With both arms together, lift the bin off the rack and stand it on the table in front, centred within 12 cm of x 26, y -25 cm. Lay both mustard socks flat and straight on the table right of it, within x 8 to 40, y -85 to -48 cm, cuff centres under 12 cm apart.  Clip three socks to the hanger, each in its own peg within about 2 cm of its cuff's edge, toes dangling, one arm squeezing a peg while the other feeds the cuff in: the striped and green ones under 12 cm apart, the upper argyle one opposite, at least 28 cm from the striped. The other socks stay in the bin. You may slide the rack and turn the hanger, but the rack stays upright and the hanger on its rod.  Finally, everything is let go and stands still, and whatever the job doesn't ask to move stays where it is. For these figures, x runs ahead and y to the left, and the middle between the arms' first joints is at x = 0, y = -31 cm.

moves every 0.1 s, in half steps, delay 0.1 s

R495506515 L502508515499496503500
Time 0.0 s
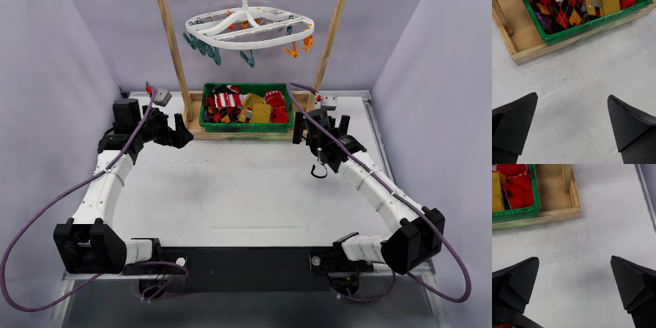C559 R561676387521552582598490481093 L451674387552549570585475454092

R493514530497498502500 L504516533498492504500
R485522555495496503487 L509526558495486508487
R482522576497494507487 L511530581498482511487
R477504583503492508490 L509516589503480512490
R472490594509490511488 L508498599510478512488
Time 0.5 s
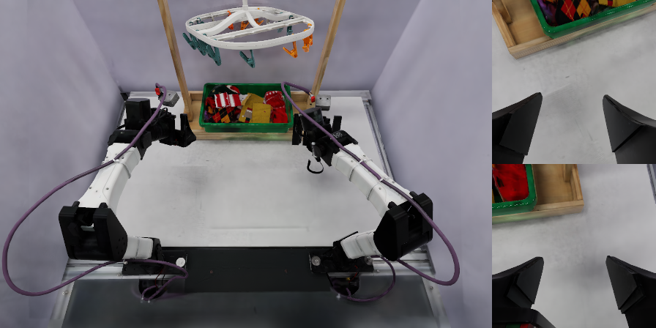C559 R560686392522560577598487483081 L452683392547558567588476460080

R469482597512490511489 L505488606515476512489
R468486603510490512492 L507488612515474512492
R469492605509490511488 L507496612512474511489
R469494605507490512489 L507500612510472512489
R469494605509488511492 L508498611510472512492
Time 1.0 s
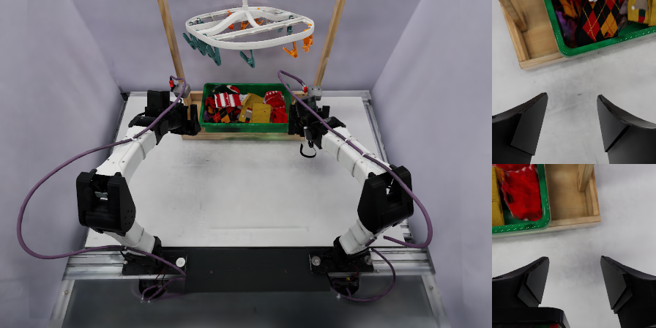C559 R556692409515564575599491488059 L455692410531564570595484472059

R469494605509488511488 L508496611510472512489
R471494604508488509489 L509496608510474512489
R472494601506490510492 L507498604510474512492
R478484578508492509500 L503492576510480508500
R482484566507492507491 L501494566507480507490
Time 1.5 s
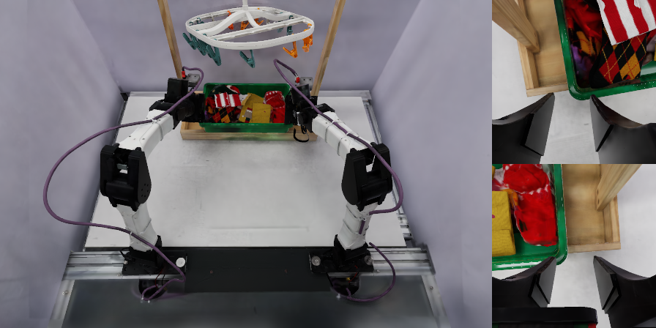C559 R551698425509566574600495493048 L458698427517566573598493484048

R484484557506494506491 L500492557504482507490
R485484562506494506493 L504488562506484506493
R488490555505494504500 L505494553504486507500
R493492542502494503500 L503500538502488506500
R497488533504496502500 L502494529503490505500
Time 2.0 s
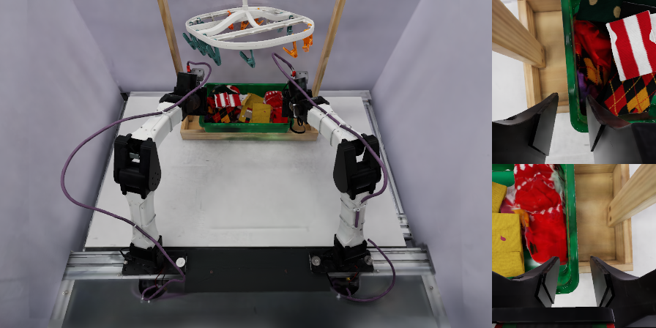C559 R549700433505567574600498495039 L458700436509567574600497491038

R496480531505496504500 L503488527504490502500
R496480531507498503500 L503484527504492502500
R497480533507498503500 L505484530506492501500
R497484533506498501500 L504488528505492504500
R498484530 L504492526504492502500
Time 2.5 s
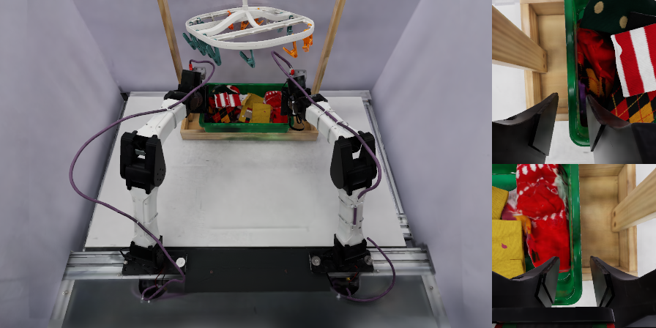C559 R548702436503567574600499497039 L458702440504568573600499495038

R498482527 L504490521504494502500
R499478522506498501500 L503484517506494501500
R502476518506498501500 L503480512506496501500
R502476518507498503500 L503478512506496501500
R503476517507498503500 L503478512507498500500
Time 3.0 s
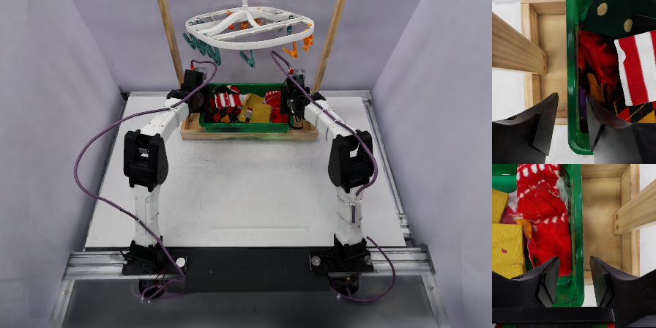C559 R547703438503568573600499497039 L458703441502569573600500497038

R503476517506498501500 L504478514507498500500
R502478515506498501500 L502484511
R499484510 L504486510
L502494506
hold
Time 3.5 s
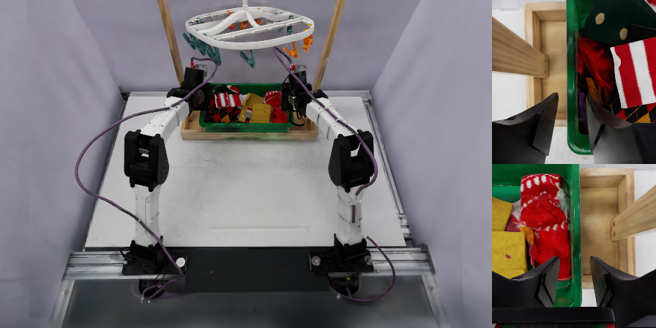C559 R548699440502566575600499498039 L459701442501567575600501497038

hold
hold
hold
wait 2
R503510508 L497510514
R503520517 L492524524500498500500
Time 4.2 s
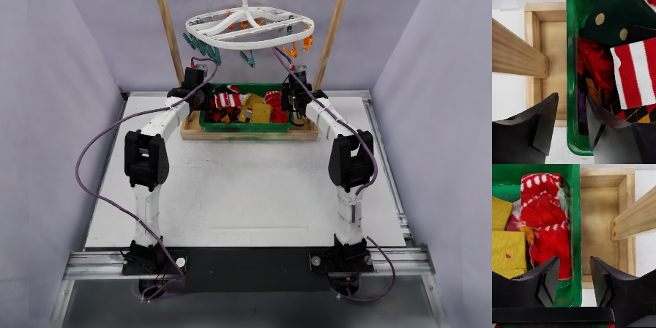C559 R548700440502566575600499498039 L459701442501567575600501498038

R507532529 L490536537
R509536537503498501500 L491542539
R509522532 L490532530
R505512535506498501500 L487522527
R501500535508498502500 L485510528
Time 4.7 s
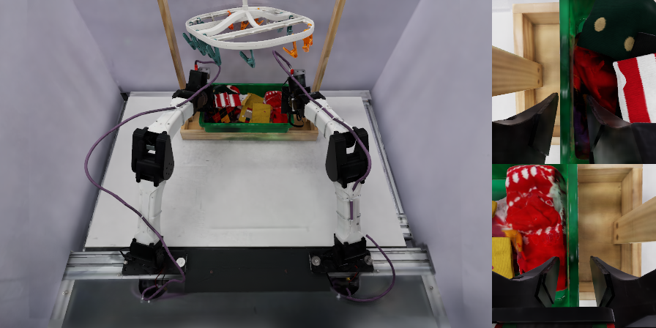C559 R550708443502569572600498498039 L460709448501567574600501498038

R496496535509498504500 L486508526
R499502529508500502500 L484508515
R500504526506500501500 L484508505
R500502526506500501500 L484510501
R501498523507500500500 L484508501
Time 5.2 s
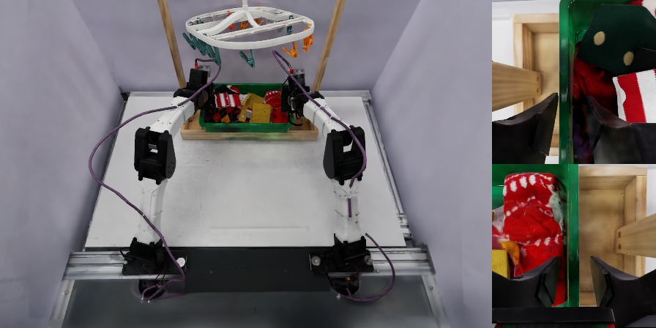C559 R549710448502568573600499499039 L460709451501566575600501498038

R502494515506500501500 L487508501497498499462
R502492511 L491508501497498499462
R498490511506500501462 L493510500497498499476
R495490510506500501462 L499508498498500501489
R495490510506500501476 L499508498498500501488
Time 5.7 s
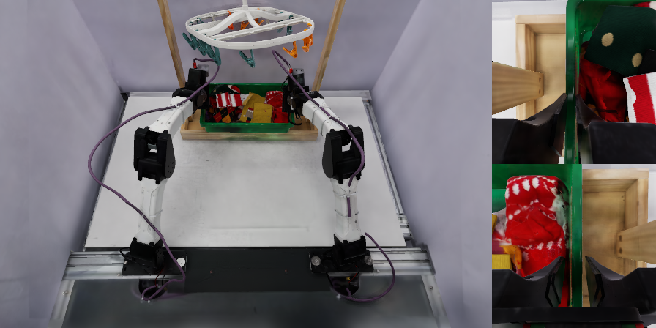C559 R549711448501568573600499499014 L459709451501566575600500499013

R494490509506500501487 L499510498498500501488
R494490509506500501487 L499508498
R494492509506500501487 L499510498
R494490509 L499508498
R496492509 L499508498
R496492509 L499508498
R498492508 L499508498
R498492508 L499508498
R499492510 L499508498
R498492508 L499508498
R498492508 L499508498
R500492507 L499508498
R500492507 L501508497
R500492507 L499508498
R500492507 L499508498
R500492507 L501508497
R500492507 L499508498
R500492507 L501508497
R499492506 L501508497
R500492504 L501508497
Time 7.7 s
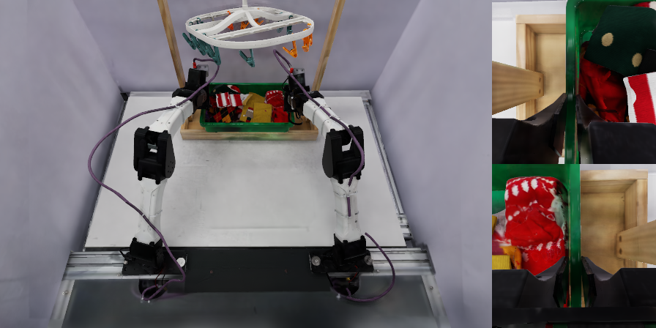C559 R549711449501567574600500499014 L459709451501566575600500499013

R500494504 L501508497
R499494503 L501508497
R499494503 L501508497
R499494503 L501508497
R499494503 L501508497
R499494503 L501506497
R501494502 L501508497
R501494502 L501506497
R501478502 L500490496
R500464500 L501474494
R499446491 L499458484
R498432482 L498444475
R495436458503498501490 L495444444498498501490
R490442433503496501490 L491446415
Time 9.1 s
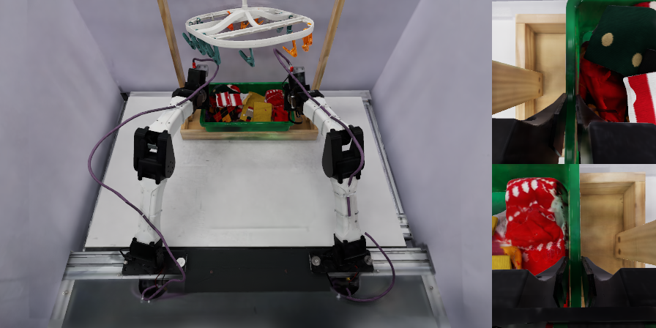C559 R549710450501567574600500499014 L459709451501566575600499500013

R491444425 L489446408
R492448413502496499490 L486446400498496504490
R496452419506496501490 L491446404503496505490
R498460411506496501490 L490448395506496506490
R499462420 L492452405504496507490
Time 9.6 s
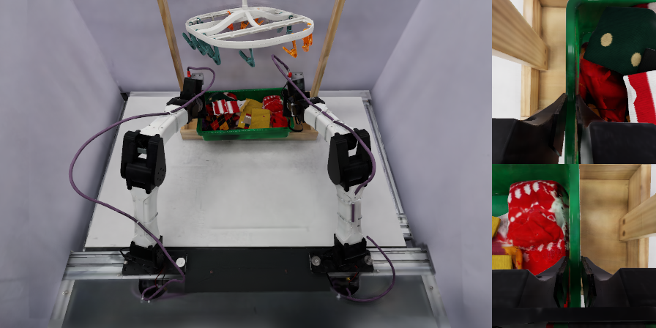C559 R546707437498566575600500503014 L456708435499566575600497504013

R497466421503496501490 L492456408504496507490
R497472421 L492460408504498507490
R496476408502496499490 L490462395503498508490
R498478414 L491464404500498507490
R498480414499498498490 L492466405500498507490
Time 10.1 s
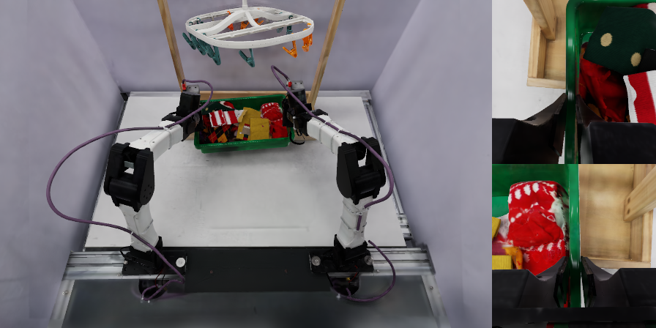C559 R544706426495564577600501506014 L454707421496564576600497508013

R499484413501498497490 L494470404500498507490
R497486405501496497490 L491472392503498508490
R498486414 L491472404500498507490
R498488414499498498490 L491476404500498507490
R498492414499498498490 L492478405500498507490
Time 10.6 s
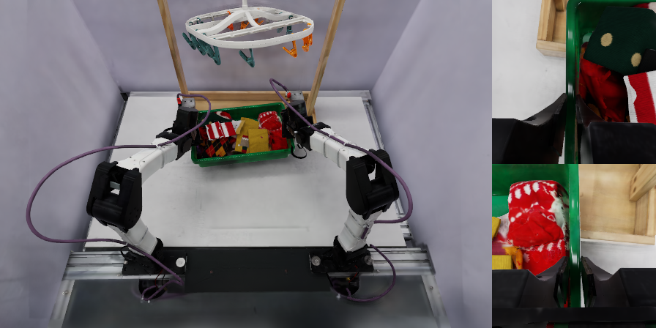C559 R542705414492563577599500510014 L453706406493563577599497511013

R497496402499498498490 L491480392501498509490
R498494414 L491478404498498508490
R496496415497498499490 L489478405498498508490
R495500413497498499490 L489480405499498510490
R495504402497498499490 L489486393500498507490
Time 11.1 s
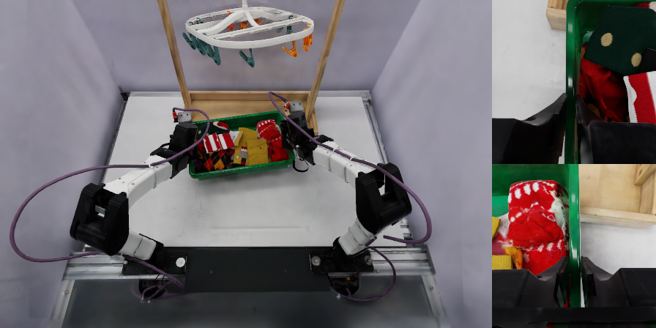C559 R541704401490561578599499514014 L451706389490562577599497515013

R496502415 L489482408501500509490
R497510417500500500490 L489488412501500509490
R499522416 L492500413501500509490
R501530416496500500490 L494510416498502508490
R501542416 L493522417497502507490
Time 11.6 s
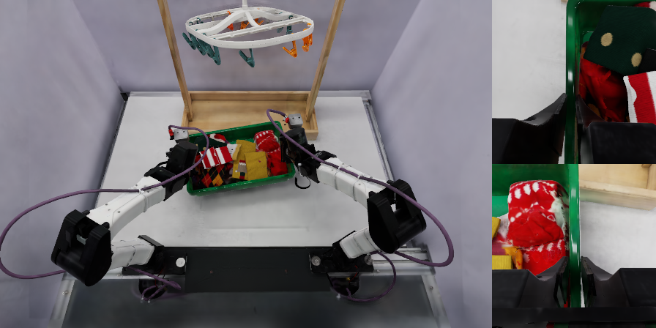C559 R539707387488560579599499516014 L450708373488561578598498517014

R502546425 L493526426500502507490
R504542438 L494520442500502507490
R506544442 L497522450499504506490
R507538451 L496516460500504507490
R508538450 L499516461502504506490
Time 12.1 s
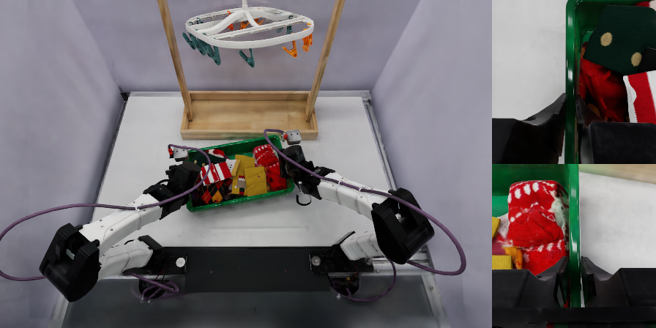C559 R538714378487561578598499518014 L449715363487562577598498518014

R509530459 L499510468502504506490
R509526466 L499504477502504506490
R509522473 L499502484502504506490
R510520475 L499500487502504506490
R509522477 L498502489502504506490
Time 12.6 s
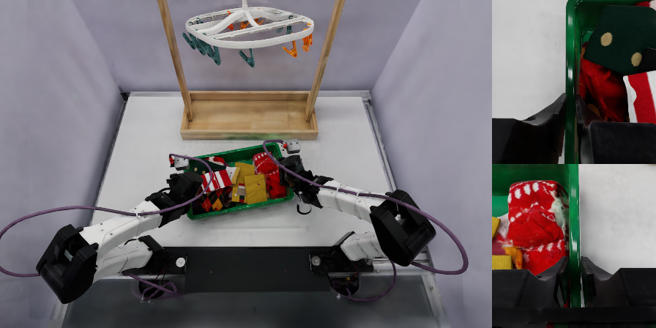C559 R538719374486561578598499518014 L449720359486562577598499519014

R509522480 L499502491502504506490
R509522480 L497502492502504506490
R509528480496504498490 L499506491499506506490
R508534479493504497490 L498510489497506507490
R509534477492504498490 L498510489497506507490
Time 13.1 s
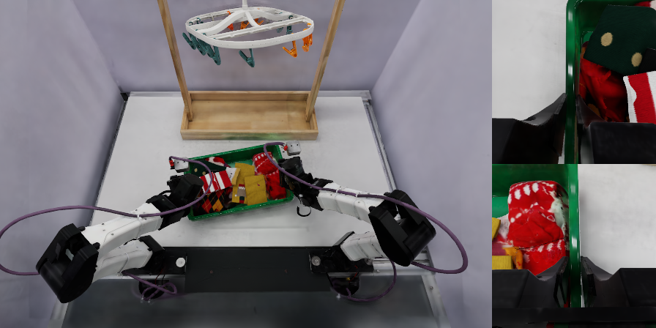C559 R538719375486558580599500517014 L449721360486560579598498519014

R509534477491502496490 L500510488494506506490
R510532475491502496490 L500508488494506506490
R510532475491502496490 L500508486494506506490
R512530474488502496490 L501506487495506503490
R512530474488502496490 L501506487495506503490
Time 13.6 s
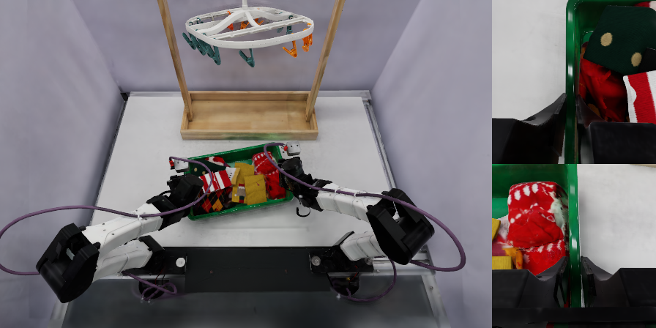C559 R538719375486557581599500517014 L449721360486559579598498519014

R510530475488502496490 L500506486493506504490
R510528475488502496490 L500508486493506504490
R509526477490500495490 L500508486493504504490
R509522480490498495490 L500508486493504504490
R508520483491498494490 L500508486494504502490
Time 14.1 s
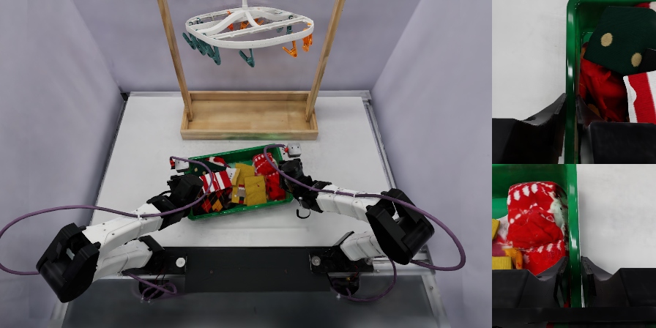C559 R538721374488558581599501514014 L449721360486559580598499518014

R506518484491496494490 L500506486494504502490
R508516486491496494490 L500506486494504502490
R508514486493496493490 L499510484492504503490
R506514487493496493490 L499510484492504503490
R506514487493496493490 L499510484492504503490
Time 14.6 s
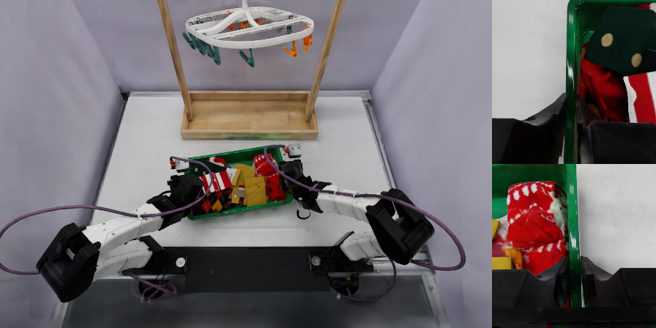C559 R538721374488558580599502514014 L449721360486559580598499518013

R505512490493496493490 L499510484492504503490
R506510491496496493490 L499510484492504503490
R506508494497496495490 L499510484492502503490
R504506495497496495490 L499510484492502503490
R503504498 L498510485494502502490
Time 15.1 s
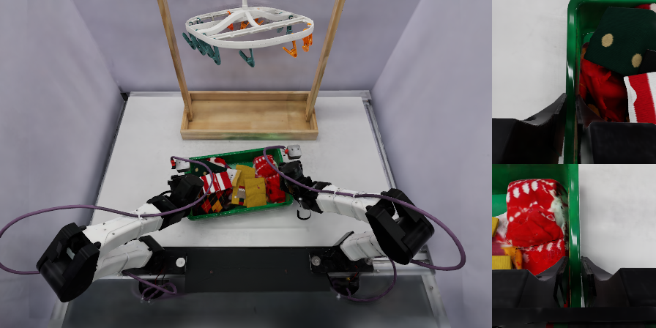C559 R539723373488560579599501514014 L449721360486559580599500517013

R504502500 L498508485493502500490
R506500501 L498508485493502500490
R506500501 L498510485493502500490
R506500501 L499510484493502500490
R506500501 L499510484493502500490
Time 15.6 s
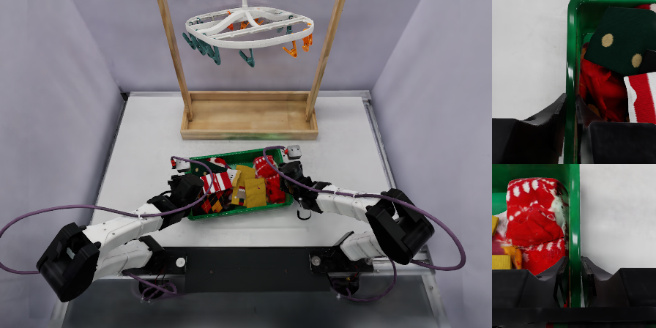C559 R539723372488561578599501515014 L449721360486558580599500517013

R506500501501500497517 L498510485493502500518
R504500502501500497517 L498510485493502500518
R504500502502502499516 L498510485493502500517
R495490510505508508500 L501498494
R490486514507510515500 L507486503
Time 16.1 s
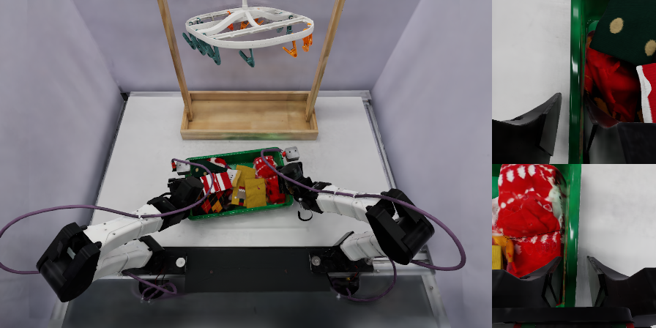C559 R540725370489564576598494520030 L448724357486563577599503516030

R490484514507510515500 L506484506505498497500
R490486514506508513500 L507484507505498497500
R491486513506508510500 L505484508
R495488510505506508500 L504484510
R498474504505504504500 L504464510
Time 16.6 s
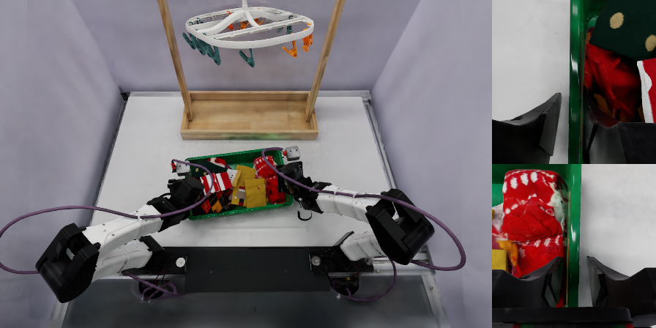C559 R539724371488562577599499517030 L449724357486563576599502516030

R501458502 L504446507
R503430498 L506424501504500500500
R505410497502498499500 L501416494501502502500
R513402509506492501500 L499440491496508505500
R525408517508486502500 L498464489492514510500
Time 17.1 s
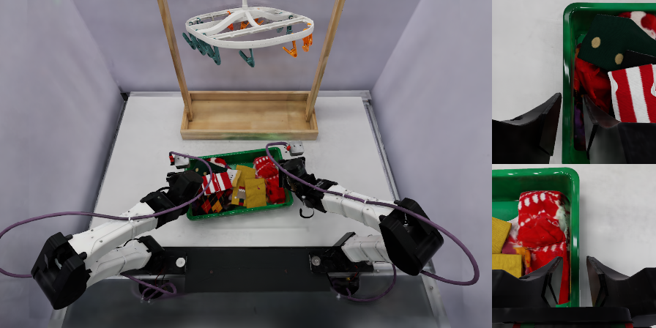C559 R538710373485556581599503516030 L452709359490559580599497514030

R528438515506482498500 L498492489489518512500
R528442522508474497500 L509500492486528511500
R517436527512466500500 L518496498486534509500
R517424534517462504500 L522490505487538506500
R513412539522458505500 L526488507487540506500
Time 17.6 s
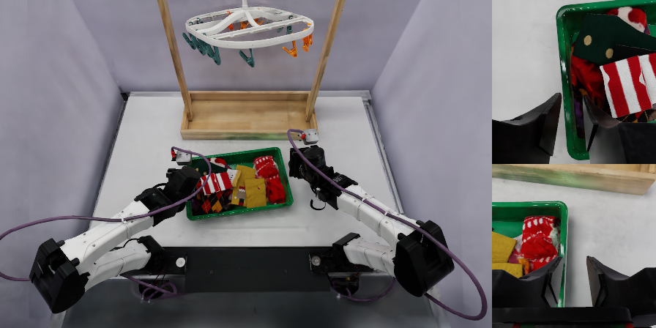C559 R548700378480550584598506520030 L453707357498564577600501502030

R506404539526454507500 L528490506487544506500
R501402539527454509500 L529492505487544506500
R500398540531454511500 L529496505487546506500
R500394540534452512500 L532494506487548506500
R499398539532454510500 L532494506489546505500
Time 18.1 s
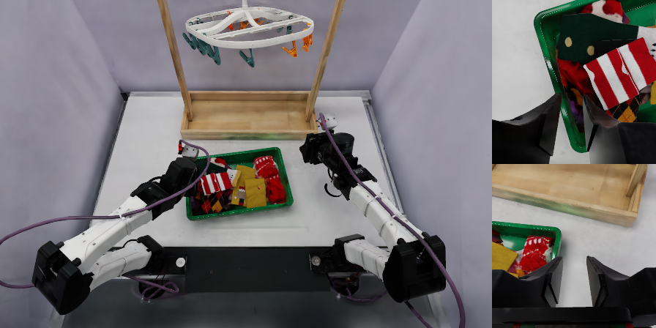C559 R554688385466539586594510532030 L457705358512569572599501483030

R498400542534452509500 L534492505489548505500
R500400540534452509500 L534492505489548505500
R500404538533454507500 L532492506490546504500
R504400536534454509500 L532494506490546504506
R504396536536454508500 L531498504492548503507
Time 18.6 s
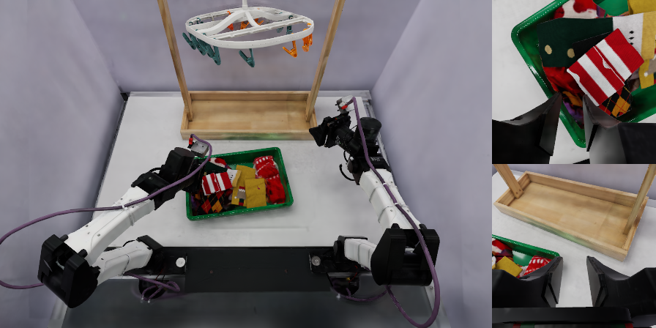C559 R560672395448521583586512550030 L462704359527574562591501459032

R507400533534456509500 L531500504492548503505
R509400532534456509500 L532502506495548503512
R508400531532458510500 L535504506495548503512
R508402528531458511500 L535504506497548502508
R505400527530458514500 L533506507497548502513
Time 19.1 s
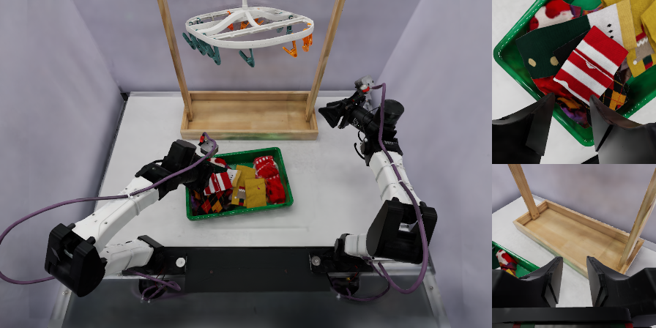C559 R565656404434502575575508566030 L467704360538578550579500439048

R502398525530458514500 L533506507498550501512
R497408518527462513500 L530506507498546501509
R487404513526462514512 L533506507498550501512
R478406509523464518512 L535506506498550501512
R477414508520468516508 L532504506500546500508
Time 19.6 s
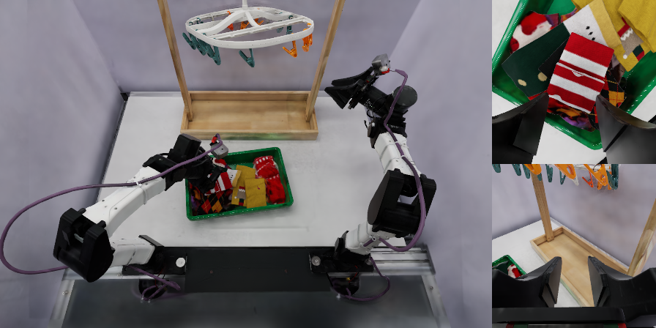C559 R566640410422482560560504580041 L472706361546580537562501422071

R473426503517470515509 L528506503499542498511
R472440497513474513509 L524504501499538498511
R468448499509476511507 L523502502499536498508
R468460499506480510500 L520502502499532498500
R473470503503484508500 L517504501498528497500
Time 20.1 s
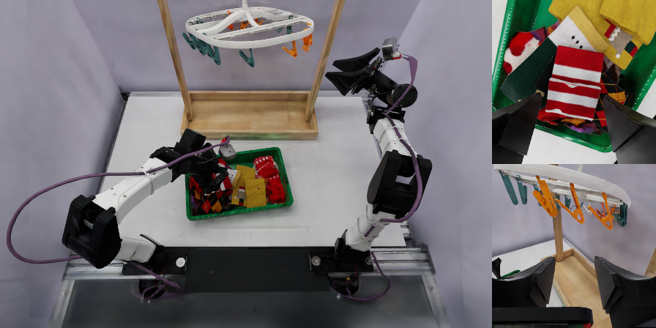C559 R563628411417469547549500587050 L476707363551581528547501412081

R482480505500488507500 L513504499498522497500
R485484510499490506500 L513504499497520495505
R487486513497492507500 L512502500498518497505
R486486516497492507500 L514502500497518495500
R487486517498492508500 L513502501497518495500
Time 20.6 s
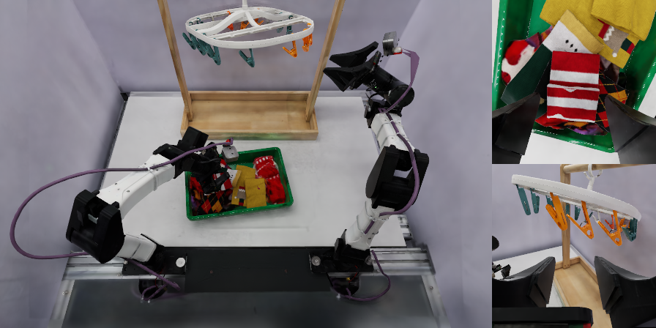C559 R560624410415466541543499590050 L477707363552582524540501408086

R490488518498494508500 L512502500497516495500
R492492517495496508500 L511502498497514495500
R496496517494500506500 L509500499497510495500
R496494517494500506500 L509500499497510495500
R497494518496502505500 L509500499497508495500
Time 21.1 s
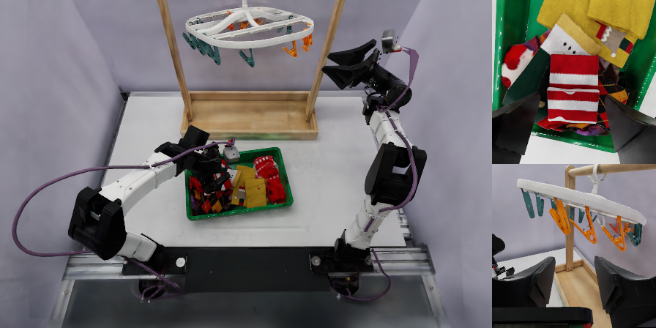C559 R559623411414465538541499591050 L478707363553582521536501407086

R497494518496502505500 L506502498498506497500
R499498517494502506500
R501504516493502504500
R504506514
R503506508
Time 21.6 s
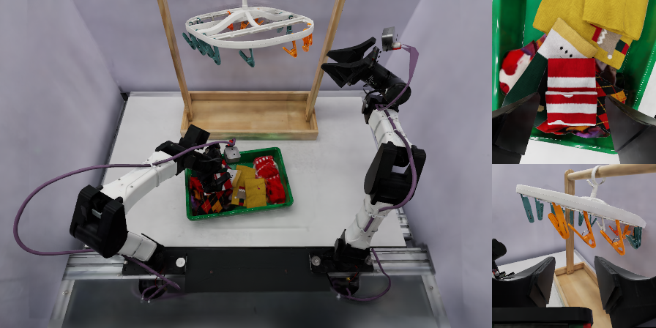C559 R559623412416463539541503591050 L479707362555581519533499406086

hold
hold
R501498497
R500498496
R498498497
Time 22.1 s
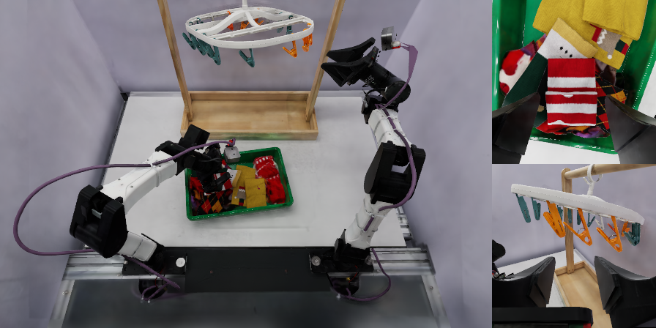C559 R559623413416464540541503591050 L479707362555581519533499406086

R498498497
R500498496
R500498496
R498498497
R498498497
R500498496
R500498496
R498498497
R498498497
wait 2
R489494502498494501500 L508510505
R478488507494490502500 L516520511
R464482514489482505500 L524530516499498498495
R458488524480480506500 L531530518499498498495
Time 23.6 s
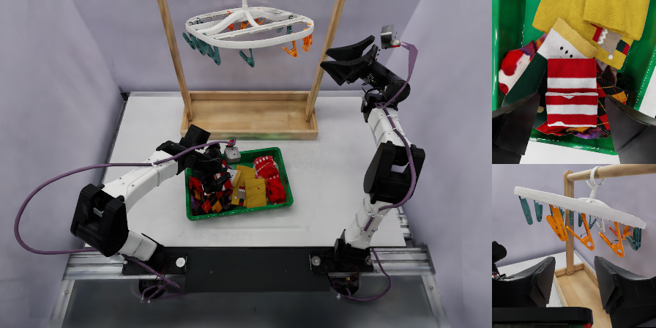C559 R556619412414462536539499592050 L479709363555582518534498406085

R462502534471478507500 L531526516
R474514533470484505500 L528518511
R482514531470486505500 L525514510
R486514526474488504500 L523514509
R486512523476488503500 L521516508
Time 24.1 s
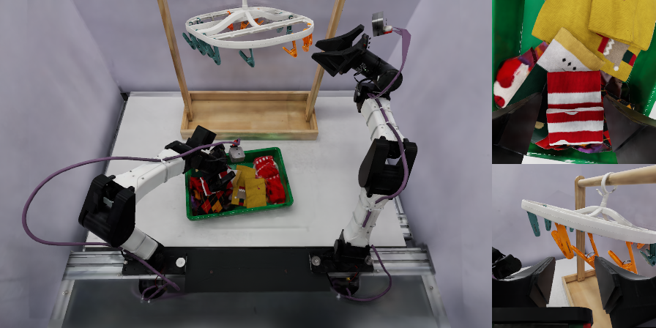C559 R550616415412462530530506595050 L483713366555582518535497406082

R488516522478490502500 L519516504
R493520519479492501500 L518518503
R496522517481494500500 L518518503
R501522516484496501500 L517522501
R501522516486496500500 L514520500
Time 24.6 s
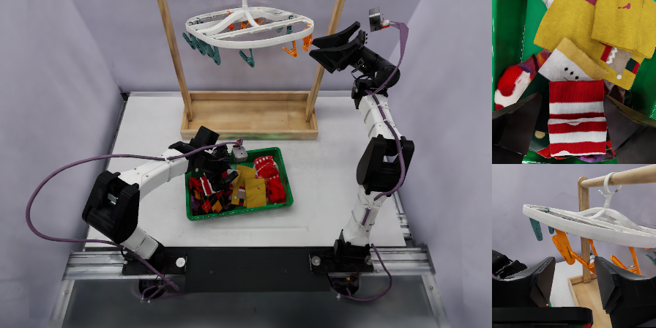C559 R548615416412462529527510596050 L485715367555581518535498406082

R501522516486496500500 L511516498
R501522516486496500500 L507514496
R500520514487496499500 L507512496
R500514507492498498500 L506512494
R498506501 L506512494501500502480
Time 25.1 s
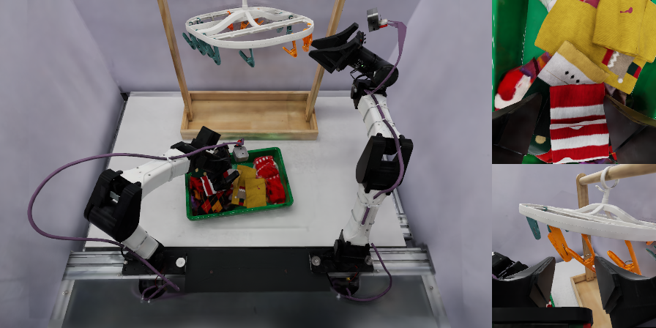C559 R549618418412463530526516595050 L486715368556581519535498406082

L505512492500500500480
R500498496 L501510494500500500485
R500496496 L498506497
R500496496 L498504497
R500496496 L498504497
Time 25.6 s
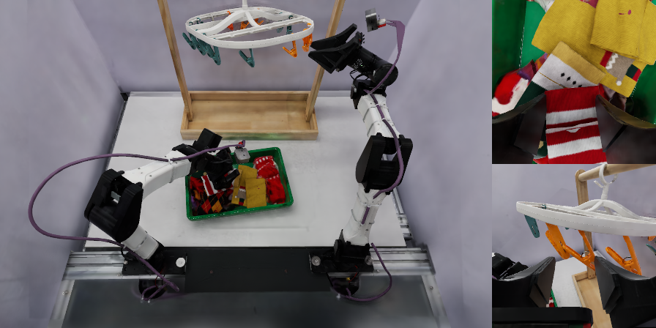C559 R548618418411464530525516595050 L486717367556581520535499406062

R501496497 L498502497
R501496497 L498502497
R501496497 L498502497
R500496496 L498502497
R501496497 L498502497
R501496497 L498502497
R501496497 L498502497
R501496497 L498502497
R501496497 L498502497
R501496497 L498502497
R501496497 L498502497
R501496497 L498502497
R501496497 L498502497
R501496497 L498502497
R501496497 L498502497
R501496497 L500502496
R499496498 L500502496
R499498498
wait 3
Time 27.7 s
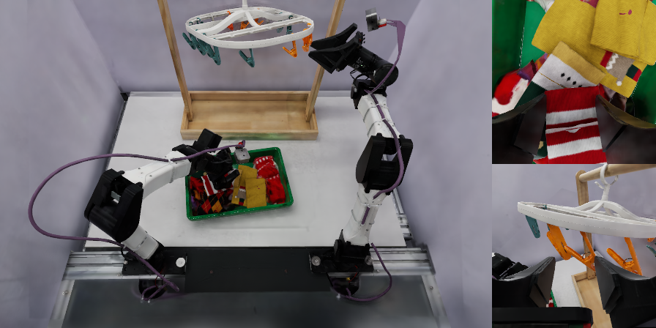C559 R548618418411464530526515595050 L487717367556581520535499406062

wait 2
L496490498498500501515
L495478496498500501515
L492464495498500501519
L493446500502500499509
L499442510508500497506
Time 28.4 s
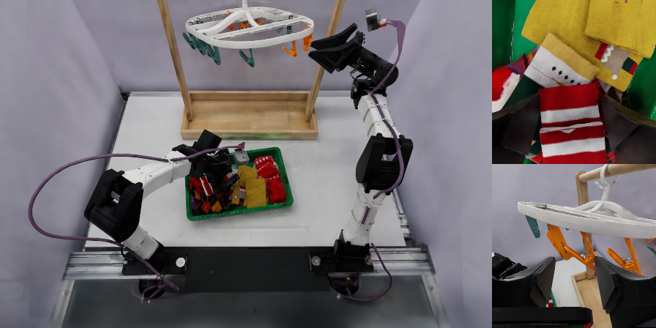C559 R548618418411464530526515595050 L485718364553583515535495406084

L505442516511500495500
L509448522512500493500
L513450527514500491500
L515452531515500490500
L515452531515500490500
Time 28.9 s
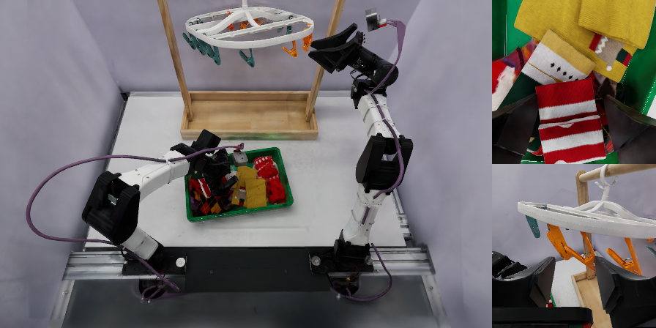C559 R548618418411464530526515595050 L483716362552584513535493406084

L515454531515500490500
L513464527514500491500
L507480519508500495500
L502496511
L503502508
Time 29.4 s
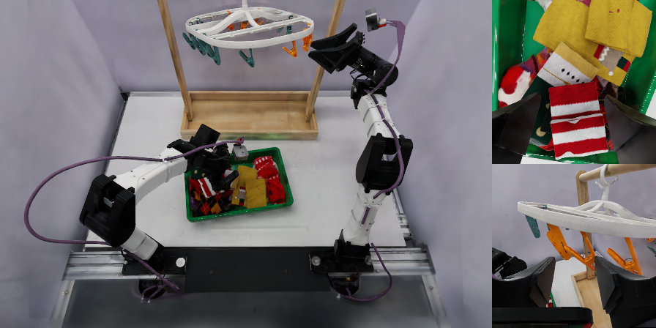C559 R548618418411464530526515595050 L485711365555582518535497406084

L503502505
L505502504
L505502504
L504502502
L502504499
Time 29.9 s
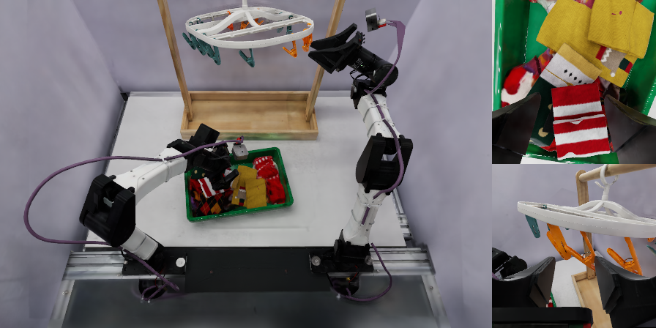C559 R548618418411464530526515595050 L485710366555581519535498406084

L502504499
L501504497
L501504497
L499504498
L499504498
L499504498
L499504498
L499504498
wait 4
L498508497503494501500
L495512496505490504500
L490522492508482505500
L485526488509478506500
L485520488510478505500
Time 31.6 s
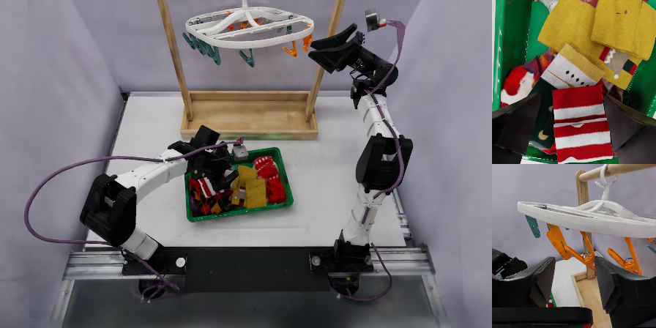C559 R548618418411464530526515595050 L484714365553582521538499408084

L491508496514480503495
L495506503513482501495
L496506505510484501500
L497510502507488500500
L498512501506490501500
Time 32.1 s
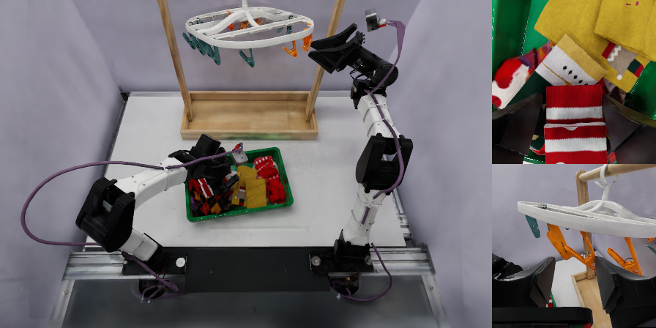C559 R548618418411464530526515595050 L483716365551582528544504410080

L500514500506492501500
L499510498504492502500
L498510497503492501500
L495508496501494502500
L494510494501494502500
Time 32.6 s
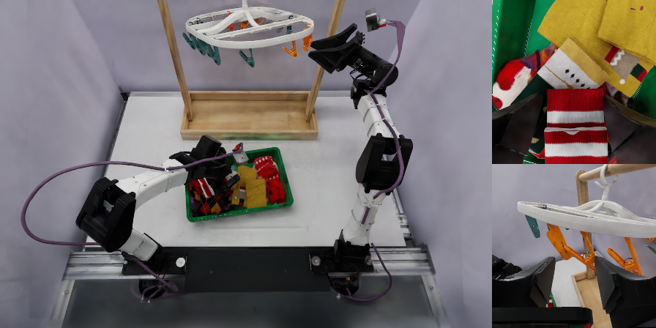C559 R548618418411464530526515595050 L484717366551581530545505411080

L494508494501494502500
L494508494501494502500
L494506494
hold
L500496500
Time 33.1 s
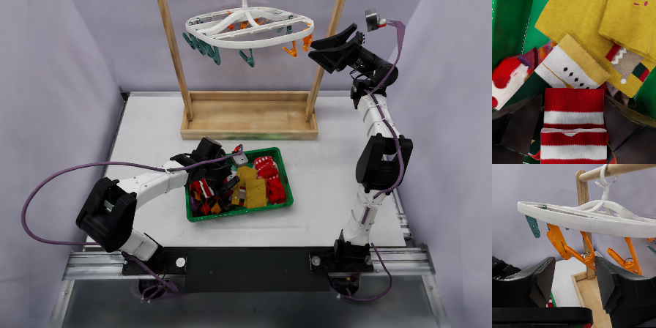C559 R548618418411464530526515595050 L483718365549581531546505412080

L499496498
L500496500
hold
hold
hold
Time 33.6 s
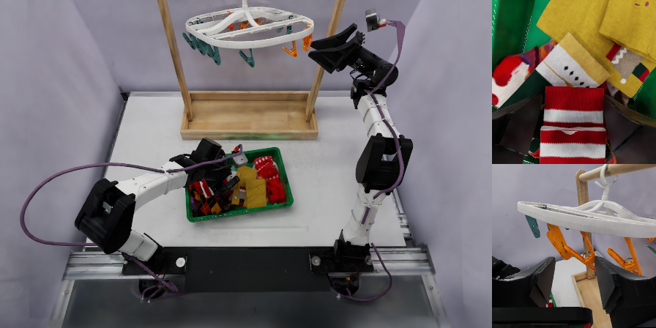C559 R548618418411464530526515595050 L483718365549581532547506412080

hold
L502500499
L503502498
L502502499500500500481
L502502499500500500481
L502500499500500500487
L501502497498500501494
L499502498498500501494
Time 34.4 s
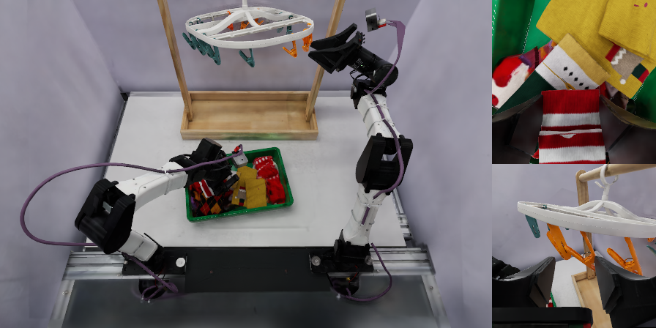C559 R548618418411464530526515595050 L484718365549581532547506412068

L499502498498500501494
L499502498498500501504
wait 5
R490494504 L500484500
R483488506500498500500 L500466500
R471484511 L502440503502498496500
R467480511 L506416506506498491500
R471480514 L512394511513494480500
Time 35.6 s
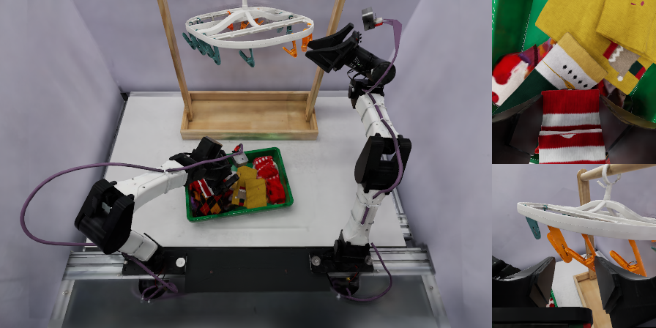C559 R545617418411464528524516596050 L483714364549582531547505412068

R476486518 L515384516516492473500
R483490518 L517396515515492472500
R491490515 L521396515515494467500
R496494512 L522396517514494465500
R500494512 L523390521517492463500
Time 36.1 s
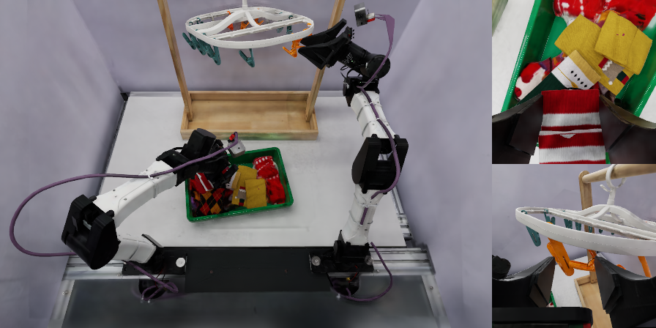C559 R541616419411464528524517596050 L486699365557572540552506415068

R501494509 L524376527519492459500
R500494507 L526368531523490457500
R500496507 L526368533524492456500
R500498507504500500488 L531368537527490457500
R501504509506502498488 L535368540530490455500
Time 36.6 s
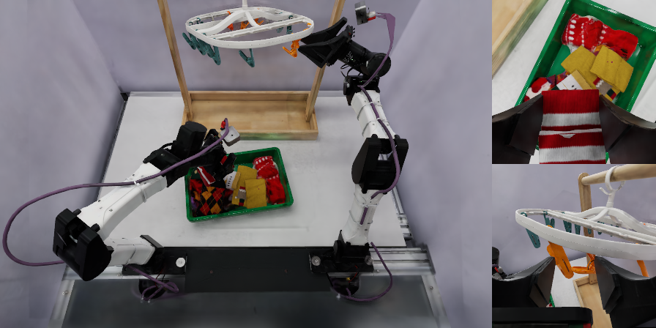C559 R541614419411464528525514596048 L489683367567556549558502418068

R501508509506502498490 L535380540528490458500
R502508506512504497477 L543380546533490455500
R499502503518508495478 L554380551538488455500
R500502500517506497485 L547392548535490461500
R500502500517506497489 L557406556538488462500
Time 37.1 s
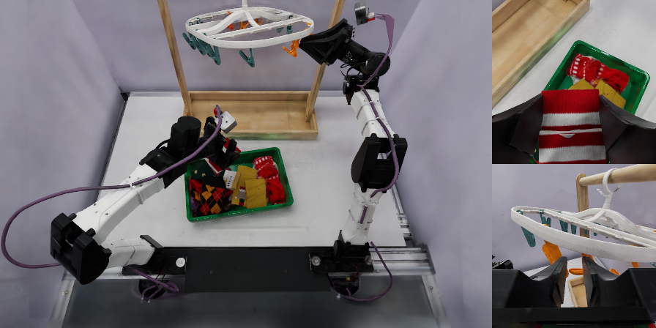C559 R541615421411464529527510596019 L494671373572538558563500422068

R499502498514506496489 L562424565539486461500
R501502497512504497491 L556440562534488467500
R500502496508502497492 L558446562535486466500
R500502496504502500492 L560446564539484464500
R500502496502500499492 L551448555536486468500
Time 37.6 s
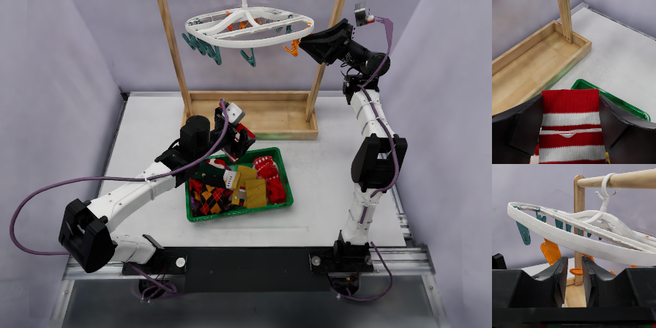C559 R541615421411464528530502595017 L505663381574516565566501425068

R498504494 L555450557537484465500
R498502494 L553444561540482463500
R498502494 L545440552537484465500
R498500494500504500490 L550438553539484464500
R498496494500508500490 L550422556543484459500
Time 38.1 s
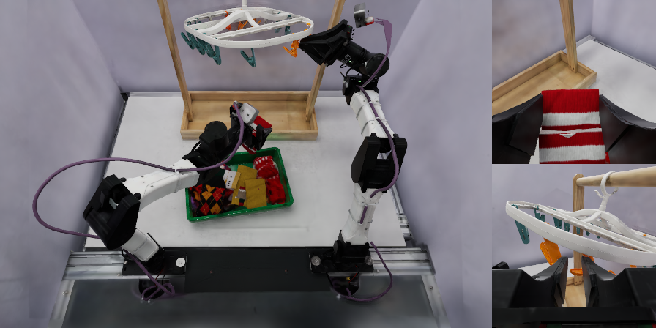C559 R541616422411464529530502595017 L517664390570497571571503430068

R497492492502508499490 L541410550544484461500
R500484493502516499490 L547408551545484459500
R502484496503524501490 L545406549547482458500
R503488498500522500490 L538404545545484462500
R502488499502526499490 L541414545545484462500
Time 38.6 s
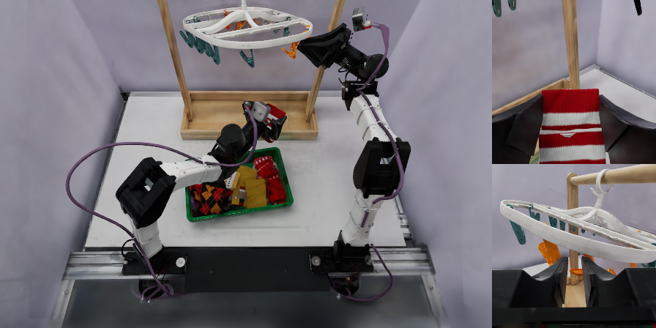C559 R540616420414464537538503592017 L530659401562471573576502435068

R505490504503528498490 L539420546543482463500
R505498508500524500490 L530420540541484467500
R505498508500520500490 L526422538537484472500
R505498508500518500490 L516426533534486476500
R504502507499514498490 L508424528529488479500
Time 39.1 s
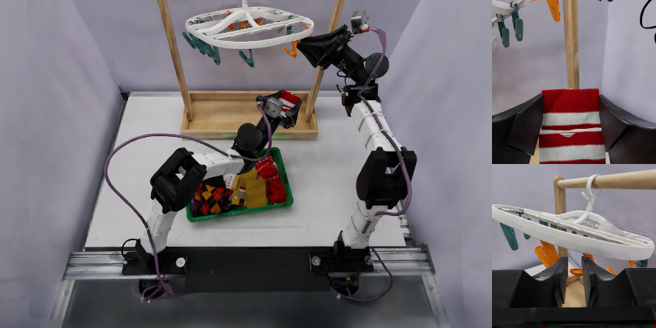C559 R541615421420463547550502586017 L540652410552450569580501440068

R502500503499508498490 L506432525526488481500
L502448522520488487500
L503450524520488487500
L503460524518490491500
L499474517513492494500
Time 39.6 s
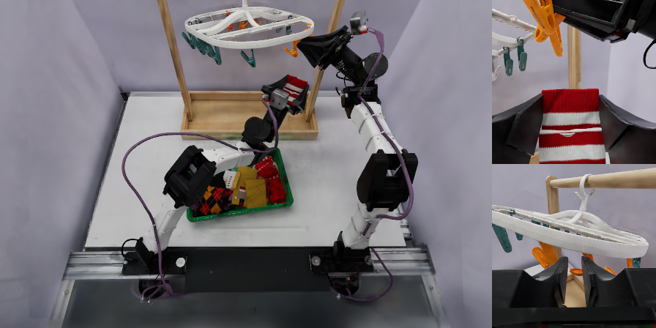C559 R541616422422463550554502584017 L543642414545438565582499443068

L498480515511492495500
R501496497 L499480513510492496500
R501496497 L500476514511492495500
R501496497 L501478516511492495500
R501496497 L502482518511492498500
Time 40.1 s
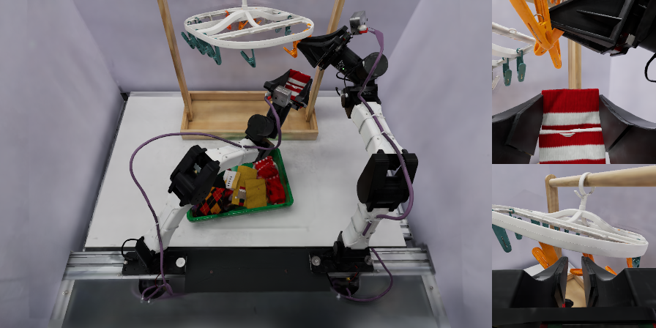C559 R541616422422464551554502584017 L544639415542434562582499443068

R501496497 L501488516509492499500
R501496497 L500494514506492501500
R501496497 L496498512504492502500
R501496497 L496500512504494502500
R501496497 L498502511502494503500
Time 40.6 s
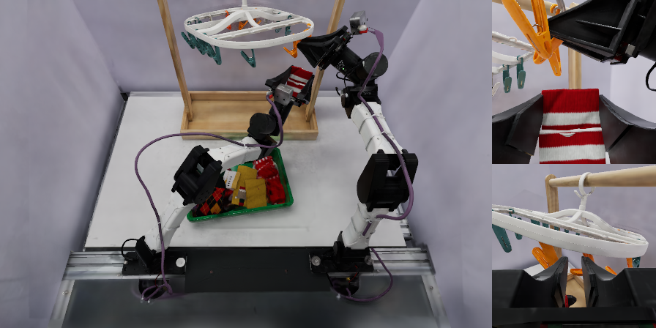C559 R541616422422464551554502584017 L545637416540432561583499444068

R501496497 L498502511501494502500
R501496497 L495504510501494502500
R501496497 L496504509
R501496497 L495504508
R500496496 L496500505
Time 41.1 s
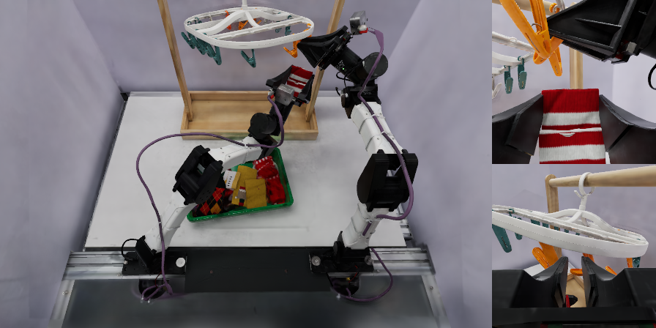C559 R541616422422464551554502584017 L545637417540431561584501446068

R500496496 L495498503
R498496497 L495498503
R501496497 L497498502
R501496497 L497498502
hold
R499496498
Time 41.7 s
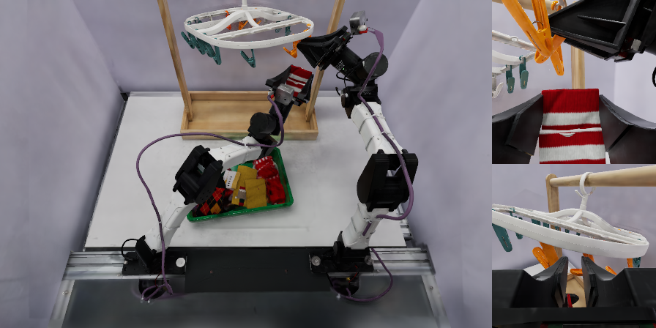C559 R541616421421464550553502585017 L545638417540432561584501446068

R499496498
hold
hold
R500498500500500500525
R500498500500500500525
R500498500500500500521
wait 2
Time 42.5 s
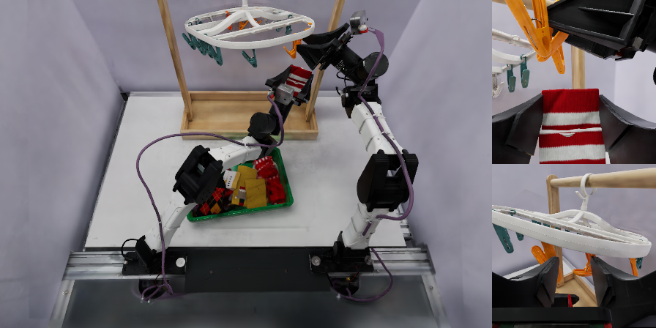C559 R541615421421464550553501585040 L545638417540432561584501446068

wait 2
R510504494
R519506488
R529510482500500500508
R535518480498500501508
R541532486494496502508
R538542493491490501500
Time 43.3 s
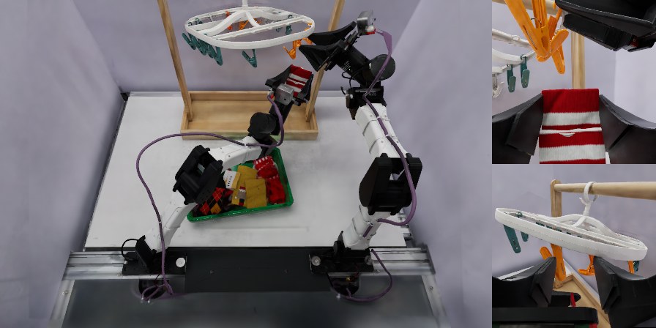C559 R544612417421462548553498585048 L545638417540432561584501446068

R526542500489490502500
R524548504488486500500
R521556510487482501500
R523564518484482501500
R523566526484482501500
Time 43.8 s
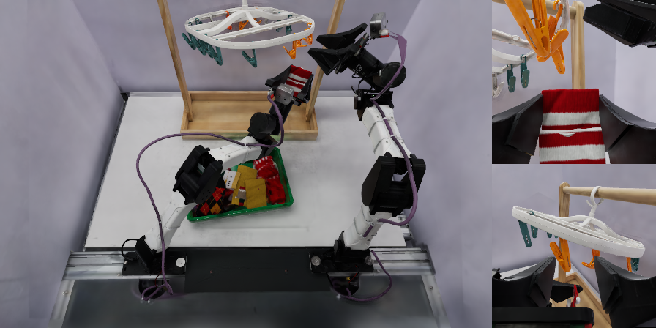C559 R549613413417462541547495588050 L545638417540432561584501446068

R519556523485486502500
R517542515489486502500
R518534510492486503500
R520534513492488503500
R517536520489492502500
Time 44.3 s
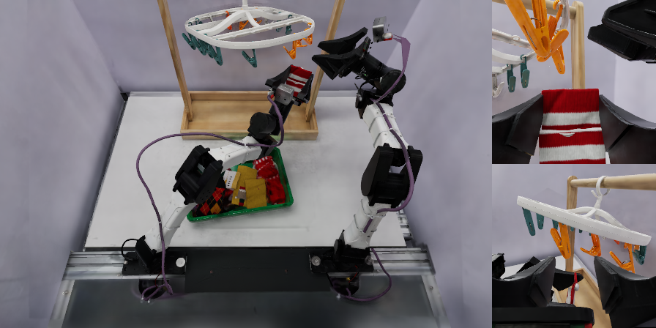C559 R552616413414462535539496592050 L545638417540432561584501446068

R514538522487494501500
R509532522488496503500
R508530523488498503500
R511534529486500504500
R510536531484502505500
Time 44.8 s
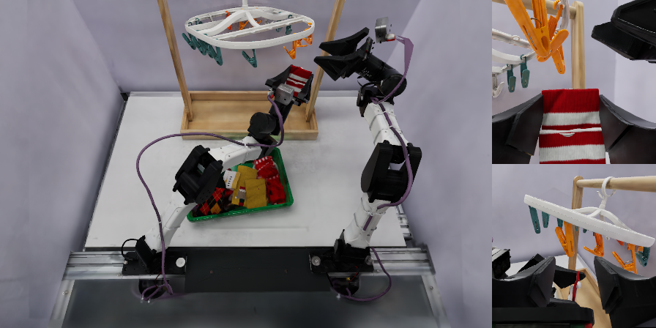C559 R552616412413463532536495593050 L545638417540432561584501446068

R509534530486502504500
R508524521488502503500
R505514511492500503500
R502506506494500502500
R500506504
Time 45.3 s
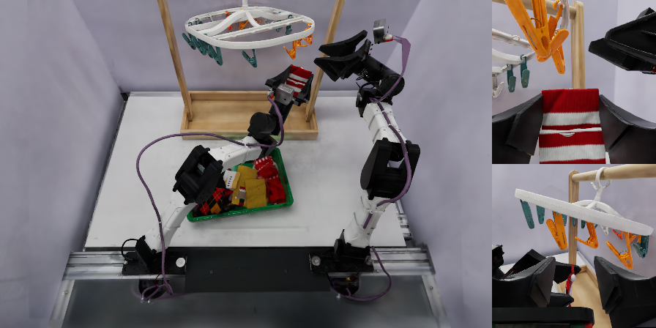C559 R553620415413464534536500593050 L545638417540432561584501446068

R499504503
hold
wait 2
R490510511506502501500 L498512497
R481518519511504502500 L496524493
R469528529517508504495 L491548486
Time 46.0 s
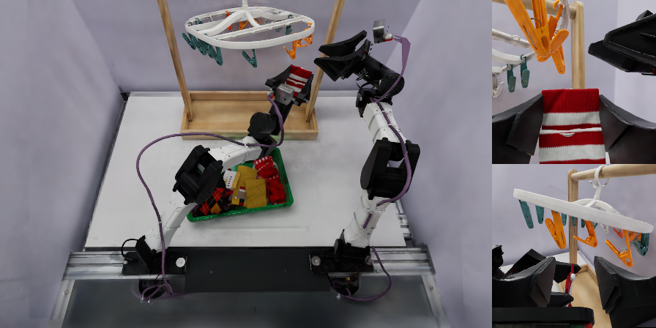C559 R554621416413464535537501593050 L544637417539431561584501446068

R464530537522510505495 L489572483
R453526537528510503493 L490574480
R454520536534512505500 L489556479
R458512534534514505500 L493532481
R462502529534512505500 L495520484
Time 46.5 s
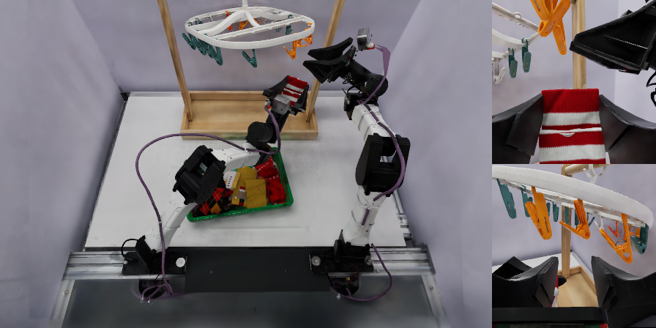C559 R547630424415460535540495592042 L542647416540432562585501447068

R471492518528510503500 L500516488
R474478512524508501500 L504522491
R475462506523508502500 L505524492
R479456501523506502500 L505526492
R477456501518504503500 L506524494
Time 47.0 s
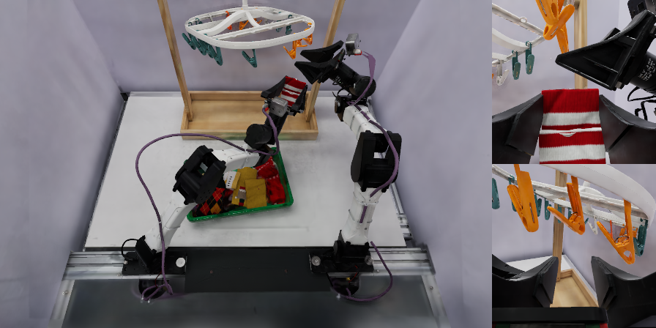C559 R543632427417458535543490590042 L541647415538431561585500447068

R478460502515504502500 L504516495
R479462504513504501500 L503506498
R477464505513504501500 L502504499
R477464505513502501500 L502504499
R477464505511502502500 L503504501
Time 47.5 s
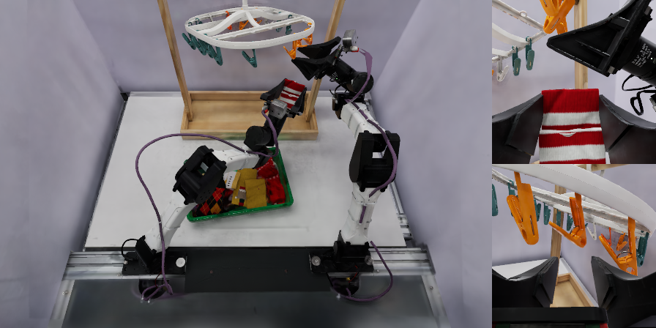C559 R540629428417457535543488589042 L541649415538431561585500447068

R482468505510502501500 L503504501
R484470501510502501500 L503504501
R487472499511502502500 L503504501
R489474498513502501500 L503504501
R490474495513502501468 L503504501
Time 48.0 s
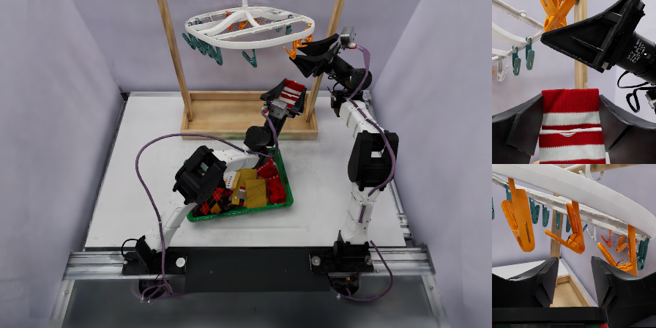C559 R539629429417457535544489589042 L541649415538431561585500447068

R490472495513502501468 L503504501
R491474494511502502478 L503504501
R494480494508502502500
R498490497
R501494497
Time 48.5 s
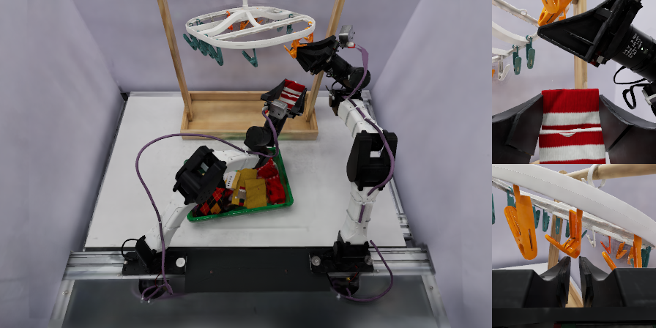C559 R538626429417455534544485588010 L541649415539431561585500447068

R502494496
R502496496
R501496494
R500496496
R500496496
R501496497
R501496497
R500496496
R500496496
R501498497
R501498497
R501498497
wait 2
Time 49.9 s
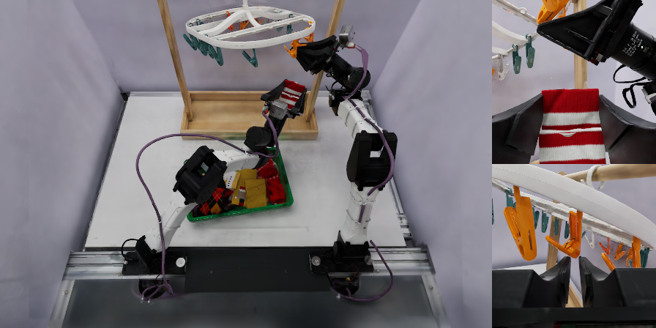C559 R538626429418455534545485588010 L541649415539431562585500447068

R501498497500500500528
R501498497500500500528
R501498497500500500520
hold
hold
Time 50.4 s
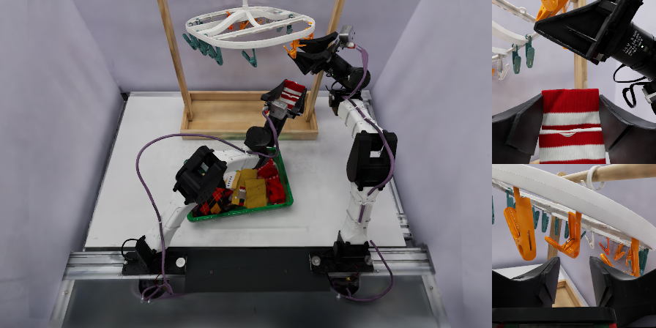C559 R538625429418455534545484588038 L542649415539432562585500447068

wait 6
R501506502
R499506503
R499506503
R501504502
R501504502
R499504503
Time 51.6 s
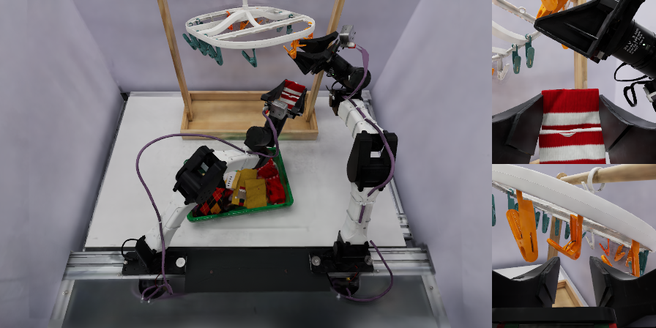C559 R538625429418455534545484588038 L542649415539432562585500447068

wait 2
R496494500
R490484499
R487478499500500500494
R483470496500500500494
R482468495
R486466492
R490466492507500500480
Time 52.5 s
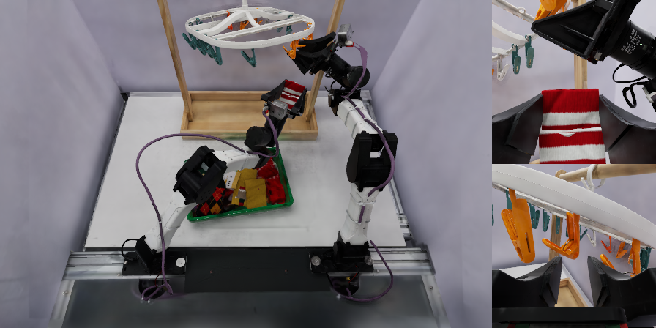C559 R536625429417456535544487589033 L542649415539432562585500447067

R494468494507500500480
R494470494507500500486
R494472494507500500495
R495478496
R494488499
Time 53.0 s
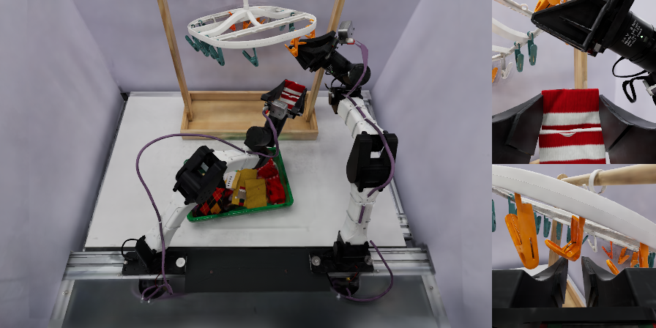C559 R536622428417455534544484588017 L542649415539432562585500447067

R496496500500500500506
hold
hold
hold
hold
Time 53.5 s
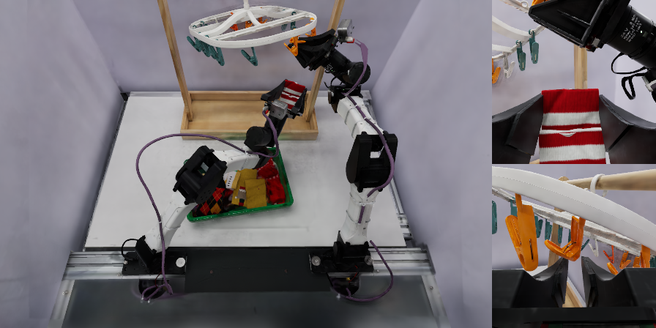C559 R535621428417455533544484588017 L542649415539432562585500447067

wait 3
R503504498496504498500
R506504498494510494500
R511510498487520491500
R515518498481528486500
R521526499478536483500
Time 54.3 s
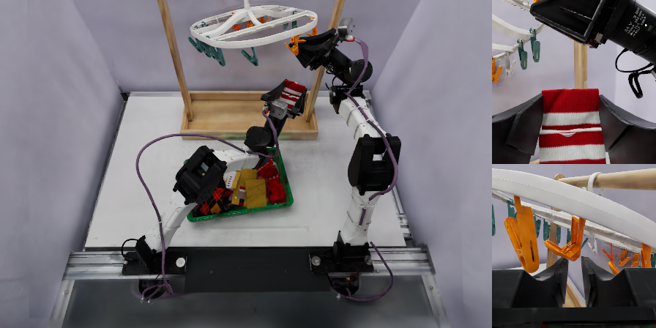C559 R536620427418459541549486586016 L542649415539432562585500447067

R524532504476540480500
R525540510472542478500
R526550514469544477500
R527560516466544476500
R527568513465544475500
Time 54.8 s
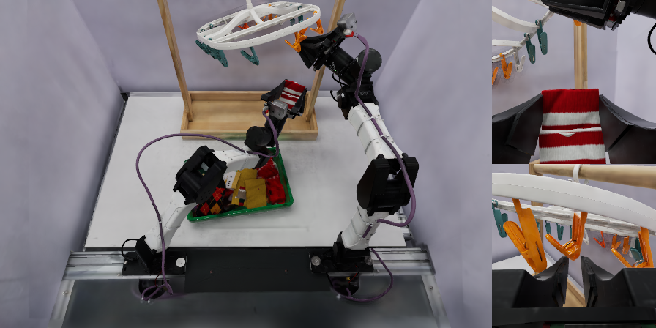C559 R540618424427473563567490573016 L542649415539432562585500447067

R526568512462544474500
R527564509464544473500
R527552505468542475500
R527536502472540475500
R522522498481532481500
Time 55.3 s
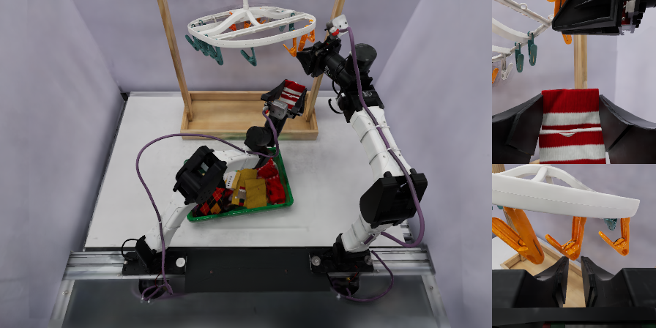C559 R543627424444498583583493555015 L542649415539432562585500447067

R521514496482530483500
R520514494482530483500
R519510497483526485500
R516510499487522487500
R512512504492514491500
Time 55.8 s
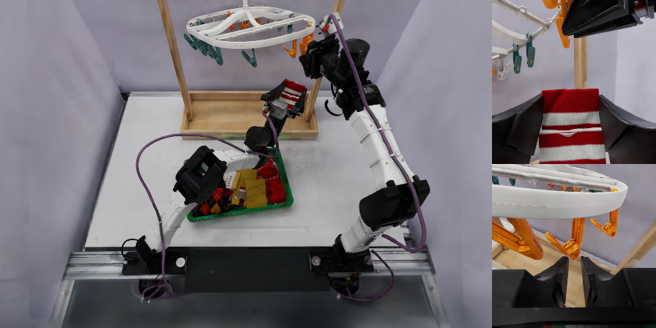C559 R545627421460512591591489541015 L542649415539432562585500447067

R508514509494508494500
R503512512
R500506512
R496504512
R494504513
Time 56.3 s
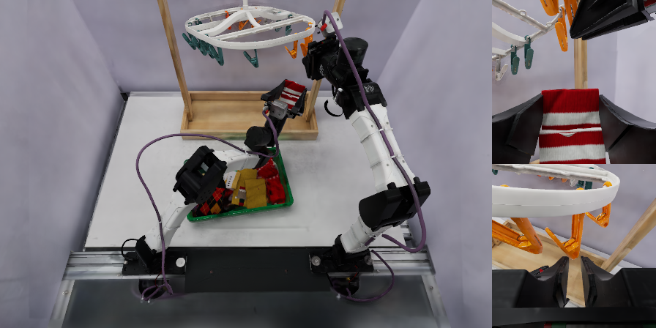C559 R547628420465516592592488537015 L542649415539432562585500447067

R494504513
R494504513
R494504513
R496502512
R497498507
R497492502
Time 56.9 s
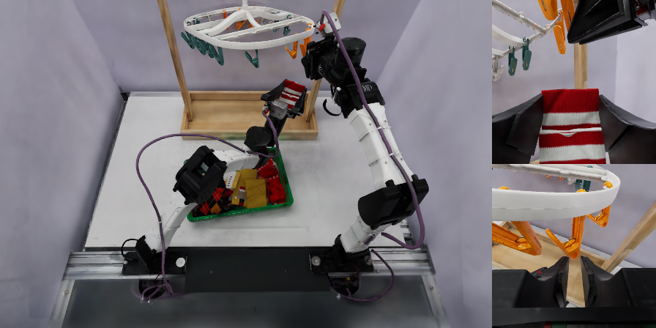C559 R547630422465517592592488537015 L542649415539432562585500447067

R496490498
R496490498
R496492498
R499494498
R499494498
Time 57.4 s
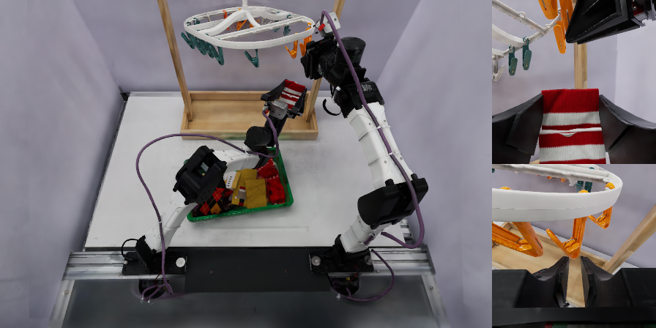C559 R546629422464516592592488538014 L542649415539432562585500447067

R501496497
hold
hold
hold
hold
R502500499500500500524
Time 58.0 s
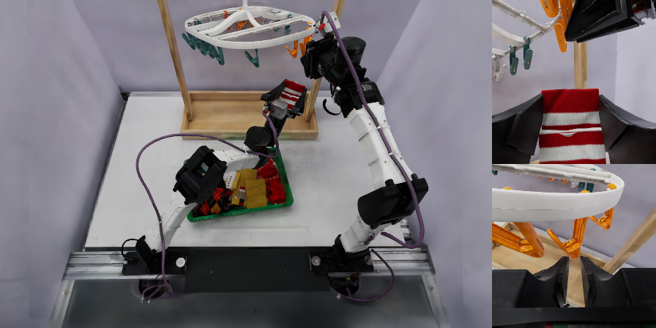C559 R546629422464515592592488538014 L542649415539432562585500447067

R502498499500500500524
R502500499500500500518
hold
hold
hold
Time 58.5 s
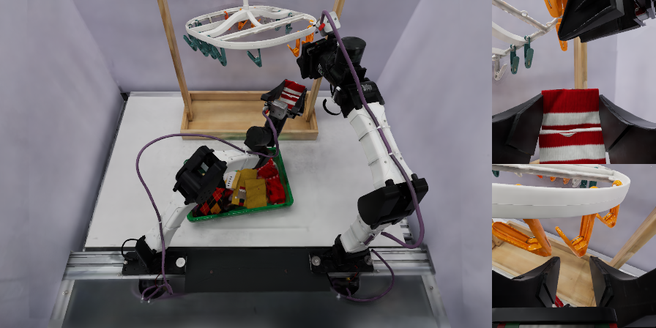C559 R546629422463515592592488538038 L542649415539432562585500447067

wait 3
R503500493503496505500
R504500488504494510500
R509498477506486517508
R517498468507480526508
R517494468510472534509
R511488469512466537500
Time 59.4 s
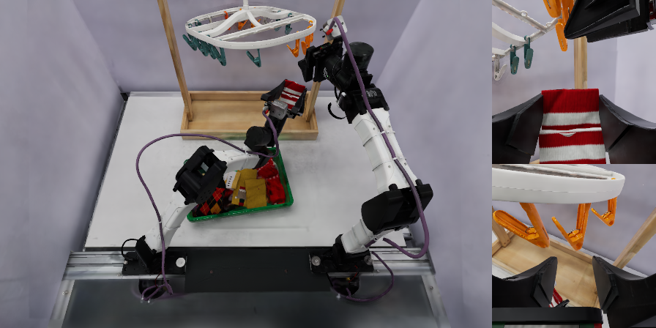C559 R548629419458509590590491543046 L542649415539432562585500447067

R499484479517458534500
R491484486519454533500
R489484490519452530500
R489486490521452529500
R491492496520450528500
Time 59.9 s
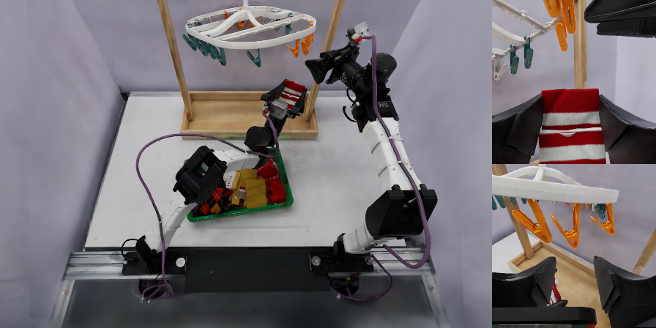C559 R551622416438486577578499563048 L542649415539432562585500447067

R494506502514450526500
R498514504512454526500
R500512500509456525500
R500512496506464520500
R501510494503470517500
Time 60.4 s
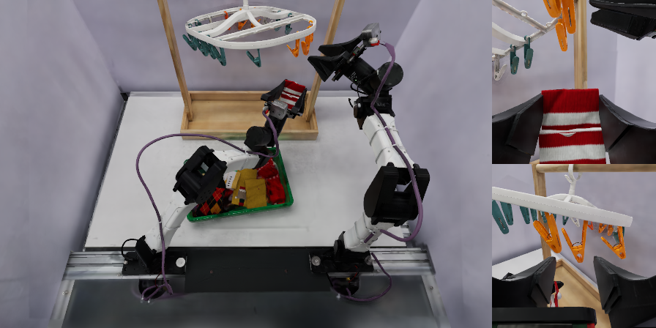C559 R551621417423467555559498581048 L542649415539432562585500447067

R502510496498482511500
R502506499494490509500
R505508504491496508500
R506512510488498507500
R507514515485500507500
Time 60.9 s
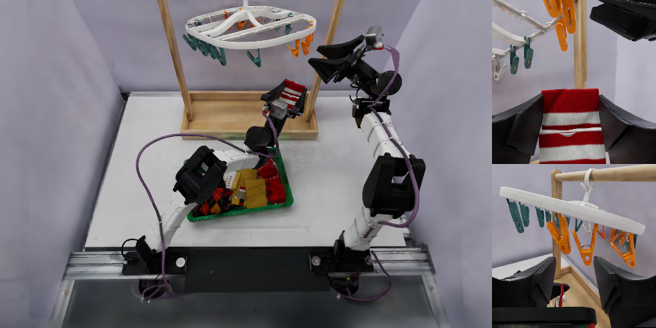C559 R550620414420463547552495585048 L542649415539432562585500447067

R506518517487500506500
R507518519489502505500
R505516516490502504500
R505508511494502502500
R503500505
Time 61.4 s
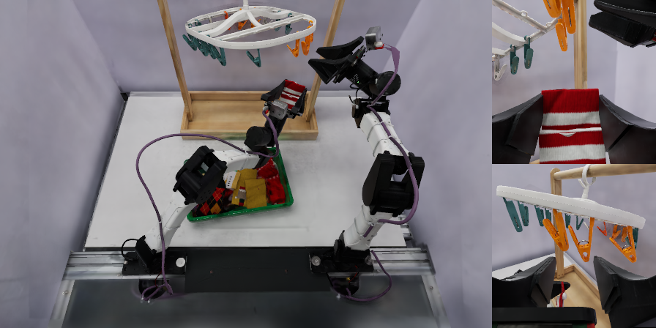C559 R551622416420464548552500586048 L542649415539432562585500447067

R502498503
R501496502
R500494500
R502494499
R502494499
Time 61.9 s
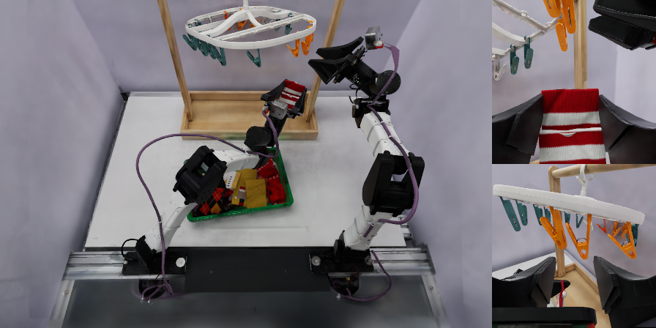C559 R551623416420465549552502586048 L542649415539432562585500447067

R502494499
R502494499
R501494497
R501494497
R499494498
R499496498
R499496498
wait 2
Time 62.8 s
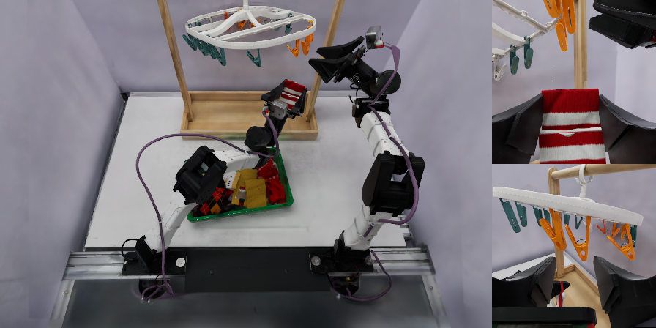C559 R551622416421464549552502585048 L542649415539432562585500447067

R493492504 L500490507
R489486509 L502478515
R485482514 L504470521
R484490520 L508472523498498501500
R484504524492500503500 L510490527
R480516524489498502500 L509504530494498506500
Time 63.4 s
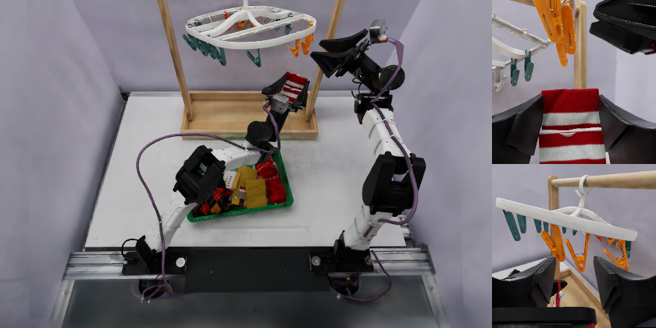C559 R552616417422462549554497584048 L542640415536428559585499447067

R479520523489496502500 L509518530493498507500
R476512522491496501500 L507516533493498507500
R474506523493498500500 L504508536494498506500
R477506519493498500500 L501506532496498505500
R481512515493498500500 L498510527496498505500
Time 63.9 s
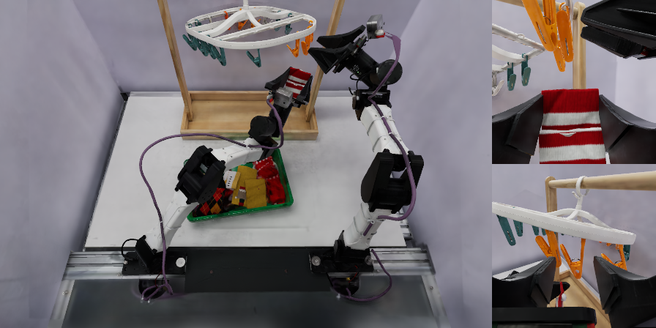C559 R550615419422462549554498584048 L544638418537429560585499447067

R487518513491498501500 L498518523494498506500
R489522512491496501500 L498524520494498506500
R488520510491496501500 L497522518496498505500
R488520510493496500500 L497520518496498505500
R486516509494496502500 L496518517
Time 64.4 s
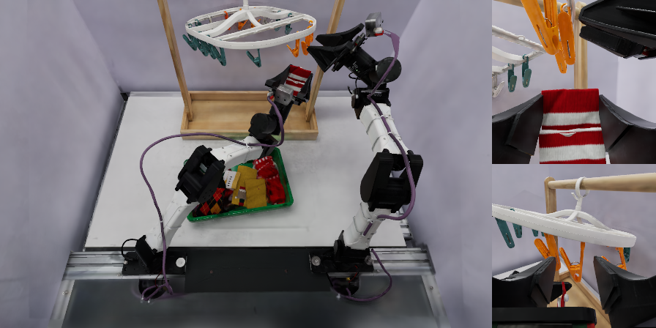C559 R549616420422463550554500584048 L544639419537430561585500448067

R490510504 L499514513
R494502499 L499506506
hold
L502498496
L502498496
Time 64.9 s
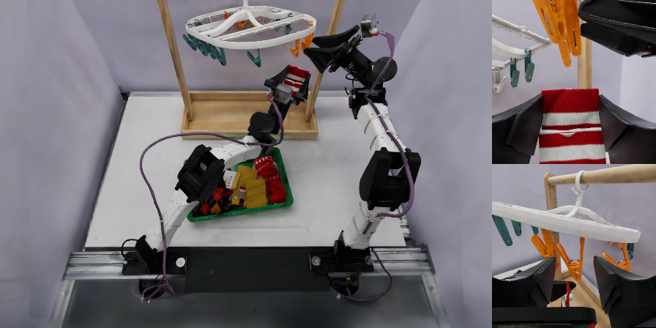C559 R548617421421464550553502585048 L543641421538432563586501449067

L502498496
L502498496
L502498496
L502498496
L502498496
L501498497
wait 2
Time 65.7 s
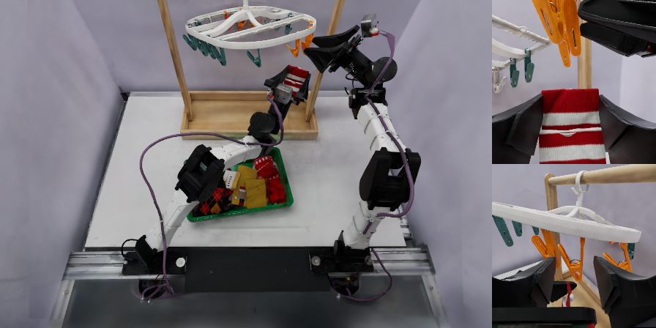C559 R548617421421464550553502585048 L543641421538432563586501449067

hold
R494496502
R485494502
R479492508
R474490512
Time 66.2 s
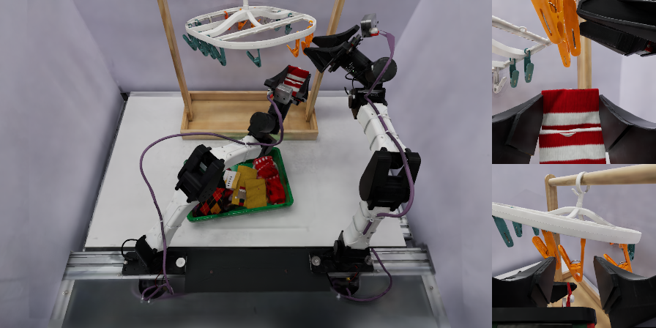C559 R547617421421463549552502585048 L544641421538432562586501448067

R477490517
R482498523
R489510528
R494518528495504496500
R499520524495504496478
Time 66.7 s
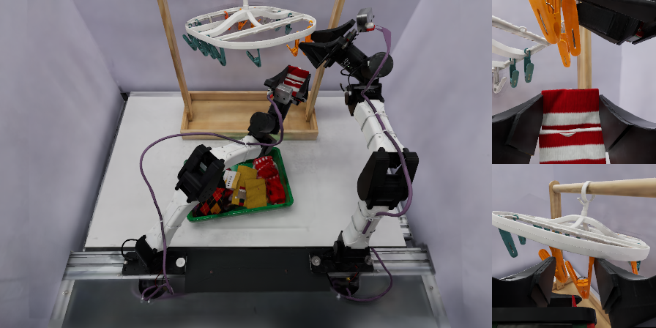C559 R543613421421462548552501586048 L544641421538432562586501448067

R502516525496504498478
R503512524498502497466 L501490497
R503512524498502497480 L501478494
R504514521498502497486 L501470494
R503516517 L501462494
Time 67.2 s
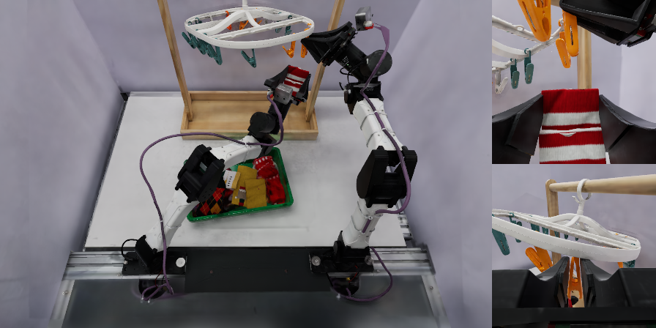C559 R543613423421462549552501585013 L544641421538432562586501448067

R502516515 L498460497
R503516517 L497458495
R503516517498502497504 L494460494
R499514510 L494462494
R496514505 L494460494
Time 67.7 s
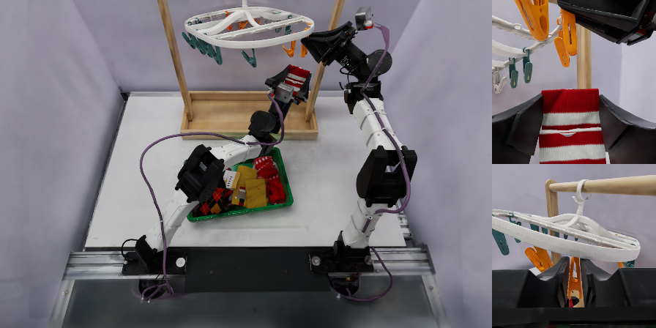C559 R543614424421462549553501585013 L544641422539433563586501448067

R494510499496500498500 L493460493
R491508494 L493462493
R488506489 L493470493
R487506487497498499500 L493474493
R487506487 L491474494
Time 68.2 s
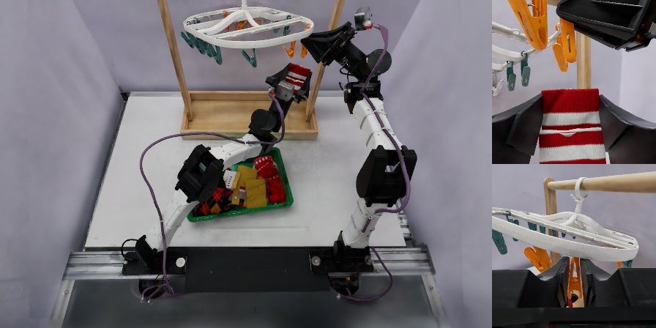C559 R543614424421463550553501585013 L544639422539433563586501448067

R489504486 L493478493
R489504486 L495488496
R489504486
R490502488 L502508503
R493500488 L502510503
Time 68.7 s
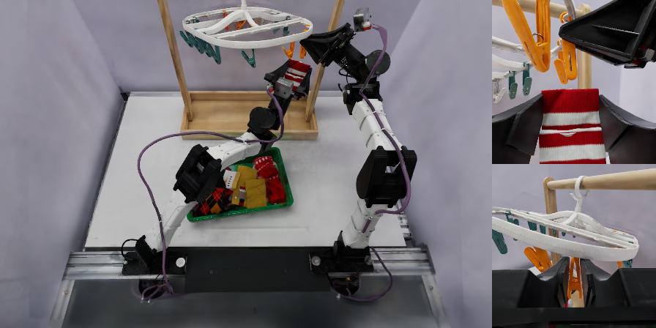C559 R543615424422463550553503585013 L543635421538431562586501448067

R495500492 L502510503
R495498492 L502510503
R496498493 L502510503
R497498495 L502510503
R497498495 L502510503
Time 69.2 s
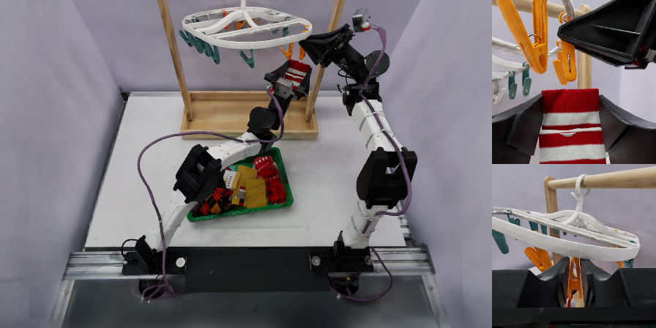C559 R542615423422463550553503585013 L543635421538431562586501448067

R500500496 L504510502
R500498496 L504510502
L504510502
L504508502
L502508503
L502508503
L502510503
L502512503
L502510503
L502510503
L502510503
L502510503
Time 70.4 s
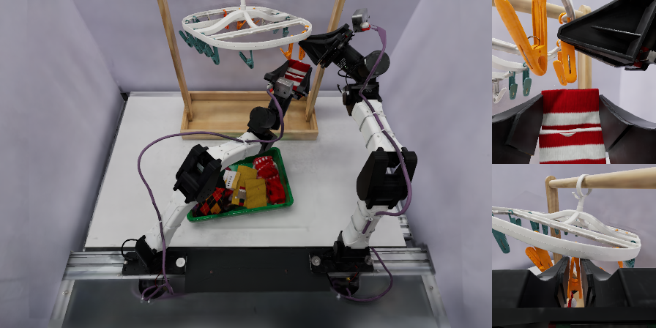C559 R542615423421464550552503585013 L543635421537431562586500449067

L501508502
L501506502
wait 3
L502496503
L504488507
L504488507
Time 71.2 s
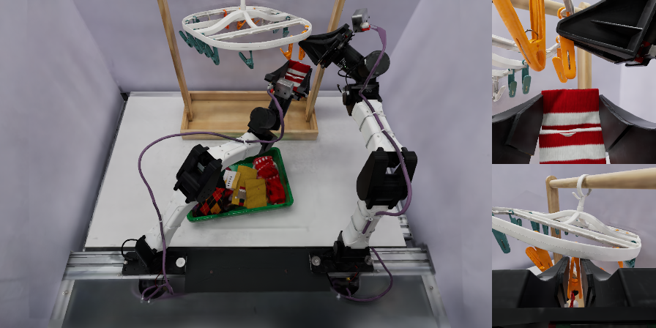C559 R542615423421464549552502585013 L544635421538431562586500449067

L503490505
L503498505
L503502505
L503502505
L503502505
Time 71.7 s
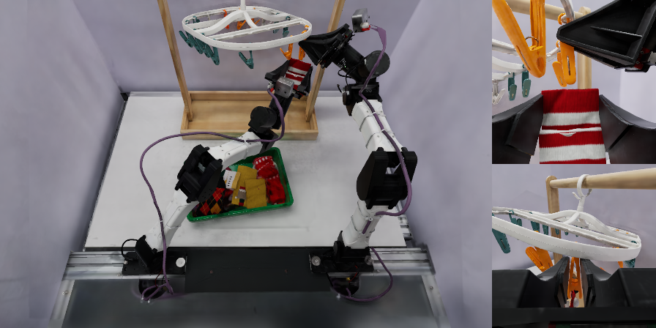C559 R542615423421464549552502585013 L544634421537430562586500449067

L503500505
L502498503
hold
hold
hold
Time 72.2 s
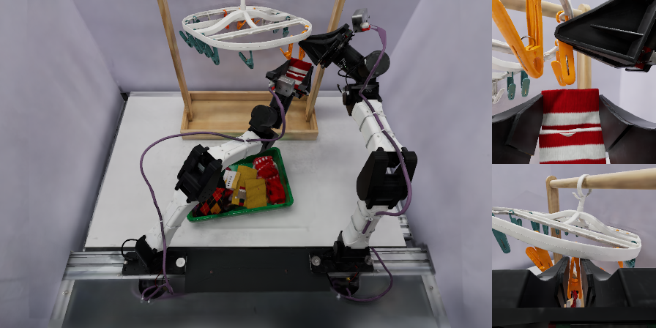C559 R542615422421464549552502585013 L544634422538432562586501449067

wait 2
L497490499
L497482499
L498472501
L499464498
L499472498
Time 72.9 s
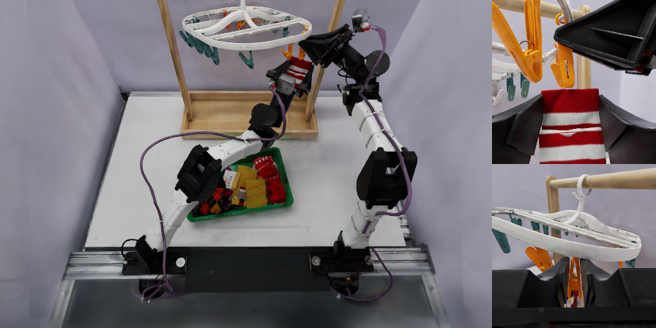C559 R542615422421464549552502585013 L544632422538432562586501449067

L499488498
hold
hold
L499496498
L499496498
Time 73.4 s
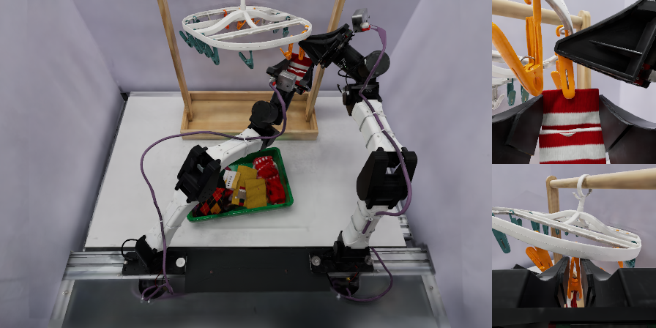C559 R542615422421464549552502585013 L544630422538432562586501449067

L499496498
L498494497
L498494497
L498494497
L498494497
L498494497
L498496497
L498496497
L498494497
L498492497
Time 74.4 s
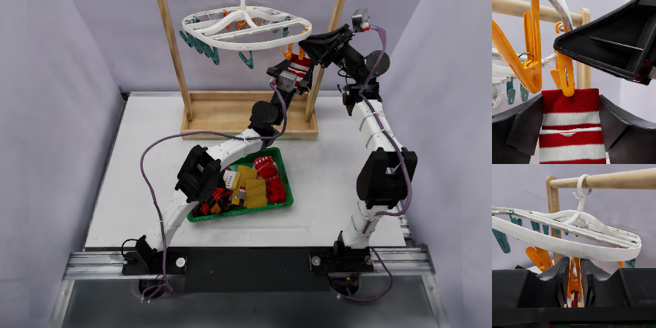C559 R542615422421464549552502585013 L545631422538432563586501449067

L498488497
L498488497
L498488497
L498490497
L498490497
L498490497
L498490497
L498490497
L496492498
L499494498
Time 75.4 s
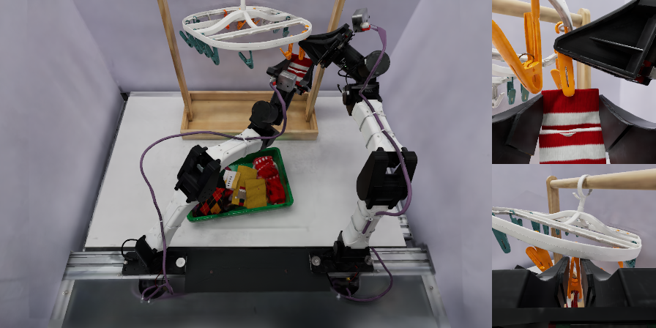C559 R542615422421464549552502585013 L544630422538432563586501449067

hold
hold
hold
hold
R500502500500500500518
R498502501500500500518
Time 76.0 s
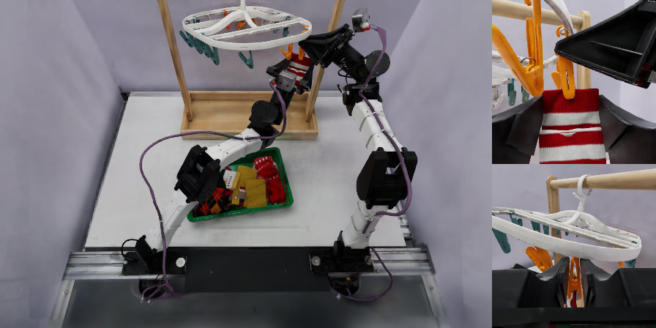C559 R542615422421464549552502585014 L544630422538432563586501449067

R501502502500500500515
R502500503
hold
hold
hold
R499500503500502500520
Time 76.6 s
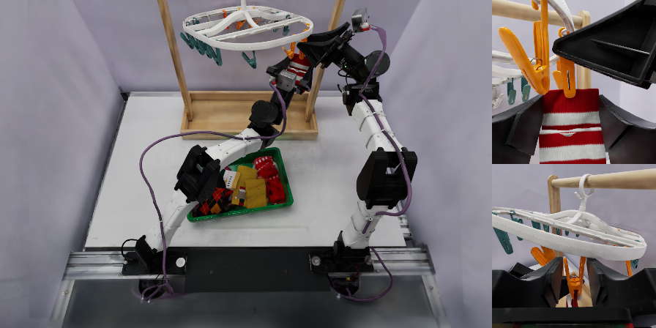C559 R542615422420464548551501586030 L544630422538432563586501449067

R500500504500502500520
R502500503500502500515
hold
R502502503
hold
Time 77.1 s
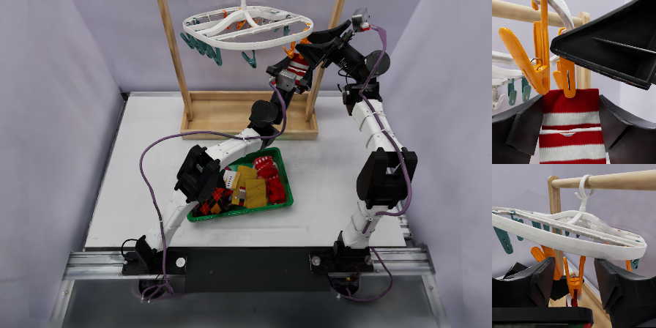C559 R542615422420464548551501586050 L544629422538432562586501449067

L501504502
L501504502500500500522
L501504502500500500522
L500504500500500500517
L501506502
L501506502
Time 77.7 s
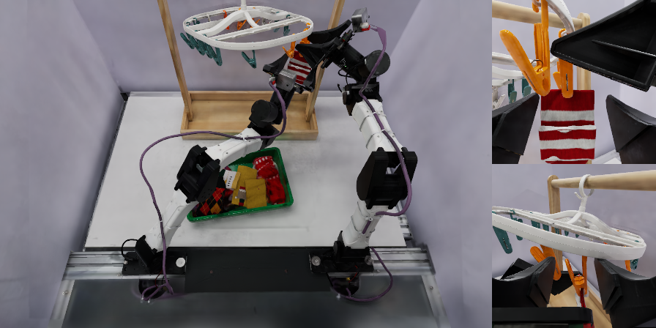C559 R542615422420464549552501586050 L544629422538431562586501449088

L501506502
L501506502
R515508490 L501506502
R528516480 L501506502
R547526463 L494518487497500502500
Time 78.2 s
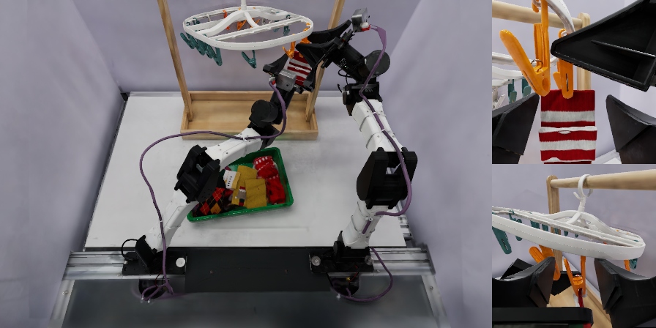C559 R542615422421464549552501585050 L544629422538431562586501449088

R562534449 L487530475493500504500
R556530443497502495500 L473548458486500509500
R539524442495504492500 L458536441485500507500
R514516451494502490500 L455500441493500500500
R507518455490508485500 L439480441496500493500
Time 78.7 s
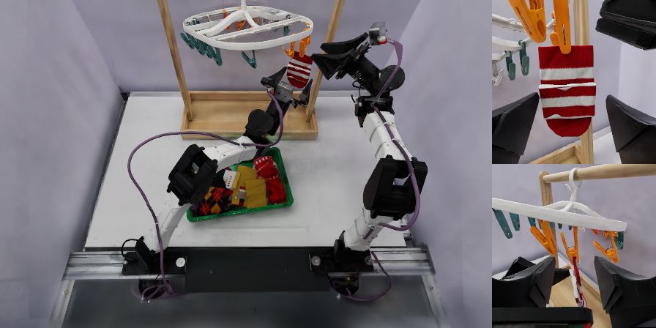C559 R553618414424465555558502581050 L542643416545443568585505447088

R511532465484516482500 L426486450496500493500
R516548476478520483500 L427512459490500499500
R519550481477524482500 L421514465490502499494
R523554488475526483500 L410510474490502499494
R526562493472530482500 L398512477490502499500
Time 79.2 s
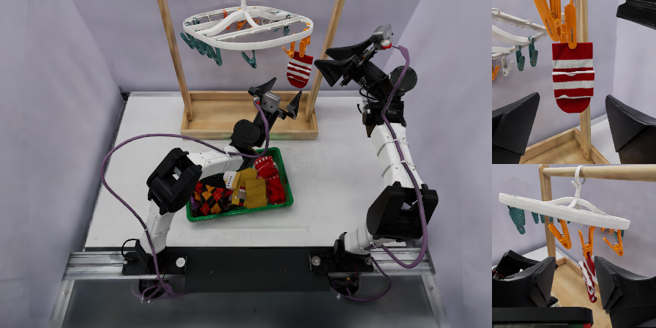C559 R554616405427474564566498575050 L531644407548447570584503445083

R522562501474524488500 L418504486494500499500
R508568497474522488500 L422502481494502499500
R494576494472522489500 L424510477494506502500
R485582488468526487500 L413528475489508505500
R483568487475518490500 L425516483490504504500
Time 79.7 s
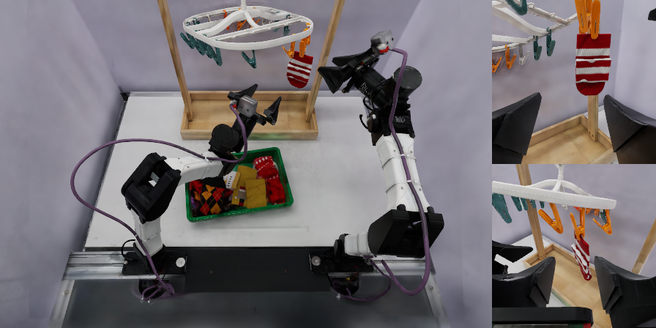C559 R556621402438487577578501563050 L515647403550452572583502444083

R470570486475518490500 L427514482490504504492
R461582487473520491500 L432526479487506506492
R441598485468520490500 L420548478483508511495
R453584489473516491500 L435542487484506508500
R460578490476520492500 L434536490485506507500
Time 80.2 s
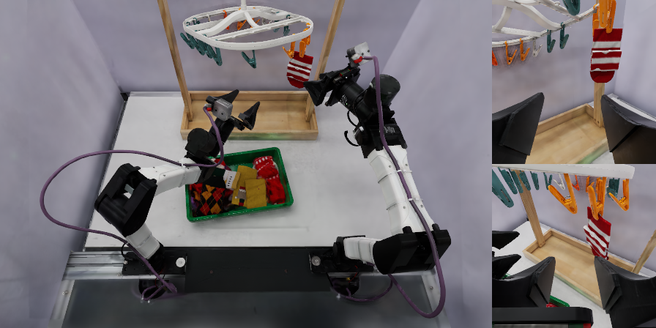C559 R547628397444499583583504556050 L502647399552454572582501442075

R461578491476522492500 L434536490485506507500
R445586485471524492500 L418548490480506510500
R452570488477516493500 L433540495484504508500
R459570488477520493500 L434526504485506507491
R460574490475524494500 L436526512485508507491
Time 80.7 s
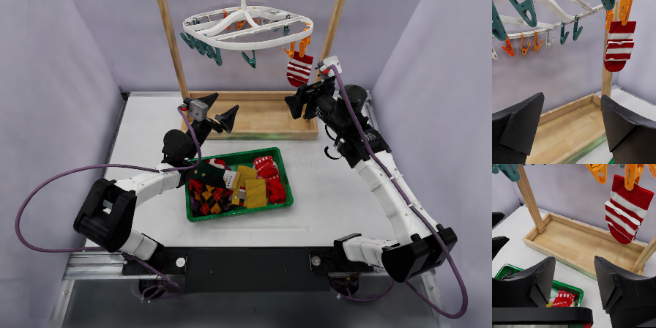C559 R537638392454513588589505546050 L487646397554458573580501441073

R446582482472526494500 L422532523482506509494
R448574485476518496500 L438532518483504506500
R452580492473522495500 L445522521484506505496
R452580495472526497500 L449512528486506504495
R438584487470526498500 L431500541488504503500
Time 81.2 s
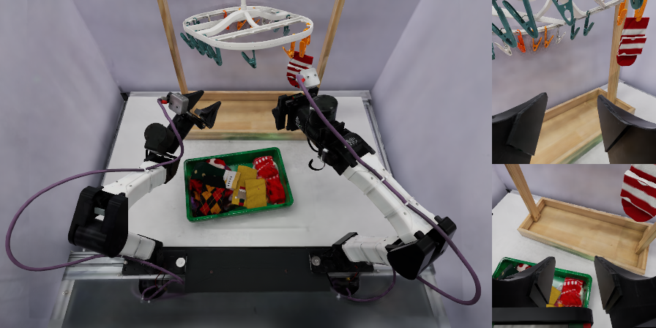C559 R528648388466526590594505534050 L474648401558465574579501439064

R442560487478518499500 L445492537491502501500
R450548489479522501500 L447492540491504501500
R450544489481526503500 L448504545488504500500
R434548482478526502500 L432504557487502501500
R442550483482520502500 L443508548486500500500
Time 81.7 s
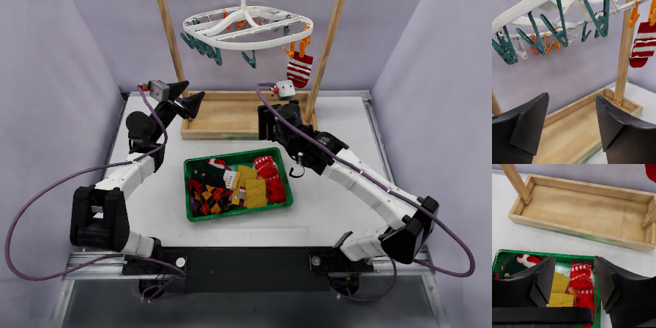C559 R516658383476539589597504524050 L461642408558465574579502439063

R446558482478522499500 L452506544487502499493
R448558481478526499500 L458506543487504499493
R433558476477526501500 L449500551488502500494
R444556479481520500500 L453508546487500499500
R452566476479522497500 L476506544491500496500
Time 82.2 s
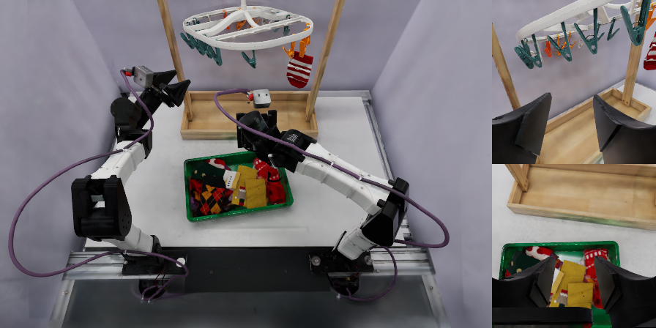C559 R506665380485549586599504515050 L453638414559466573579502438056

R452564476479526497500 L497504547492500495500
R435564472477528498500 L505496556494498494500
R448562474480522498500 L505500549494498494500
R456574468478520495506 L506504543493496493500
R462574470477520493505 L510506539493496493500
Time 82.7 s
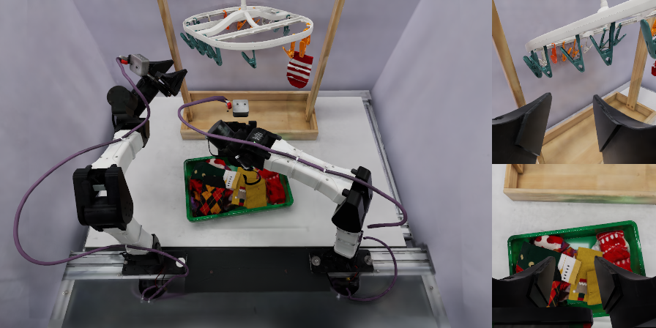C559 R495675375496560580600502503052 L453635421560465572578503437056

R445574469478520495500 L511504543495496492500
R456568471481516496500 L506508539493494493500
R462582467480512494513 L497514533491492494500
R468584468478508495513 L493518526491492494500
R452586469476506499510 L491516523491492494500
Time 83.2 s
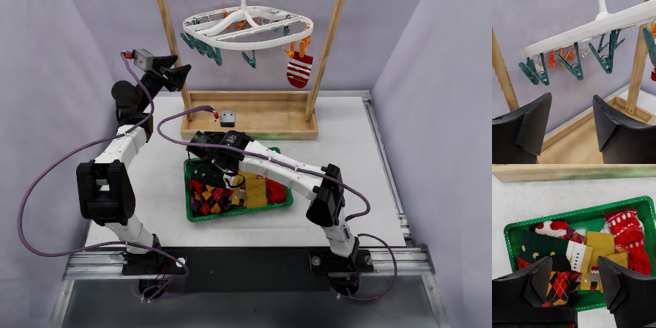C559 R487684372504567574600499496067 L455633424560464571577502436056

R455578470478504499500 L492514521492494495500
R455582467477500501516 L492514521492494495500
R462578467478498499516 L494514520492494495500
R462570470479498501511 L497514514495496496500
R460568471481498503500 L498510508
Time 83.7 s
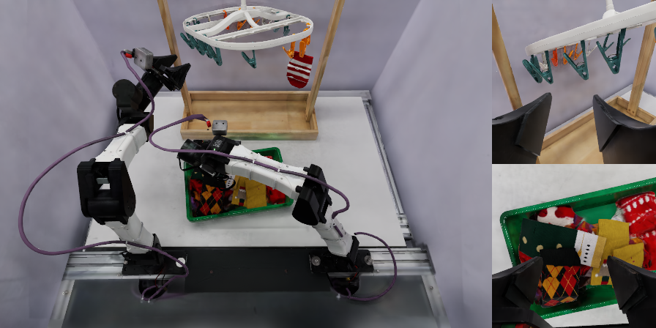C559 R480694369505573568600498496084 L454635426557465574579499438056

R465566470482498502500 L500502500
R471556473485498502500
R473548477485500502507 L501498497
R474546481488500503507 L501498497
R474548481488500503505 L501498497
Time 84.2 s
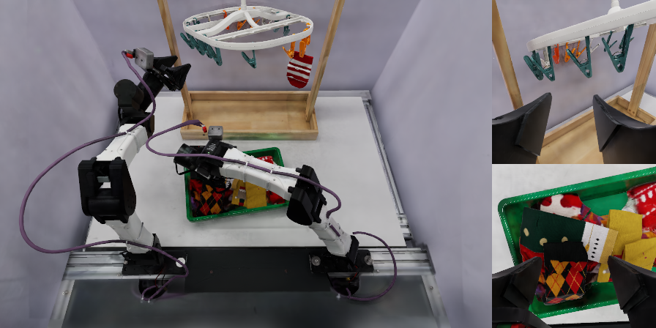C559 R477699367503577564600498497090 L454636427557465575579498439056

R476550480487500501500 L501498497
R474548478487500501500 L501498497
R473548479488500503500
R478542481489500502500
R484536482491500501500
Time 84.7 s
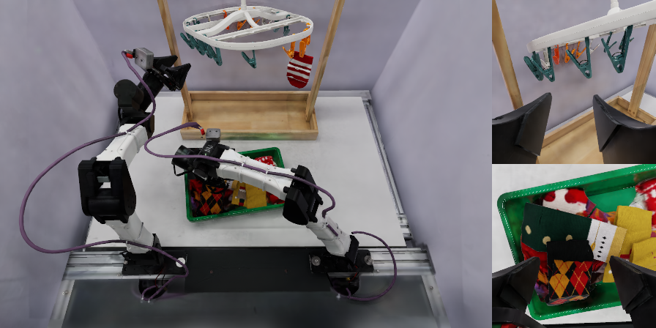C559 R475703366503578562600498498090 L454635427557464574579498439056

R485532484492500503500
R485532484492500503500
R485532484492500503500
R485532484491500501500
R489532486493500500500
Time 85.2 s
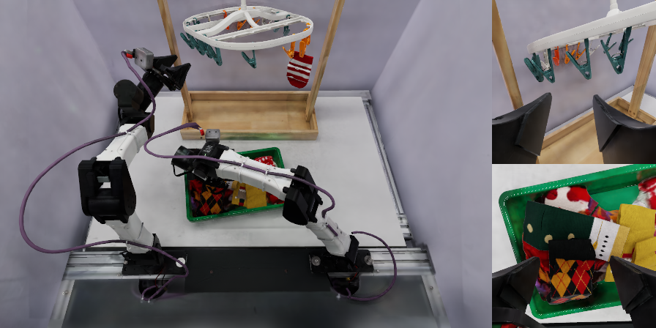C559 R474703365502579561600499498090 L454635427557464574579499439056

R494528490494500499500
R497516495
R502506499
hold
R506502501
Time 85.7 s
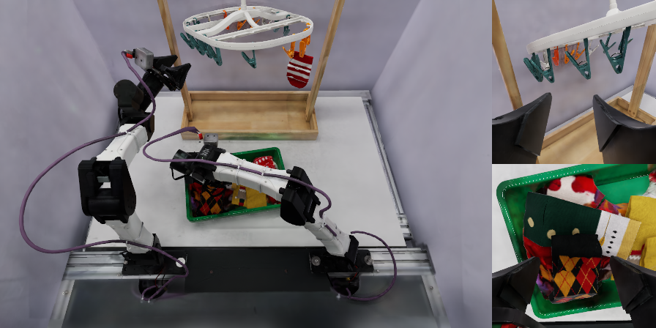C559 R473707364502581559600499498090 L454635426557464574579499439056

R504498502
R503496501
R501494502
R501494502
R501494502
R501494502
R501494502
R501494502
R501496502
R501494502
R501496502
R501494502
R501496502
R501502513 L506492506495498496500
R502510525499498503500 L513484513493498493500
R501518532 L521474522490496488495
R498526534500496504500 L524460527490494485495
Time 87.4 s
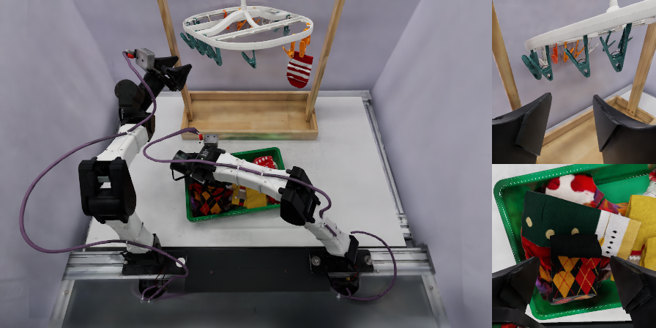C559 R473707364502581559600499498090 L455636427557466575579497438055

R500530533499496506500 L521452529492492484500
R499526524499496506500 L510462527491492486500
R494520516499496506500 L504472526493492488500
R492514510500496507500 L502478525491492489500
R494514509499496506500 L506476525494494490500
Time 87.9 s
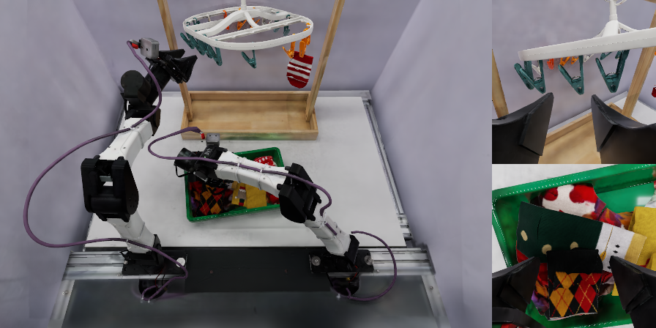C559 R474712369501581559600499499090 L460631430554466577579489440051

R494514506499496506500 L506476520495496492500
R493510507500496507500 L501478513498496494500
R492514505500498507500 L499480510500496496500
R492518505500498507500 L497482507500496496500
R492518505500498507500 L499480506
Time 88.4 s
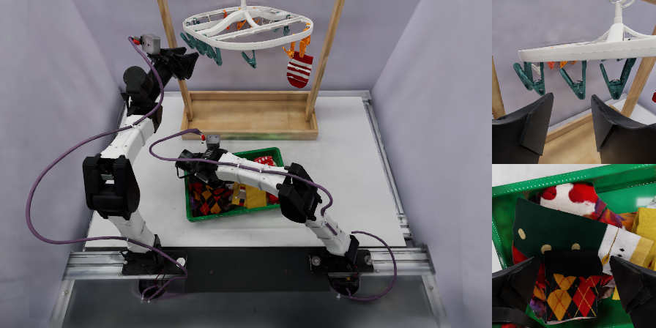C559 R474714369501580559600499500090 L460631432552467579579485441051

R493516504500498507500 L499478506
R493514504499498506500 L500480504
R493512504 L499488503
R493510504498498504476
R493510504498498504476 L499504503
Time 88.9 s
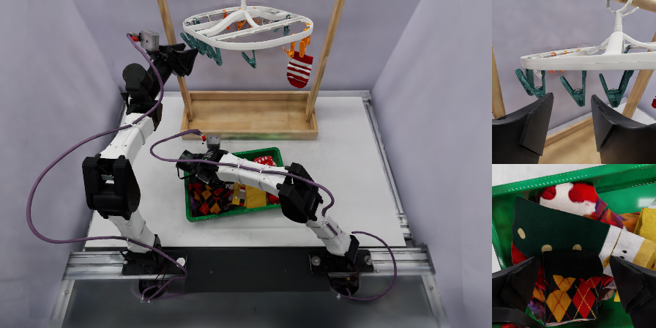C559 R473715369500580560600500500084 L460628432551465579580484442051

R495510503498498504482
R504510502
R506506501
R504504500 L501496497
R504504500
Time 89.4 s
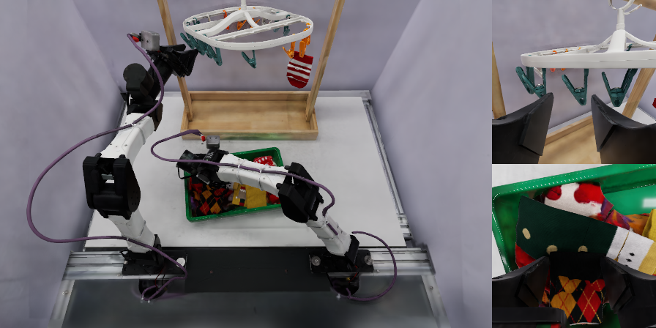C559 R472716369497580559600503501066 L460629433550466579580484442051

R504502500
R504502500
R504502500
R503502501
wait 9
R503492501501502497508
R503486501501502497508
R502476503501502497521
R496468505503500501516
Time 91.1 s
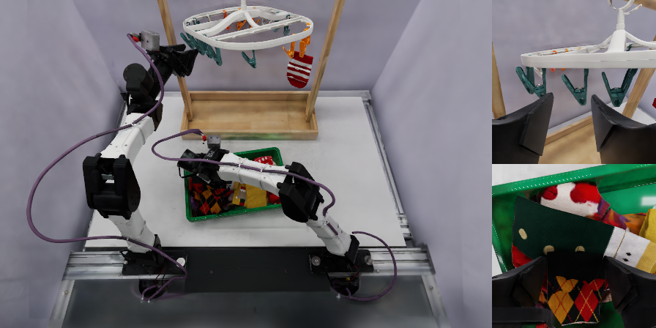C559 R474716369499581558600501501077 L460629433550466579580484442051

R489470505502500503511
R487478501
R486482500
R483486499
R483488499503498505500
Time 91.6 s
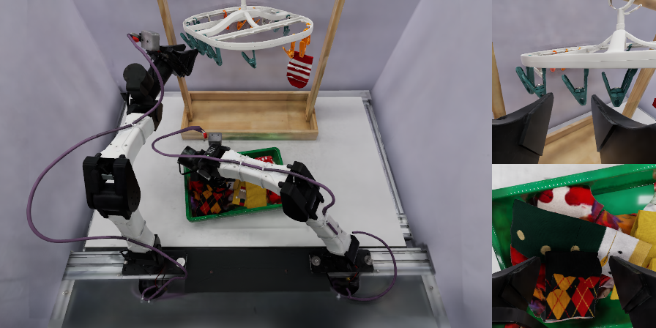C559 R475713370500582558600500500088 L460629433550466579580484442051

R481488500503498505500
R481488500503498505500
R486492500
R492498498
hold
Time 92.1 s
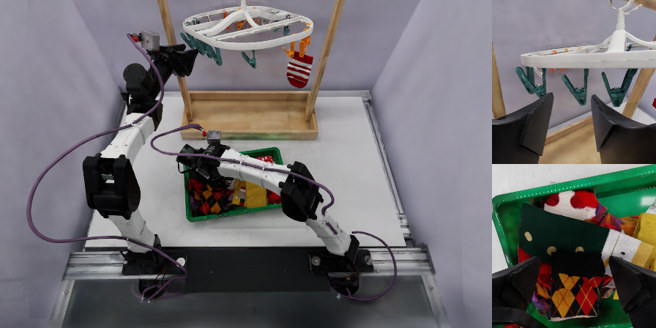C559 R473712370499581559600502500088 L460629433550466579580484442051

hold
R503508501500502504500
R506514501501504509500
R506514501501504509500
R506508498502504511494
R497488499503506517494
R497482502503506517500
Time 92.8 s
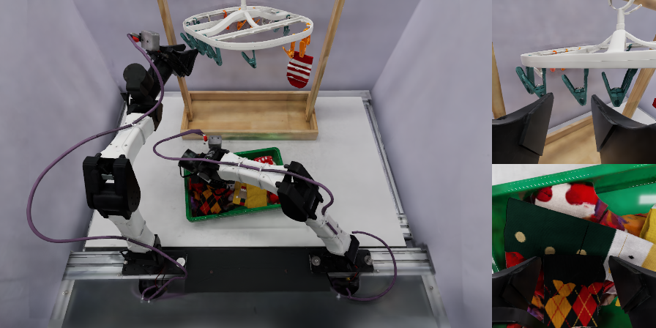C559 R474718370500581558600501500083 L460629433550466579580484442051

R497484502503506517500
R497490502502504515500
R497488502503504512500
R497488502502504511500
R498488501502504511500
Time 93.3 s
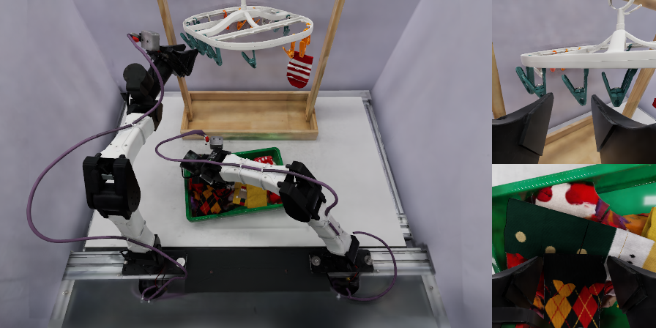C559 R474718370498581559600503499083 L460629433550466579580484442051

R498490501502504511500
R498488501502504511500
R497490502501504509500
R498490501500502507500
R498492501
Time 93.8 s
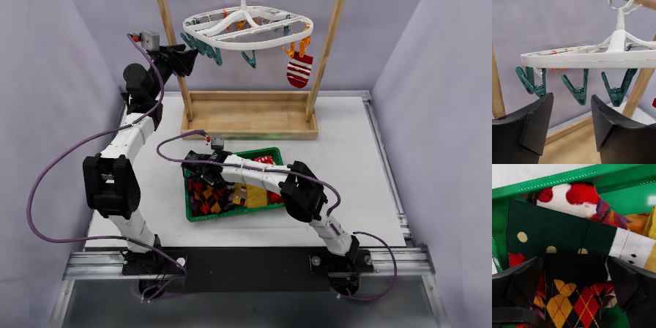C559 R474718370496580559600507498083 L460629433551466579580484442051

R503492501
R503492501
R503494501
R503494501
R504494500
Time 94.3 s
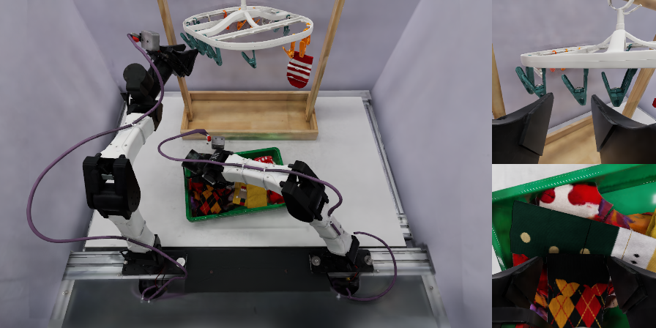C559 R474718370494580559600509498083 L460629433551466579580484442051

R504494500
R504496500
R504498500
R504502500
R504504500
R504504500
R504502500
R503502501
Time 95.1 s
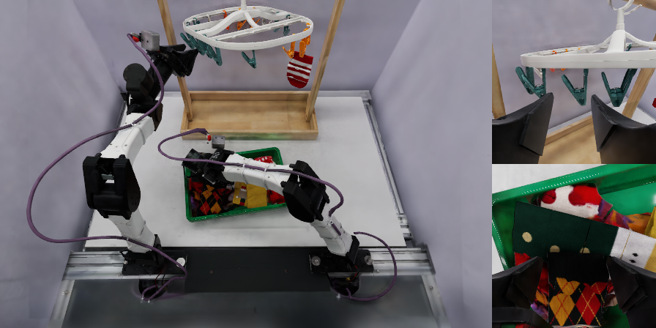C559 R474717370494580559600509498083 L460629433551466579580484442051

hold
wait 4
R498502504
R499502506
R498504508
R496504509
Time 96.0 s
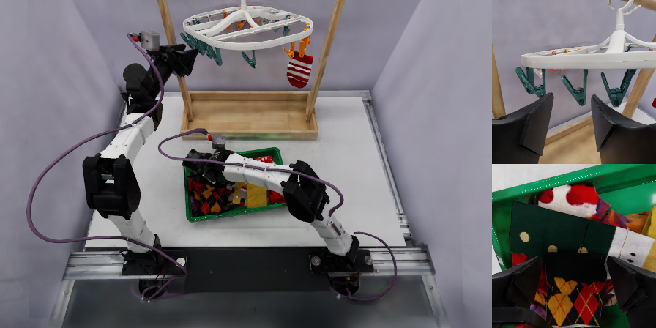C559 R474717370495581559600508498083 L460628433551466579580484442051

R495504508
R494504506
R493504504
R493504504
R493504504
R493504504
R492504503
R494506502
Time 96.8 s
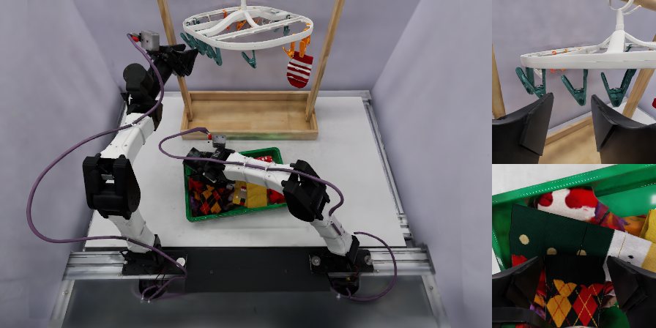C559 R474716371495580559600508498083 L460628433551466579580484442051

R496508500
R498510501
R498510501
R498506501
hold
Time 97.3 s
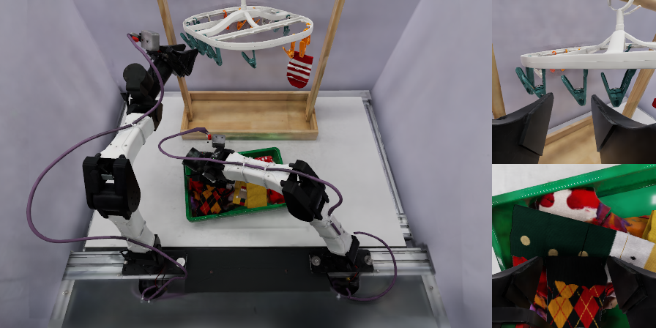C559 R474717371495580559600508498083 L460628433551466579580484442051

hold
R500504500
R500504500
R500504500500502500483
R502506499499500498483
R503504498499502498488
R503502498499502498494
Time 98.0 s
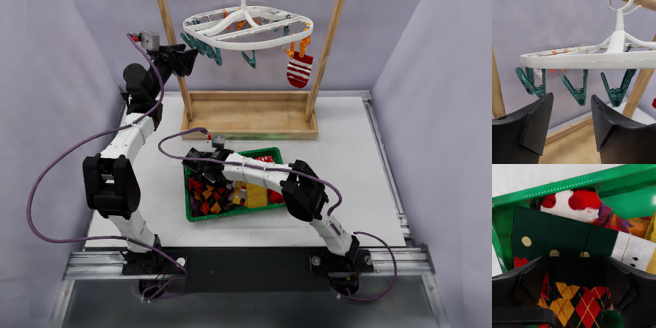C559 R474717371494580560600509498072 L460628433551466579580484442051

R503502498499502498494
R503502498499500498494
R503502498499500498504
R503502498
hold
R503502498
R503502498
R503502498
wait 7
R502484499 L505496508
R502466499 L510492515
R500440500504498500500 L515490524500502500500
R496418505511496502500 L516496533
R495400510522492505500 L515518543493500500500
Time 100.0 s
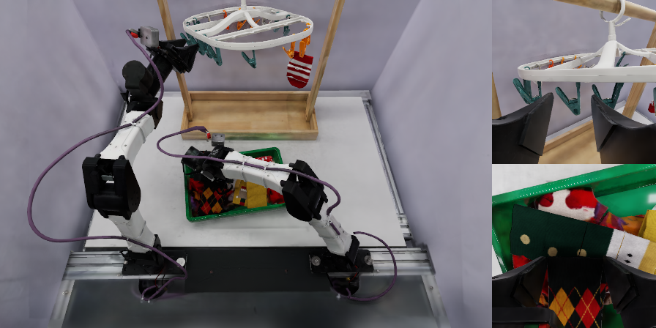C559 R475714371496581559600506498072 L462620432551460576579487440051

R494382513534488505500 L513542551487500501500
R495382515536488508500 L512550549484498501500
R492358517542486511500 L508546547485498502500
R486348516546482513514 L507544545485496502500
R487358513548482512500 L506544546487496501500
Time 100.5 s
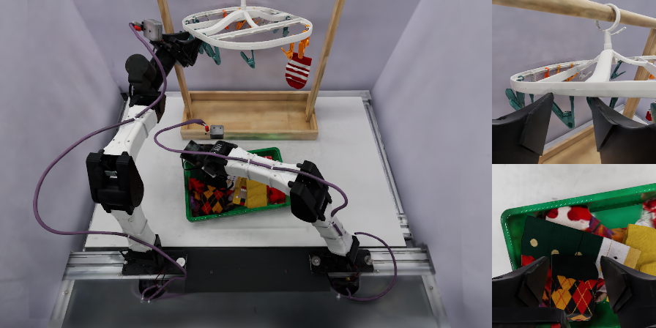C559 R475701374494572569600505504069 L465619435553460575578487439051

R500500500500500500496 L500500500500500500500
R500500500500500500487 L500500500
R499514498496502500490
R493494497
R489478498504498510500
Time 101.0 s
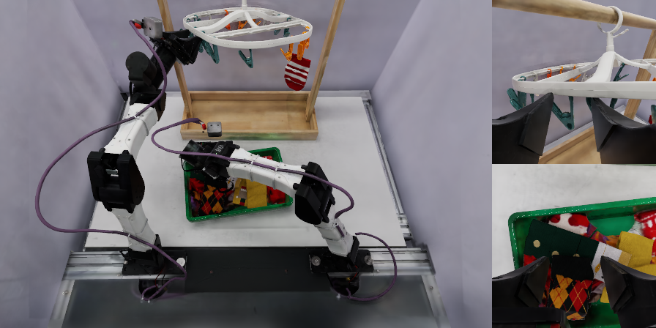C559 R476699374495570571600501506066 L465619436552460575578487439051

R489478498504498510500
R488488496499500510505 L495508492500500500460
R486498492494502509505 L489512486500500500460
R484516489485506510515 L484524482497498499469
R481530486479510508511 L480540487494498502495
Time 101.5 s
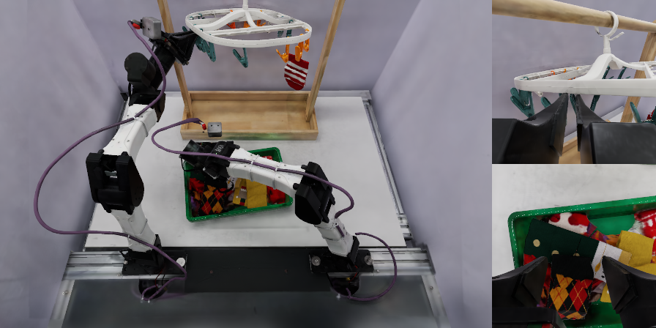C559 R476700373495572570600502506073 L465618433553459574578488438010

R484530489482510509508 L484536494494498502500
R488532489483508506507 L479536497494494502500
R492524491485508507507 L475540502491492501500
R490514495488508507505 L471546502490492499500
R487510499491506508500 L470538505491490501500
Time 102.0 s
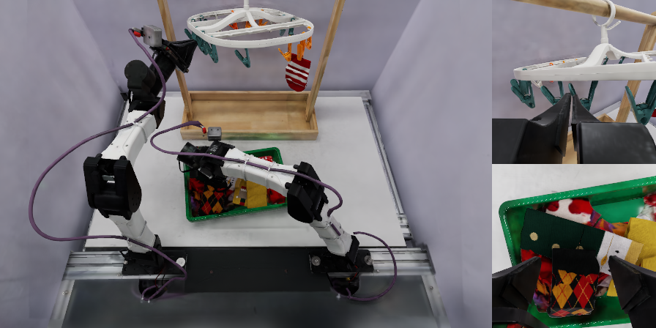C559 R475706371498578563600502501087 L465623430554462575577487438006

R490510499494504509500 L470532505493490500500
R491510501495504508500 L471530507493490500500
R491510501498504508500 L471532507493488500500
R492514503499502506500 L469534508493488500500
R492514503499502506500 L470532509493488500500
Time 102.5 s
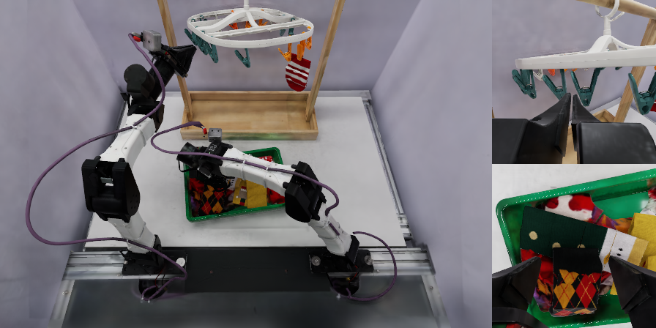C559 R474708371498579561600503499087 L464626429553464577578485439006

R492514503499502506500 L471526511496488500500
R492514503499502506500 L471520511496490500500
R492512503499502506500 L474518512498490501500
R492512503 L474518512498490501500
R492512503 L476518511498490501500
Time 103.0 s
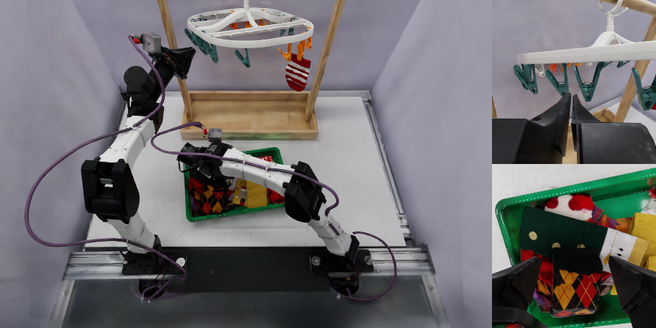C559 R474708371498579561600503499087 L463627429552465578579484440006

R492510503 L478516509498492501500
R494506502 L485510507498494501500
R497502502 L493502504
R498502501
hold
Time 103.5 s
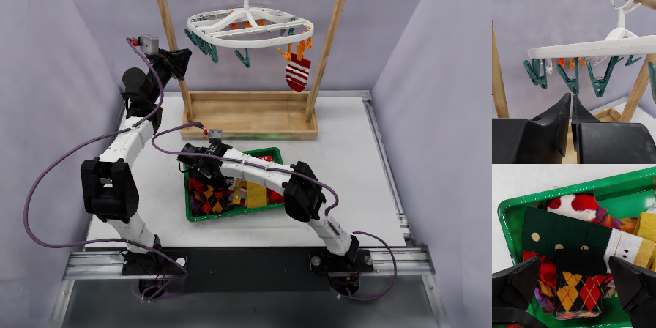C559 R473709371497580560600505498087 L460629430549466580581484444006

hold
hold
R504510500 L502500499500500500539
R509522499 L502500499500500500539
R511528498497500499500 L502500499500500500528
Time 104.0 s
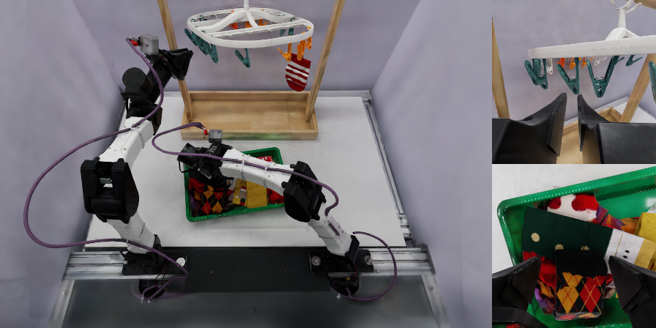C559 R474712371498580560600504498087 L459629430549466580581484444043

R507520500
R500502504
R496498505502500506500
R495494503503500505500
R494490502503498505500
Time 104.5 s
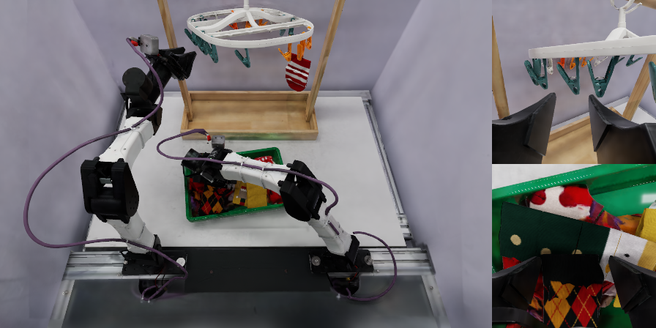C559 R476718370500581558600502498087 L459629430549466580581484444045

R494494502503498505500
R494500502503498505500
R494498502503498505500
R494498502
R494498502
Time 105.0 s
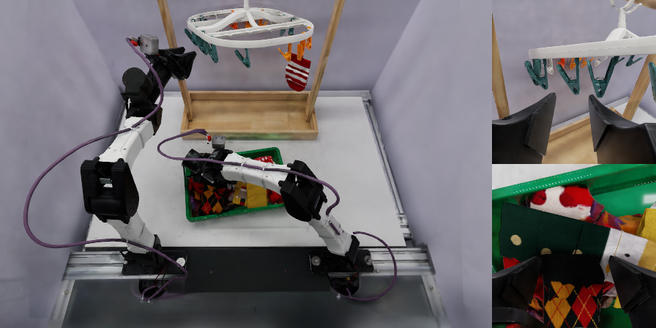C559 R476718370499581559600503498088 L459629430549466580581484444045

R494498502
R494498502
R494498502
R494498502
R494498502
R494498502
R494498502
R494498502
R491498501501498502489
R488496503503498501489
R488496503501498502480
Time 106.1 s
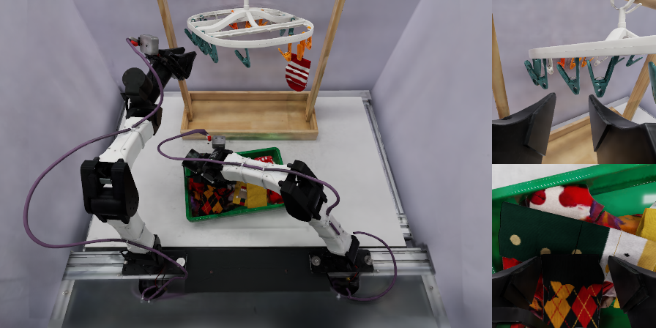C559 R476718370499581559600503498081 L459629430549466580581484444045

R488496503501498502488
R488494503501498502490
R488494503503498501491
R488494503503498501491
R488494503503498501493
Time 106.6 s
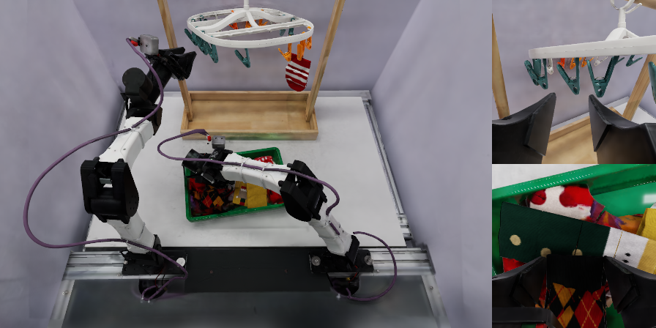C559 R476718371499581558600503498073 L459629430549466580581484444045

R489494502503498501493
R491494501503500501494
R496494500503500501504
R498494501
R501494502
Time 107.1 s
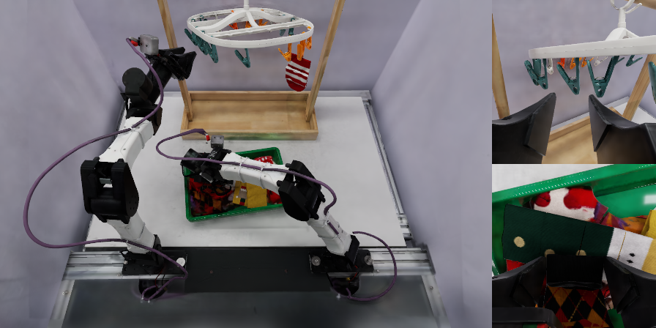C559 R475718371499581559600503498072 L459629430549466580581484444045

R501494502
R501494502
R501494502
R501496502
R501496502
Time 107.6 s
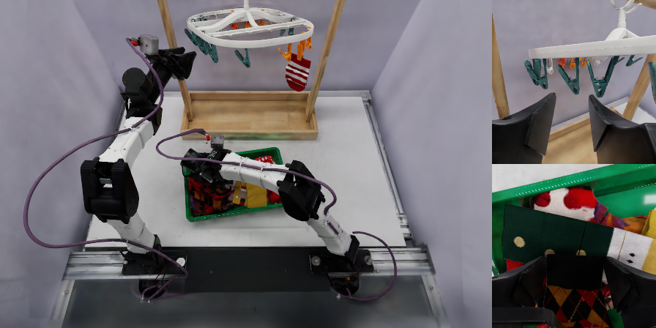C559 R475718371499581559600503498072 L459629430549466580581484444045

R501494502
R501496502
R501496502
R500496500
hold
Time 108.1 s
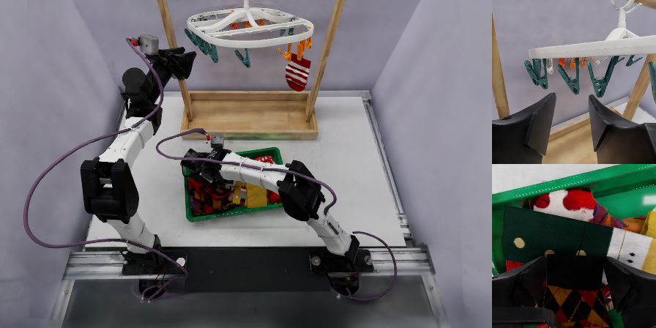C559 R475718372499580559600503497072 L459629430549466580581484444045

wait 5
R500484500
R499470498
R500456500
R503448498500498500500
R507438500508494497500
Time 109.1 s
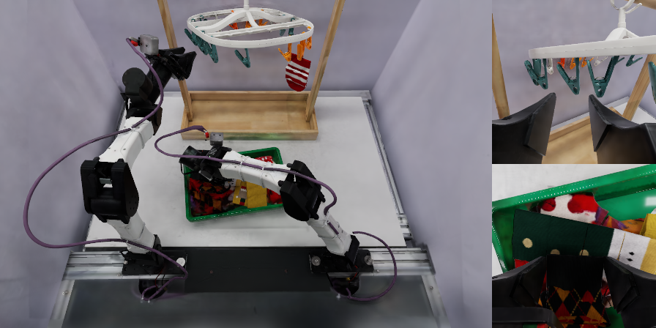C559 R473713372497580561600506497072 L459629430549466580581484444045

R512428500516490495500
R510400505529484493500
R507366507540478496500
R505344511548474498500
R505340516554474499500
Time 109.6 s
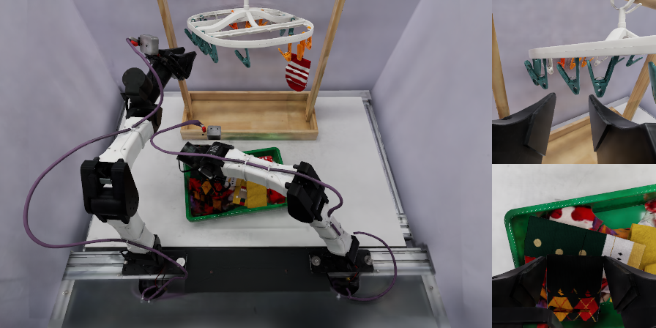C559 R473699374494570571600504504072 L459629430549466580581484444045

R507356519552474496500
R506374520551476494500
R503402517541480493500
R501422513533484493500
R500448507523488495500
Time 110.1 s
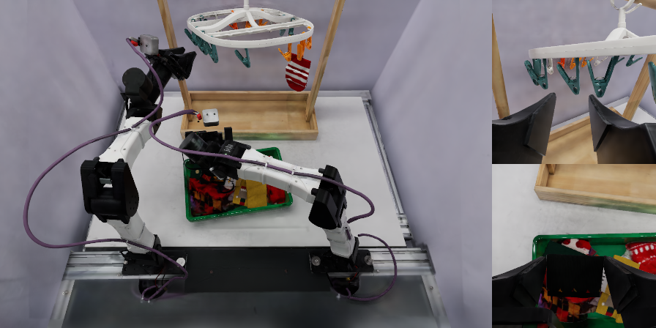C559 R474677377484549586599502517072 L459629430549466580581484444045

R499468503514490496500
R501484497508492495500
R501488494505494497500
R503490493503494498500
R503490493503496498500
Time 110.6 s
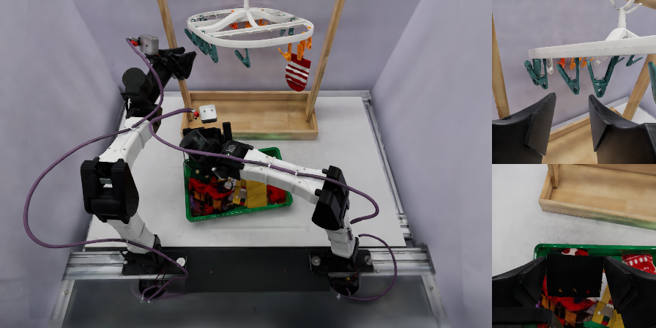C559 R474674378483545588598499519072 L459629430549466580581484444045

R503490493
R500490496
R501494497
hold
hold
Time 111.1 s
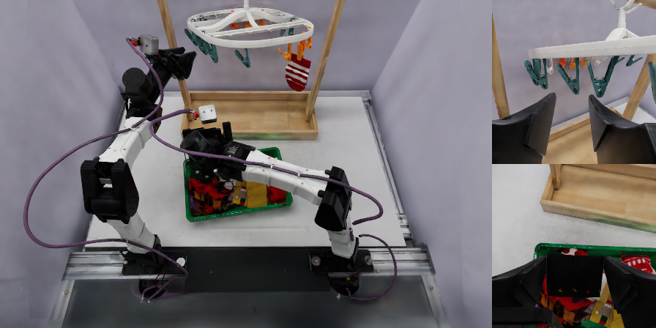C559 R474672377482544588598498521072 L459629430549466580581484444045

R501504502
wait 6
R499486503506498501500 L502500506499504498500
R500470504509496504500 L503500512498508497500
R500440507518492505500 L507500522497516495500
R499408510527488509500 L511500533496524493500
R500404512528490511500 L509500537496524493500
R498398520535486514500 L506504539493526493500
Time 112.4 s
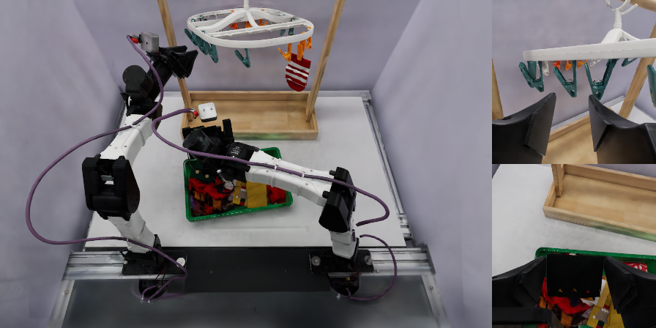C559 R474665378477536591597498525072 L461629433554466577577483439045

R498398530537484514500 L507502538493530493500
R497426528530486510500 L505494527496526493500
R492434540533484515500 L505498523496522493500
R493442556537480517500 L503502517494518494500
R497458573541474519500 L503498512497514495500
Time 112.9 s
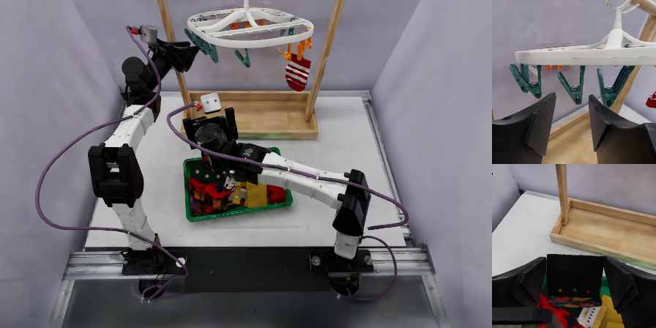C559 R476655382470518594595498531072 L462630438561466571569478431045

R496458583546470523500 L499496513498510497500
R491452579548468527500 L495500510499506498500
R485444566548466527500 L493500511
R479440549543468527500 L493502511
R474448538538470523500 L491502513
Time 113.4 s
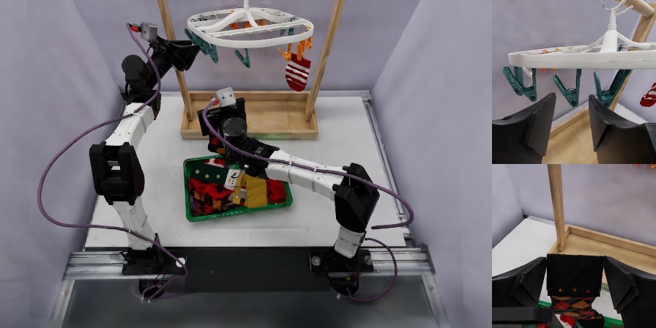C559 R480654396462498593593499538072 L463629438563466569566478428045

R474470533531472516500 L493504511
R473490532525476510500 L495504508
R475506528519478504500
R476510525518480503500 L502496496
R477510517514482500500 L502494496
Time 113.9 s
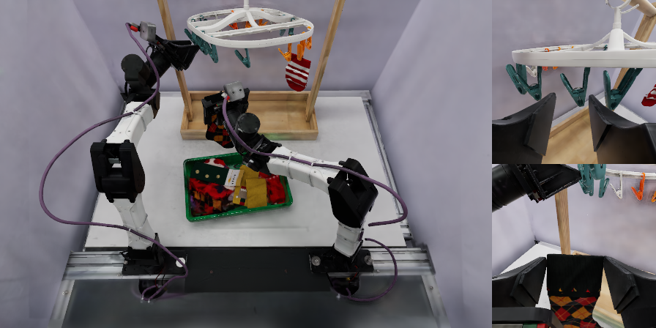C559 R479648403456479587589502546072 L462630439564466569565477428045

R477510517514484500500 L501496497
R481512519513484501500 L501496497
R483516522513484501500
R484518520511486498500
R482520513508488497500
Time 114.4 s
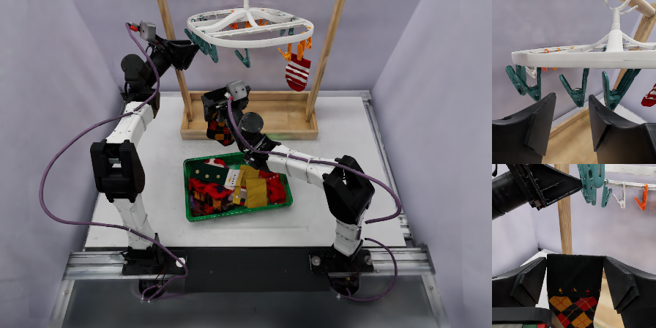C559 R479647406454472584587502549072 L462630439564466569565477428045

R480518506505488497500
R479518504504490495500
R479522504504490495500
R480522506504490495500
R482520505501492494500
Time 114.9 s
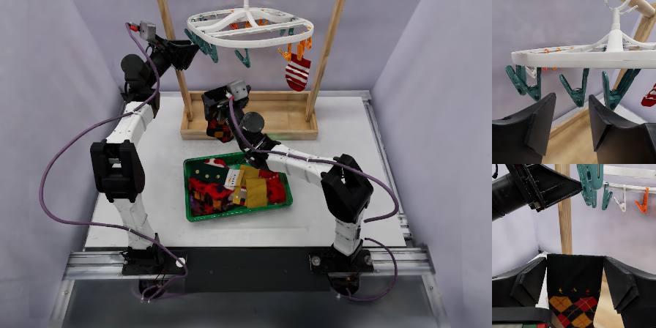C559 R478647406452471583586501551072 L462630439564466569565477428045

R490514504501494497500
hold
R503494501
R503494501
hold
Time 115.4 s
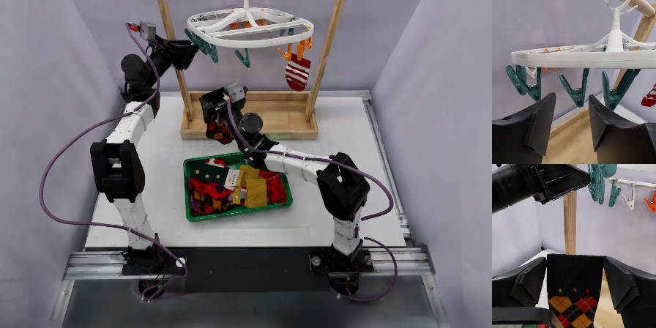C559 R477649406449471581585499553072 L462630439564466569565477428045

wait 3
L508492505500498500500
L515486512500494500500
L522484519
L523484528500494500500
R503498508504500502500 L526498533
R504496514508498505500 L525516543494496502500
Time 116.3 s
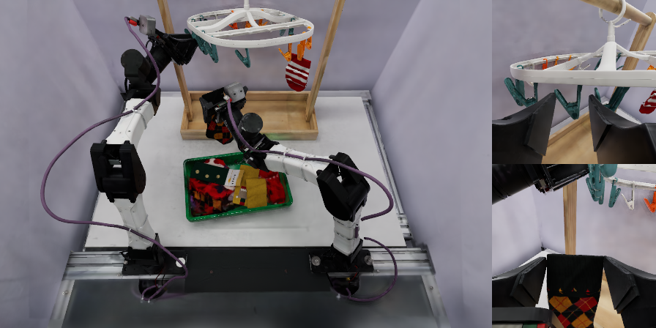C559 R477649406449471581585499553072 L464622439563462568566479428045

R506498525511496507500 L519538545491496501500
R505502535515494509500 L514548541489496502500
R503506543519490512500 L513548532489496502500
R501500547522488517500 L507540526492496503500
R501486547527484521500 L506536525497494507490
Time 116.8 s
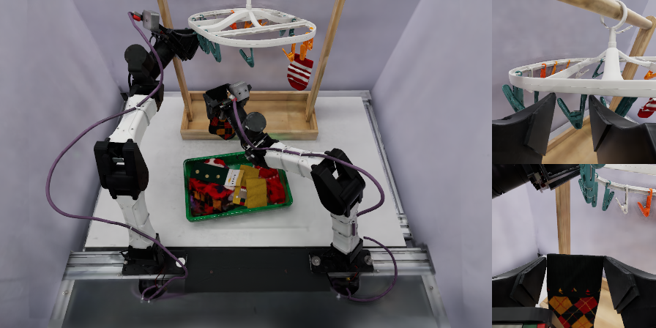C559 R479653414450464579584499554072 L466622442562463569566478428045

R501468547532482525500 L507536522500492512490
R500456540533482526500 L507534519509488518473
R495450534533482526500 L508532516516484525479
R490452525528482522500 L507532515516484525478
R485456521524482520500 L501532513514484522491
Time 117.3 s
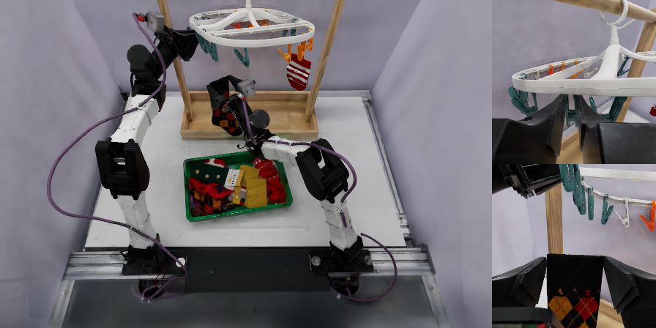C559 R481651425451447569581500558072 L467623443562463569571490431015

R481460519521482518500 L500530512508488516494
R478462518519484514500 L499528510502492511500
R476470518515486512500 L497522507500494507500
R474474519511488510500 L497522507498496504500
R476478518507488507500 L501518494497500502500
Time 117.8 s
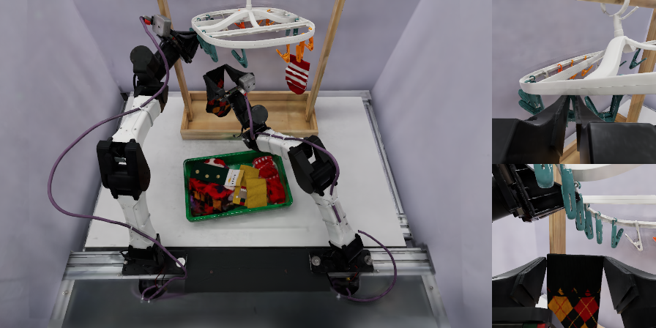C559 R477645429452436559578500563072 L468624443562463569574498433012

R479484516506490506500 L505512485497506502500
R482490516502490503500 L509506477497508502500
R484500515498492501500 L511504476497510502500
R485504514497494499500 L514502474497512502500
R484508515496494498500 L515498472497514502500
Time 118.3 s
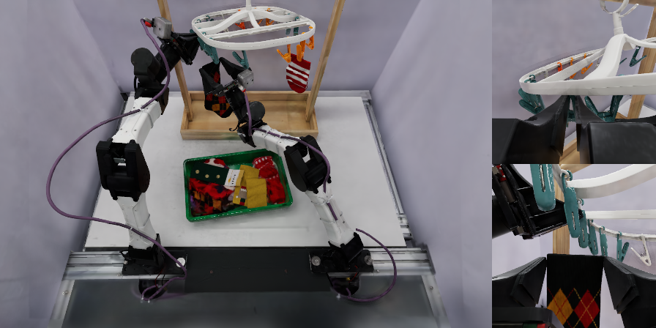C559 R476641430453431554576500566072 L468625442562463570574498433012

R485506517497494499500 L518498469497516502500
R483506518497494499500 L521496466497518502500
R483508518496494498500 L521494463497520502500
R485512517493494497500 L519494467498518501500
R487512513493496497500 L518494469498516501500
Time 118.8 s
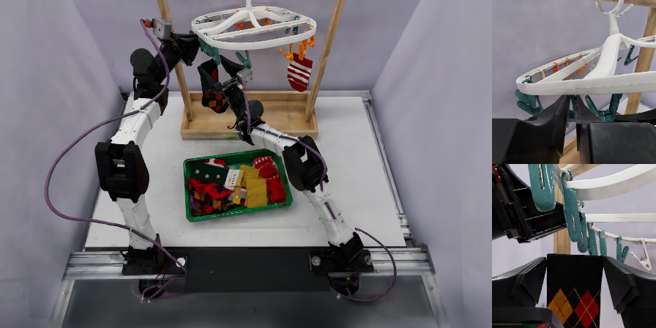C559 R474640432453429552575499566072 L469625440563464569573497432012

R489512512493496497500 L518494472499516503500
R490512511495496496500 L516494473499514503500
R490512511495496496500 L514494474499514503500
R490514511495496496500 L516494476499514503500
R492512510493498497500 L514494477499512503500
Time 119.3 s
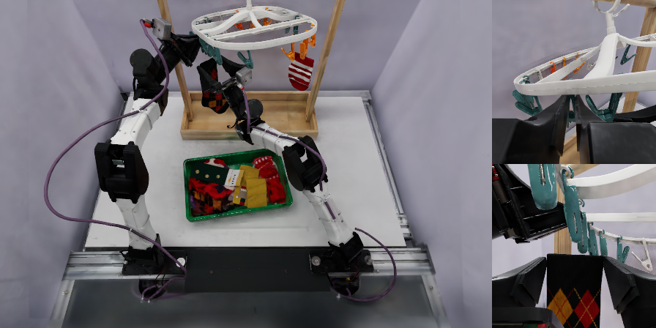C559 R474640432452429552574499567072 L469625439565464568571497430012

R495510508 L512494481501510502500
R498506504 L509496487501508502500
L503498493
hold
R502496499
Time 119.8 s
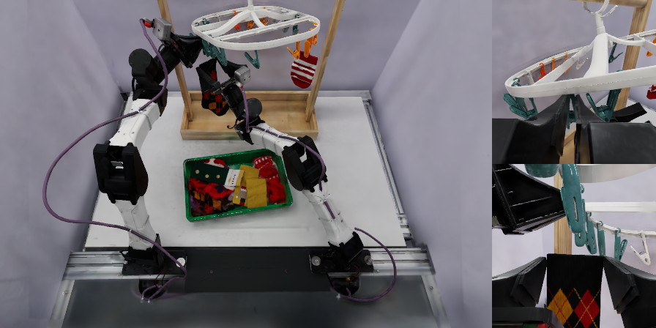C559 R473642433451432554574500568072 L471624437568465564568497427012

R502496499
R502496499
R502496499
R502496499
R502496499
R502496499
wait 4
L499500503
L499500503
L498500504
L498500504
R500494504 L498500504
R504488510
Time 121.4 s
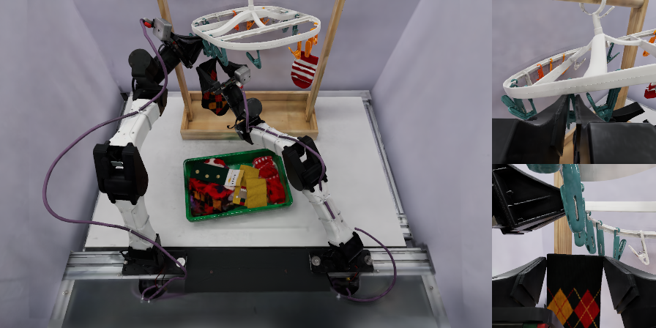C559 R473642433451431554574500568072 L471624436569465563567498426012

R502490511 L498500504
R501504513 L498500504
R500512512 L499504506
R500512512 L500504504
R499512510 L500504504
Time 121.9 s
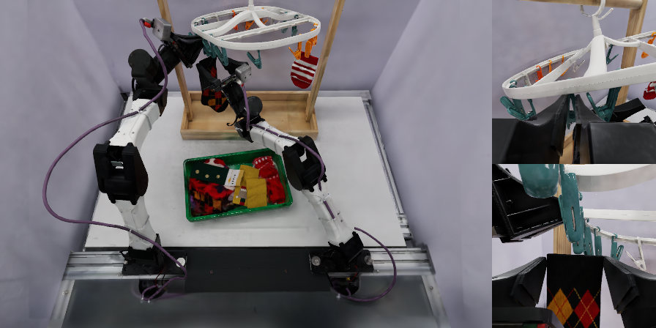C559 R473639433452430552574500568072 L471623436569464563567499426012

R499512510 L500504504
R498512508 L499504506
R497510507 L499504506
R497510502 L499506506
R496506500 L498506504
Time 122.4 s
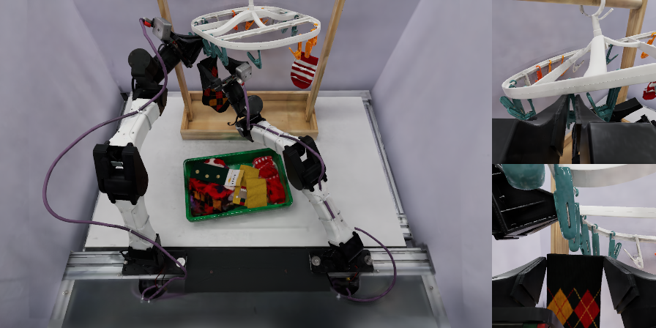C559 R474641435451431554574500567072 L471623436569464563567498426012

L498506504
L499506503
L499506503
L499506503
L499506503
L499506503
L499506503
L498504504
L499506503
L499506503
L499504503
L499506503
L499504503
L499504503
L499504503
L499504503
L499504503
L499504503
L499504503
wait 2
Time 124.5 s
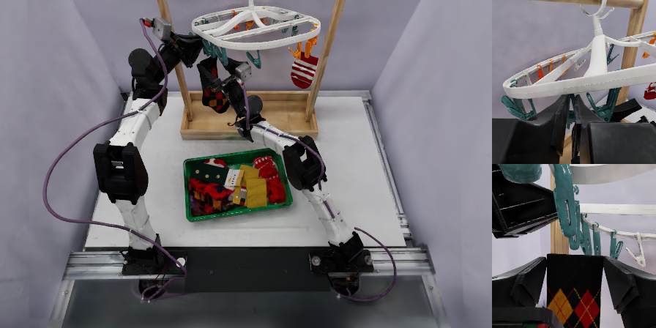C559 R473641435451431554574500567072 L471624437569464563567498426012

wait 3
R497496499
R494492502
R494484502
R497476502
R498476504
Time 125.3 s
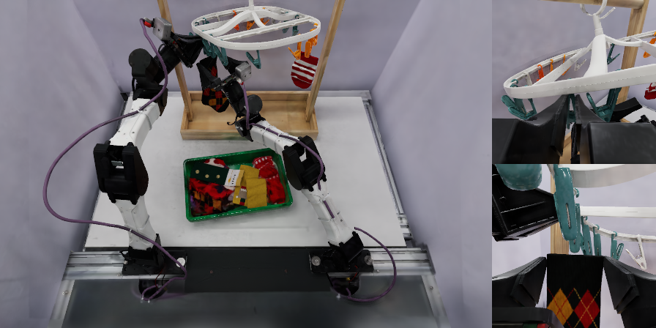C559 R473640435452431553574500567072 L471624437569464563567498426012

R499474503
R501476502
R501482502
R502484499
R502486499
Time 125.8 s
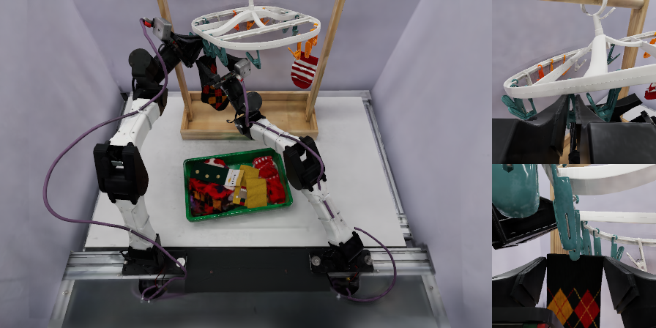C559 R473638436451431554574500567072 L471624437569464563567498426012

R502486499
R502488499
R502488499
R503488498
R503490498
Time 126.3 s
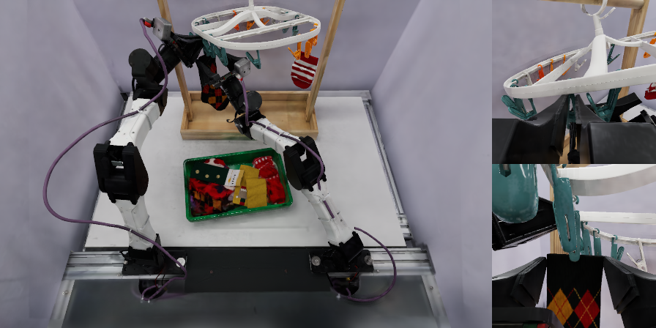C559 R473638436451432554574501567072 L471624437569464563567498426012

R502488496
R502488496
R504488495
R505488497
R504488495
R504488495
R502488496
R504488495
R502488496
R502488496
R502488496
R503490498
R502490496
R503492498
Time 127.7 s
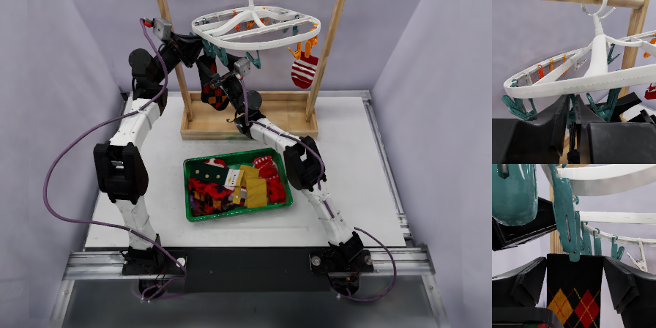C559 R473637436451432554574501567072 L471624437569464563567498426012

R502496499
hold
hold
hold
L502500499500500500519
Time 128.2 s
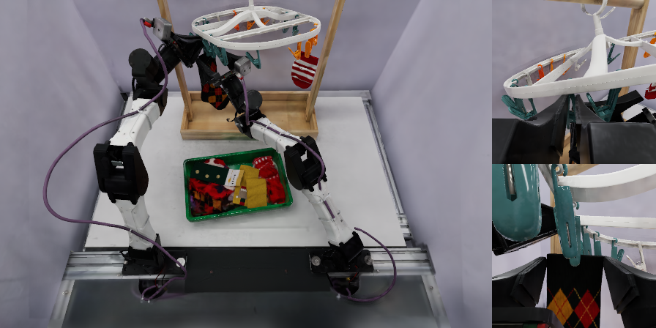C559 R473636436451431554574500567072 L471624437569464563567498426012

L502500499500500500519
L501498497500500500516
L500492496
L498488494
L498488494
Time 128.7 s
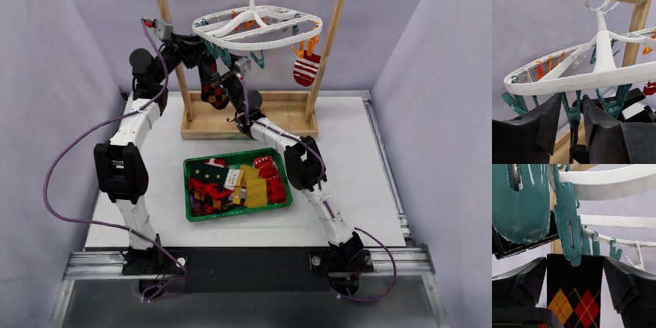C559 R473636436451431554574500567072 L471625437569466564567496426030

L498488494
L498488494504500500520
L500486493506500498520
L501486494506500498514
L500488496
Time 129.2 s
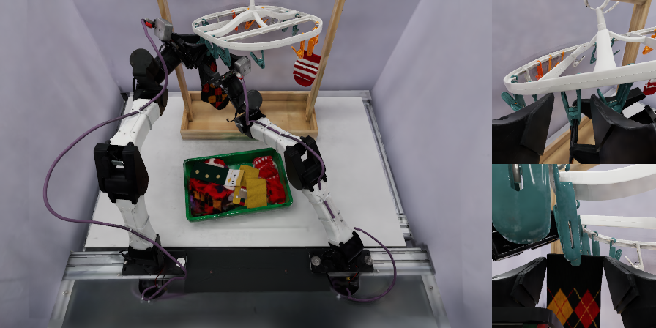C559 R473636435451431554574500567072 L471626437569466564567496426050

L500488496
L498490497
R498504501 L500492496
R498504501500500500517 L499492498
R498506501500500500517 L501492497
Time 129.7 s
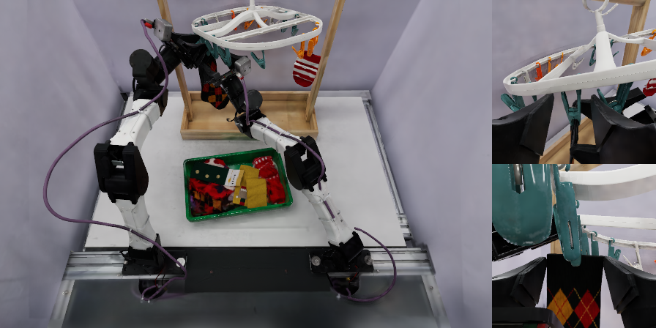C559 R473636435451431554574500567073 L471625437569465564567497426050

R498506501500500500514 L501492497
R498506501 L499494498
R498508501 L497496499
R499508503 L499496498
R499508503 L499496498
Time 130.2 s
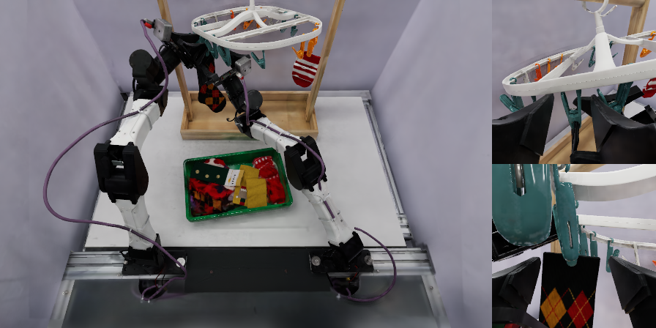C559 R473635435452431553574500567088 L471625437569465564567498426050

R498508504 L487502487
R497508502 L472510478
R506520491495500496500 L455520460
R519534481493500493500 L438518447501500502500
R535550466488500489500 L440510436497498507500
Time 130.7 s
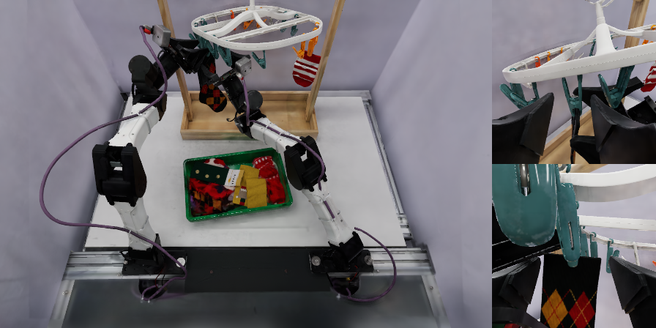C559 R473639435450433555574501567088 L467630434568466565568495427050

R550538447488500489500 L451504429496500512500
R547498444497498495500 L473498439496502512500
R562470437501500497500 L483512440487502517500
R571464436500502496500 L485534446477498524500
R573484440495504492500 L483554454469496526500
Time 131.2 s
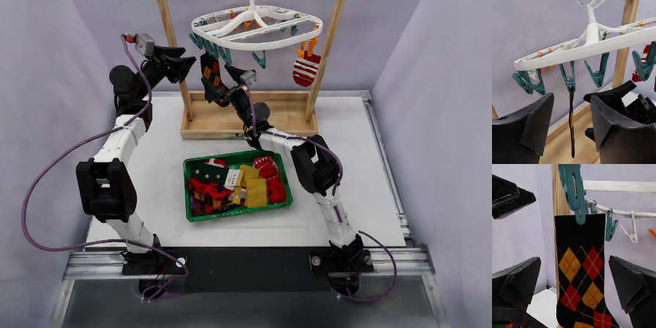C559 R480648426445443562574502567088 L461627421570470565568499427050

R575478439495506492493 L486564455469500529500
R577474439495508492493 L489572457472504530500
R579484438490508488495 L494588457468508532500
R564488455491508489500 L495584470472508527500
R564494459488508489500 L501584471476512525500
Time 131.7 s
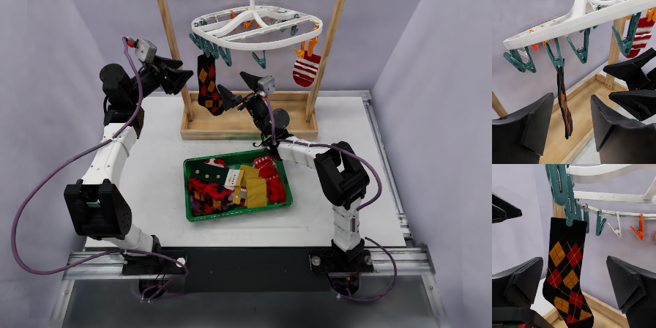C559 R494642414445448565576501565082 L460632412574489567567501426050

R564508459484510486500 L505582471480516524500
R570528453477510482500 L509586466481520526500
R559522465480510484500 L507572470483518522500
R562514463483510485492 L509568466486520523500
R565522464480512484492 L511568462486522523500
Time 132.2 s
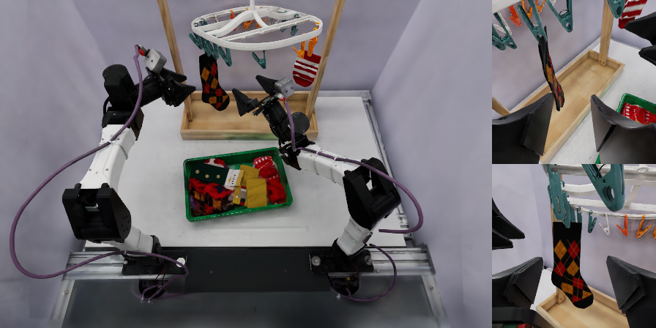C559 R504636404445452569578501562080 L461642408579503561561503421050

R574538460476512480494 L515570457487526525500
R562534470479512485500 L514556463490522521500
R566524473481512486493 L518552460490524521500
R566528477479514485493 L519550459491526523500
R577534475475516483495 L523550454489530524500
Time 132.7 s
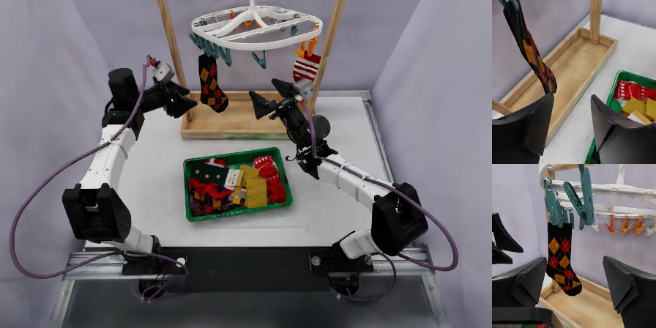C559 R517634396447460575581500558068 L462652403583517554553505416050

R563532479480514487500 L523540462492528517500
R564524485483516487491 L523550462488528519500
R567528493483518487491 L524562463486530519500
R578528500480522487494 L526570460483532522500
R564526500482518490500 L522558464485528517500
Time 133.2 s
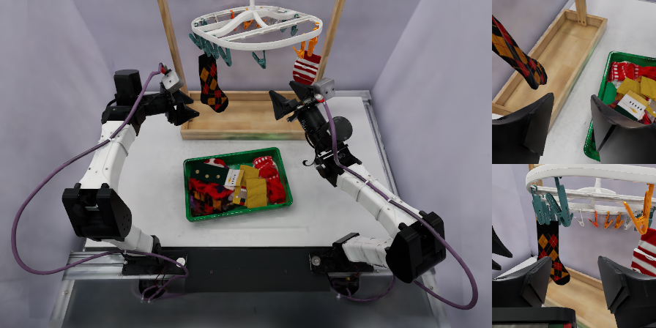C559 R530629391453465581586500551059 L465658398586529543542510410050

R564512497486518492493 L523562457483530518500
R567502500489520493493 L525564453484532520500
R564498504490520495495 L525560453484530520500
R548478519497516499500 L528574447483534525500
R527466535504512502500 L526584441480536529500
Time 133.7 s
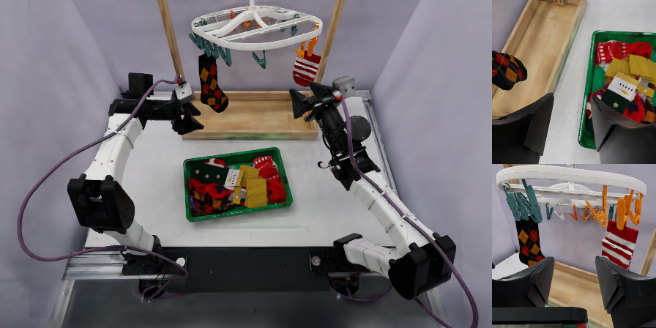C559 R541627390460469586591500542053 L469667393587540529528509404050

R514478536503508501500 L518568453483530525500
R502490544503506501500 L520574449481530526500
R495490544504504502500 L518576446480532529500
R495482534507504503500 L515560453483526522500
R499482522507504503500 L520568449484528520505
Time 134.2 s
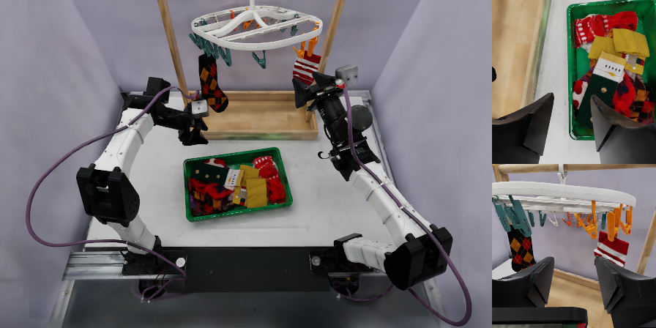C559 R541623397462467587592500540053 L473680385581557510508506400050

R505488508506504501500 L520574449483528518505
R507488503506504501500 L523580447483528518500
R505490504506504501500 L531600445480528513514
R505492504 L531610445478526507513
R503496505 L533608451482524502509
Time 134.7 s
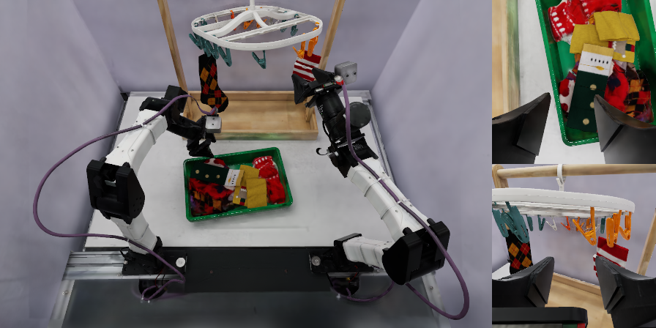C559 R541621397464465586592500539053 L478689379577564498495503400063

R502500503 L526578470487518499500
R500504504 L529566475491516494514
R501504502 L528556480493514493514
L529560475492514491510
L531554474489514490500
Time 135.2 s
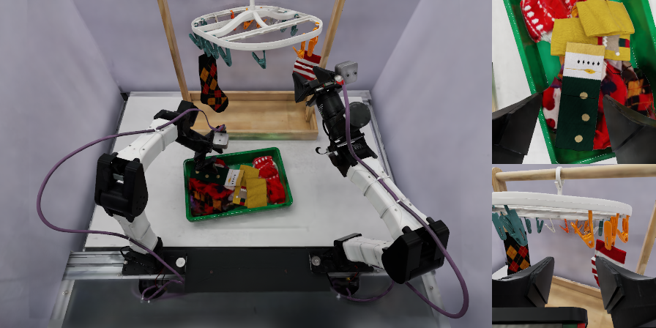C559 R542621398464464586593500538053 L482703375575565490486501401081

L528548473488514489500
L523536476488512489500
L522532474488510489506
L522528472486510490506
L521528470485510488500
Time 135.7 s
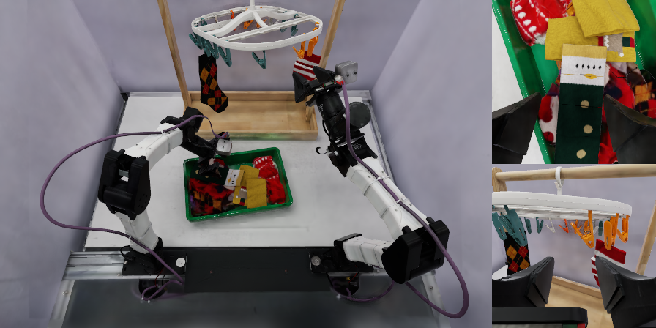C559 R542621398465464586593500538053 L484709374575565488482503402086

L523528469484510489500
L520530468484510489500
L517528468484510489500
L516522469485510491500
L514516470485508491500
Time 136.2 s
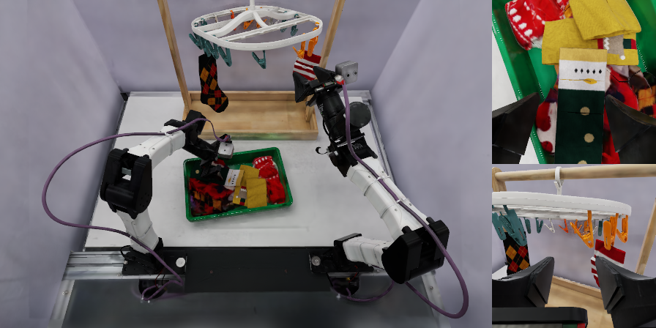C559 R542621398465464586593500538053 L485711374576563487480503402086

L512514471485508491500
L512514471483506492500
L511514469483506492500
L508512471484506494500
L507506477488504496500
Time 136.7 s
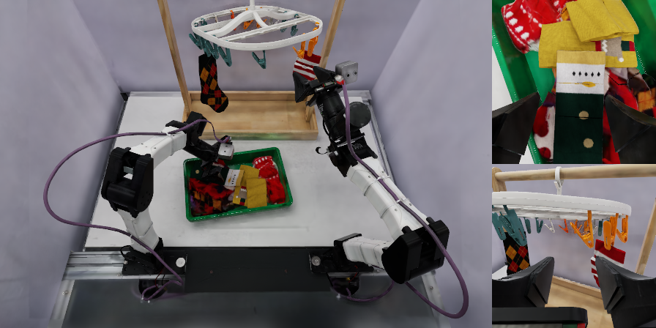C559 R542621398465464586593500538053 L487713372577561483479500402086

L503498486493502497500
L501496490
L498498494
L498500497
hold
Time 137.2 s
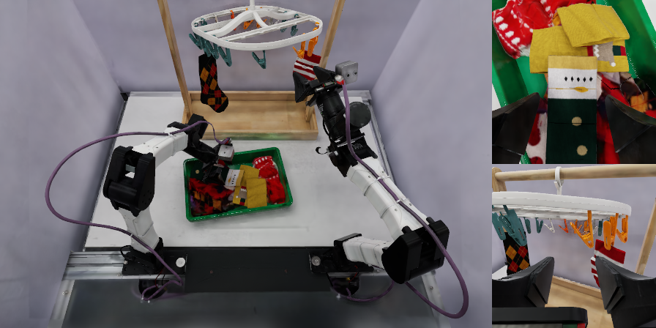C559 R542621398465464586593500538053 L487713370578559480477497403086

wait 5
L499498503
L499498503
L498498504
L499498503
L499498503
L499498503
L499498503
L499498503
R499496513501496497500 L504500502502500506500
R497490525502490496500 L507504500504500510500
R495484544503484493494 L514508500506500520500
R487476551505478492494 L518510503509498525500
R481474538506478494495 L515508509509498522500
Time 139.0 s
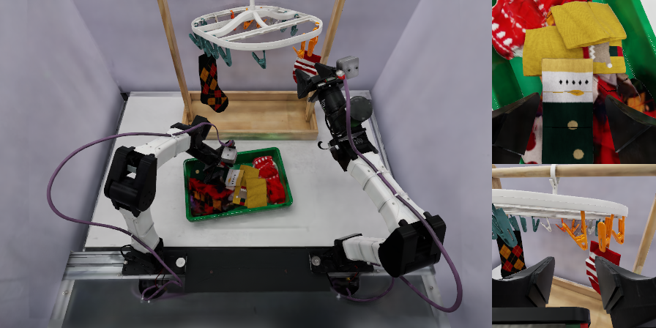C559 R544621405462465586592497539048 L489715367573564478475495403086

R477474527504478495500 L515504516513496520500
R477474517505478497500 L512502523512494516500
R481474515506482498500 L513498525513494513500
R486484509503486501500 L516498525513496509500
R487490501503490501500 L518500524510496505500
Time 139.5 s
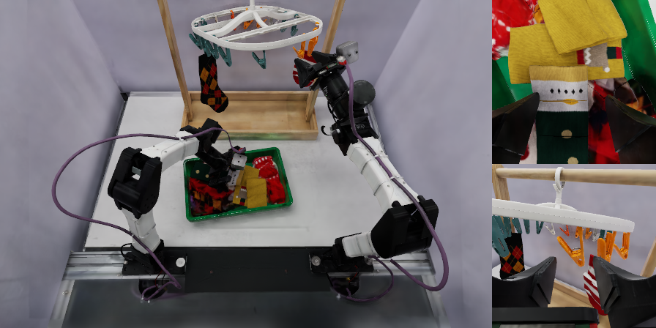C559 R543619410454466582588493547047 L491718366566573479476494403086

R489486498503492501500 L518500524508496502500
R491484496504494502500 L519504523507496500500
R492484498504494502500 L520508520507498500500
R493486500504496502500 L519510519506498498500
R494486499 L516510518
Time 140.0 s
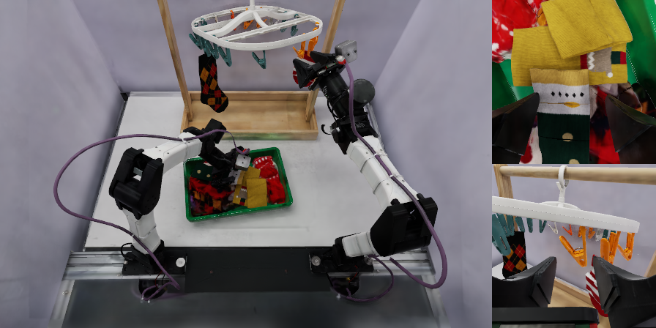C559 R541618410452466581587493549047 L493719367565573482476497403086

R497490499 L511512517
R497492499 L507512515
R499494498 L503512512
L502514511
L502514511
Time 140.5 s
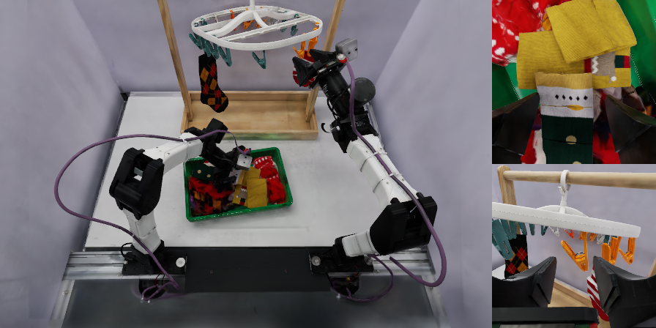C559 R541617410452464580587493549047 L494718367566573483476499403086

L502514511
L503512508
L502506506
L500498504
L502494503
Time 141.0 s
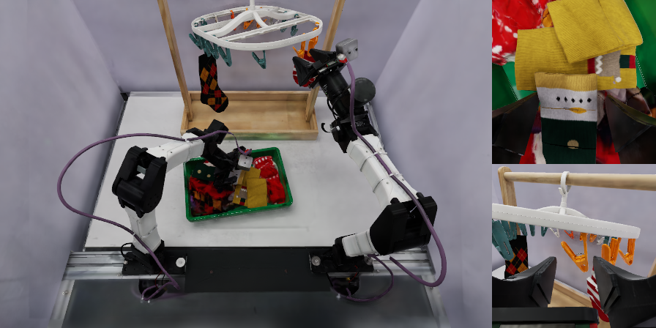C559 R541617410452464580587493549047 L494721368565574483477497403086

L502494503
L502494503
L502494503
L502494503
L501494502
L501496502
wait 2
L500498500500500500486
L501498502500500500486
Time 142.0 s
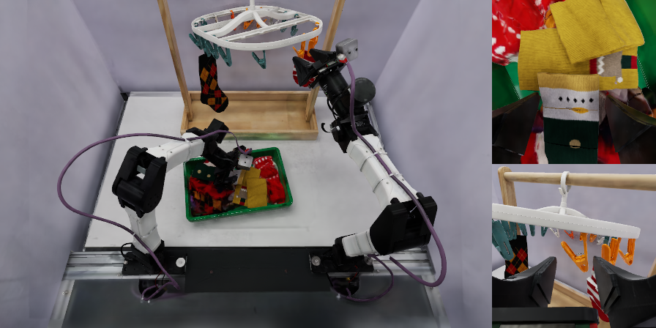C559 R541617410452464580587493549047 L495720369566574483477498403083

L501498502500500500478
L500498500500500500488
L499502498498500501491
L499502498498500501492
L499502498498500501492
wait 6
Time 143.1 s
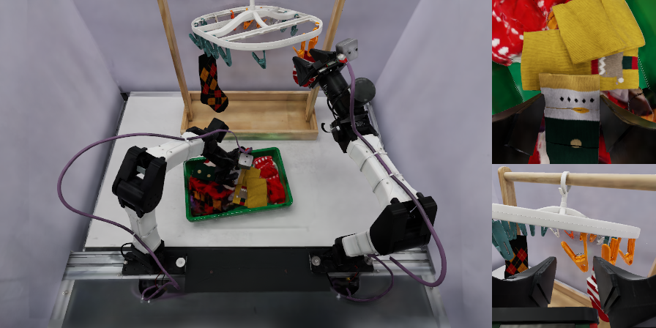C559 R541617410452464580587493549047 L495720369566574483477498403070

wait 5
L500484500
L500466500
L501442502501498497490
L501424502500496493490
R495498508500498500500 L503408501499490484490
R491496513498494501500 L506390501499484477490
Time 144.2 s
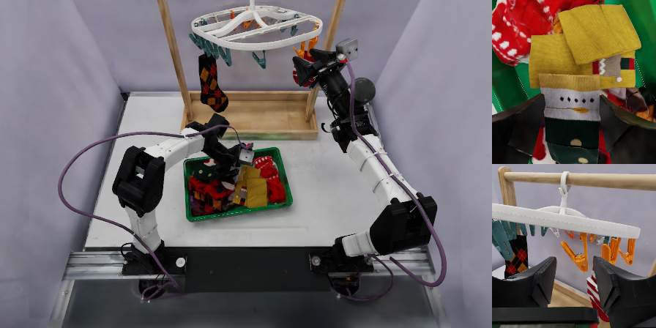C559 R541617410452464580587493549047 L496714370566574483478497402069

R488492519498494501500 L510378501500482469490
R484490524498494501500 L511368507501478464490
R484488527 L513366509499478461490
R483488525498494501500 L515370509499478461490
R484488524 L519366514501478457490
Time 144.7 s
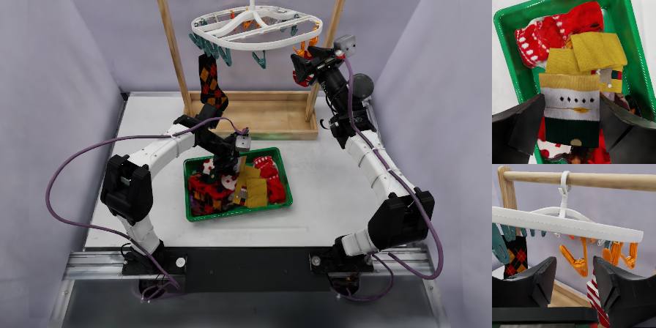C559 R540616413450464579586493551047 L497697371576564491491498400069

R484488524 L520364516503478456490
R483490522 L518360517504478455490
R485492517 L521358522506478454490
R486492511 L523358526508476452490
R488494507 L522374524509480459490
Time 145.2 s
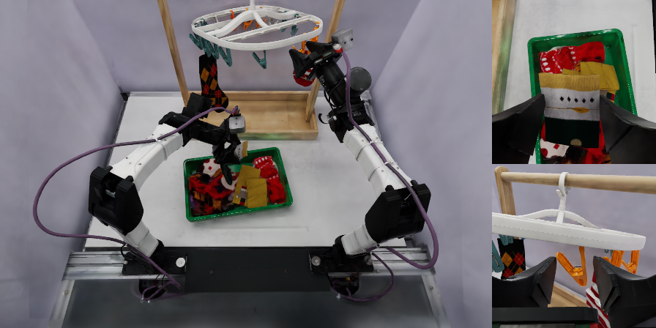C559 R539616416450465579586493551047 L500679374587549503506496400069

R489492505 L528382532513478454490
R489492505 L532390539517476452490
R490492506499496506478 L539406551519472448490
R493494507496494509478 L545420557523470447490
R499498506493494511468 L550430563528466447490
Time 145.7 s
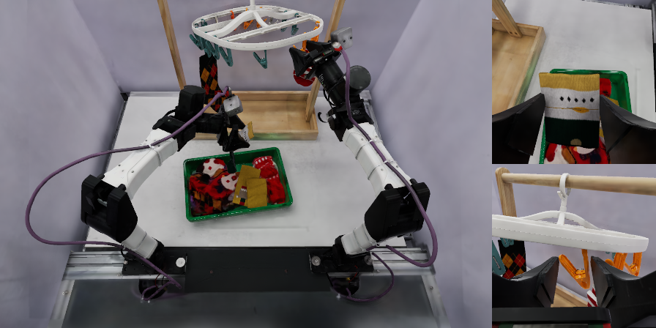C559 R538614416450464579585494552028 L505667381594528519521496402069

R500502504491494513480 L552432567531464447490
R504500502494496509488 L552430571535464447490
R505500504497496507495 L549436578533462448490
R507500503498498504495 L545444578532460446490
R505500504499498503495 L543446575531460447490
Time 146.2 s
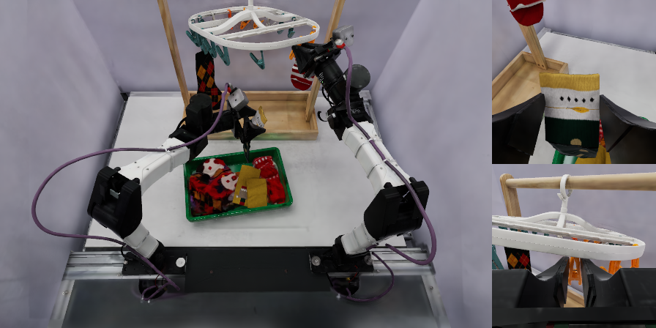C559 R537615416449464578584500555014 L517663392592502538538501407069

R504500502500496500490 L538440571531460445490
R501500502500490500490 L534434568533458444490
R503500501500482500504 L531424568535458443490
R503500501500476500500 L529408569538458440490
R501500497500470500500 L523384563540460444490
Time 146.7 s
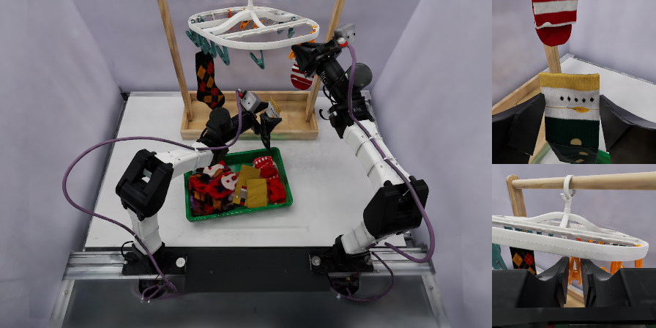C559 R538614417444464575580501560014 L529665405581480555556500417069

R497502495500468500500 L514372552538464448490
R493502493500474500490 L497384533531472459490
R492502491500480500490 L492392524528478466490
R493502493500486500504 L491410520523480473490
R497500495502490499500 L496422519521482477490
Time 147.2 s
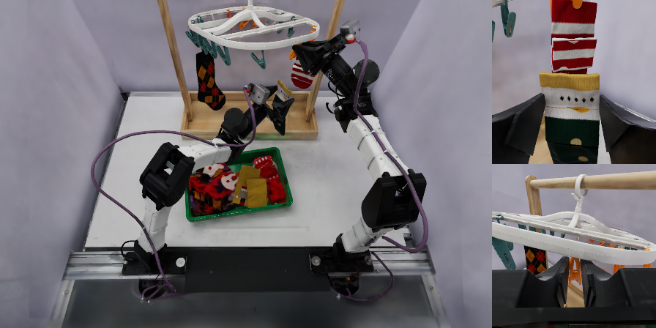C559 R537615416433465566570501572014 L534653414568459561566499425069

R502498496503494501500 L498438515519484481490
R504496500503498501490 L493450507516488485490
R504496500 L492452505516488488490
R507496500503500501504 L490452504516488488490
R507496500 L492446505518488487490
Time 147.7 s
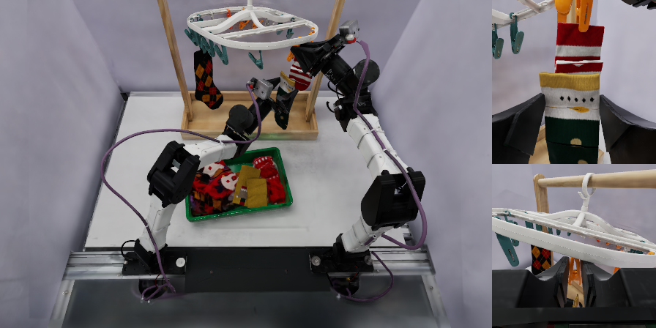C559 R536615416431465563567501574014 L536650417564454562569498428069

R506496501 L493450504516490488490
R502498499500502500490 L495454503516490488490
R502498499500500500504 L492458503514490489490
L490462499512492490490
L488466496511492491490
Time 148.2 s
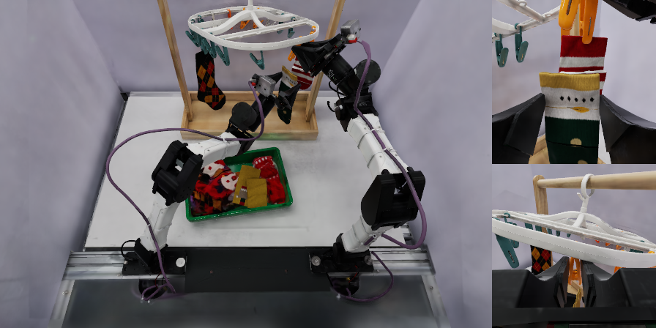C559 R537615416431464563568501574014 L538646419561450562571499430069

R502498499500500500490 L487466494511494491490
R502498499 L487466494511494491490
R499498498500500500504 L487466494512494493490
R500498500 L489468493510494494490
R500498500 L491476494508496495490
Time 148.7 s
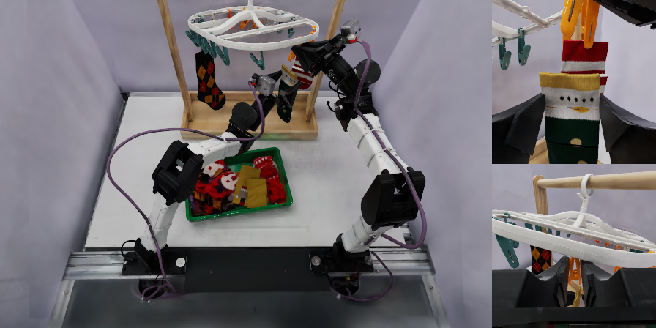C559 R537615416431464563568501574014 L537644419559448562572499431069

R499498498500500500490 L494484494505498497490
L495490496
R499500498500500500504 L497494499
hold
hold
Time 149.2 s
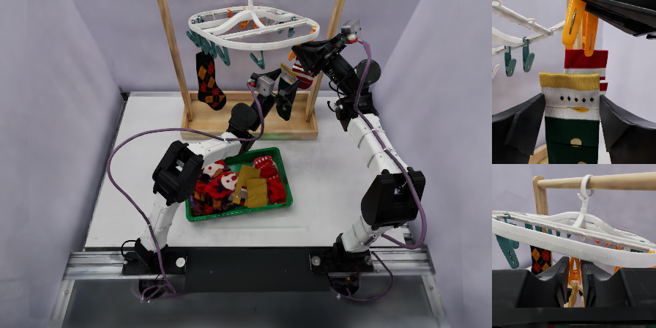C559 R537615416431464563568501574014 L536642418557445561573500432069

R499500498500500500490
L500488504
R500500500500500500504 L502478511
L505470511
L505472511
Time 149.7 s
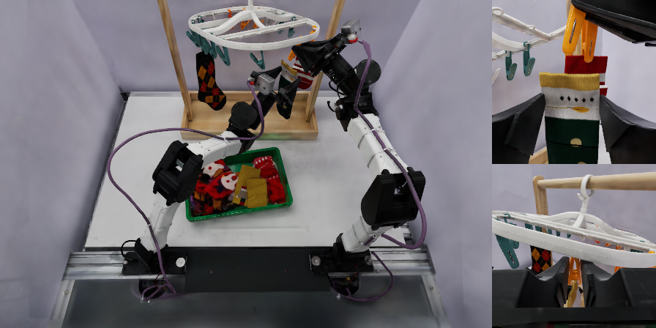C559 R537615416431464563568501574014 L536639418556443560573500432069

L508496509493502504490
L508510509493502504490
R500502500500500500490 L506512506495502503490
L506514506495502503490
R500502500500500500504 L506516506493502504490
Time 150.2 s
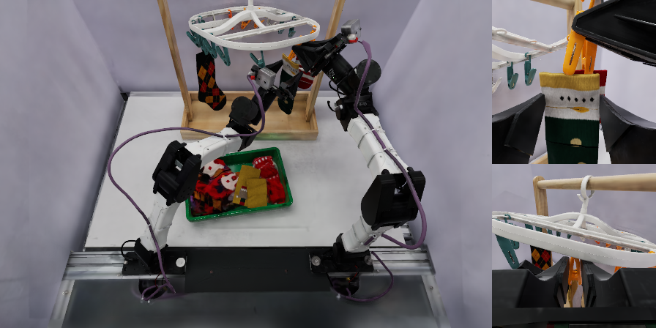C559 R537614416431464563568500574014 L537635419556443560573500432069

L506516506493502504490
L506514506495502503490
L504510502
R500502500498500501490 L501504502
R500502500500500500504
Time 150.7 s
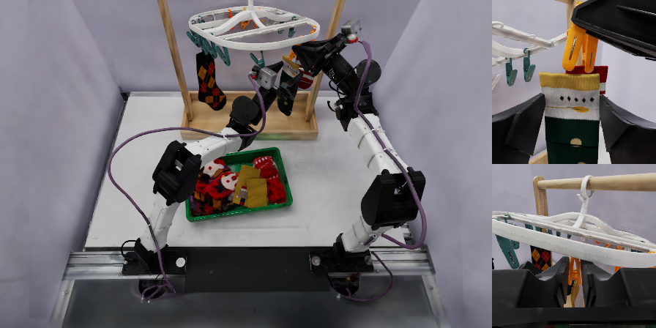C559 R537614416431464563568500574014 L537637419557445561573500432069

hold
hold
R500502500499500498490
L500494500
R500502500500500500504 L500486500
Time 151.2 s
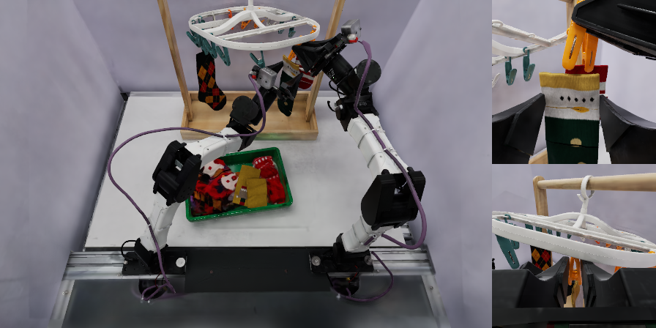C559 R537614416431464563568500574014 L537637420557445561573499432069

L500478500
L500474500
R500502500500500500490 L500482500
L500490500
R499504498497500499504 L499492498
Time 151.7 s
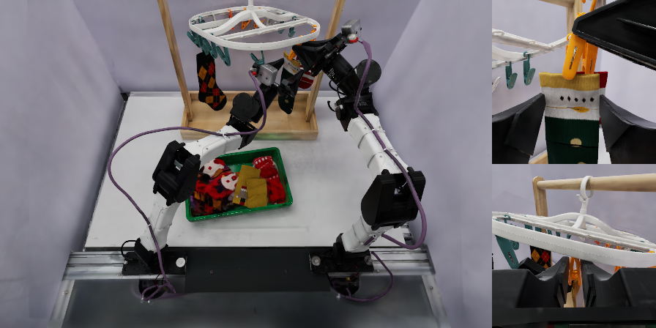C559 R537614416432464563568500573014 L538634420557445561573499432069

R497504499 L499492498
L499492498
R499504498499500498490 L499492498
R499502498499500498504 L496492498
L496494498
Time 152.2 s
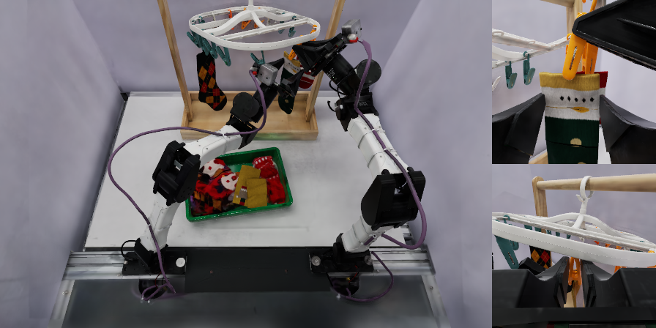C559 R537614416432463563568500573014 L538634420557446561573499432069

L498494497
R500504500497500499490 L498494497
L496494498
R500502500498500501504 L496494498
L496494498
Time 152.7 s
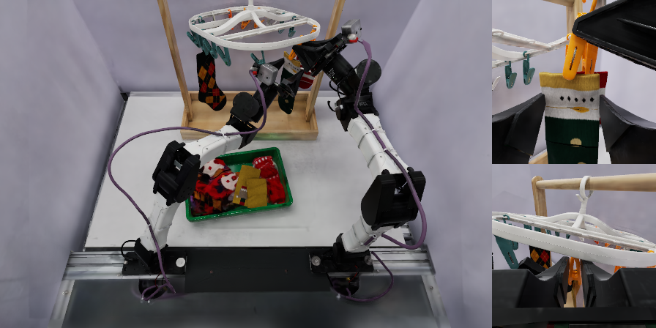C559 R537614416432464564568501573014 L538634420557446562573499432069

L496494498
L496494498
L496494498
R500502500500500500490 L496494498
R500502500500500500504 L498494497
L498494497
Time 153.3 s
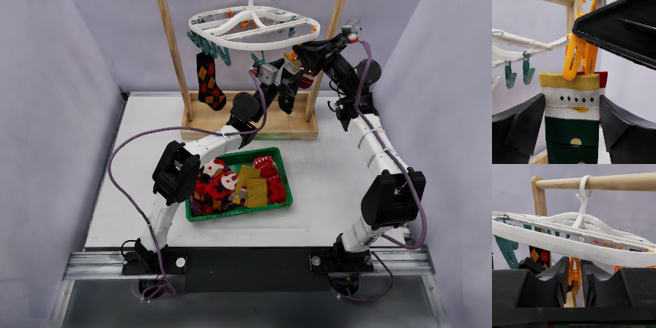C559 R537614416432464564568501573014 L538634420557446562573499432069

L498494497
R500502500500500500490 L496494498
L496494498
R500502500500500500504 L499494498
L499494498
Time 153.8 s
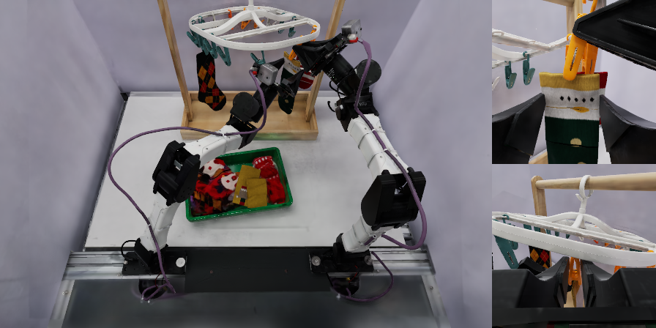C559 R538614416432464564568501573014 L538634420557446562573499432069

hold
hold
hold
hold
R500496500500500500518
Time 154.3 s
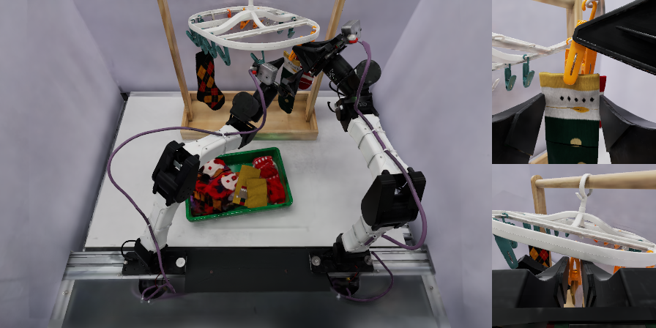C559 R538615416432464564568501573014 L538633420557445561573499432069

R500496500500500500518
R500496500500500500514
R501494502
R502492499
R502492499
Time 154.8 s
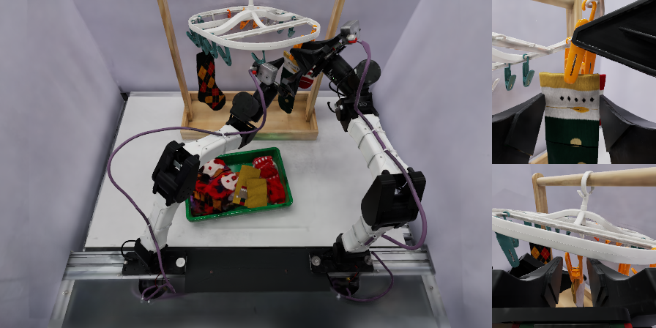C559 R537616416431465564568501574031 L538633420557445561573499432069

R503492501
R499492498503500501517
R498492497503500501517
R498492497503500501513 L500500500500500500520
R501492497 L500500500500500500520
R501492497 L500502500500500500517
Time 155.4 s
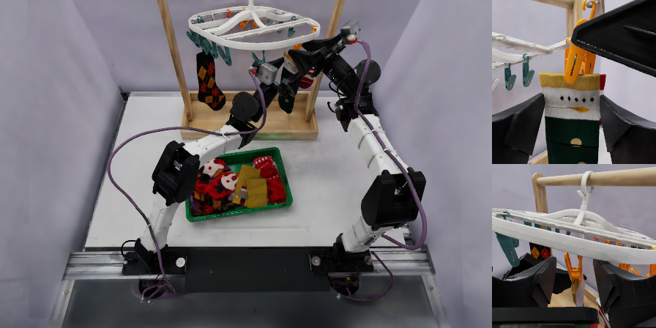C559 R537616416431465564568501574047 L538633420557445561573499432087

R501492497
R501492497
R501492497
R501494497
R515500486
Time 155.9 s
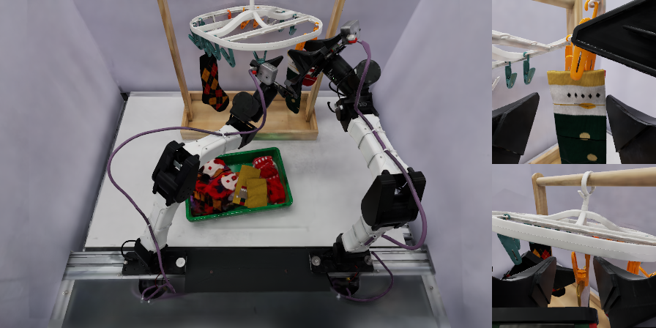C559 R537616416431465564568501574047 L538633420557445561573499432088

R526508474
R542520454 L491512489498500504500
R552532444500500500500 L479524478494500506500
R552536444494504494500 L464544461489500509500
R540534447489504490500 L452550450489500512500
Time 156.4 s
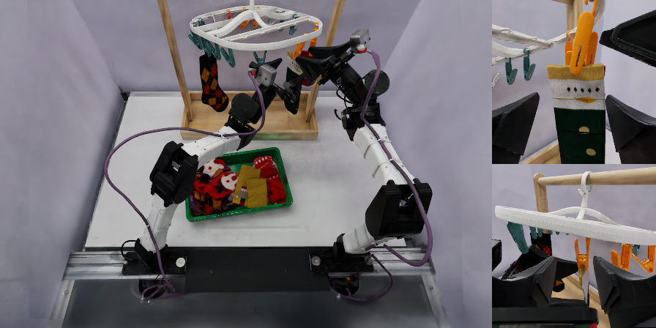C559 R545617408433464565570501572047 L536637417559449563573499432088

R521528463488502489500 L460538459491500508500
R519538467479508485500 L452530462494498506500
R522556474470512479500 L443530463494496506500
R523568481464516478500 L441542466493496507500
R520578480463518476500 L429530467494494506500
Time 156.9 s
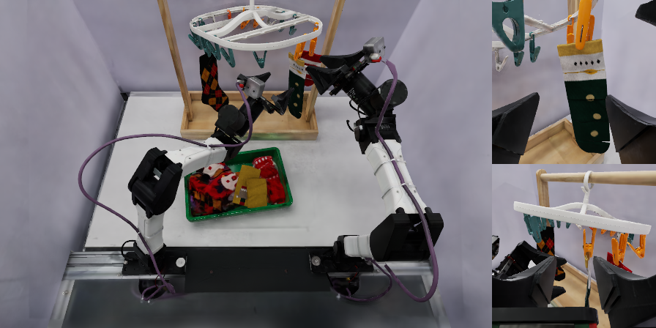C559 R548615397434472570573499569047 L526642408561456566574499432088

R516584480463520479500 L422516467498492501500
R514590481461522480500 L415518464497492502500
R512578493468518483500 L437516476498494501500
R501590490466518484500 L437518476498494501500
R491604489466518484500 L436524474498494504500
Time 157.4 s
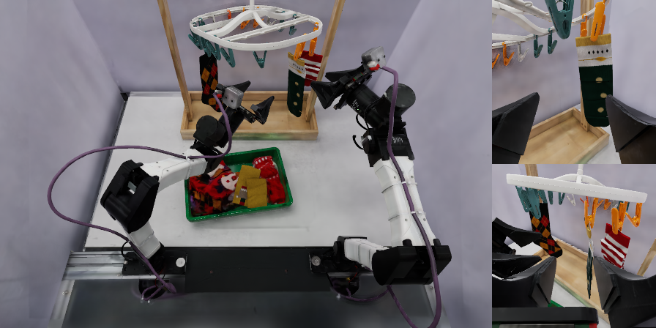C559 R551622390440488579579501561047 L511639401557455568577499436088

R484616482462520484500 L426542469493494507500
R490600485470516486500 L443530477494496506500
R494598487470520486500 L443524474496496505500
R494604487469522484500 L443534474493496504500
R484618479463522483500 L432552472488496507500
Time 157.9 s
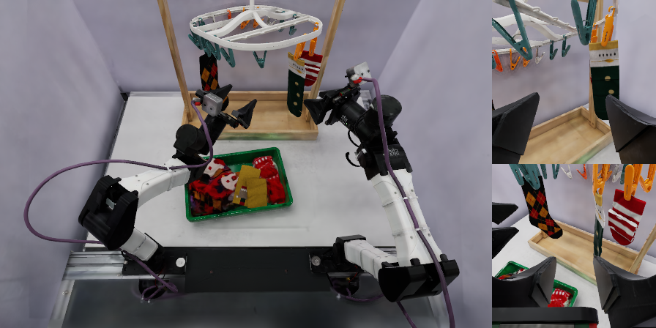C559 R547634384446503584584505553047 L498639393554454571579500439088

R491600486470518486500 L448546481490496506500
R496598486470522483500 L446538482488496507500
R496600486470524483500 L445544485486496509500
R484610475466524484500 L431560484481494512500
R491594482473520487500 L448558493480496510500
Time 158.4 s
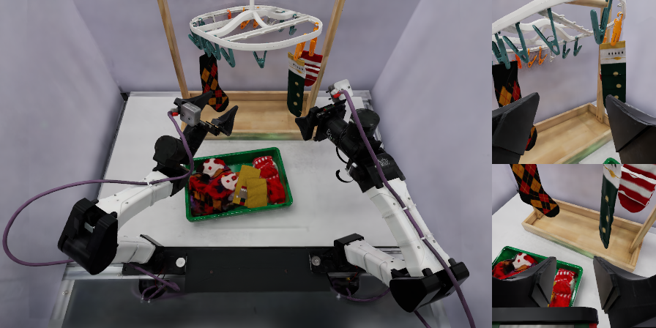C559 R542647377454519587589506546047 L483637387550454573583500444088

R497596481471524488500 L450554496479494511500
R496598479468526487500 L451558500476494511500
R487608468465526486500 L436570503471490514500
R485614465463526486500 L427566504471486514500
R490620466462530484500 L425562505468486513500
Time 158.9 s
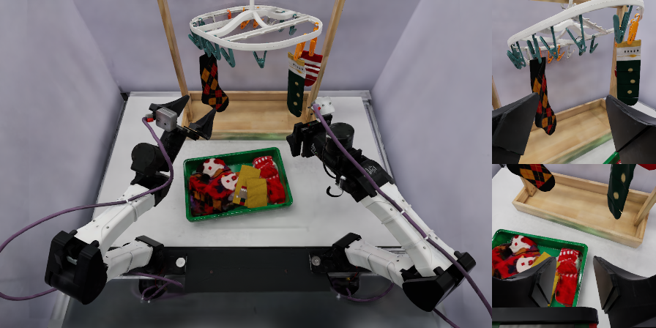C559 R538658371463533587593506537047 L469635383545455577586500450088

R490620466462532481500 L428566510465486512500
R489622464462532481500 L430574516463486512500
R490624461462532481500 L434572518463488512500
R494622461462532481500 L434568518464488511500
R503596472473526484500 L460558518469494508500
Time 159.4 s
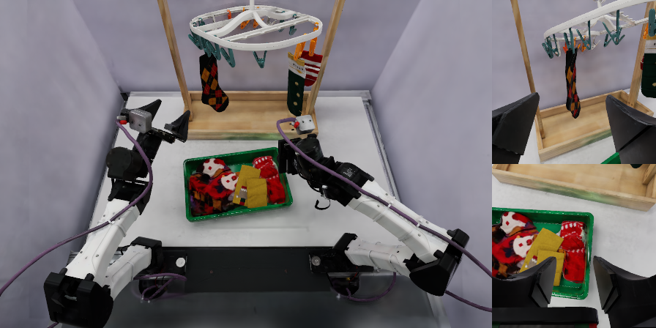C559 R532676363477553582597506523047 L450637380535465587593501463088

R501594471473522487505 L473546517474498504500
R497596469471520488505 L482536516478500502500
R485606462465518489500 L475528516481498503500
R477618460459512491510 L481524515485498502500
R474618459455508496510 L494520513488500500500
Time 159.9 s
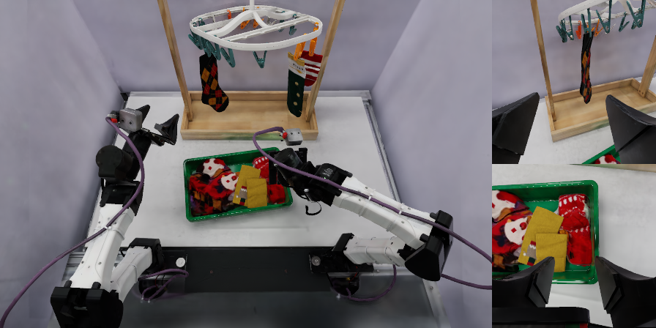C559 R529689358486566574599506514054 L444640380532472591594501467088

R479600463460504500507 L502520515488502500500
R471600462456498504512 L503522517488502500500
R469596463455494507511 L503520517490502499500
R471588469458492508508 L503518517490502499500
R473580472462492507511 L502516515493502500500
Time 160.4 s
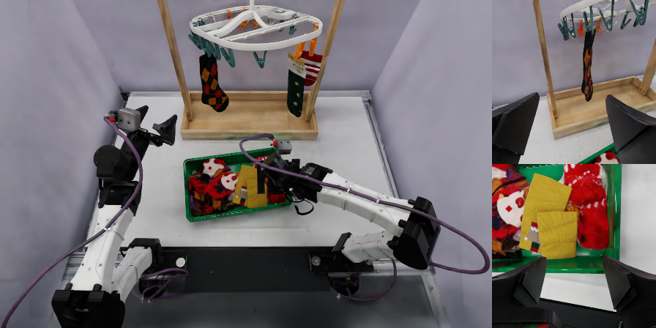C559 R523702353482580558598513513072 L444640380532473591594500467088

R475568476468494509510 L502510511
R476562477472494508507 L500510507
R480558480473496505500 L499506503
R485554484476496503500
R490548488479498501500 L498496497
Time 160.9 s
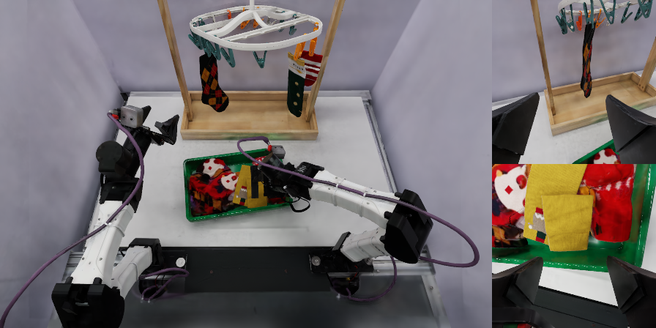C559 R519709350475585546597520515082 L444643382533477592594499466088

R493544488482498502500 L498496497
R494544487482498502500 L498496497
R496546486481498500500 L498496497
R496548486481498500500
R499544487485500498500
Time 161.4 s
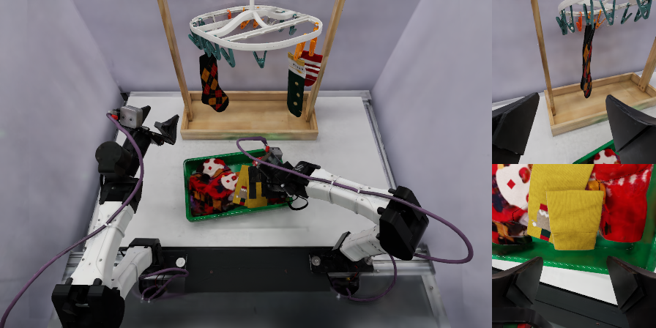C559 R516711349471587541596524515082 L444642382533476591594499466088

R502538489486500497500
R505532490490500495500
R506532491490500495500
R506532491490502495500
R506532491490502495500
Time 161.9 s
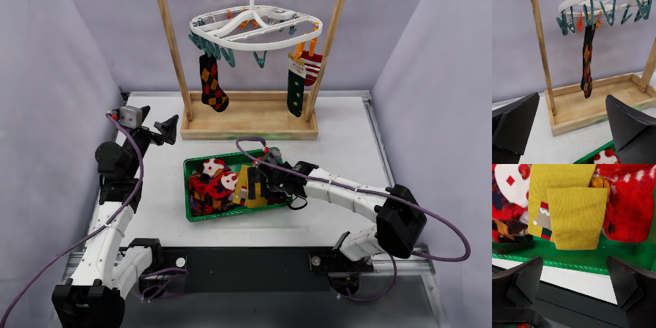C559 R516712349471587539596526515082 L444642382533476591594499466088

R507528493492502495500
R507518493495500496500
R503506498
hold
hold
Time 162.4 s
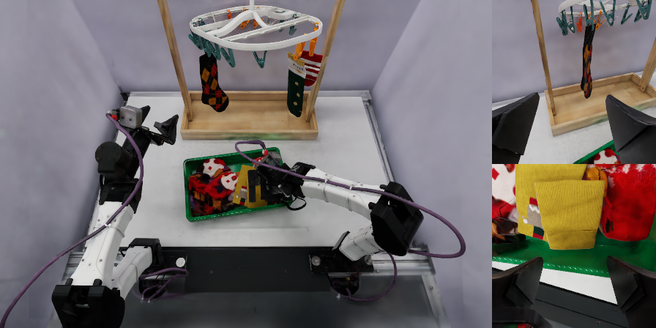C559 R517716348473589536596524514082 L444642382533476591594499466088

R494514506500500504500
R489524509
R489526509500500504500
R486524509500500504500
R485518510502500506500
R485516510503500508500
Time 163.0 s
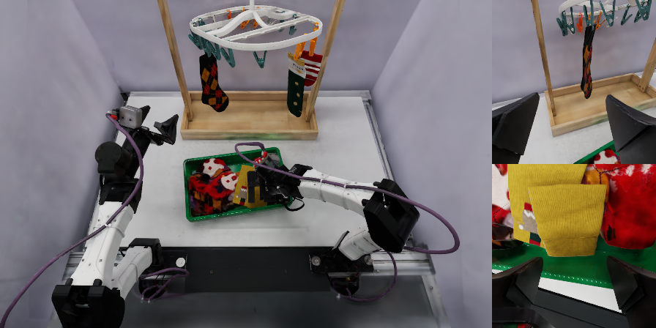C559 R515720349472589535596525513082 L444642382533476591594499466088

R486518509502500506500
R489516509
R488514510
R490514511 L499504503
R493510507
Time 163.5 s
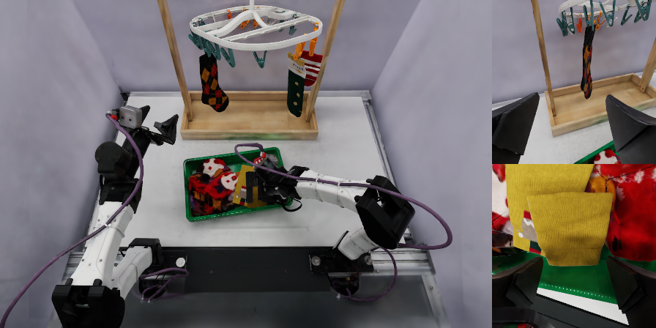C559 R514724351470588536595527513082 L444642382533476591594499466088

R495506503
R498504504 L501504502
R499504503
hold
hold
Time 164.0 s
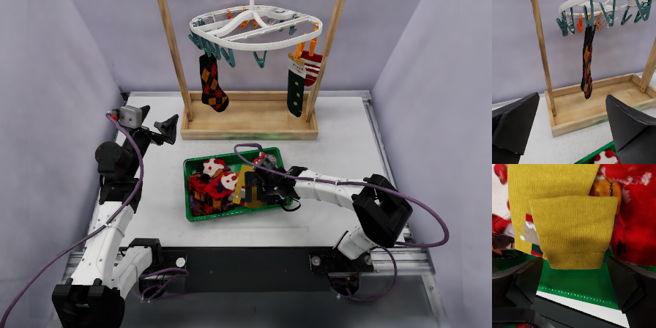C559 R513724351469588535595528513082 L444642382533476591594499466088

hold
R501502502500500500480
R501502502500500500480
R500500500500500500486
R500498500502500499492
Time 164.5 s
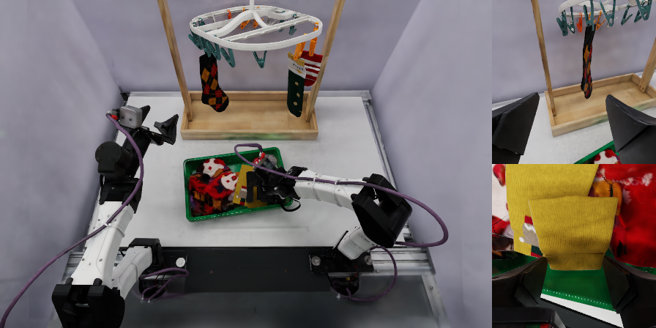C559 R513725351469588536595529513071 L444642382533476591594499466088

R500498500500500500493
R500498500500500500493
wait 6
R501482502
R500466504
R500446507504502495490
R498426511508502495490
R494410516520504487490
R495406518529508482490
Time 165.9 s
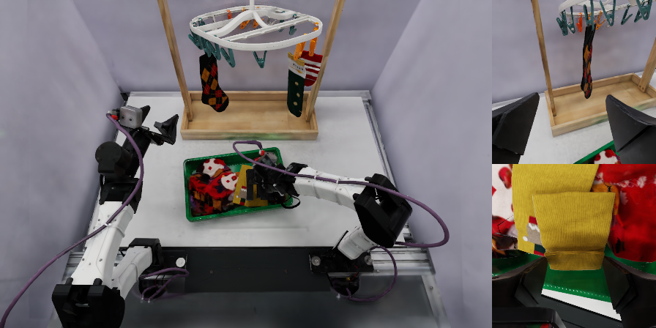C559 R513721352471589536596526512071 L444642382533476591594499466088

R495400518539510475490
R497400518543512470490
R505398530546518468490
R510396541546520468490
R515414564539524473490
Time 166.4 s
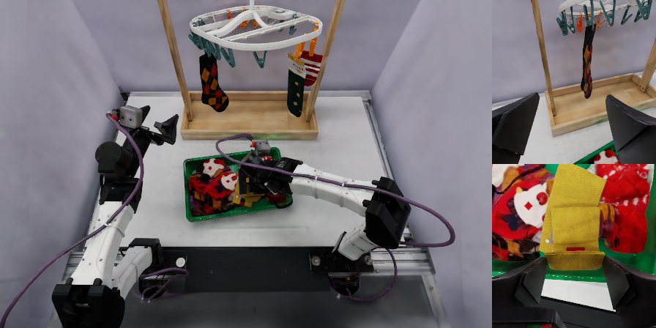C559 R509702356484581557599510513070 L444642382533476591594499466088

R519432578533524477490
R519444583527524483490
R519460590523522488490
R520472599522522491490
R517482591519518493490
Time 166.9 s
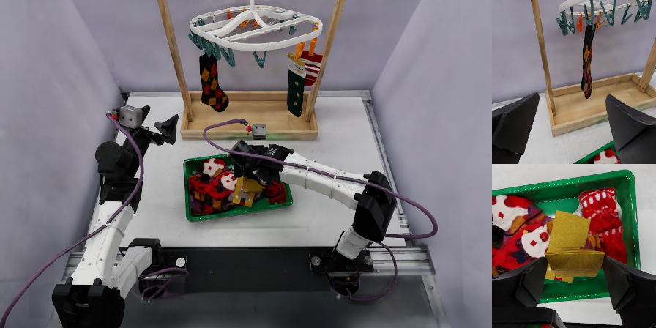C559 R509695368497574568600501502070 L444642382533476591594499466088

R510496591518516495490
R504502592519514497490
R501498580518510498490
R501486568519510500490
R499468555519510500490
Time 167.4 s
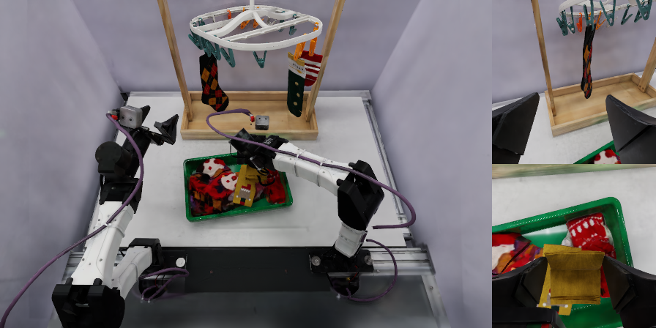C559 R513702382507571570600497492070 L444642382533476591594499466088

R501430532522510501490
R504402514523512499490
R513374480522514498490
R523356450521516496490
R524354411518516495490
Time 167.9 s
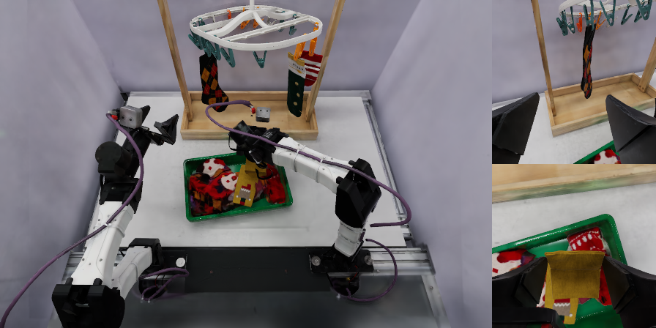C559 R513691385511565575599498486070 L444642382533476591594499466088

R526384425515512498490
R533396410512514497490
R540422420508514495490
R535428424508514495490
R528434432510510496490
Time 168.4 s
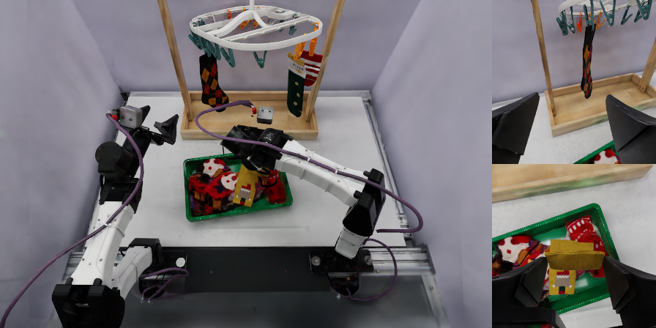C559 R513677371514563577599499483070 L444642382533476591594499466088

R532440446511510498490
R533444458511510498490
R530448469512508500490
R524448475512506500490
R522452479512506500490
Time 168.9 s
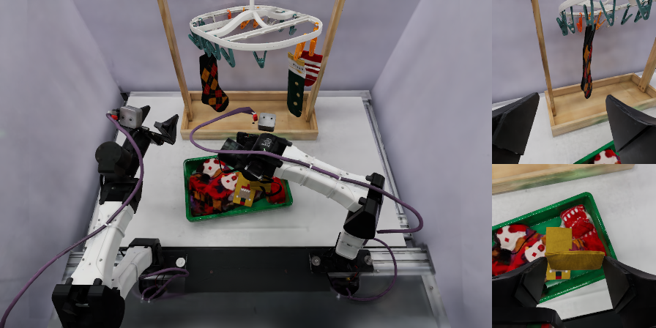C559 R514672362517562576598497480070 L444642382533476591594499466088

R520452480512504500490
R518452479512504500490
R518456479512504500490
R517456482512504500490
R517462489511502498490
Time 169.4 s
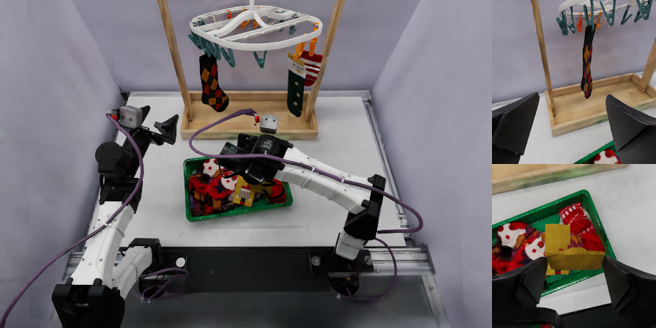C559 R515669358518562576598498479070 L444642382533476591594499466088

R517466494511502498490
R515470498511502498490
R513470499511502498490
R513470499511500498490
R513470499511500498490
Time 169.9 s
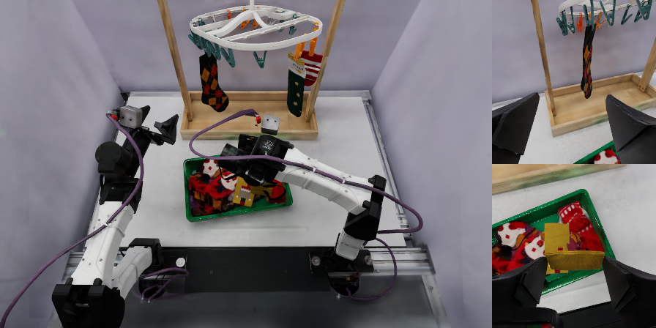C559 R515669357519562576598498478070 L444642382533476591594499466088

R512472500509500499490
R509476499507500500490
R507482500
R506490498
hold
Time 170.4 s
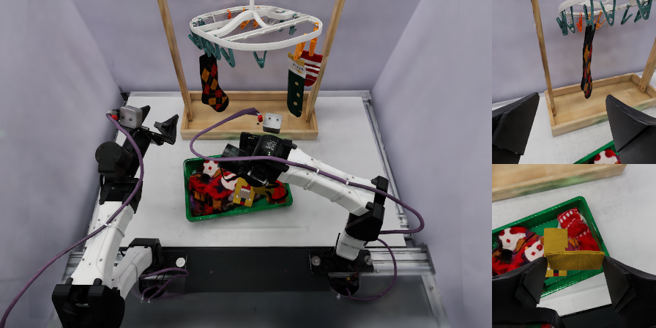C559 R517665357519558579598498478070 L444642382533476591594499466088

hold
R497506499
R497506499
R497506499
R497506499
R497506499
R497506499
R497506499
R497506499
R497506499
R497506499
R497504499
R497506499
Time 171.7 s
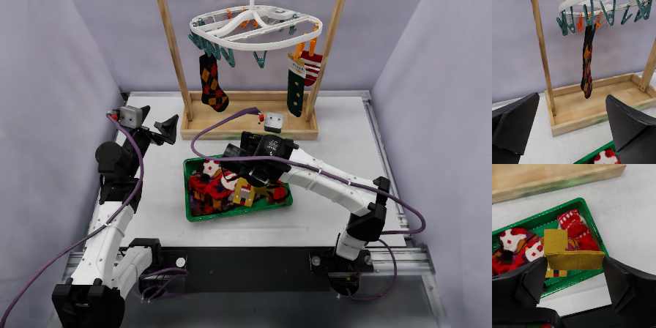C559 R517665357519558579598499478070 L444642382533476591594499466088

R499506498
R499504498
R513510506499506498490
R526512512499514498490
R554520522500526500490
R576520530500534500490
R580518532500534500490
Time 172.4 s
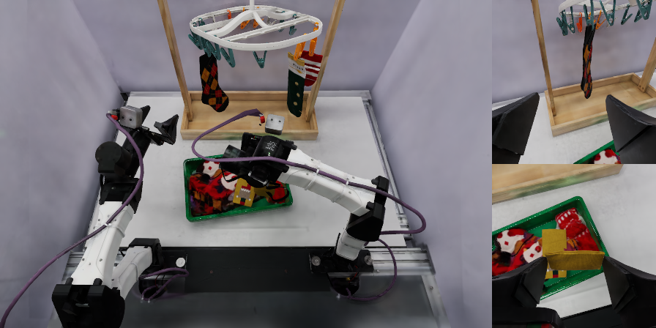C559 R519667358523558578596498473070 L444642382533476591594499466088

R584514535501536502490
R584514535501536502490
R584518535501536502490
R582524540499538503490
R579530542498538504490
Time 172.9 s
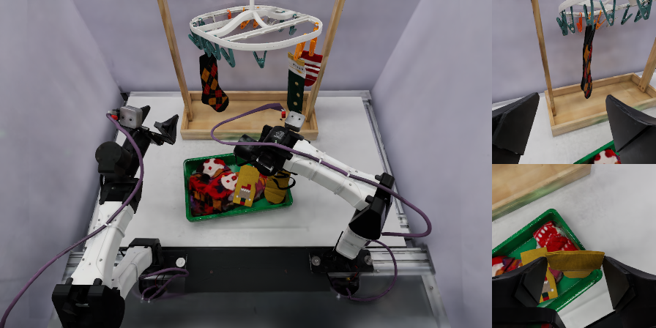C559 R534674366541559569587497451070 L444642382533476591594499466088

R574532543496536505490
R571538545495536508490
R568544544494536509490
R562546541494534509490
R561552537490536511490
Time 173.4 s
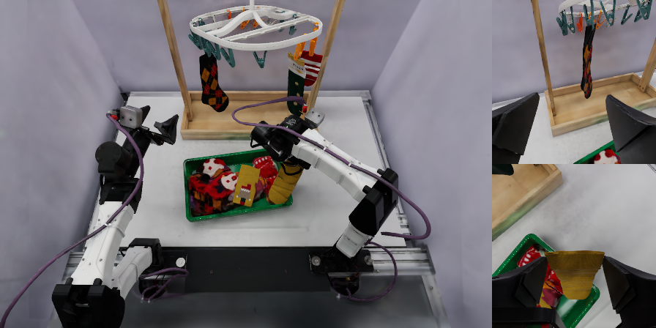C559 R549679374555561557573499431070 L444642382533476591594499466088

R562562534489540512490
R549558526489532512490
R553562521487536513490
R556562517489538516490
R544552513490532514490
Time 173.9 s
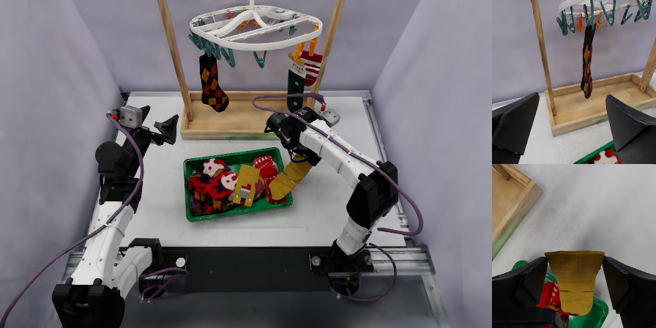C559 R560688380561567542556500417070 L444642382533476591594499466088

R552558512488536515490
R551562510487536517490
R543554508488530515490
R554560504487534517490
R554564499490532521490
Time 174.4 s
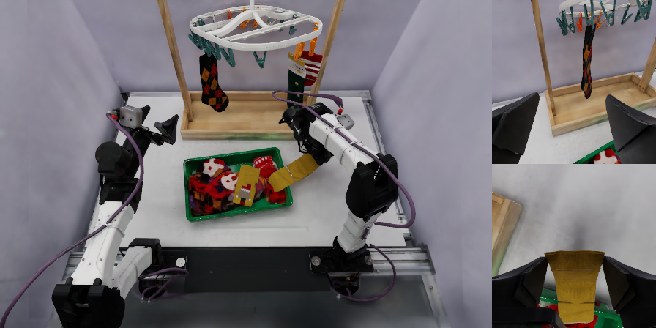C559 R570696383563573526537501407070 L444642382533476591594499466088

R549560495490530521490
R555564494490530525490
R553562495494530528490
R548560493493526526490
R552558493494528528490
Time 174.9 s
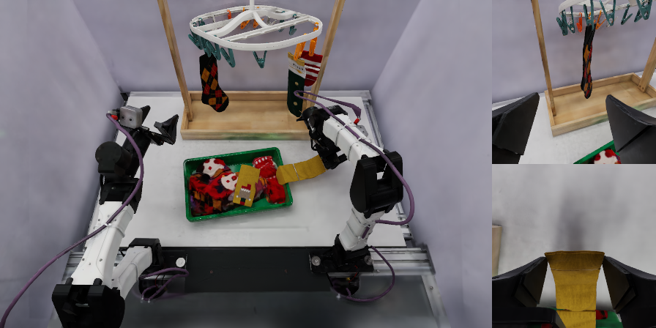C559 R582707381557582510518500402070 L444642382533476591594499466088

R553556495496526531490
R548552493495522527490
R553552490494518528490
R552550496497514528490
R560552493497512528490
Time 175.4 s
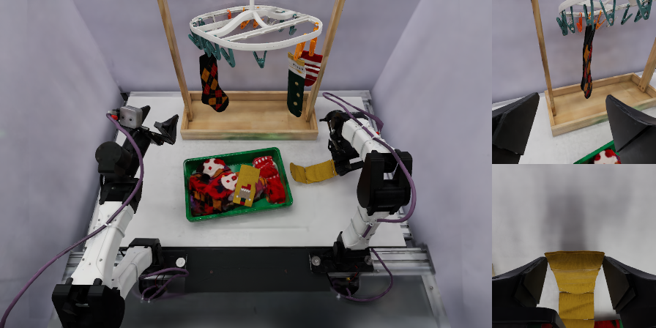C559 R592715380547588502502501400070 L444642382533476591594499466088

R567554490497510528490
R566552492497504528490
R561552492497500528490
R538540497497496521490
R534536497497496518490
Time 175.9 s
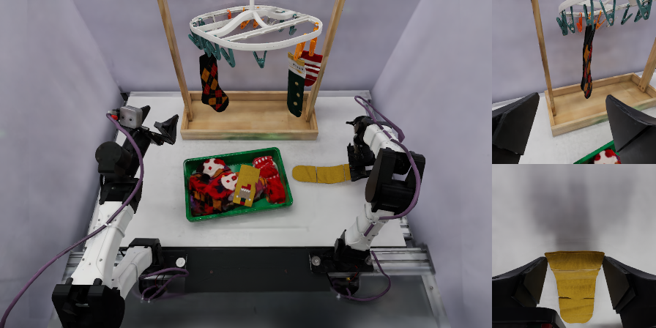C559 R607723377534594497490500401070 L444642382533476591594499466088

R530534495497494518490
R527532495498496515490
R532530491497498514490
R528526492496496509490
R523522495496494509490
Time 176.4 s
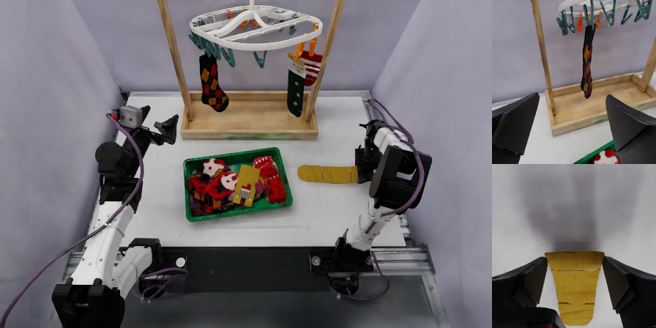C559 R613727377530595498490501401070 L444642382533476591594499466088

R518522495495494508490
R517520494495494508490
R516518495497496507490
R518516495497496507490
R520516494497496507490
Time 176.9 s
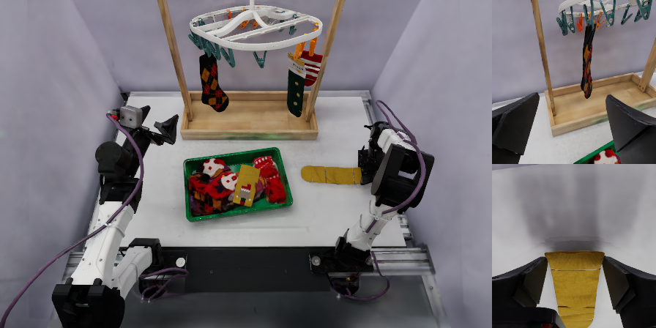C559 R616728377529596498491500400070 L444642382533476591594499466088

R517518494497496507490
R511516495497496507490
R505512497497496507490
R501512497497496507490
R500512496497498507490
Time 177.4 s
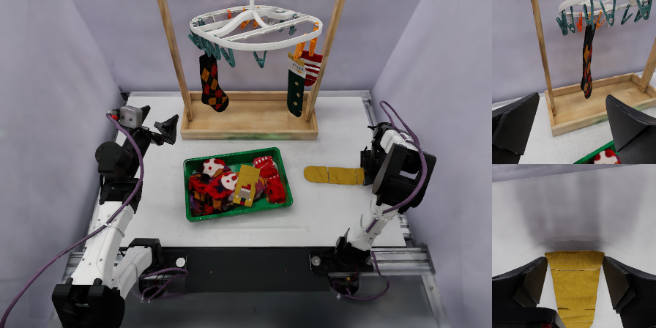C559 R618729377529596498491500400070 L444642382533476591594499466088

R500510496497498507490
R502510496497498507490
R501508497
R501506497
R501506497
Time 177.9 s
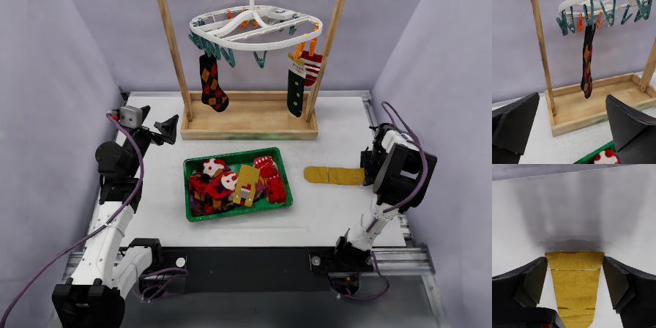C559 R618730377527596498492500400070 L444642382533476591594499466088

R501506497
R500504496
R500504496496500500519
R500504496496500500519
R501504497497500499516
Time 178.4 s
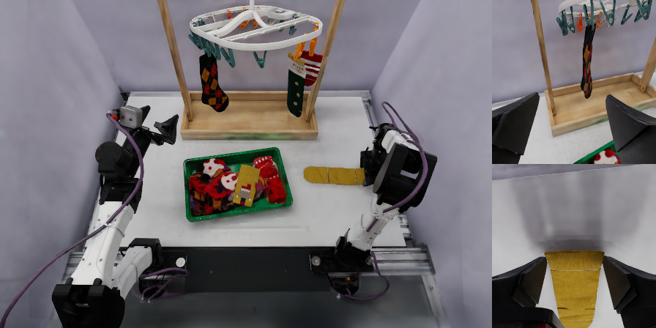C559 R618732376526597496492498400087 L444642382533476591594499466088

R504492502
R503486505
R503486505
R503486505
R503486505
R503486505
R503468505
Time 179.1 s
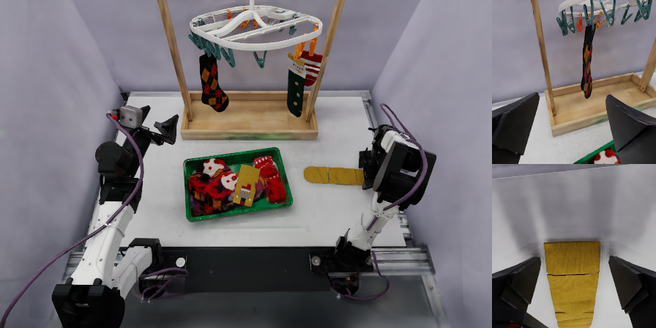C559 R618732376525597496493498400088 L444642382533476591594499466088

R504450502
R498426501
R492412498501496497500
R465424489499486498500
R441442481498476497500
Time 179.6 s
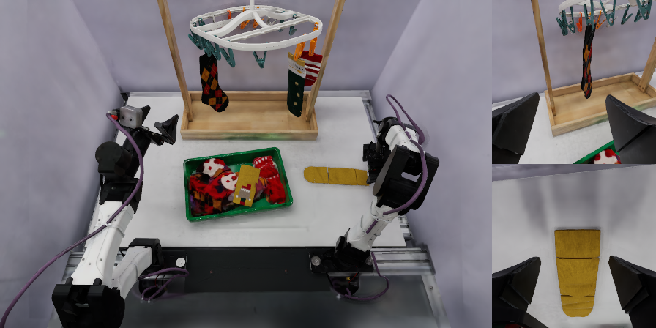C559 R619721378527596500493502400088 L444642382533476591594499466088

R415464474495464496500
R402476472494458494500
R413494467490462495500
R420498468490464495500
R421498469490464492500
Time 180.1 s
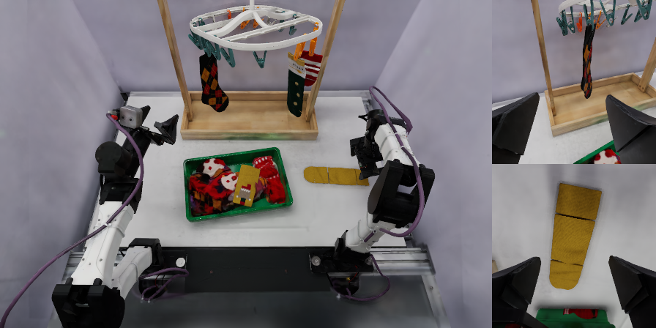C559 R602710376530595509516504401088 L444642382533476591594499466088

R429500469492466491500
R424496470493464493500
R424494470495462492500
R431498470492466491500
R426498469492464491500
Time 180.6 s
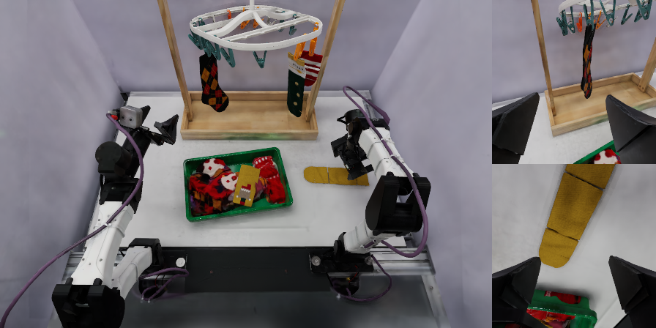C559 R586705373530594518539505408088 L444642382533476591594499466088

R424498470492464491500
R430500471492466491500
R428502472493466493500
R426502473494466494500
R426502476495466496500
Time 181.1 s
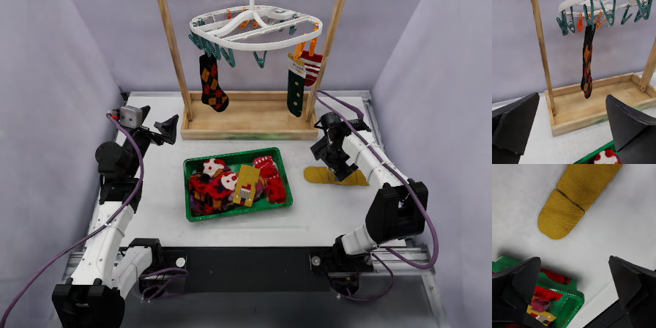C559 R571702369528593523559503419088 L444642382533476591594499466088

R420504478494466499500
R417504481494466502500
R417504484495466503500
R410506486494466509500
R403512486491464513500
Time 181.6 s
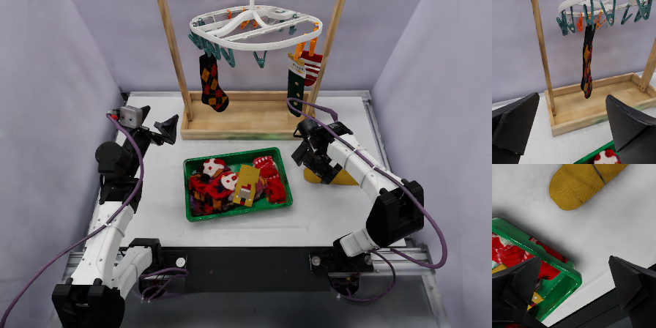C559 R556701365522593529575502434088 L444642382533476591594499466088

R405518484490466514500
R399520486488464515500
R394520486489462516500
R396518493492464517500
R392520490492462517500
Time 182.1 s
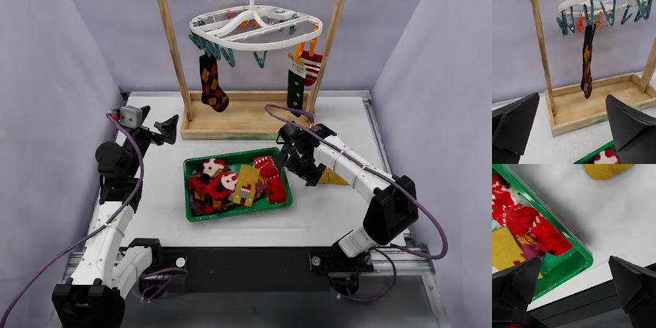C559 R541702361510595528587505451088 L444642382533476591594499466088

R389520490491462520500
R390518491490464518500
R388518491491462520500
R387518489491462520500
R395518488492464517500
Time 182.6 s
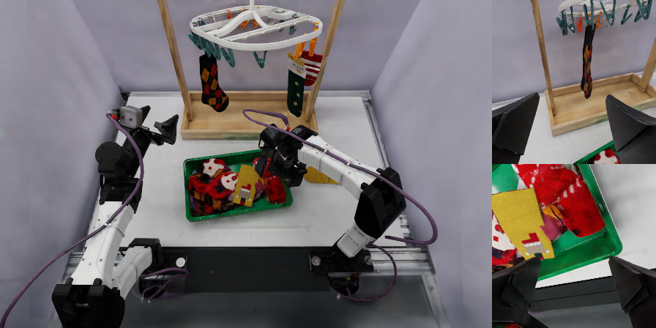C559 R526703359499597526594510468088 L444642382533476591594499466088

R405526489492472514500
R416532491494478513500
R426536492495484510500
R435534494496486509500
R441530497496488509500
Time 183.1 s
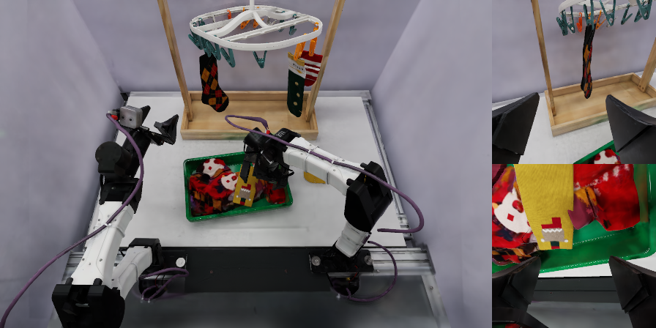C559 R513707357490597522597514482088 L444642382533476591594499466088

R448528500498492508500
R453526501497494507500
R458528501497496507500
R460528500497496507500
R461530499497496507500
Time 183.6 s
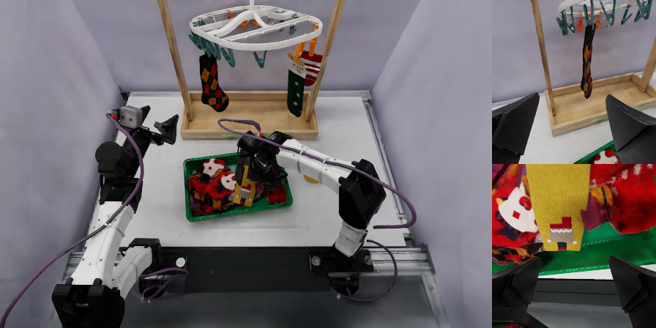C559 R509709357489597522598515484088 L444642382533476591594499466088

R463530497497498507500
R467528497496498505500
R472526497495498503500
R475526494495500503500
R476524496495500503500
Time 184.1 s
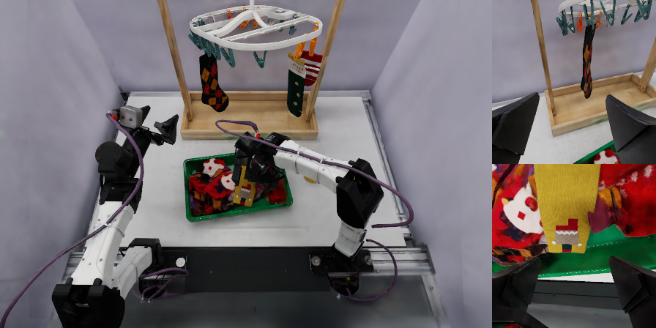C559 R507710357488597523598516485088 L444642382533476591594499466088

R476522496495500503500
R476522496495500503500
R479518497495500503500
R485508498
R490500499
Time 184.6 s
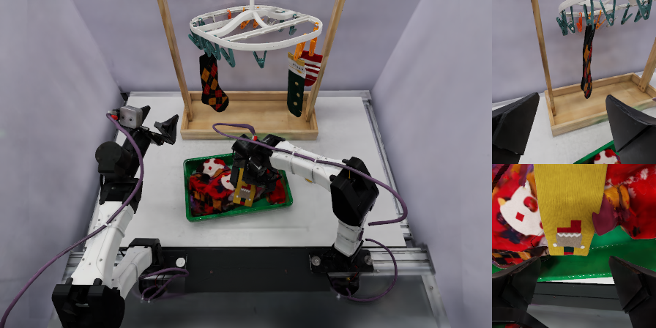C559 R505713356487597520598516485088 L444642382533476591594499466088

R496496500
R498496501
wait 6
R498512489501504502500
R492524479502506506500
R488540470503510508500
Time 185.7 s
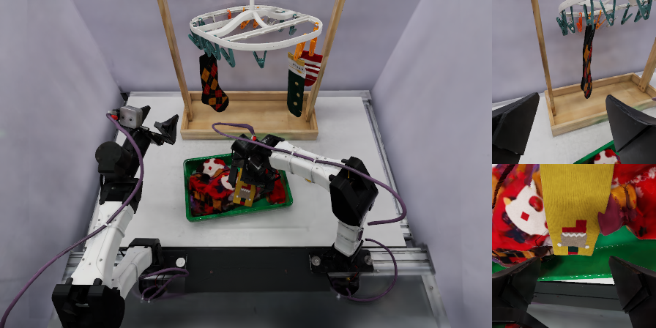C559 R503713356485597521597519484088 L444642382533476591594499466088

R490548466501512509500
R491534475504512510500
R490520492506512510500
R492516503506508510500
R498510504506506506500
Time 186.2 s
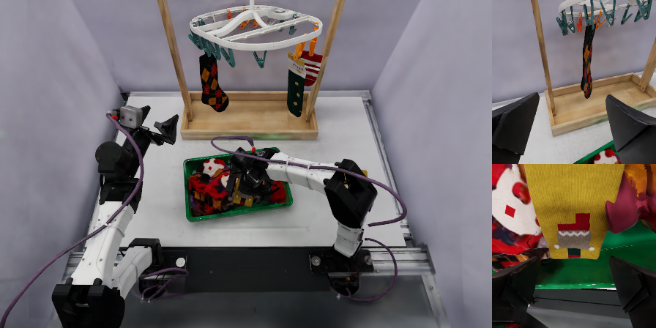C559 R500721351483596521596521480088 L444642382533476591594499466088

R502516503504504502500
R507518503
R508524502
R510530501
R512536500
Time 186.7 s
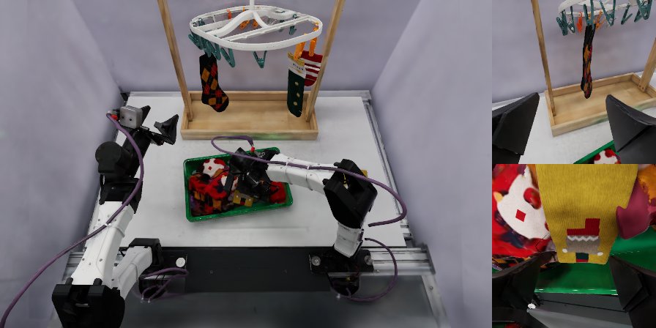C559 R499721353480595523595525480088 L444642382533476591594499466088

R512540500
R515540498498502494500
R517534497498502494500
R518528495498502494500
R518528495498502494500
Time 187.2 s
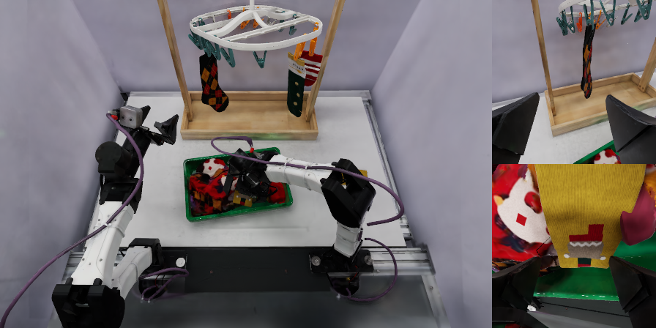C559 R498723353479595523594526480088 L444642382533476591594499466088

R518528495498502494500
R518528495498502494500
R518526495498502494500
R517522497498502494500
R517522497498502494500
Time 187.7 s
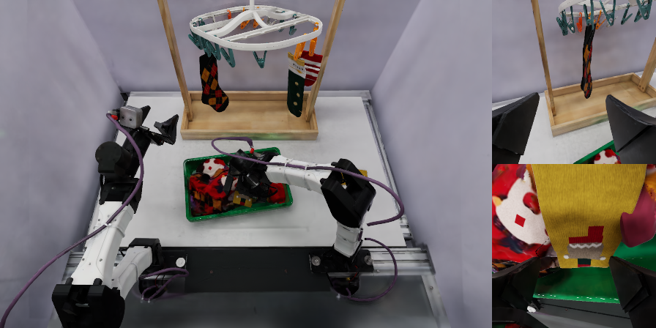C559 R498724353479595524594526480088 L444642382533476591594499466088

R518522495497502492500
R518522495497502492500
R518522495497502492500
R519514493497502492500
R521506492497502492500
R524498489497502492500
R526490488497502492500
R528484485497502492500
R533480484497502492500
R527478487
R522478491
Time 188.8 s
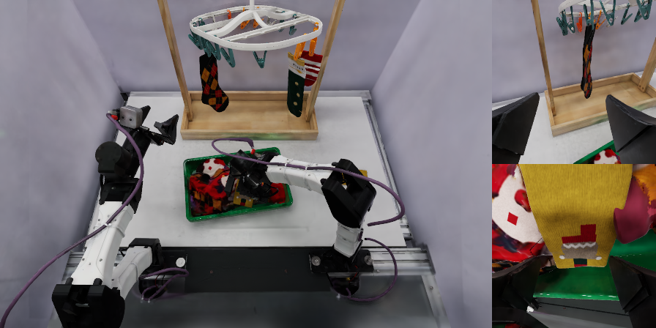C559 R500724352481596522595524479088 L444642382533476591594499466088

R517480494
R516484495
R516484495
R514484496
R512486497
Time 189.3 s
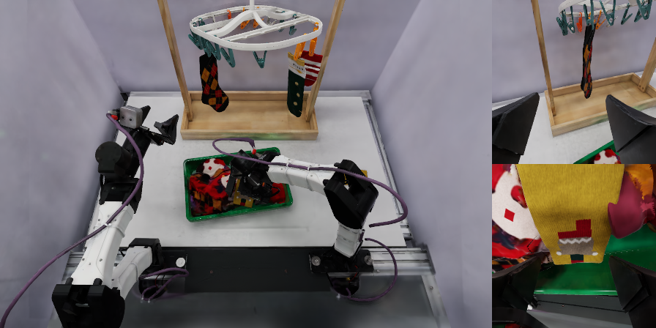C559 R501723351482596522595523479088 L444642382533476591594499466088

R509490499
R507500500
R504504500
R503504501
hold
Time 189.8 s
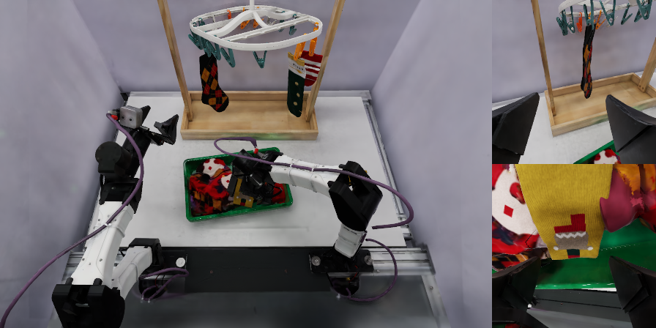C559 R502721351482596523595522479088 L444642382533476591594499466088

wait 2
R498506501502496503500
R498512501502494506500
R496516500502492506500
R489512505504490510500
R483504506504490510500
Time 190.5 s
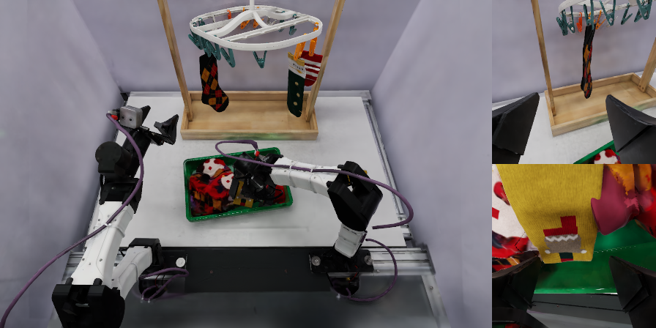C559 R503724350483596522595522479088 L444642382533476591594499466088

R483506506504490510500
R483508506501492509500
R484508505500492507500
R484510505500492507500
R485516507499492506500
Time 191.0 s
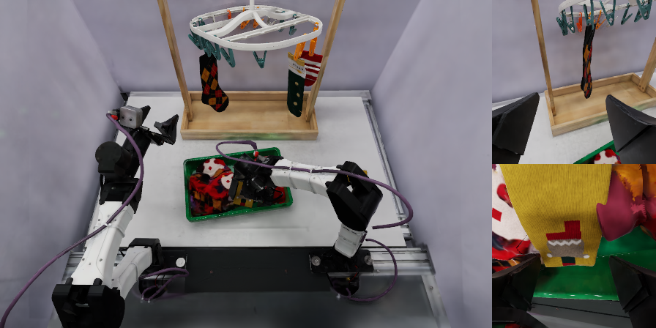C559 R502725350481595524595524481088 L444642382533476591594499466088

R487516506499492506500
R489514505498494504500
R490514504497494502500
R492514503497494502500
R492514503497494502500
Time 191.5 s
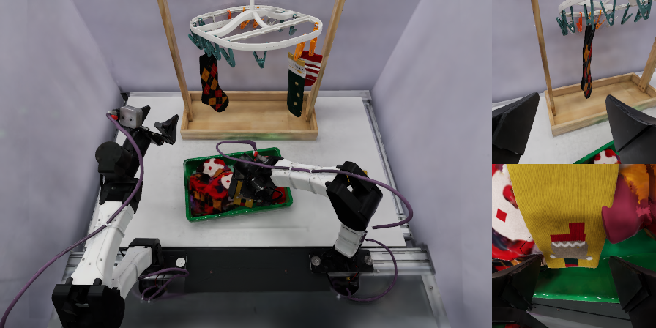C559 R502725351479595524595525481088 L444642382533476591594499466088

R492514503497494502500
R494514502
R496508500
R496502500
hold
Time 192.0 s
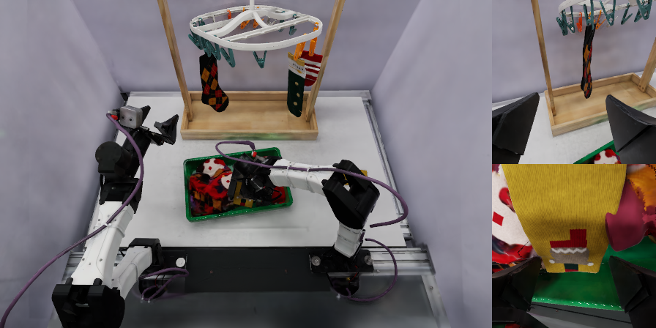C559 R501727351478595523595526483088 L444642382533476591594499466088

hold
hold
hold
R502500499499502498475
R502500499499502498475
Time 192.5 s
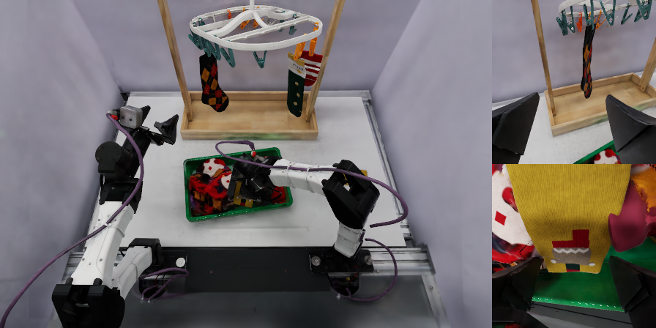C559 R501727351478595523595526484082 L444642382533476591594499466088

R502500499499500498482
R502500499500500500493
R502500499500500500493
R502500499500500500493
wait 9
R498482501
R499466503
R502448503502498499490
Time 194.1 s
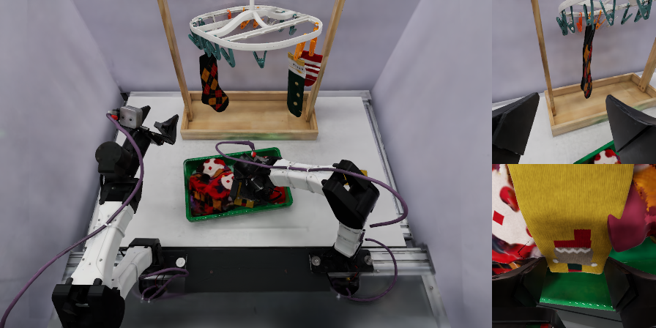C559 R501727351478595522595526484071 L444642382533476591594499466088

R504428507503496498490
R506418510510486494490
R512414511518476491490
R523414509524466485490
R533418507528460480490
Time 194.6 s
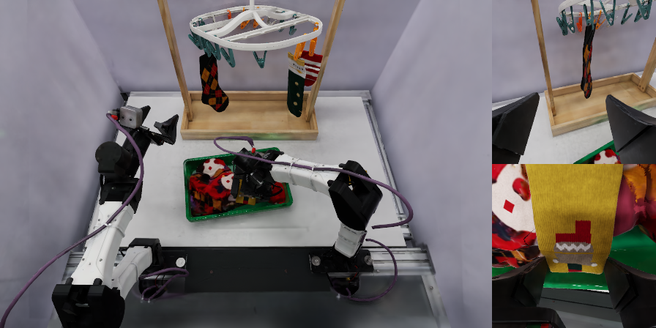C559 R504719351481596522597521491071 L444642382533476591594499466088

R537416510530454476490
R538416511532452475490
R537418510532448475490
R538420507531446478490
R540428508529444482490
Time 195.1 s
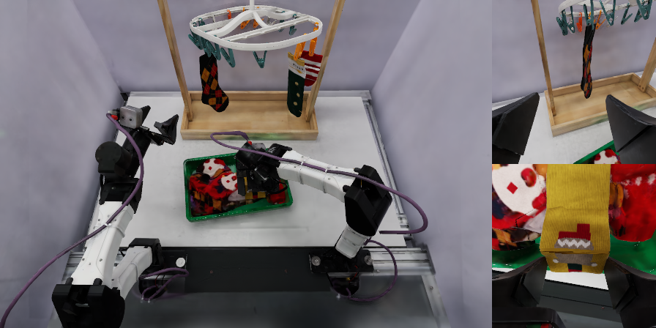C559 R511710352487595529598508519071 L444642382533476591594499466088

R541434509526442488490
R542444511521440496490
R547458511516438499490
R549472509512438500490
R539476509509436504490
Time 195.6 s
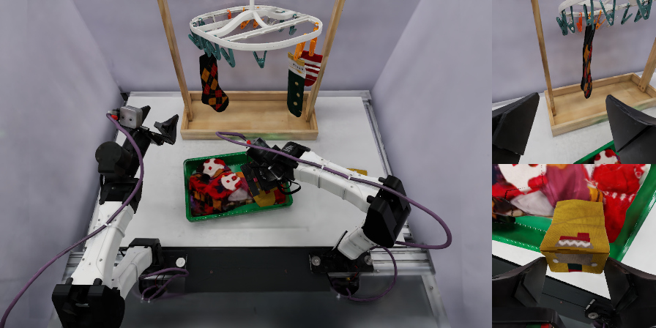C559 R521702352481592533587501550071 L444642382533476591594499466088

R530476507509432506490
R528474506510432508490
R525474506510432508490
R521474503508436509490
R515478502507446507490
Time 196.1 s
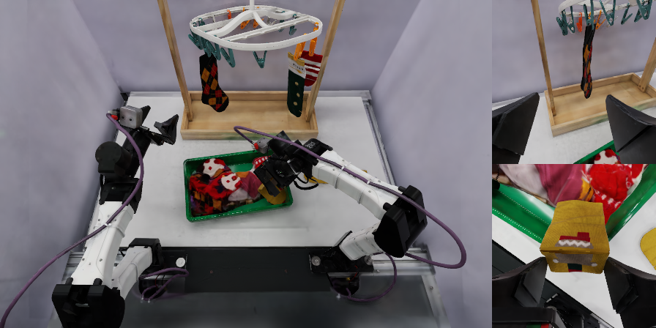C559 R529699354469591526565501576071 L444642382533476591594499466088

R515482498506454506490
R512486493503460505490
R512486493503464505490
R512484493503466505490
R507486493502474506490
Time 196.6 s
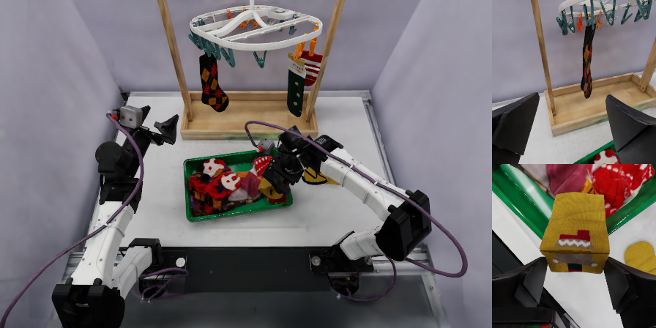C559 R533698355463591520548500588071 L444642382533476591594499466088

R506486491502474506490
R506484491502474506490
R504486491502480506490
R499484491502484506490
R493484493502490506490
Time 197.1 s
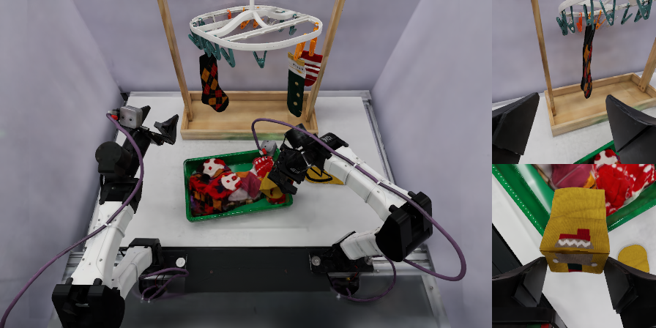C559 R535698355460590516538500592071 L444642382533476591594499466088

R493486493502492506490
R492486495502494506490
R492486495502496506490
R494488494502496506490
R496490498
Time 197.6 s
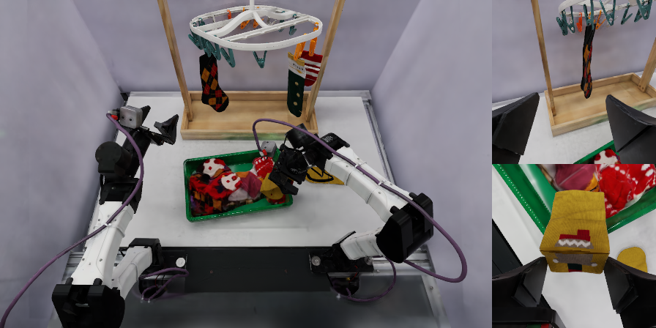C559 R535697354458590516536500593071 L444642382533476591594499466088

R497494499
hold
hold
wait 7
R492486505500498500490
R486472509500496500490
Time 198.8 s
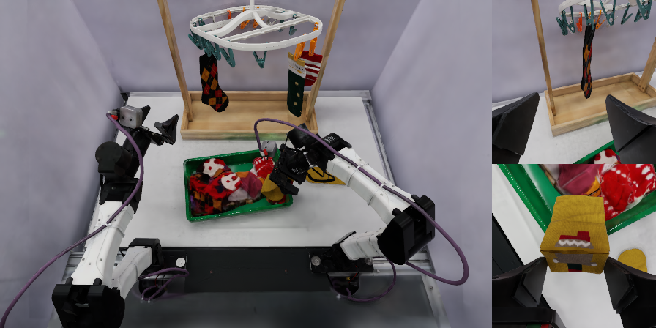C559 R534696354457589515535501594071 L444642382533476591594499466088

R472444515500490500490
R461426520499484498490
R456418516498480497490
R456420509495478496490
R466440495492480495490
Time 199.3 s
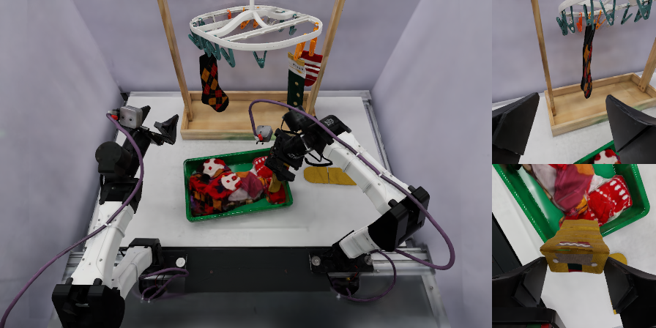C559 R528681361455588516530497595071 L444642382533476591594499466088

R476458489492484495490
R488484481491488494490
R493498481491492494490
R494504483492494495490
R493504488496494498490
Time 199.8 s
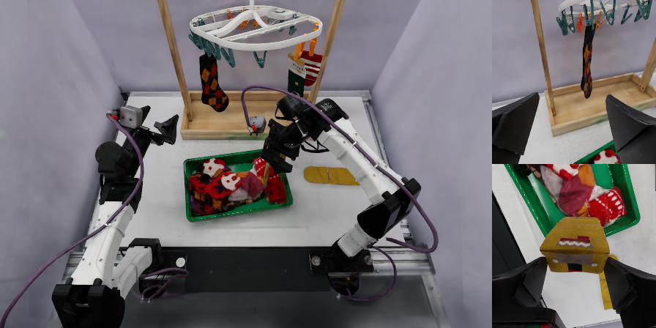C559 R526675361455589512525499597071 L444642382533476591594499466088

R490504492497494499490
R489502493
R490502495
R493502497
hold
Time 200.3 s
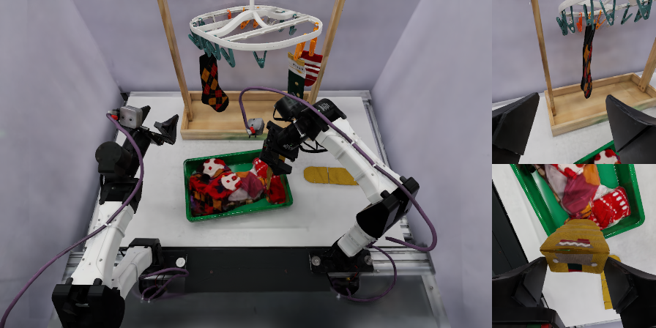C559 R525676359456589510523501597071 L444642382533476591594499466088

hold
hold
hold
hold
hold
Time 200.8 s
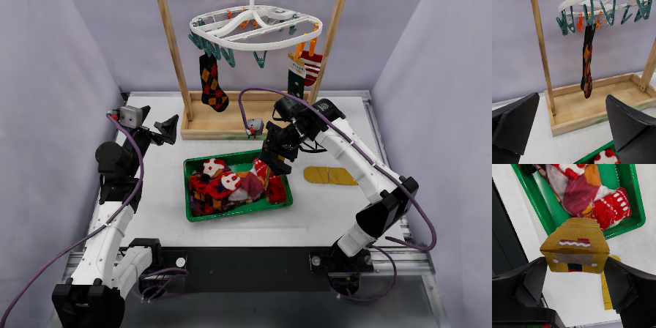C559 R525676359456589510522501597071 L444642382533476591594499466088

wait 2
R519506500500498500490
R537512498500496500490
R563522495500492500490
R586532490499490498490
R595532489500488500490
R591536487502486499490
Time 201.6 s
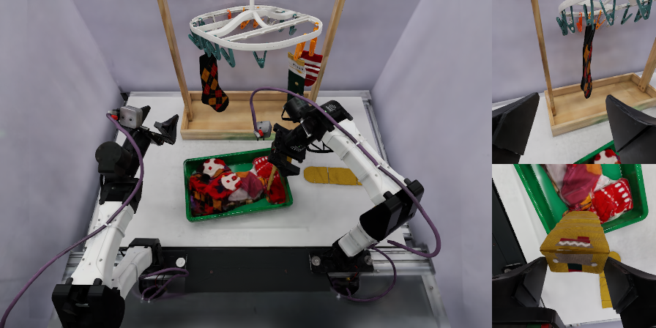C559 R534679360456589508519501598071 L444642382533476591594499466088

R586546483500484496490
R584554480498484494490
R562544482497486495490
R562550482497488492490
R562552482497488492490
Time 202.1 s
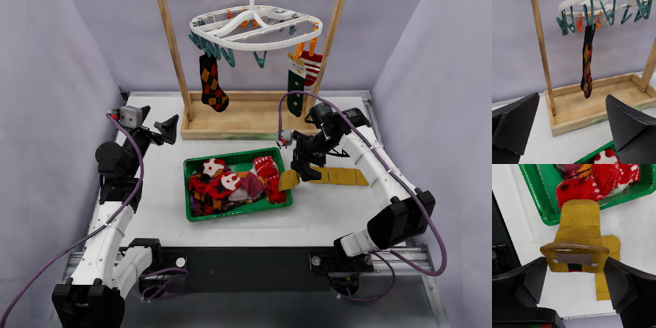C559 R548686359458590505513500599071 L444642382533476591594499466088

R574564479497490488490
R561550485499494491490
R562552489501494487490
R566556492503496482490
R582566491501498478490
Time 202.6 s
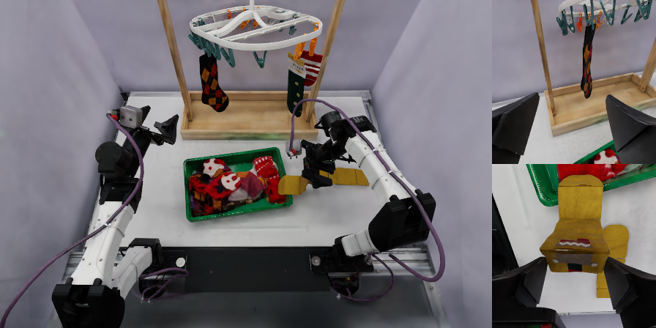C559 R558696357461592501509502600071 L444642382533476591594499466088

R567552490502498480490
R571552493501498476490
R573556492502498473490
R584566487500500469490
R595570485498502463490
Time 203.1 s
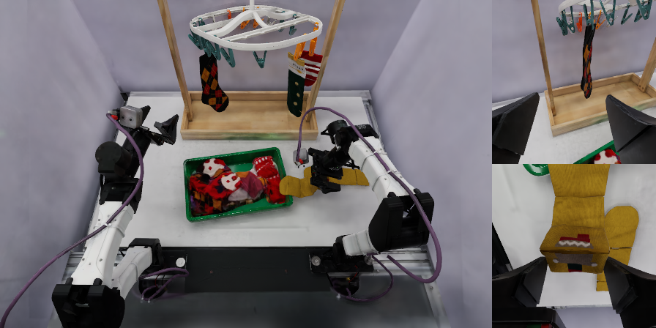C559 R567704357470595501508502600071 L444642382533476591594499466088

R596568487499500461490
R591564487499498461490
R594564488499500461490
R599566487498500459490
R590560485495500463490
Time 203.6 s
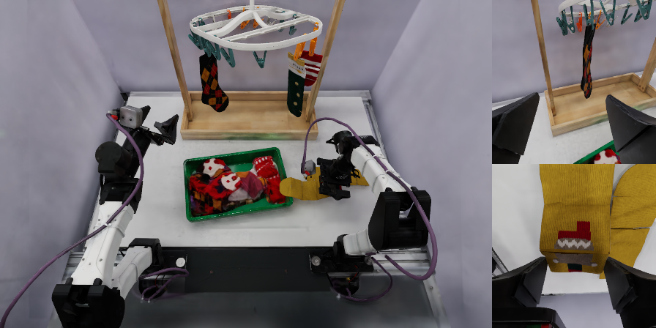C559 R582716355489599501508500600070 L444642382533476591594499466088

R592556484494500464490
R596550484494500464490
R603548480494500464490
R607546478494500464490
R579534479495498473490
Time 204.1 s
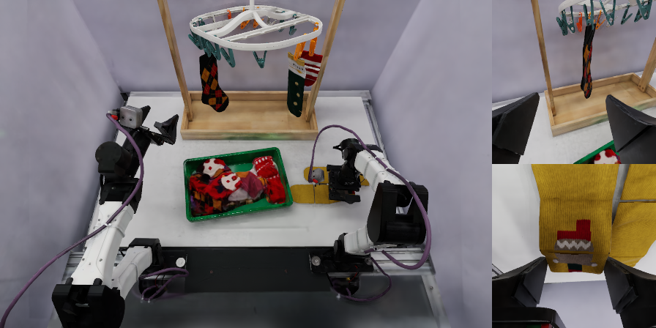C559 R597724355505600501509499600070 L444642382533476591594499466088

R573530480494498475490
R565528480493498478490
R560530476490500480490
R557530471489500483490
R550526471490500488490
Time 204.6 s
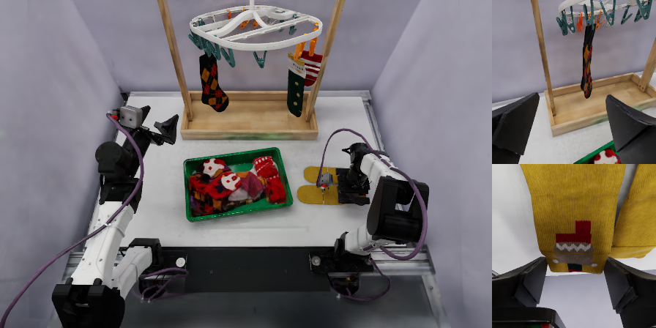C559 R606728356513599501508498600070 L444642382533476591594499466088

R545522469491500489490
R537520469489500490490
R532520468490500492490
R529522467490500492490
R531522466489502493490
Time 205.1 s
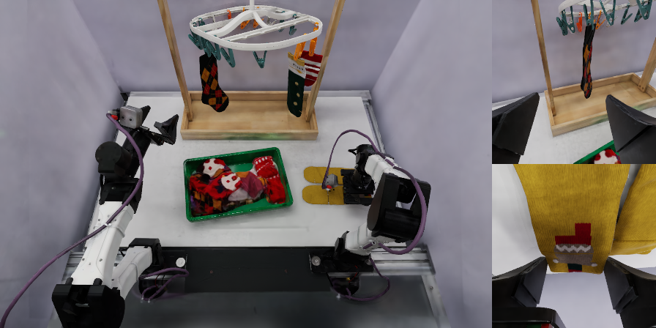C559 R612729356514599503507496600070 L444642382533476591594499466088

R529522467489502493490
R526520467489502493490
R522516467489502493490
R517514468489502493490
R512514466489502493490
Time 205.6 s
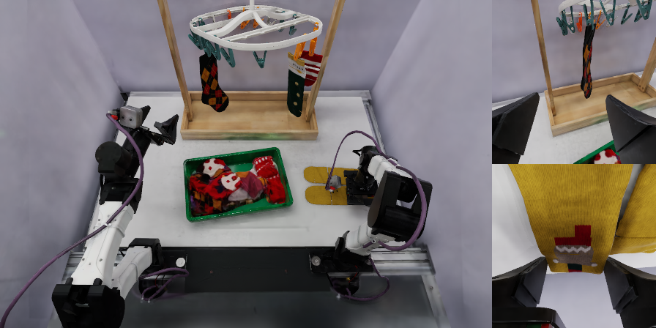C559 R614730356514599503507496600070 L444642382533476591594499466088

R512514466489502493490
R512514466489502493490
R512514466489502493490
R511512469490504495490
R508508479492502495490
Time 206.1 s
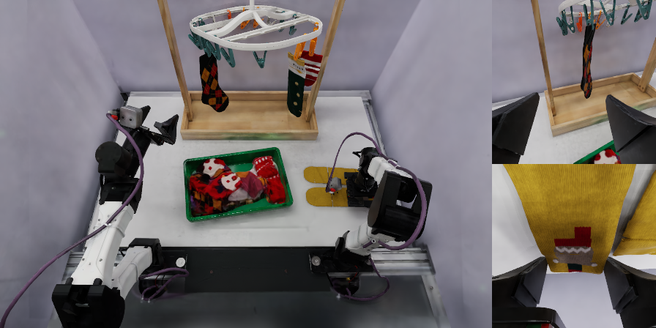C559 R615732353516599500507499600070 L444642382533476591594499466088

R502504489
R500502496
hold
hold
hold
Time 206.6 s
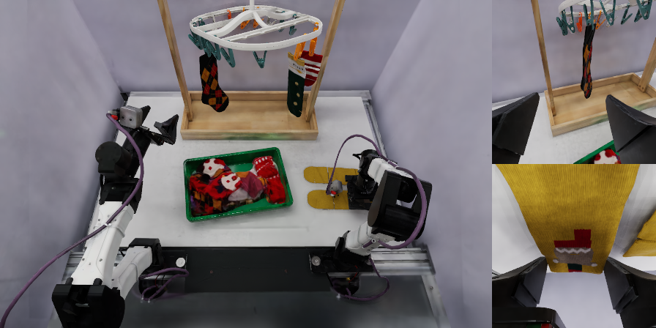C559 R616732352518598498508501600070 L444642382533476591594499466088

R498500501501500502517
R498500501501500502517
R498500501501500502515
hold
hold
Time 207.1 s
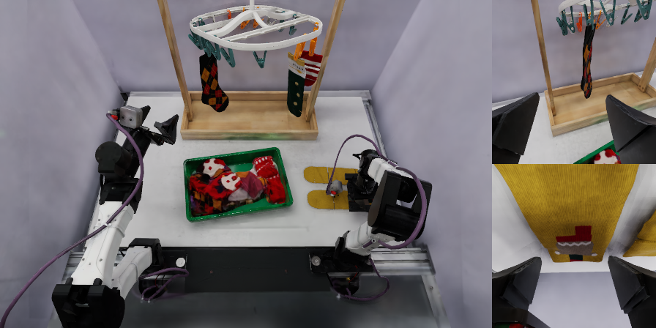C559 R616732352518598498508501600086 L444642382533476591594499466088

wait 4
R499480503
R499462503
R498432501501502502500
R500402507504504502500
R493394511508512509500
R484404505508520516500
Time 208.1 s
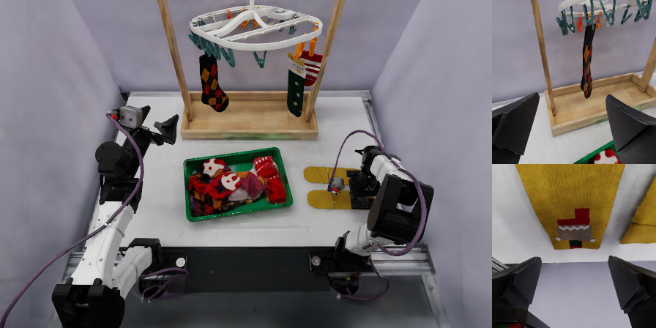C559 R616722354518598499508499600086 L444642382533476591594499466088

R472418494507530529500
R466422488506538536500
R461418491508544540500
R459414495512546542500
R454416494511546543500
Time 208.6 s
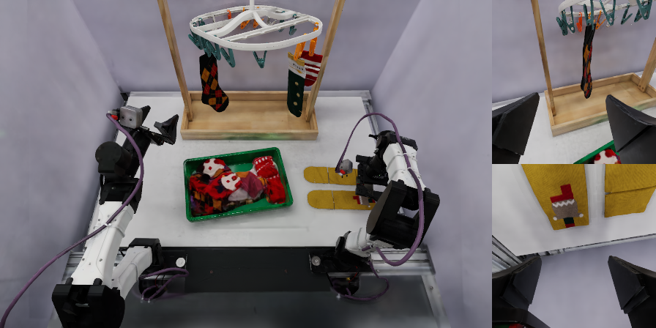C559 R614708355502600504525496597086 L444642382533476591594499466088

R451416493512546545500
R449420494510546546500
R450422496509544544500
R457436496507538538500
R460448497504532533500
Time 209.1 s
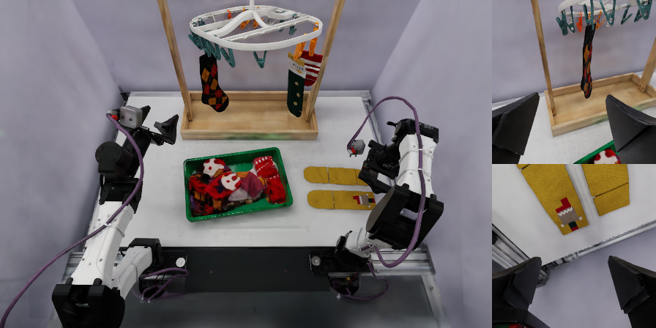C559 R609695356484598514548495588086 L444642382533476591594499466088

R469468496502522525500
R475478497500516519500
R483486499501510513500
R487486501502508511500
R490486504503508508500
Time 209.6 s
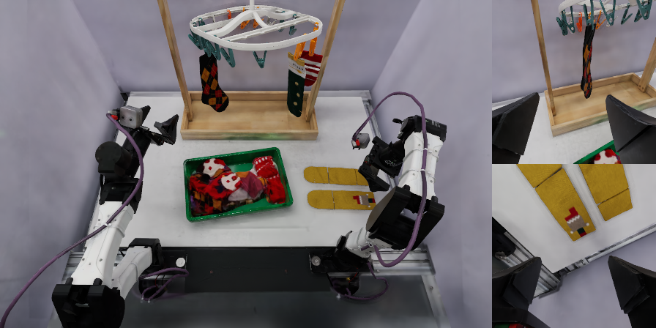C559 R606692355478596515554499584086 L444642382533476591594499466088

R490486504503508508500
R493488504502506506500
R495492503
hold
hold
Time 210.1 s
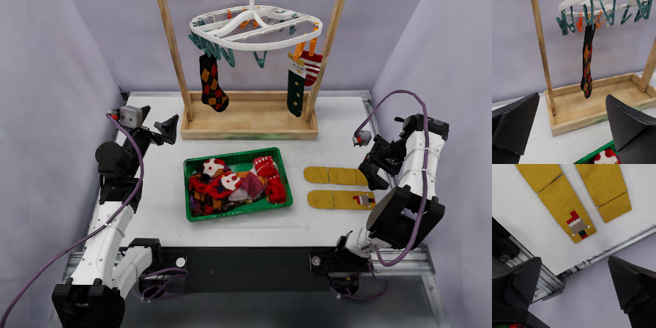C559 R605691355475595516557501582086 L444642382533476591594499466088

hold
hold
hold
hold
hold
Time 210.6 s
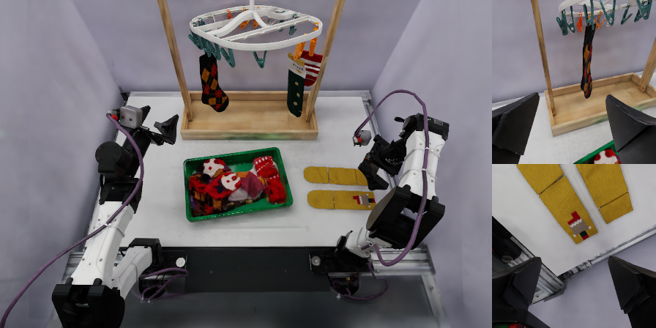C559 R605691355474595516557501582086 L444642382533476591594499466088

hold
hold
hold
hold
hold
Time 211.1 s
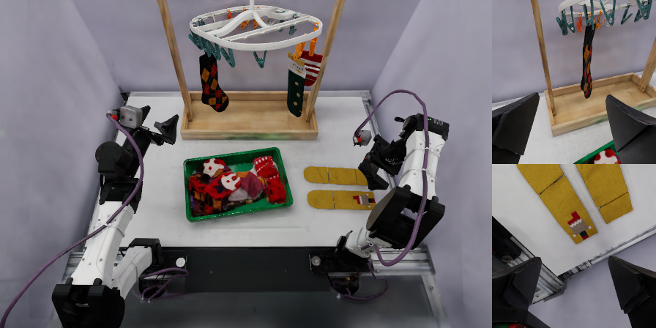C559 R605691355474595516557501582086 L444642382533476591594499466088

hold
hold
hold
hold
hold
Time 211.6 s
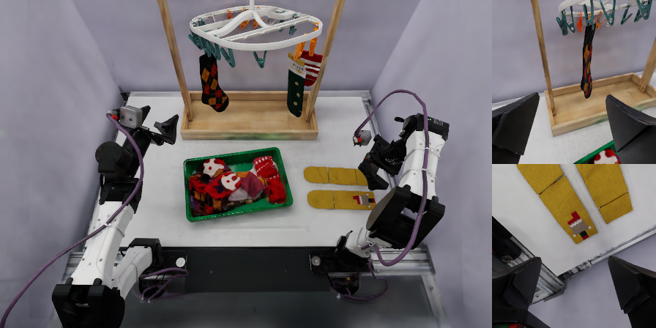C559 R605691355474595516557501582086 L444642382533476591594499466088

done
